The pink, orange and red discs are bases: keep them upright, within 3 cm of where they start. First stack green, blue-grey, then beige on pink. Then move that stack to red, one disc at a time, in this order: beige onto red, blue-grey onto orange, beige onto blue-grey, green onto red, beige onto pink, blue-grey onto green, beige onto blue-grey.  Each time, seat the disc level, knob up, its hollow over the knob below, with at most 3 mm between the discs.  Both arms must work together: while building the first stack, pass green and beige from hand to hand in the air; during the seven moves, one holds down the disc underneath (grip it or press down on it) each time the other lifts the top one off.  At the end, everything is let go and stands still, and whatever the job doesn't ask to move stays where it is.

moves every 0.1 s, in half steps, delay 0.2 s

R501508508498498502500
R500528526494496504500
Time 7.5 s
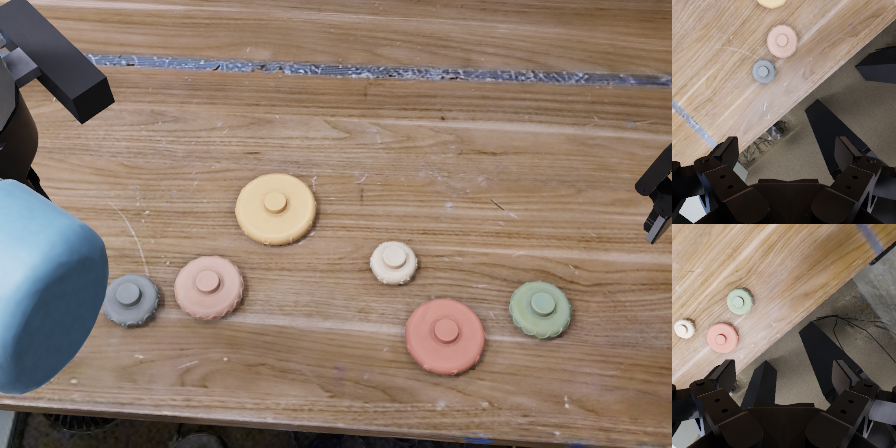C560 R568642321500600499571499429085 L443643329499600502570502428085

R498560552489492511500
R492592573483488515500
R485622585479486518500
R475648586475484520500
R466666579474484522500
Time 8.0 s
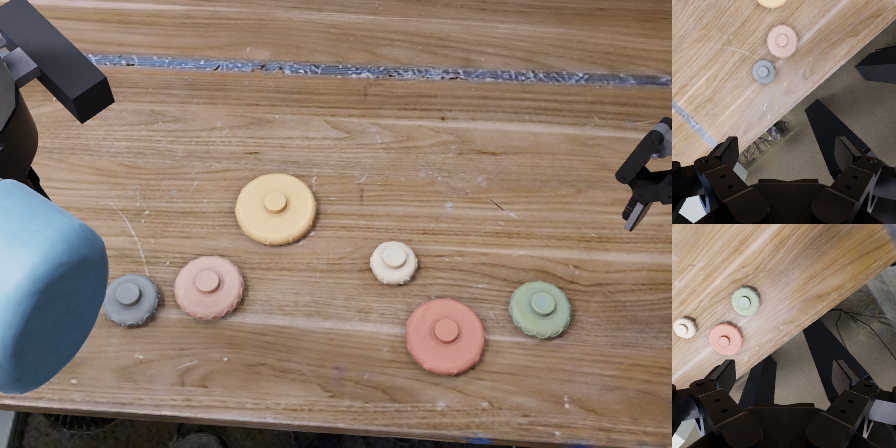C560 R567657334492599490575499434085 L443643329499600502570502428085

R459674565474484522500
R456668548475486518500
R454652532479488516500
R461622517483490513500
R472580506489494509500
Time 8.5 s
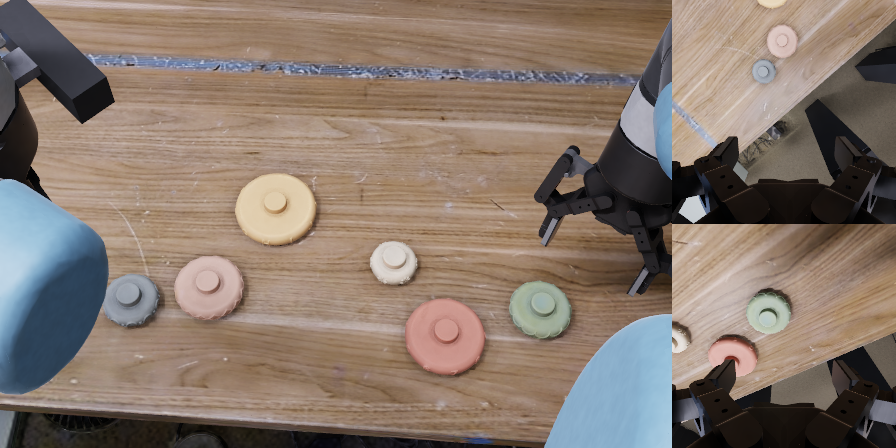C560 R559695348480593469582499443085 L443643329499600502570502428085

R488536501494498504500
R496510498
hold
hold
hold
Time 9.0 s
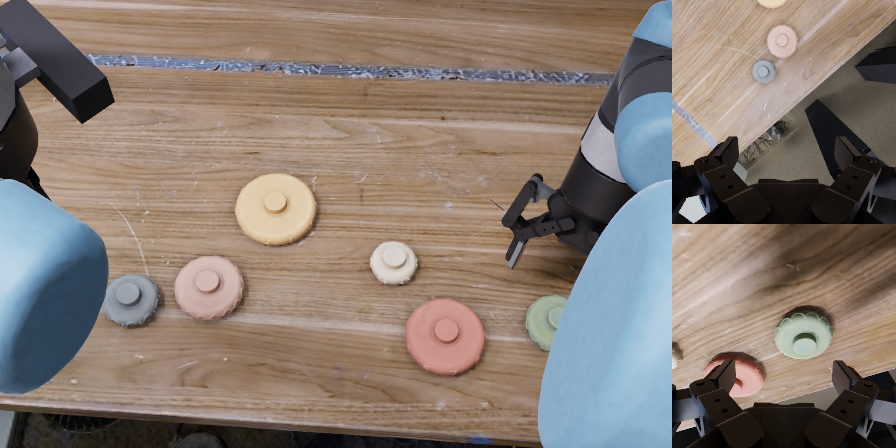C560 R556704349477591465584500445085 L443643329499600502570502428085

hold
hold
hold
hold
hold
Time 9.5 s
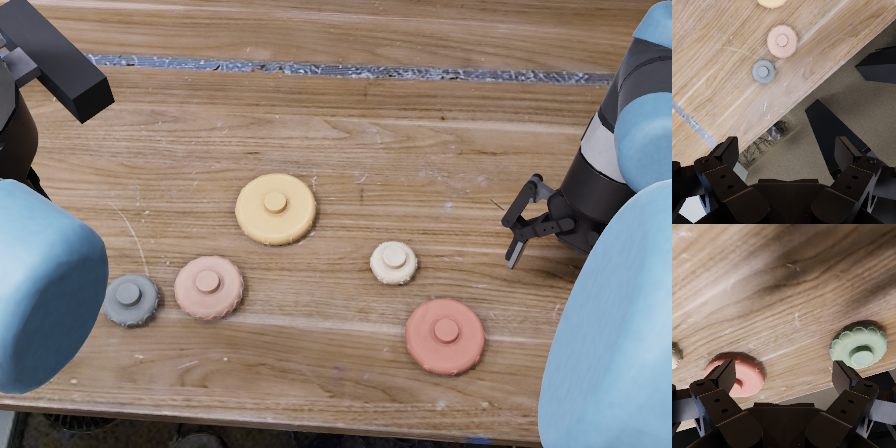C560 R555704349477591465584500445085 L443643329499600502570502428085

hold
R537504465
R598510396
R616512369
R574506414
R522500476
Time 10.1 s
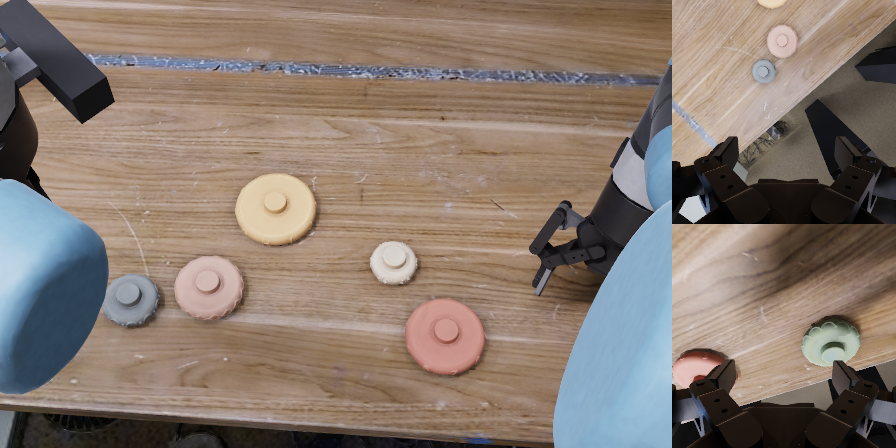C560 R568706334476590464584500445085 L443643329499600502570502428085

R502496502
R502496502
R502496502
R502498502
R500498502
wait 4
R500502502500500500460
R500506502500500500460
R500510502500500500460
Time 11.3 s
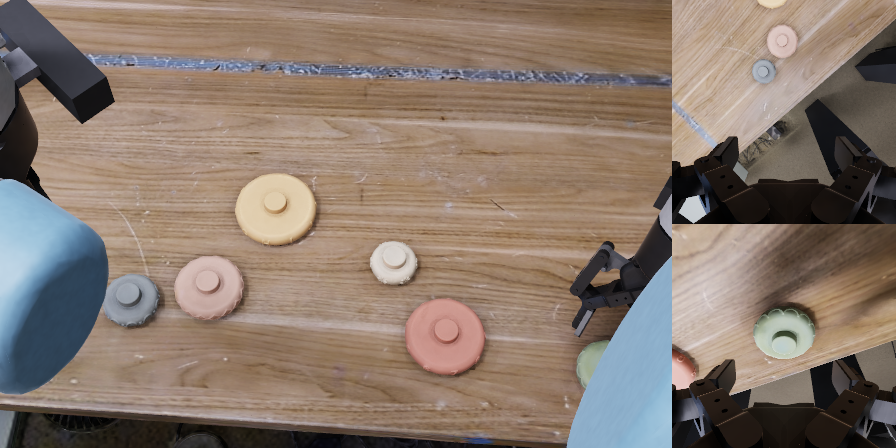C560 R571706331476590464584500445083 L443643329499600502570502428085

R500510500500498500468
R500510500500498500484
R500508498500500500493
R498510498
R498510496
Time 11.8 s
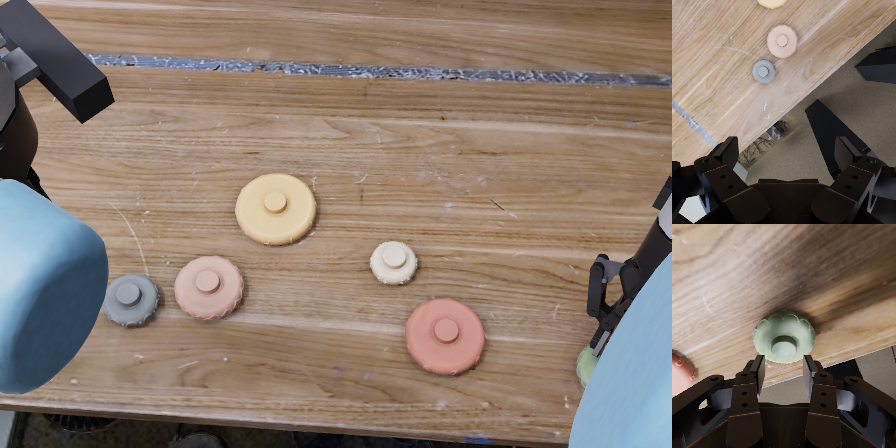C560 R571708332477591465584500446035 L443643329499600502570502428085

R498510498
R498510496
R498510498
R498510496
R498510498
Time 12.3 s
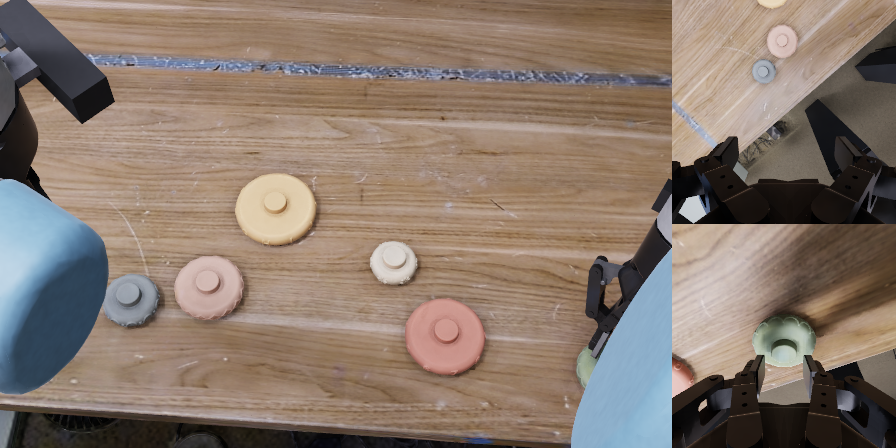C560 R571709331477591465584500445035 L443643329499600502570502428085

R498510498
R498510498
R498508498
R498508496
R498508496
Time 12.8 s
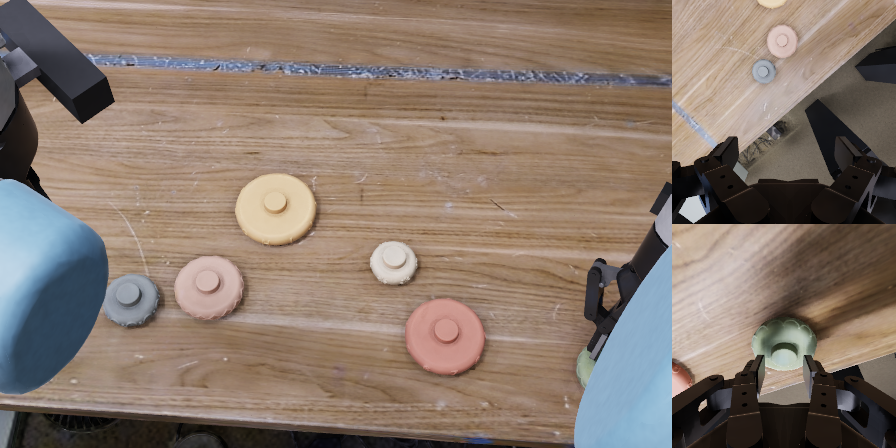C560 R571710331477591465584500445035 L443643329499600502570502428085

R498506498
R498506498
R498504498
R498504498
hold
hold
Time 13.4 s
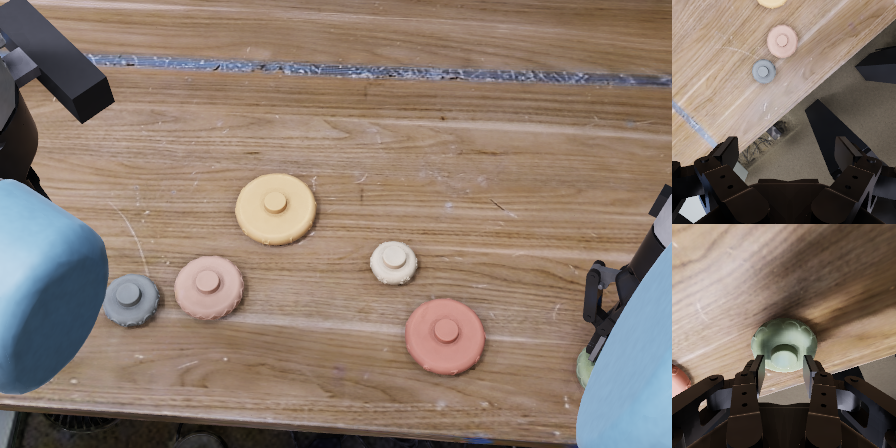C560 R571711331477591465584500445035 L443643329499600502570502428085

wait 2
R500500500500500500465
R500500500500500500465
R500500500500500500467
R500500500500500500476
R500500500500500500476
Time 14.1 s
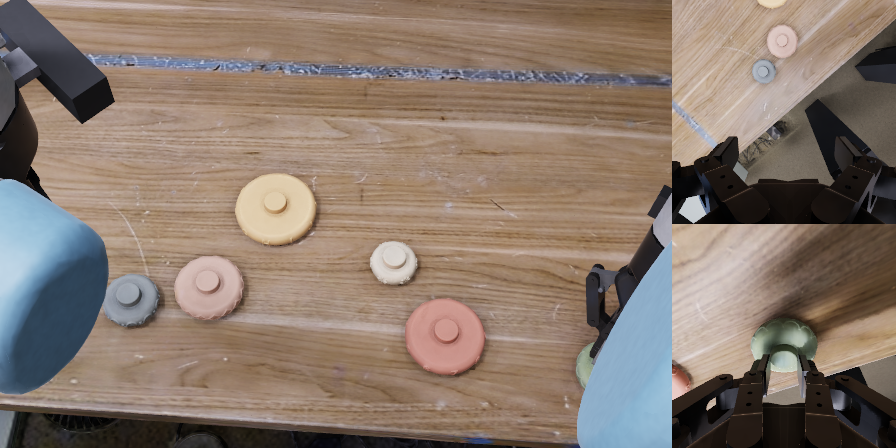C560 R571711331477591465584500445025 L443643329499600502570502428085

R500500500500500500476
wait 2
R500482500
R500464500
R480450504
R461450511
R467468511
R489484507
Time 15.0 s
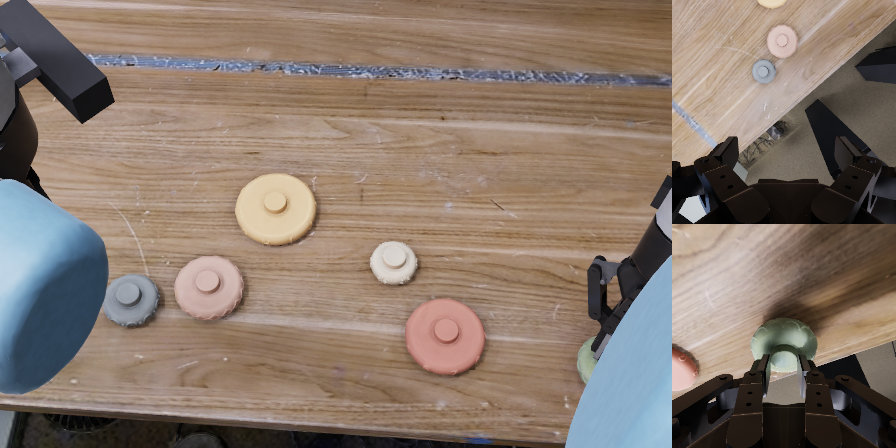C560 R568704331477590464584500445024 L443643329499600502570502428085

R502496502
R502496502
R502496502
R502496502
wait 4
L504504504
L513516511498504494500
L528532522495508486500
L541550535494512478500
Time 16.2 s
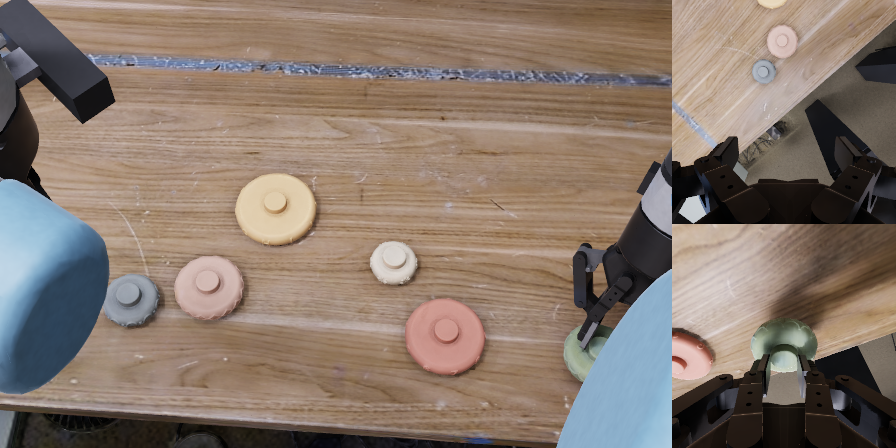C560 R566702332477591465584500445024 L444643330499600502570502428085

L552564546494514472500
L554576554495516466500
L557584560497520460500
L553590564500522454500
L549592564504522452500
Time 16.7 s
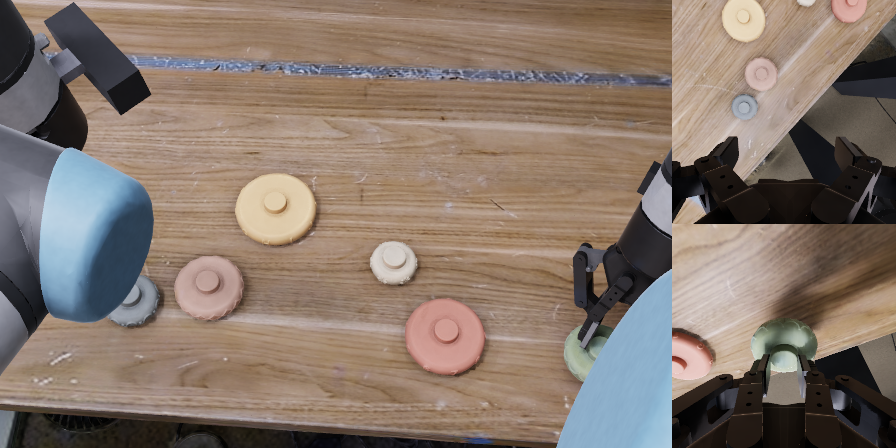C560 R566702332477591465584500445024 L455658340522597496559484421085

L541592559510522449500
L530588554516522449500
L520582545522522448500
L509572537526520450500
L500562524530518451500
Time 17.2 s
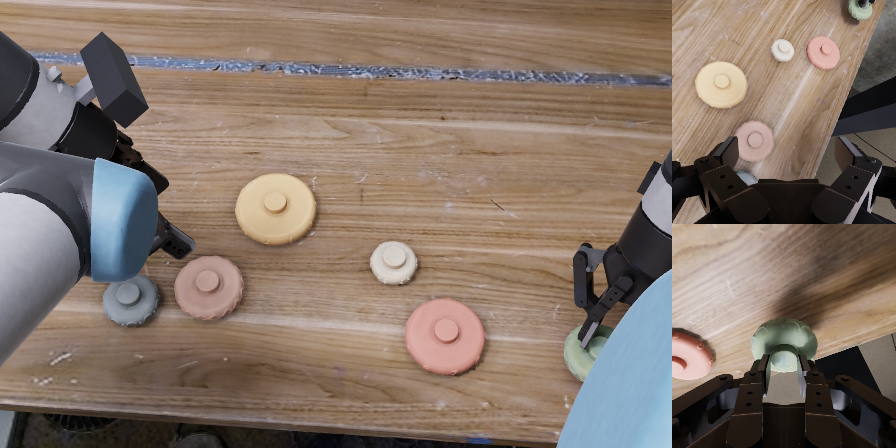C560 R566702332477591465584500445024 L464678354558581497534473410085

L491552515530514453500
L486542505533512457500
L484532499531510463500
L481524493530508470500
L483516491524504476500
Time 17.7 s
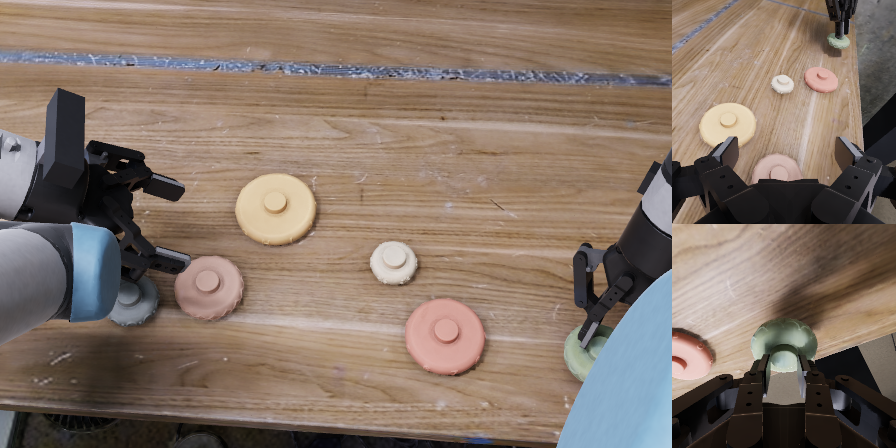C560 R566702332477591465584500445024 L463689357583555506515488402085

L485512491519502482500
L491506493511500489500
L496504496506500496500
hold
hold
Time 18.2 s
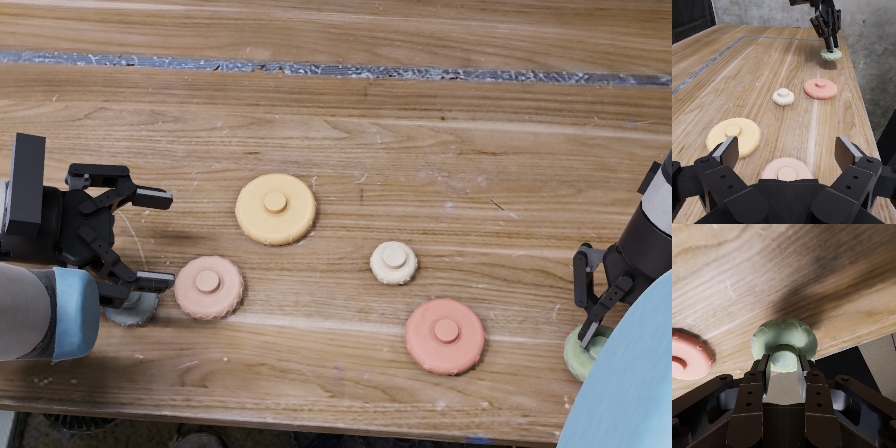C560 R566702332477591465584500445024 L460691355590542511513500401085

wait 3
R491498509
R461492535
R415482569502500498490
R363474597
R314468607504500498490
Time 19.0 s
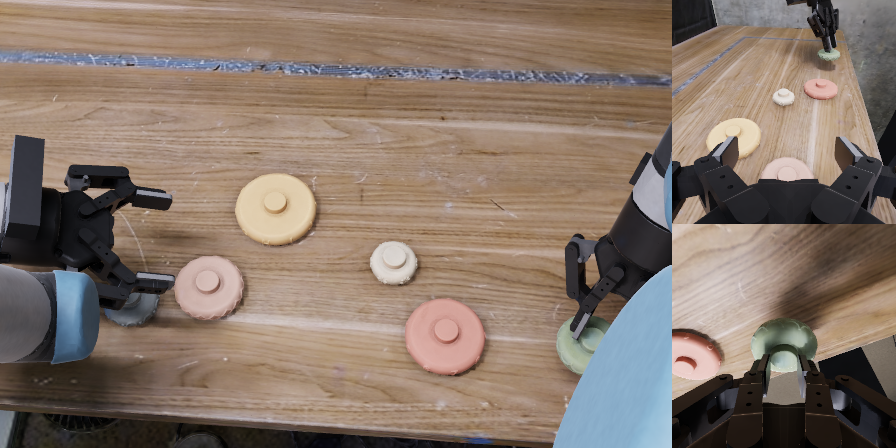C560 R560700338477591465584500445024 L460691355590542511513500401085

R271466598
R237464577
R221466546
R224468516496498502490
R250472487494498502490
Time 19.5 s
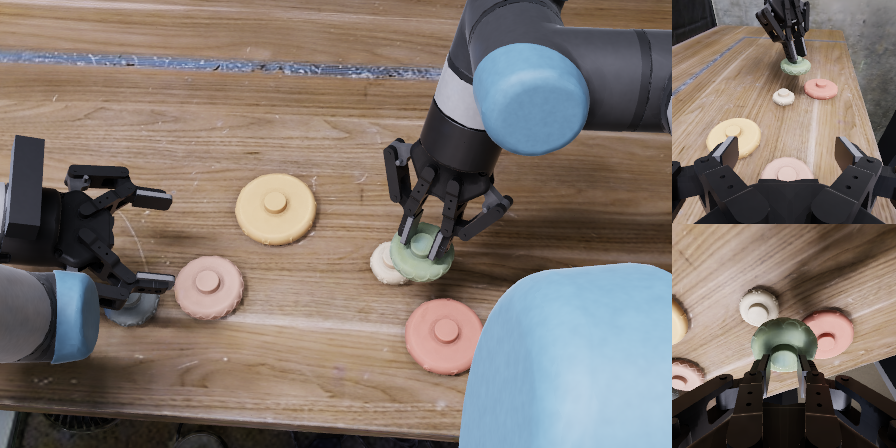C560 R509691359478592468583500445024 L460691355590542511513500401085

R301480473494498502490
R372490474
R443500484
R483506493
R498508498
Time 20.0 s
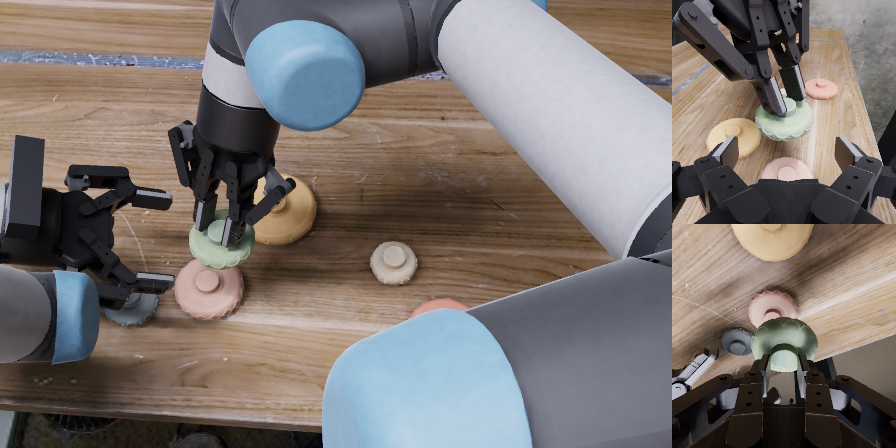C560 R469686356477591465584500445024 L460691355590542511513500401085

R498506498
R498506498
R498506496
R498506498
hold
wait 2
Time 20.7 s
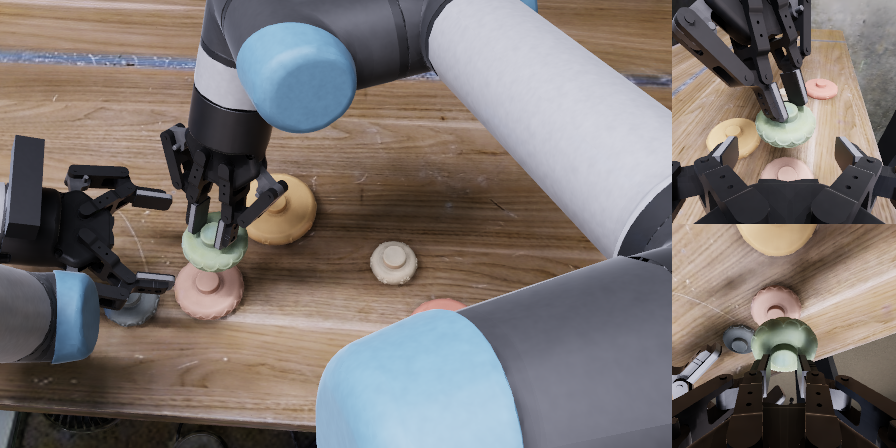C560 R469687356477591465584500446024 L460691355590542511513500401085

hold
R496500498 L504502502
R492500499 L508502501
R490500499 L510504501
R490500501 L510502501
R492500501 L508502501
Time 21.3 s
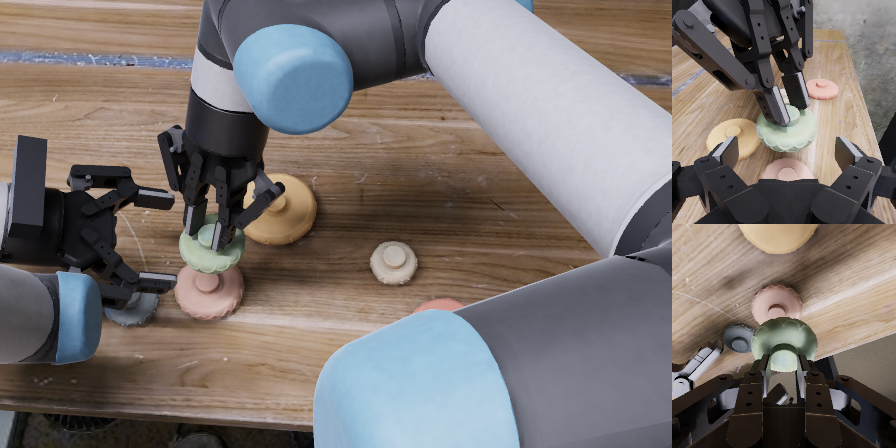C560 R468687355477591465584500446024 L461692355590542511513500401085

R492500501 L508502501
R492498501 L508502501
R492498501 L508502501
R492498501 L508500499
R494500500 L508500499
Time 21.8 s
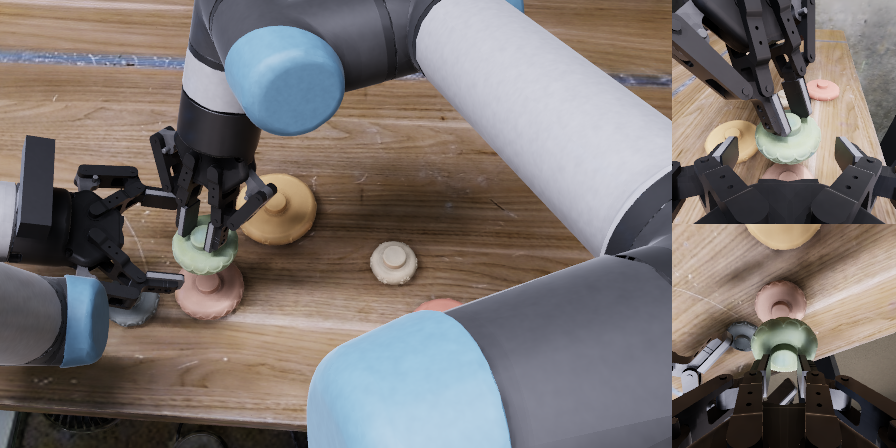C560 R466687355477591465584500446024 L463692356590542512513500401085

R494500500 L508500499
R494500500 L508502501
R494498500 L508502501
R494498502 L508500501
R494498502 L506500502
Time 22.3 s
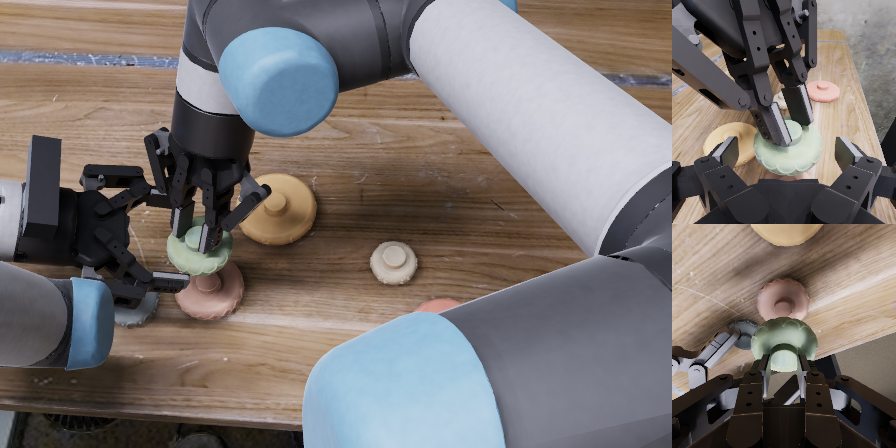C560 R465687355477591465584500446024 L464692356590542512513500401085

R494500500 L506500500
R494500500 L506500500
R494498500 L508500501
R496498500 L506500502
hold
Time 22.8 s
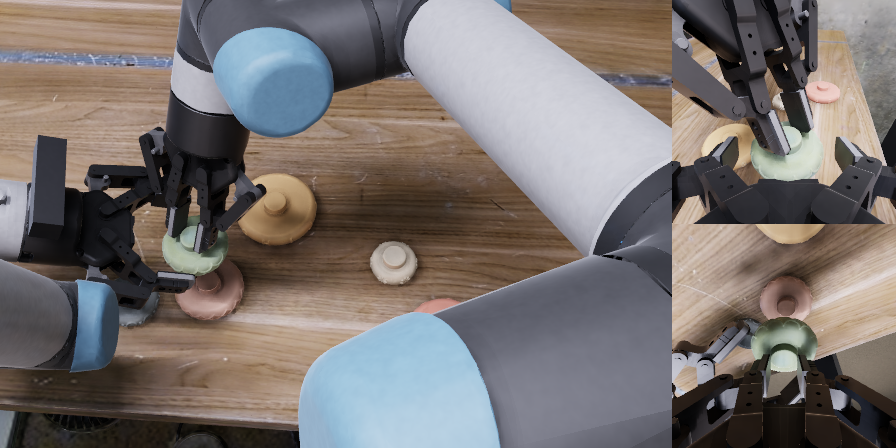C560 R464687355477591465584500446024 L465692356590542511513500401085

hold
hold
L500498500500502500460
L500498500500500500460
L500498502500500500460
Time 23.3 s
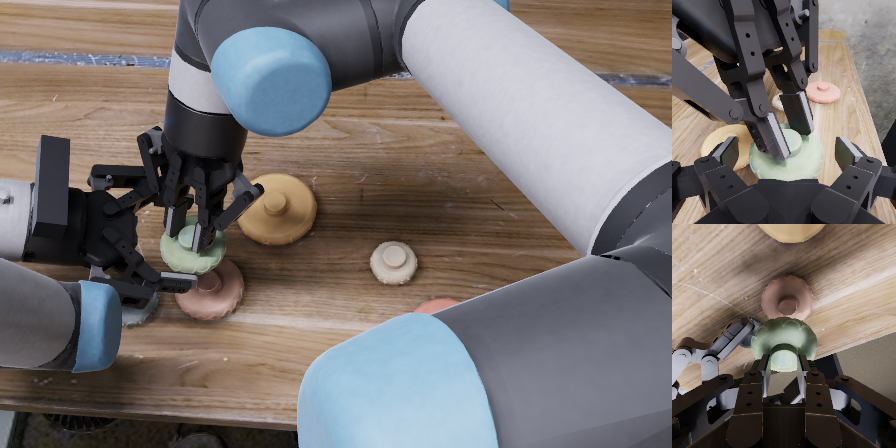C560 R463687355477591465584500446024 L466692356590542511512500401083

L500498502500500500460
L500498500500502500460
L500498500500500500460
L500498500500500500460
hold
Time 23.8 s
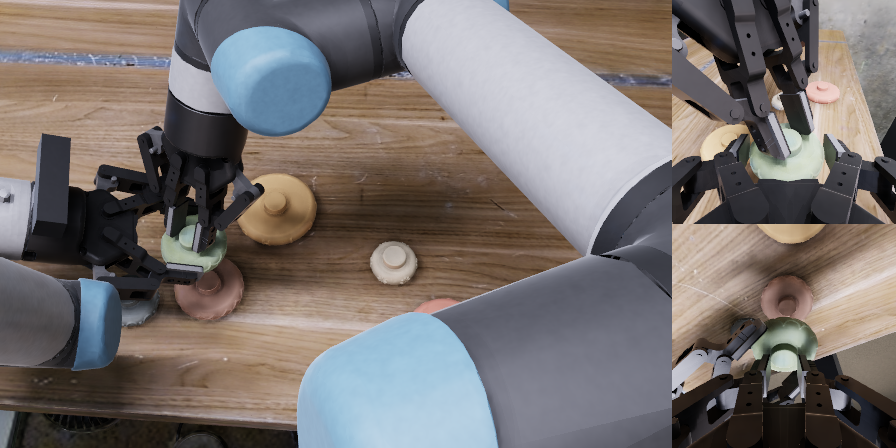C560 R463687355477591465584500446024 L465692356590543511512499401065

hold
R500500500500500500514
R500500500500500500507
R505482508500500500507
R507464513
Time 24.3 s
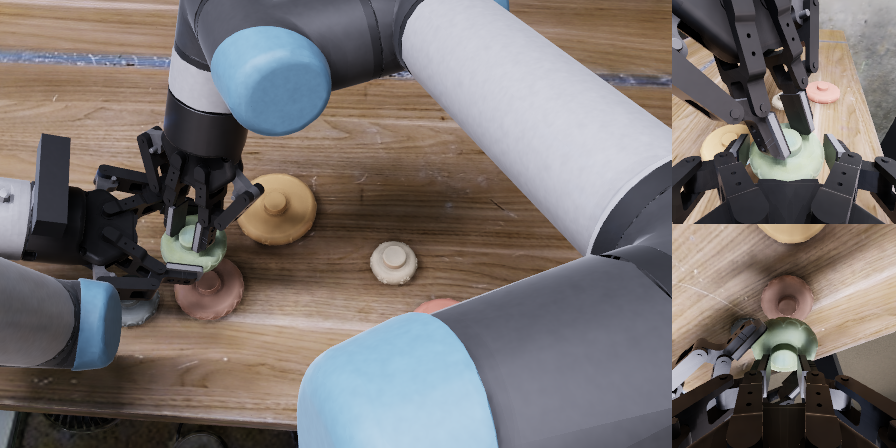C560 R463687355477591465584500446031 L465692356590543511512499401065

R507468513
R504484506
R504496502
R504496502
R504496502
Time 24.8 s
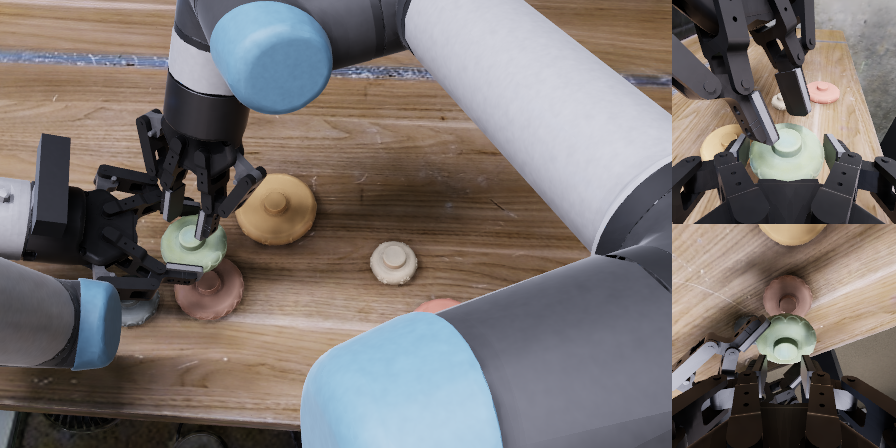C560 R464683357477591464584500446032 L465692356590543511512499401065

R504496502
R502498502
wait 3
L500520502
L504564502
L506602498
L506598494
L502554494
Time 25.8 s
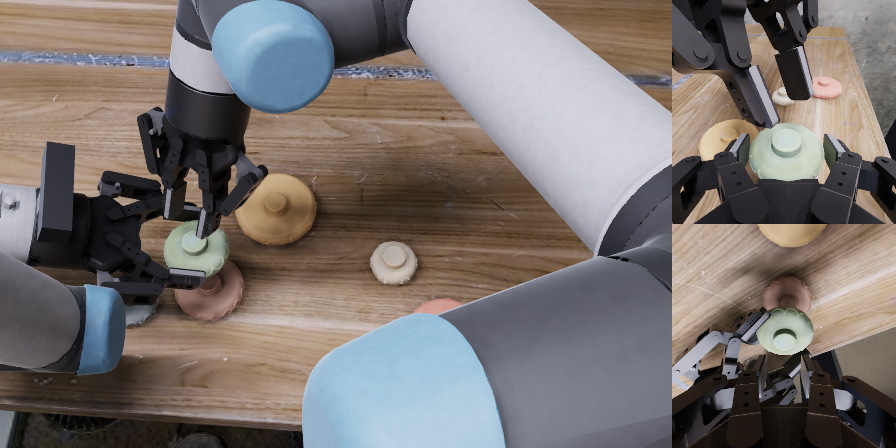C560 R464682357477591465584500446032 L466701356590542511512500401065

L500518498
L500504500
L500504500
L500504498
L500504498
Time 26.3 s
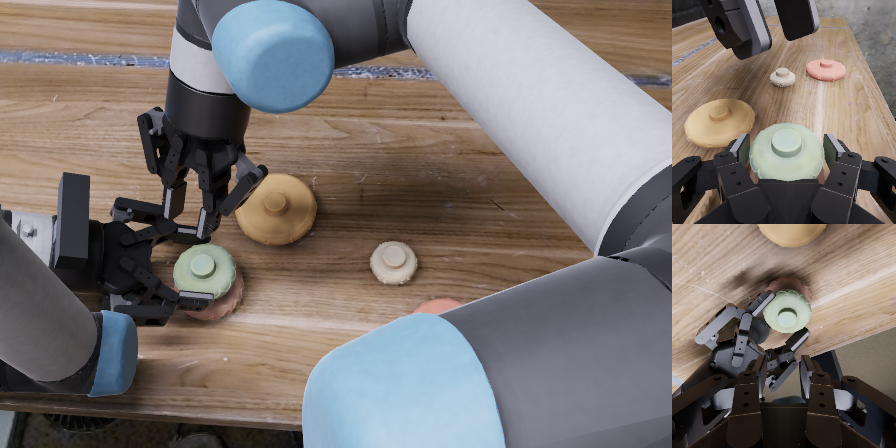C560 R464682357477591465584500446032 L466708356590543511512500401065

L500504498
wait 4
L500502498
L500504498
L500506496
L500504498
L500504498
L500504500
L500506500
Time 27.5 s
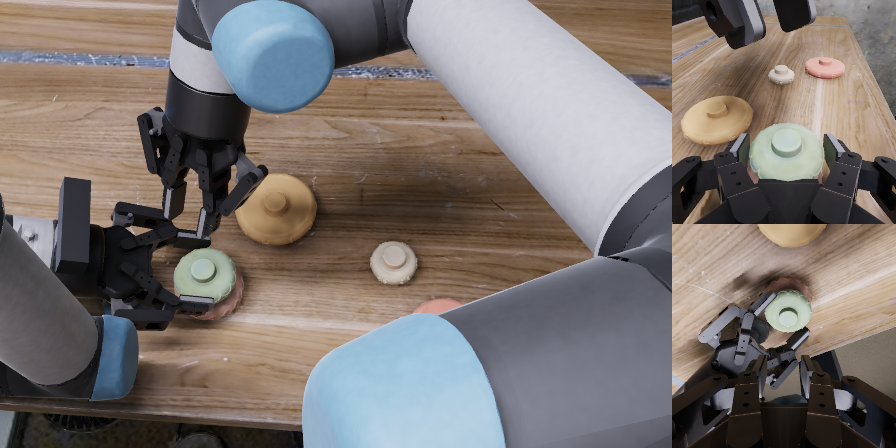C560 R464682357477591465584500446032 L466708355590543511512500401065

L500506502
L500506502
L500504502
L500504502
L500504502
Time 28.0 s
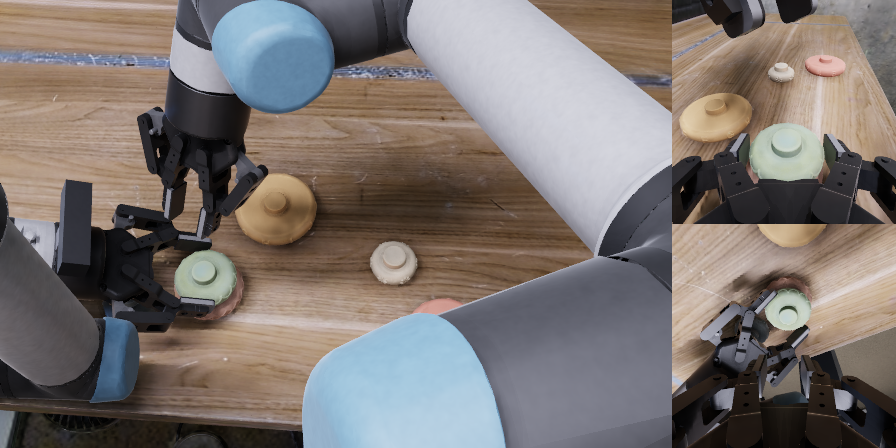C560 R464682357477591465584500446032 L466710355590543511512499401065

L500506502
L500506502
L500506502
L500504502
L500504502
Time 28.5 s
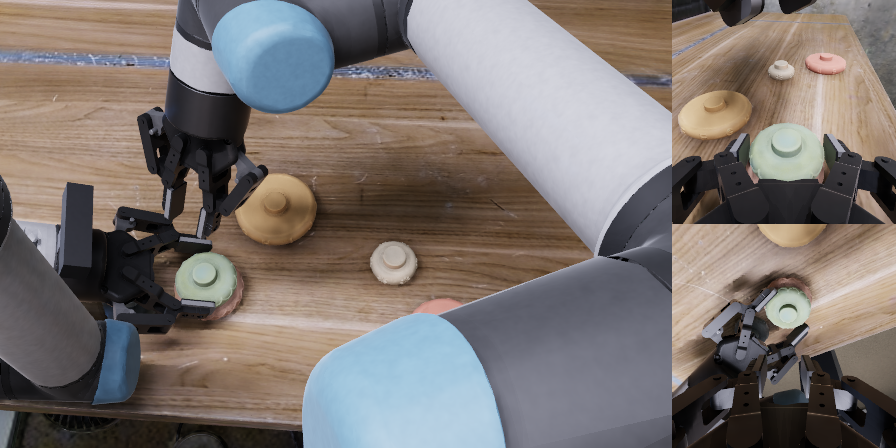C560 R464682357477591465584500446032 L466711355590543511512499401065

L500506502
L500506502
L500504502
hold
L500500500
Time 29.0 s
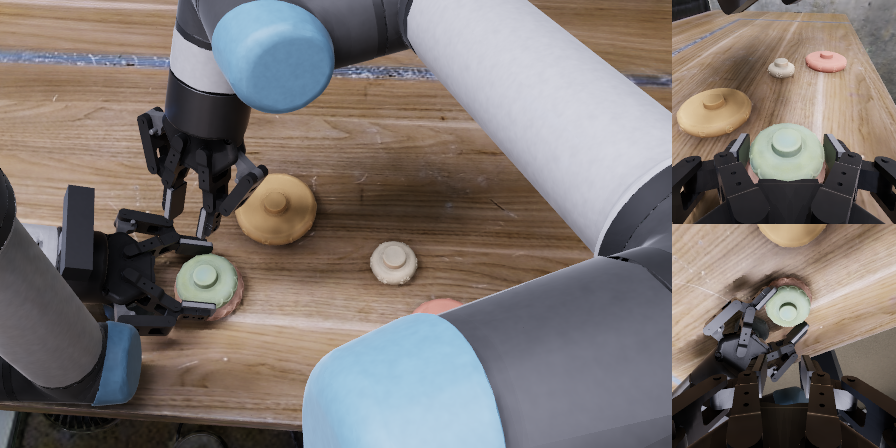C560 R464682357477591465584500446032 L466712355590542511512500401065

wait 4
L500500500500500500521
L500500500500500500521
L472482496500500500521
L441462493500500500514
L409436491500488500500
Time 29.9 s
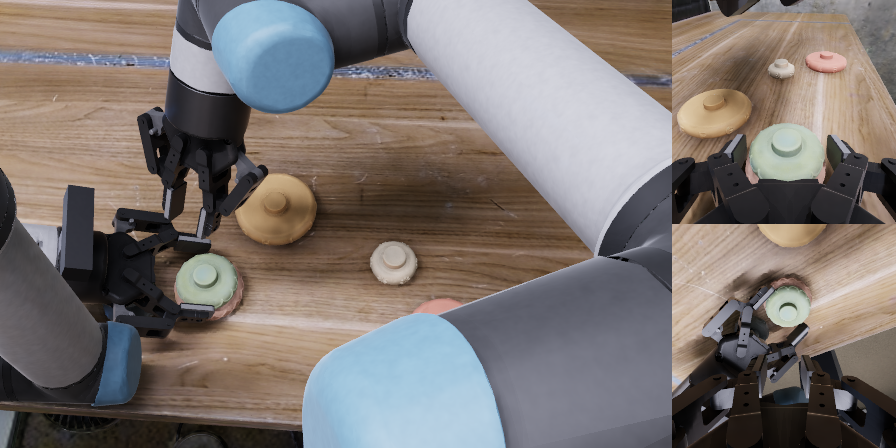C560 R464682357477591465584500446032 L466712355590543511512499401083

L397426492502478500500
L389420491502470500500
L389420491502470500500
L389420489502470500500
L389420489502470500500
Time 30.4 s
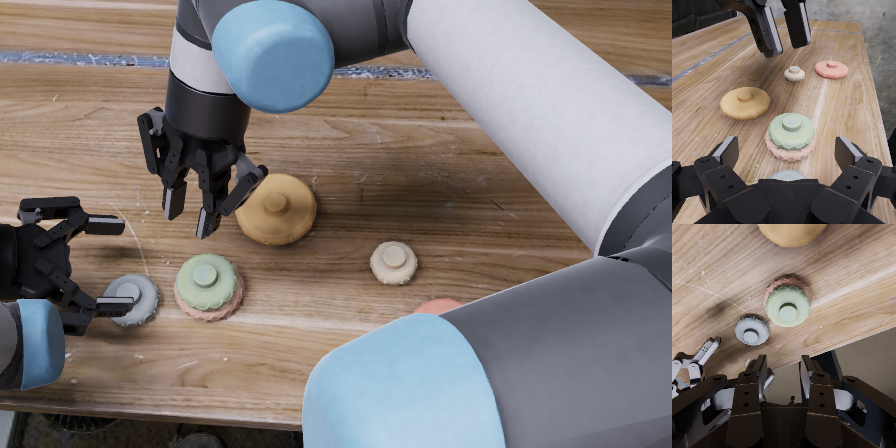C560 R464682357477591465584500446032 L443696353587543525527499404085

L429448493502480500500
L470476498500492500500
L500496500
L500496500
L500494500
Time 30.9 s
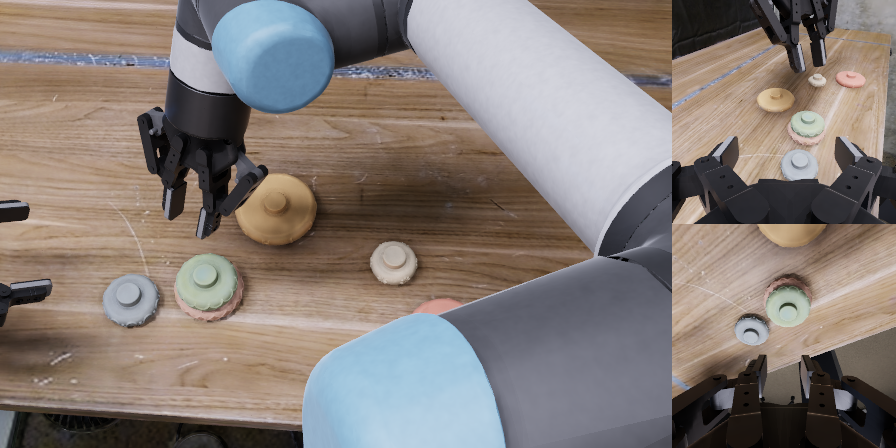C560 R464682357477591465584500446032 L429687351583543535540499408085

L498494502
L498496500
hold
hold
hold
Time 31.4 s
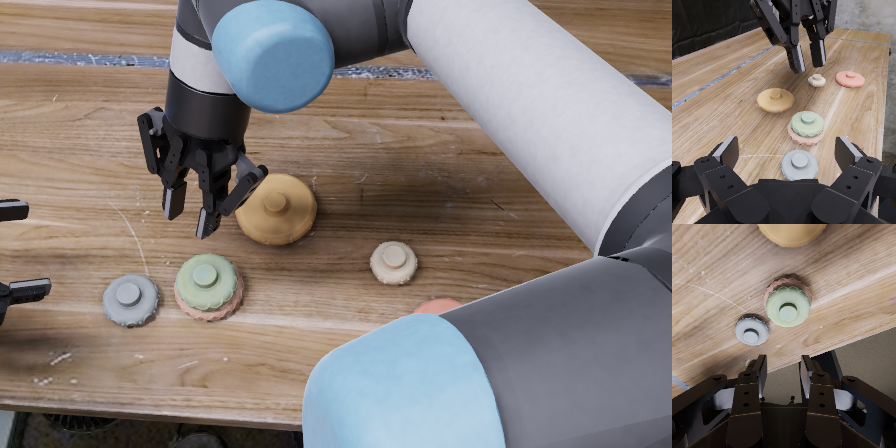C560 R464682357477591465584500446032 L429687351583543536540499408085

hold
R476528496500488500500
R419592484500460500500
R369652466500436500500
R376650460498440500500
R434584473498468500500
R481528491498490500500
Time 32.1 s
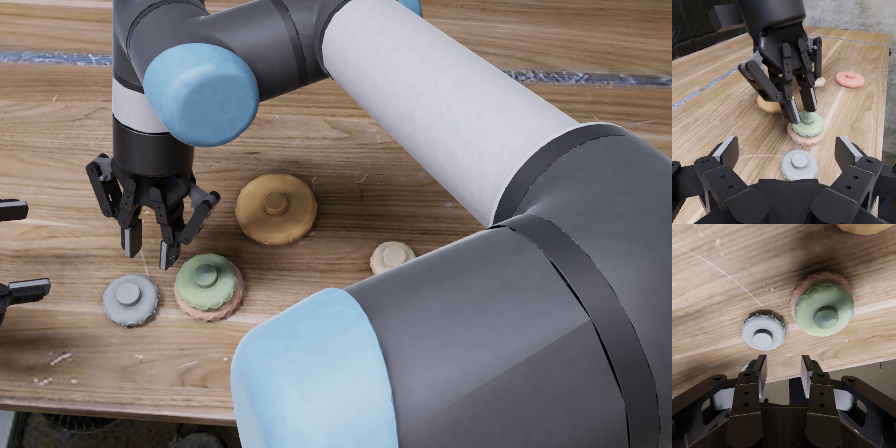C560 R447703352489591460596500473032 L429687351583543536540499408085

R498504500
R498504500
R498504500
R498504500
hold
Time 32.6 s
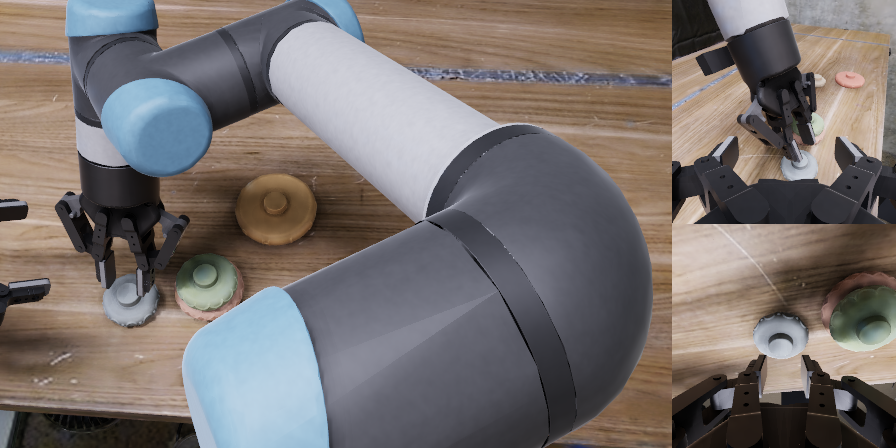C560 R444706351491590458597500477032 L429687351583543536540499408085

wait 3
R498504498
R496508496
R496510496
R496510496
R498510496
R498508496
R500508496
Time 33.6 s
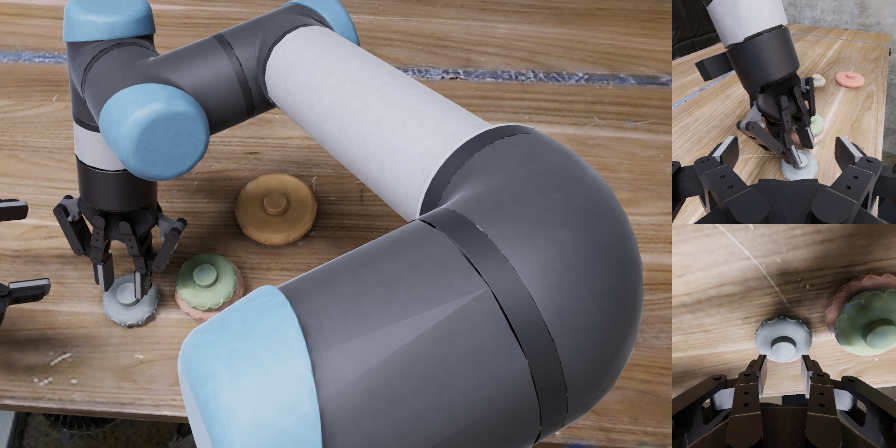C560 R444708351491591459597500478032 L429687351583543536540499408085

R500508496
R500508498
R500508498
R500508498
R500508498
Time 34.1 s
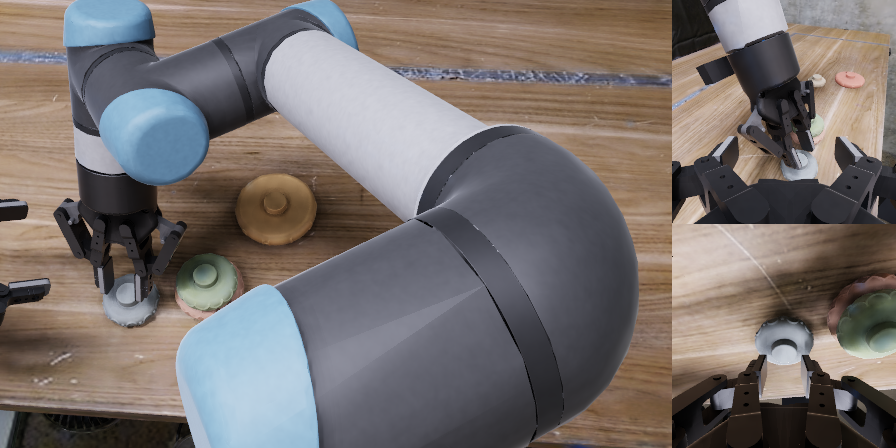C560 R444709351491591459597500478032 L429687351583543536540499408085

R500508498
R500508496
R500508496
R500510496
R500510498
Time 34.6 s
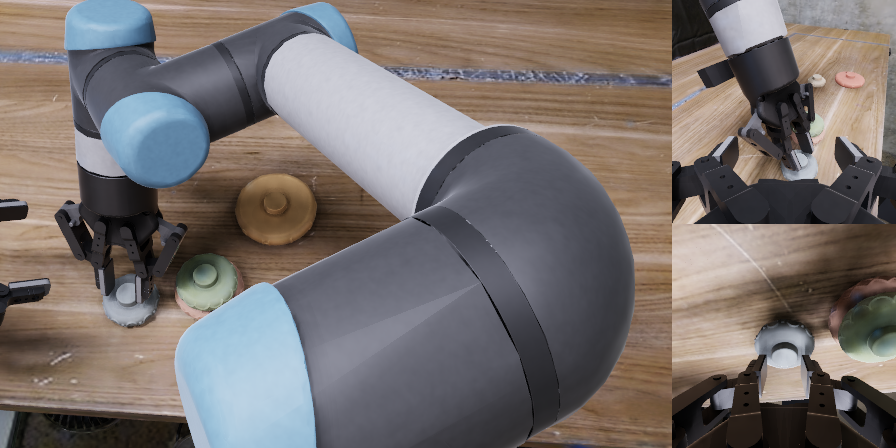C560 R443710351491591459597500478032 L429687351583543536540499408085

R500506498
R502504496
hold
hold
hold
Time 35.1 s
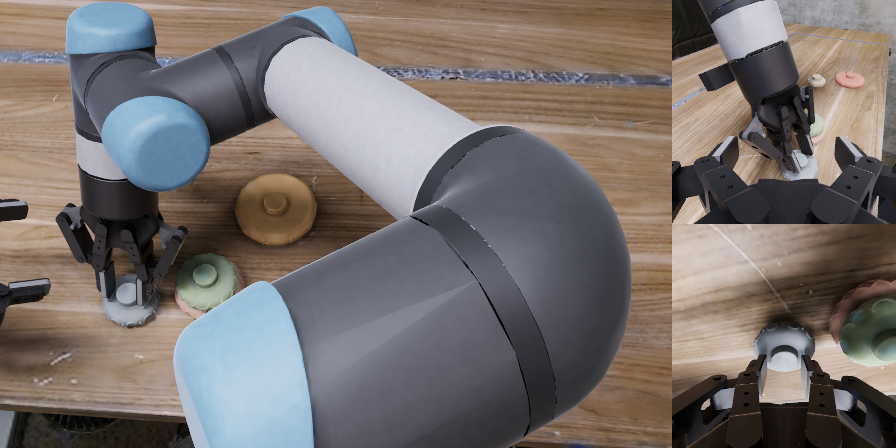C560 R444711351491590458597500478032 L429687351583543536540499408085

hold
R500500500500500500469
R500498500500500500469
R500498500500500500471
R500498500500500500475
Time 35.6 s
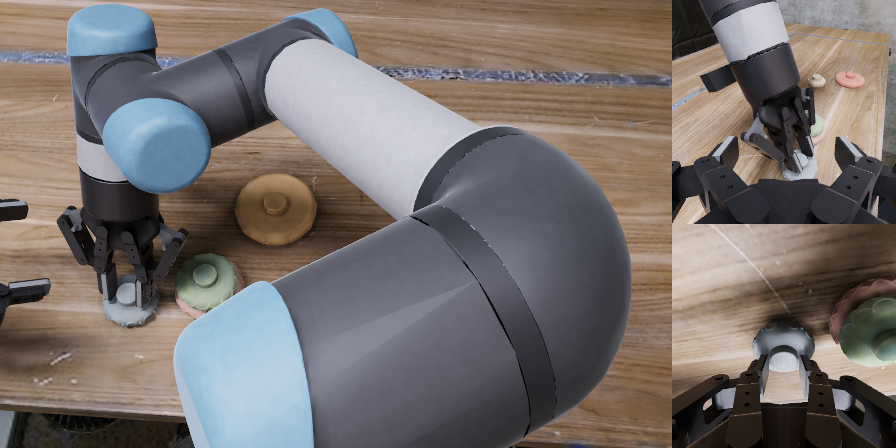C560 R444711350491590458597500478025 L429687351583543536540499408085

R500498500500500500475
R500498500500500500475
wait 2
R500468500
R500438500
R523412506
R547406510
R541436511
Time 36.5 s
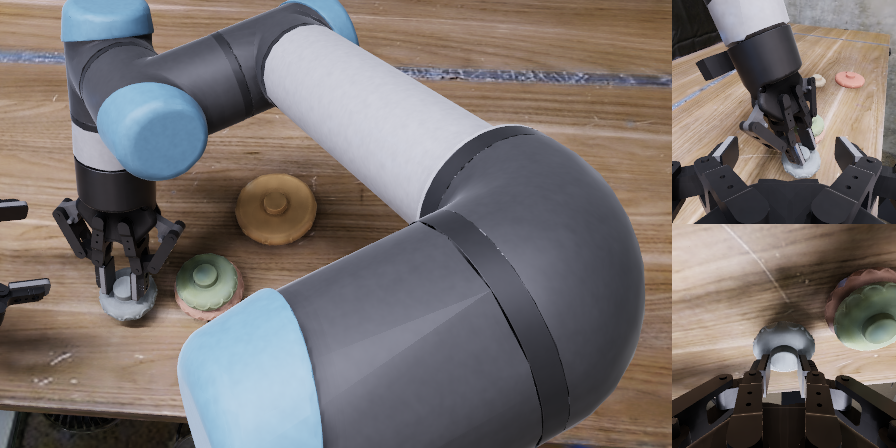C560 R444703350491590458597499478025 L429687351583543536540499408085

R518470505
hold
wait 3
R533504509
R592514519
R614518521
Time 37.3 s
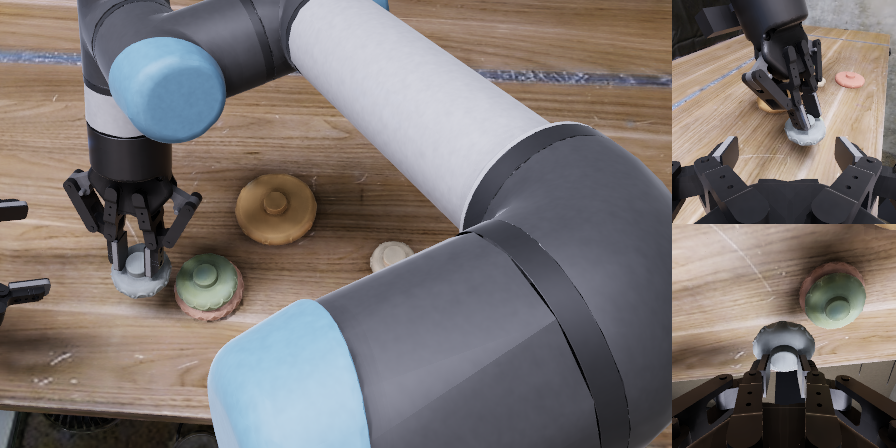C560 R450695352491590458597500478025 L429687351583543536540499408085

R573510512
R522502504
hold
hold
hold
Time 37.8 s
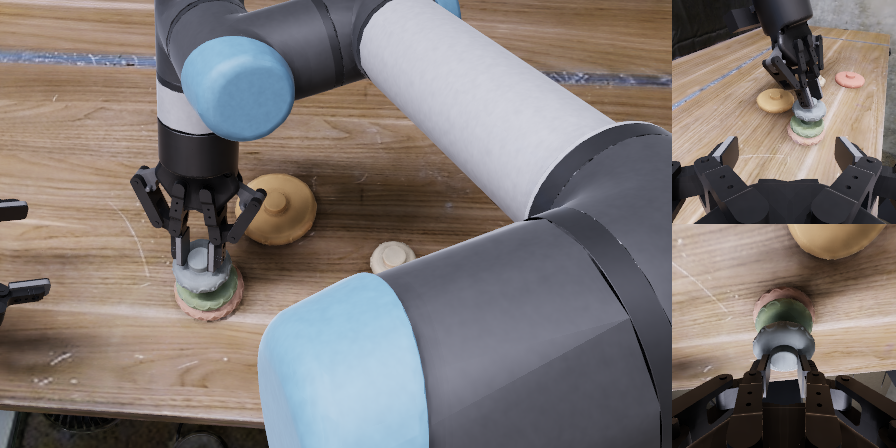C560 R465697354491590458597500478025 L429687351583543536540499408085

R502504500
R502508500
R502510500
R502508500
R502510500
R502512500
R500512500
R502512500
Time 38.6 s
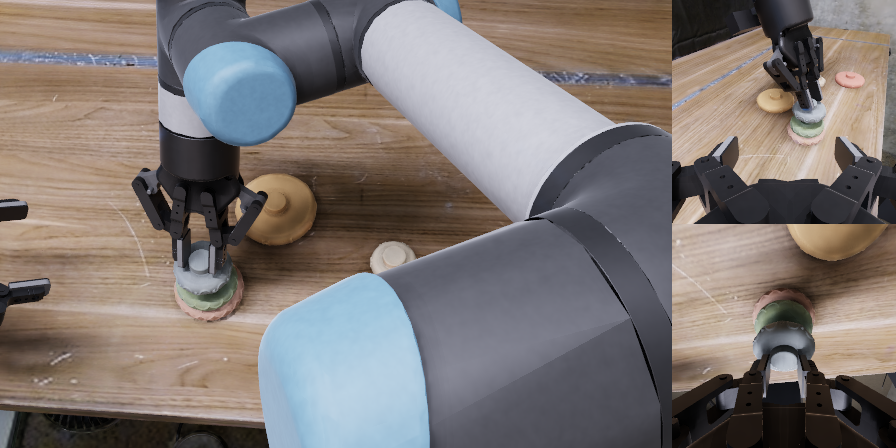C560 R465698354491591459597500478025 L429687351583543536540499408085

R502514500
R500514500
R500514498
R500514498
R500514498
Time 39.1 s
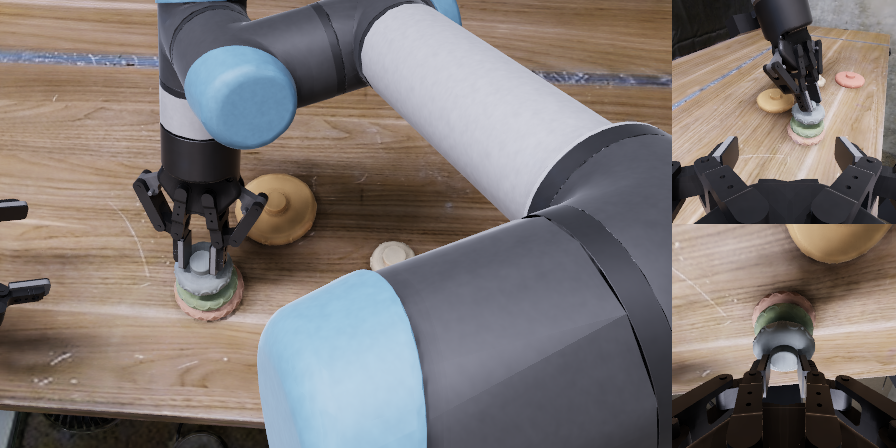C560 R465700354490591459597500478025 L429687351583543536540499408085

R500514500
R500514500
R500514498
R500514498
R500512498
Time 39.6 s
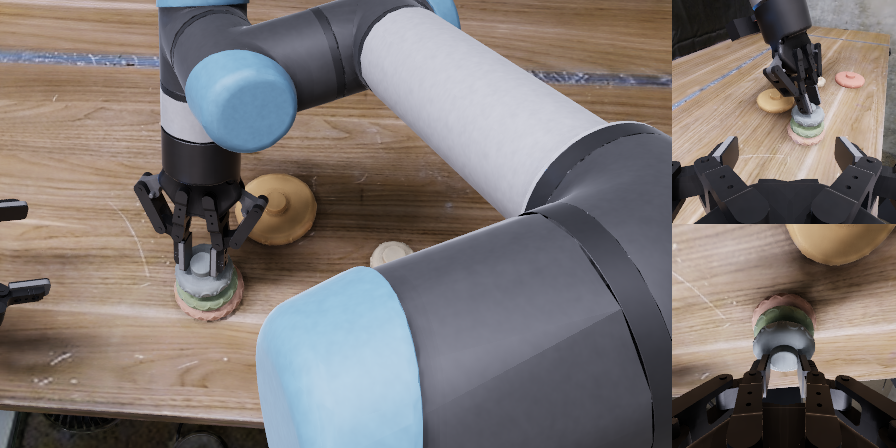C560 R465701354490591459597500478025 L429687351583543536540499408085

R500510498
R500510498
R500510498
R500506500
hold
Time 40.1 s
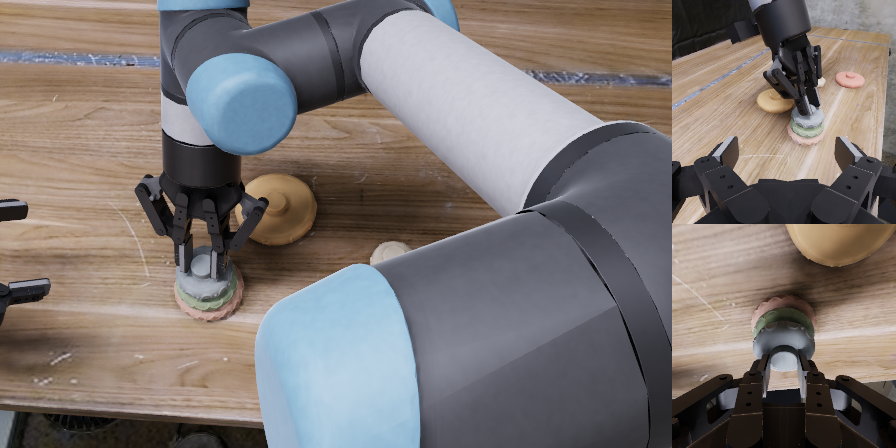C560 R465702354491591459597500478025 L429687351583543536540499408085

hold
R500500500500500500514
R500500500500500500510
R500482500500500500510
R500464500
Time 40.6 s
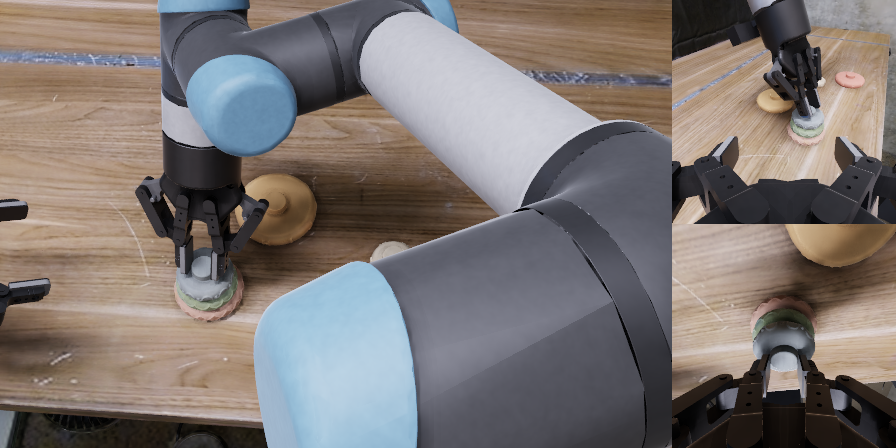C560 R465702354491590458597500478032 L429687351583543536540499408085

R520450504
R539448509
R535464507
R514480503
R502494500
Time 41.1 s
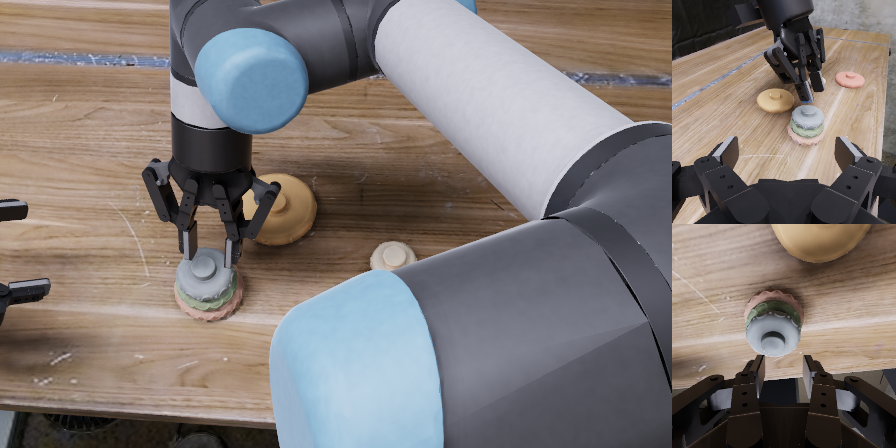C560 R470695355491590458597499478035 L429687351583543536540499408085

R502494502
R500492502
R500492502
R500494502
hold
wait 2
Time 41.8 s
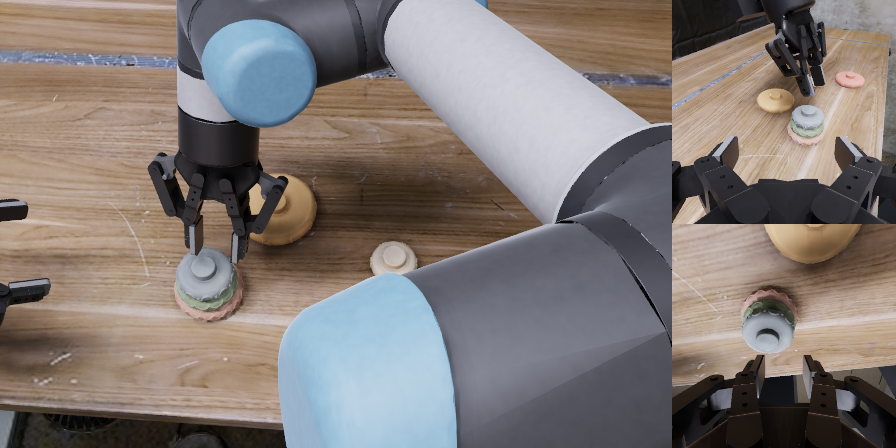C560 R470694355491590458597500478035 L429687351583543536540499408085

R560516519
R686550550
R799580557
R721558533
R649538506
R554514500
R542510499
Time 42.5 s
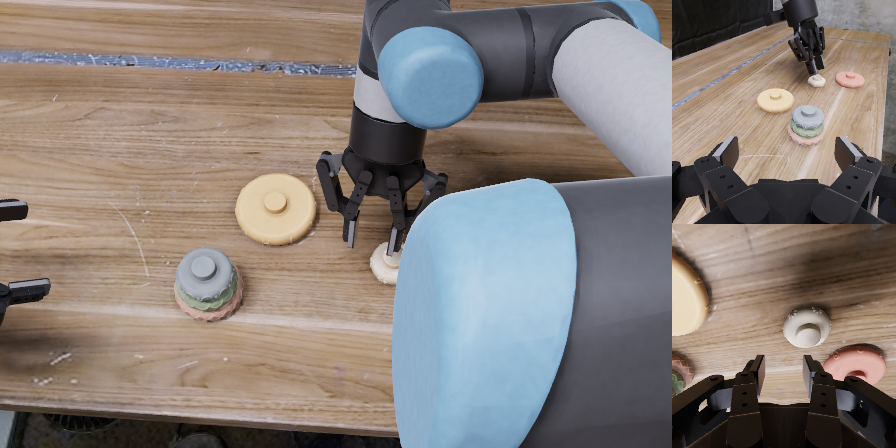C560 R511705363491590458598500478035 L429687351583543536540499408085

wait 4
R498506498
R498510500
R498512500
R498512498
R498512498
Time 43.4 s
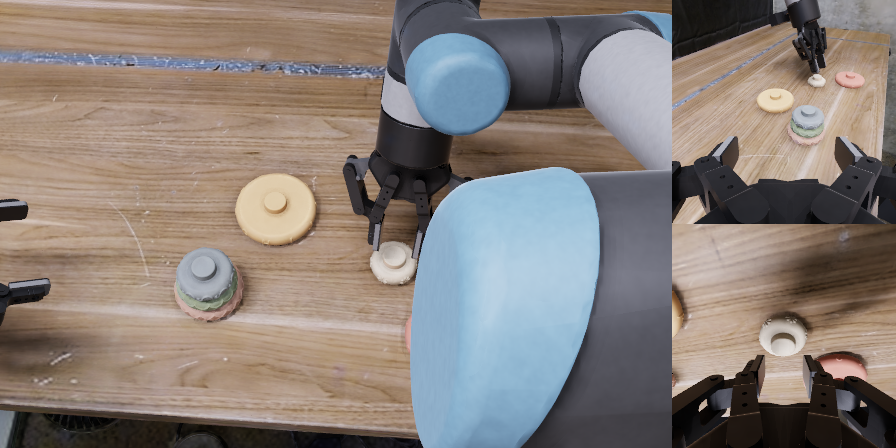C560 R516707363491591459597500478035 L429687351583543536540499408085

R498512498
R498514498
R498514496
R498514496
R498512496
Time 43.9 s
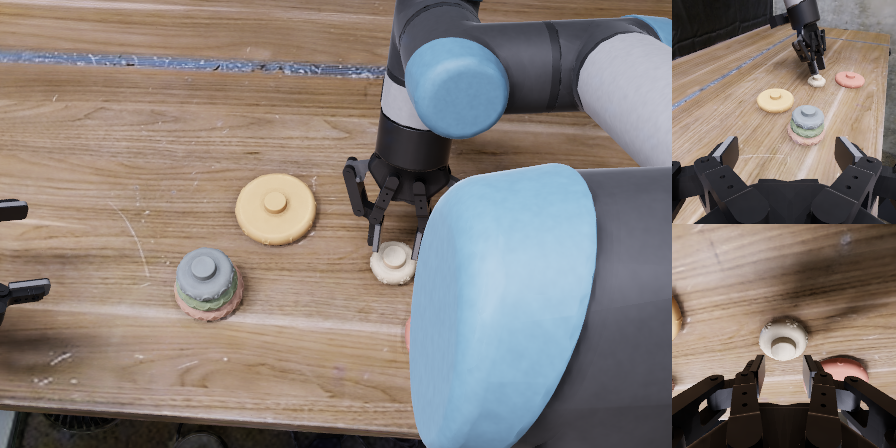C560 R516708363491591459597500478035 L429687351583543536540499408085

R498512496
R498512496
R498514496
R498514498
R498514496
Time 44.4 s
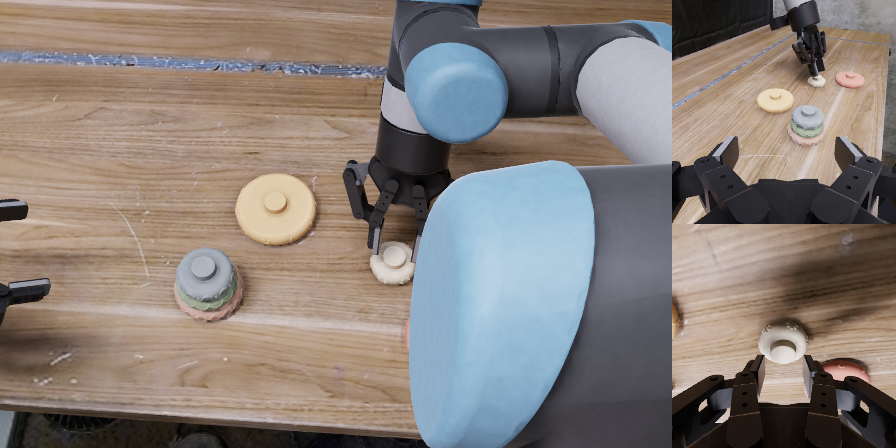C560 R516709363491591459597500478035 L429687351583543536540499408085

R498512496
R498512496
R498510498
R498508498
R498506498
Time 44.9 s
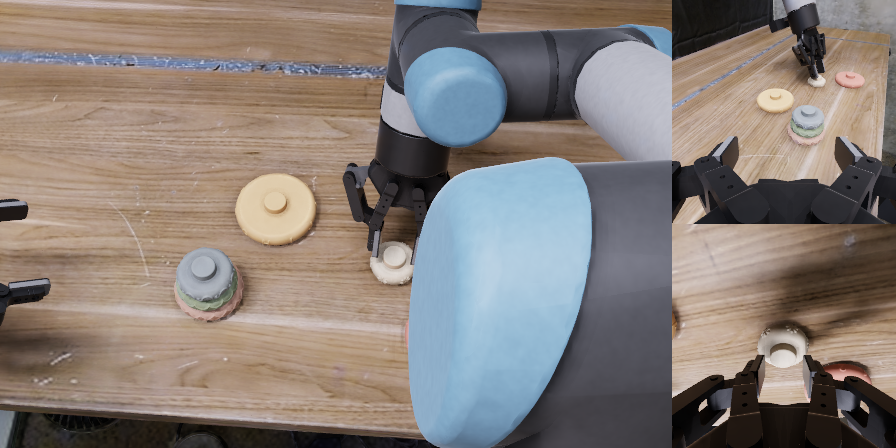C560 R516710363491591459597500478035 L429687351583543536540499408085

R498506498
R498506498
R498504498
hold
hold
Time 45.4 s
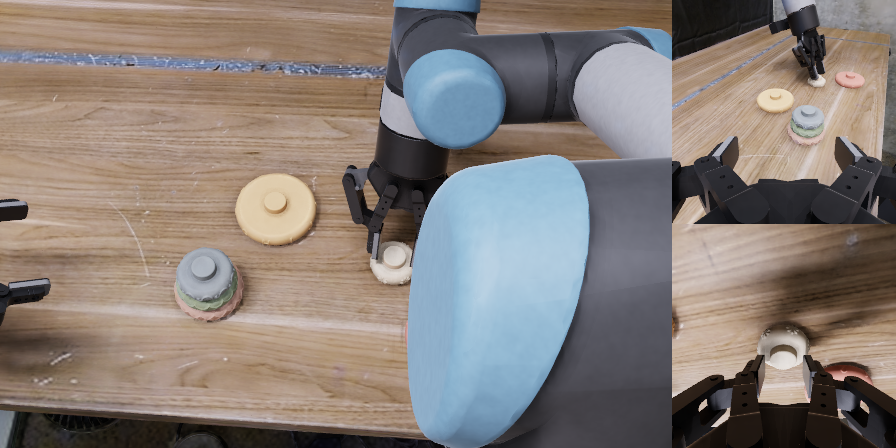C560 R516711363491590458597500478035 L429687351583543536540499408085

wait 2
R500500500500500500465
R500500500500500500465
R500500500500500500468
R500500500500500500476
R500500500500500500476
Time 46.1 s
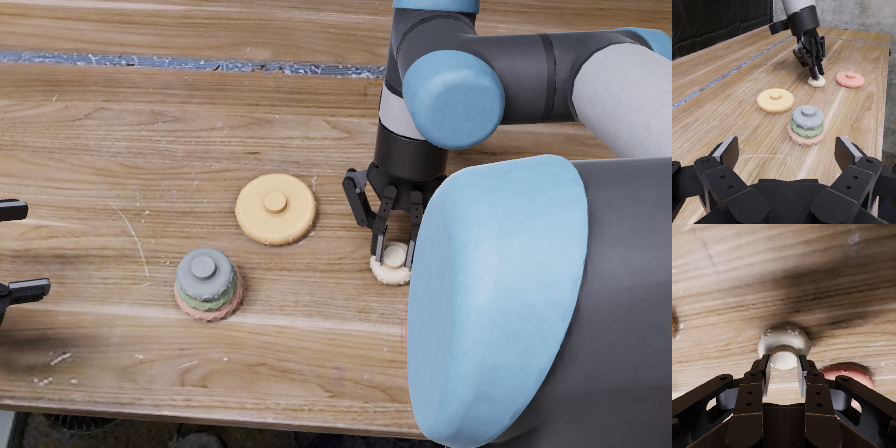C560 R516711363491590458597500478024 L429687351583543536540499408085

R500500500500500500476
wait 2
R500482500
R500464500
R480450498
R459448495
R466464497
R486482499
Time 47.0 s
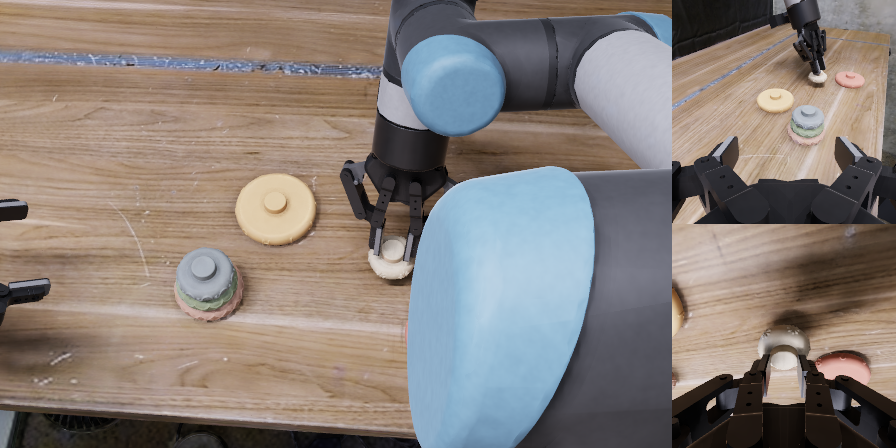C560 R512704362491590458597500478024 L429687351583543536540499408085

R500494502
R500494502
R500494502
R500494502
R500494502
R500496502
hold
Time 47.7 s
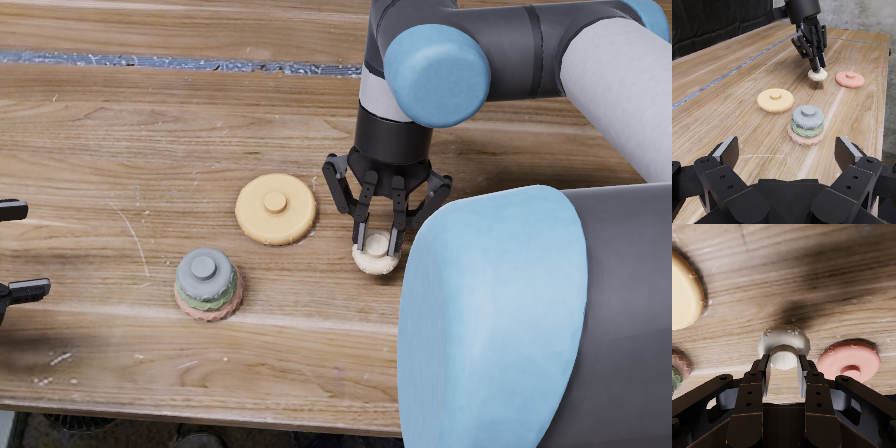C560 R511703362491590458597500478024 L429687351583543536540499408085

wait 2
R482490503502494500490
R436464505502476500490
R376430502500454500490
R328404487500438500490
R315396468498434500490
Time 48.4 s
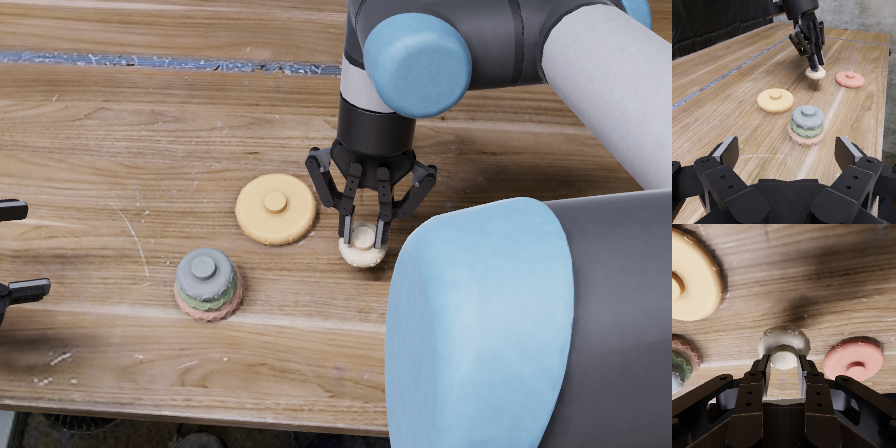C560 R500696363496591458600500491024 L429687351583543536540499408085

R334408455498442500490
R387438461498460500490
R446476478500480500490
R488500495
R500508500
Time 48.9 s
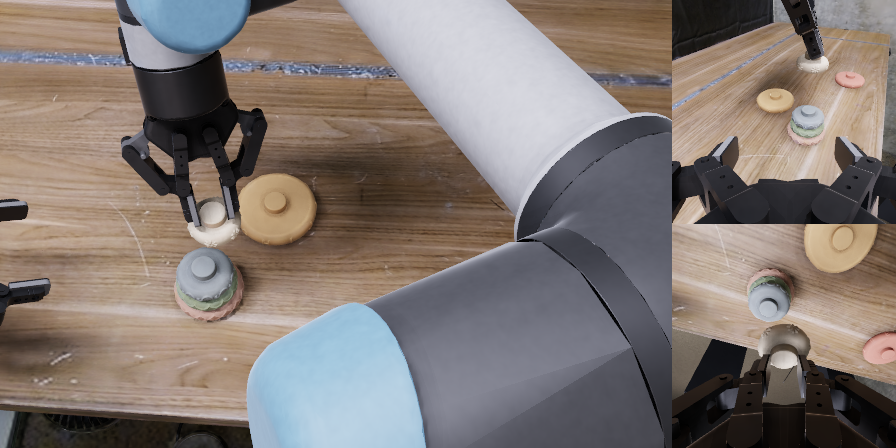C560 R469677356512591460596500529024 L429687351583543536540499408085

R500508500
R500508500
R500508500
R500506500
hold
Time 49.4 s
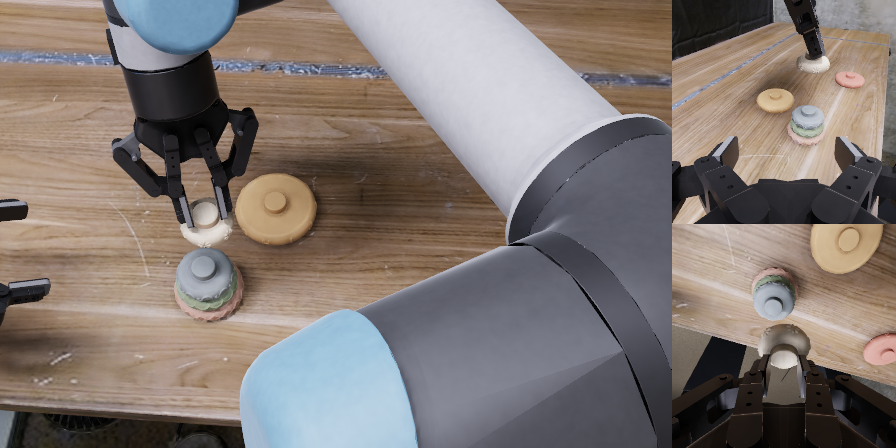C560 R469677356512591460596500529024 L429687351583543536540499408085

hold
hold
L508500503
L529498510502502498500
L558496518502506496500
L586494517504508494500
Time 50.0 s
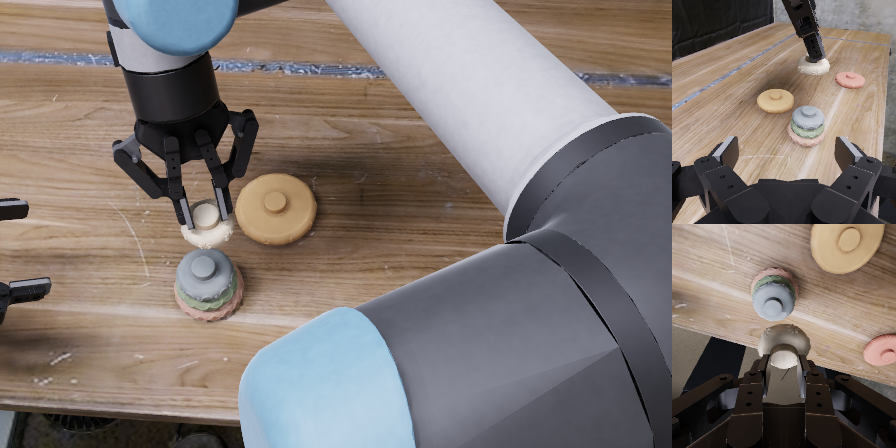C560 R469678356512591460596500530024 L430686352583542536540500408085

L601490514502510494500
L609490504501512492500
L602488496501512490500
L585492489501510490500
L555494490500508494500
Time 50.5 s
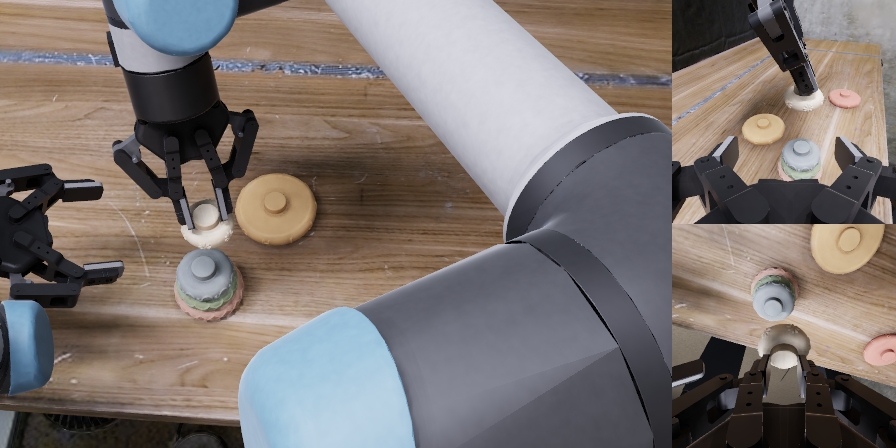C560 R469678356512591460596500530024 L452683355588537530532501405085

L528500494
L508502497
hold
hold
hold
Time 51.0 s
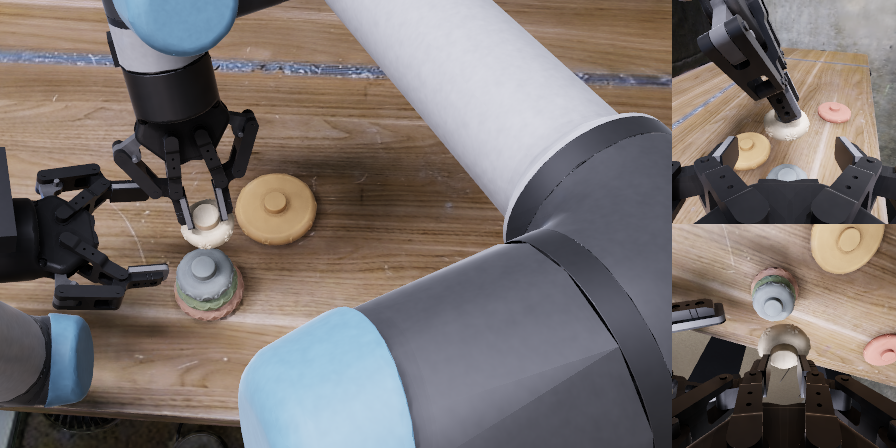C560 R469678356512591460596500530024 L458682354590535527529500404085

hold
R496500498 L506502502
R492500497 L510502501
R490500497 L512502503
R490500497 L508502503
R492500497 L508504503
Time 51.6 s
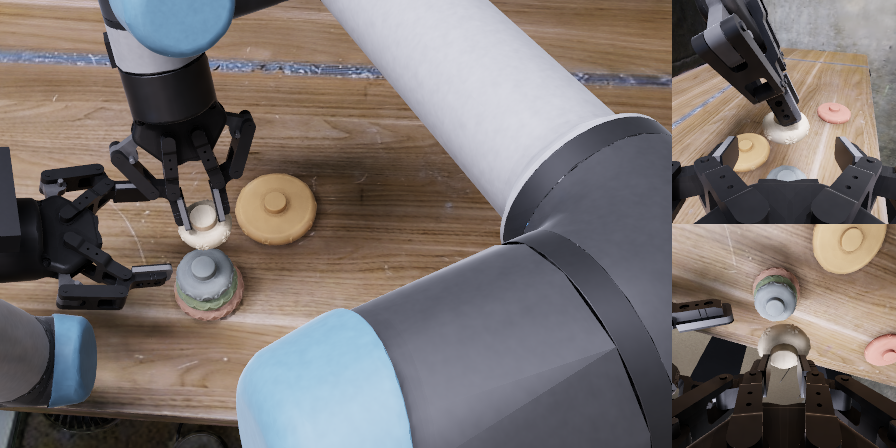C560 R468678355512591460595500530024 L460682354590534527529500404085

R492500497 L506502504
R494500496 L508502503
R494500498 L506502504
R494500498 L506502504
R494500498 L506502504
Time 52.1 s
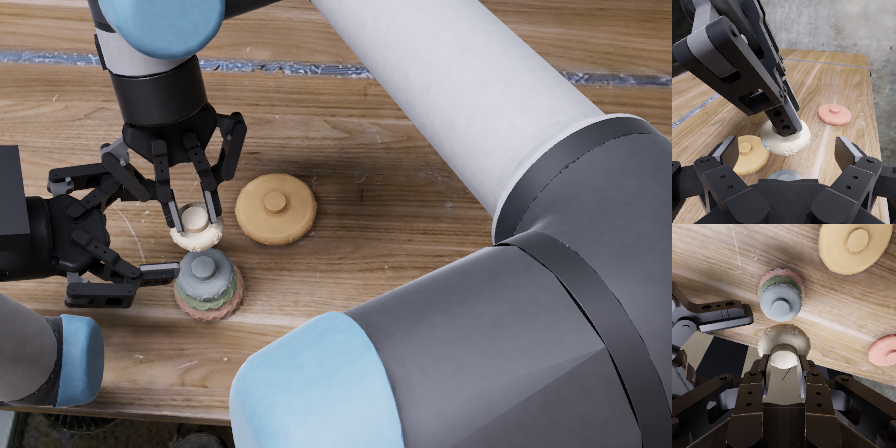C560 R466678355512591460595500530024 L461683354590534527529500404085

R494500496 L506502504
R496500496 L506502504
R494500496 L504500504
R494500496 L504500504
R494500496 L506502504
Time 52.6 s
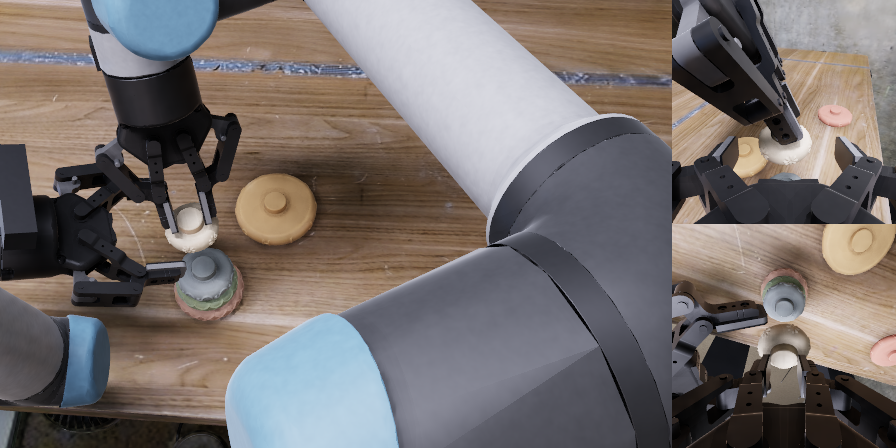C560 R465678355512591460595500530024 L463683355590534527529500404085

R496500496 L506502504
R496500498 L506502504
R496500498 L504500504
L504500502
L502502502
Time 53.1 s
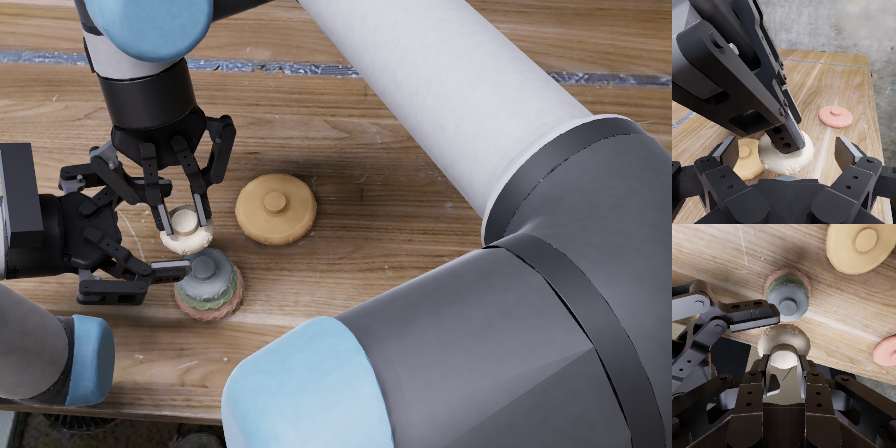C560 R464678354512591460595500530024 L464683355590534527529500404085

hold
hold
hold
L500500502500500500460
L500500500500500500460
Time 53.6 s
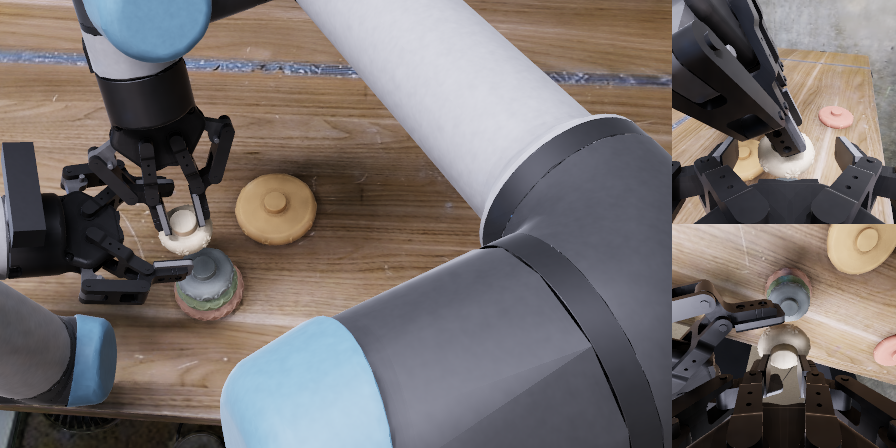C560 R464678354512591460596500530024 L464683355590534527529500404084

L500500500500500500460
L500500500500500500460
L500500500500500500460
L500500500500500500460
L500500500500500500460
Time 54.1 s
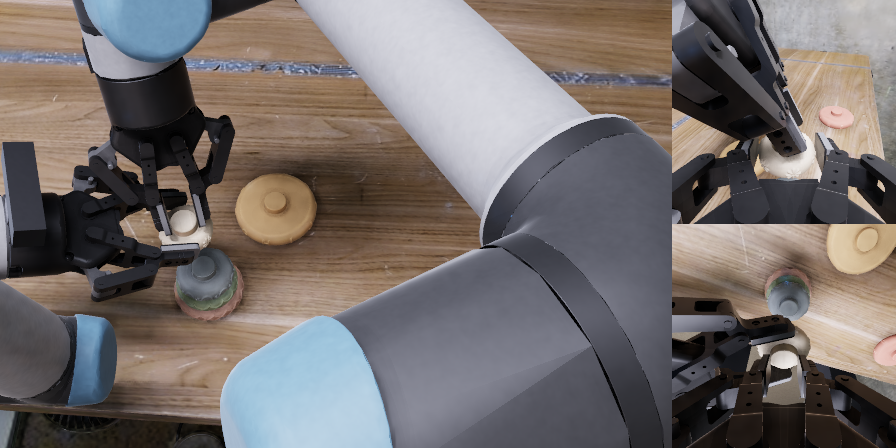C560 R464678354512591460596500530024 L464683355590534527529500404050

L500500500500500500460
R498500500500502500514
R498498500500502500507
R497482508500500500507
R495464516
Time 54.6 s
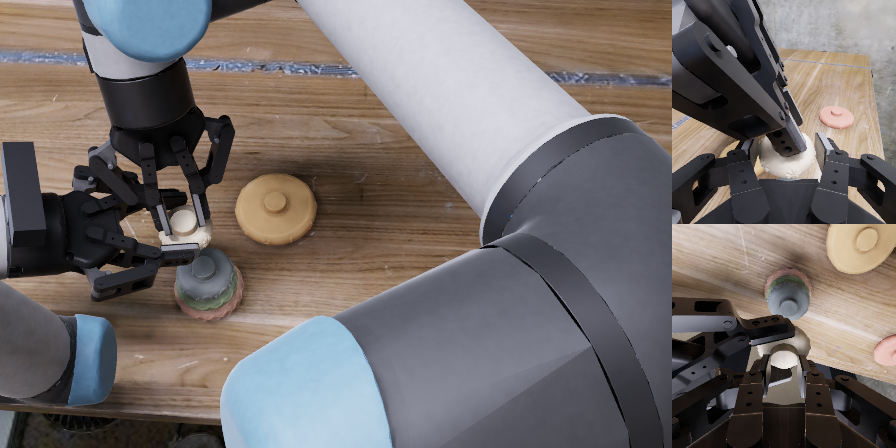C560 R464678354512591460596500529032 L464683355590534527529500404050

R495470514
R498486506
hold
hold
L502518502
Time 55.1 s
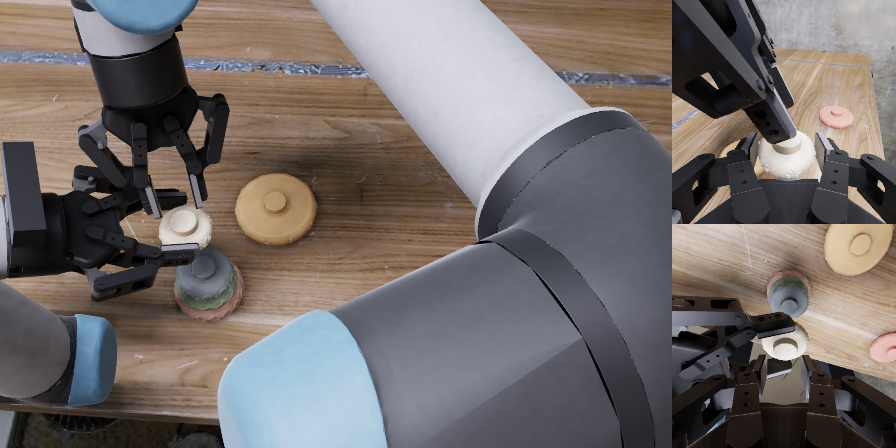C560 R463673356512591460596500530032 L464683355590534527529500404050

L506562504
L510600501
L508594497
L504550498
L500514500
hold
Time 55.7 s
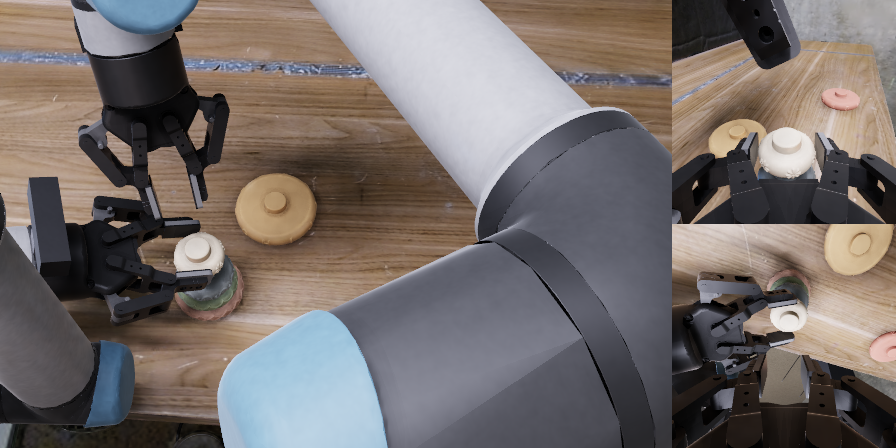C560 R463673356512591460596500530032 L465698355590534527529500404050

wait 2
L500500500
L502502498
L502504496
L502504496
L500506498
L500506498
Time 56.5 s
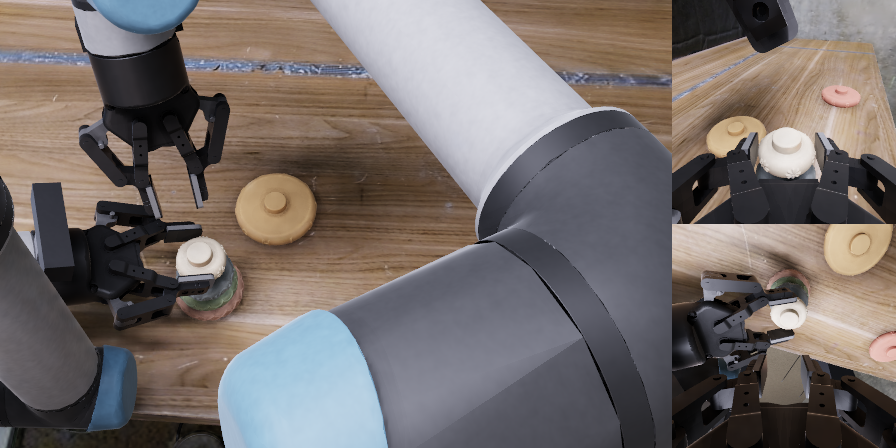C560 R463673356512591460596500529032 L466699355590534527529500404050

L500506500
L500506500
L500506500
L500506498
L500506500
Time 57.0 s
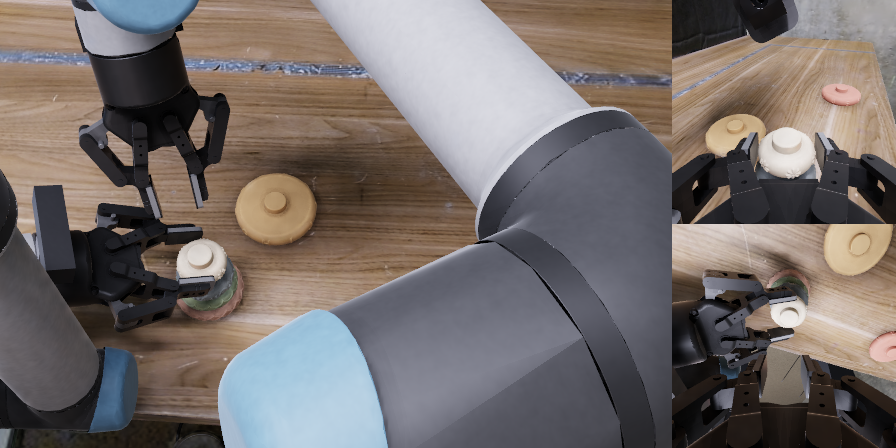C560 R463673356512591460596500529032 L466700355590534527529500404050

L500506500
L500506500
L500506500
L500506500
L500506500
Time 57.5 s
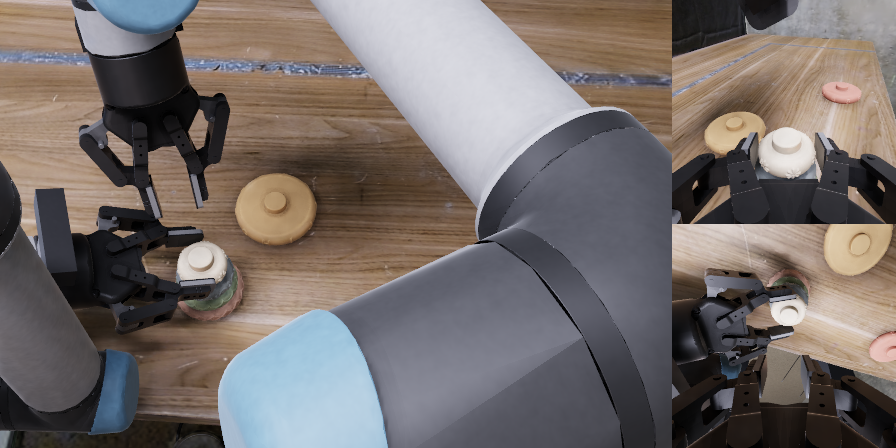C560 R463673356512591460596500529032 L466701355590534527529500404050

L500506500
L500506500
L500506500
hold
hold
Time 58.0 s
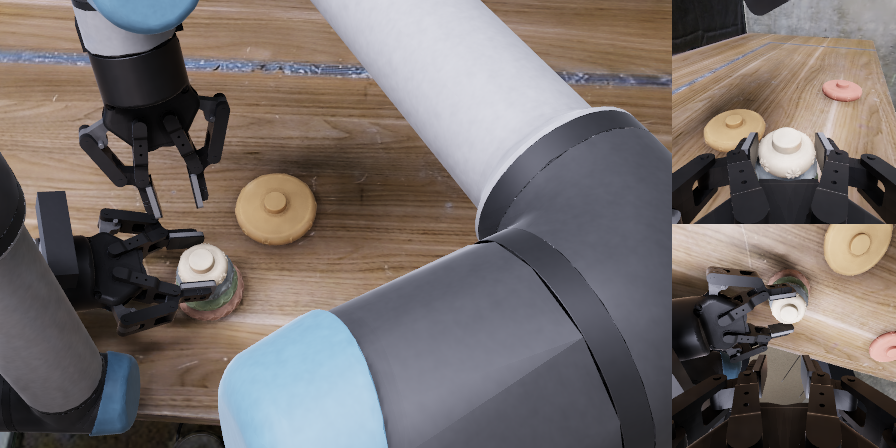C560 R463673356512591460596500529032 L466702355590534527529500404050

hold
hold
L500502500500500500536
L500502500500500500536
L500502500500500500536
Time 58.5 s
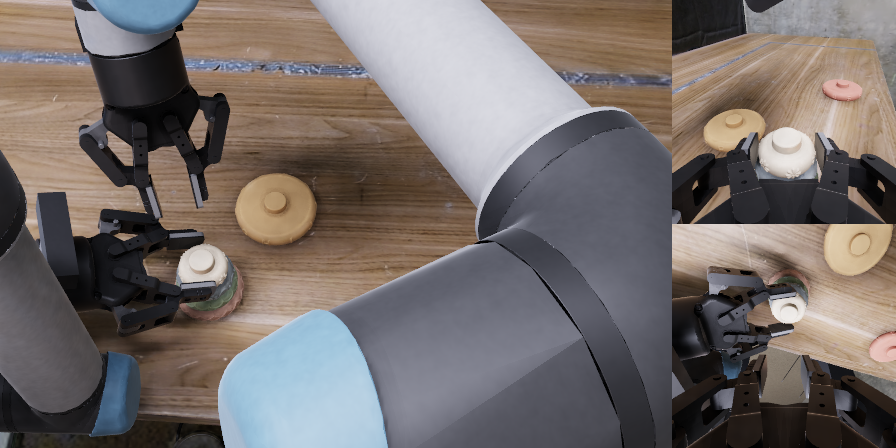C560 R463673356512591460596500529032 L466703355590534527529500404050

L500502500498500500527
L500502500500500500516
hold
hold
hold
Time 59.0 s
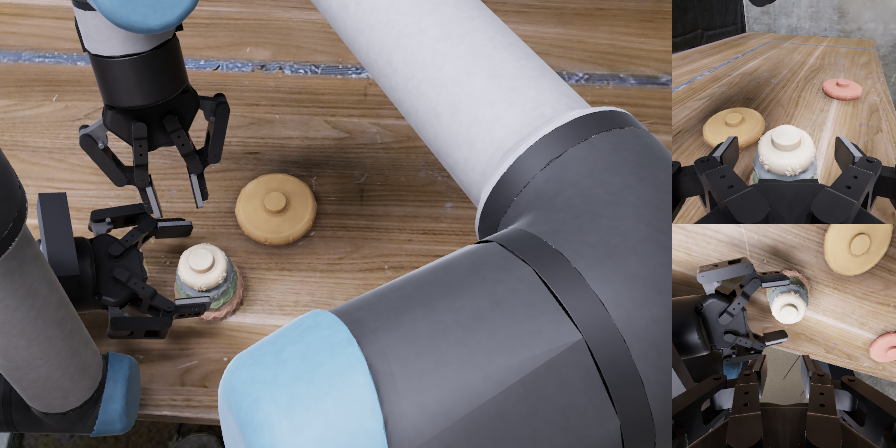C560 R463673356512591460596500529032 L466703355590534527529500404085

hold
R502526500500514500500
R506582496500540500500
R511626489500564500500
R513612487500560500500
R507556491500532500500
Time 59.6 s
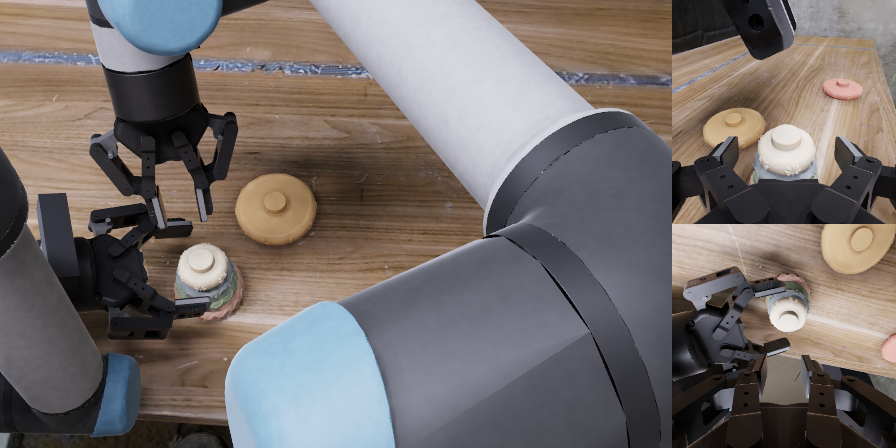C560 R464686355504591458600500509032 L466703355590534527529500404085

R502514496500508500500
hold
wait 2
R498502498 L500504502498500502500
R500504500 L502508502496500506500
R500506500 L502512502497500508500
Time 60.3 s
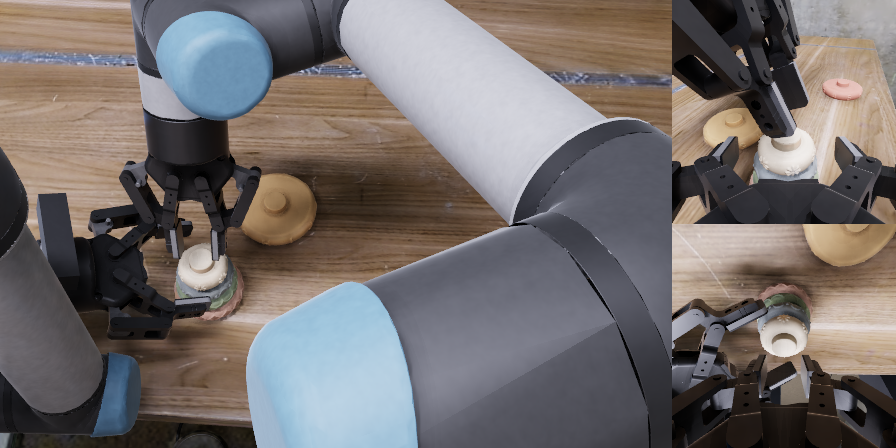C560 R465693354498591458600500495032 L466703355590535527529500404085

R500508498 L504512500499500508500
R500510498 L502512500498500506500
R500510498 L502510498498500506500
R500510498 L502508498
R500510498 L502508498498500504500
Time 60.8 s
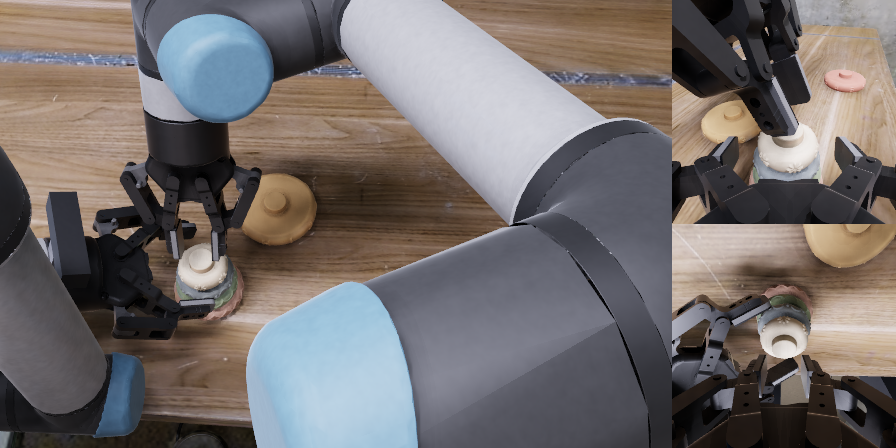C560 R465694354498591458600500495032 L466706356588540527529500404085

R500510498 L502506500
R500512498 L500506500
R500512498
R500512498
R500510498
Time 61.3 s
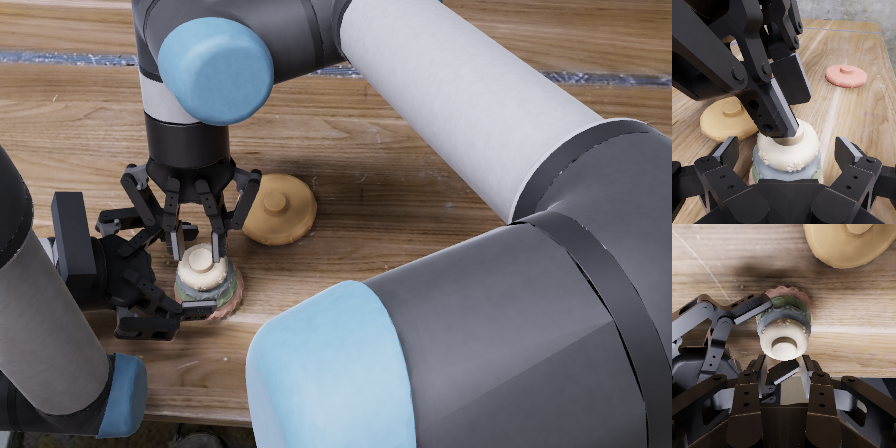C560 R465695354498591458600500495032 L467706356587542526529500404085

R500512498
R500512498
R500512498
R500510498
R500510498
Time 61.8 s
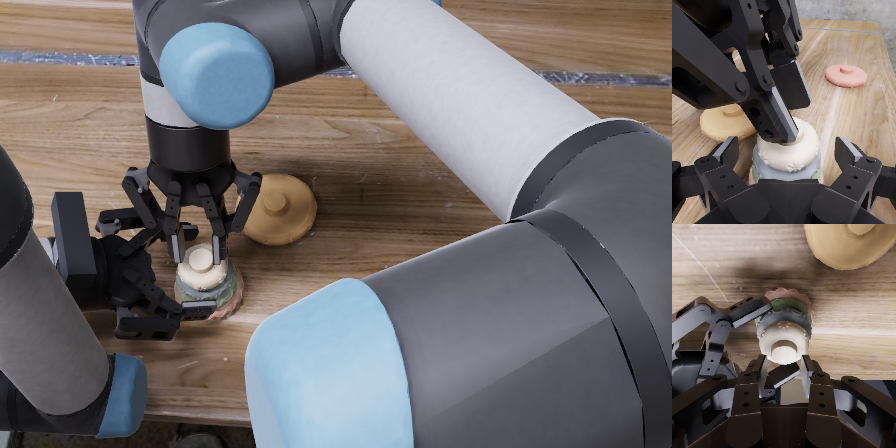C560 R465696354498591458600500495032 L467707356587542526529500404085

R500512498
R500512498
R500510498
R500508498
R500506498
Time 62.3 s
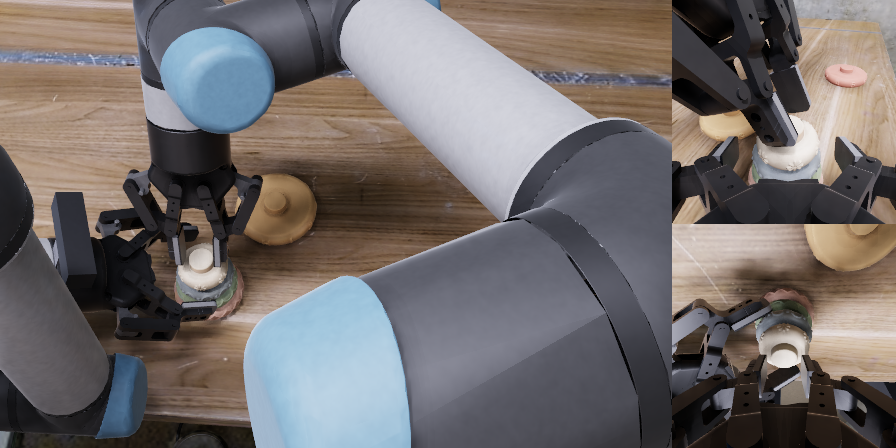C560 R465697354498591458600500495032 L467707355587542526529500404085

R500506498
hold
hold
hold
hold
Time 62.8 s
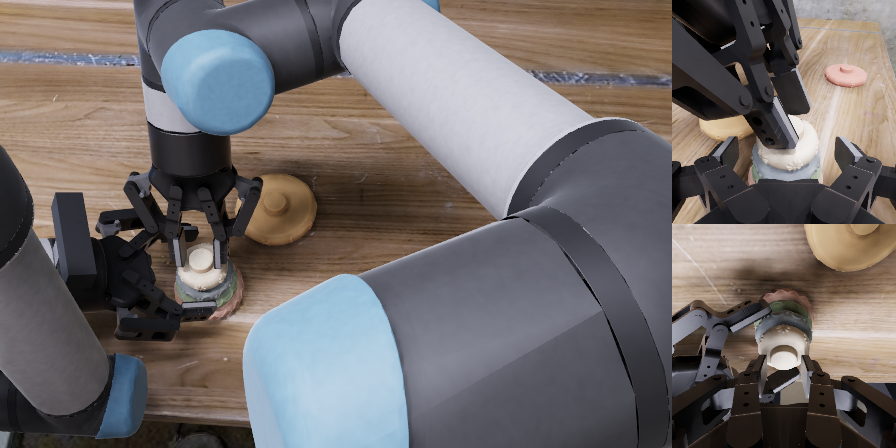C560 R465698354498591458600500495032 L467707355587542526529500404085

R500500500500500500469 L500500500500500502460
R500500500500500500469 L500500500500500502460
R500500500500500500471 L500500500500500500460
R500500500500500500476 L500498500500500500460
R500500500500500500476 L502498500500500500460
R500500500500500500476 L502498500500500500460
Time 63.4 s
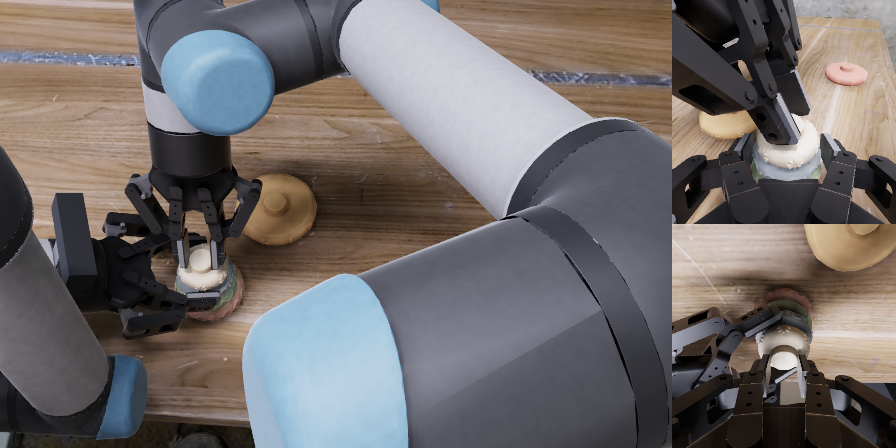C560 R465698354498591458600500495025 L466707355587542526529500404059

L502498500500500500460
hold
hold
hold
R500480500
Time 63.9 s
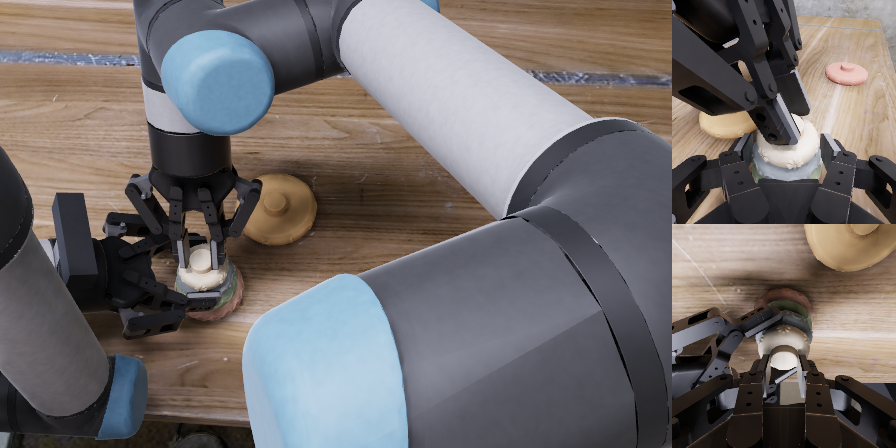C560 R465698354498591458600500495025 L466707355586543526529500404059

R500464500
R520450496
R538448493
R534462495
R514478501
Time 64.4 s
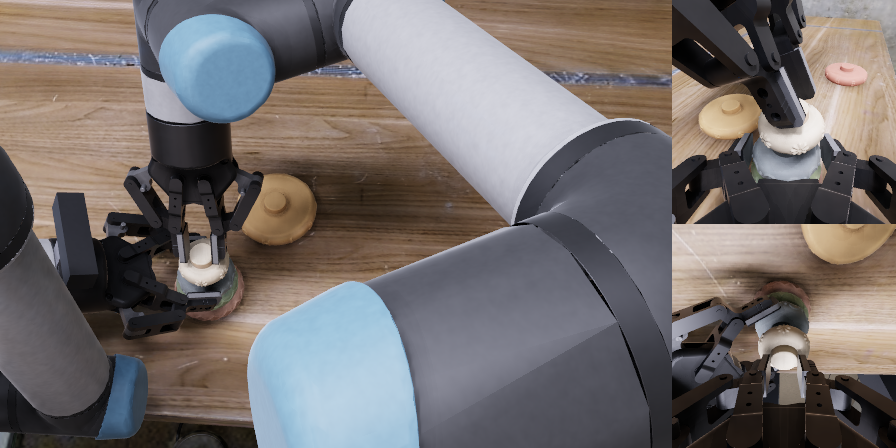C560 R468692353498590457600500495025 L467707355587543526529500404059

R502492504
R502492504
R502492502
R502492502
R502494502
R502496502
hold
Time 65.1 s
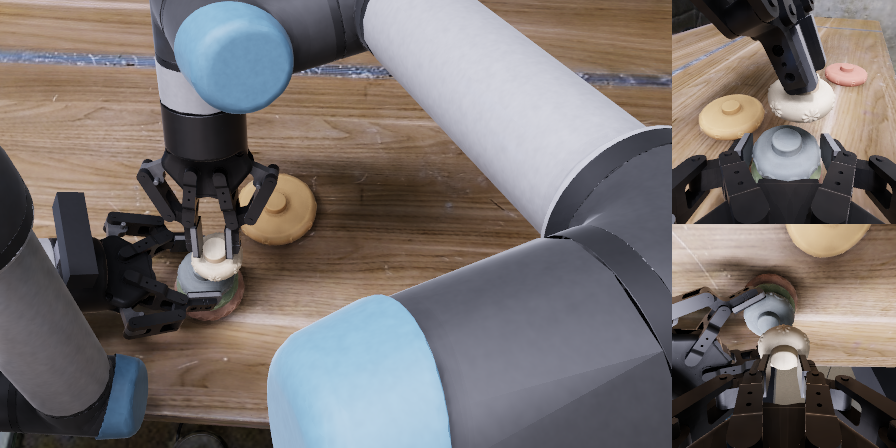C560 R470689353498591458600500495025 L467707355587543526529500404059

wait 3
R518504503
R567512505
R631524504
R684536492
R709542474
R709546452
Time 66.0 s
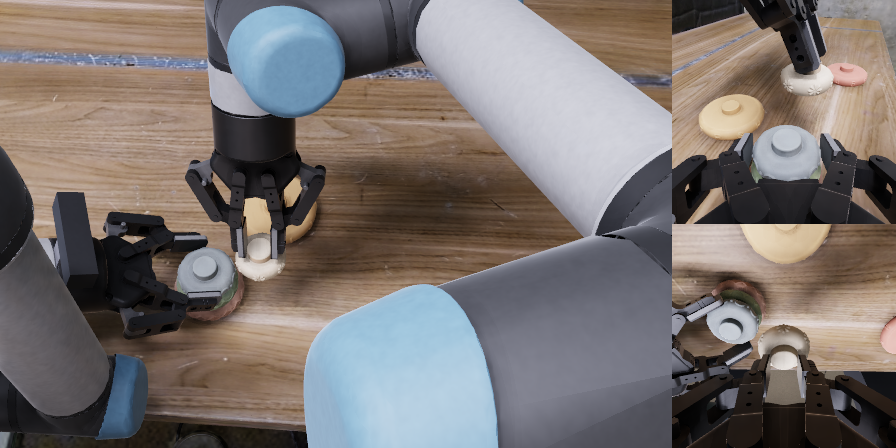C560 R490693353498591458600500495025 L467707355587543526529500404059

R686542437
R645536436
R591522453
R540512479
R508504493
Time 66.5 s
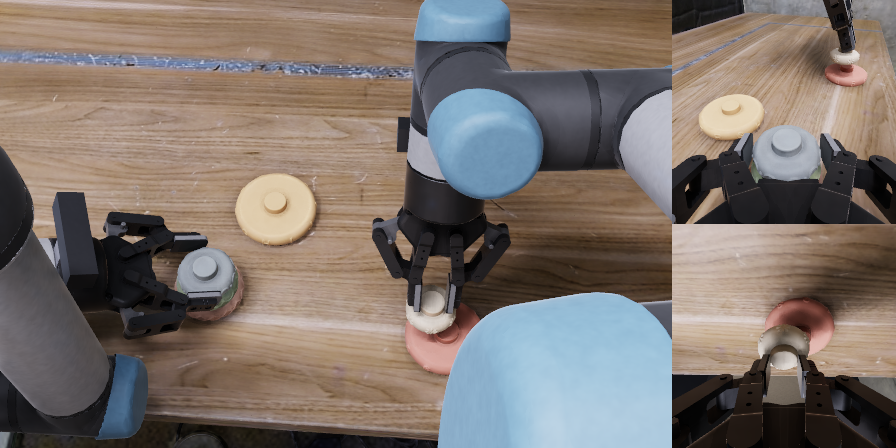C560 R528701341498591458600500495025 L467707355587543526529500404059

hold
hold
hold
R498506498 L500500500500500500526
R498510496 L500502500500500500526
R498514494 L500502500500500500526
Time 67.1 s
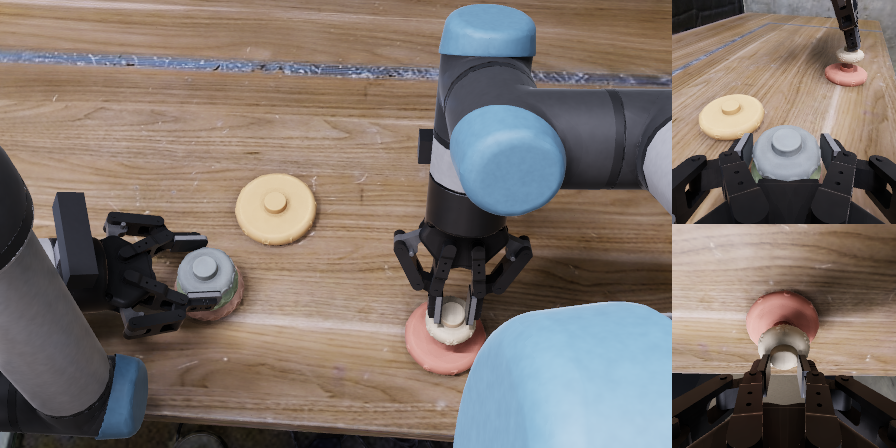C560 R529701341498591458600500495025 L467707355587543526529500404059

R498510494 L500502500500500500519
R498510496 L500504500500500502507
R498510498 L500508500
R498512498 L500510500498500504500
R498510498 L500508500
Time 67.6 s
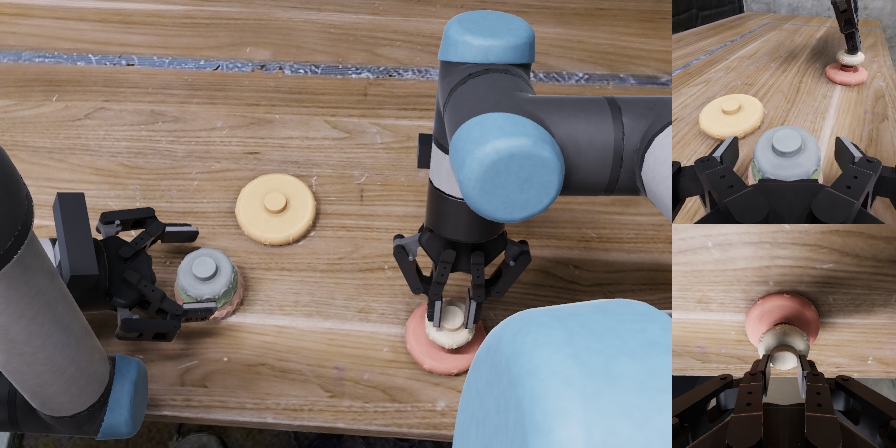C560 R529703340498591458600500495025 L467707355586543526529500404085

R498510498 L500508500498500504500
R498510498 L502506500
R498510498 L502508502498500504500
R498510498 L502506502
R498510498 L500506500498500504500
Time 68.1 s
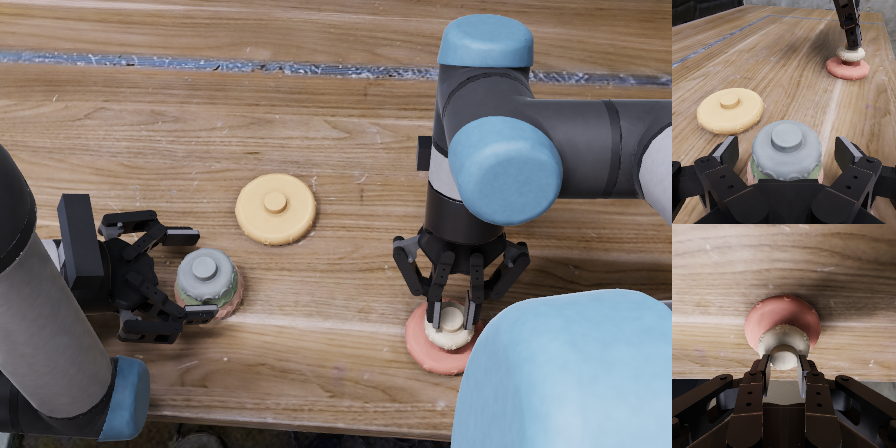C560 R529704341498591458600500495025 L467709355585546526529500404085

R498510496 L500504500
R498510496 L500506500
R498510496 L500506500500500504500
R498510498 L500506500
R498508498 L502506500
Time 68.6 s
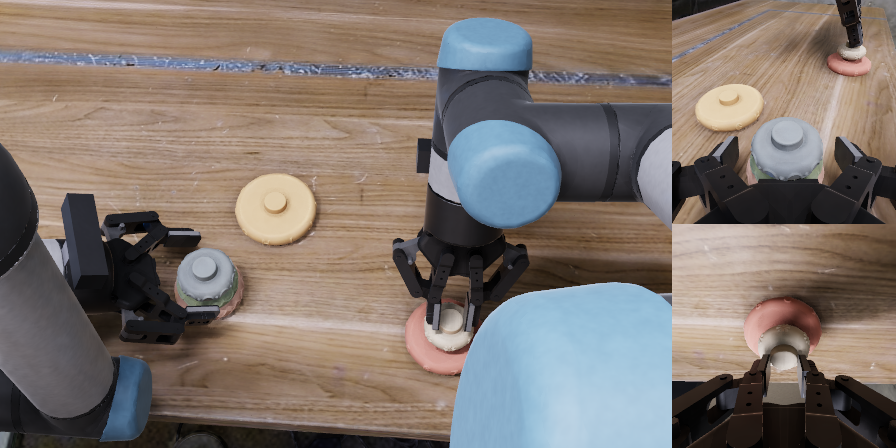C560 R529705341498591458600500495025 L467710355584548526529500404085

R498510498 L502506502498500502500
R498508498 L502506502
R498508498 L500504502
R498506498
R498506498
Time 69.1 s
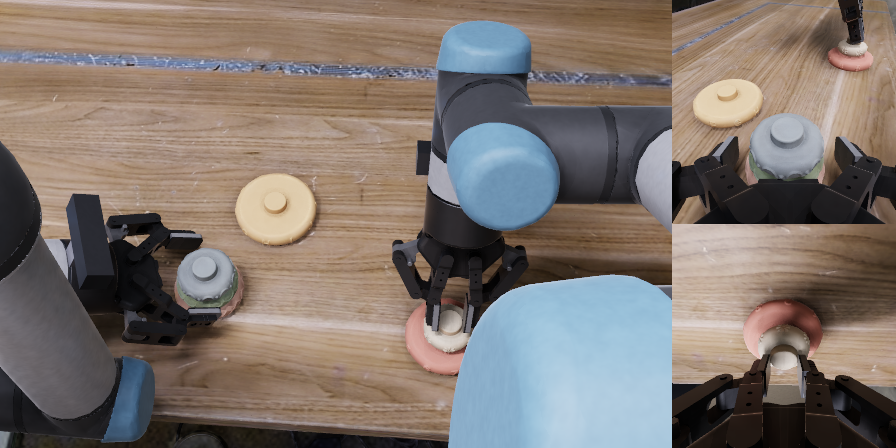C560 R529706341498591458600500495025 L467711355583550525529500404085

R498504496
R498504496
R498502498
hold
R500500500500500500514
R500500500500500500511
R500482500500500500511
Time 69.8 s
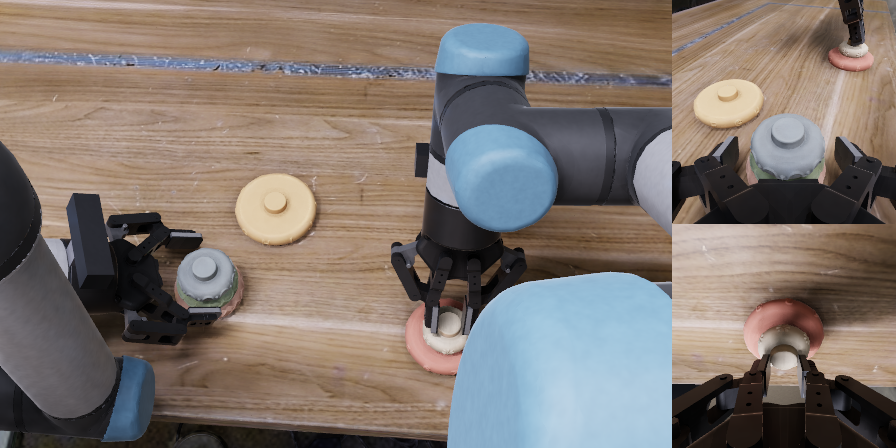C560 R529707340498591458600500495025 L467711356583550525529500404085

R500464500
R480452506
R461450511
R465466509
R484482505
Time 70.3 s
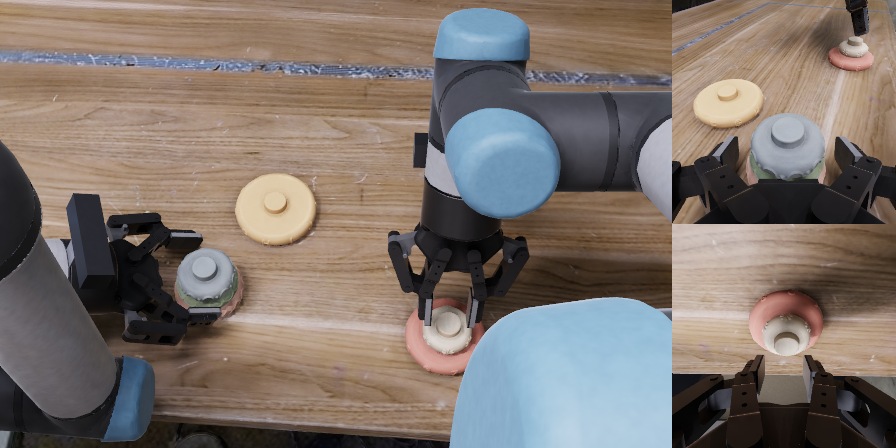C560 R526700341498590457600500495036 L467711356583550525529500404085

R500494502
R500496502
R500496502
R500496502
R500496502
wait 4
R479498512500502500500
R419496540502508500500
R335494567502516500500
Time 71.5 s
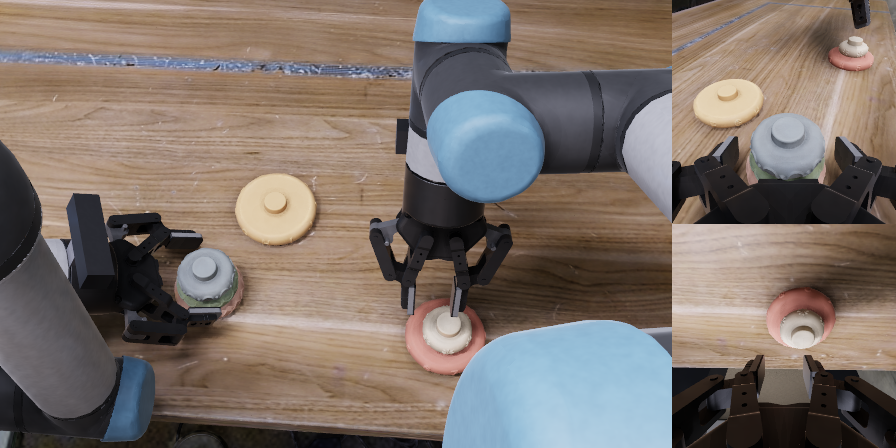C560 R523698342498591458600500495036 L467711356583550525529500404085

R263496573500522500500
R235502551498522500500
R253506523496520500500
R328508501496512500500
R419508496496506500500
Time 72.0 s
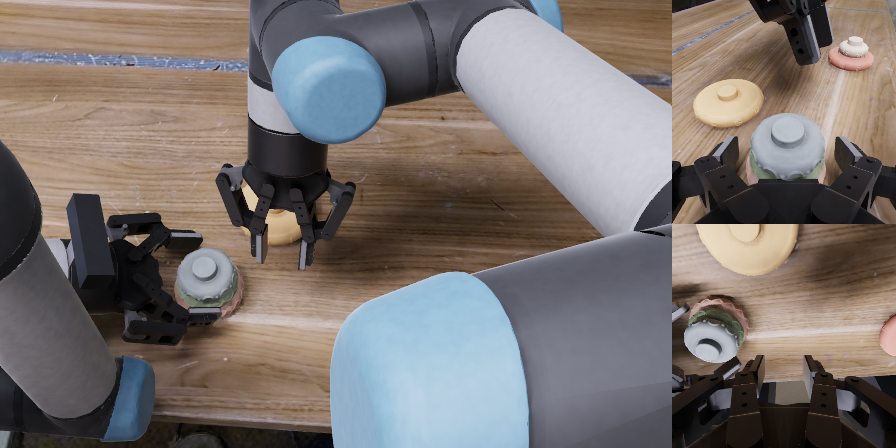C560 R475696355492591460598500480036 L467711356583550525529500404085

R482508497
R500508498
R500506498
R500506498
R500506500
R500504500
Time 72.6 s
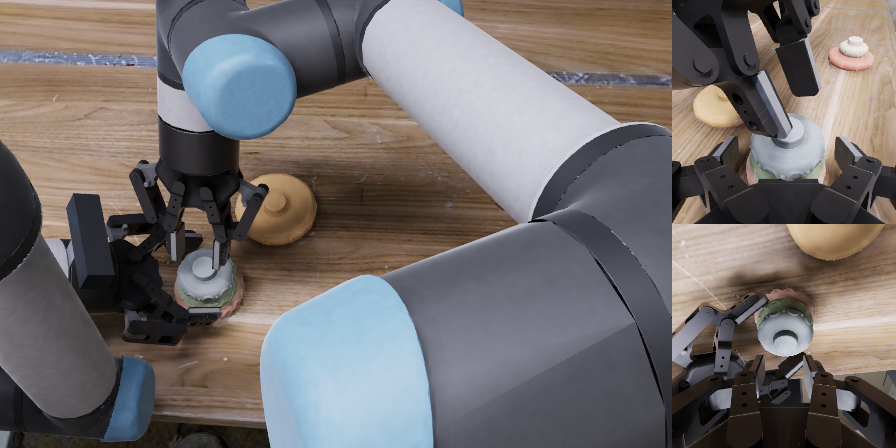C560 R465697354490591459597500477036 L467711356583550525529500404085

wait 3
R500504500
R502508500
R502510500
R502510500
R502510500
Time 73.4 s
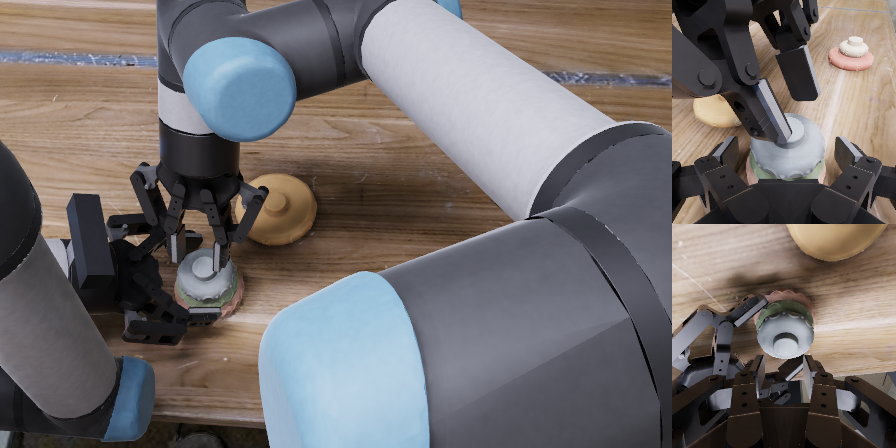C560 R465698354490590459597500477036 L467711356583550525529500404085

R504508500
R504508500
R502508500
R502510500
R502508500
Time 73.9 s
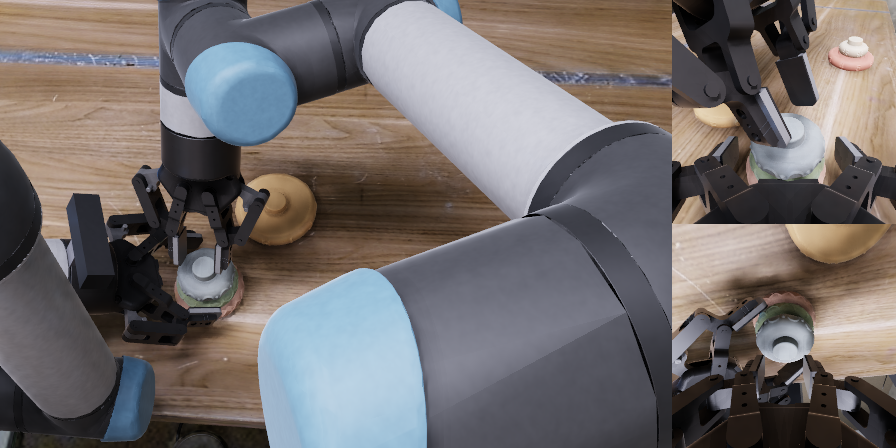C560 R465699354490590459597500477036 L467711356583550525529500404085

R502508498
R502508498
R502510498
R502508500
R502508500
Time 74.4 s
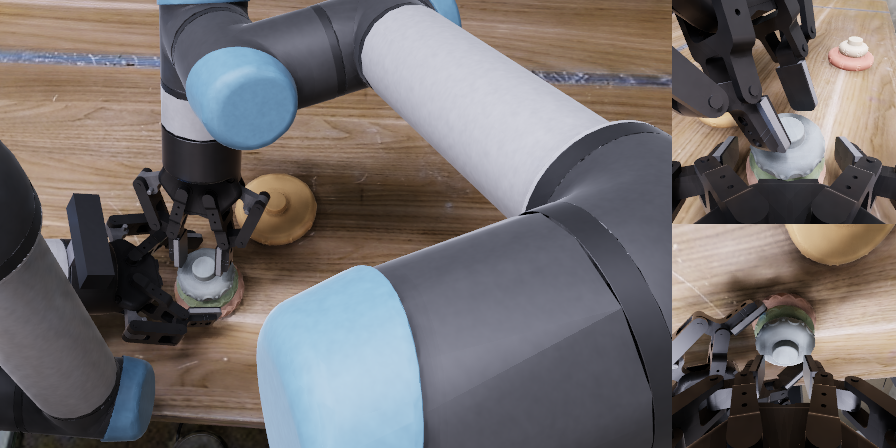C560 R465701354490591459597500477036 L467711356583550525529500404085

R502508498
R502508500
R502506500
R502504500
hold
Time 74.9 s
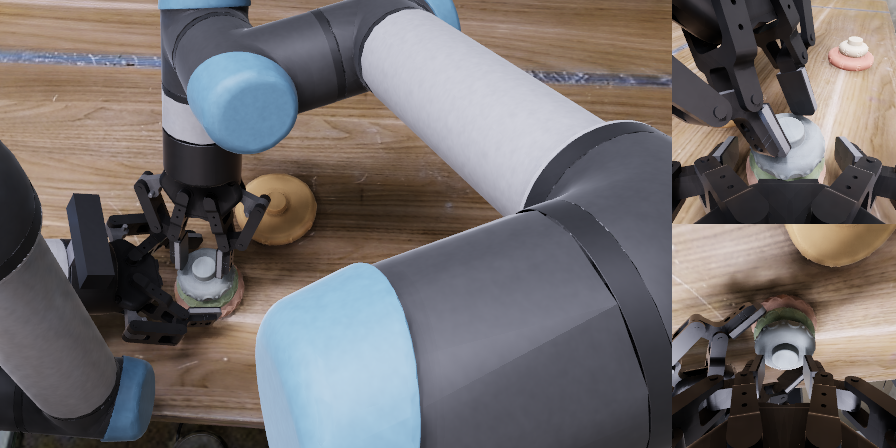C560 R465702354490590458597500477036 L467711356583550525529500404085

hold
R502502500500500500465 L500500498500500502460
R502502500500500500465 L500500498500500502460
R502500500500500500467 L500500500500500500460
R500500500500500500476 L500500502500500500460
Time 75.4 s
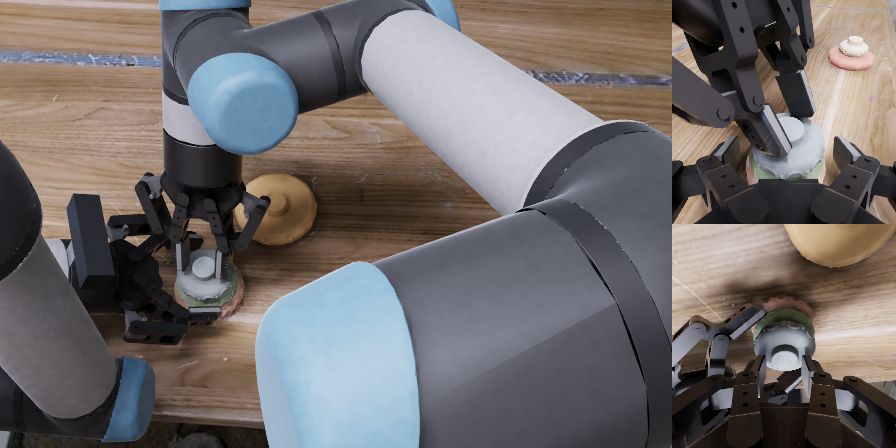C560 R465702354490590458597500477024 L467712355583550525529500404066

R500500500500500500476 L500500500500500500460
R500500498500500500476 L500500500500500500460
L500500500500500500460
hold
hold
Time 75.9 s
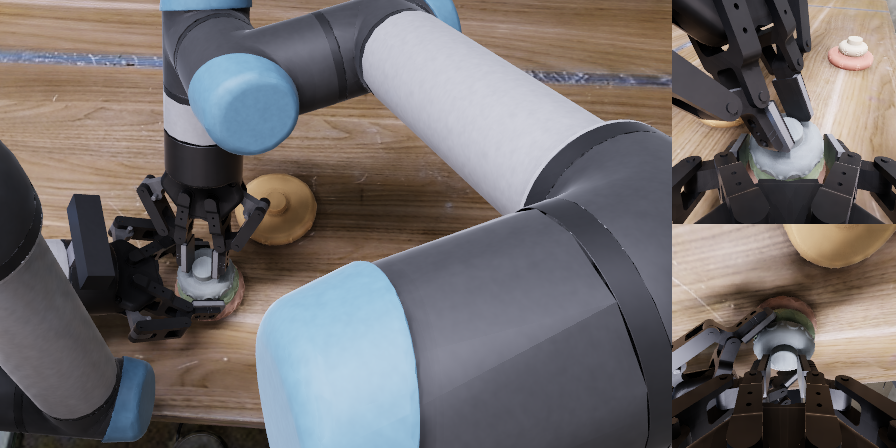C560 R465702354490590459597500477024 L467712355583550525529500404064

hold
R500480498
R500462498
R511450517
R521448536
R519464533
R507480513
R500494500
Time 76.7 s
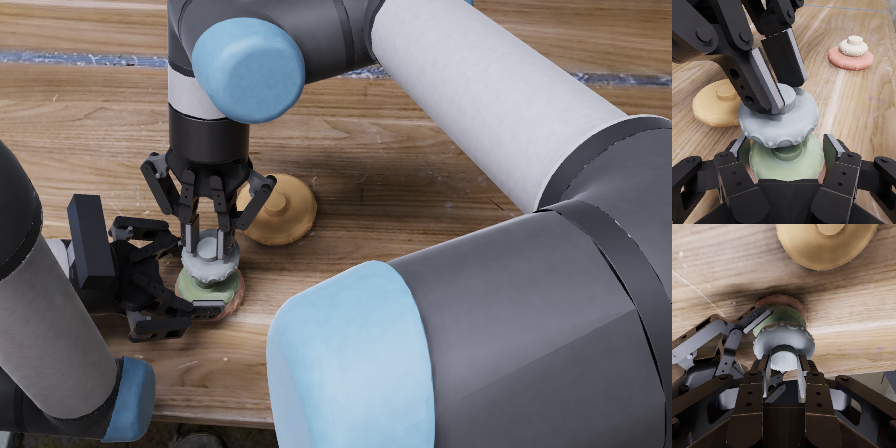C560 R468694358490590458597500477024 L467712355583550525529500404064

R500494502
R498494502
R498494502
R498494500
R500496500
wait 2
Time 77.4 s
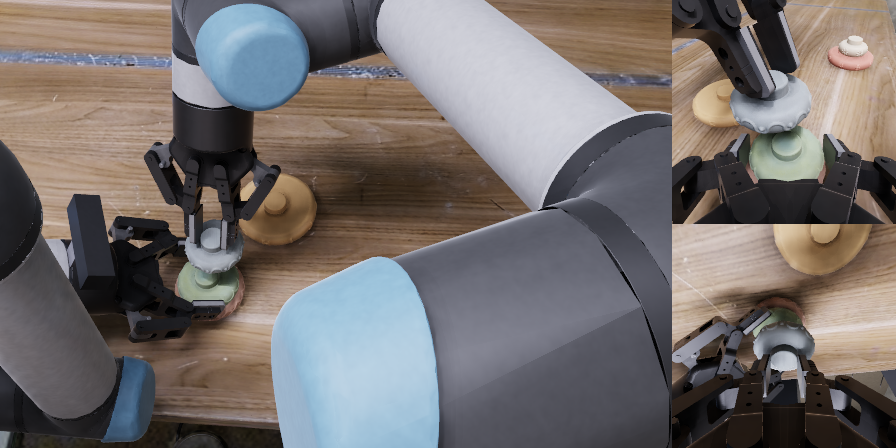C560 R468693359490590458597500477024 L467712355583550525529500404064

hold
R526514548
R583548632
R611564662
R578546602
R526518530
R502506500
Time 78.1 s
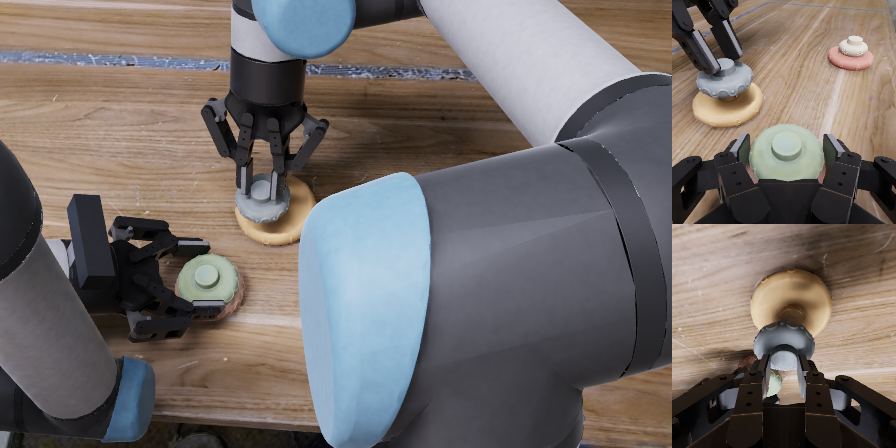C560 R483701380490591459597500477024 L467712355583550525529500404064

R502506500
R502506500
R502506500
R500504500
hold
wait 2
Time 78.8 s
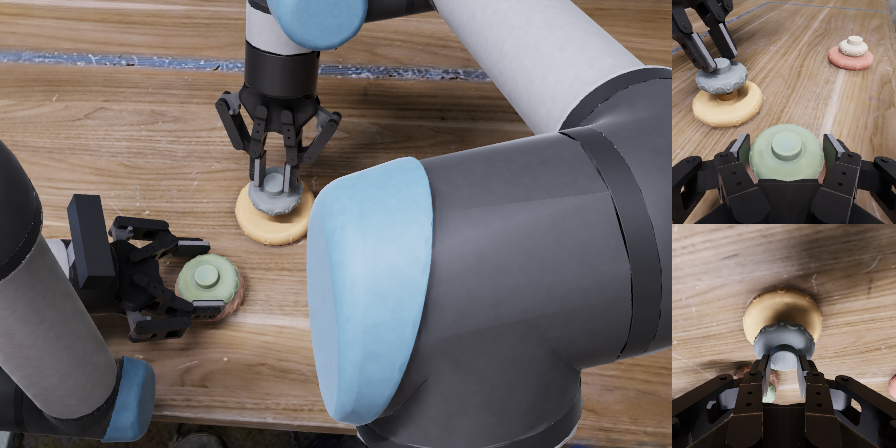C560 R483702380490590458597500477024 L467712355583550525529500404064

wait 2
R500504498
R498508496
R498510494
R498508496
R498508496
R498508498
R498510498
R498510498
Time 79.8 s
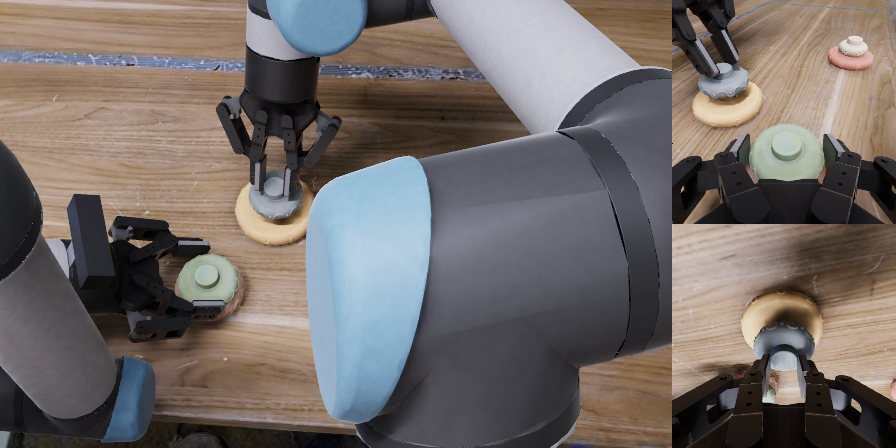C560 R483703380490591459597500477024 L467712355583550525529500404064

R498508498
R498508496
R498508496
R498508496
R496508498
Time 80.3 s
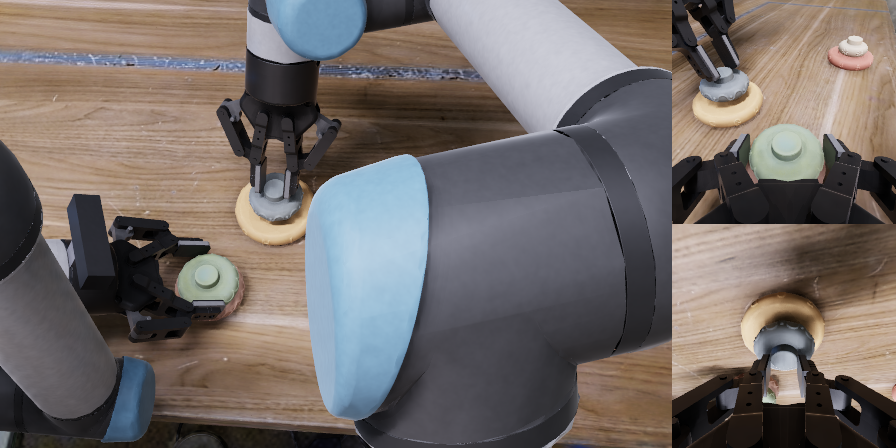C560 R483705380490591459597500477024 L467712355583550525529500404064

R496508498
R498508498
R498508498
R498508498
R498508498
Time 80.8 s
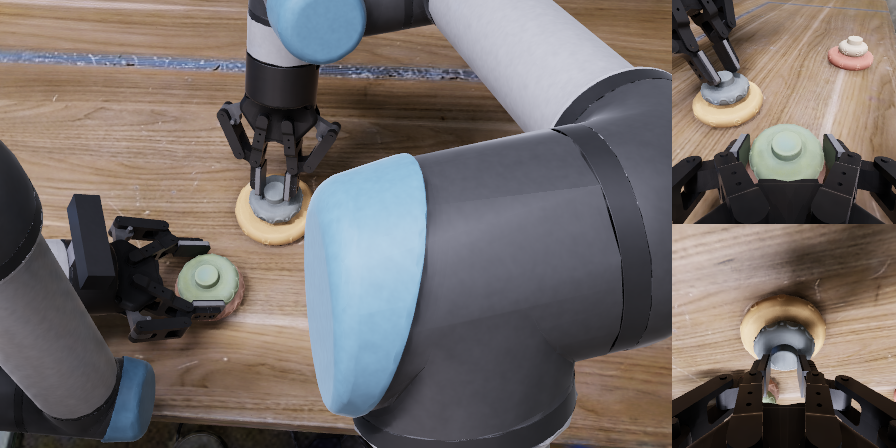C560 R482706380490591459597500477024 L467712355583550525529500404064

R498506496
R498504496
R498502496
R498502496
R498502496
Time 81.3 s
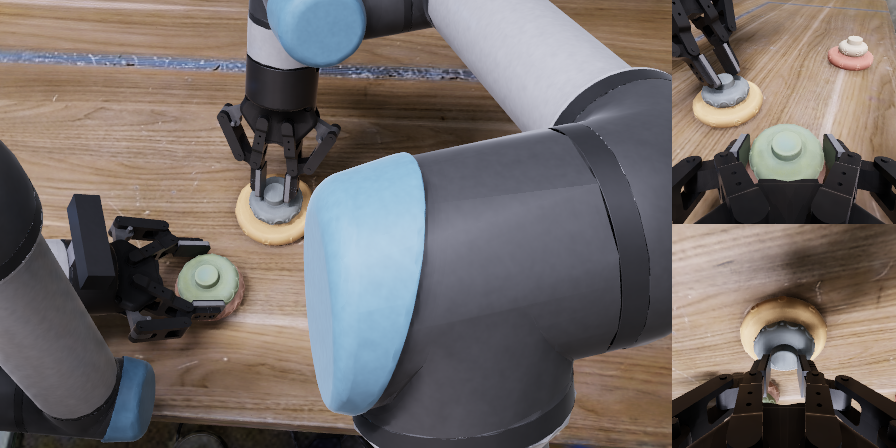C560 R482707380490591459597500477024 L467712355583550525529500404064

R498502496
R498502496
R498502496
R498502496500500500514 L500500500500500500521
R498500496500500500511 L500500500500500500521
R498482496500500500511 L471480492500500500521
R498462496 L444462482500500500514
R513448485 L440442483502496500500
R528446474 L459438487502494500500
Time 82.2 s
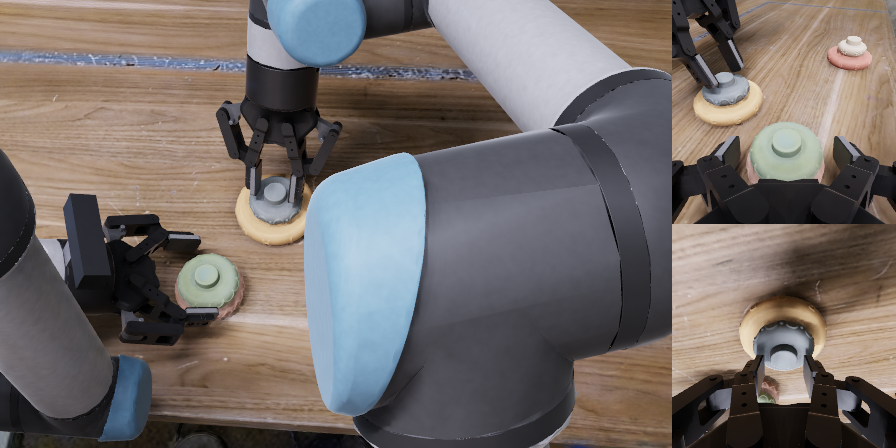C560 R482705380490590458597500477036 L463709354583550525529499404085

R524462478 L484458495
R511478491 L492480499
R500492500 L500498500
R500492500
R500494500
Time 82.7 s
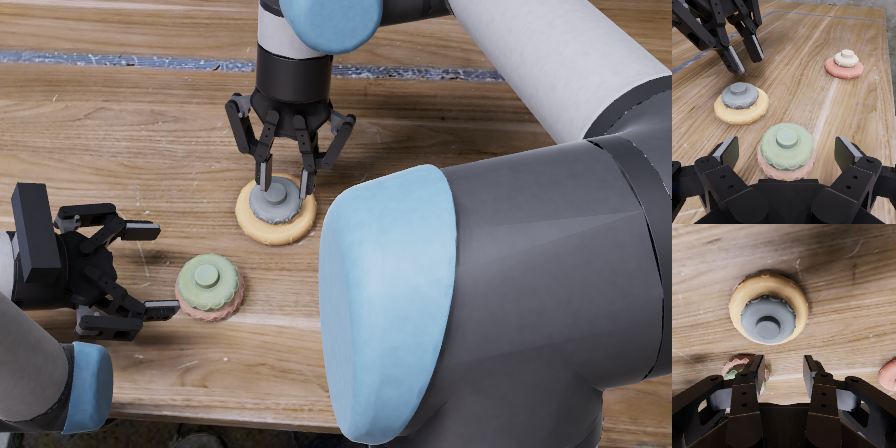C560 R486698377490590458597500477036 L458701353582550527532500405085

hold
hold
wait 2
R510500497500502500500
R533498487500512500500
R568496475500524500500
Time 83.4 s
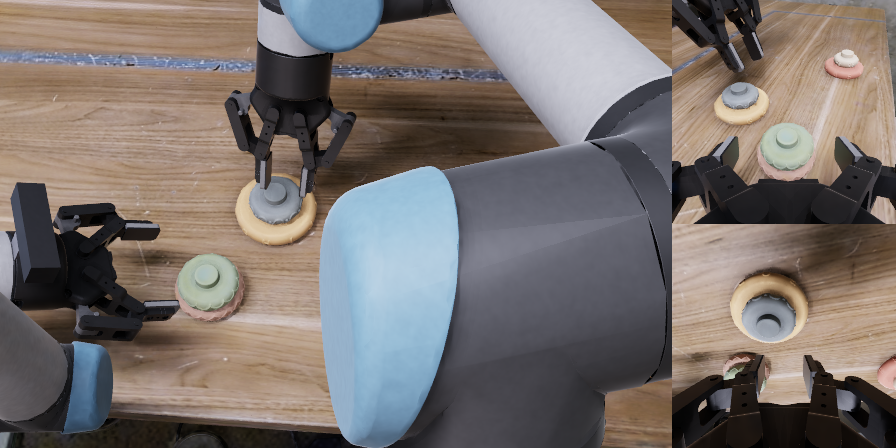C560 R486698377490591459597500477036 L458701353582550527532500405085

R597496458502536500500
R618498441502544500500
R622502422500552500500
R619508408500554500500
R606512399500554500500
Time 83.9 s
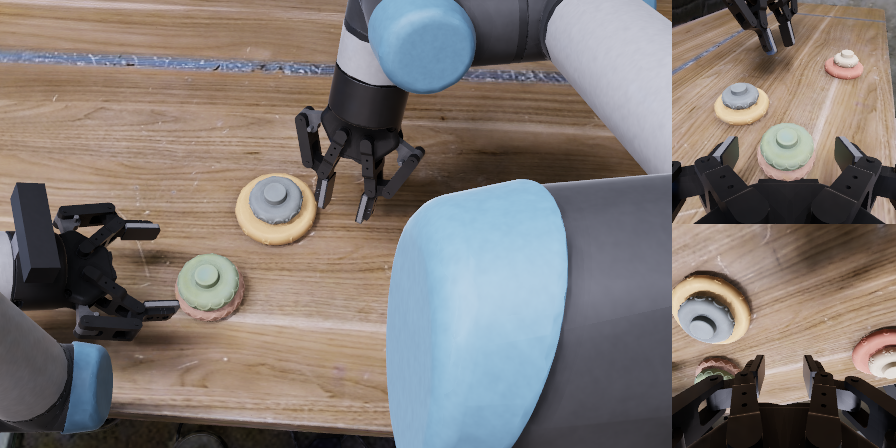C560 R508697366479591463587500451036 L458701353582550527532500405085

R588516397500548500500
R569516406500544500500
R546516426500534500500
R528512454500522500500
R510506479500510500500
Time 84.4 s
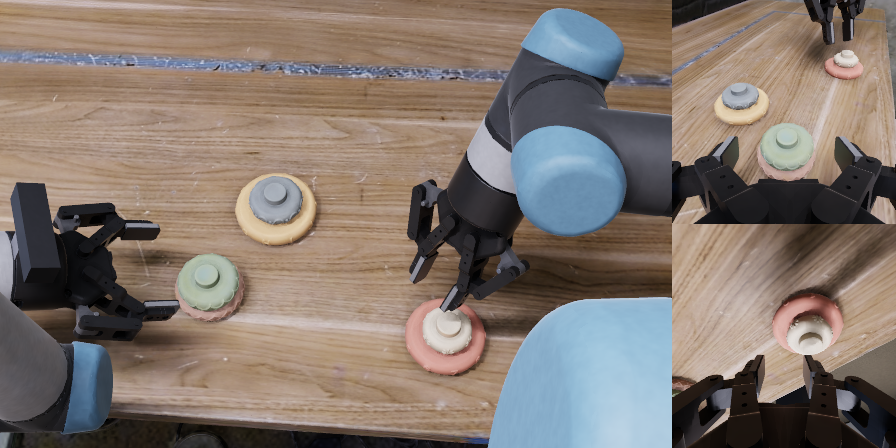C560 R527701344468591473563500423036 L458701353582550527532500405085

R502502496
hold
hold
hold
L516504503500506500500
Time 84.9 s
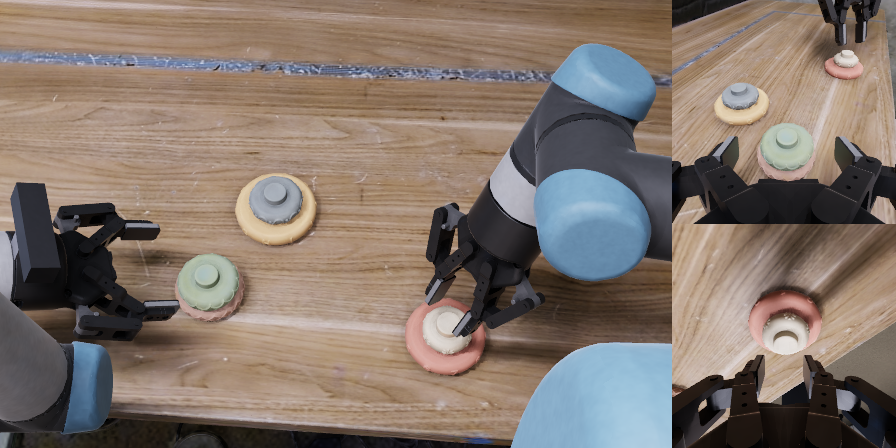C560 R528701341466591475560500420036 L458701353582550527532500405085

L561510509498522502500
L621520513498542502500
L679526508500560502500
L714528491500570500500
L728528470500572500500
L713524451500568500500
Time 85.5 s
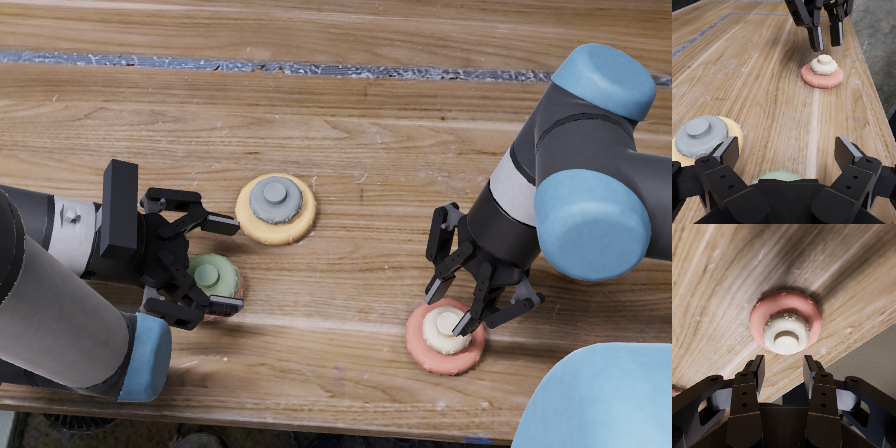C560 R528701341466591475560500420036 L486705354586551499498500400085

L676520444500556500500
L613514457498538500500
L552510478498516500500
L514506495
L502506498
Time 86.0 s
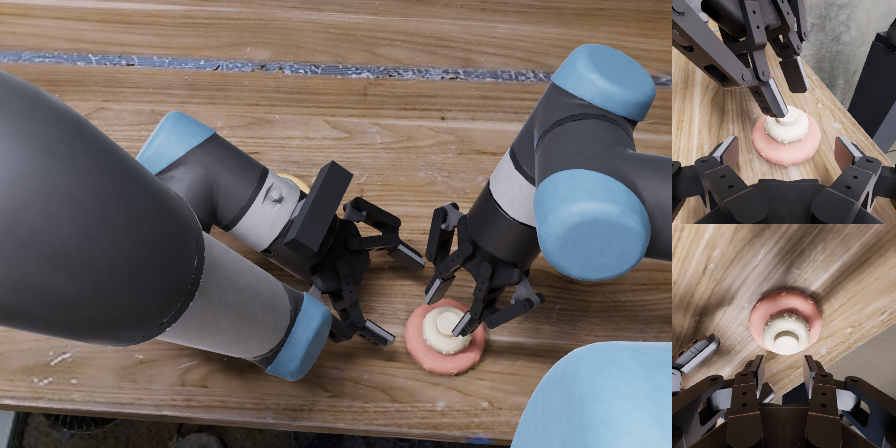C560 R528701341466591475560500420036 L521707345580550466461500408085

L500508498
L500506498
L500506498
L500504500
hold
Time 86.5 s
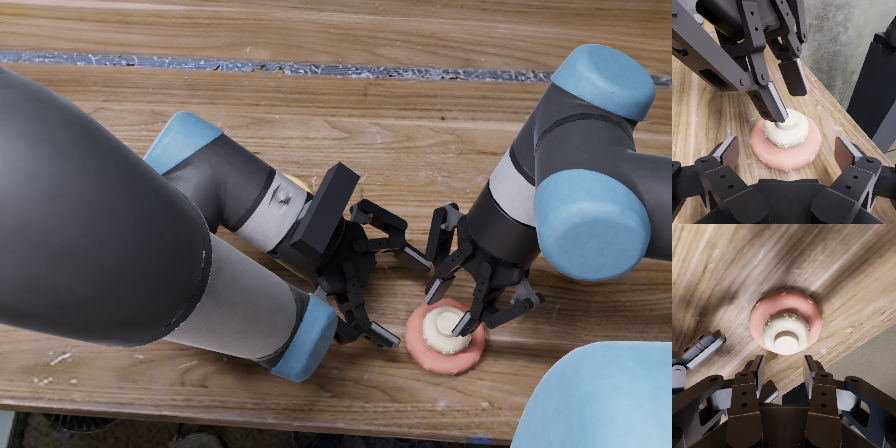C560 R528701341466591475560500420036 L521708345580550466461500408085

hold
hold
hold
R502504500 L506504498500500500477
R502506500 L512506495500500500477
R502508498 L513508493500500500479
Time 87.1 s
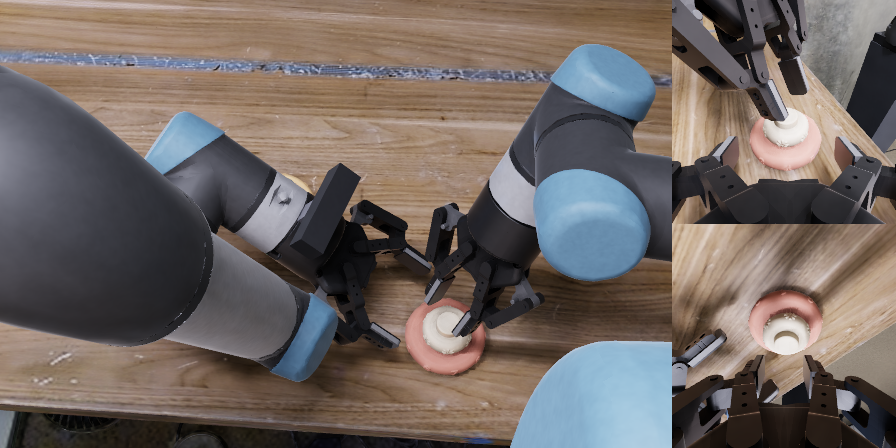C560 R528702341466591475560500420036 L521708345580550466461500408083

R502508498 L512506495500500500494
R502508496 L510506495
R504508496 L510504495
R504508496 L508504495
R504508498 L508504495
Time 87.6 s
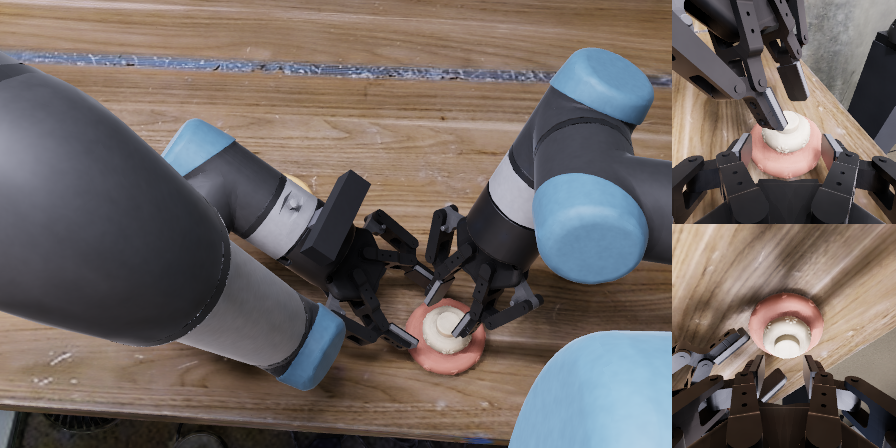C560 R528703341466591475560500420036 L524710344580550466461500408062

R502508498 L506504496
R502508496 L506504496
R502508496 L504504498
R502506496 L504504498
R502506496 L504504498
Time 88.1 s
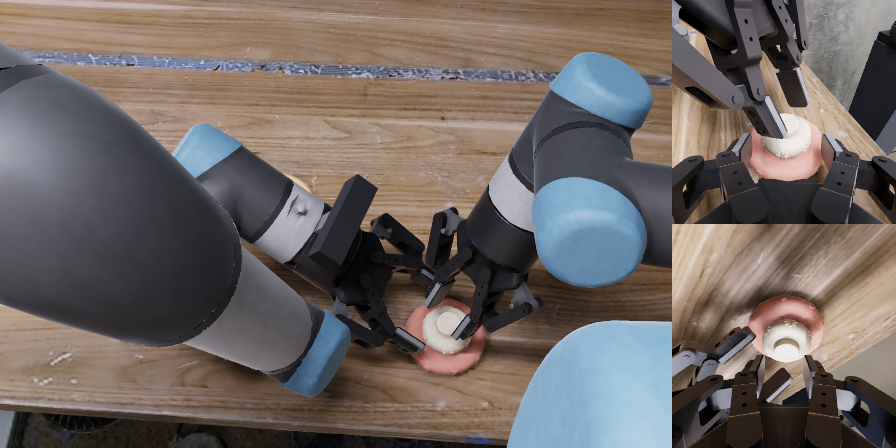C560 R528704341466591475560500420036 L525710343580550466461500408062

R502506496 L506504498
R502508496 L506504498
R502508498 L506502498
R502508496 L504502498
R502506496 L504502498
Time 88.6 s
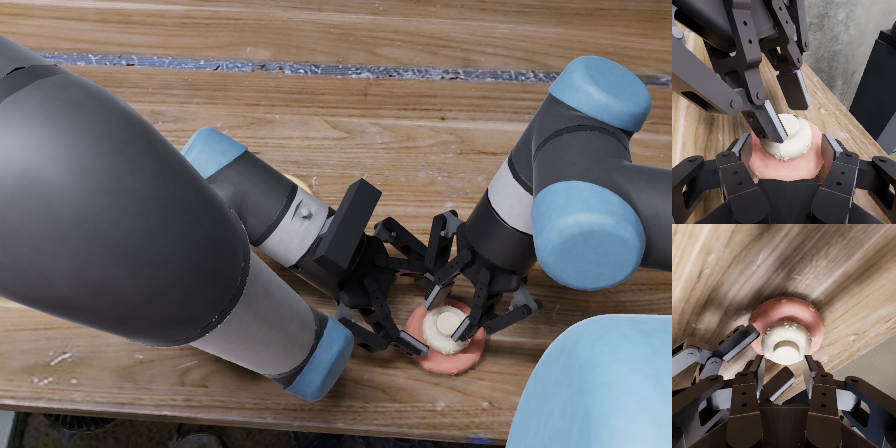C560 R528705341466591475560500420036 L526711342580550466461500408062

R502506496 L504504498
R502506498 L504504498
R502506498 L504504498
R502504498 L504502500
R502504496
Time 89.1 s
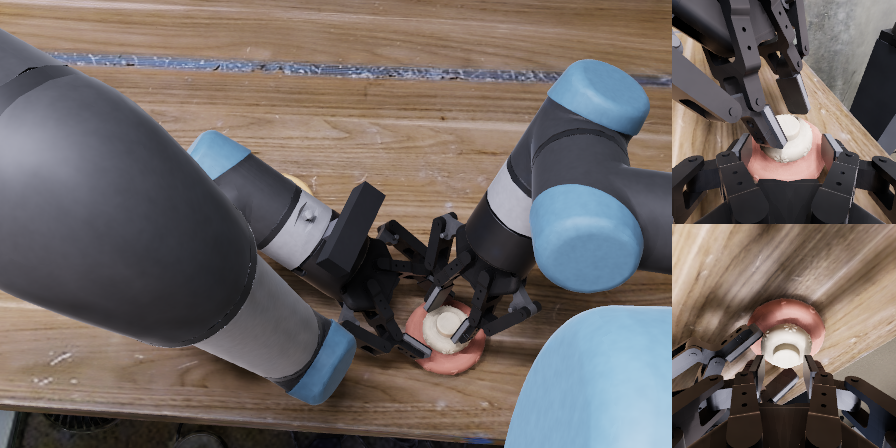C560 R528706341466591475560500420036 L527712342580550466461500408062

R502502496
hold
hold
hold
R502500500500500500465 L500502500
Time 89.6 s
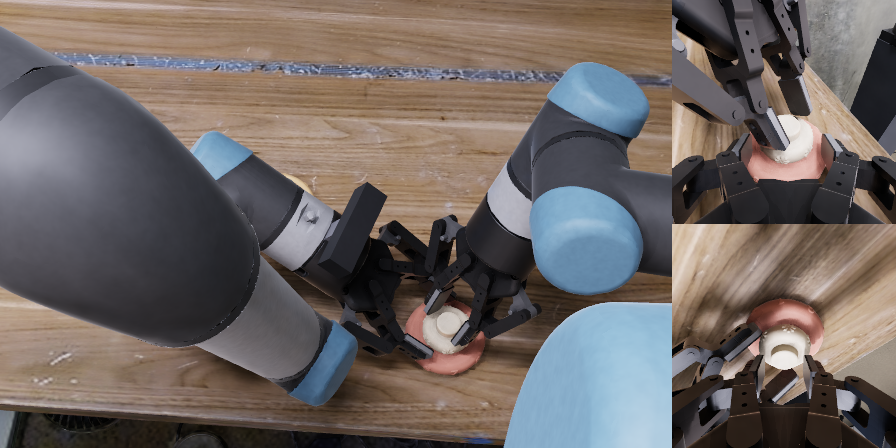C560 R529707341466591475560500420036 L527712342580550466461500408062

R502500500500500500465 L500504500
R500500500500500500467
R500500500500500500476 L500504500
R500500500500500500476 L500506500
R500500500500498500476 L500506500
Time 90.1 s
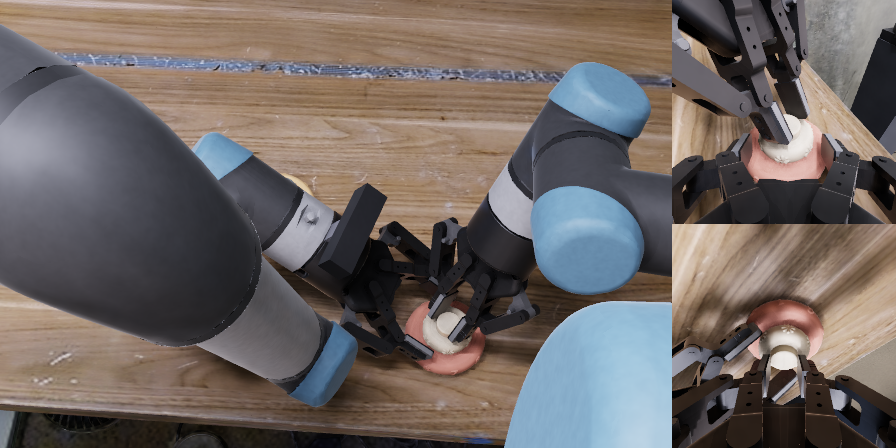C560 R529707341466591475560500420024 L527712342580550466461500408062

L500504500
hold
L498504500
L498504500
L498504500
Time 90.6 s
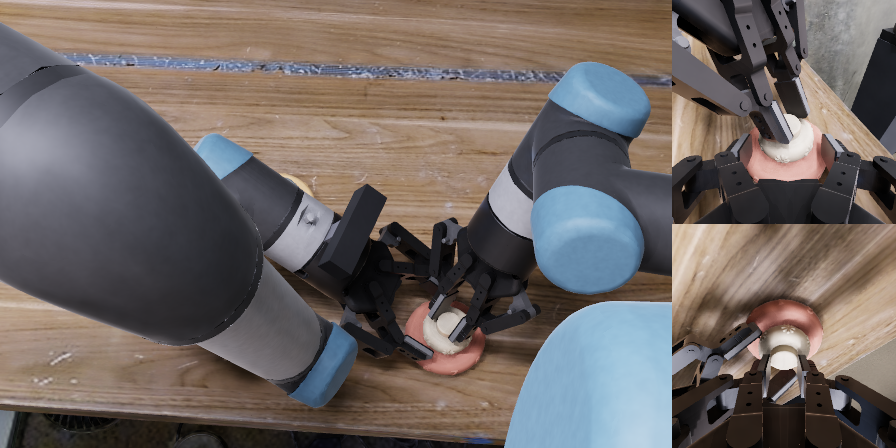C560 R529707341467591474560500420024 L527713342580550466461500408062

L498504500
L498504500
L498504500
R500470500 L498504500
R500440500 L498504500
R481412516 L498504500
R462406533 L498504500
R466436529 L498504500
R485470513 L498504500
L498504500
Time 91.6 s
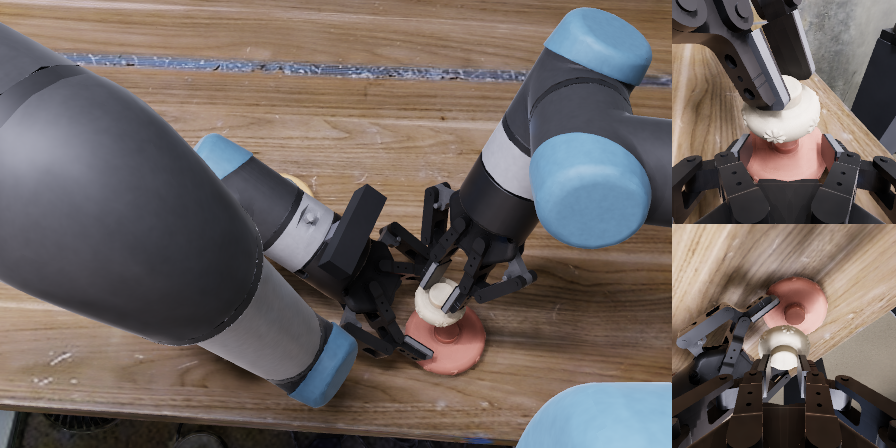C560 R524691345467591474561499420024 L527713342580550466461500408062

L498504500
L498504500
L498504500
L498504500
L498504500
L473484512500500500523
L446466522500500500523
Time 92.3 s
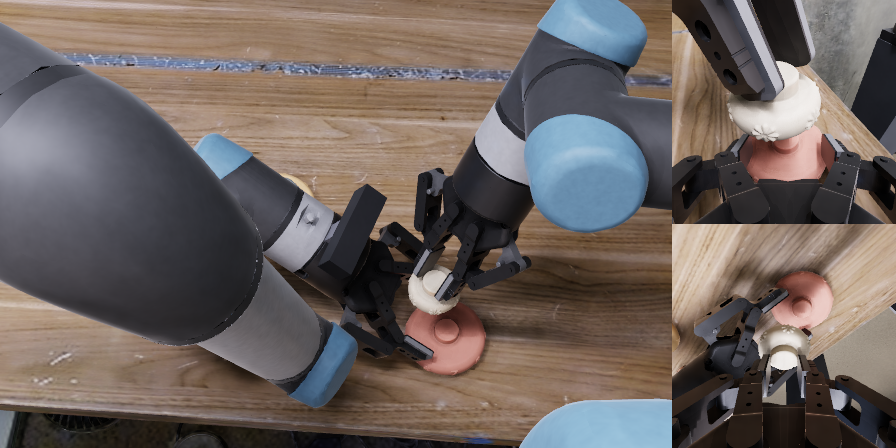C560 R524690345467591474561500420024 L527713342580550466461500408062

L412442523500490500521
L397430514500482500509
L388420509500474500500
L388420509500474500500
L390420507500474500500
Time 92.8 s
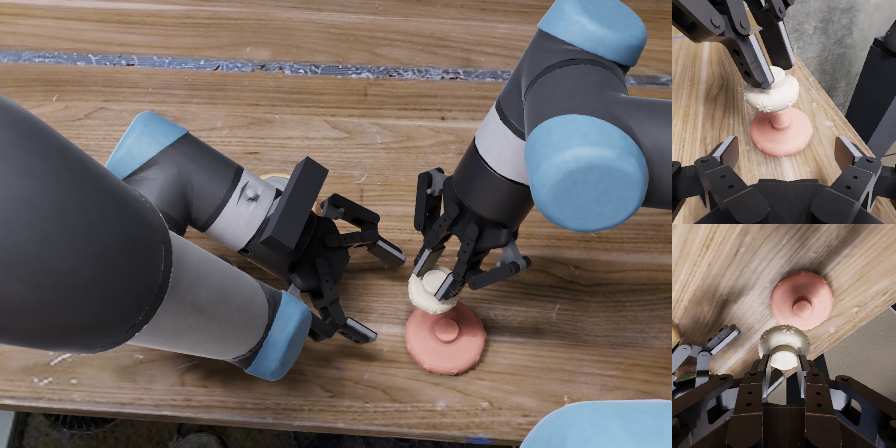C560 R524690345467591474560500420024 L509701346582550473469500405085

L388422507500476500500
L430448503502484500500
L468476502502494500500
hold
hold
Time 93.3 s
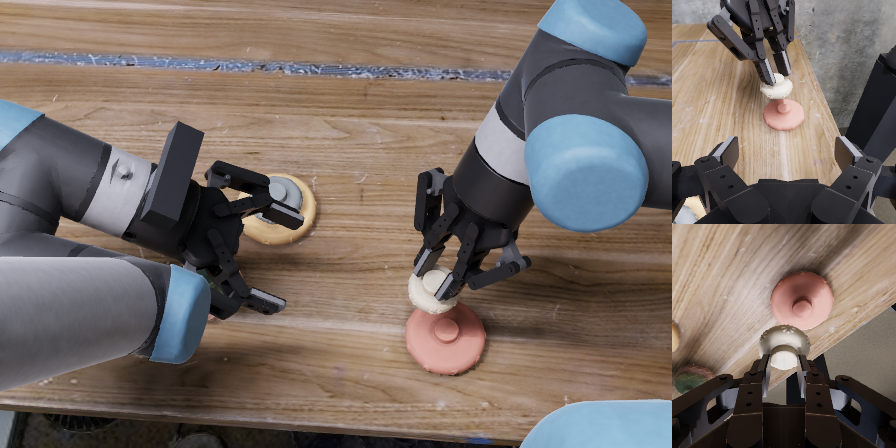C560 R524690345467591474560500420024 L491688347585550486484500401085

L500496500
L500496500
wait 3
R493500513
R469500545
R435502587
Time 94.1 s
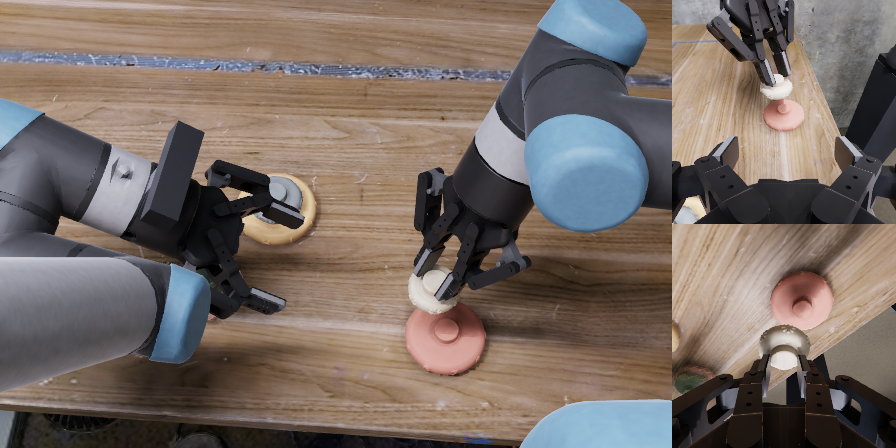C560 R524690345467591474560500420024 L490688347585550486484500401085

R397510618
R368520631
R349530624
R346536606
R364538579
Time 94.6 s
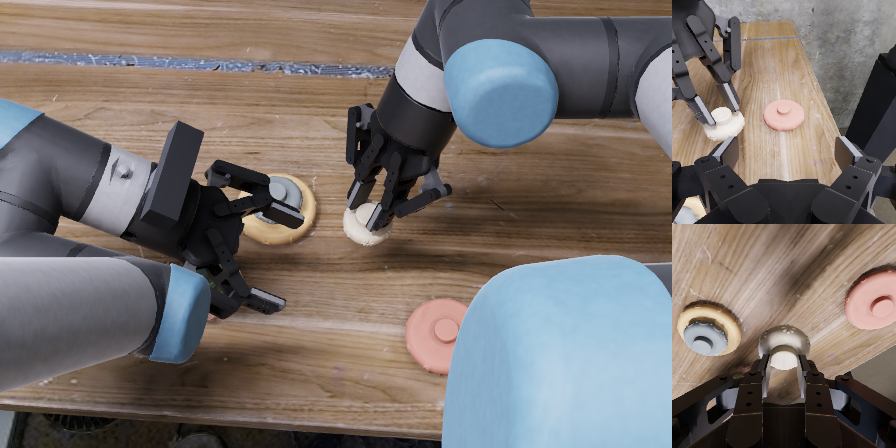C560 R501692370467591475560500420024 L490688347585550486484500401085

R407530545
R457518517
R490510503
R500508500
R500506500
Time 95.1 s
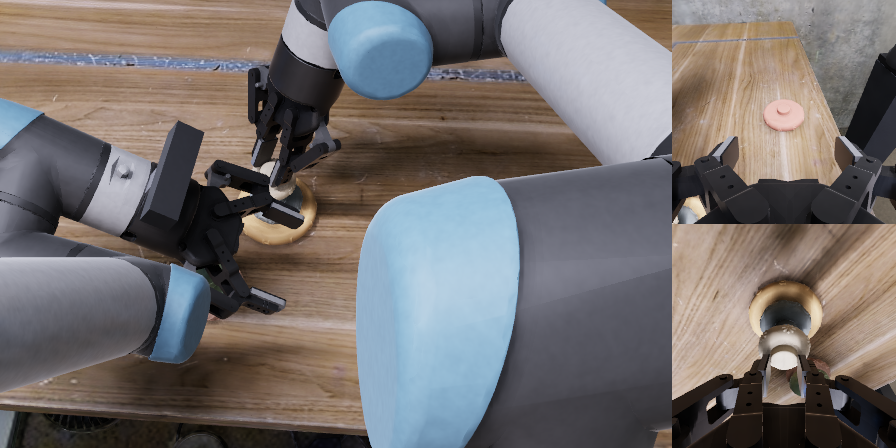C560 R482696381467591475560500420024 L490688347585550486484500401085

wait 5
R502506498
R502508496
R504510496
R504508496
R502510498
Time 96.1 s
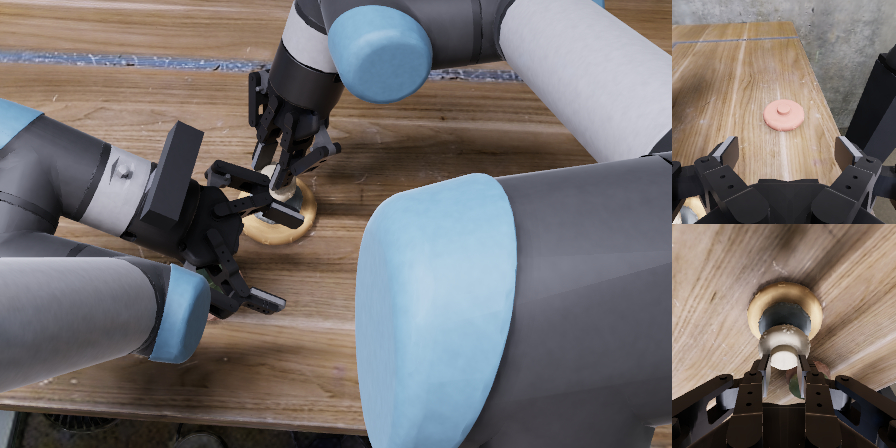C560 R482698380467591474561500420024 L490688347585550486484500401085

R502510498
R502510500
R502508500
R502508500
R502508500
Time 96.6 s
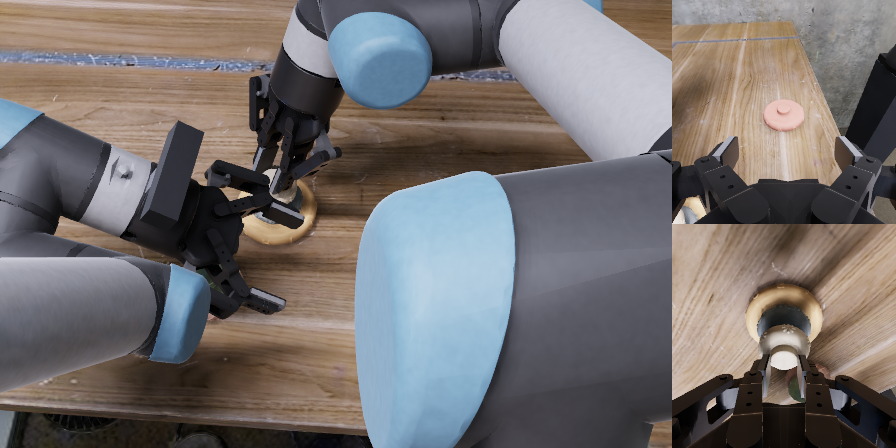C560 R482699380467591474561500420024 L490688347585550486484500401085

R502508500
R502508498
R502508498
R502508498
R502508500
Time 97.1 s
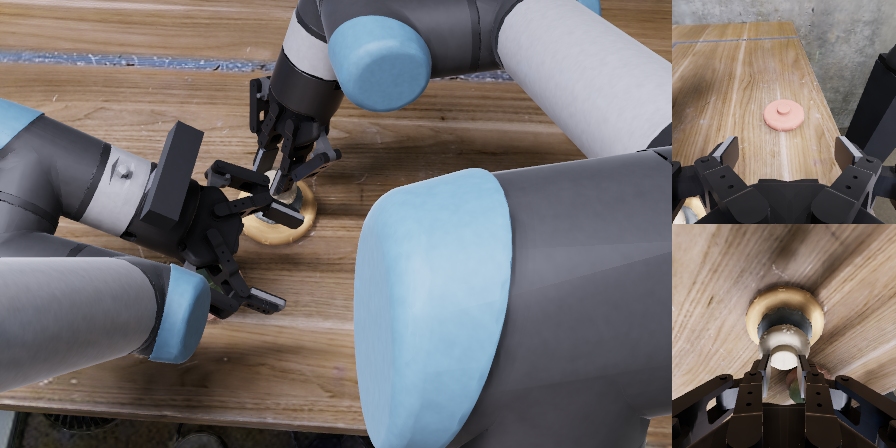C560 R482700381467591474561500420024 L490688347585550486484500401085

R502508498
R502510498
R502508498
R502506500
R502504498
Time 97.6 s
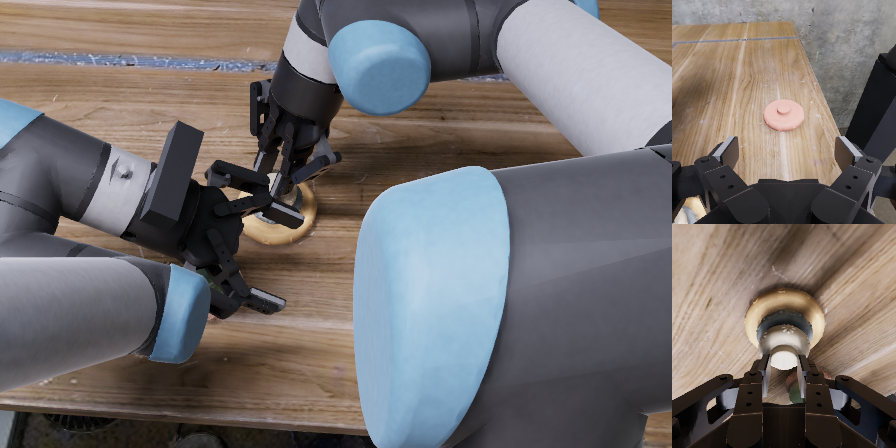C560 R482702381467591475561500420024 L490688347585550486484500401085

R502504498
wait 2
R500502498500502500514
R500500498500502500511
R502482498500500500511
R502464500
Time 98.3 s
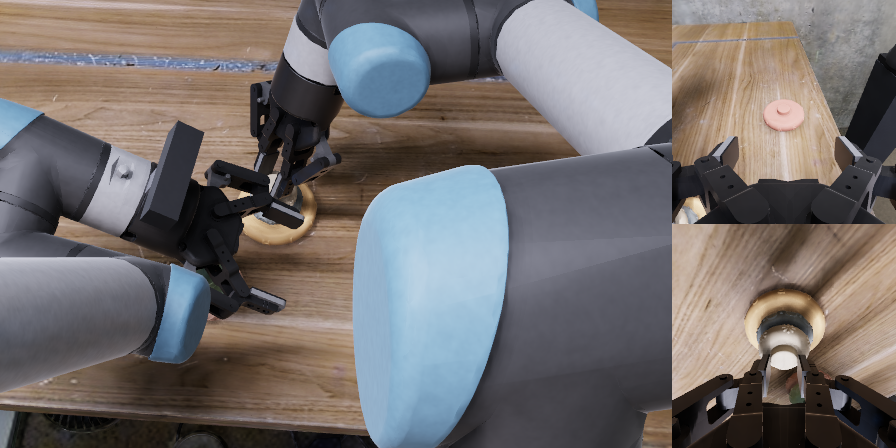C560 R482702381466591475560500420032 L490688347585550486484500401085

R489450483
R477448468
R480462471
R491480489
R500492500
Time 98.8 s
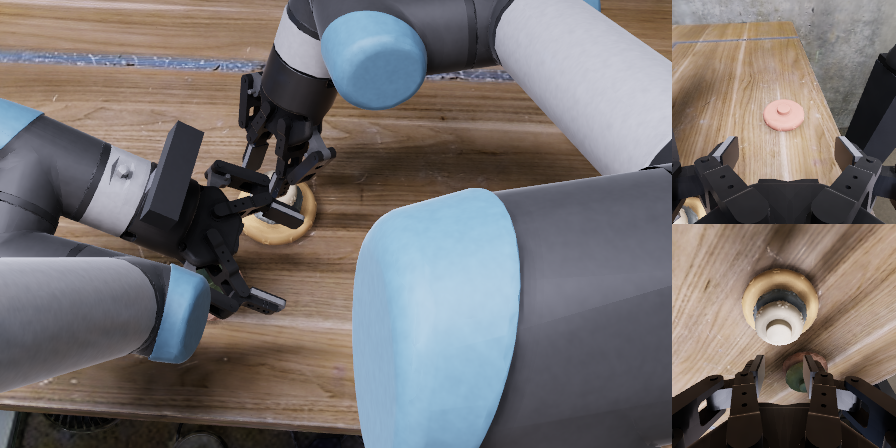C560 R479694376467591474560500420036 L490688347585550486484500401085

R500494500
R500494500
R500496500
hold
hold
hold
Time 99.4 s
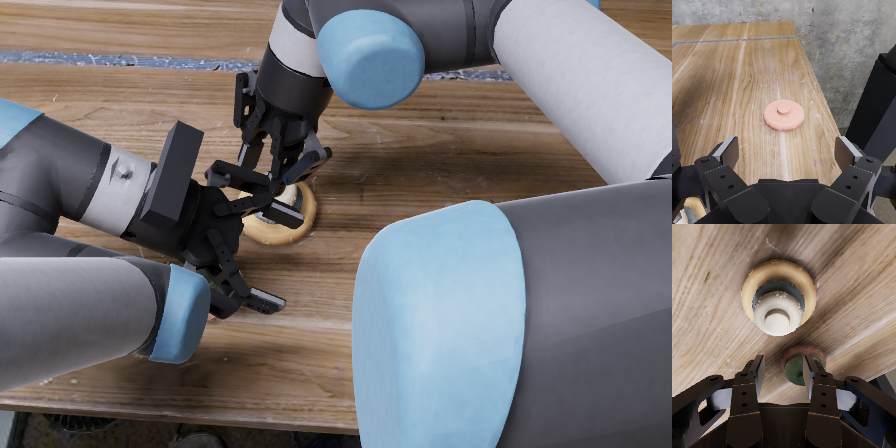C560 R479694376467591475560500420036 L490688347585550486484500401085

hold
L485512507500494500500
L444544526500482500500
L395584540500468500500
L363608543498460500500
L364604527498462500500
L401574514498472500500
L452538502500486500500
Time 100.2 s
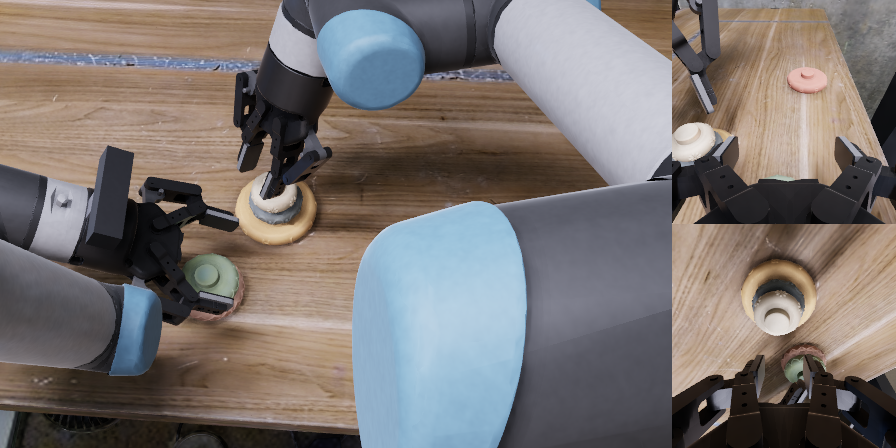C560 R479694376467591475560500420036 L468704354587550506506500400085

L490512501
L500506498
L500506500
L500506500
L500504500
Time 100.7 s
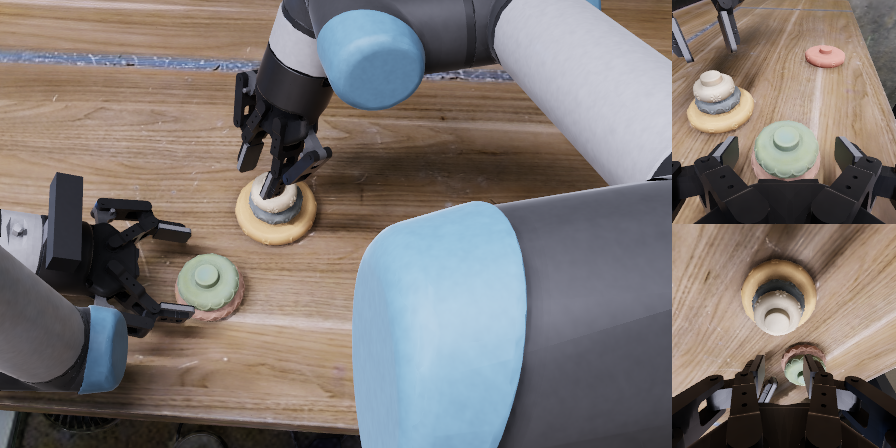C560 R479694376467591475560500420036 L462708354586550511513501401085

hold
R467510458
R410532375
R391540338
R429524391
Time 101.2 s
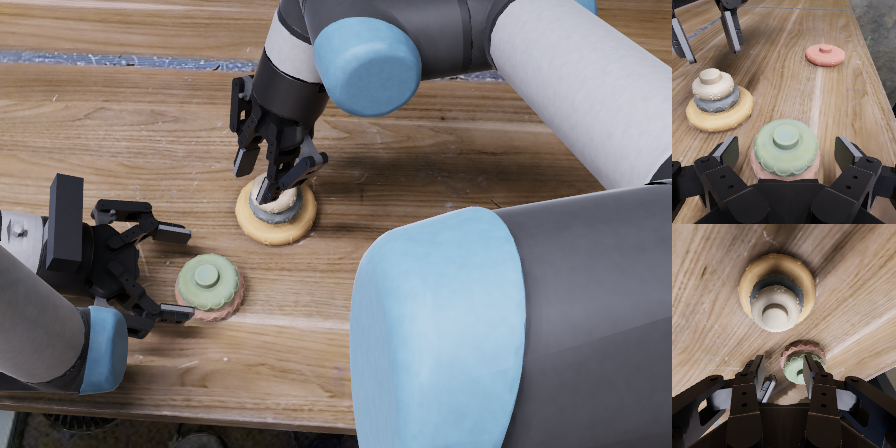C560 R473696368467591475560500420036 L462708354586550511513500401085

R480506470
hold
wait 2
R500506500 L504508500
R500512500 L506514502
R500516500 L508518501
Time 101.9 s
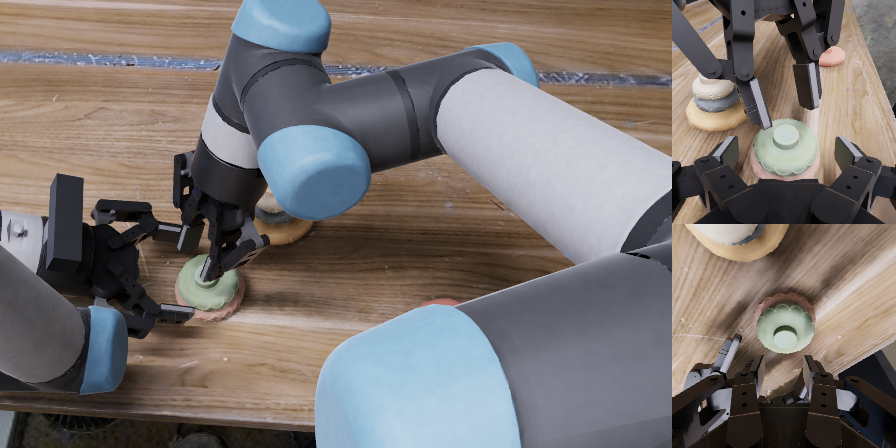C560 R465699355466591475560500420036 L463709354586550511513500401085

R500518498 L508516501
R502518498 L508514501
R502516496 L506512502
R502516498 L504512502
R500516498 L504510502
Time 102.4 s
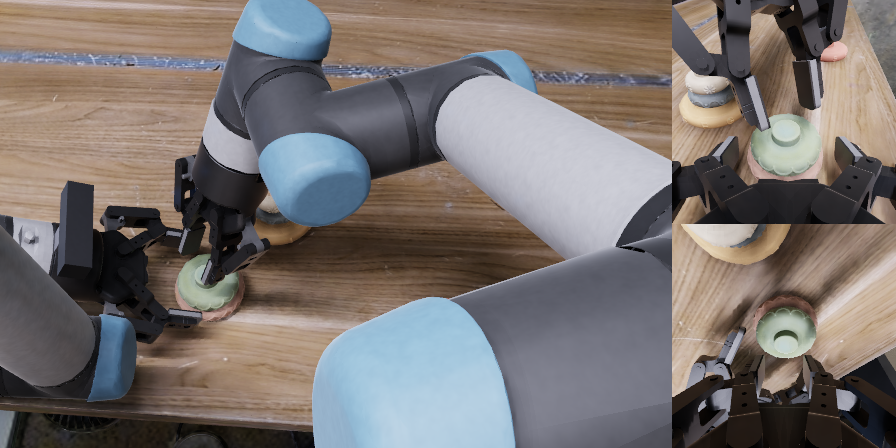C560 R465701355466591475560501420036 L464712355586550511513500401085

R500516498 L506508502
R502514496 L506506502
R502512496 L506506502
R502512498 L504506502
R500512498 L506504502
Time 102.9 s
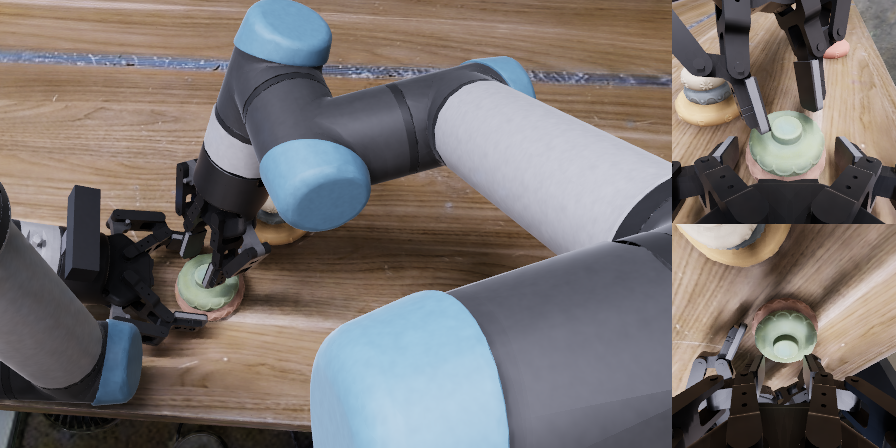C560 R465703355466591475560501420036 L465714355586550511513500401085

R500512498 L506502500
R500512498 L506502500
R502512498 L504502500
R502512498 L504504502
R502512498 L504502502
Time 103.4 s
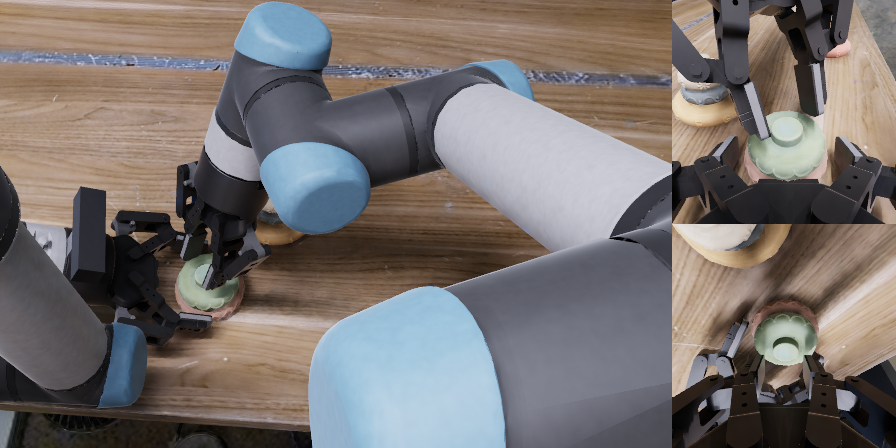C560 R465704355466591475560501420036 L466715355586550511513500401085

R500512498 L506504502
R500512498 L506502500
R502512498 L506504500
R502512496 L504502500
R502512496 L504504500
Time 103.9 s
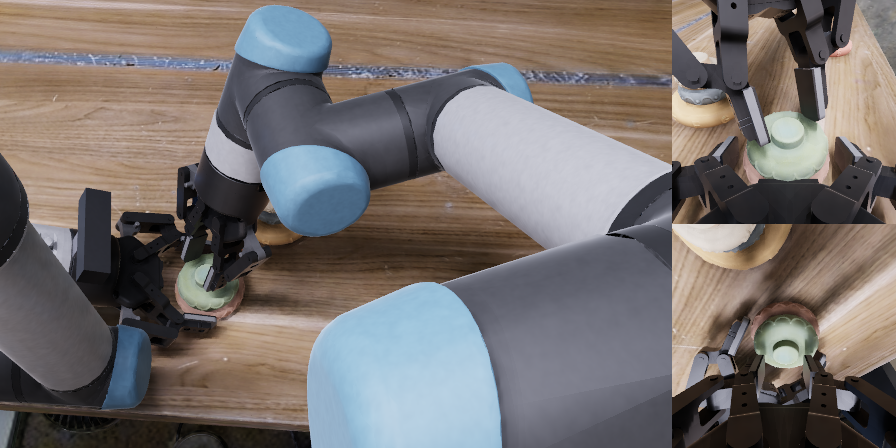C560 R465705355466591475560501420036 L467716355586550511513500401085

R500512498 L504502500
R500510498
R500508498
R500506498
R500506498
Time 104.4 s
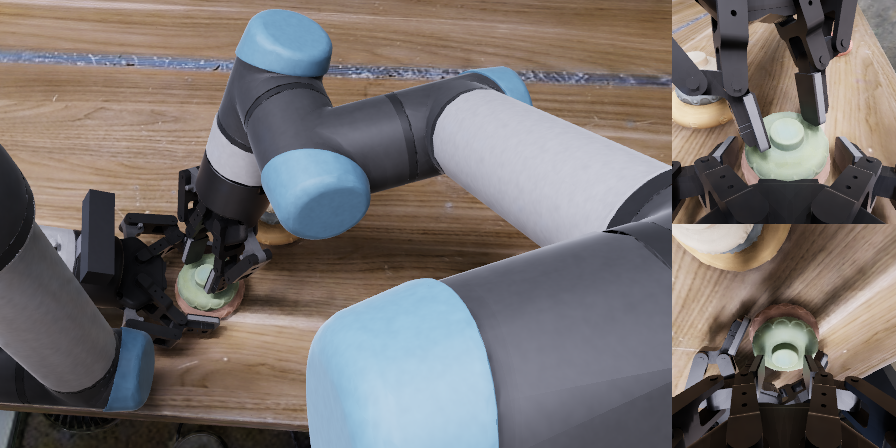C560 R465706355466591475560500420036 L468716355586550511513500401085

R500504498
hold
hold
hold
R500500500500500500465 L500500500500500500460
R500500500500500500465 L500500500500500500460
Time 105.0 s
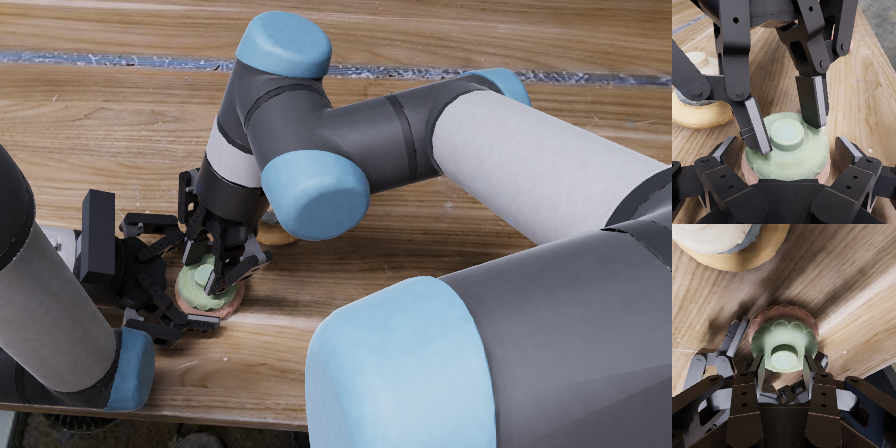C560 R465706354466591475560500420036 L468716355586550511513500401085

R500500500500500500467 L500500500500500500460
R500500500500500500476 L500500500500500500460
R500500500500500500476 L500500500500500500460
R500500500500500500476 L500500500500500500460
hold
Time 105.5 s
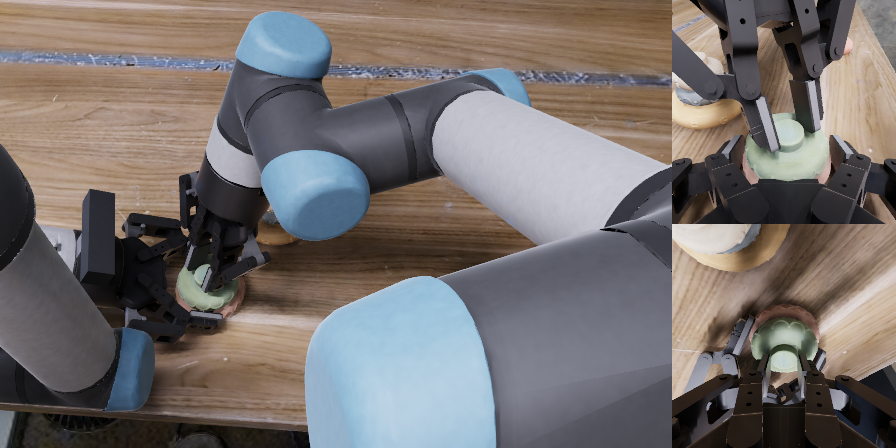C560 R465706354466591475560500420025 L468716355586550511513500401074

hold
R500482500
R500464500
R520450496
R540448493
R534462495
R516480501
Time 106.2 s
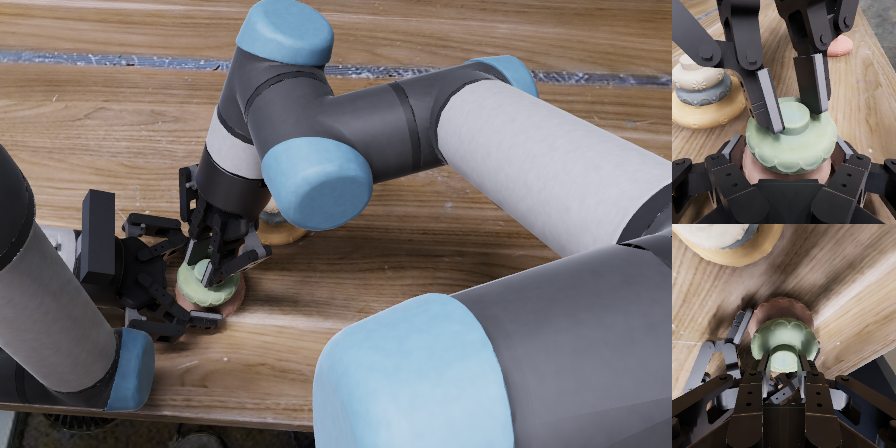C560 R468700353467591474560499420025 L468716355586550511513500401074

R502494504
R502494504
R500494504
R500494504
R500494502
R502496502
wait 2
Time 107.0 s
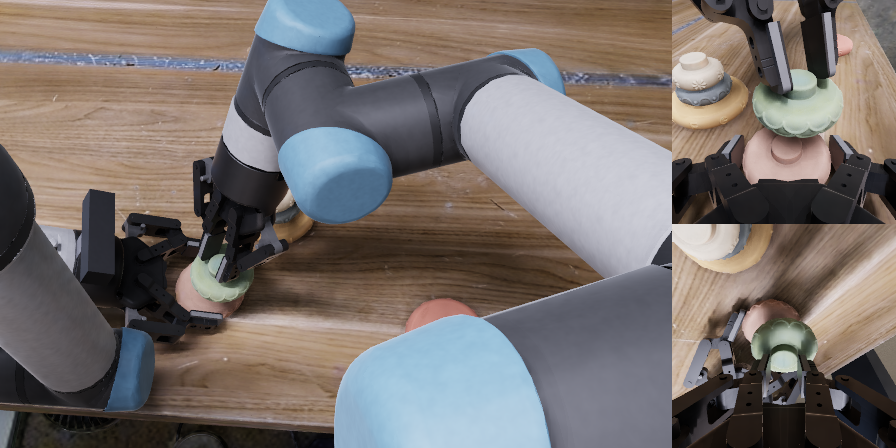C560 R470698353467591475560500420025 L468716355586550511513500401074

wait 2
R530500502
R607504504
R700508492500502498490
R758514468
R760516438
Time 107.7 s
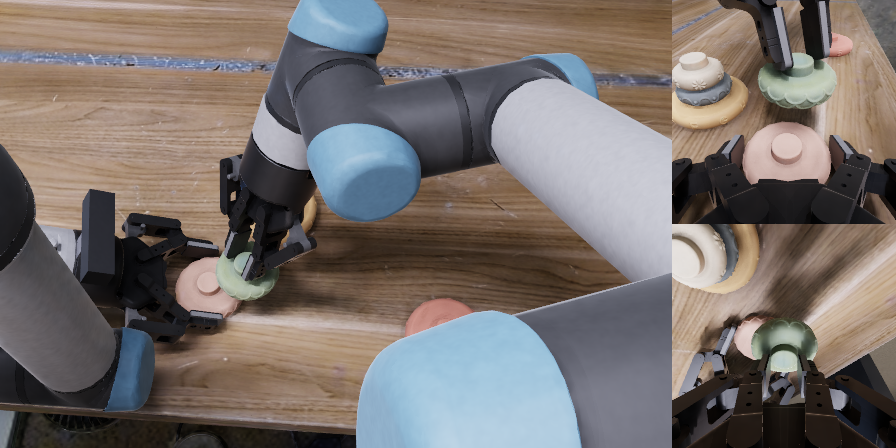C560 R487698354467591475560500420025 L468716355586550511513500401074

R715516423500498502490
R638512437
R560508467
R513504491
hold
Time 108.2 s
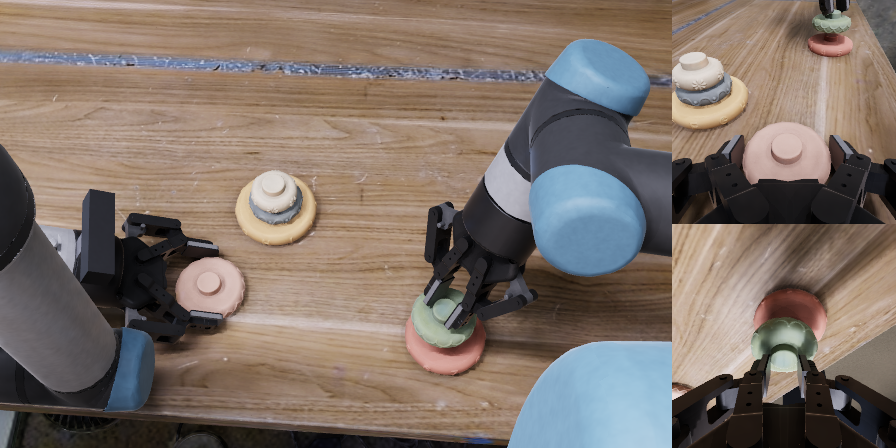C560 R529701341467591475560500420025 L468716355586550511513500401074

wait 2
R498506498
R498508496
R498512496
R498510496
R498510498
R498508500
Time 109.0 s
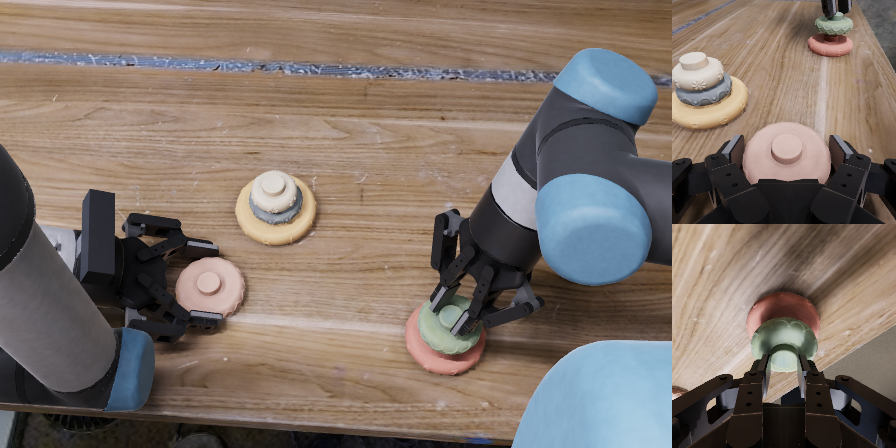C560 R529703341467591475560500420025 L468716355586550511513500401074

R498510500
R498510500
R498510498
R498508498
R498508498
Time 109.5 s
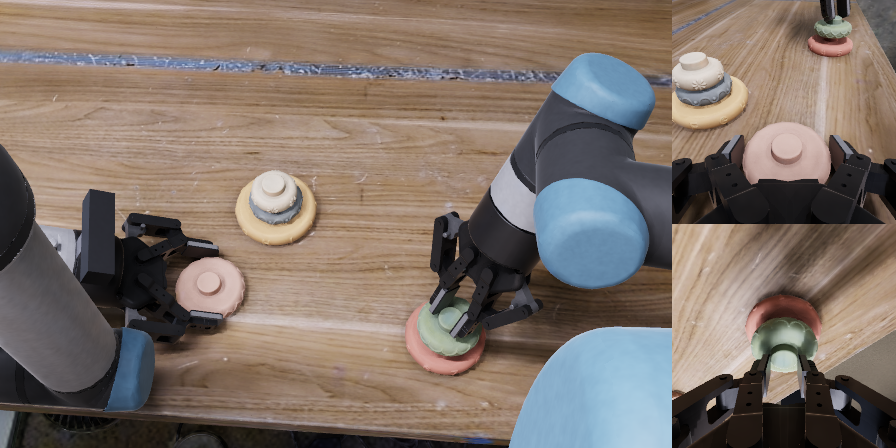C560 R529704341467591475560500420025 L468716355586550511513500401074

R498508500
R498510500
R498510500
R498508498
R498508498
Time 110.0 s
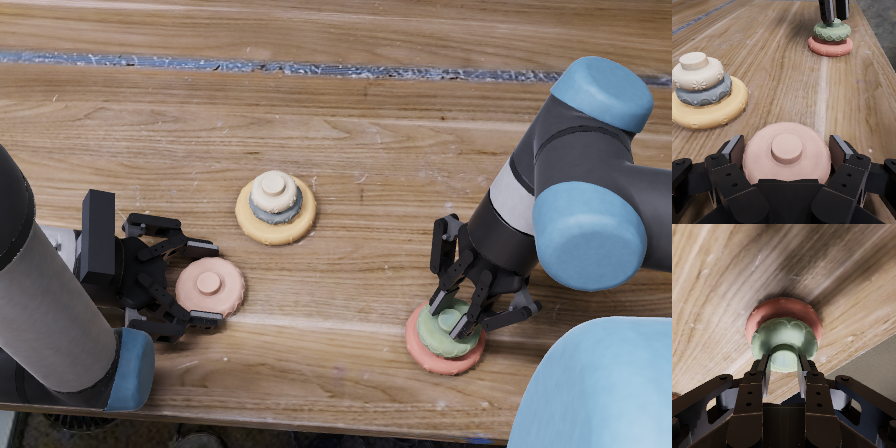C560 R529705341467591475560500420025 L468716355586550511513500401074

R498508498
R498508500
R498506498
R498506498
R498504498
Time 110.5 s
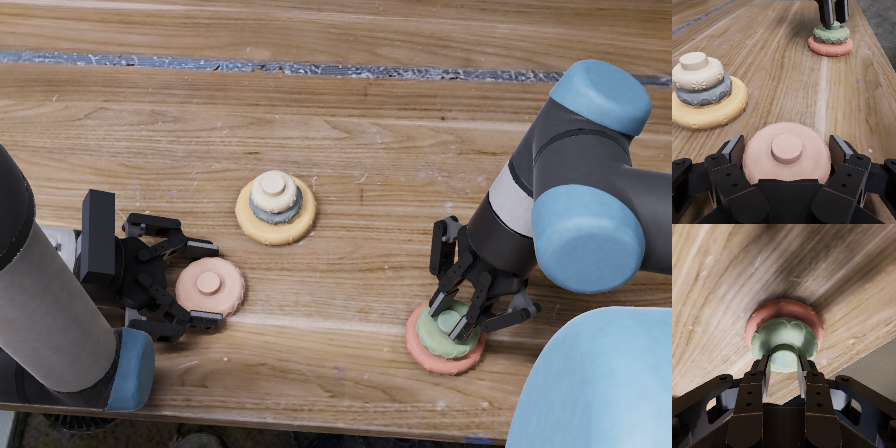C560 R529706341467591475560500420025 L468716355586550511513500401074

hold
hold
hold
R500502500500500500514 L500502500500500500514
R500500500500500500511 L500500500500500500511
R500482500500500500511 L472482496498500500511
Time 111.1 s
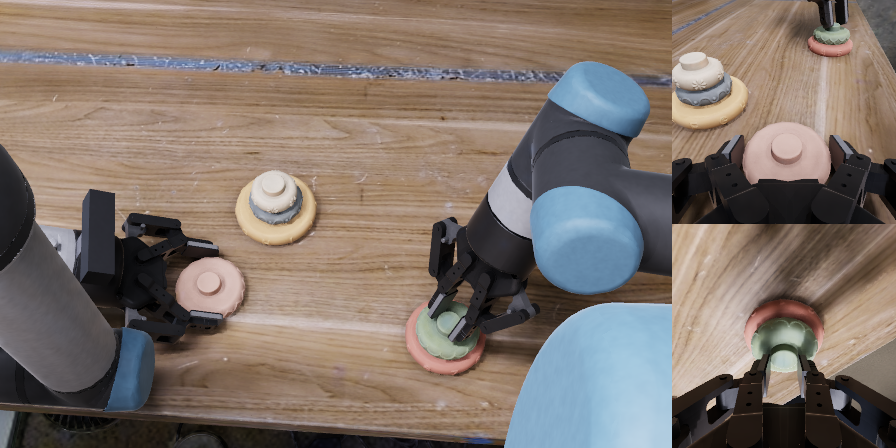C560 R529707341467591475560500420025 L468716355586550511513500401074

R500462500 L441462493498500500506
R483448513 L439442495500498500500
R468448529 L458436497502496500500
R474466526 L482456499
R491484513 L490478501
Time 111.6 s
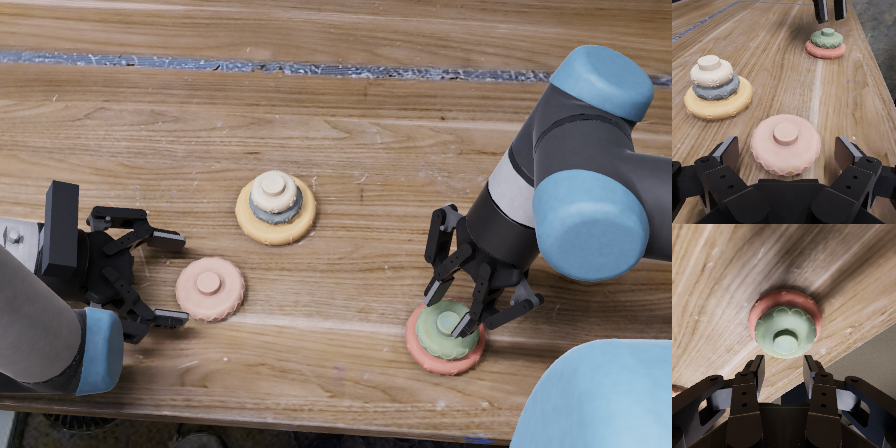C560 R526700342467591474560500420036 L459709354586550511514499401085

L498496500
L498496500
L498496500
L498496500
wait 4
R493498513500504500500
R473496538500510498500
R444496575502518498500
R414496603502524498500
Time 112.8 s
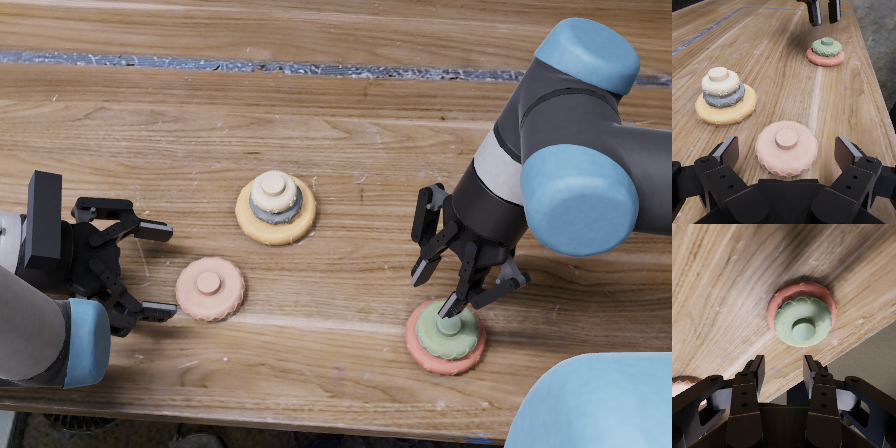C560 R523697346466591476558500419036 L458706354586550512514500401085

R385498619502528498500
R365502621500532500500
R354504610498530502500
R359508589498528504500
R379508566496522502500
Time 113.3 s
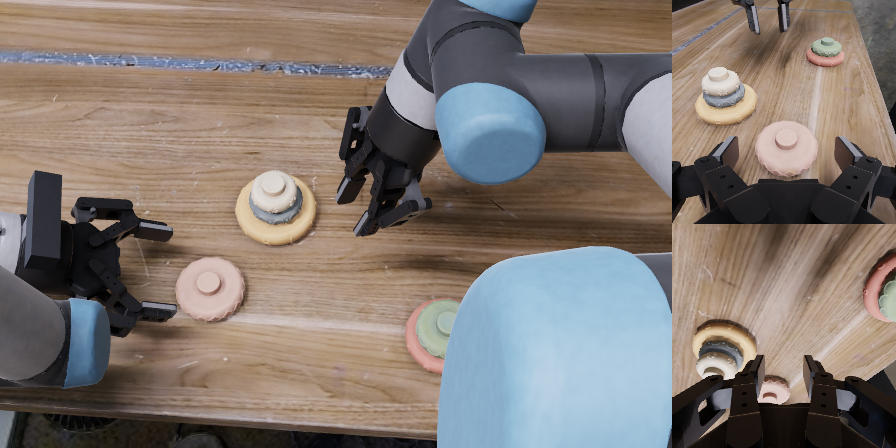C560 R498696372462591485539501408036 L458706354586550512514500401085

R419510538498514502500
R463506515
R490506501
R498506498
R496504498
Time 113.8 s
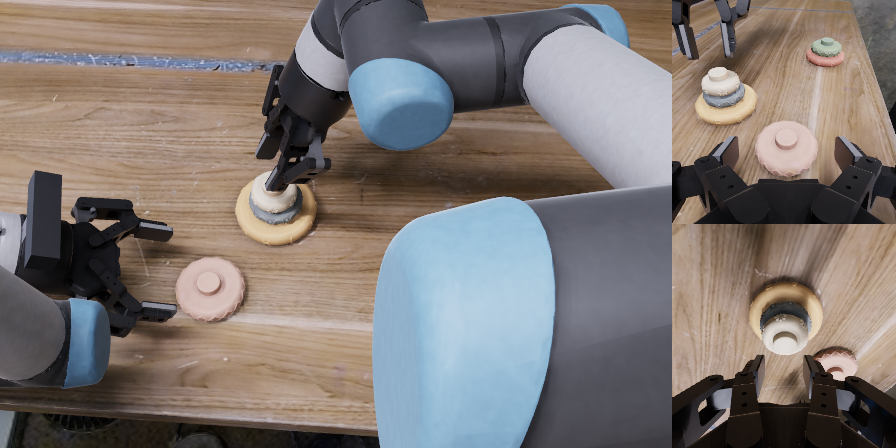C560 R482697381460591488529500404036 L458706354586550512514500401085

R498504498
R498504498
hold
hold
hold
L521502536
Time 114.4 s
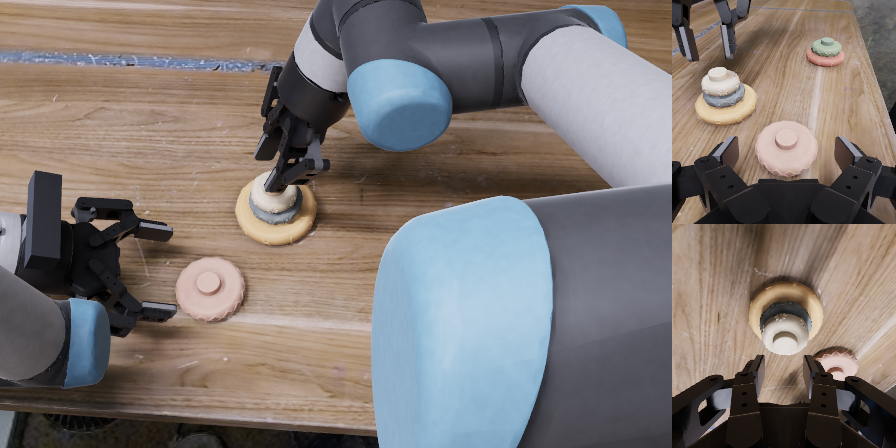C560 R482697381460591488529500404036 L458706354586550512514500401085

L571504613500502502500
L624510673500504500500
L626510653
L574510576
L524506520
L500506500
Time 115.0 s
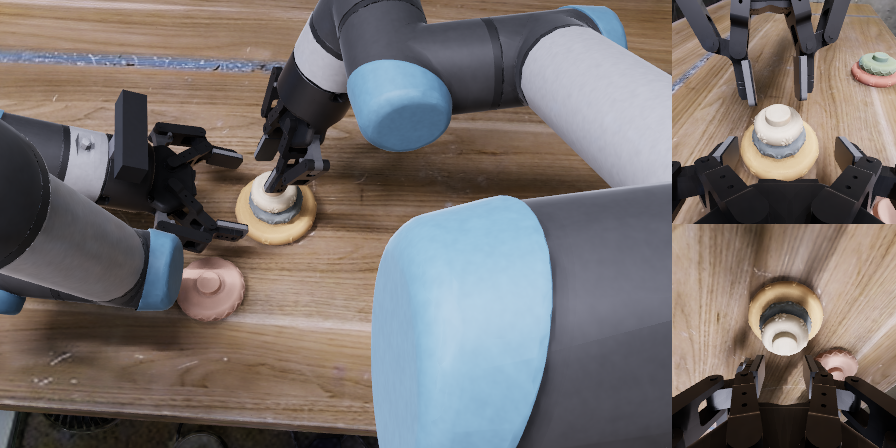C560 R482697381460591488529500404036 L478707380586550511513500401085

L500506500
L500506500
L502504500
hold
hold
hold
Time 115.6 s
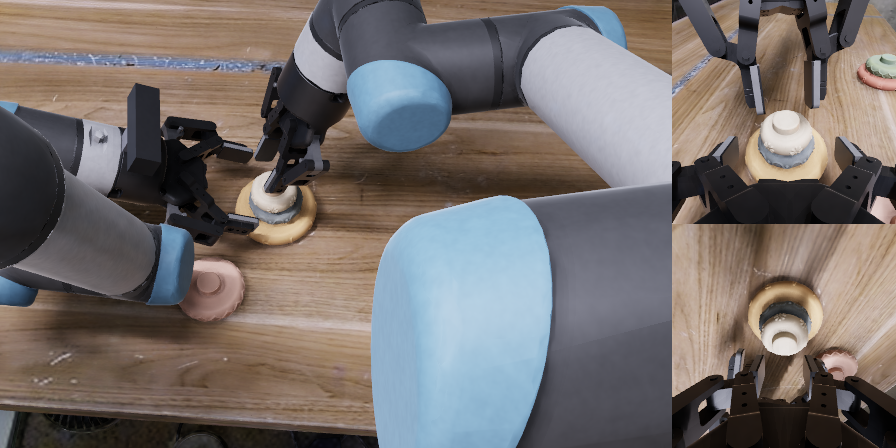C560 R482698381460591488529500404036 L478708381586550511513500401085

hold
R500504500 L504504502
R500506500 L508506503
R500508500 L512508503
R502506500 L512506501
R502506500 L510506501
R502506500 L510506501
R500506500 L508506501
L506504502
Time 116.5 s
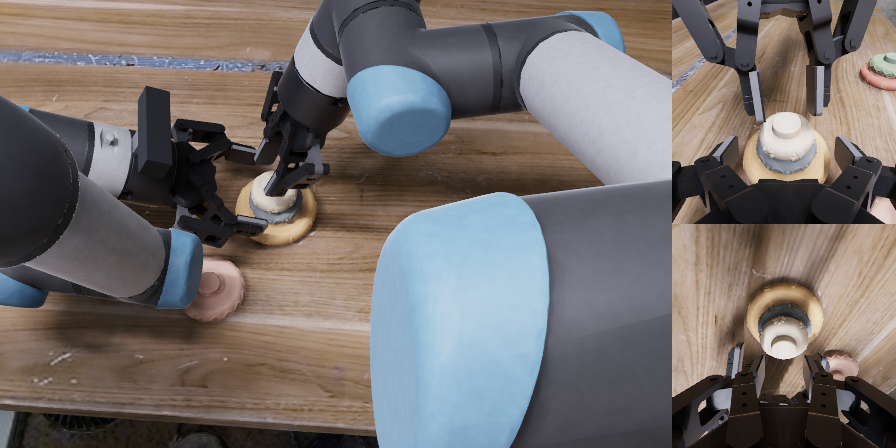C560 R482699381460591488529500404036 L480709381586550511513500401085

R502504500 L504502502
R502504502 L506502502
R502506502 L506502500
R502504502 L506504500
R502504502 L506504502
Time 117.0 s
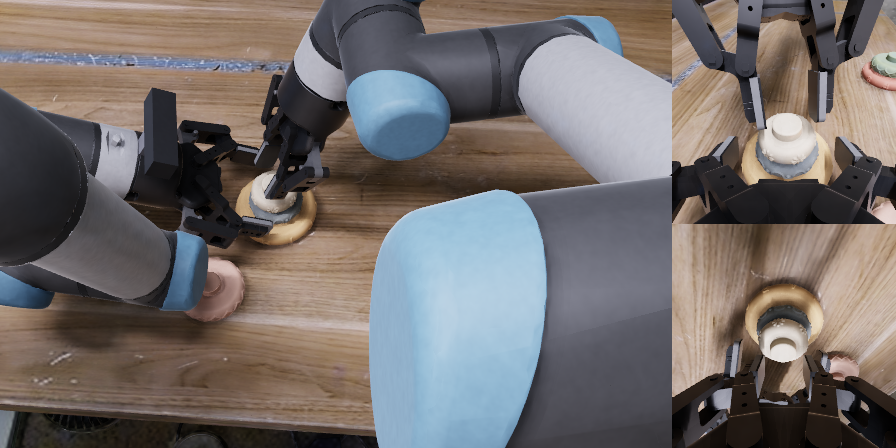C560 R481700381460591487529500404036 L482710381586550511513500401085

L506504502
R502504502 L506502502
R502504502 L504502500
R502504502 L504504500
R502504502 L504504500
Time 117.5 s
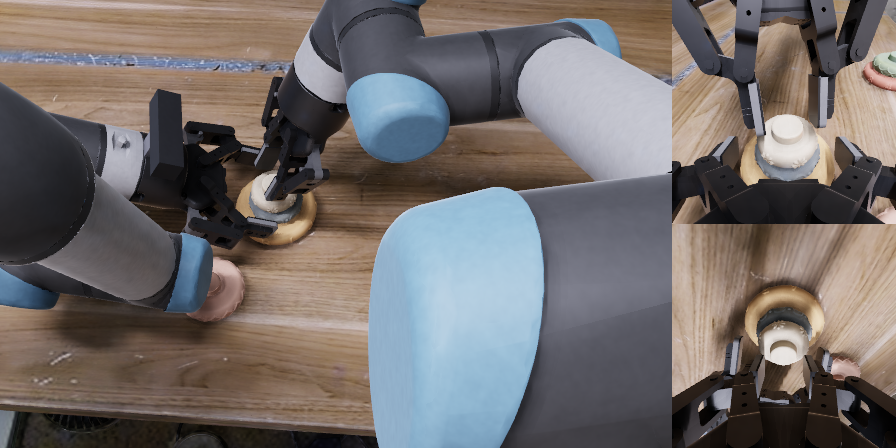C560 R481701381460591488529500404036 L483710381586550511513500401085

R502504502 L506504502
R502504502 L506502502
R502504500 L506502502
hold
hold
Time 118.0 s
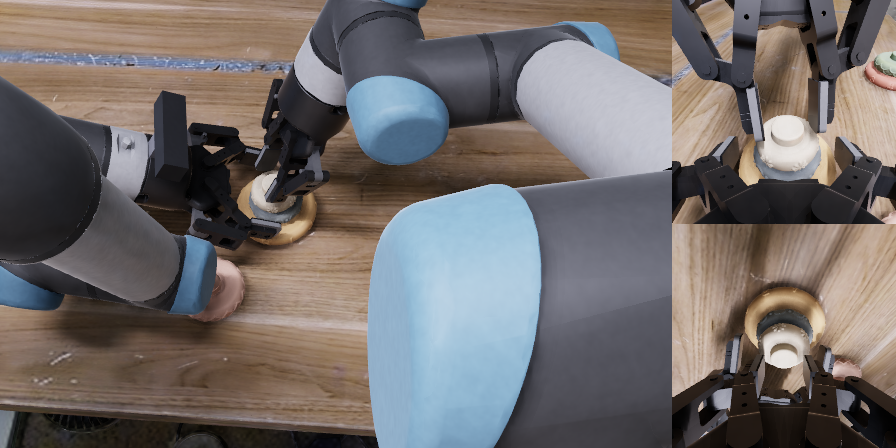C560 R481702381460591488529500404036 L484711381586550511513500401085

hold
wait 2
R502500502500500500465 L500500500500500500460
R500500502500500500465 L500502500500500500460
R500500502500500500467 L500502500500500500460
R500498502500500500476 L500502500500500500460
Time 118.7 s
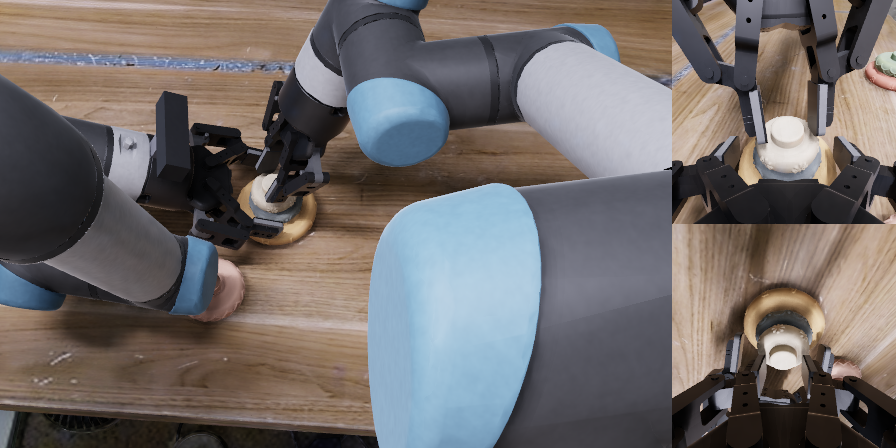C560 R482702381460591488529500404025 L484711381586550511513500401068

R500498500500500500476 L500500500500500500460
R500498500500500500476 L500500500500500500460
L500500500500500500460
hold
R500468500
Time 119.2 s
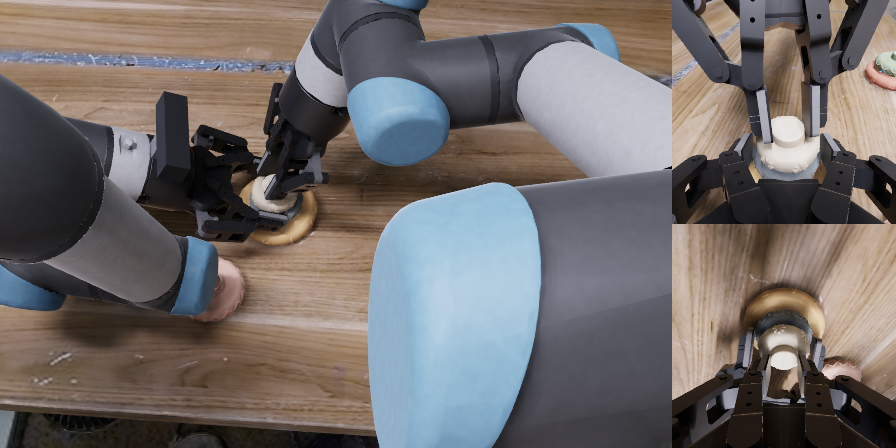C560 R482702381460591487529500404025 L484711381586550511513500401059

R500438500
R486412481
R473404460
R475434466
R489468485
R498496498
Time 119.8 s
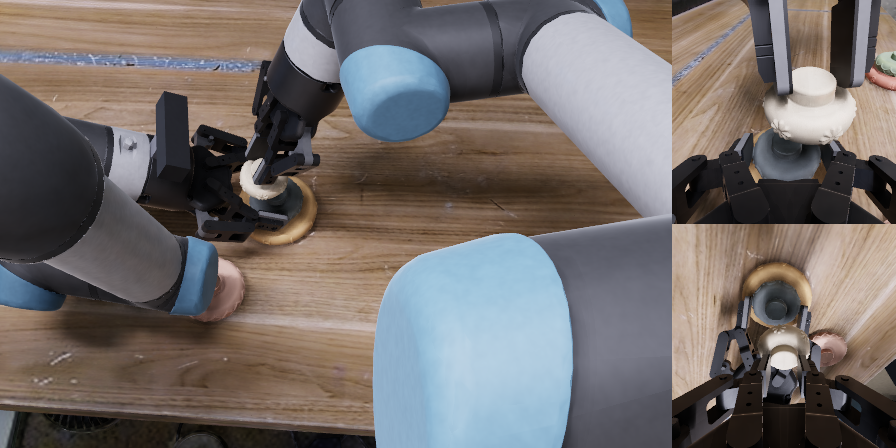C560 R479686376460591487529500404025 L484711381586550511513500401059

R498496498
R498496500
R498496500
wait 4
L500500500500500500527
L500500500500500500527
L472482496500500500527
L443462492500500500520
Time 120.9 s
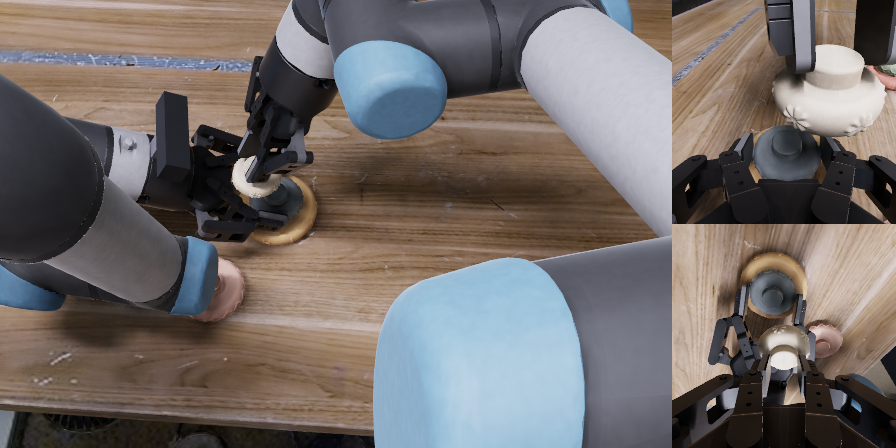C560 R478686376460591487529500404025 L484711381586550511513500401065

L409436497500492500508
L396426502500484500500
L386420507500478500500
L388420507502476500500
L430446503502486500500
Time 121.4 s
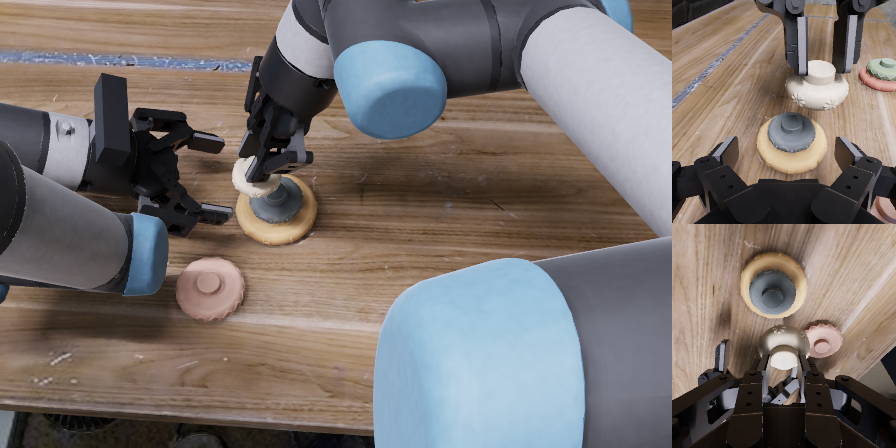C560 R478686376460591487529500404025 L465700381585550517520499402085

L470474500502494500500
L498496498
L498494498
L500496498
L500496498
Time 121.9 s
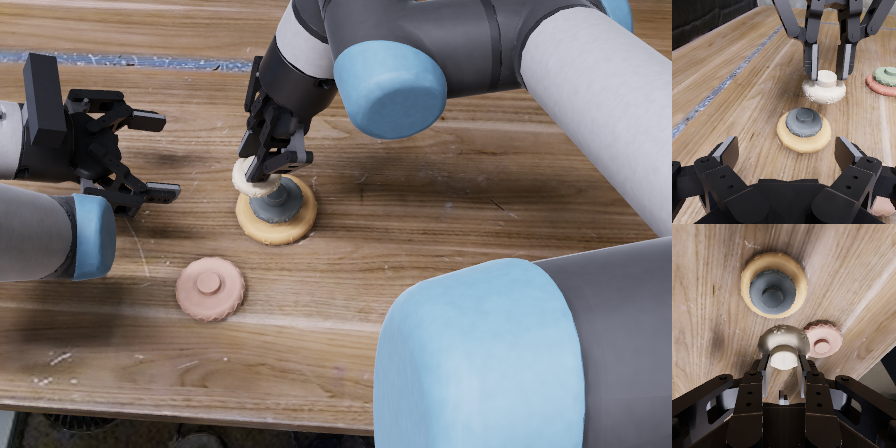C560 R478686376460591487529500404025 L457693382583550523526500404085

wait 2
R480522475
R440566420
R409602367
R420592370
R460548427
R490514479
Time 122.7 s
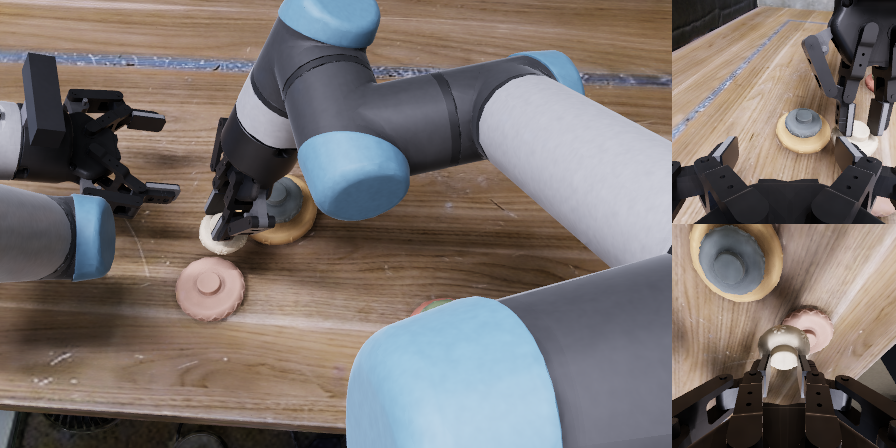C560 R466700357460591488529500404025 L457693382584550523526500404085

hold
R502502498
R502502498
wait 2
R502506498
R504510498
R504512498
R504510498
R502512498
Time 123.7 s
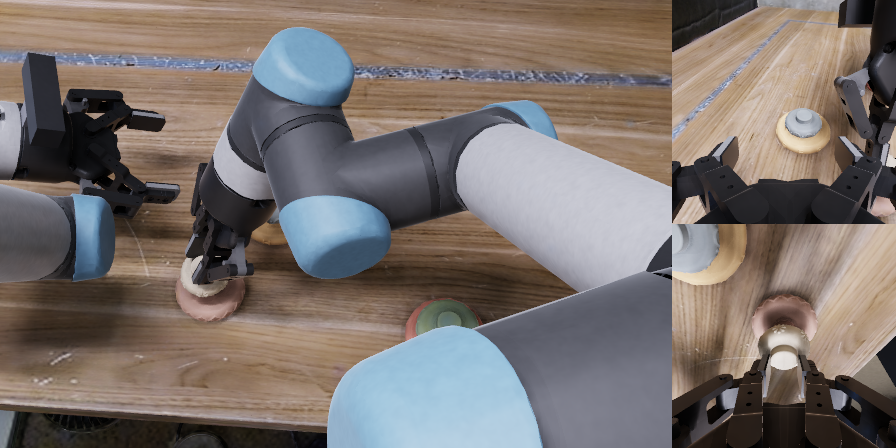C560 R464702355460591488529500404025 L457693382584550523527500404085

R502512500
R502514500
R502512500
R502514500
R502512500
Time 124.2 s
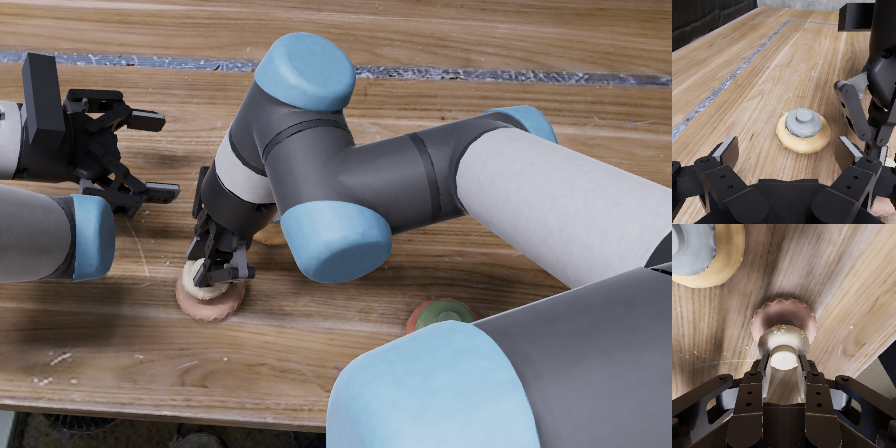C560 R465703354460591488529500404025 L457693382584550523527500404085

R502512500
R502512500
R500514500
R500514500
R502514500
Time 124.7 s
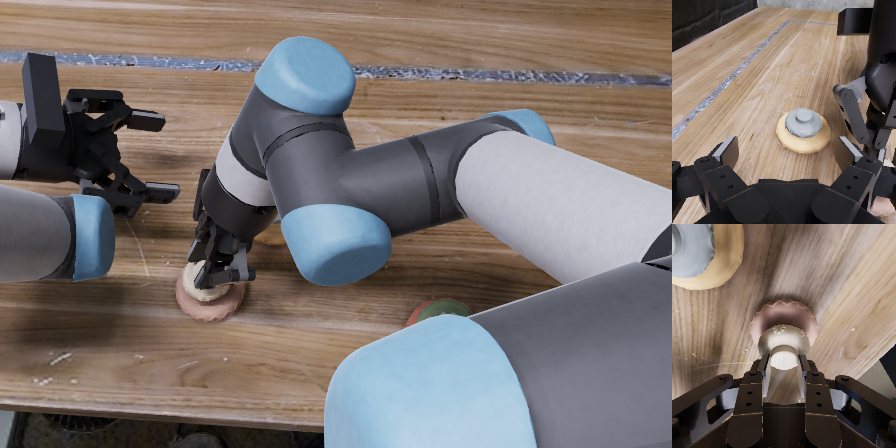C560 R464705355460591488529500404025 L457693382584550523527500404085

R502512500
R502512500
R500512500
R500510500
R500508498
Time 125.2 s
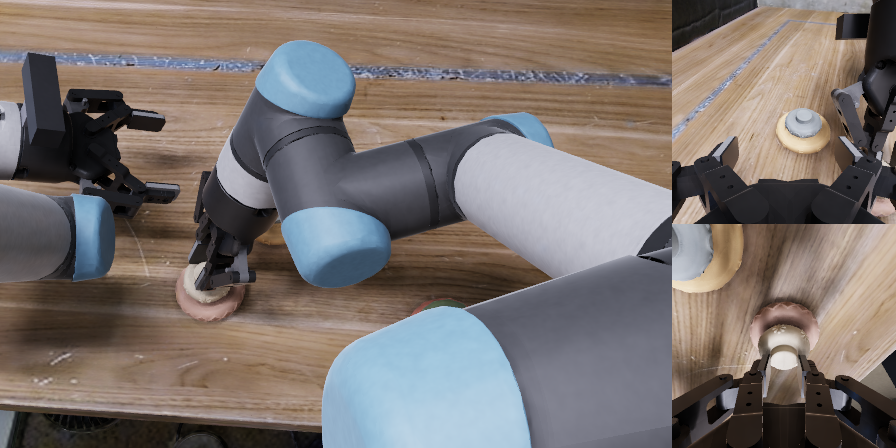C560 R464706355460591488529500404025 L457693382584550523527500404085

R500506498
R500506498
R500504500
hold
hold
R500500500500500500514
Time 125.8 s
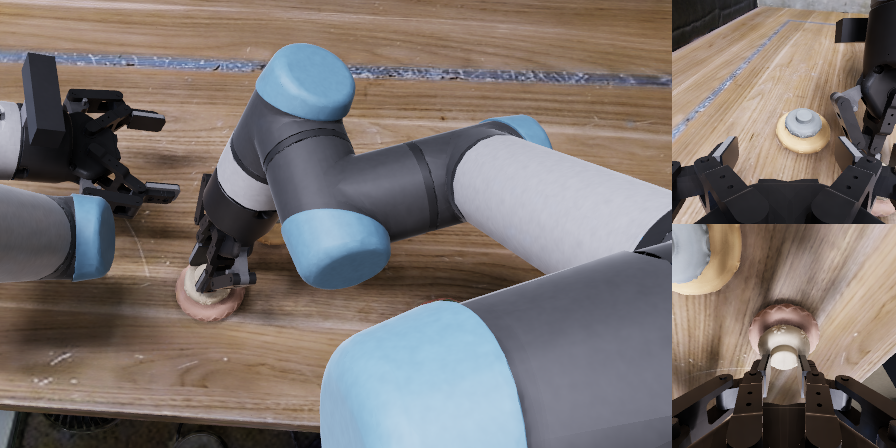C560 R465707355460591488529500404025 L457693382584550523527500404085

R500500500500500500511
R500482500500500500511
R500466500
R511452517
R523450536
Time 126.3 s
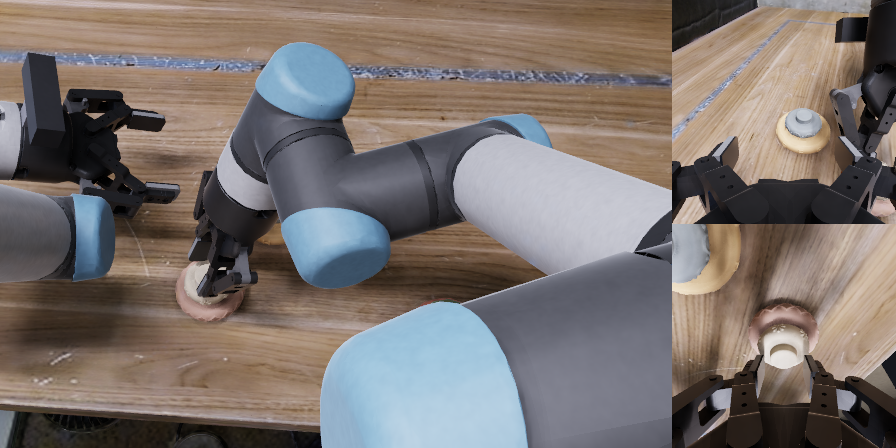C560 R465704354460591487529500404036 L457693382584550523527500404085

R519464533
R509480515
R500492502
R500492502
R500492502
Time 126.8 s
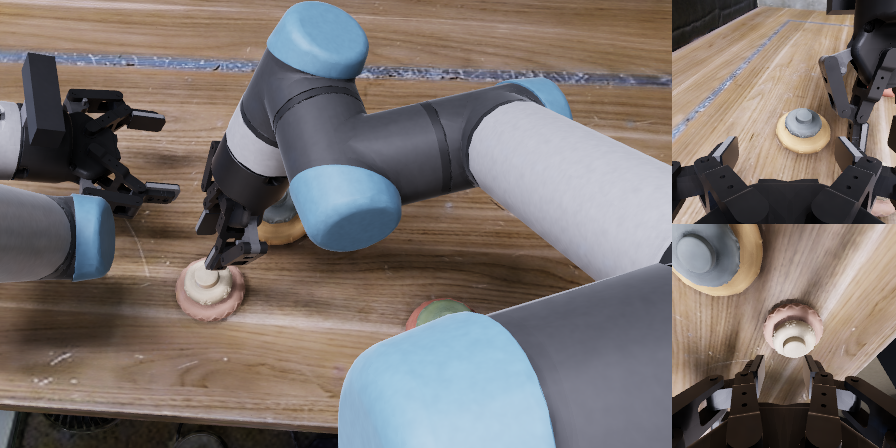C560 R467699359460591487529499404036 L457693382584550523527500404085

R500492502
R500494502
hold
hold
hold
hold
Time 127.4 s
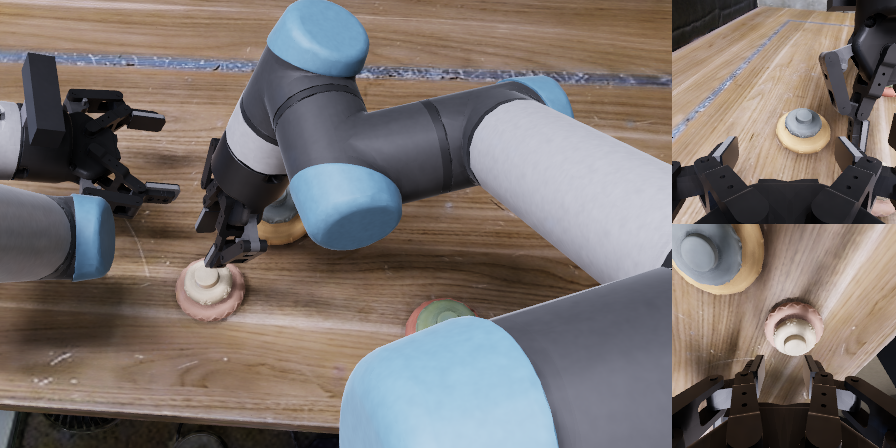C560 R467698359460591487529500404036 L457693382584550523527500404085

R528506548
R583522632
R609530664
R574524605
R524512528
R502506496
R502506498
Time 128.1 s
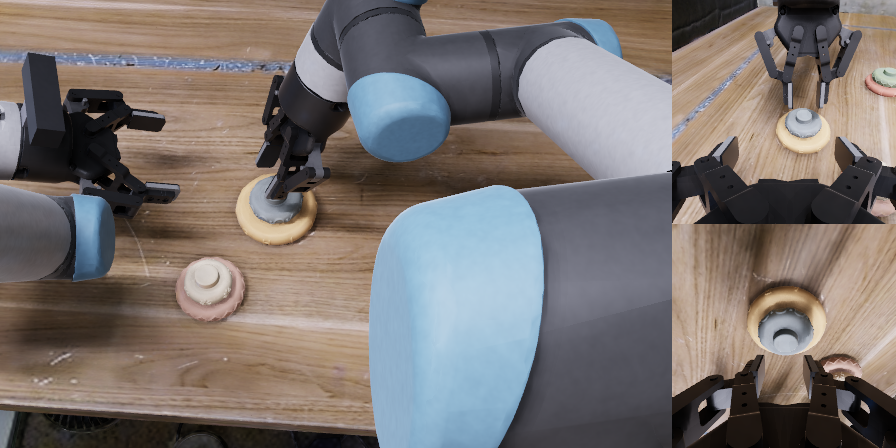C560 R482701381460591488529500404036 L457693382584550523527500404085

R500506498
hold
hold
L536532499498508504500
L604592494495524514500
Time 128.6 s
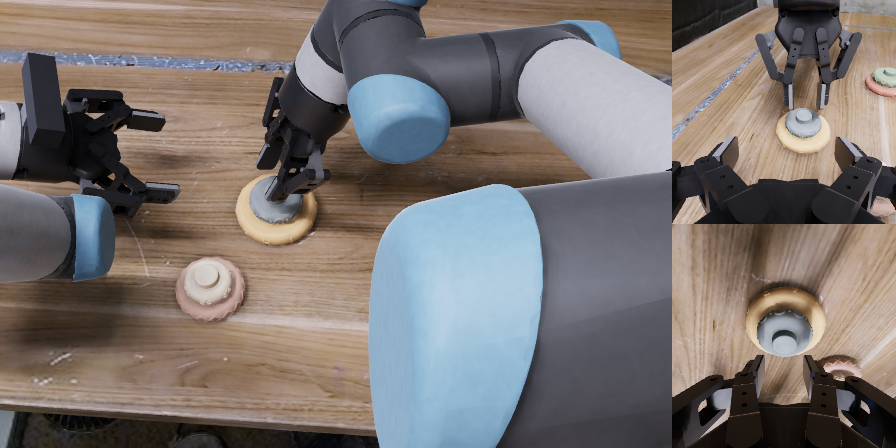C560 R482701381460591488529500404036 L457693382584550523527500404085

L631618486495532518500
L587580489497522512500
L526528496500506504500
L500504502
L502506500
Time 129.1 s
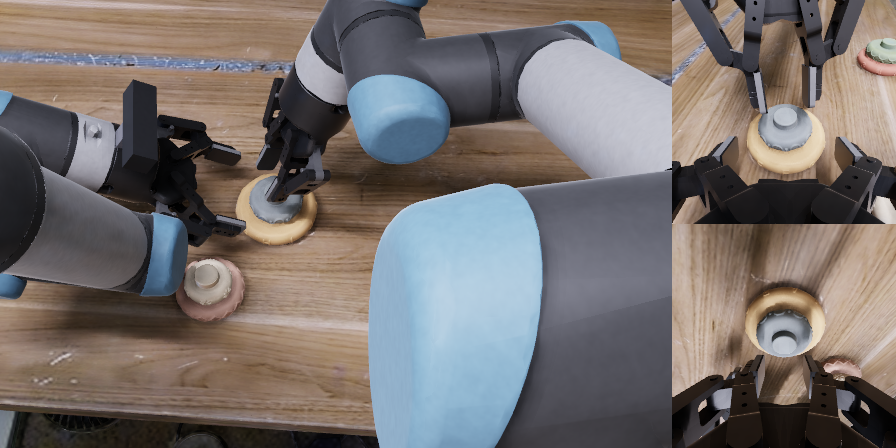C560 R482702381460591488529500404036 L474708380582557510512500401085

L502506498
L502506498
L500506500
L500504500
hold
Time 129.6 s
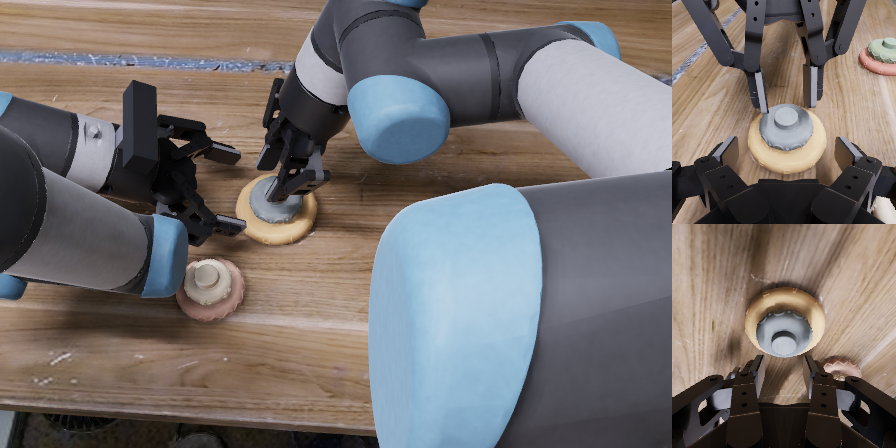C560 R482702381460591488529500404036 L474708380581557510513500401085

hold
hold
R500502500 L506502500500500500486
R500506500 L510504501500500500486
R502508500 L514506501500500500488
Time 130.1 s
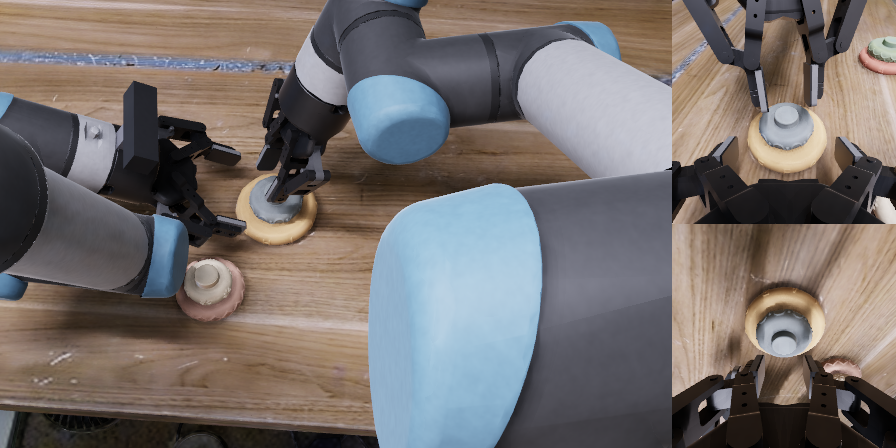C560 R482702381460591488529500404036 L474709380581557510513500401084

R502508500 L512506501
R502506502 L510506501
R502506502 L508506503
R502506502 L508504503
L506502504
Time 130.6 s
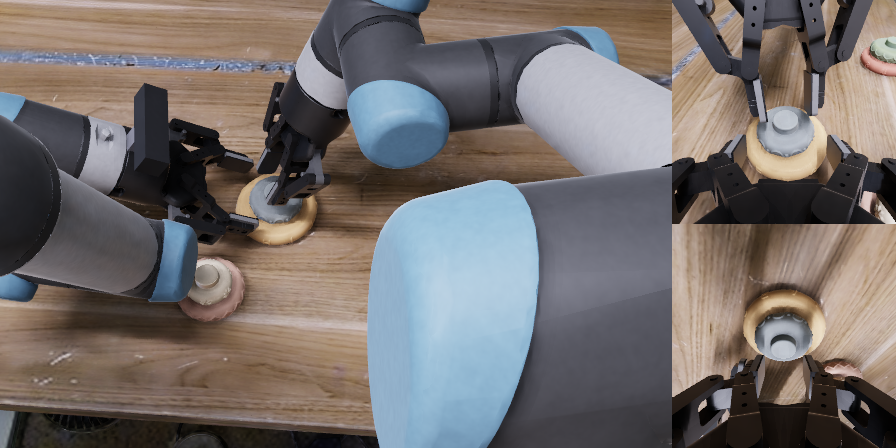C560 R482703381460591487529500404036 L477710380581557510513500401071

R502502502 L506502502
R502504502 L506504502
R502504502 L506504502
R502504502 L504504502
R502504502 L504504502
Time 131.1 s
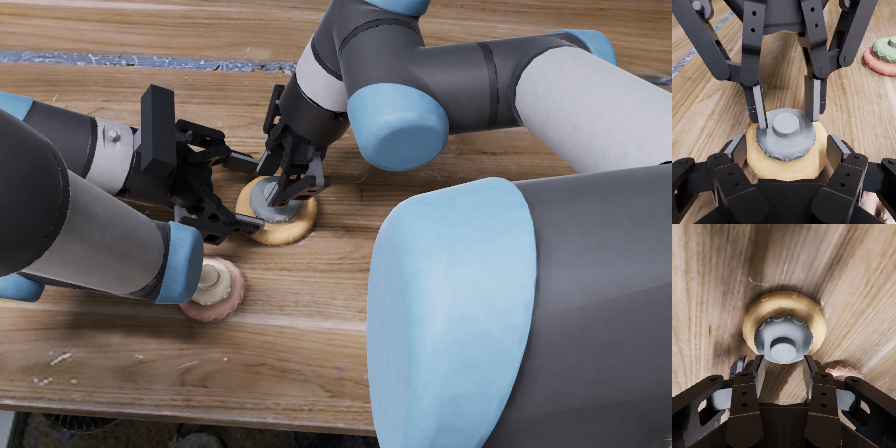C560 R482704381460591487529500404036 L478711381581557510513500401071

R502504502 L506504502
R502504502 L506502502
R502504500 L506502504
R502506500 L504502504
R502504502 L504504504
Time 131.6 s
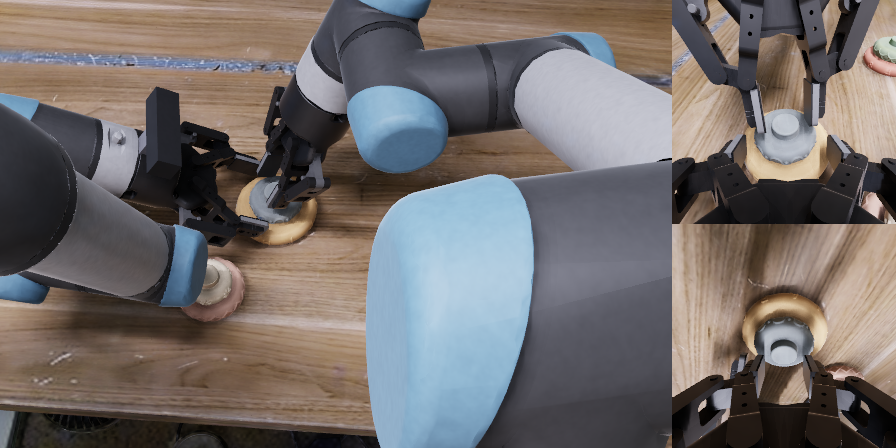C560 R482705381460591487529500404036 L479711381581557510513500401071

R502504502 L504504502
R502504502 L506504502
R502504502 L506502502
L504502502
hold
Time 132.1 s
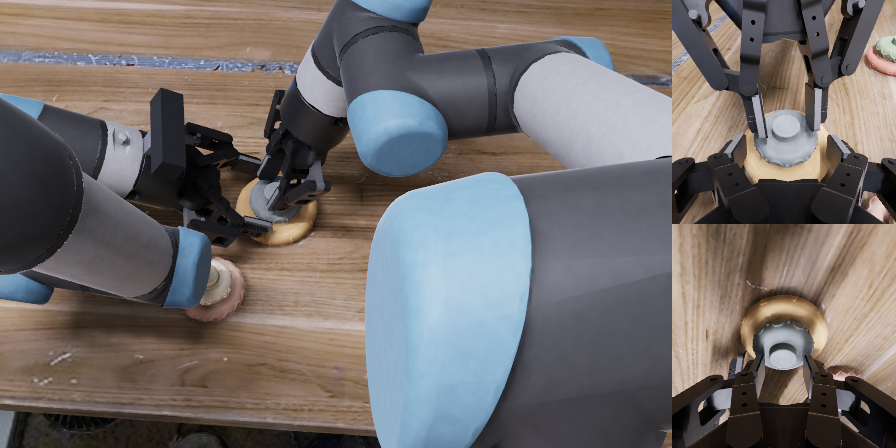C560 R482706381460591487529500404036 L480712381581557510513500401071

hold
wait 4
R500500500500500500465 L500502500
R500500500500500500465 L500504500
R500500500500500500467
R500500500500500500476 L500504500
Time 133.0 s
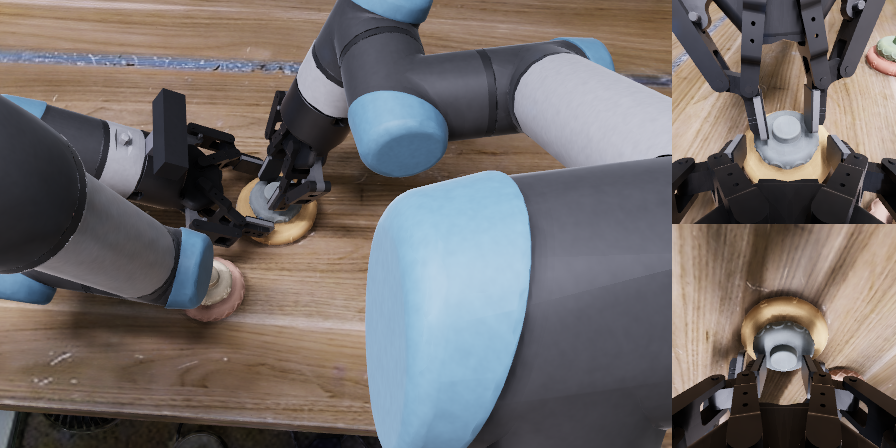C560 R482707381460591488529500404025 L481713381581557510513500401071

R500500500500500500476 L500504500
R500500500500500500476
hold
hold
hold
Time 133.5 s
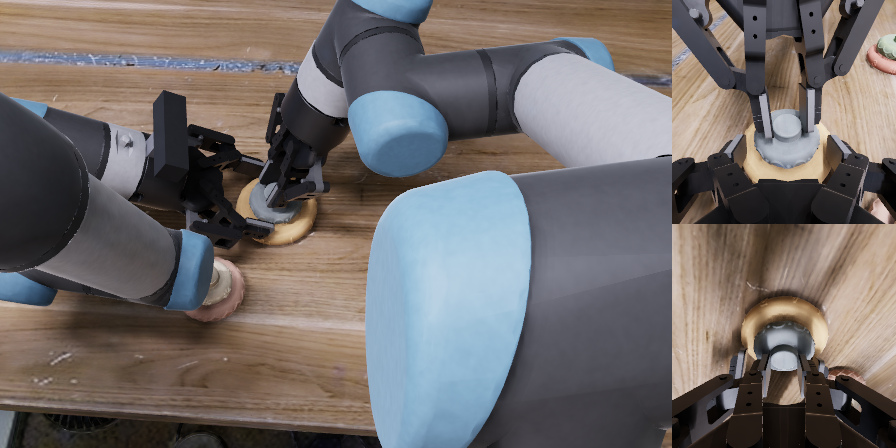C560 R482707381460591488529500404025 L481713381581557510513500401071

hold
R500482500
R500464500
R515448489
R530446476
R527462480
R511480493
R500494502
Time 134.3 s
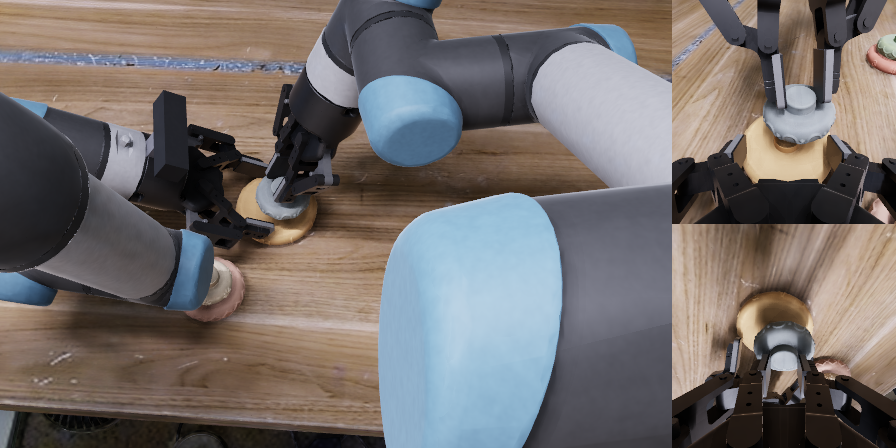C560 R486699377460591487529499404025 L481713381581557510513500401071

R500494500
R500494500
R500494500
R500496500
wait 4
R525496490
R587490457
R659484409
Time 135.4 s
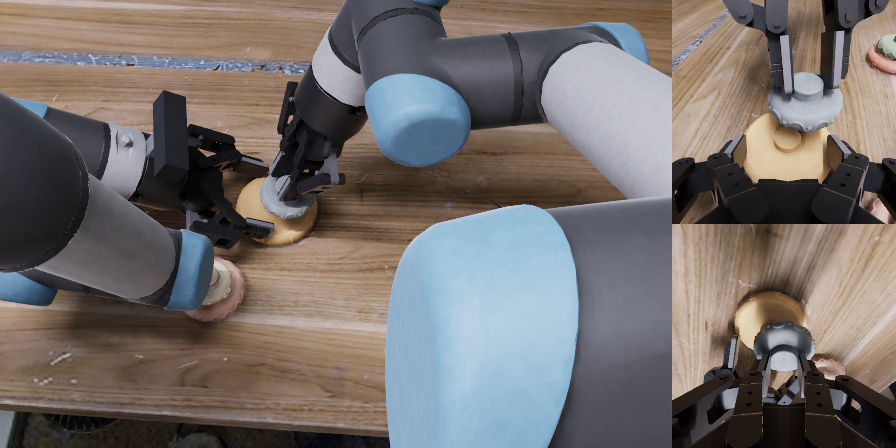C560 R487698377460591487529500404025 L481713381581557510513500401071

R696488362
R686496337
R642506342
R586508389
R536508447
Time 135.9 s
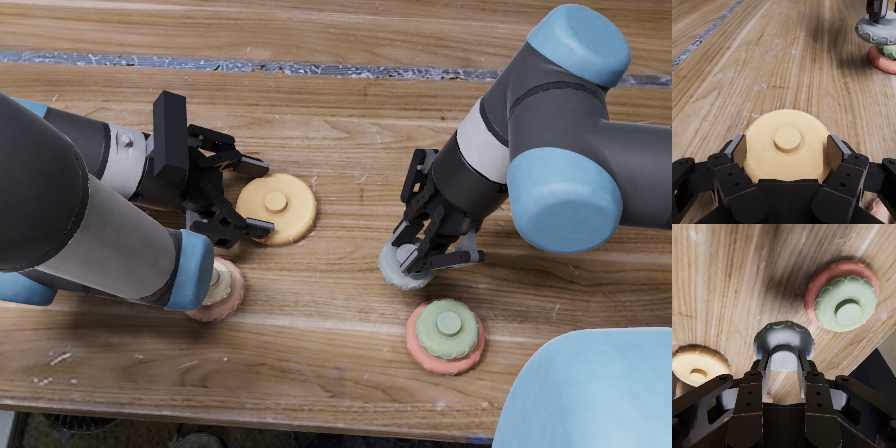C560 R524696348460591487529500404025 L481713381581557510513500401071

R509504487
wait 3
R500506498
R500508496
R502510496
R502508498
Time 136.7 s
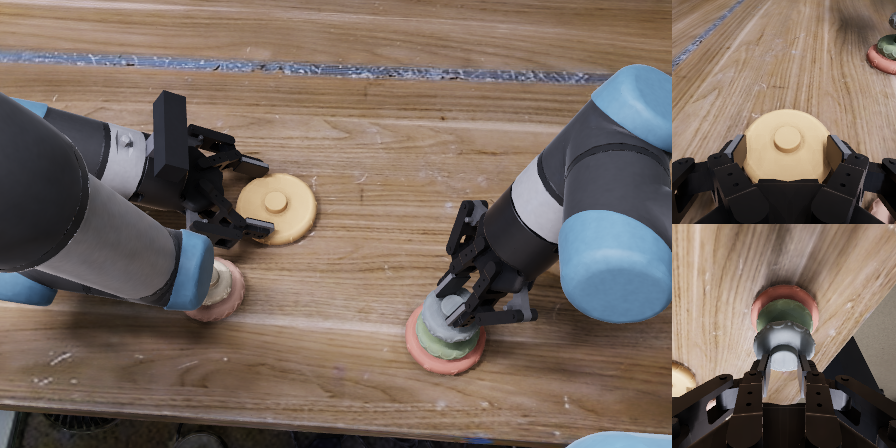C560 R529698341460591488529500404025 L481713381581557510513500401071

R500510500
R500510500
R500510500
R500508500
R498508500
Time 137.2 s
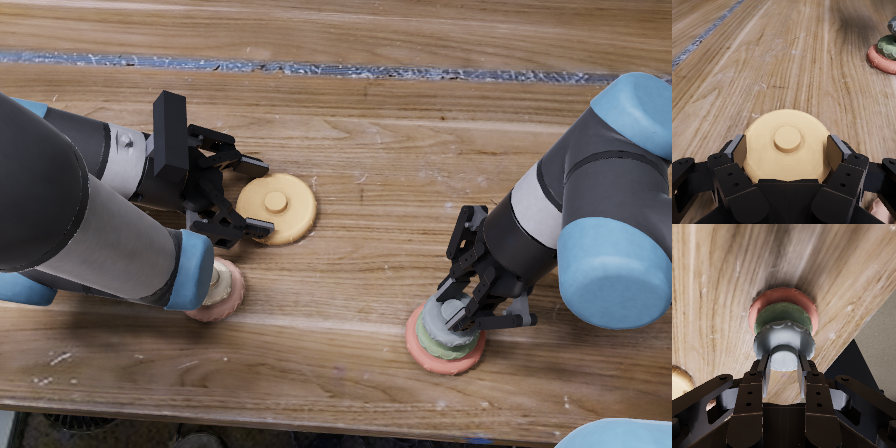C560 R529699341460591488529500404025 L481713381581557510513500401071

R498508500
R498508500
R498508498
R498508498
R498508498
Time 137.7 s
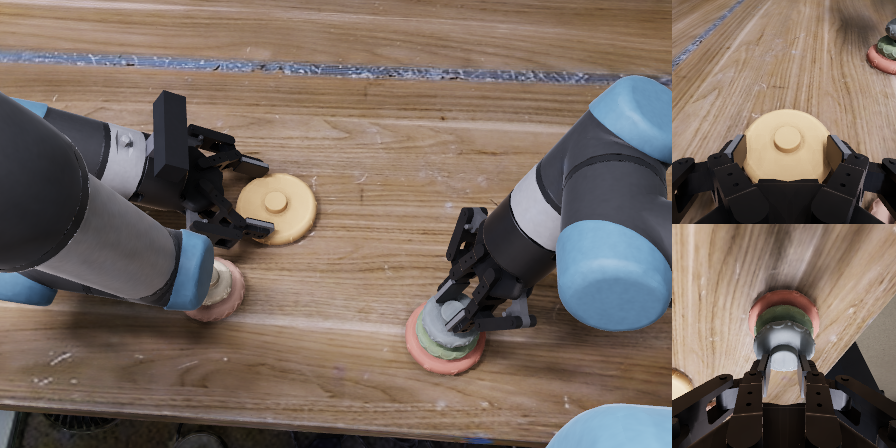C560 R529700341460591488529500404025 L481713381581557510513500401071

R498508500
R498508500
R498508500
R498508500
R498506500
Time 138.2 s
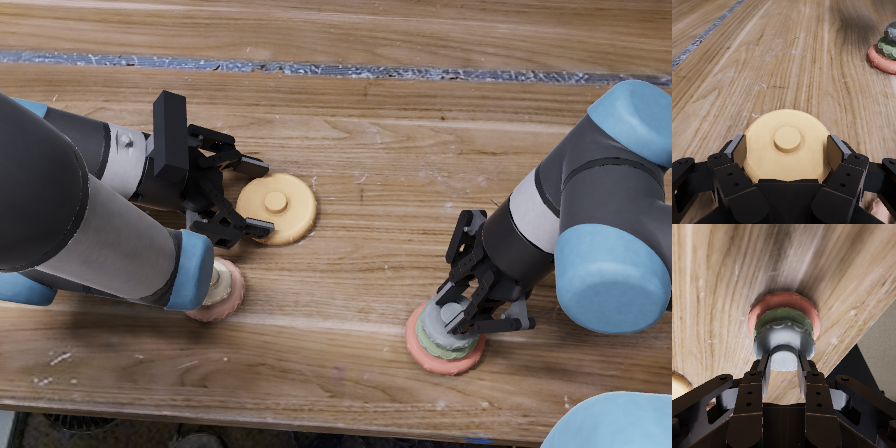C560 R529702341460591488529500404025 L481713381581557510513500401071

R498504498
hold
hold
hold
hold
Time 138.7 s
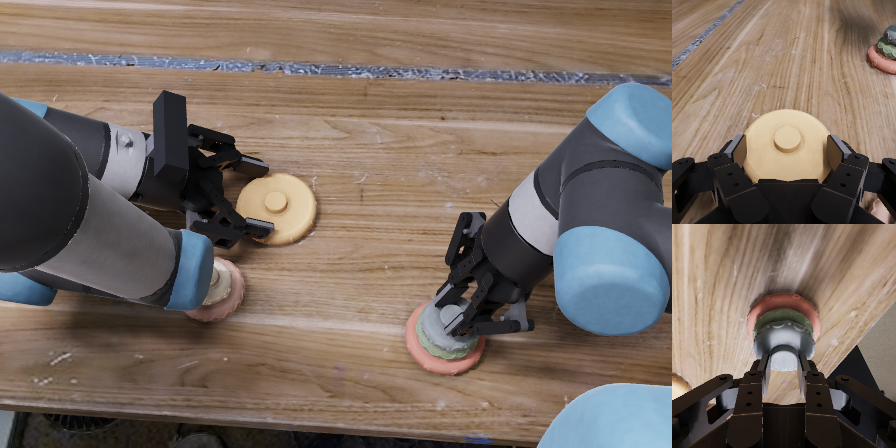C560 R529702341460591488529500404025 L481713381581557510513500401071

R500500500500500500514 L498502500500500500514
R500500500500500500511 L498502500500500500514
R500482500500500500511 L470482496498500500512
R500462500 L441462493
R480438506 L429420492500496500500
R461430511 L437394493502492500500
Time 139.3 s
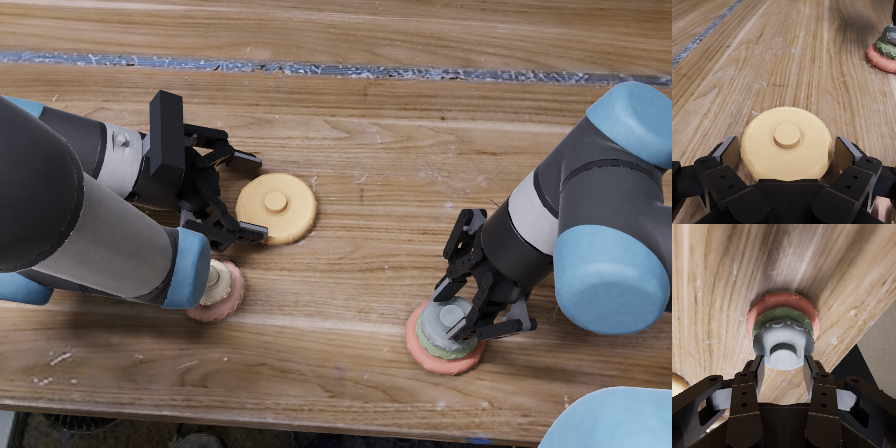C560 R529700341460591487529500404036 L476711380581558510513499401085

R465450511 L464418497502494500500
R486476505 L484462499
R500494502 L498496498
R500496502 L498496498
R500496502 L500496498
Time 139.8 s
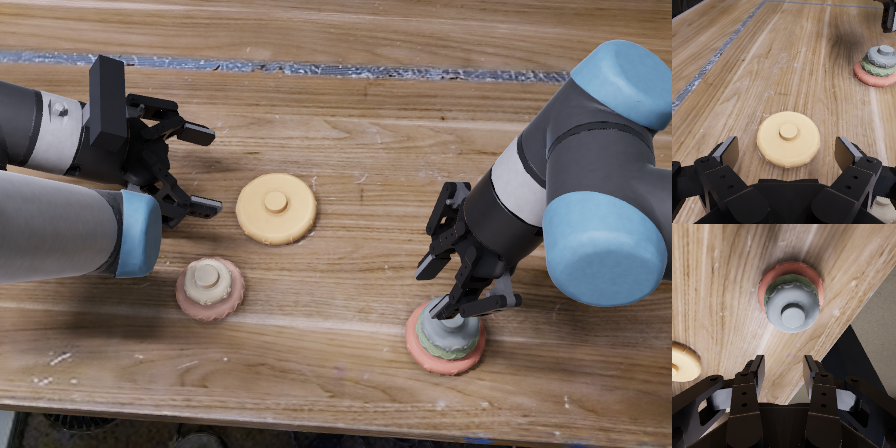C560 R524691342460591487529500404036 L468698380581558513516500401085

R502496502 L500496500
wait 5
L494508468
L484528403500504500500
L478542343500506500500
L480536353500506500500
L490516421
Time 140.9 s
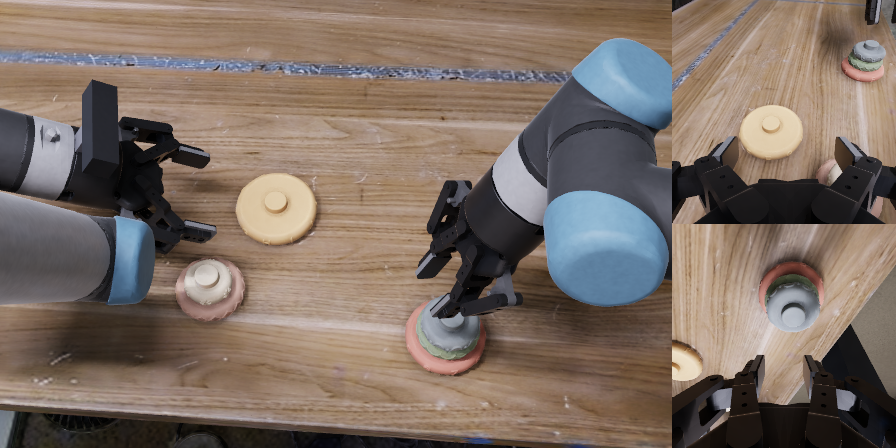C560 R524691342460591488529500404036 L466702365581557511514499401085

L496502480
hold
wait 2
R487500507
R452500528
R402504550500500498500
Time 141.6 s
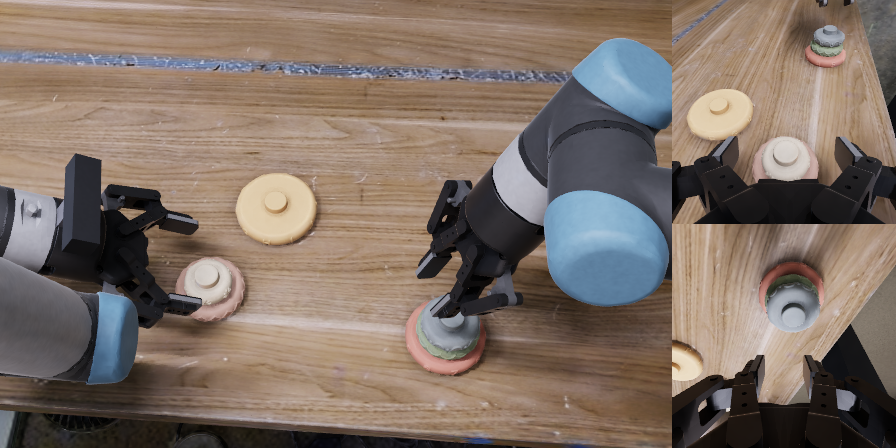C560 R524691342460591488529500404036 L465704355581558510512499401085

R350508562
R310514557
R287520543
R287524521
R316524502
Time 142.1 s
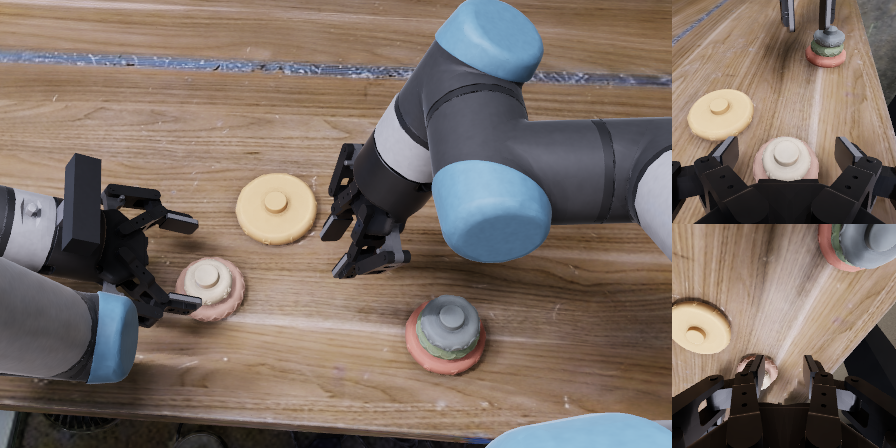C560 R490692355461591488529500404036 L465704355581557510512499401085

R375520494498500502500
R441514493
R484508495
R498506496
R498506496
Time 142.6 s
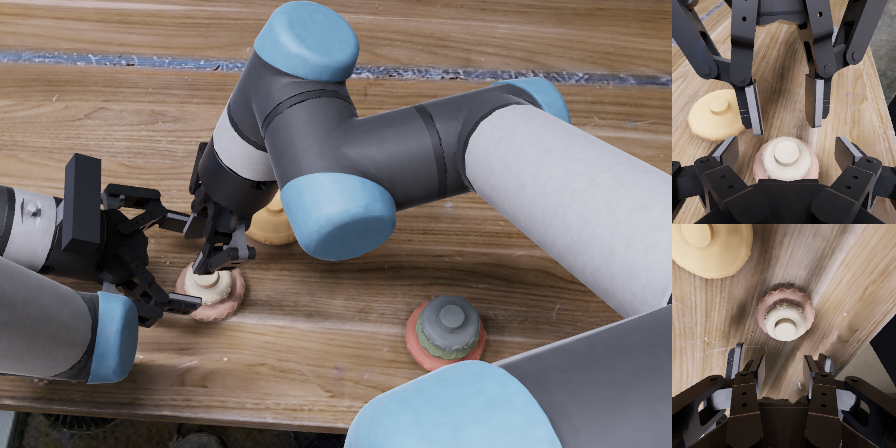C560 R465695355460591488529500404036 L465704355581557510512500401085

R498506496
R498504498
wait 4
R500508498 L500508500
R500514498 L500516500
R500518500 L500524500
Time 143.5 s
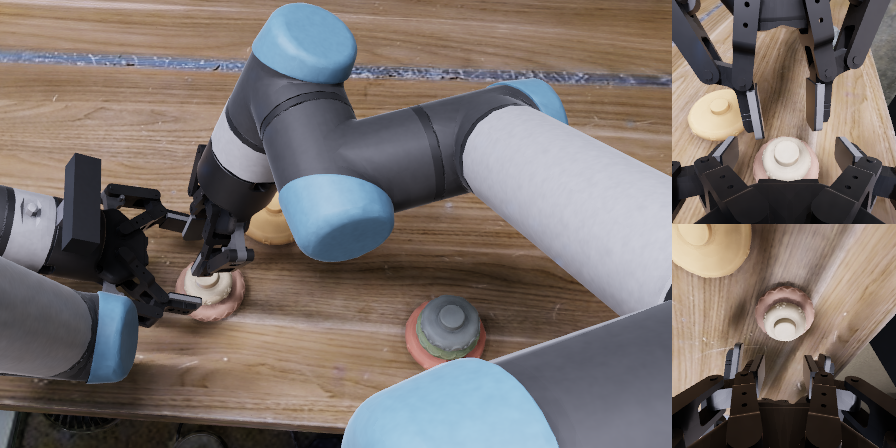C560 R465695355460591488529500404036 L465704355581557510512500401085

R500518500 L500526498
R500518500 L502526498
R502518498 L502526498
R502518498 L502526498
R502516498 L500524498
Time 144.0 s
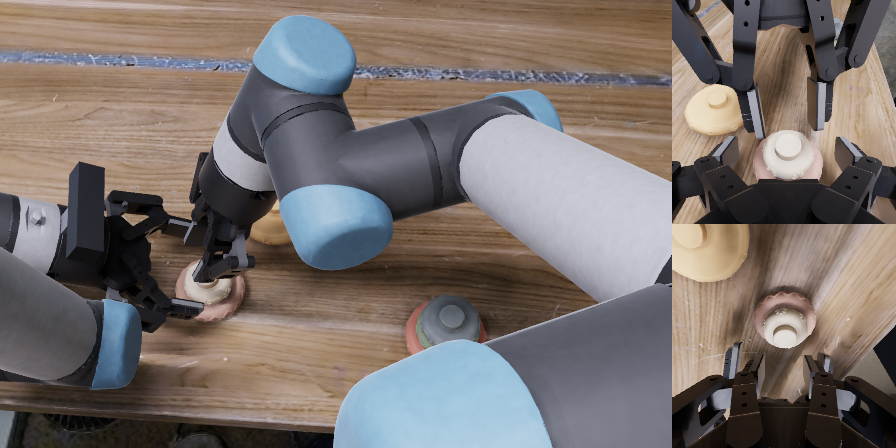C560 R465699355460591488529500404036 L465708355581557511513500401085

R500514500 L500522498
R500512500 L502520498
R500512500 L502520496
R502512498 L502518496
R502510498 L500518496
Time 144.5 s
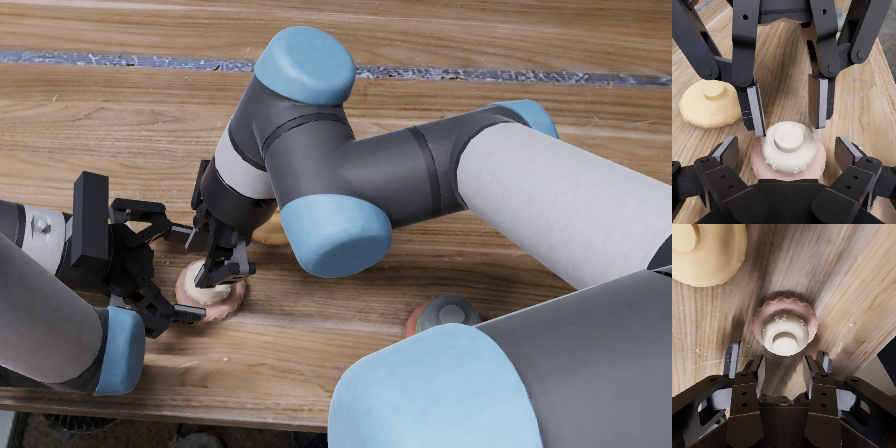C560 R465702355460591488529500404036 L465712355581557511513500401085

R502510498 L500516498
R500506500 L502514498
R500506500 L504510498
R500506500 L506510498
R502506500 L506510498
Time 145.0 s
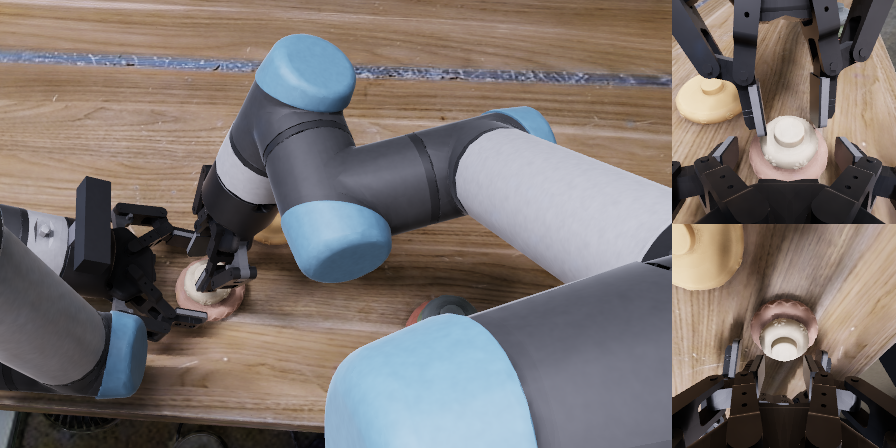C560 R465704355460591487529500404036 L465714355581557511513501401085

R502506500 L506512498
R502506500 L506510498
R500506500 L506510498
R502504500 L506510498
R502504500 L506512498
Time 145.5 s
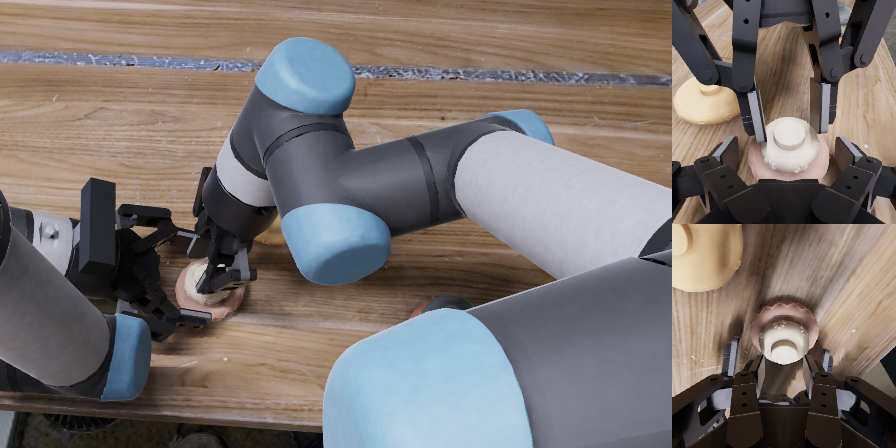C560 R464705355460591488529500404036 L466714356581557511513500401085

R502506500 L506512498
R502506500 L506510498
R502506500 L506510498
R502506500 L506510498
R502506500 L506510498
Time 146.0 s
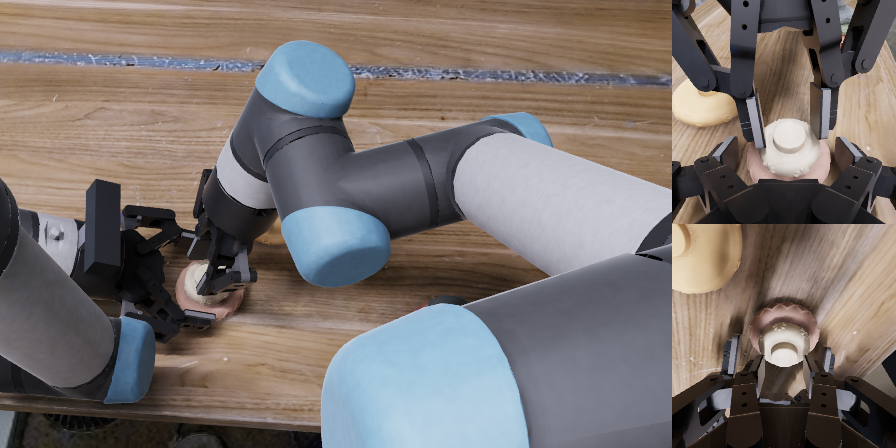C560 R464706355460591488529500404036 L467715356581557511513500401085

R502504500 L504510498
L504508498
L502508498
L502508498
L500508498
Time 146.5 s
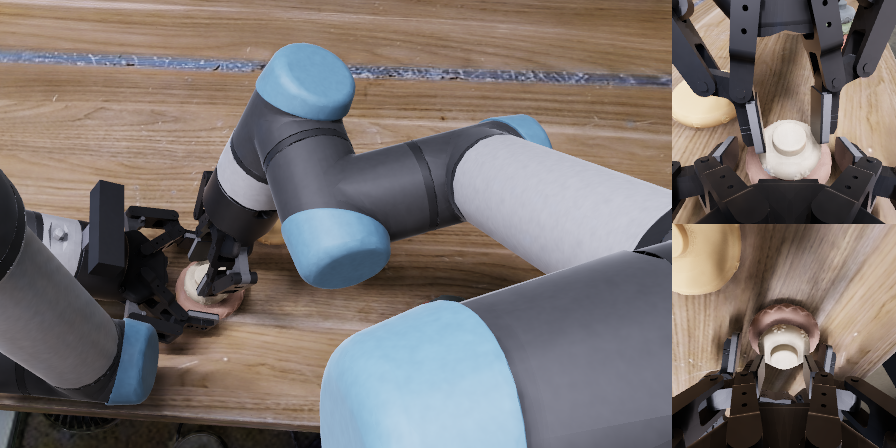C560 R464706355460591487529500404036 L468716356581557511513500401085

L500504498
hold
hold
hold
R500500500500500500465 L500502498500500500460
R500500500500500500465 L500502498500500500460
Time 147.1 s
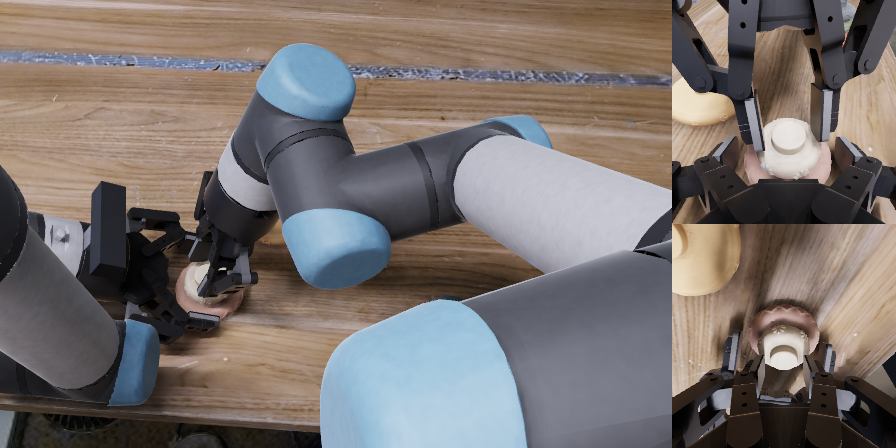C560 R465707355460591487529500404036 L468716355581557510513500401085

R500500500500500500467 L500502500500500500460
R500500500500500500476 L500502500500500500460
R500500500500500500476 L500502500500500500460
R500500500500500500476 L500502500500500500460
hold
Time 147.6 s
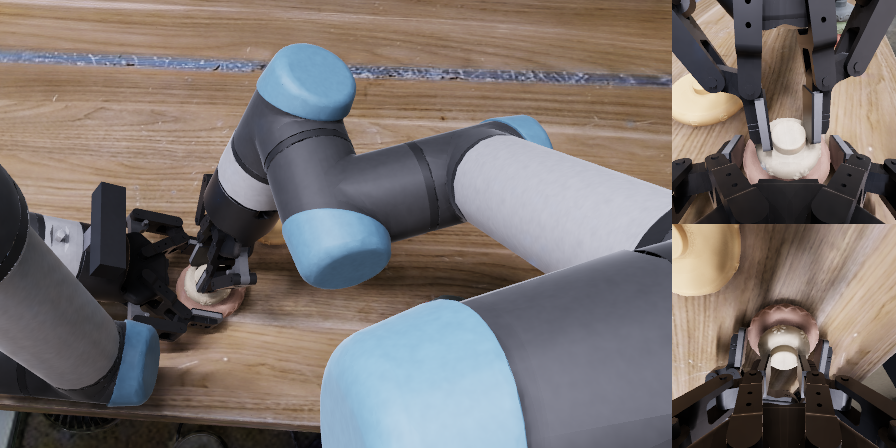C560 R465707355460591487529500404025 L468716355581557510513500401074

hold
R500470500
R500440500
R524410494
R548402492
R540432495
R516468499
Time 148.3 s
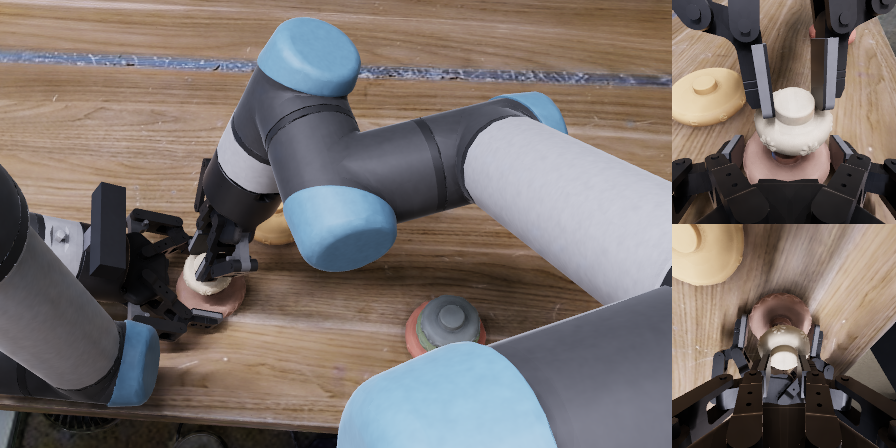C560 R469694353460591487529499404025 L468716355581557510512500401074

R498494500
R500494500
R498494500
R498494500
R498496500
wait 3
R518498503
R569498505
R637500501502500498490
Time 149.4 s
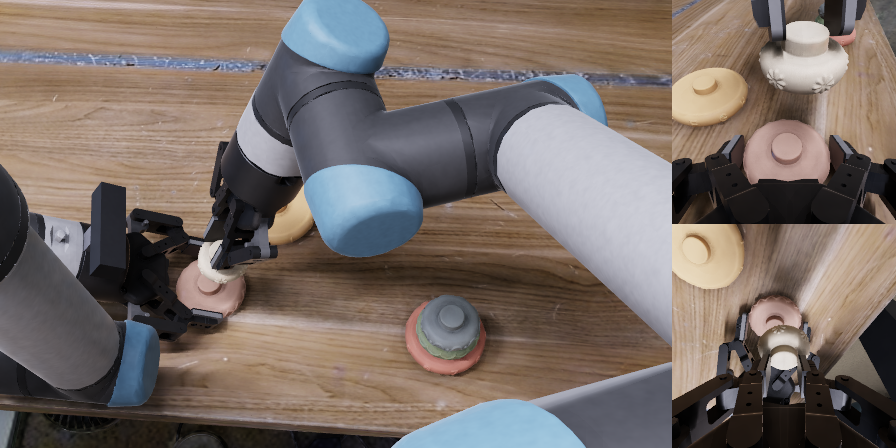C560 R471690353460591487529500404025 L468716355581557510512500401074

R690504489
R712508471
R707510452
R680512440
R638512439498500502490
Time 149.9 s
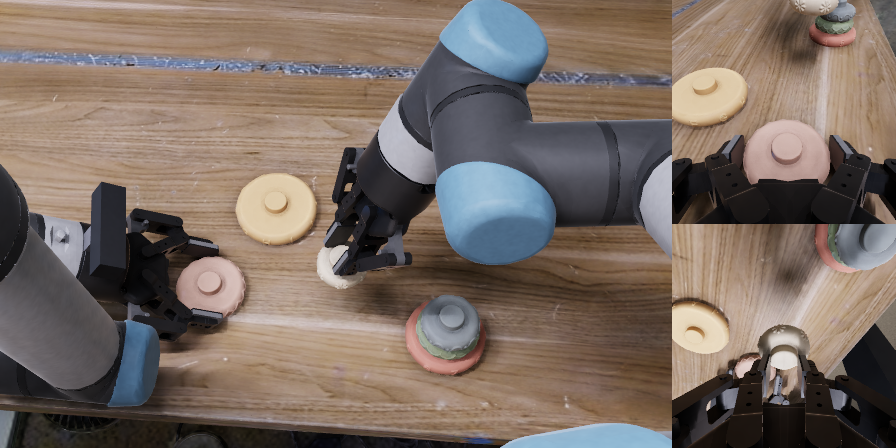C560 R510691349460591488529500404025 L468716355581557510512500401074

R585510455
R536506479
R510504493
R502502498
R502502498
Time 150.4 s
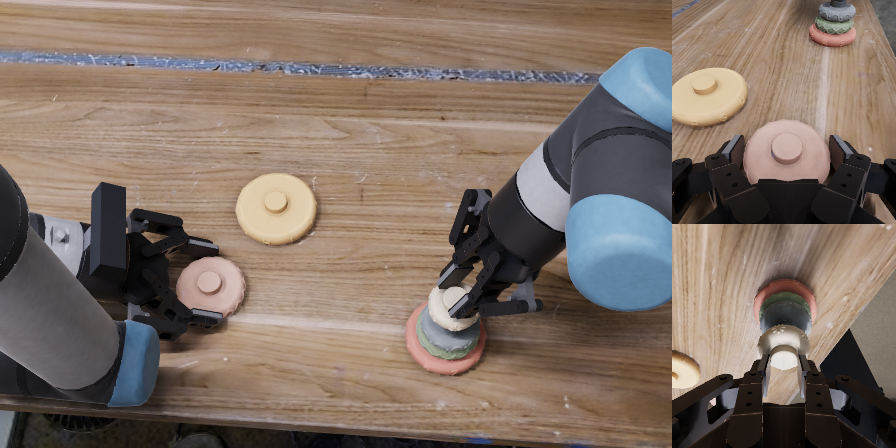C560 R529692341460591488529500404025 L468716355581557510512500401074

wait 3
R502506498
R500510496
R500512496
R500510496
R500508498
R500510498
R500510500
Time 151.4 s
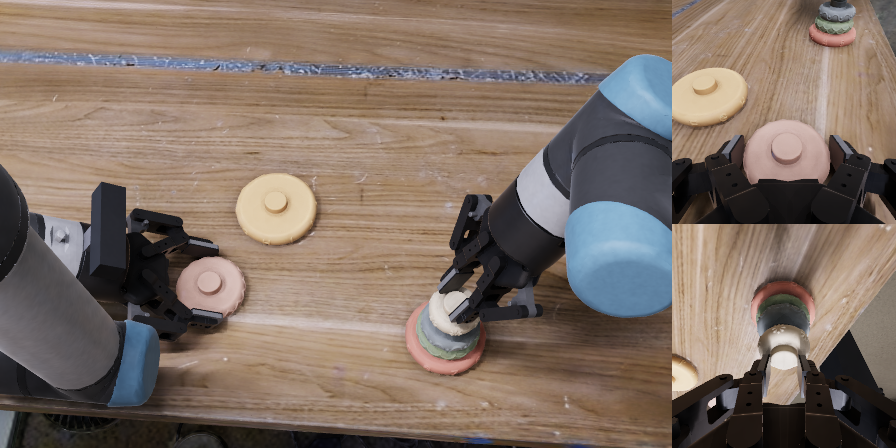C560 R529694341460591488529500404025 L468716355581557510512500401074

R500510500
R500508500
R500508500
R500508500
R500508500
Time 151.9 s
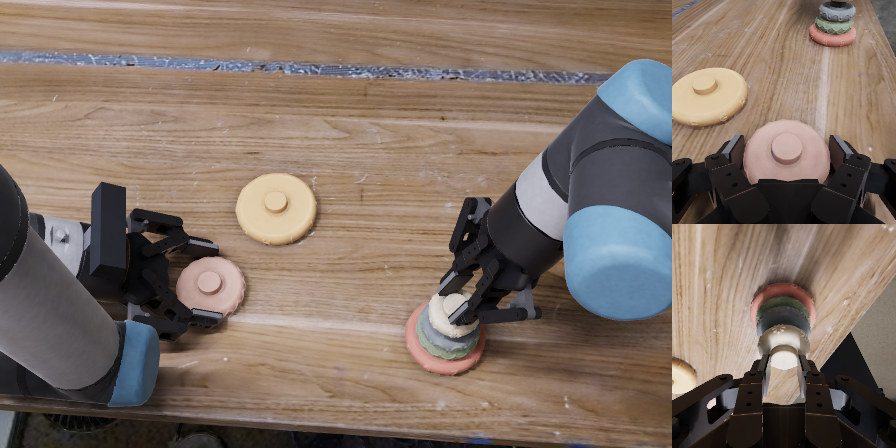C560 R529695341460591488529500404025 L468716355581557510512500401074

R500510500
R498510498
R498510498
R498508498
R500508500
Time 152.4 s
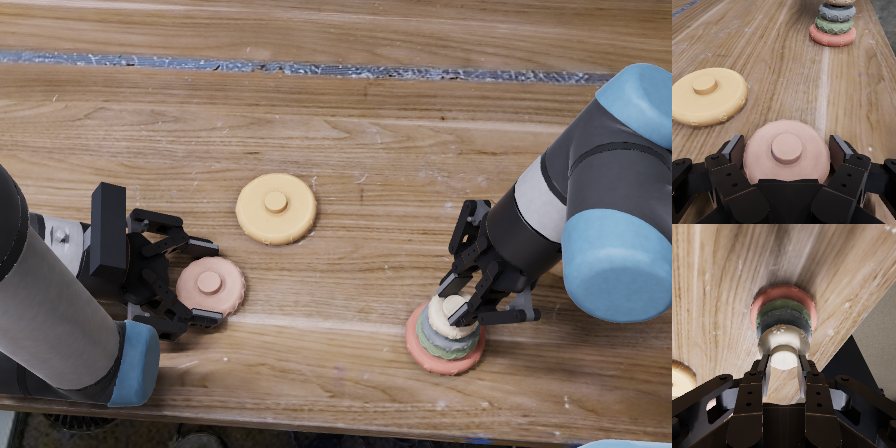C560 R529697341460591488529500404025 L468716355581557510512500401074

R500508500
R498506500
R498504498
hold
hold
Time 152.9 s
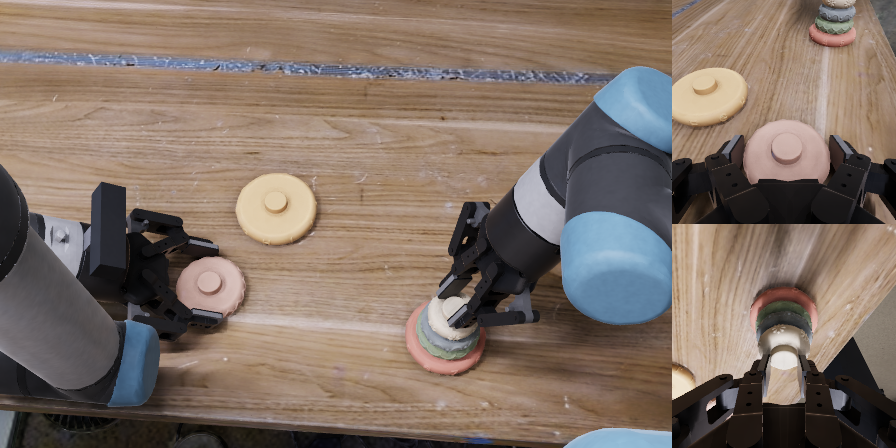C560 R529698341460591488529500404025 L468716355581557510512500401074

R500502500500500500514 L500502498500500500514
R500502500500500500511 L500502498500500500511
R500472500500500500511 L472482496500500500511
R500442500 L443464492498500500506
R500416500 L439442493500498500500
R500416502 L458436495502496500500
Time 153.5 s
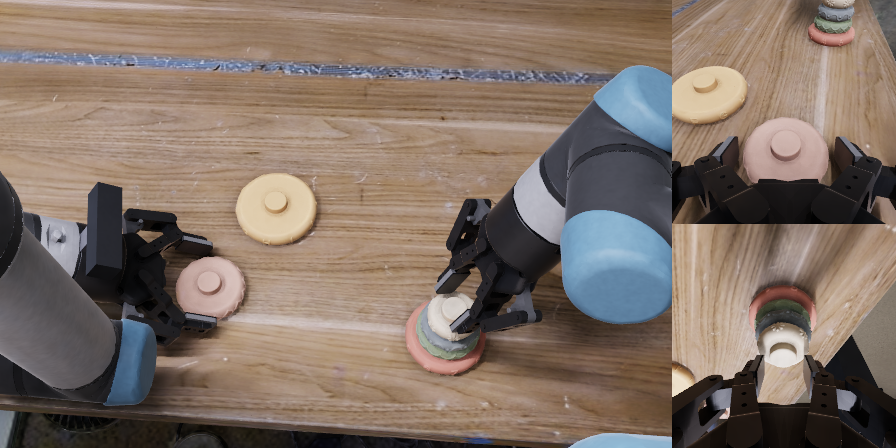C560 R529693341460591487529500404036 L463714355581558510512499401085

R500444502 L482456499
R500476502 L492480501
R500496502
R500496502
R500496502
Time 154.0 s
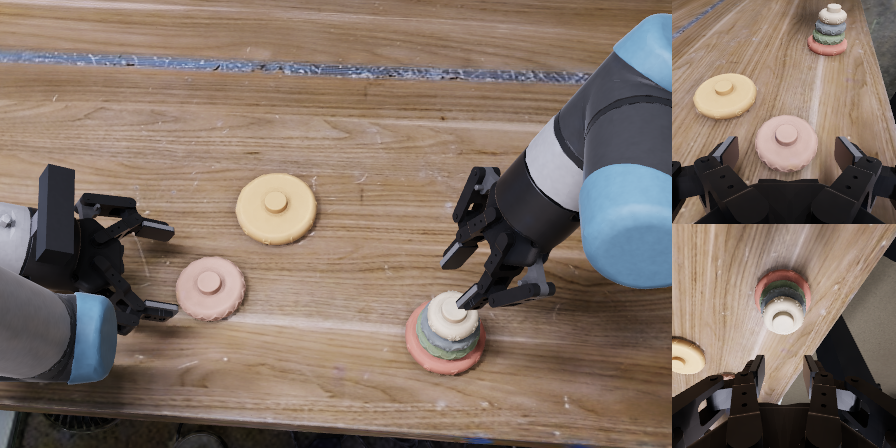C560 R529683341460591487529500404036 L458706354581558511514500401085

hold
hold
hold
hold
hold
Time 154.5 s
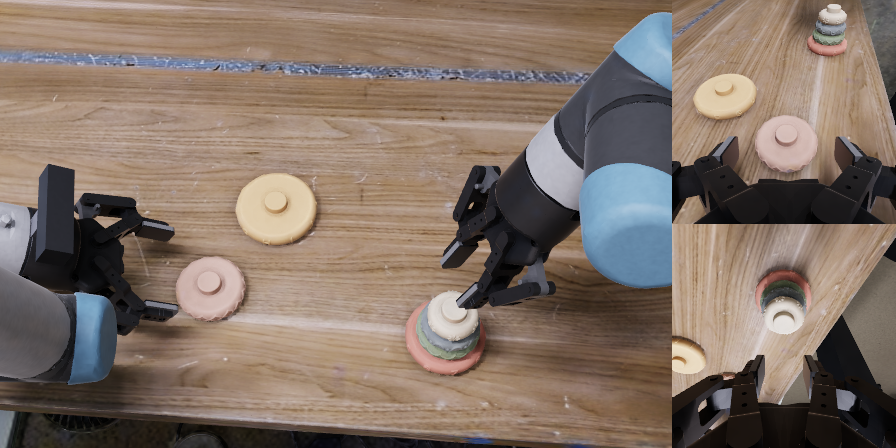C560 R529683341460591488529500404036 L458706354581557512514500401085

hold
hold
hold
hold
hold
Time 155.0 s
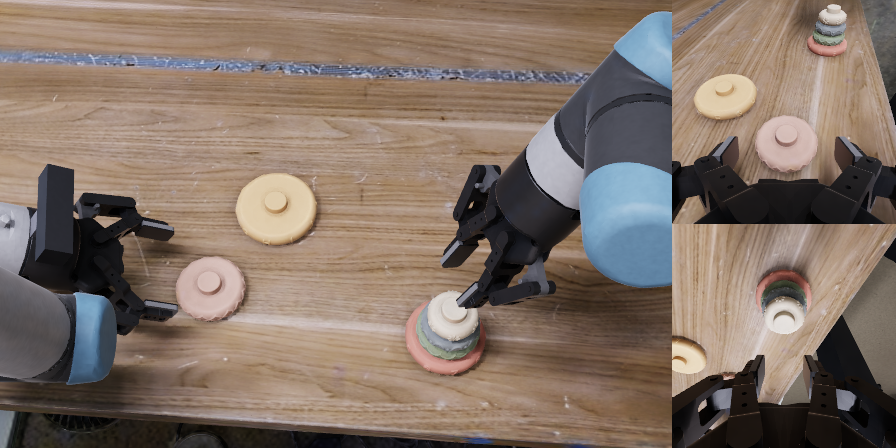C560 R529683341460591488529500404036 L458706354581557512514500401085

done
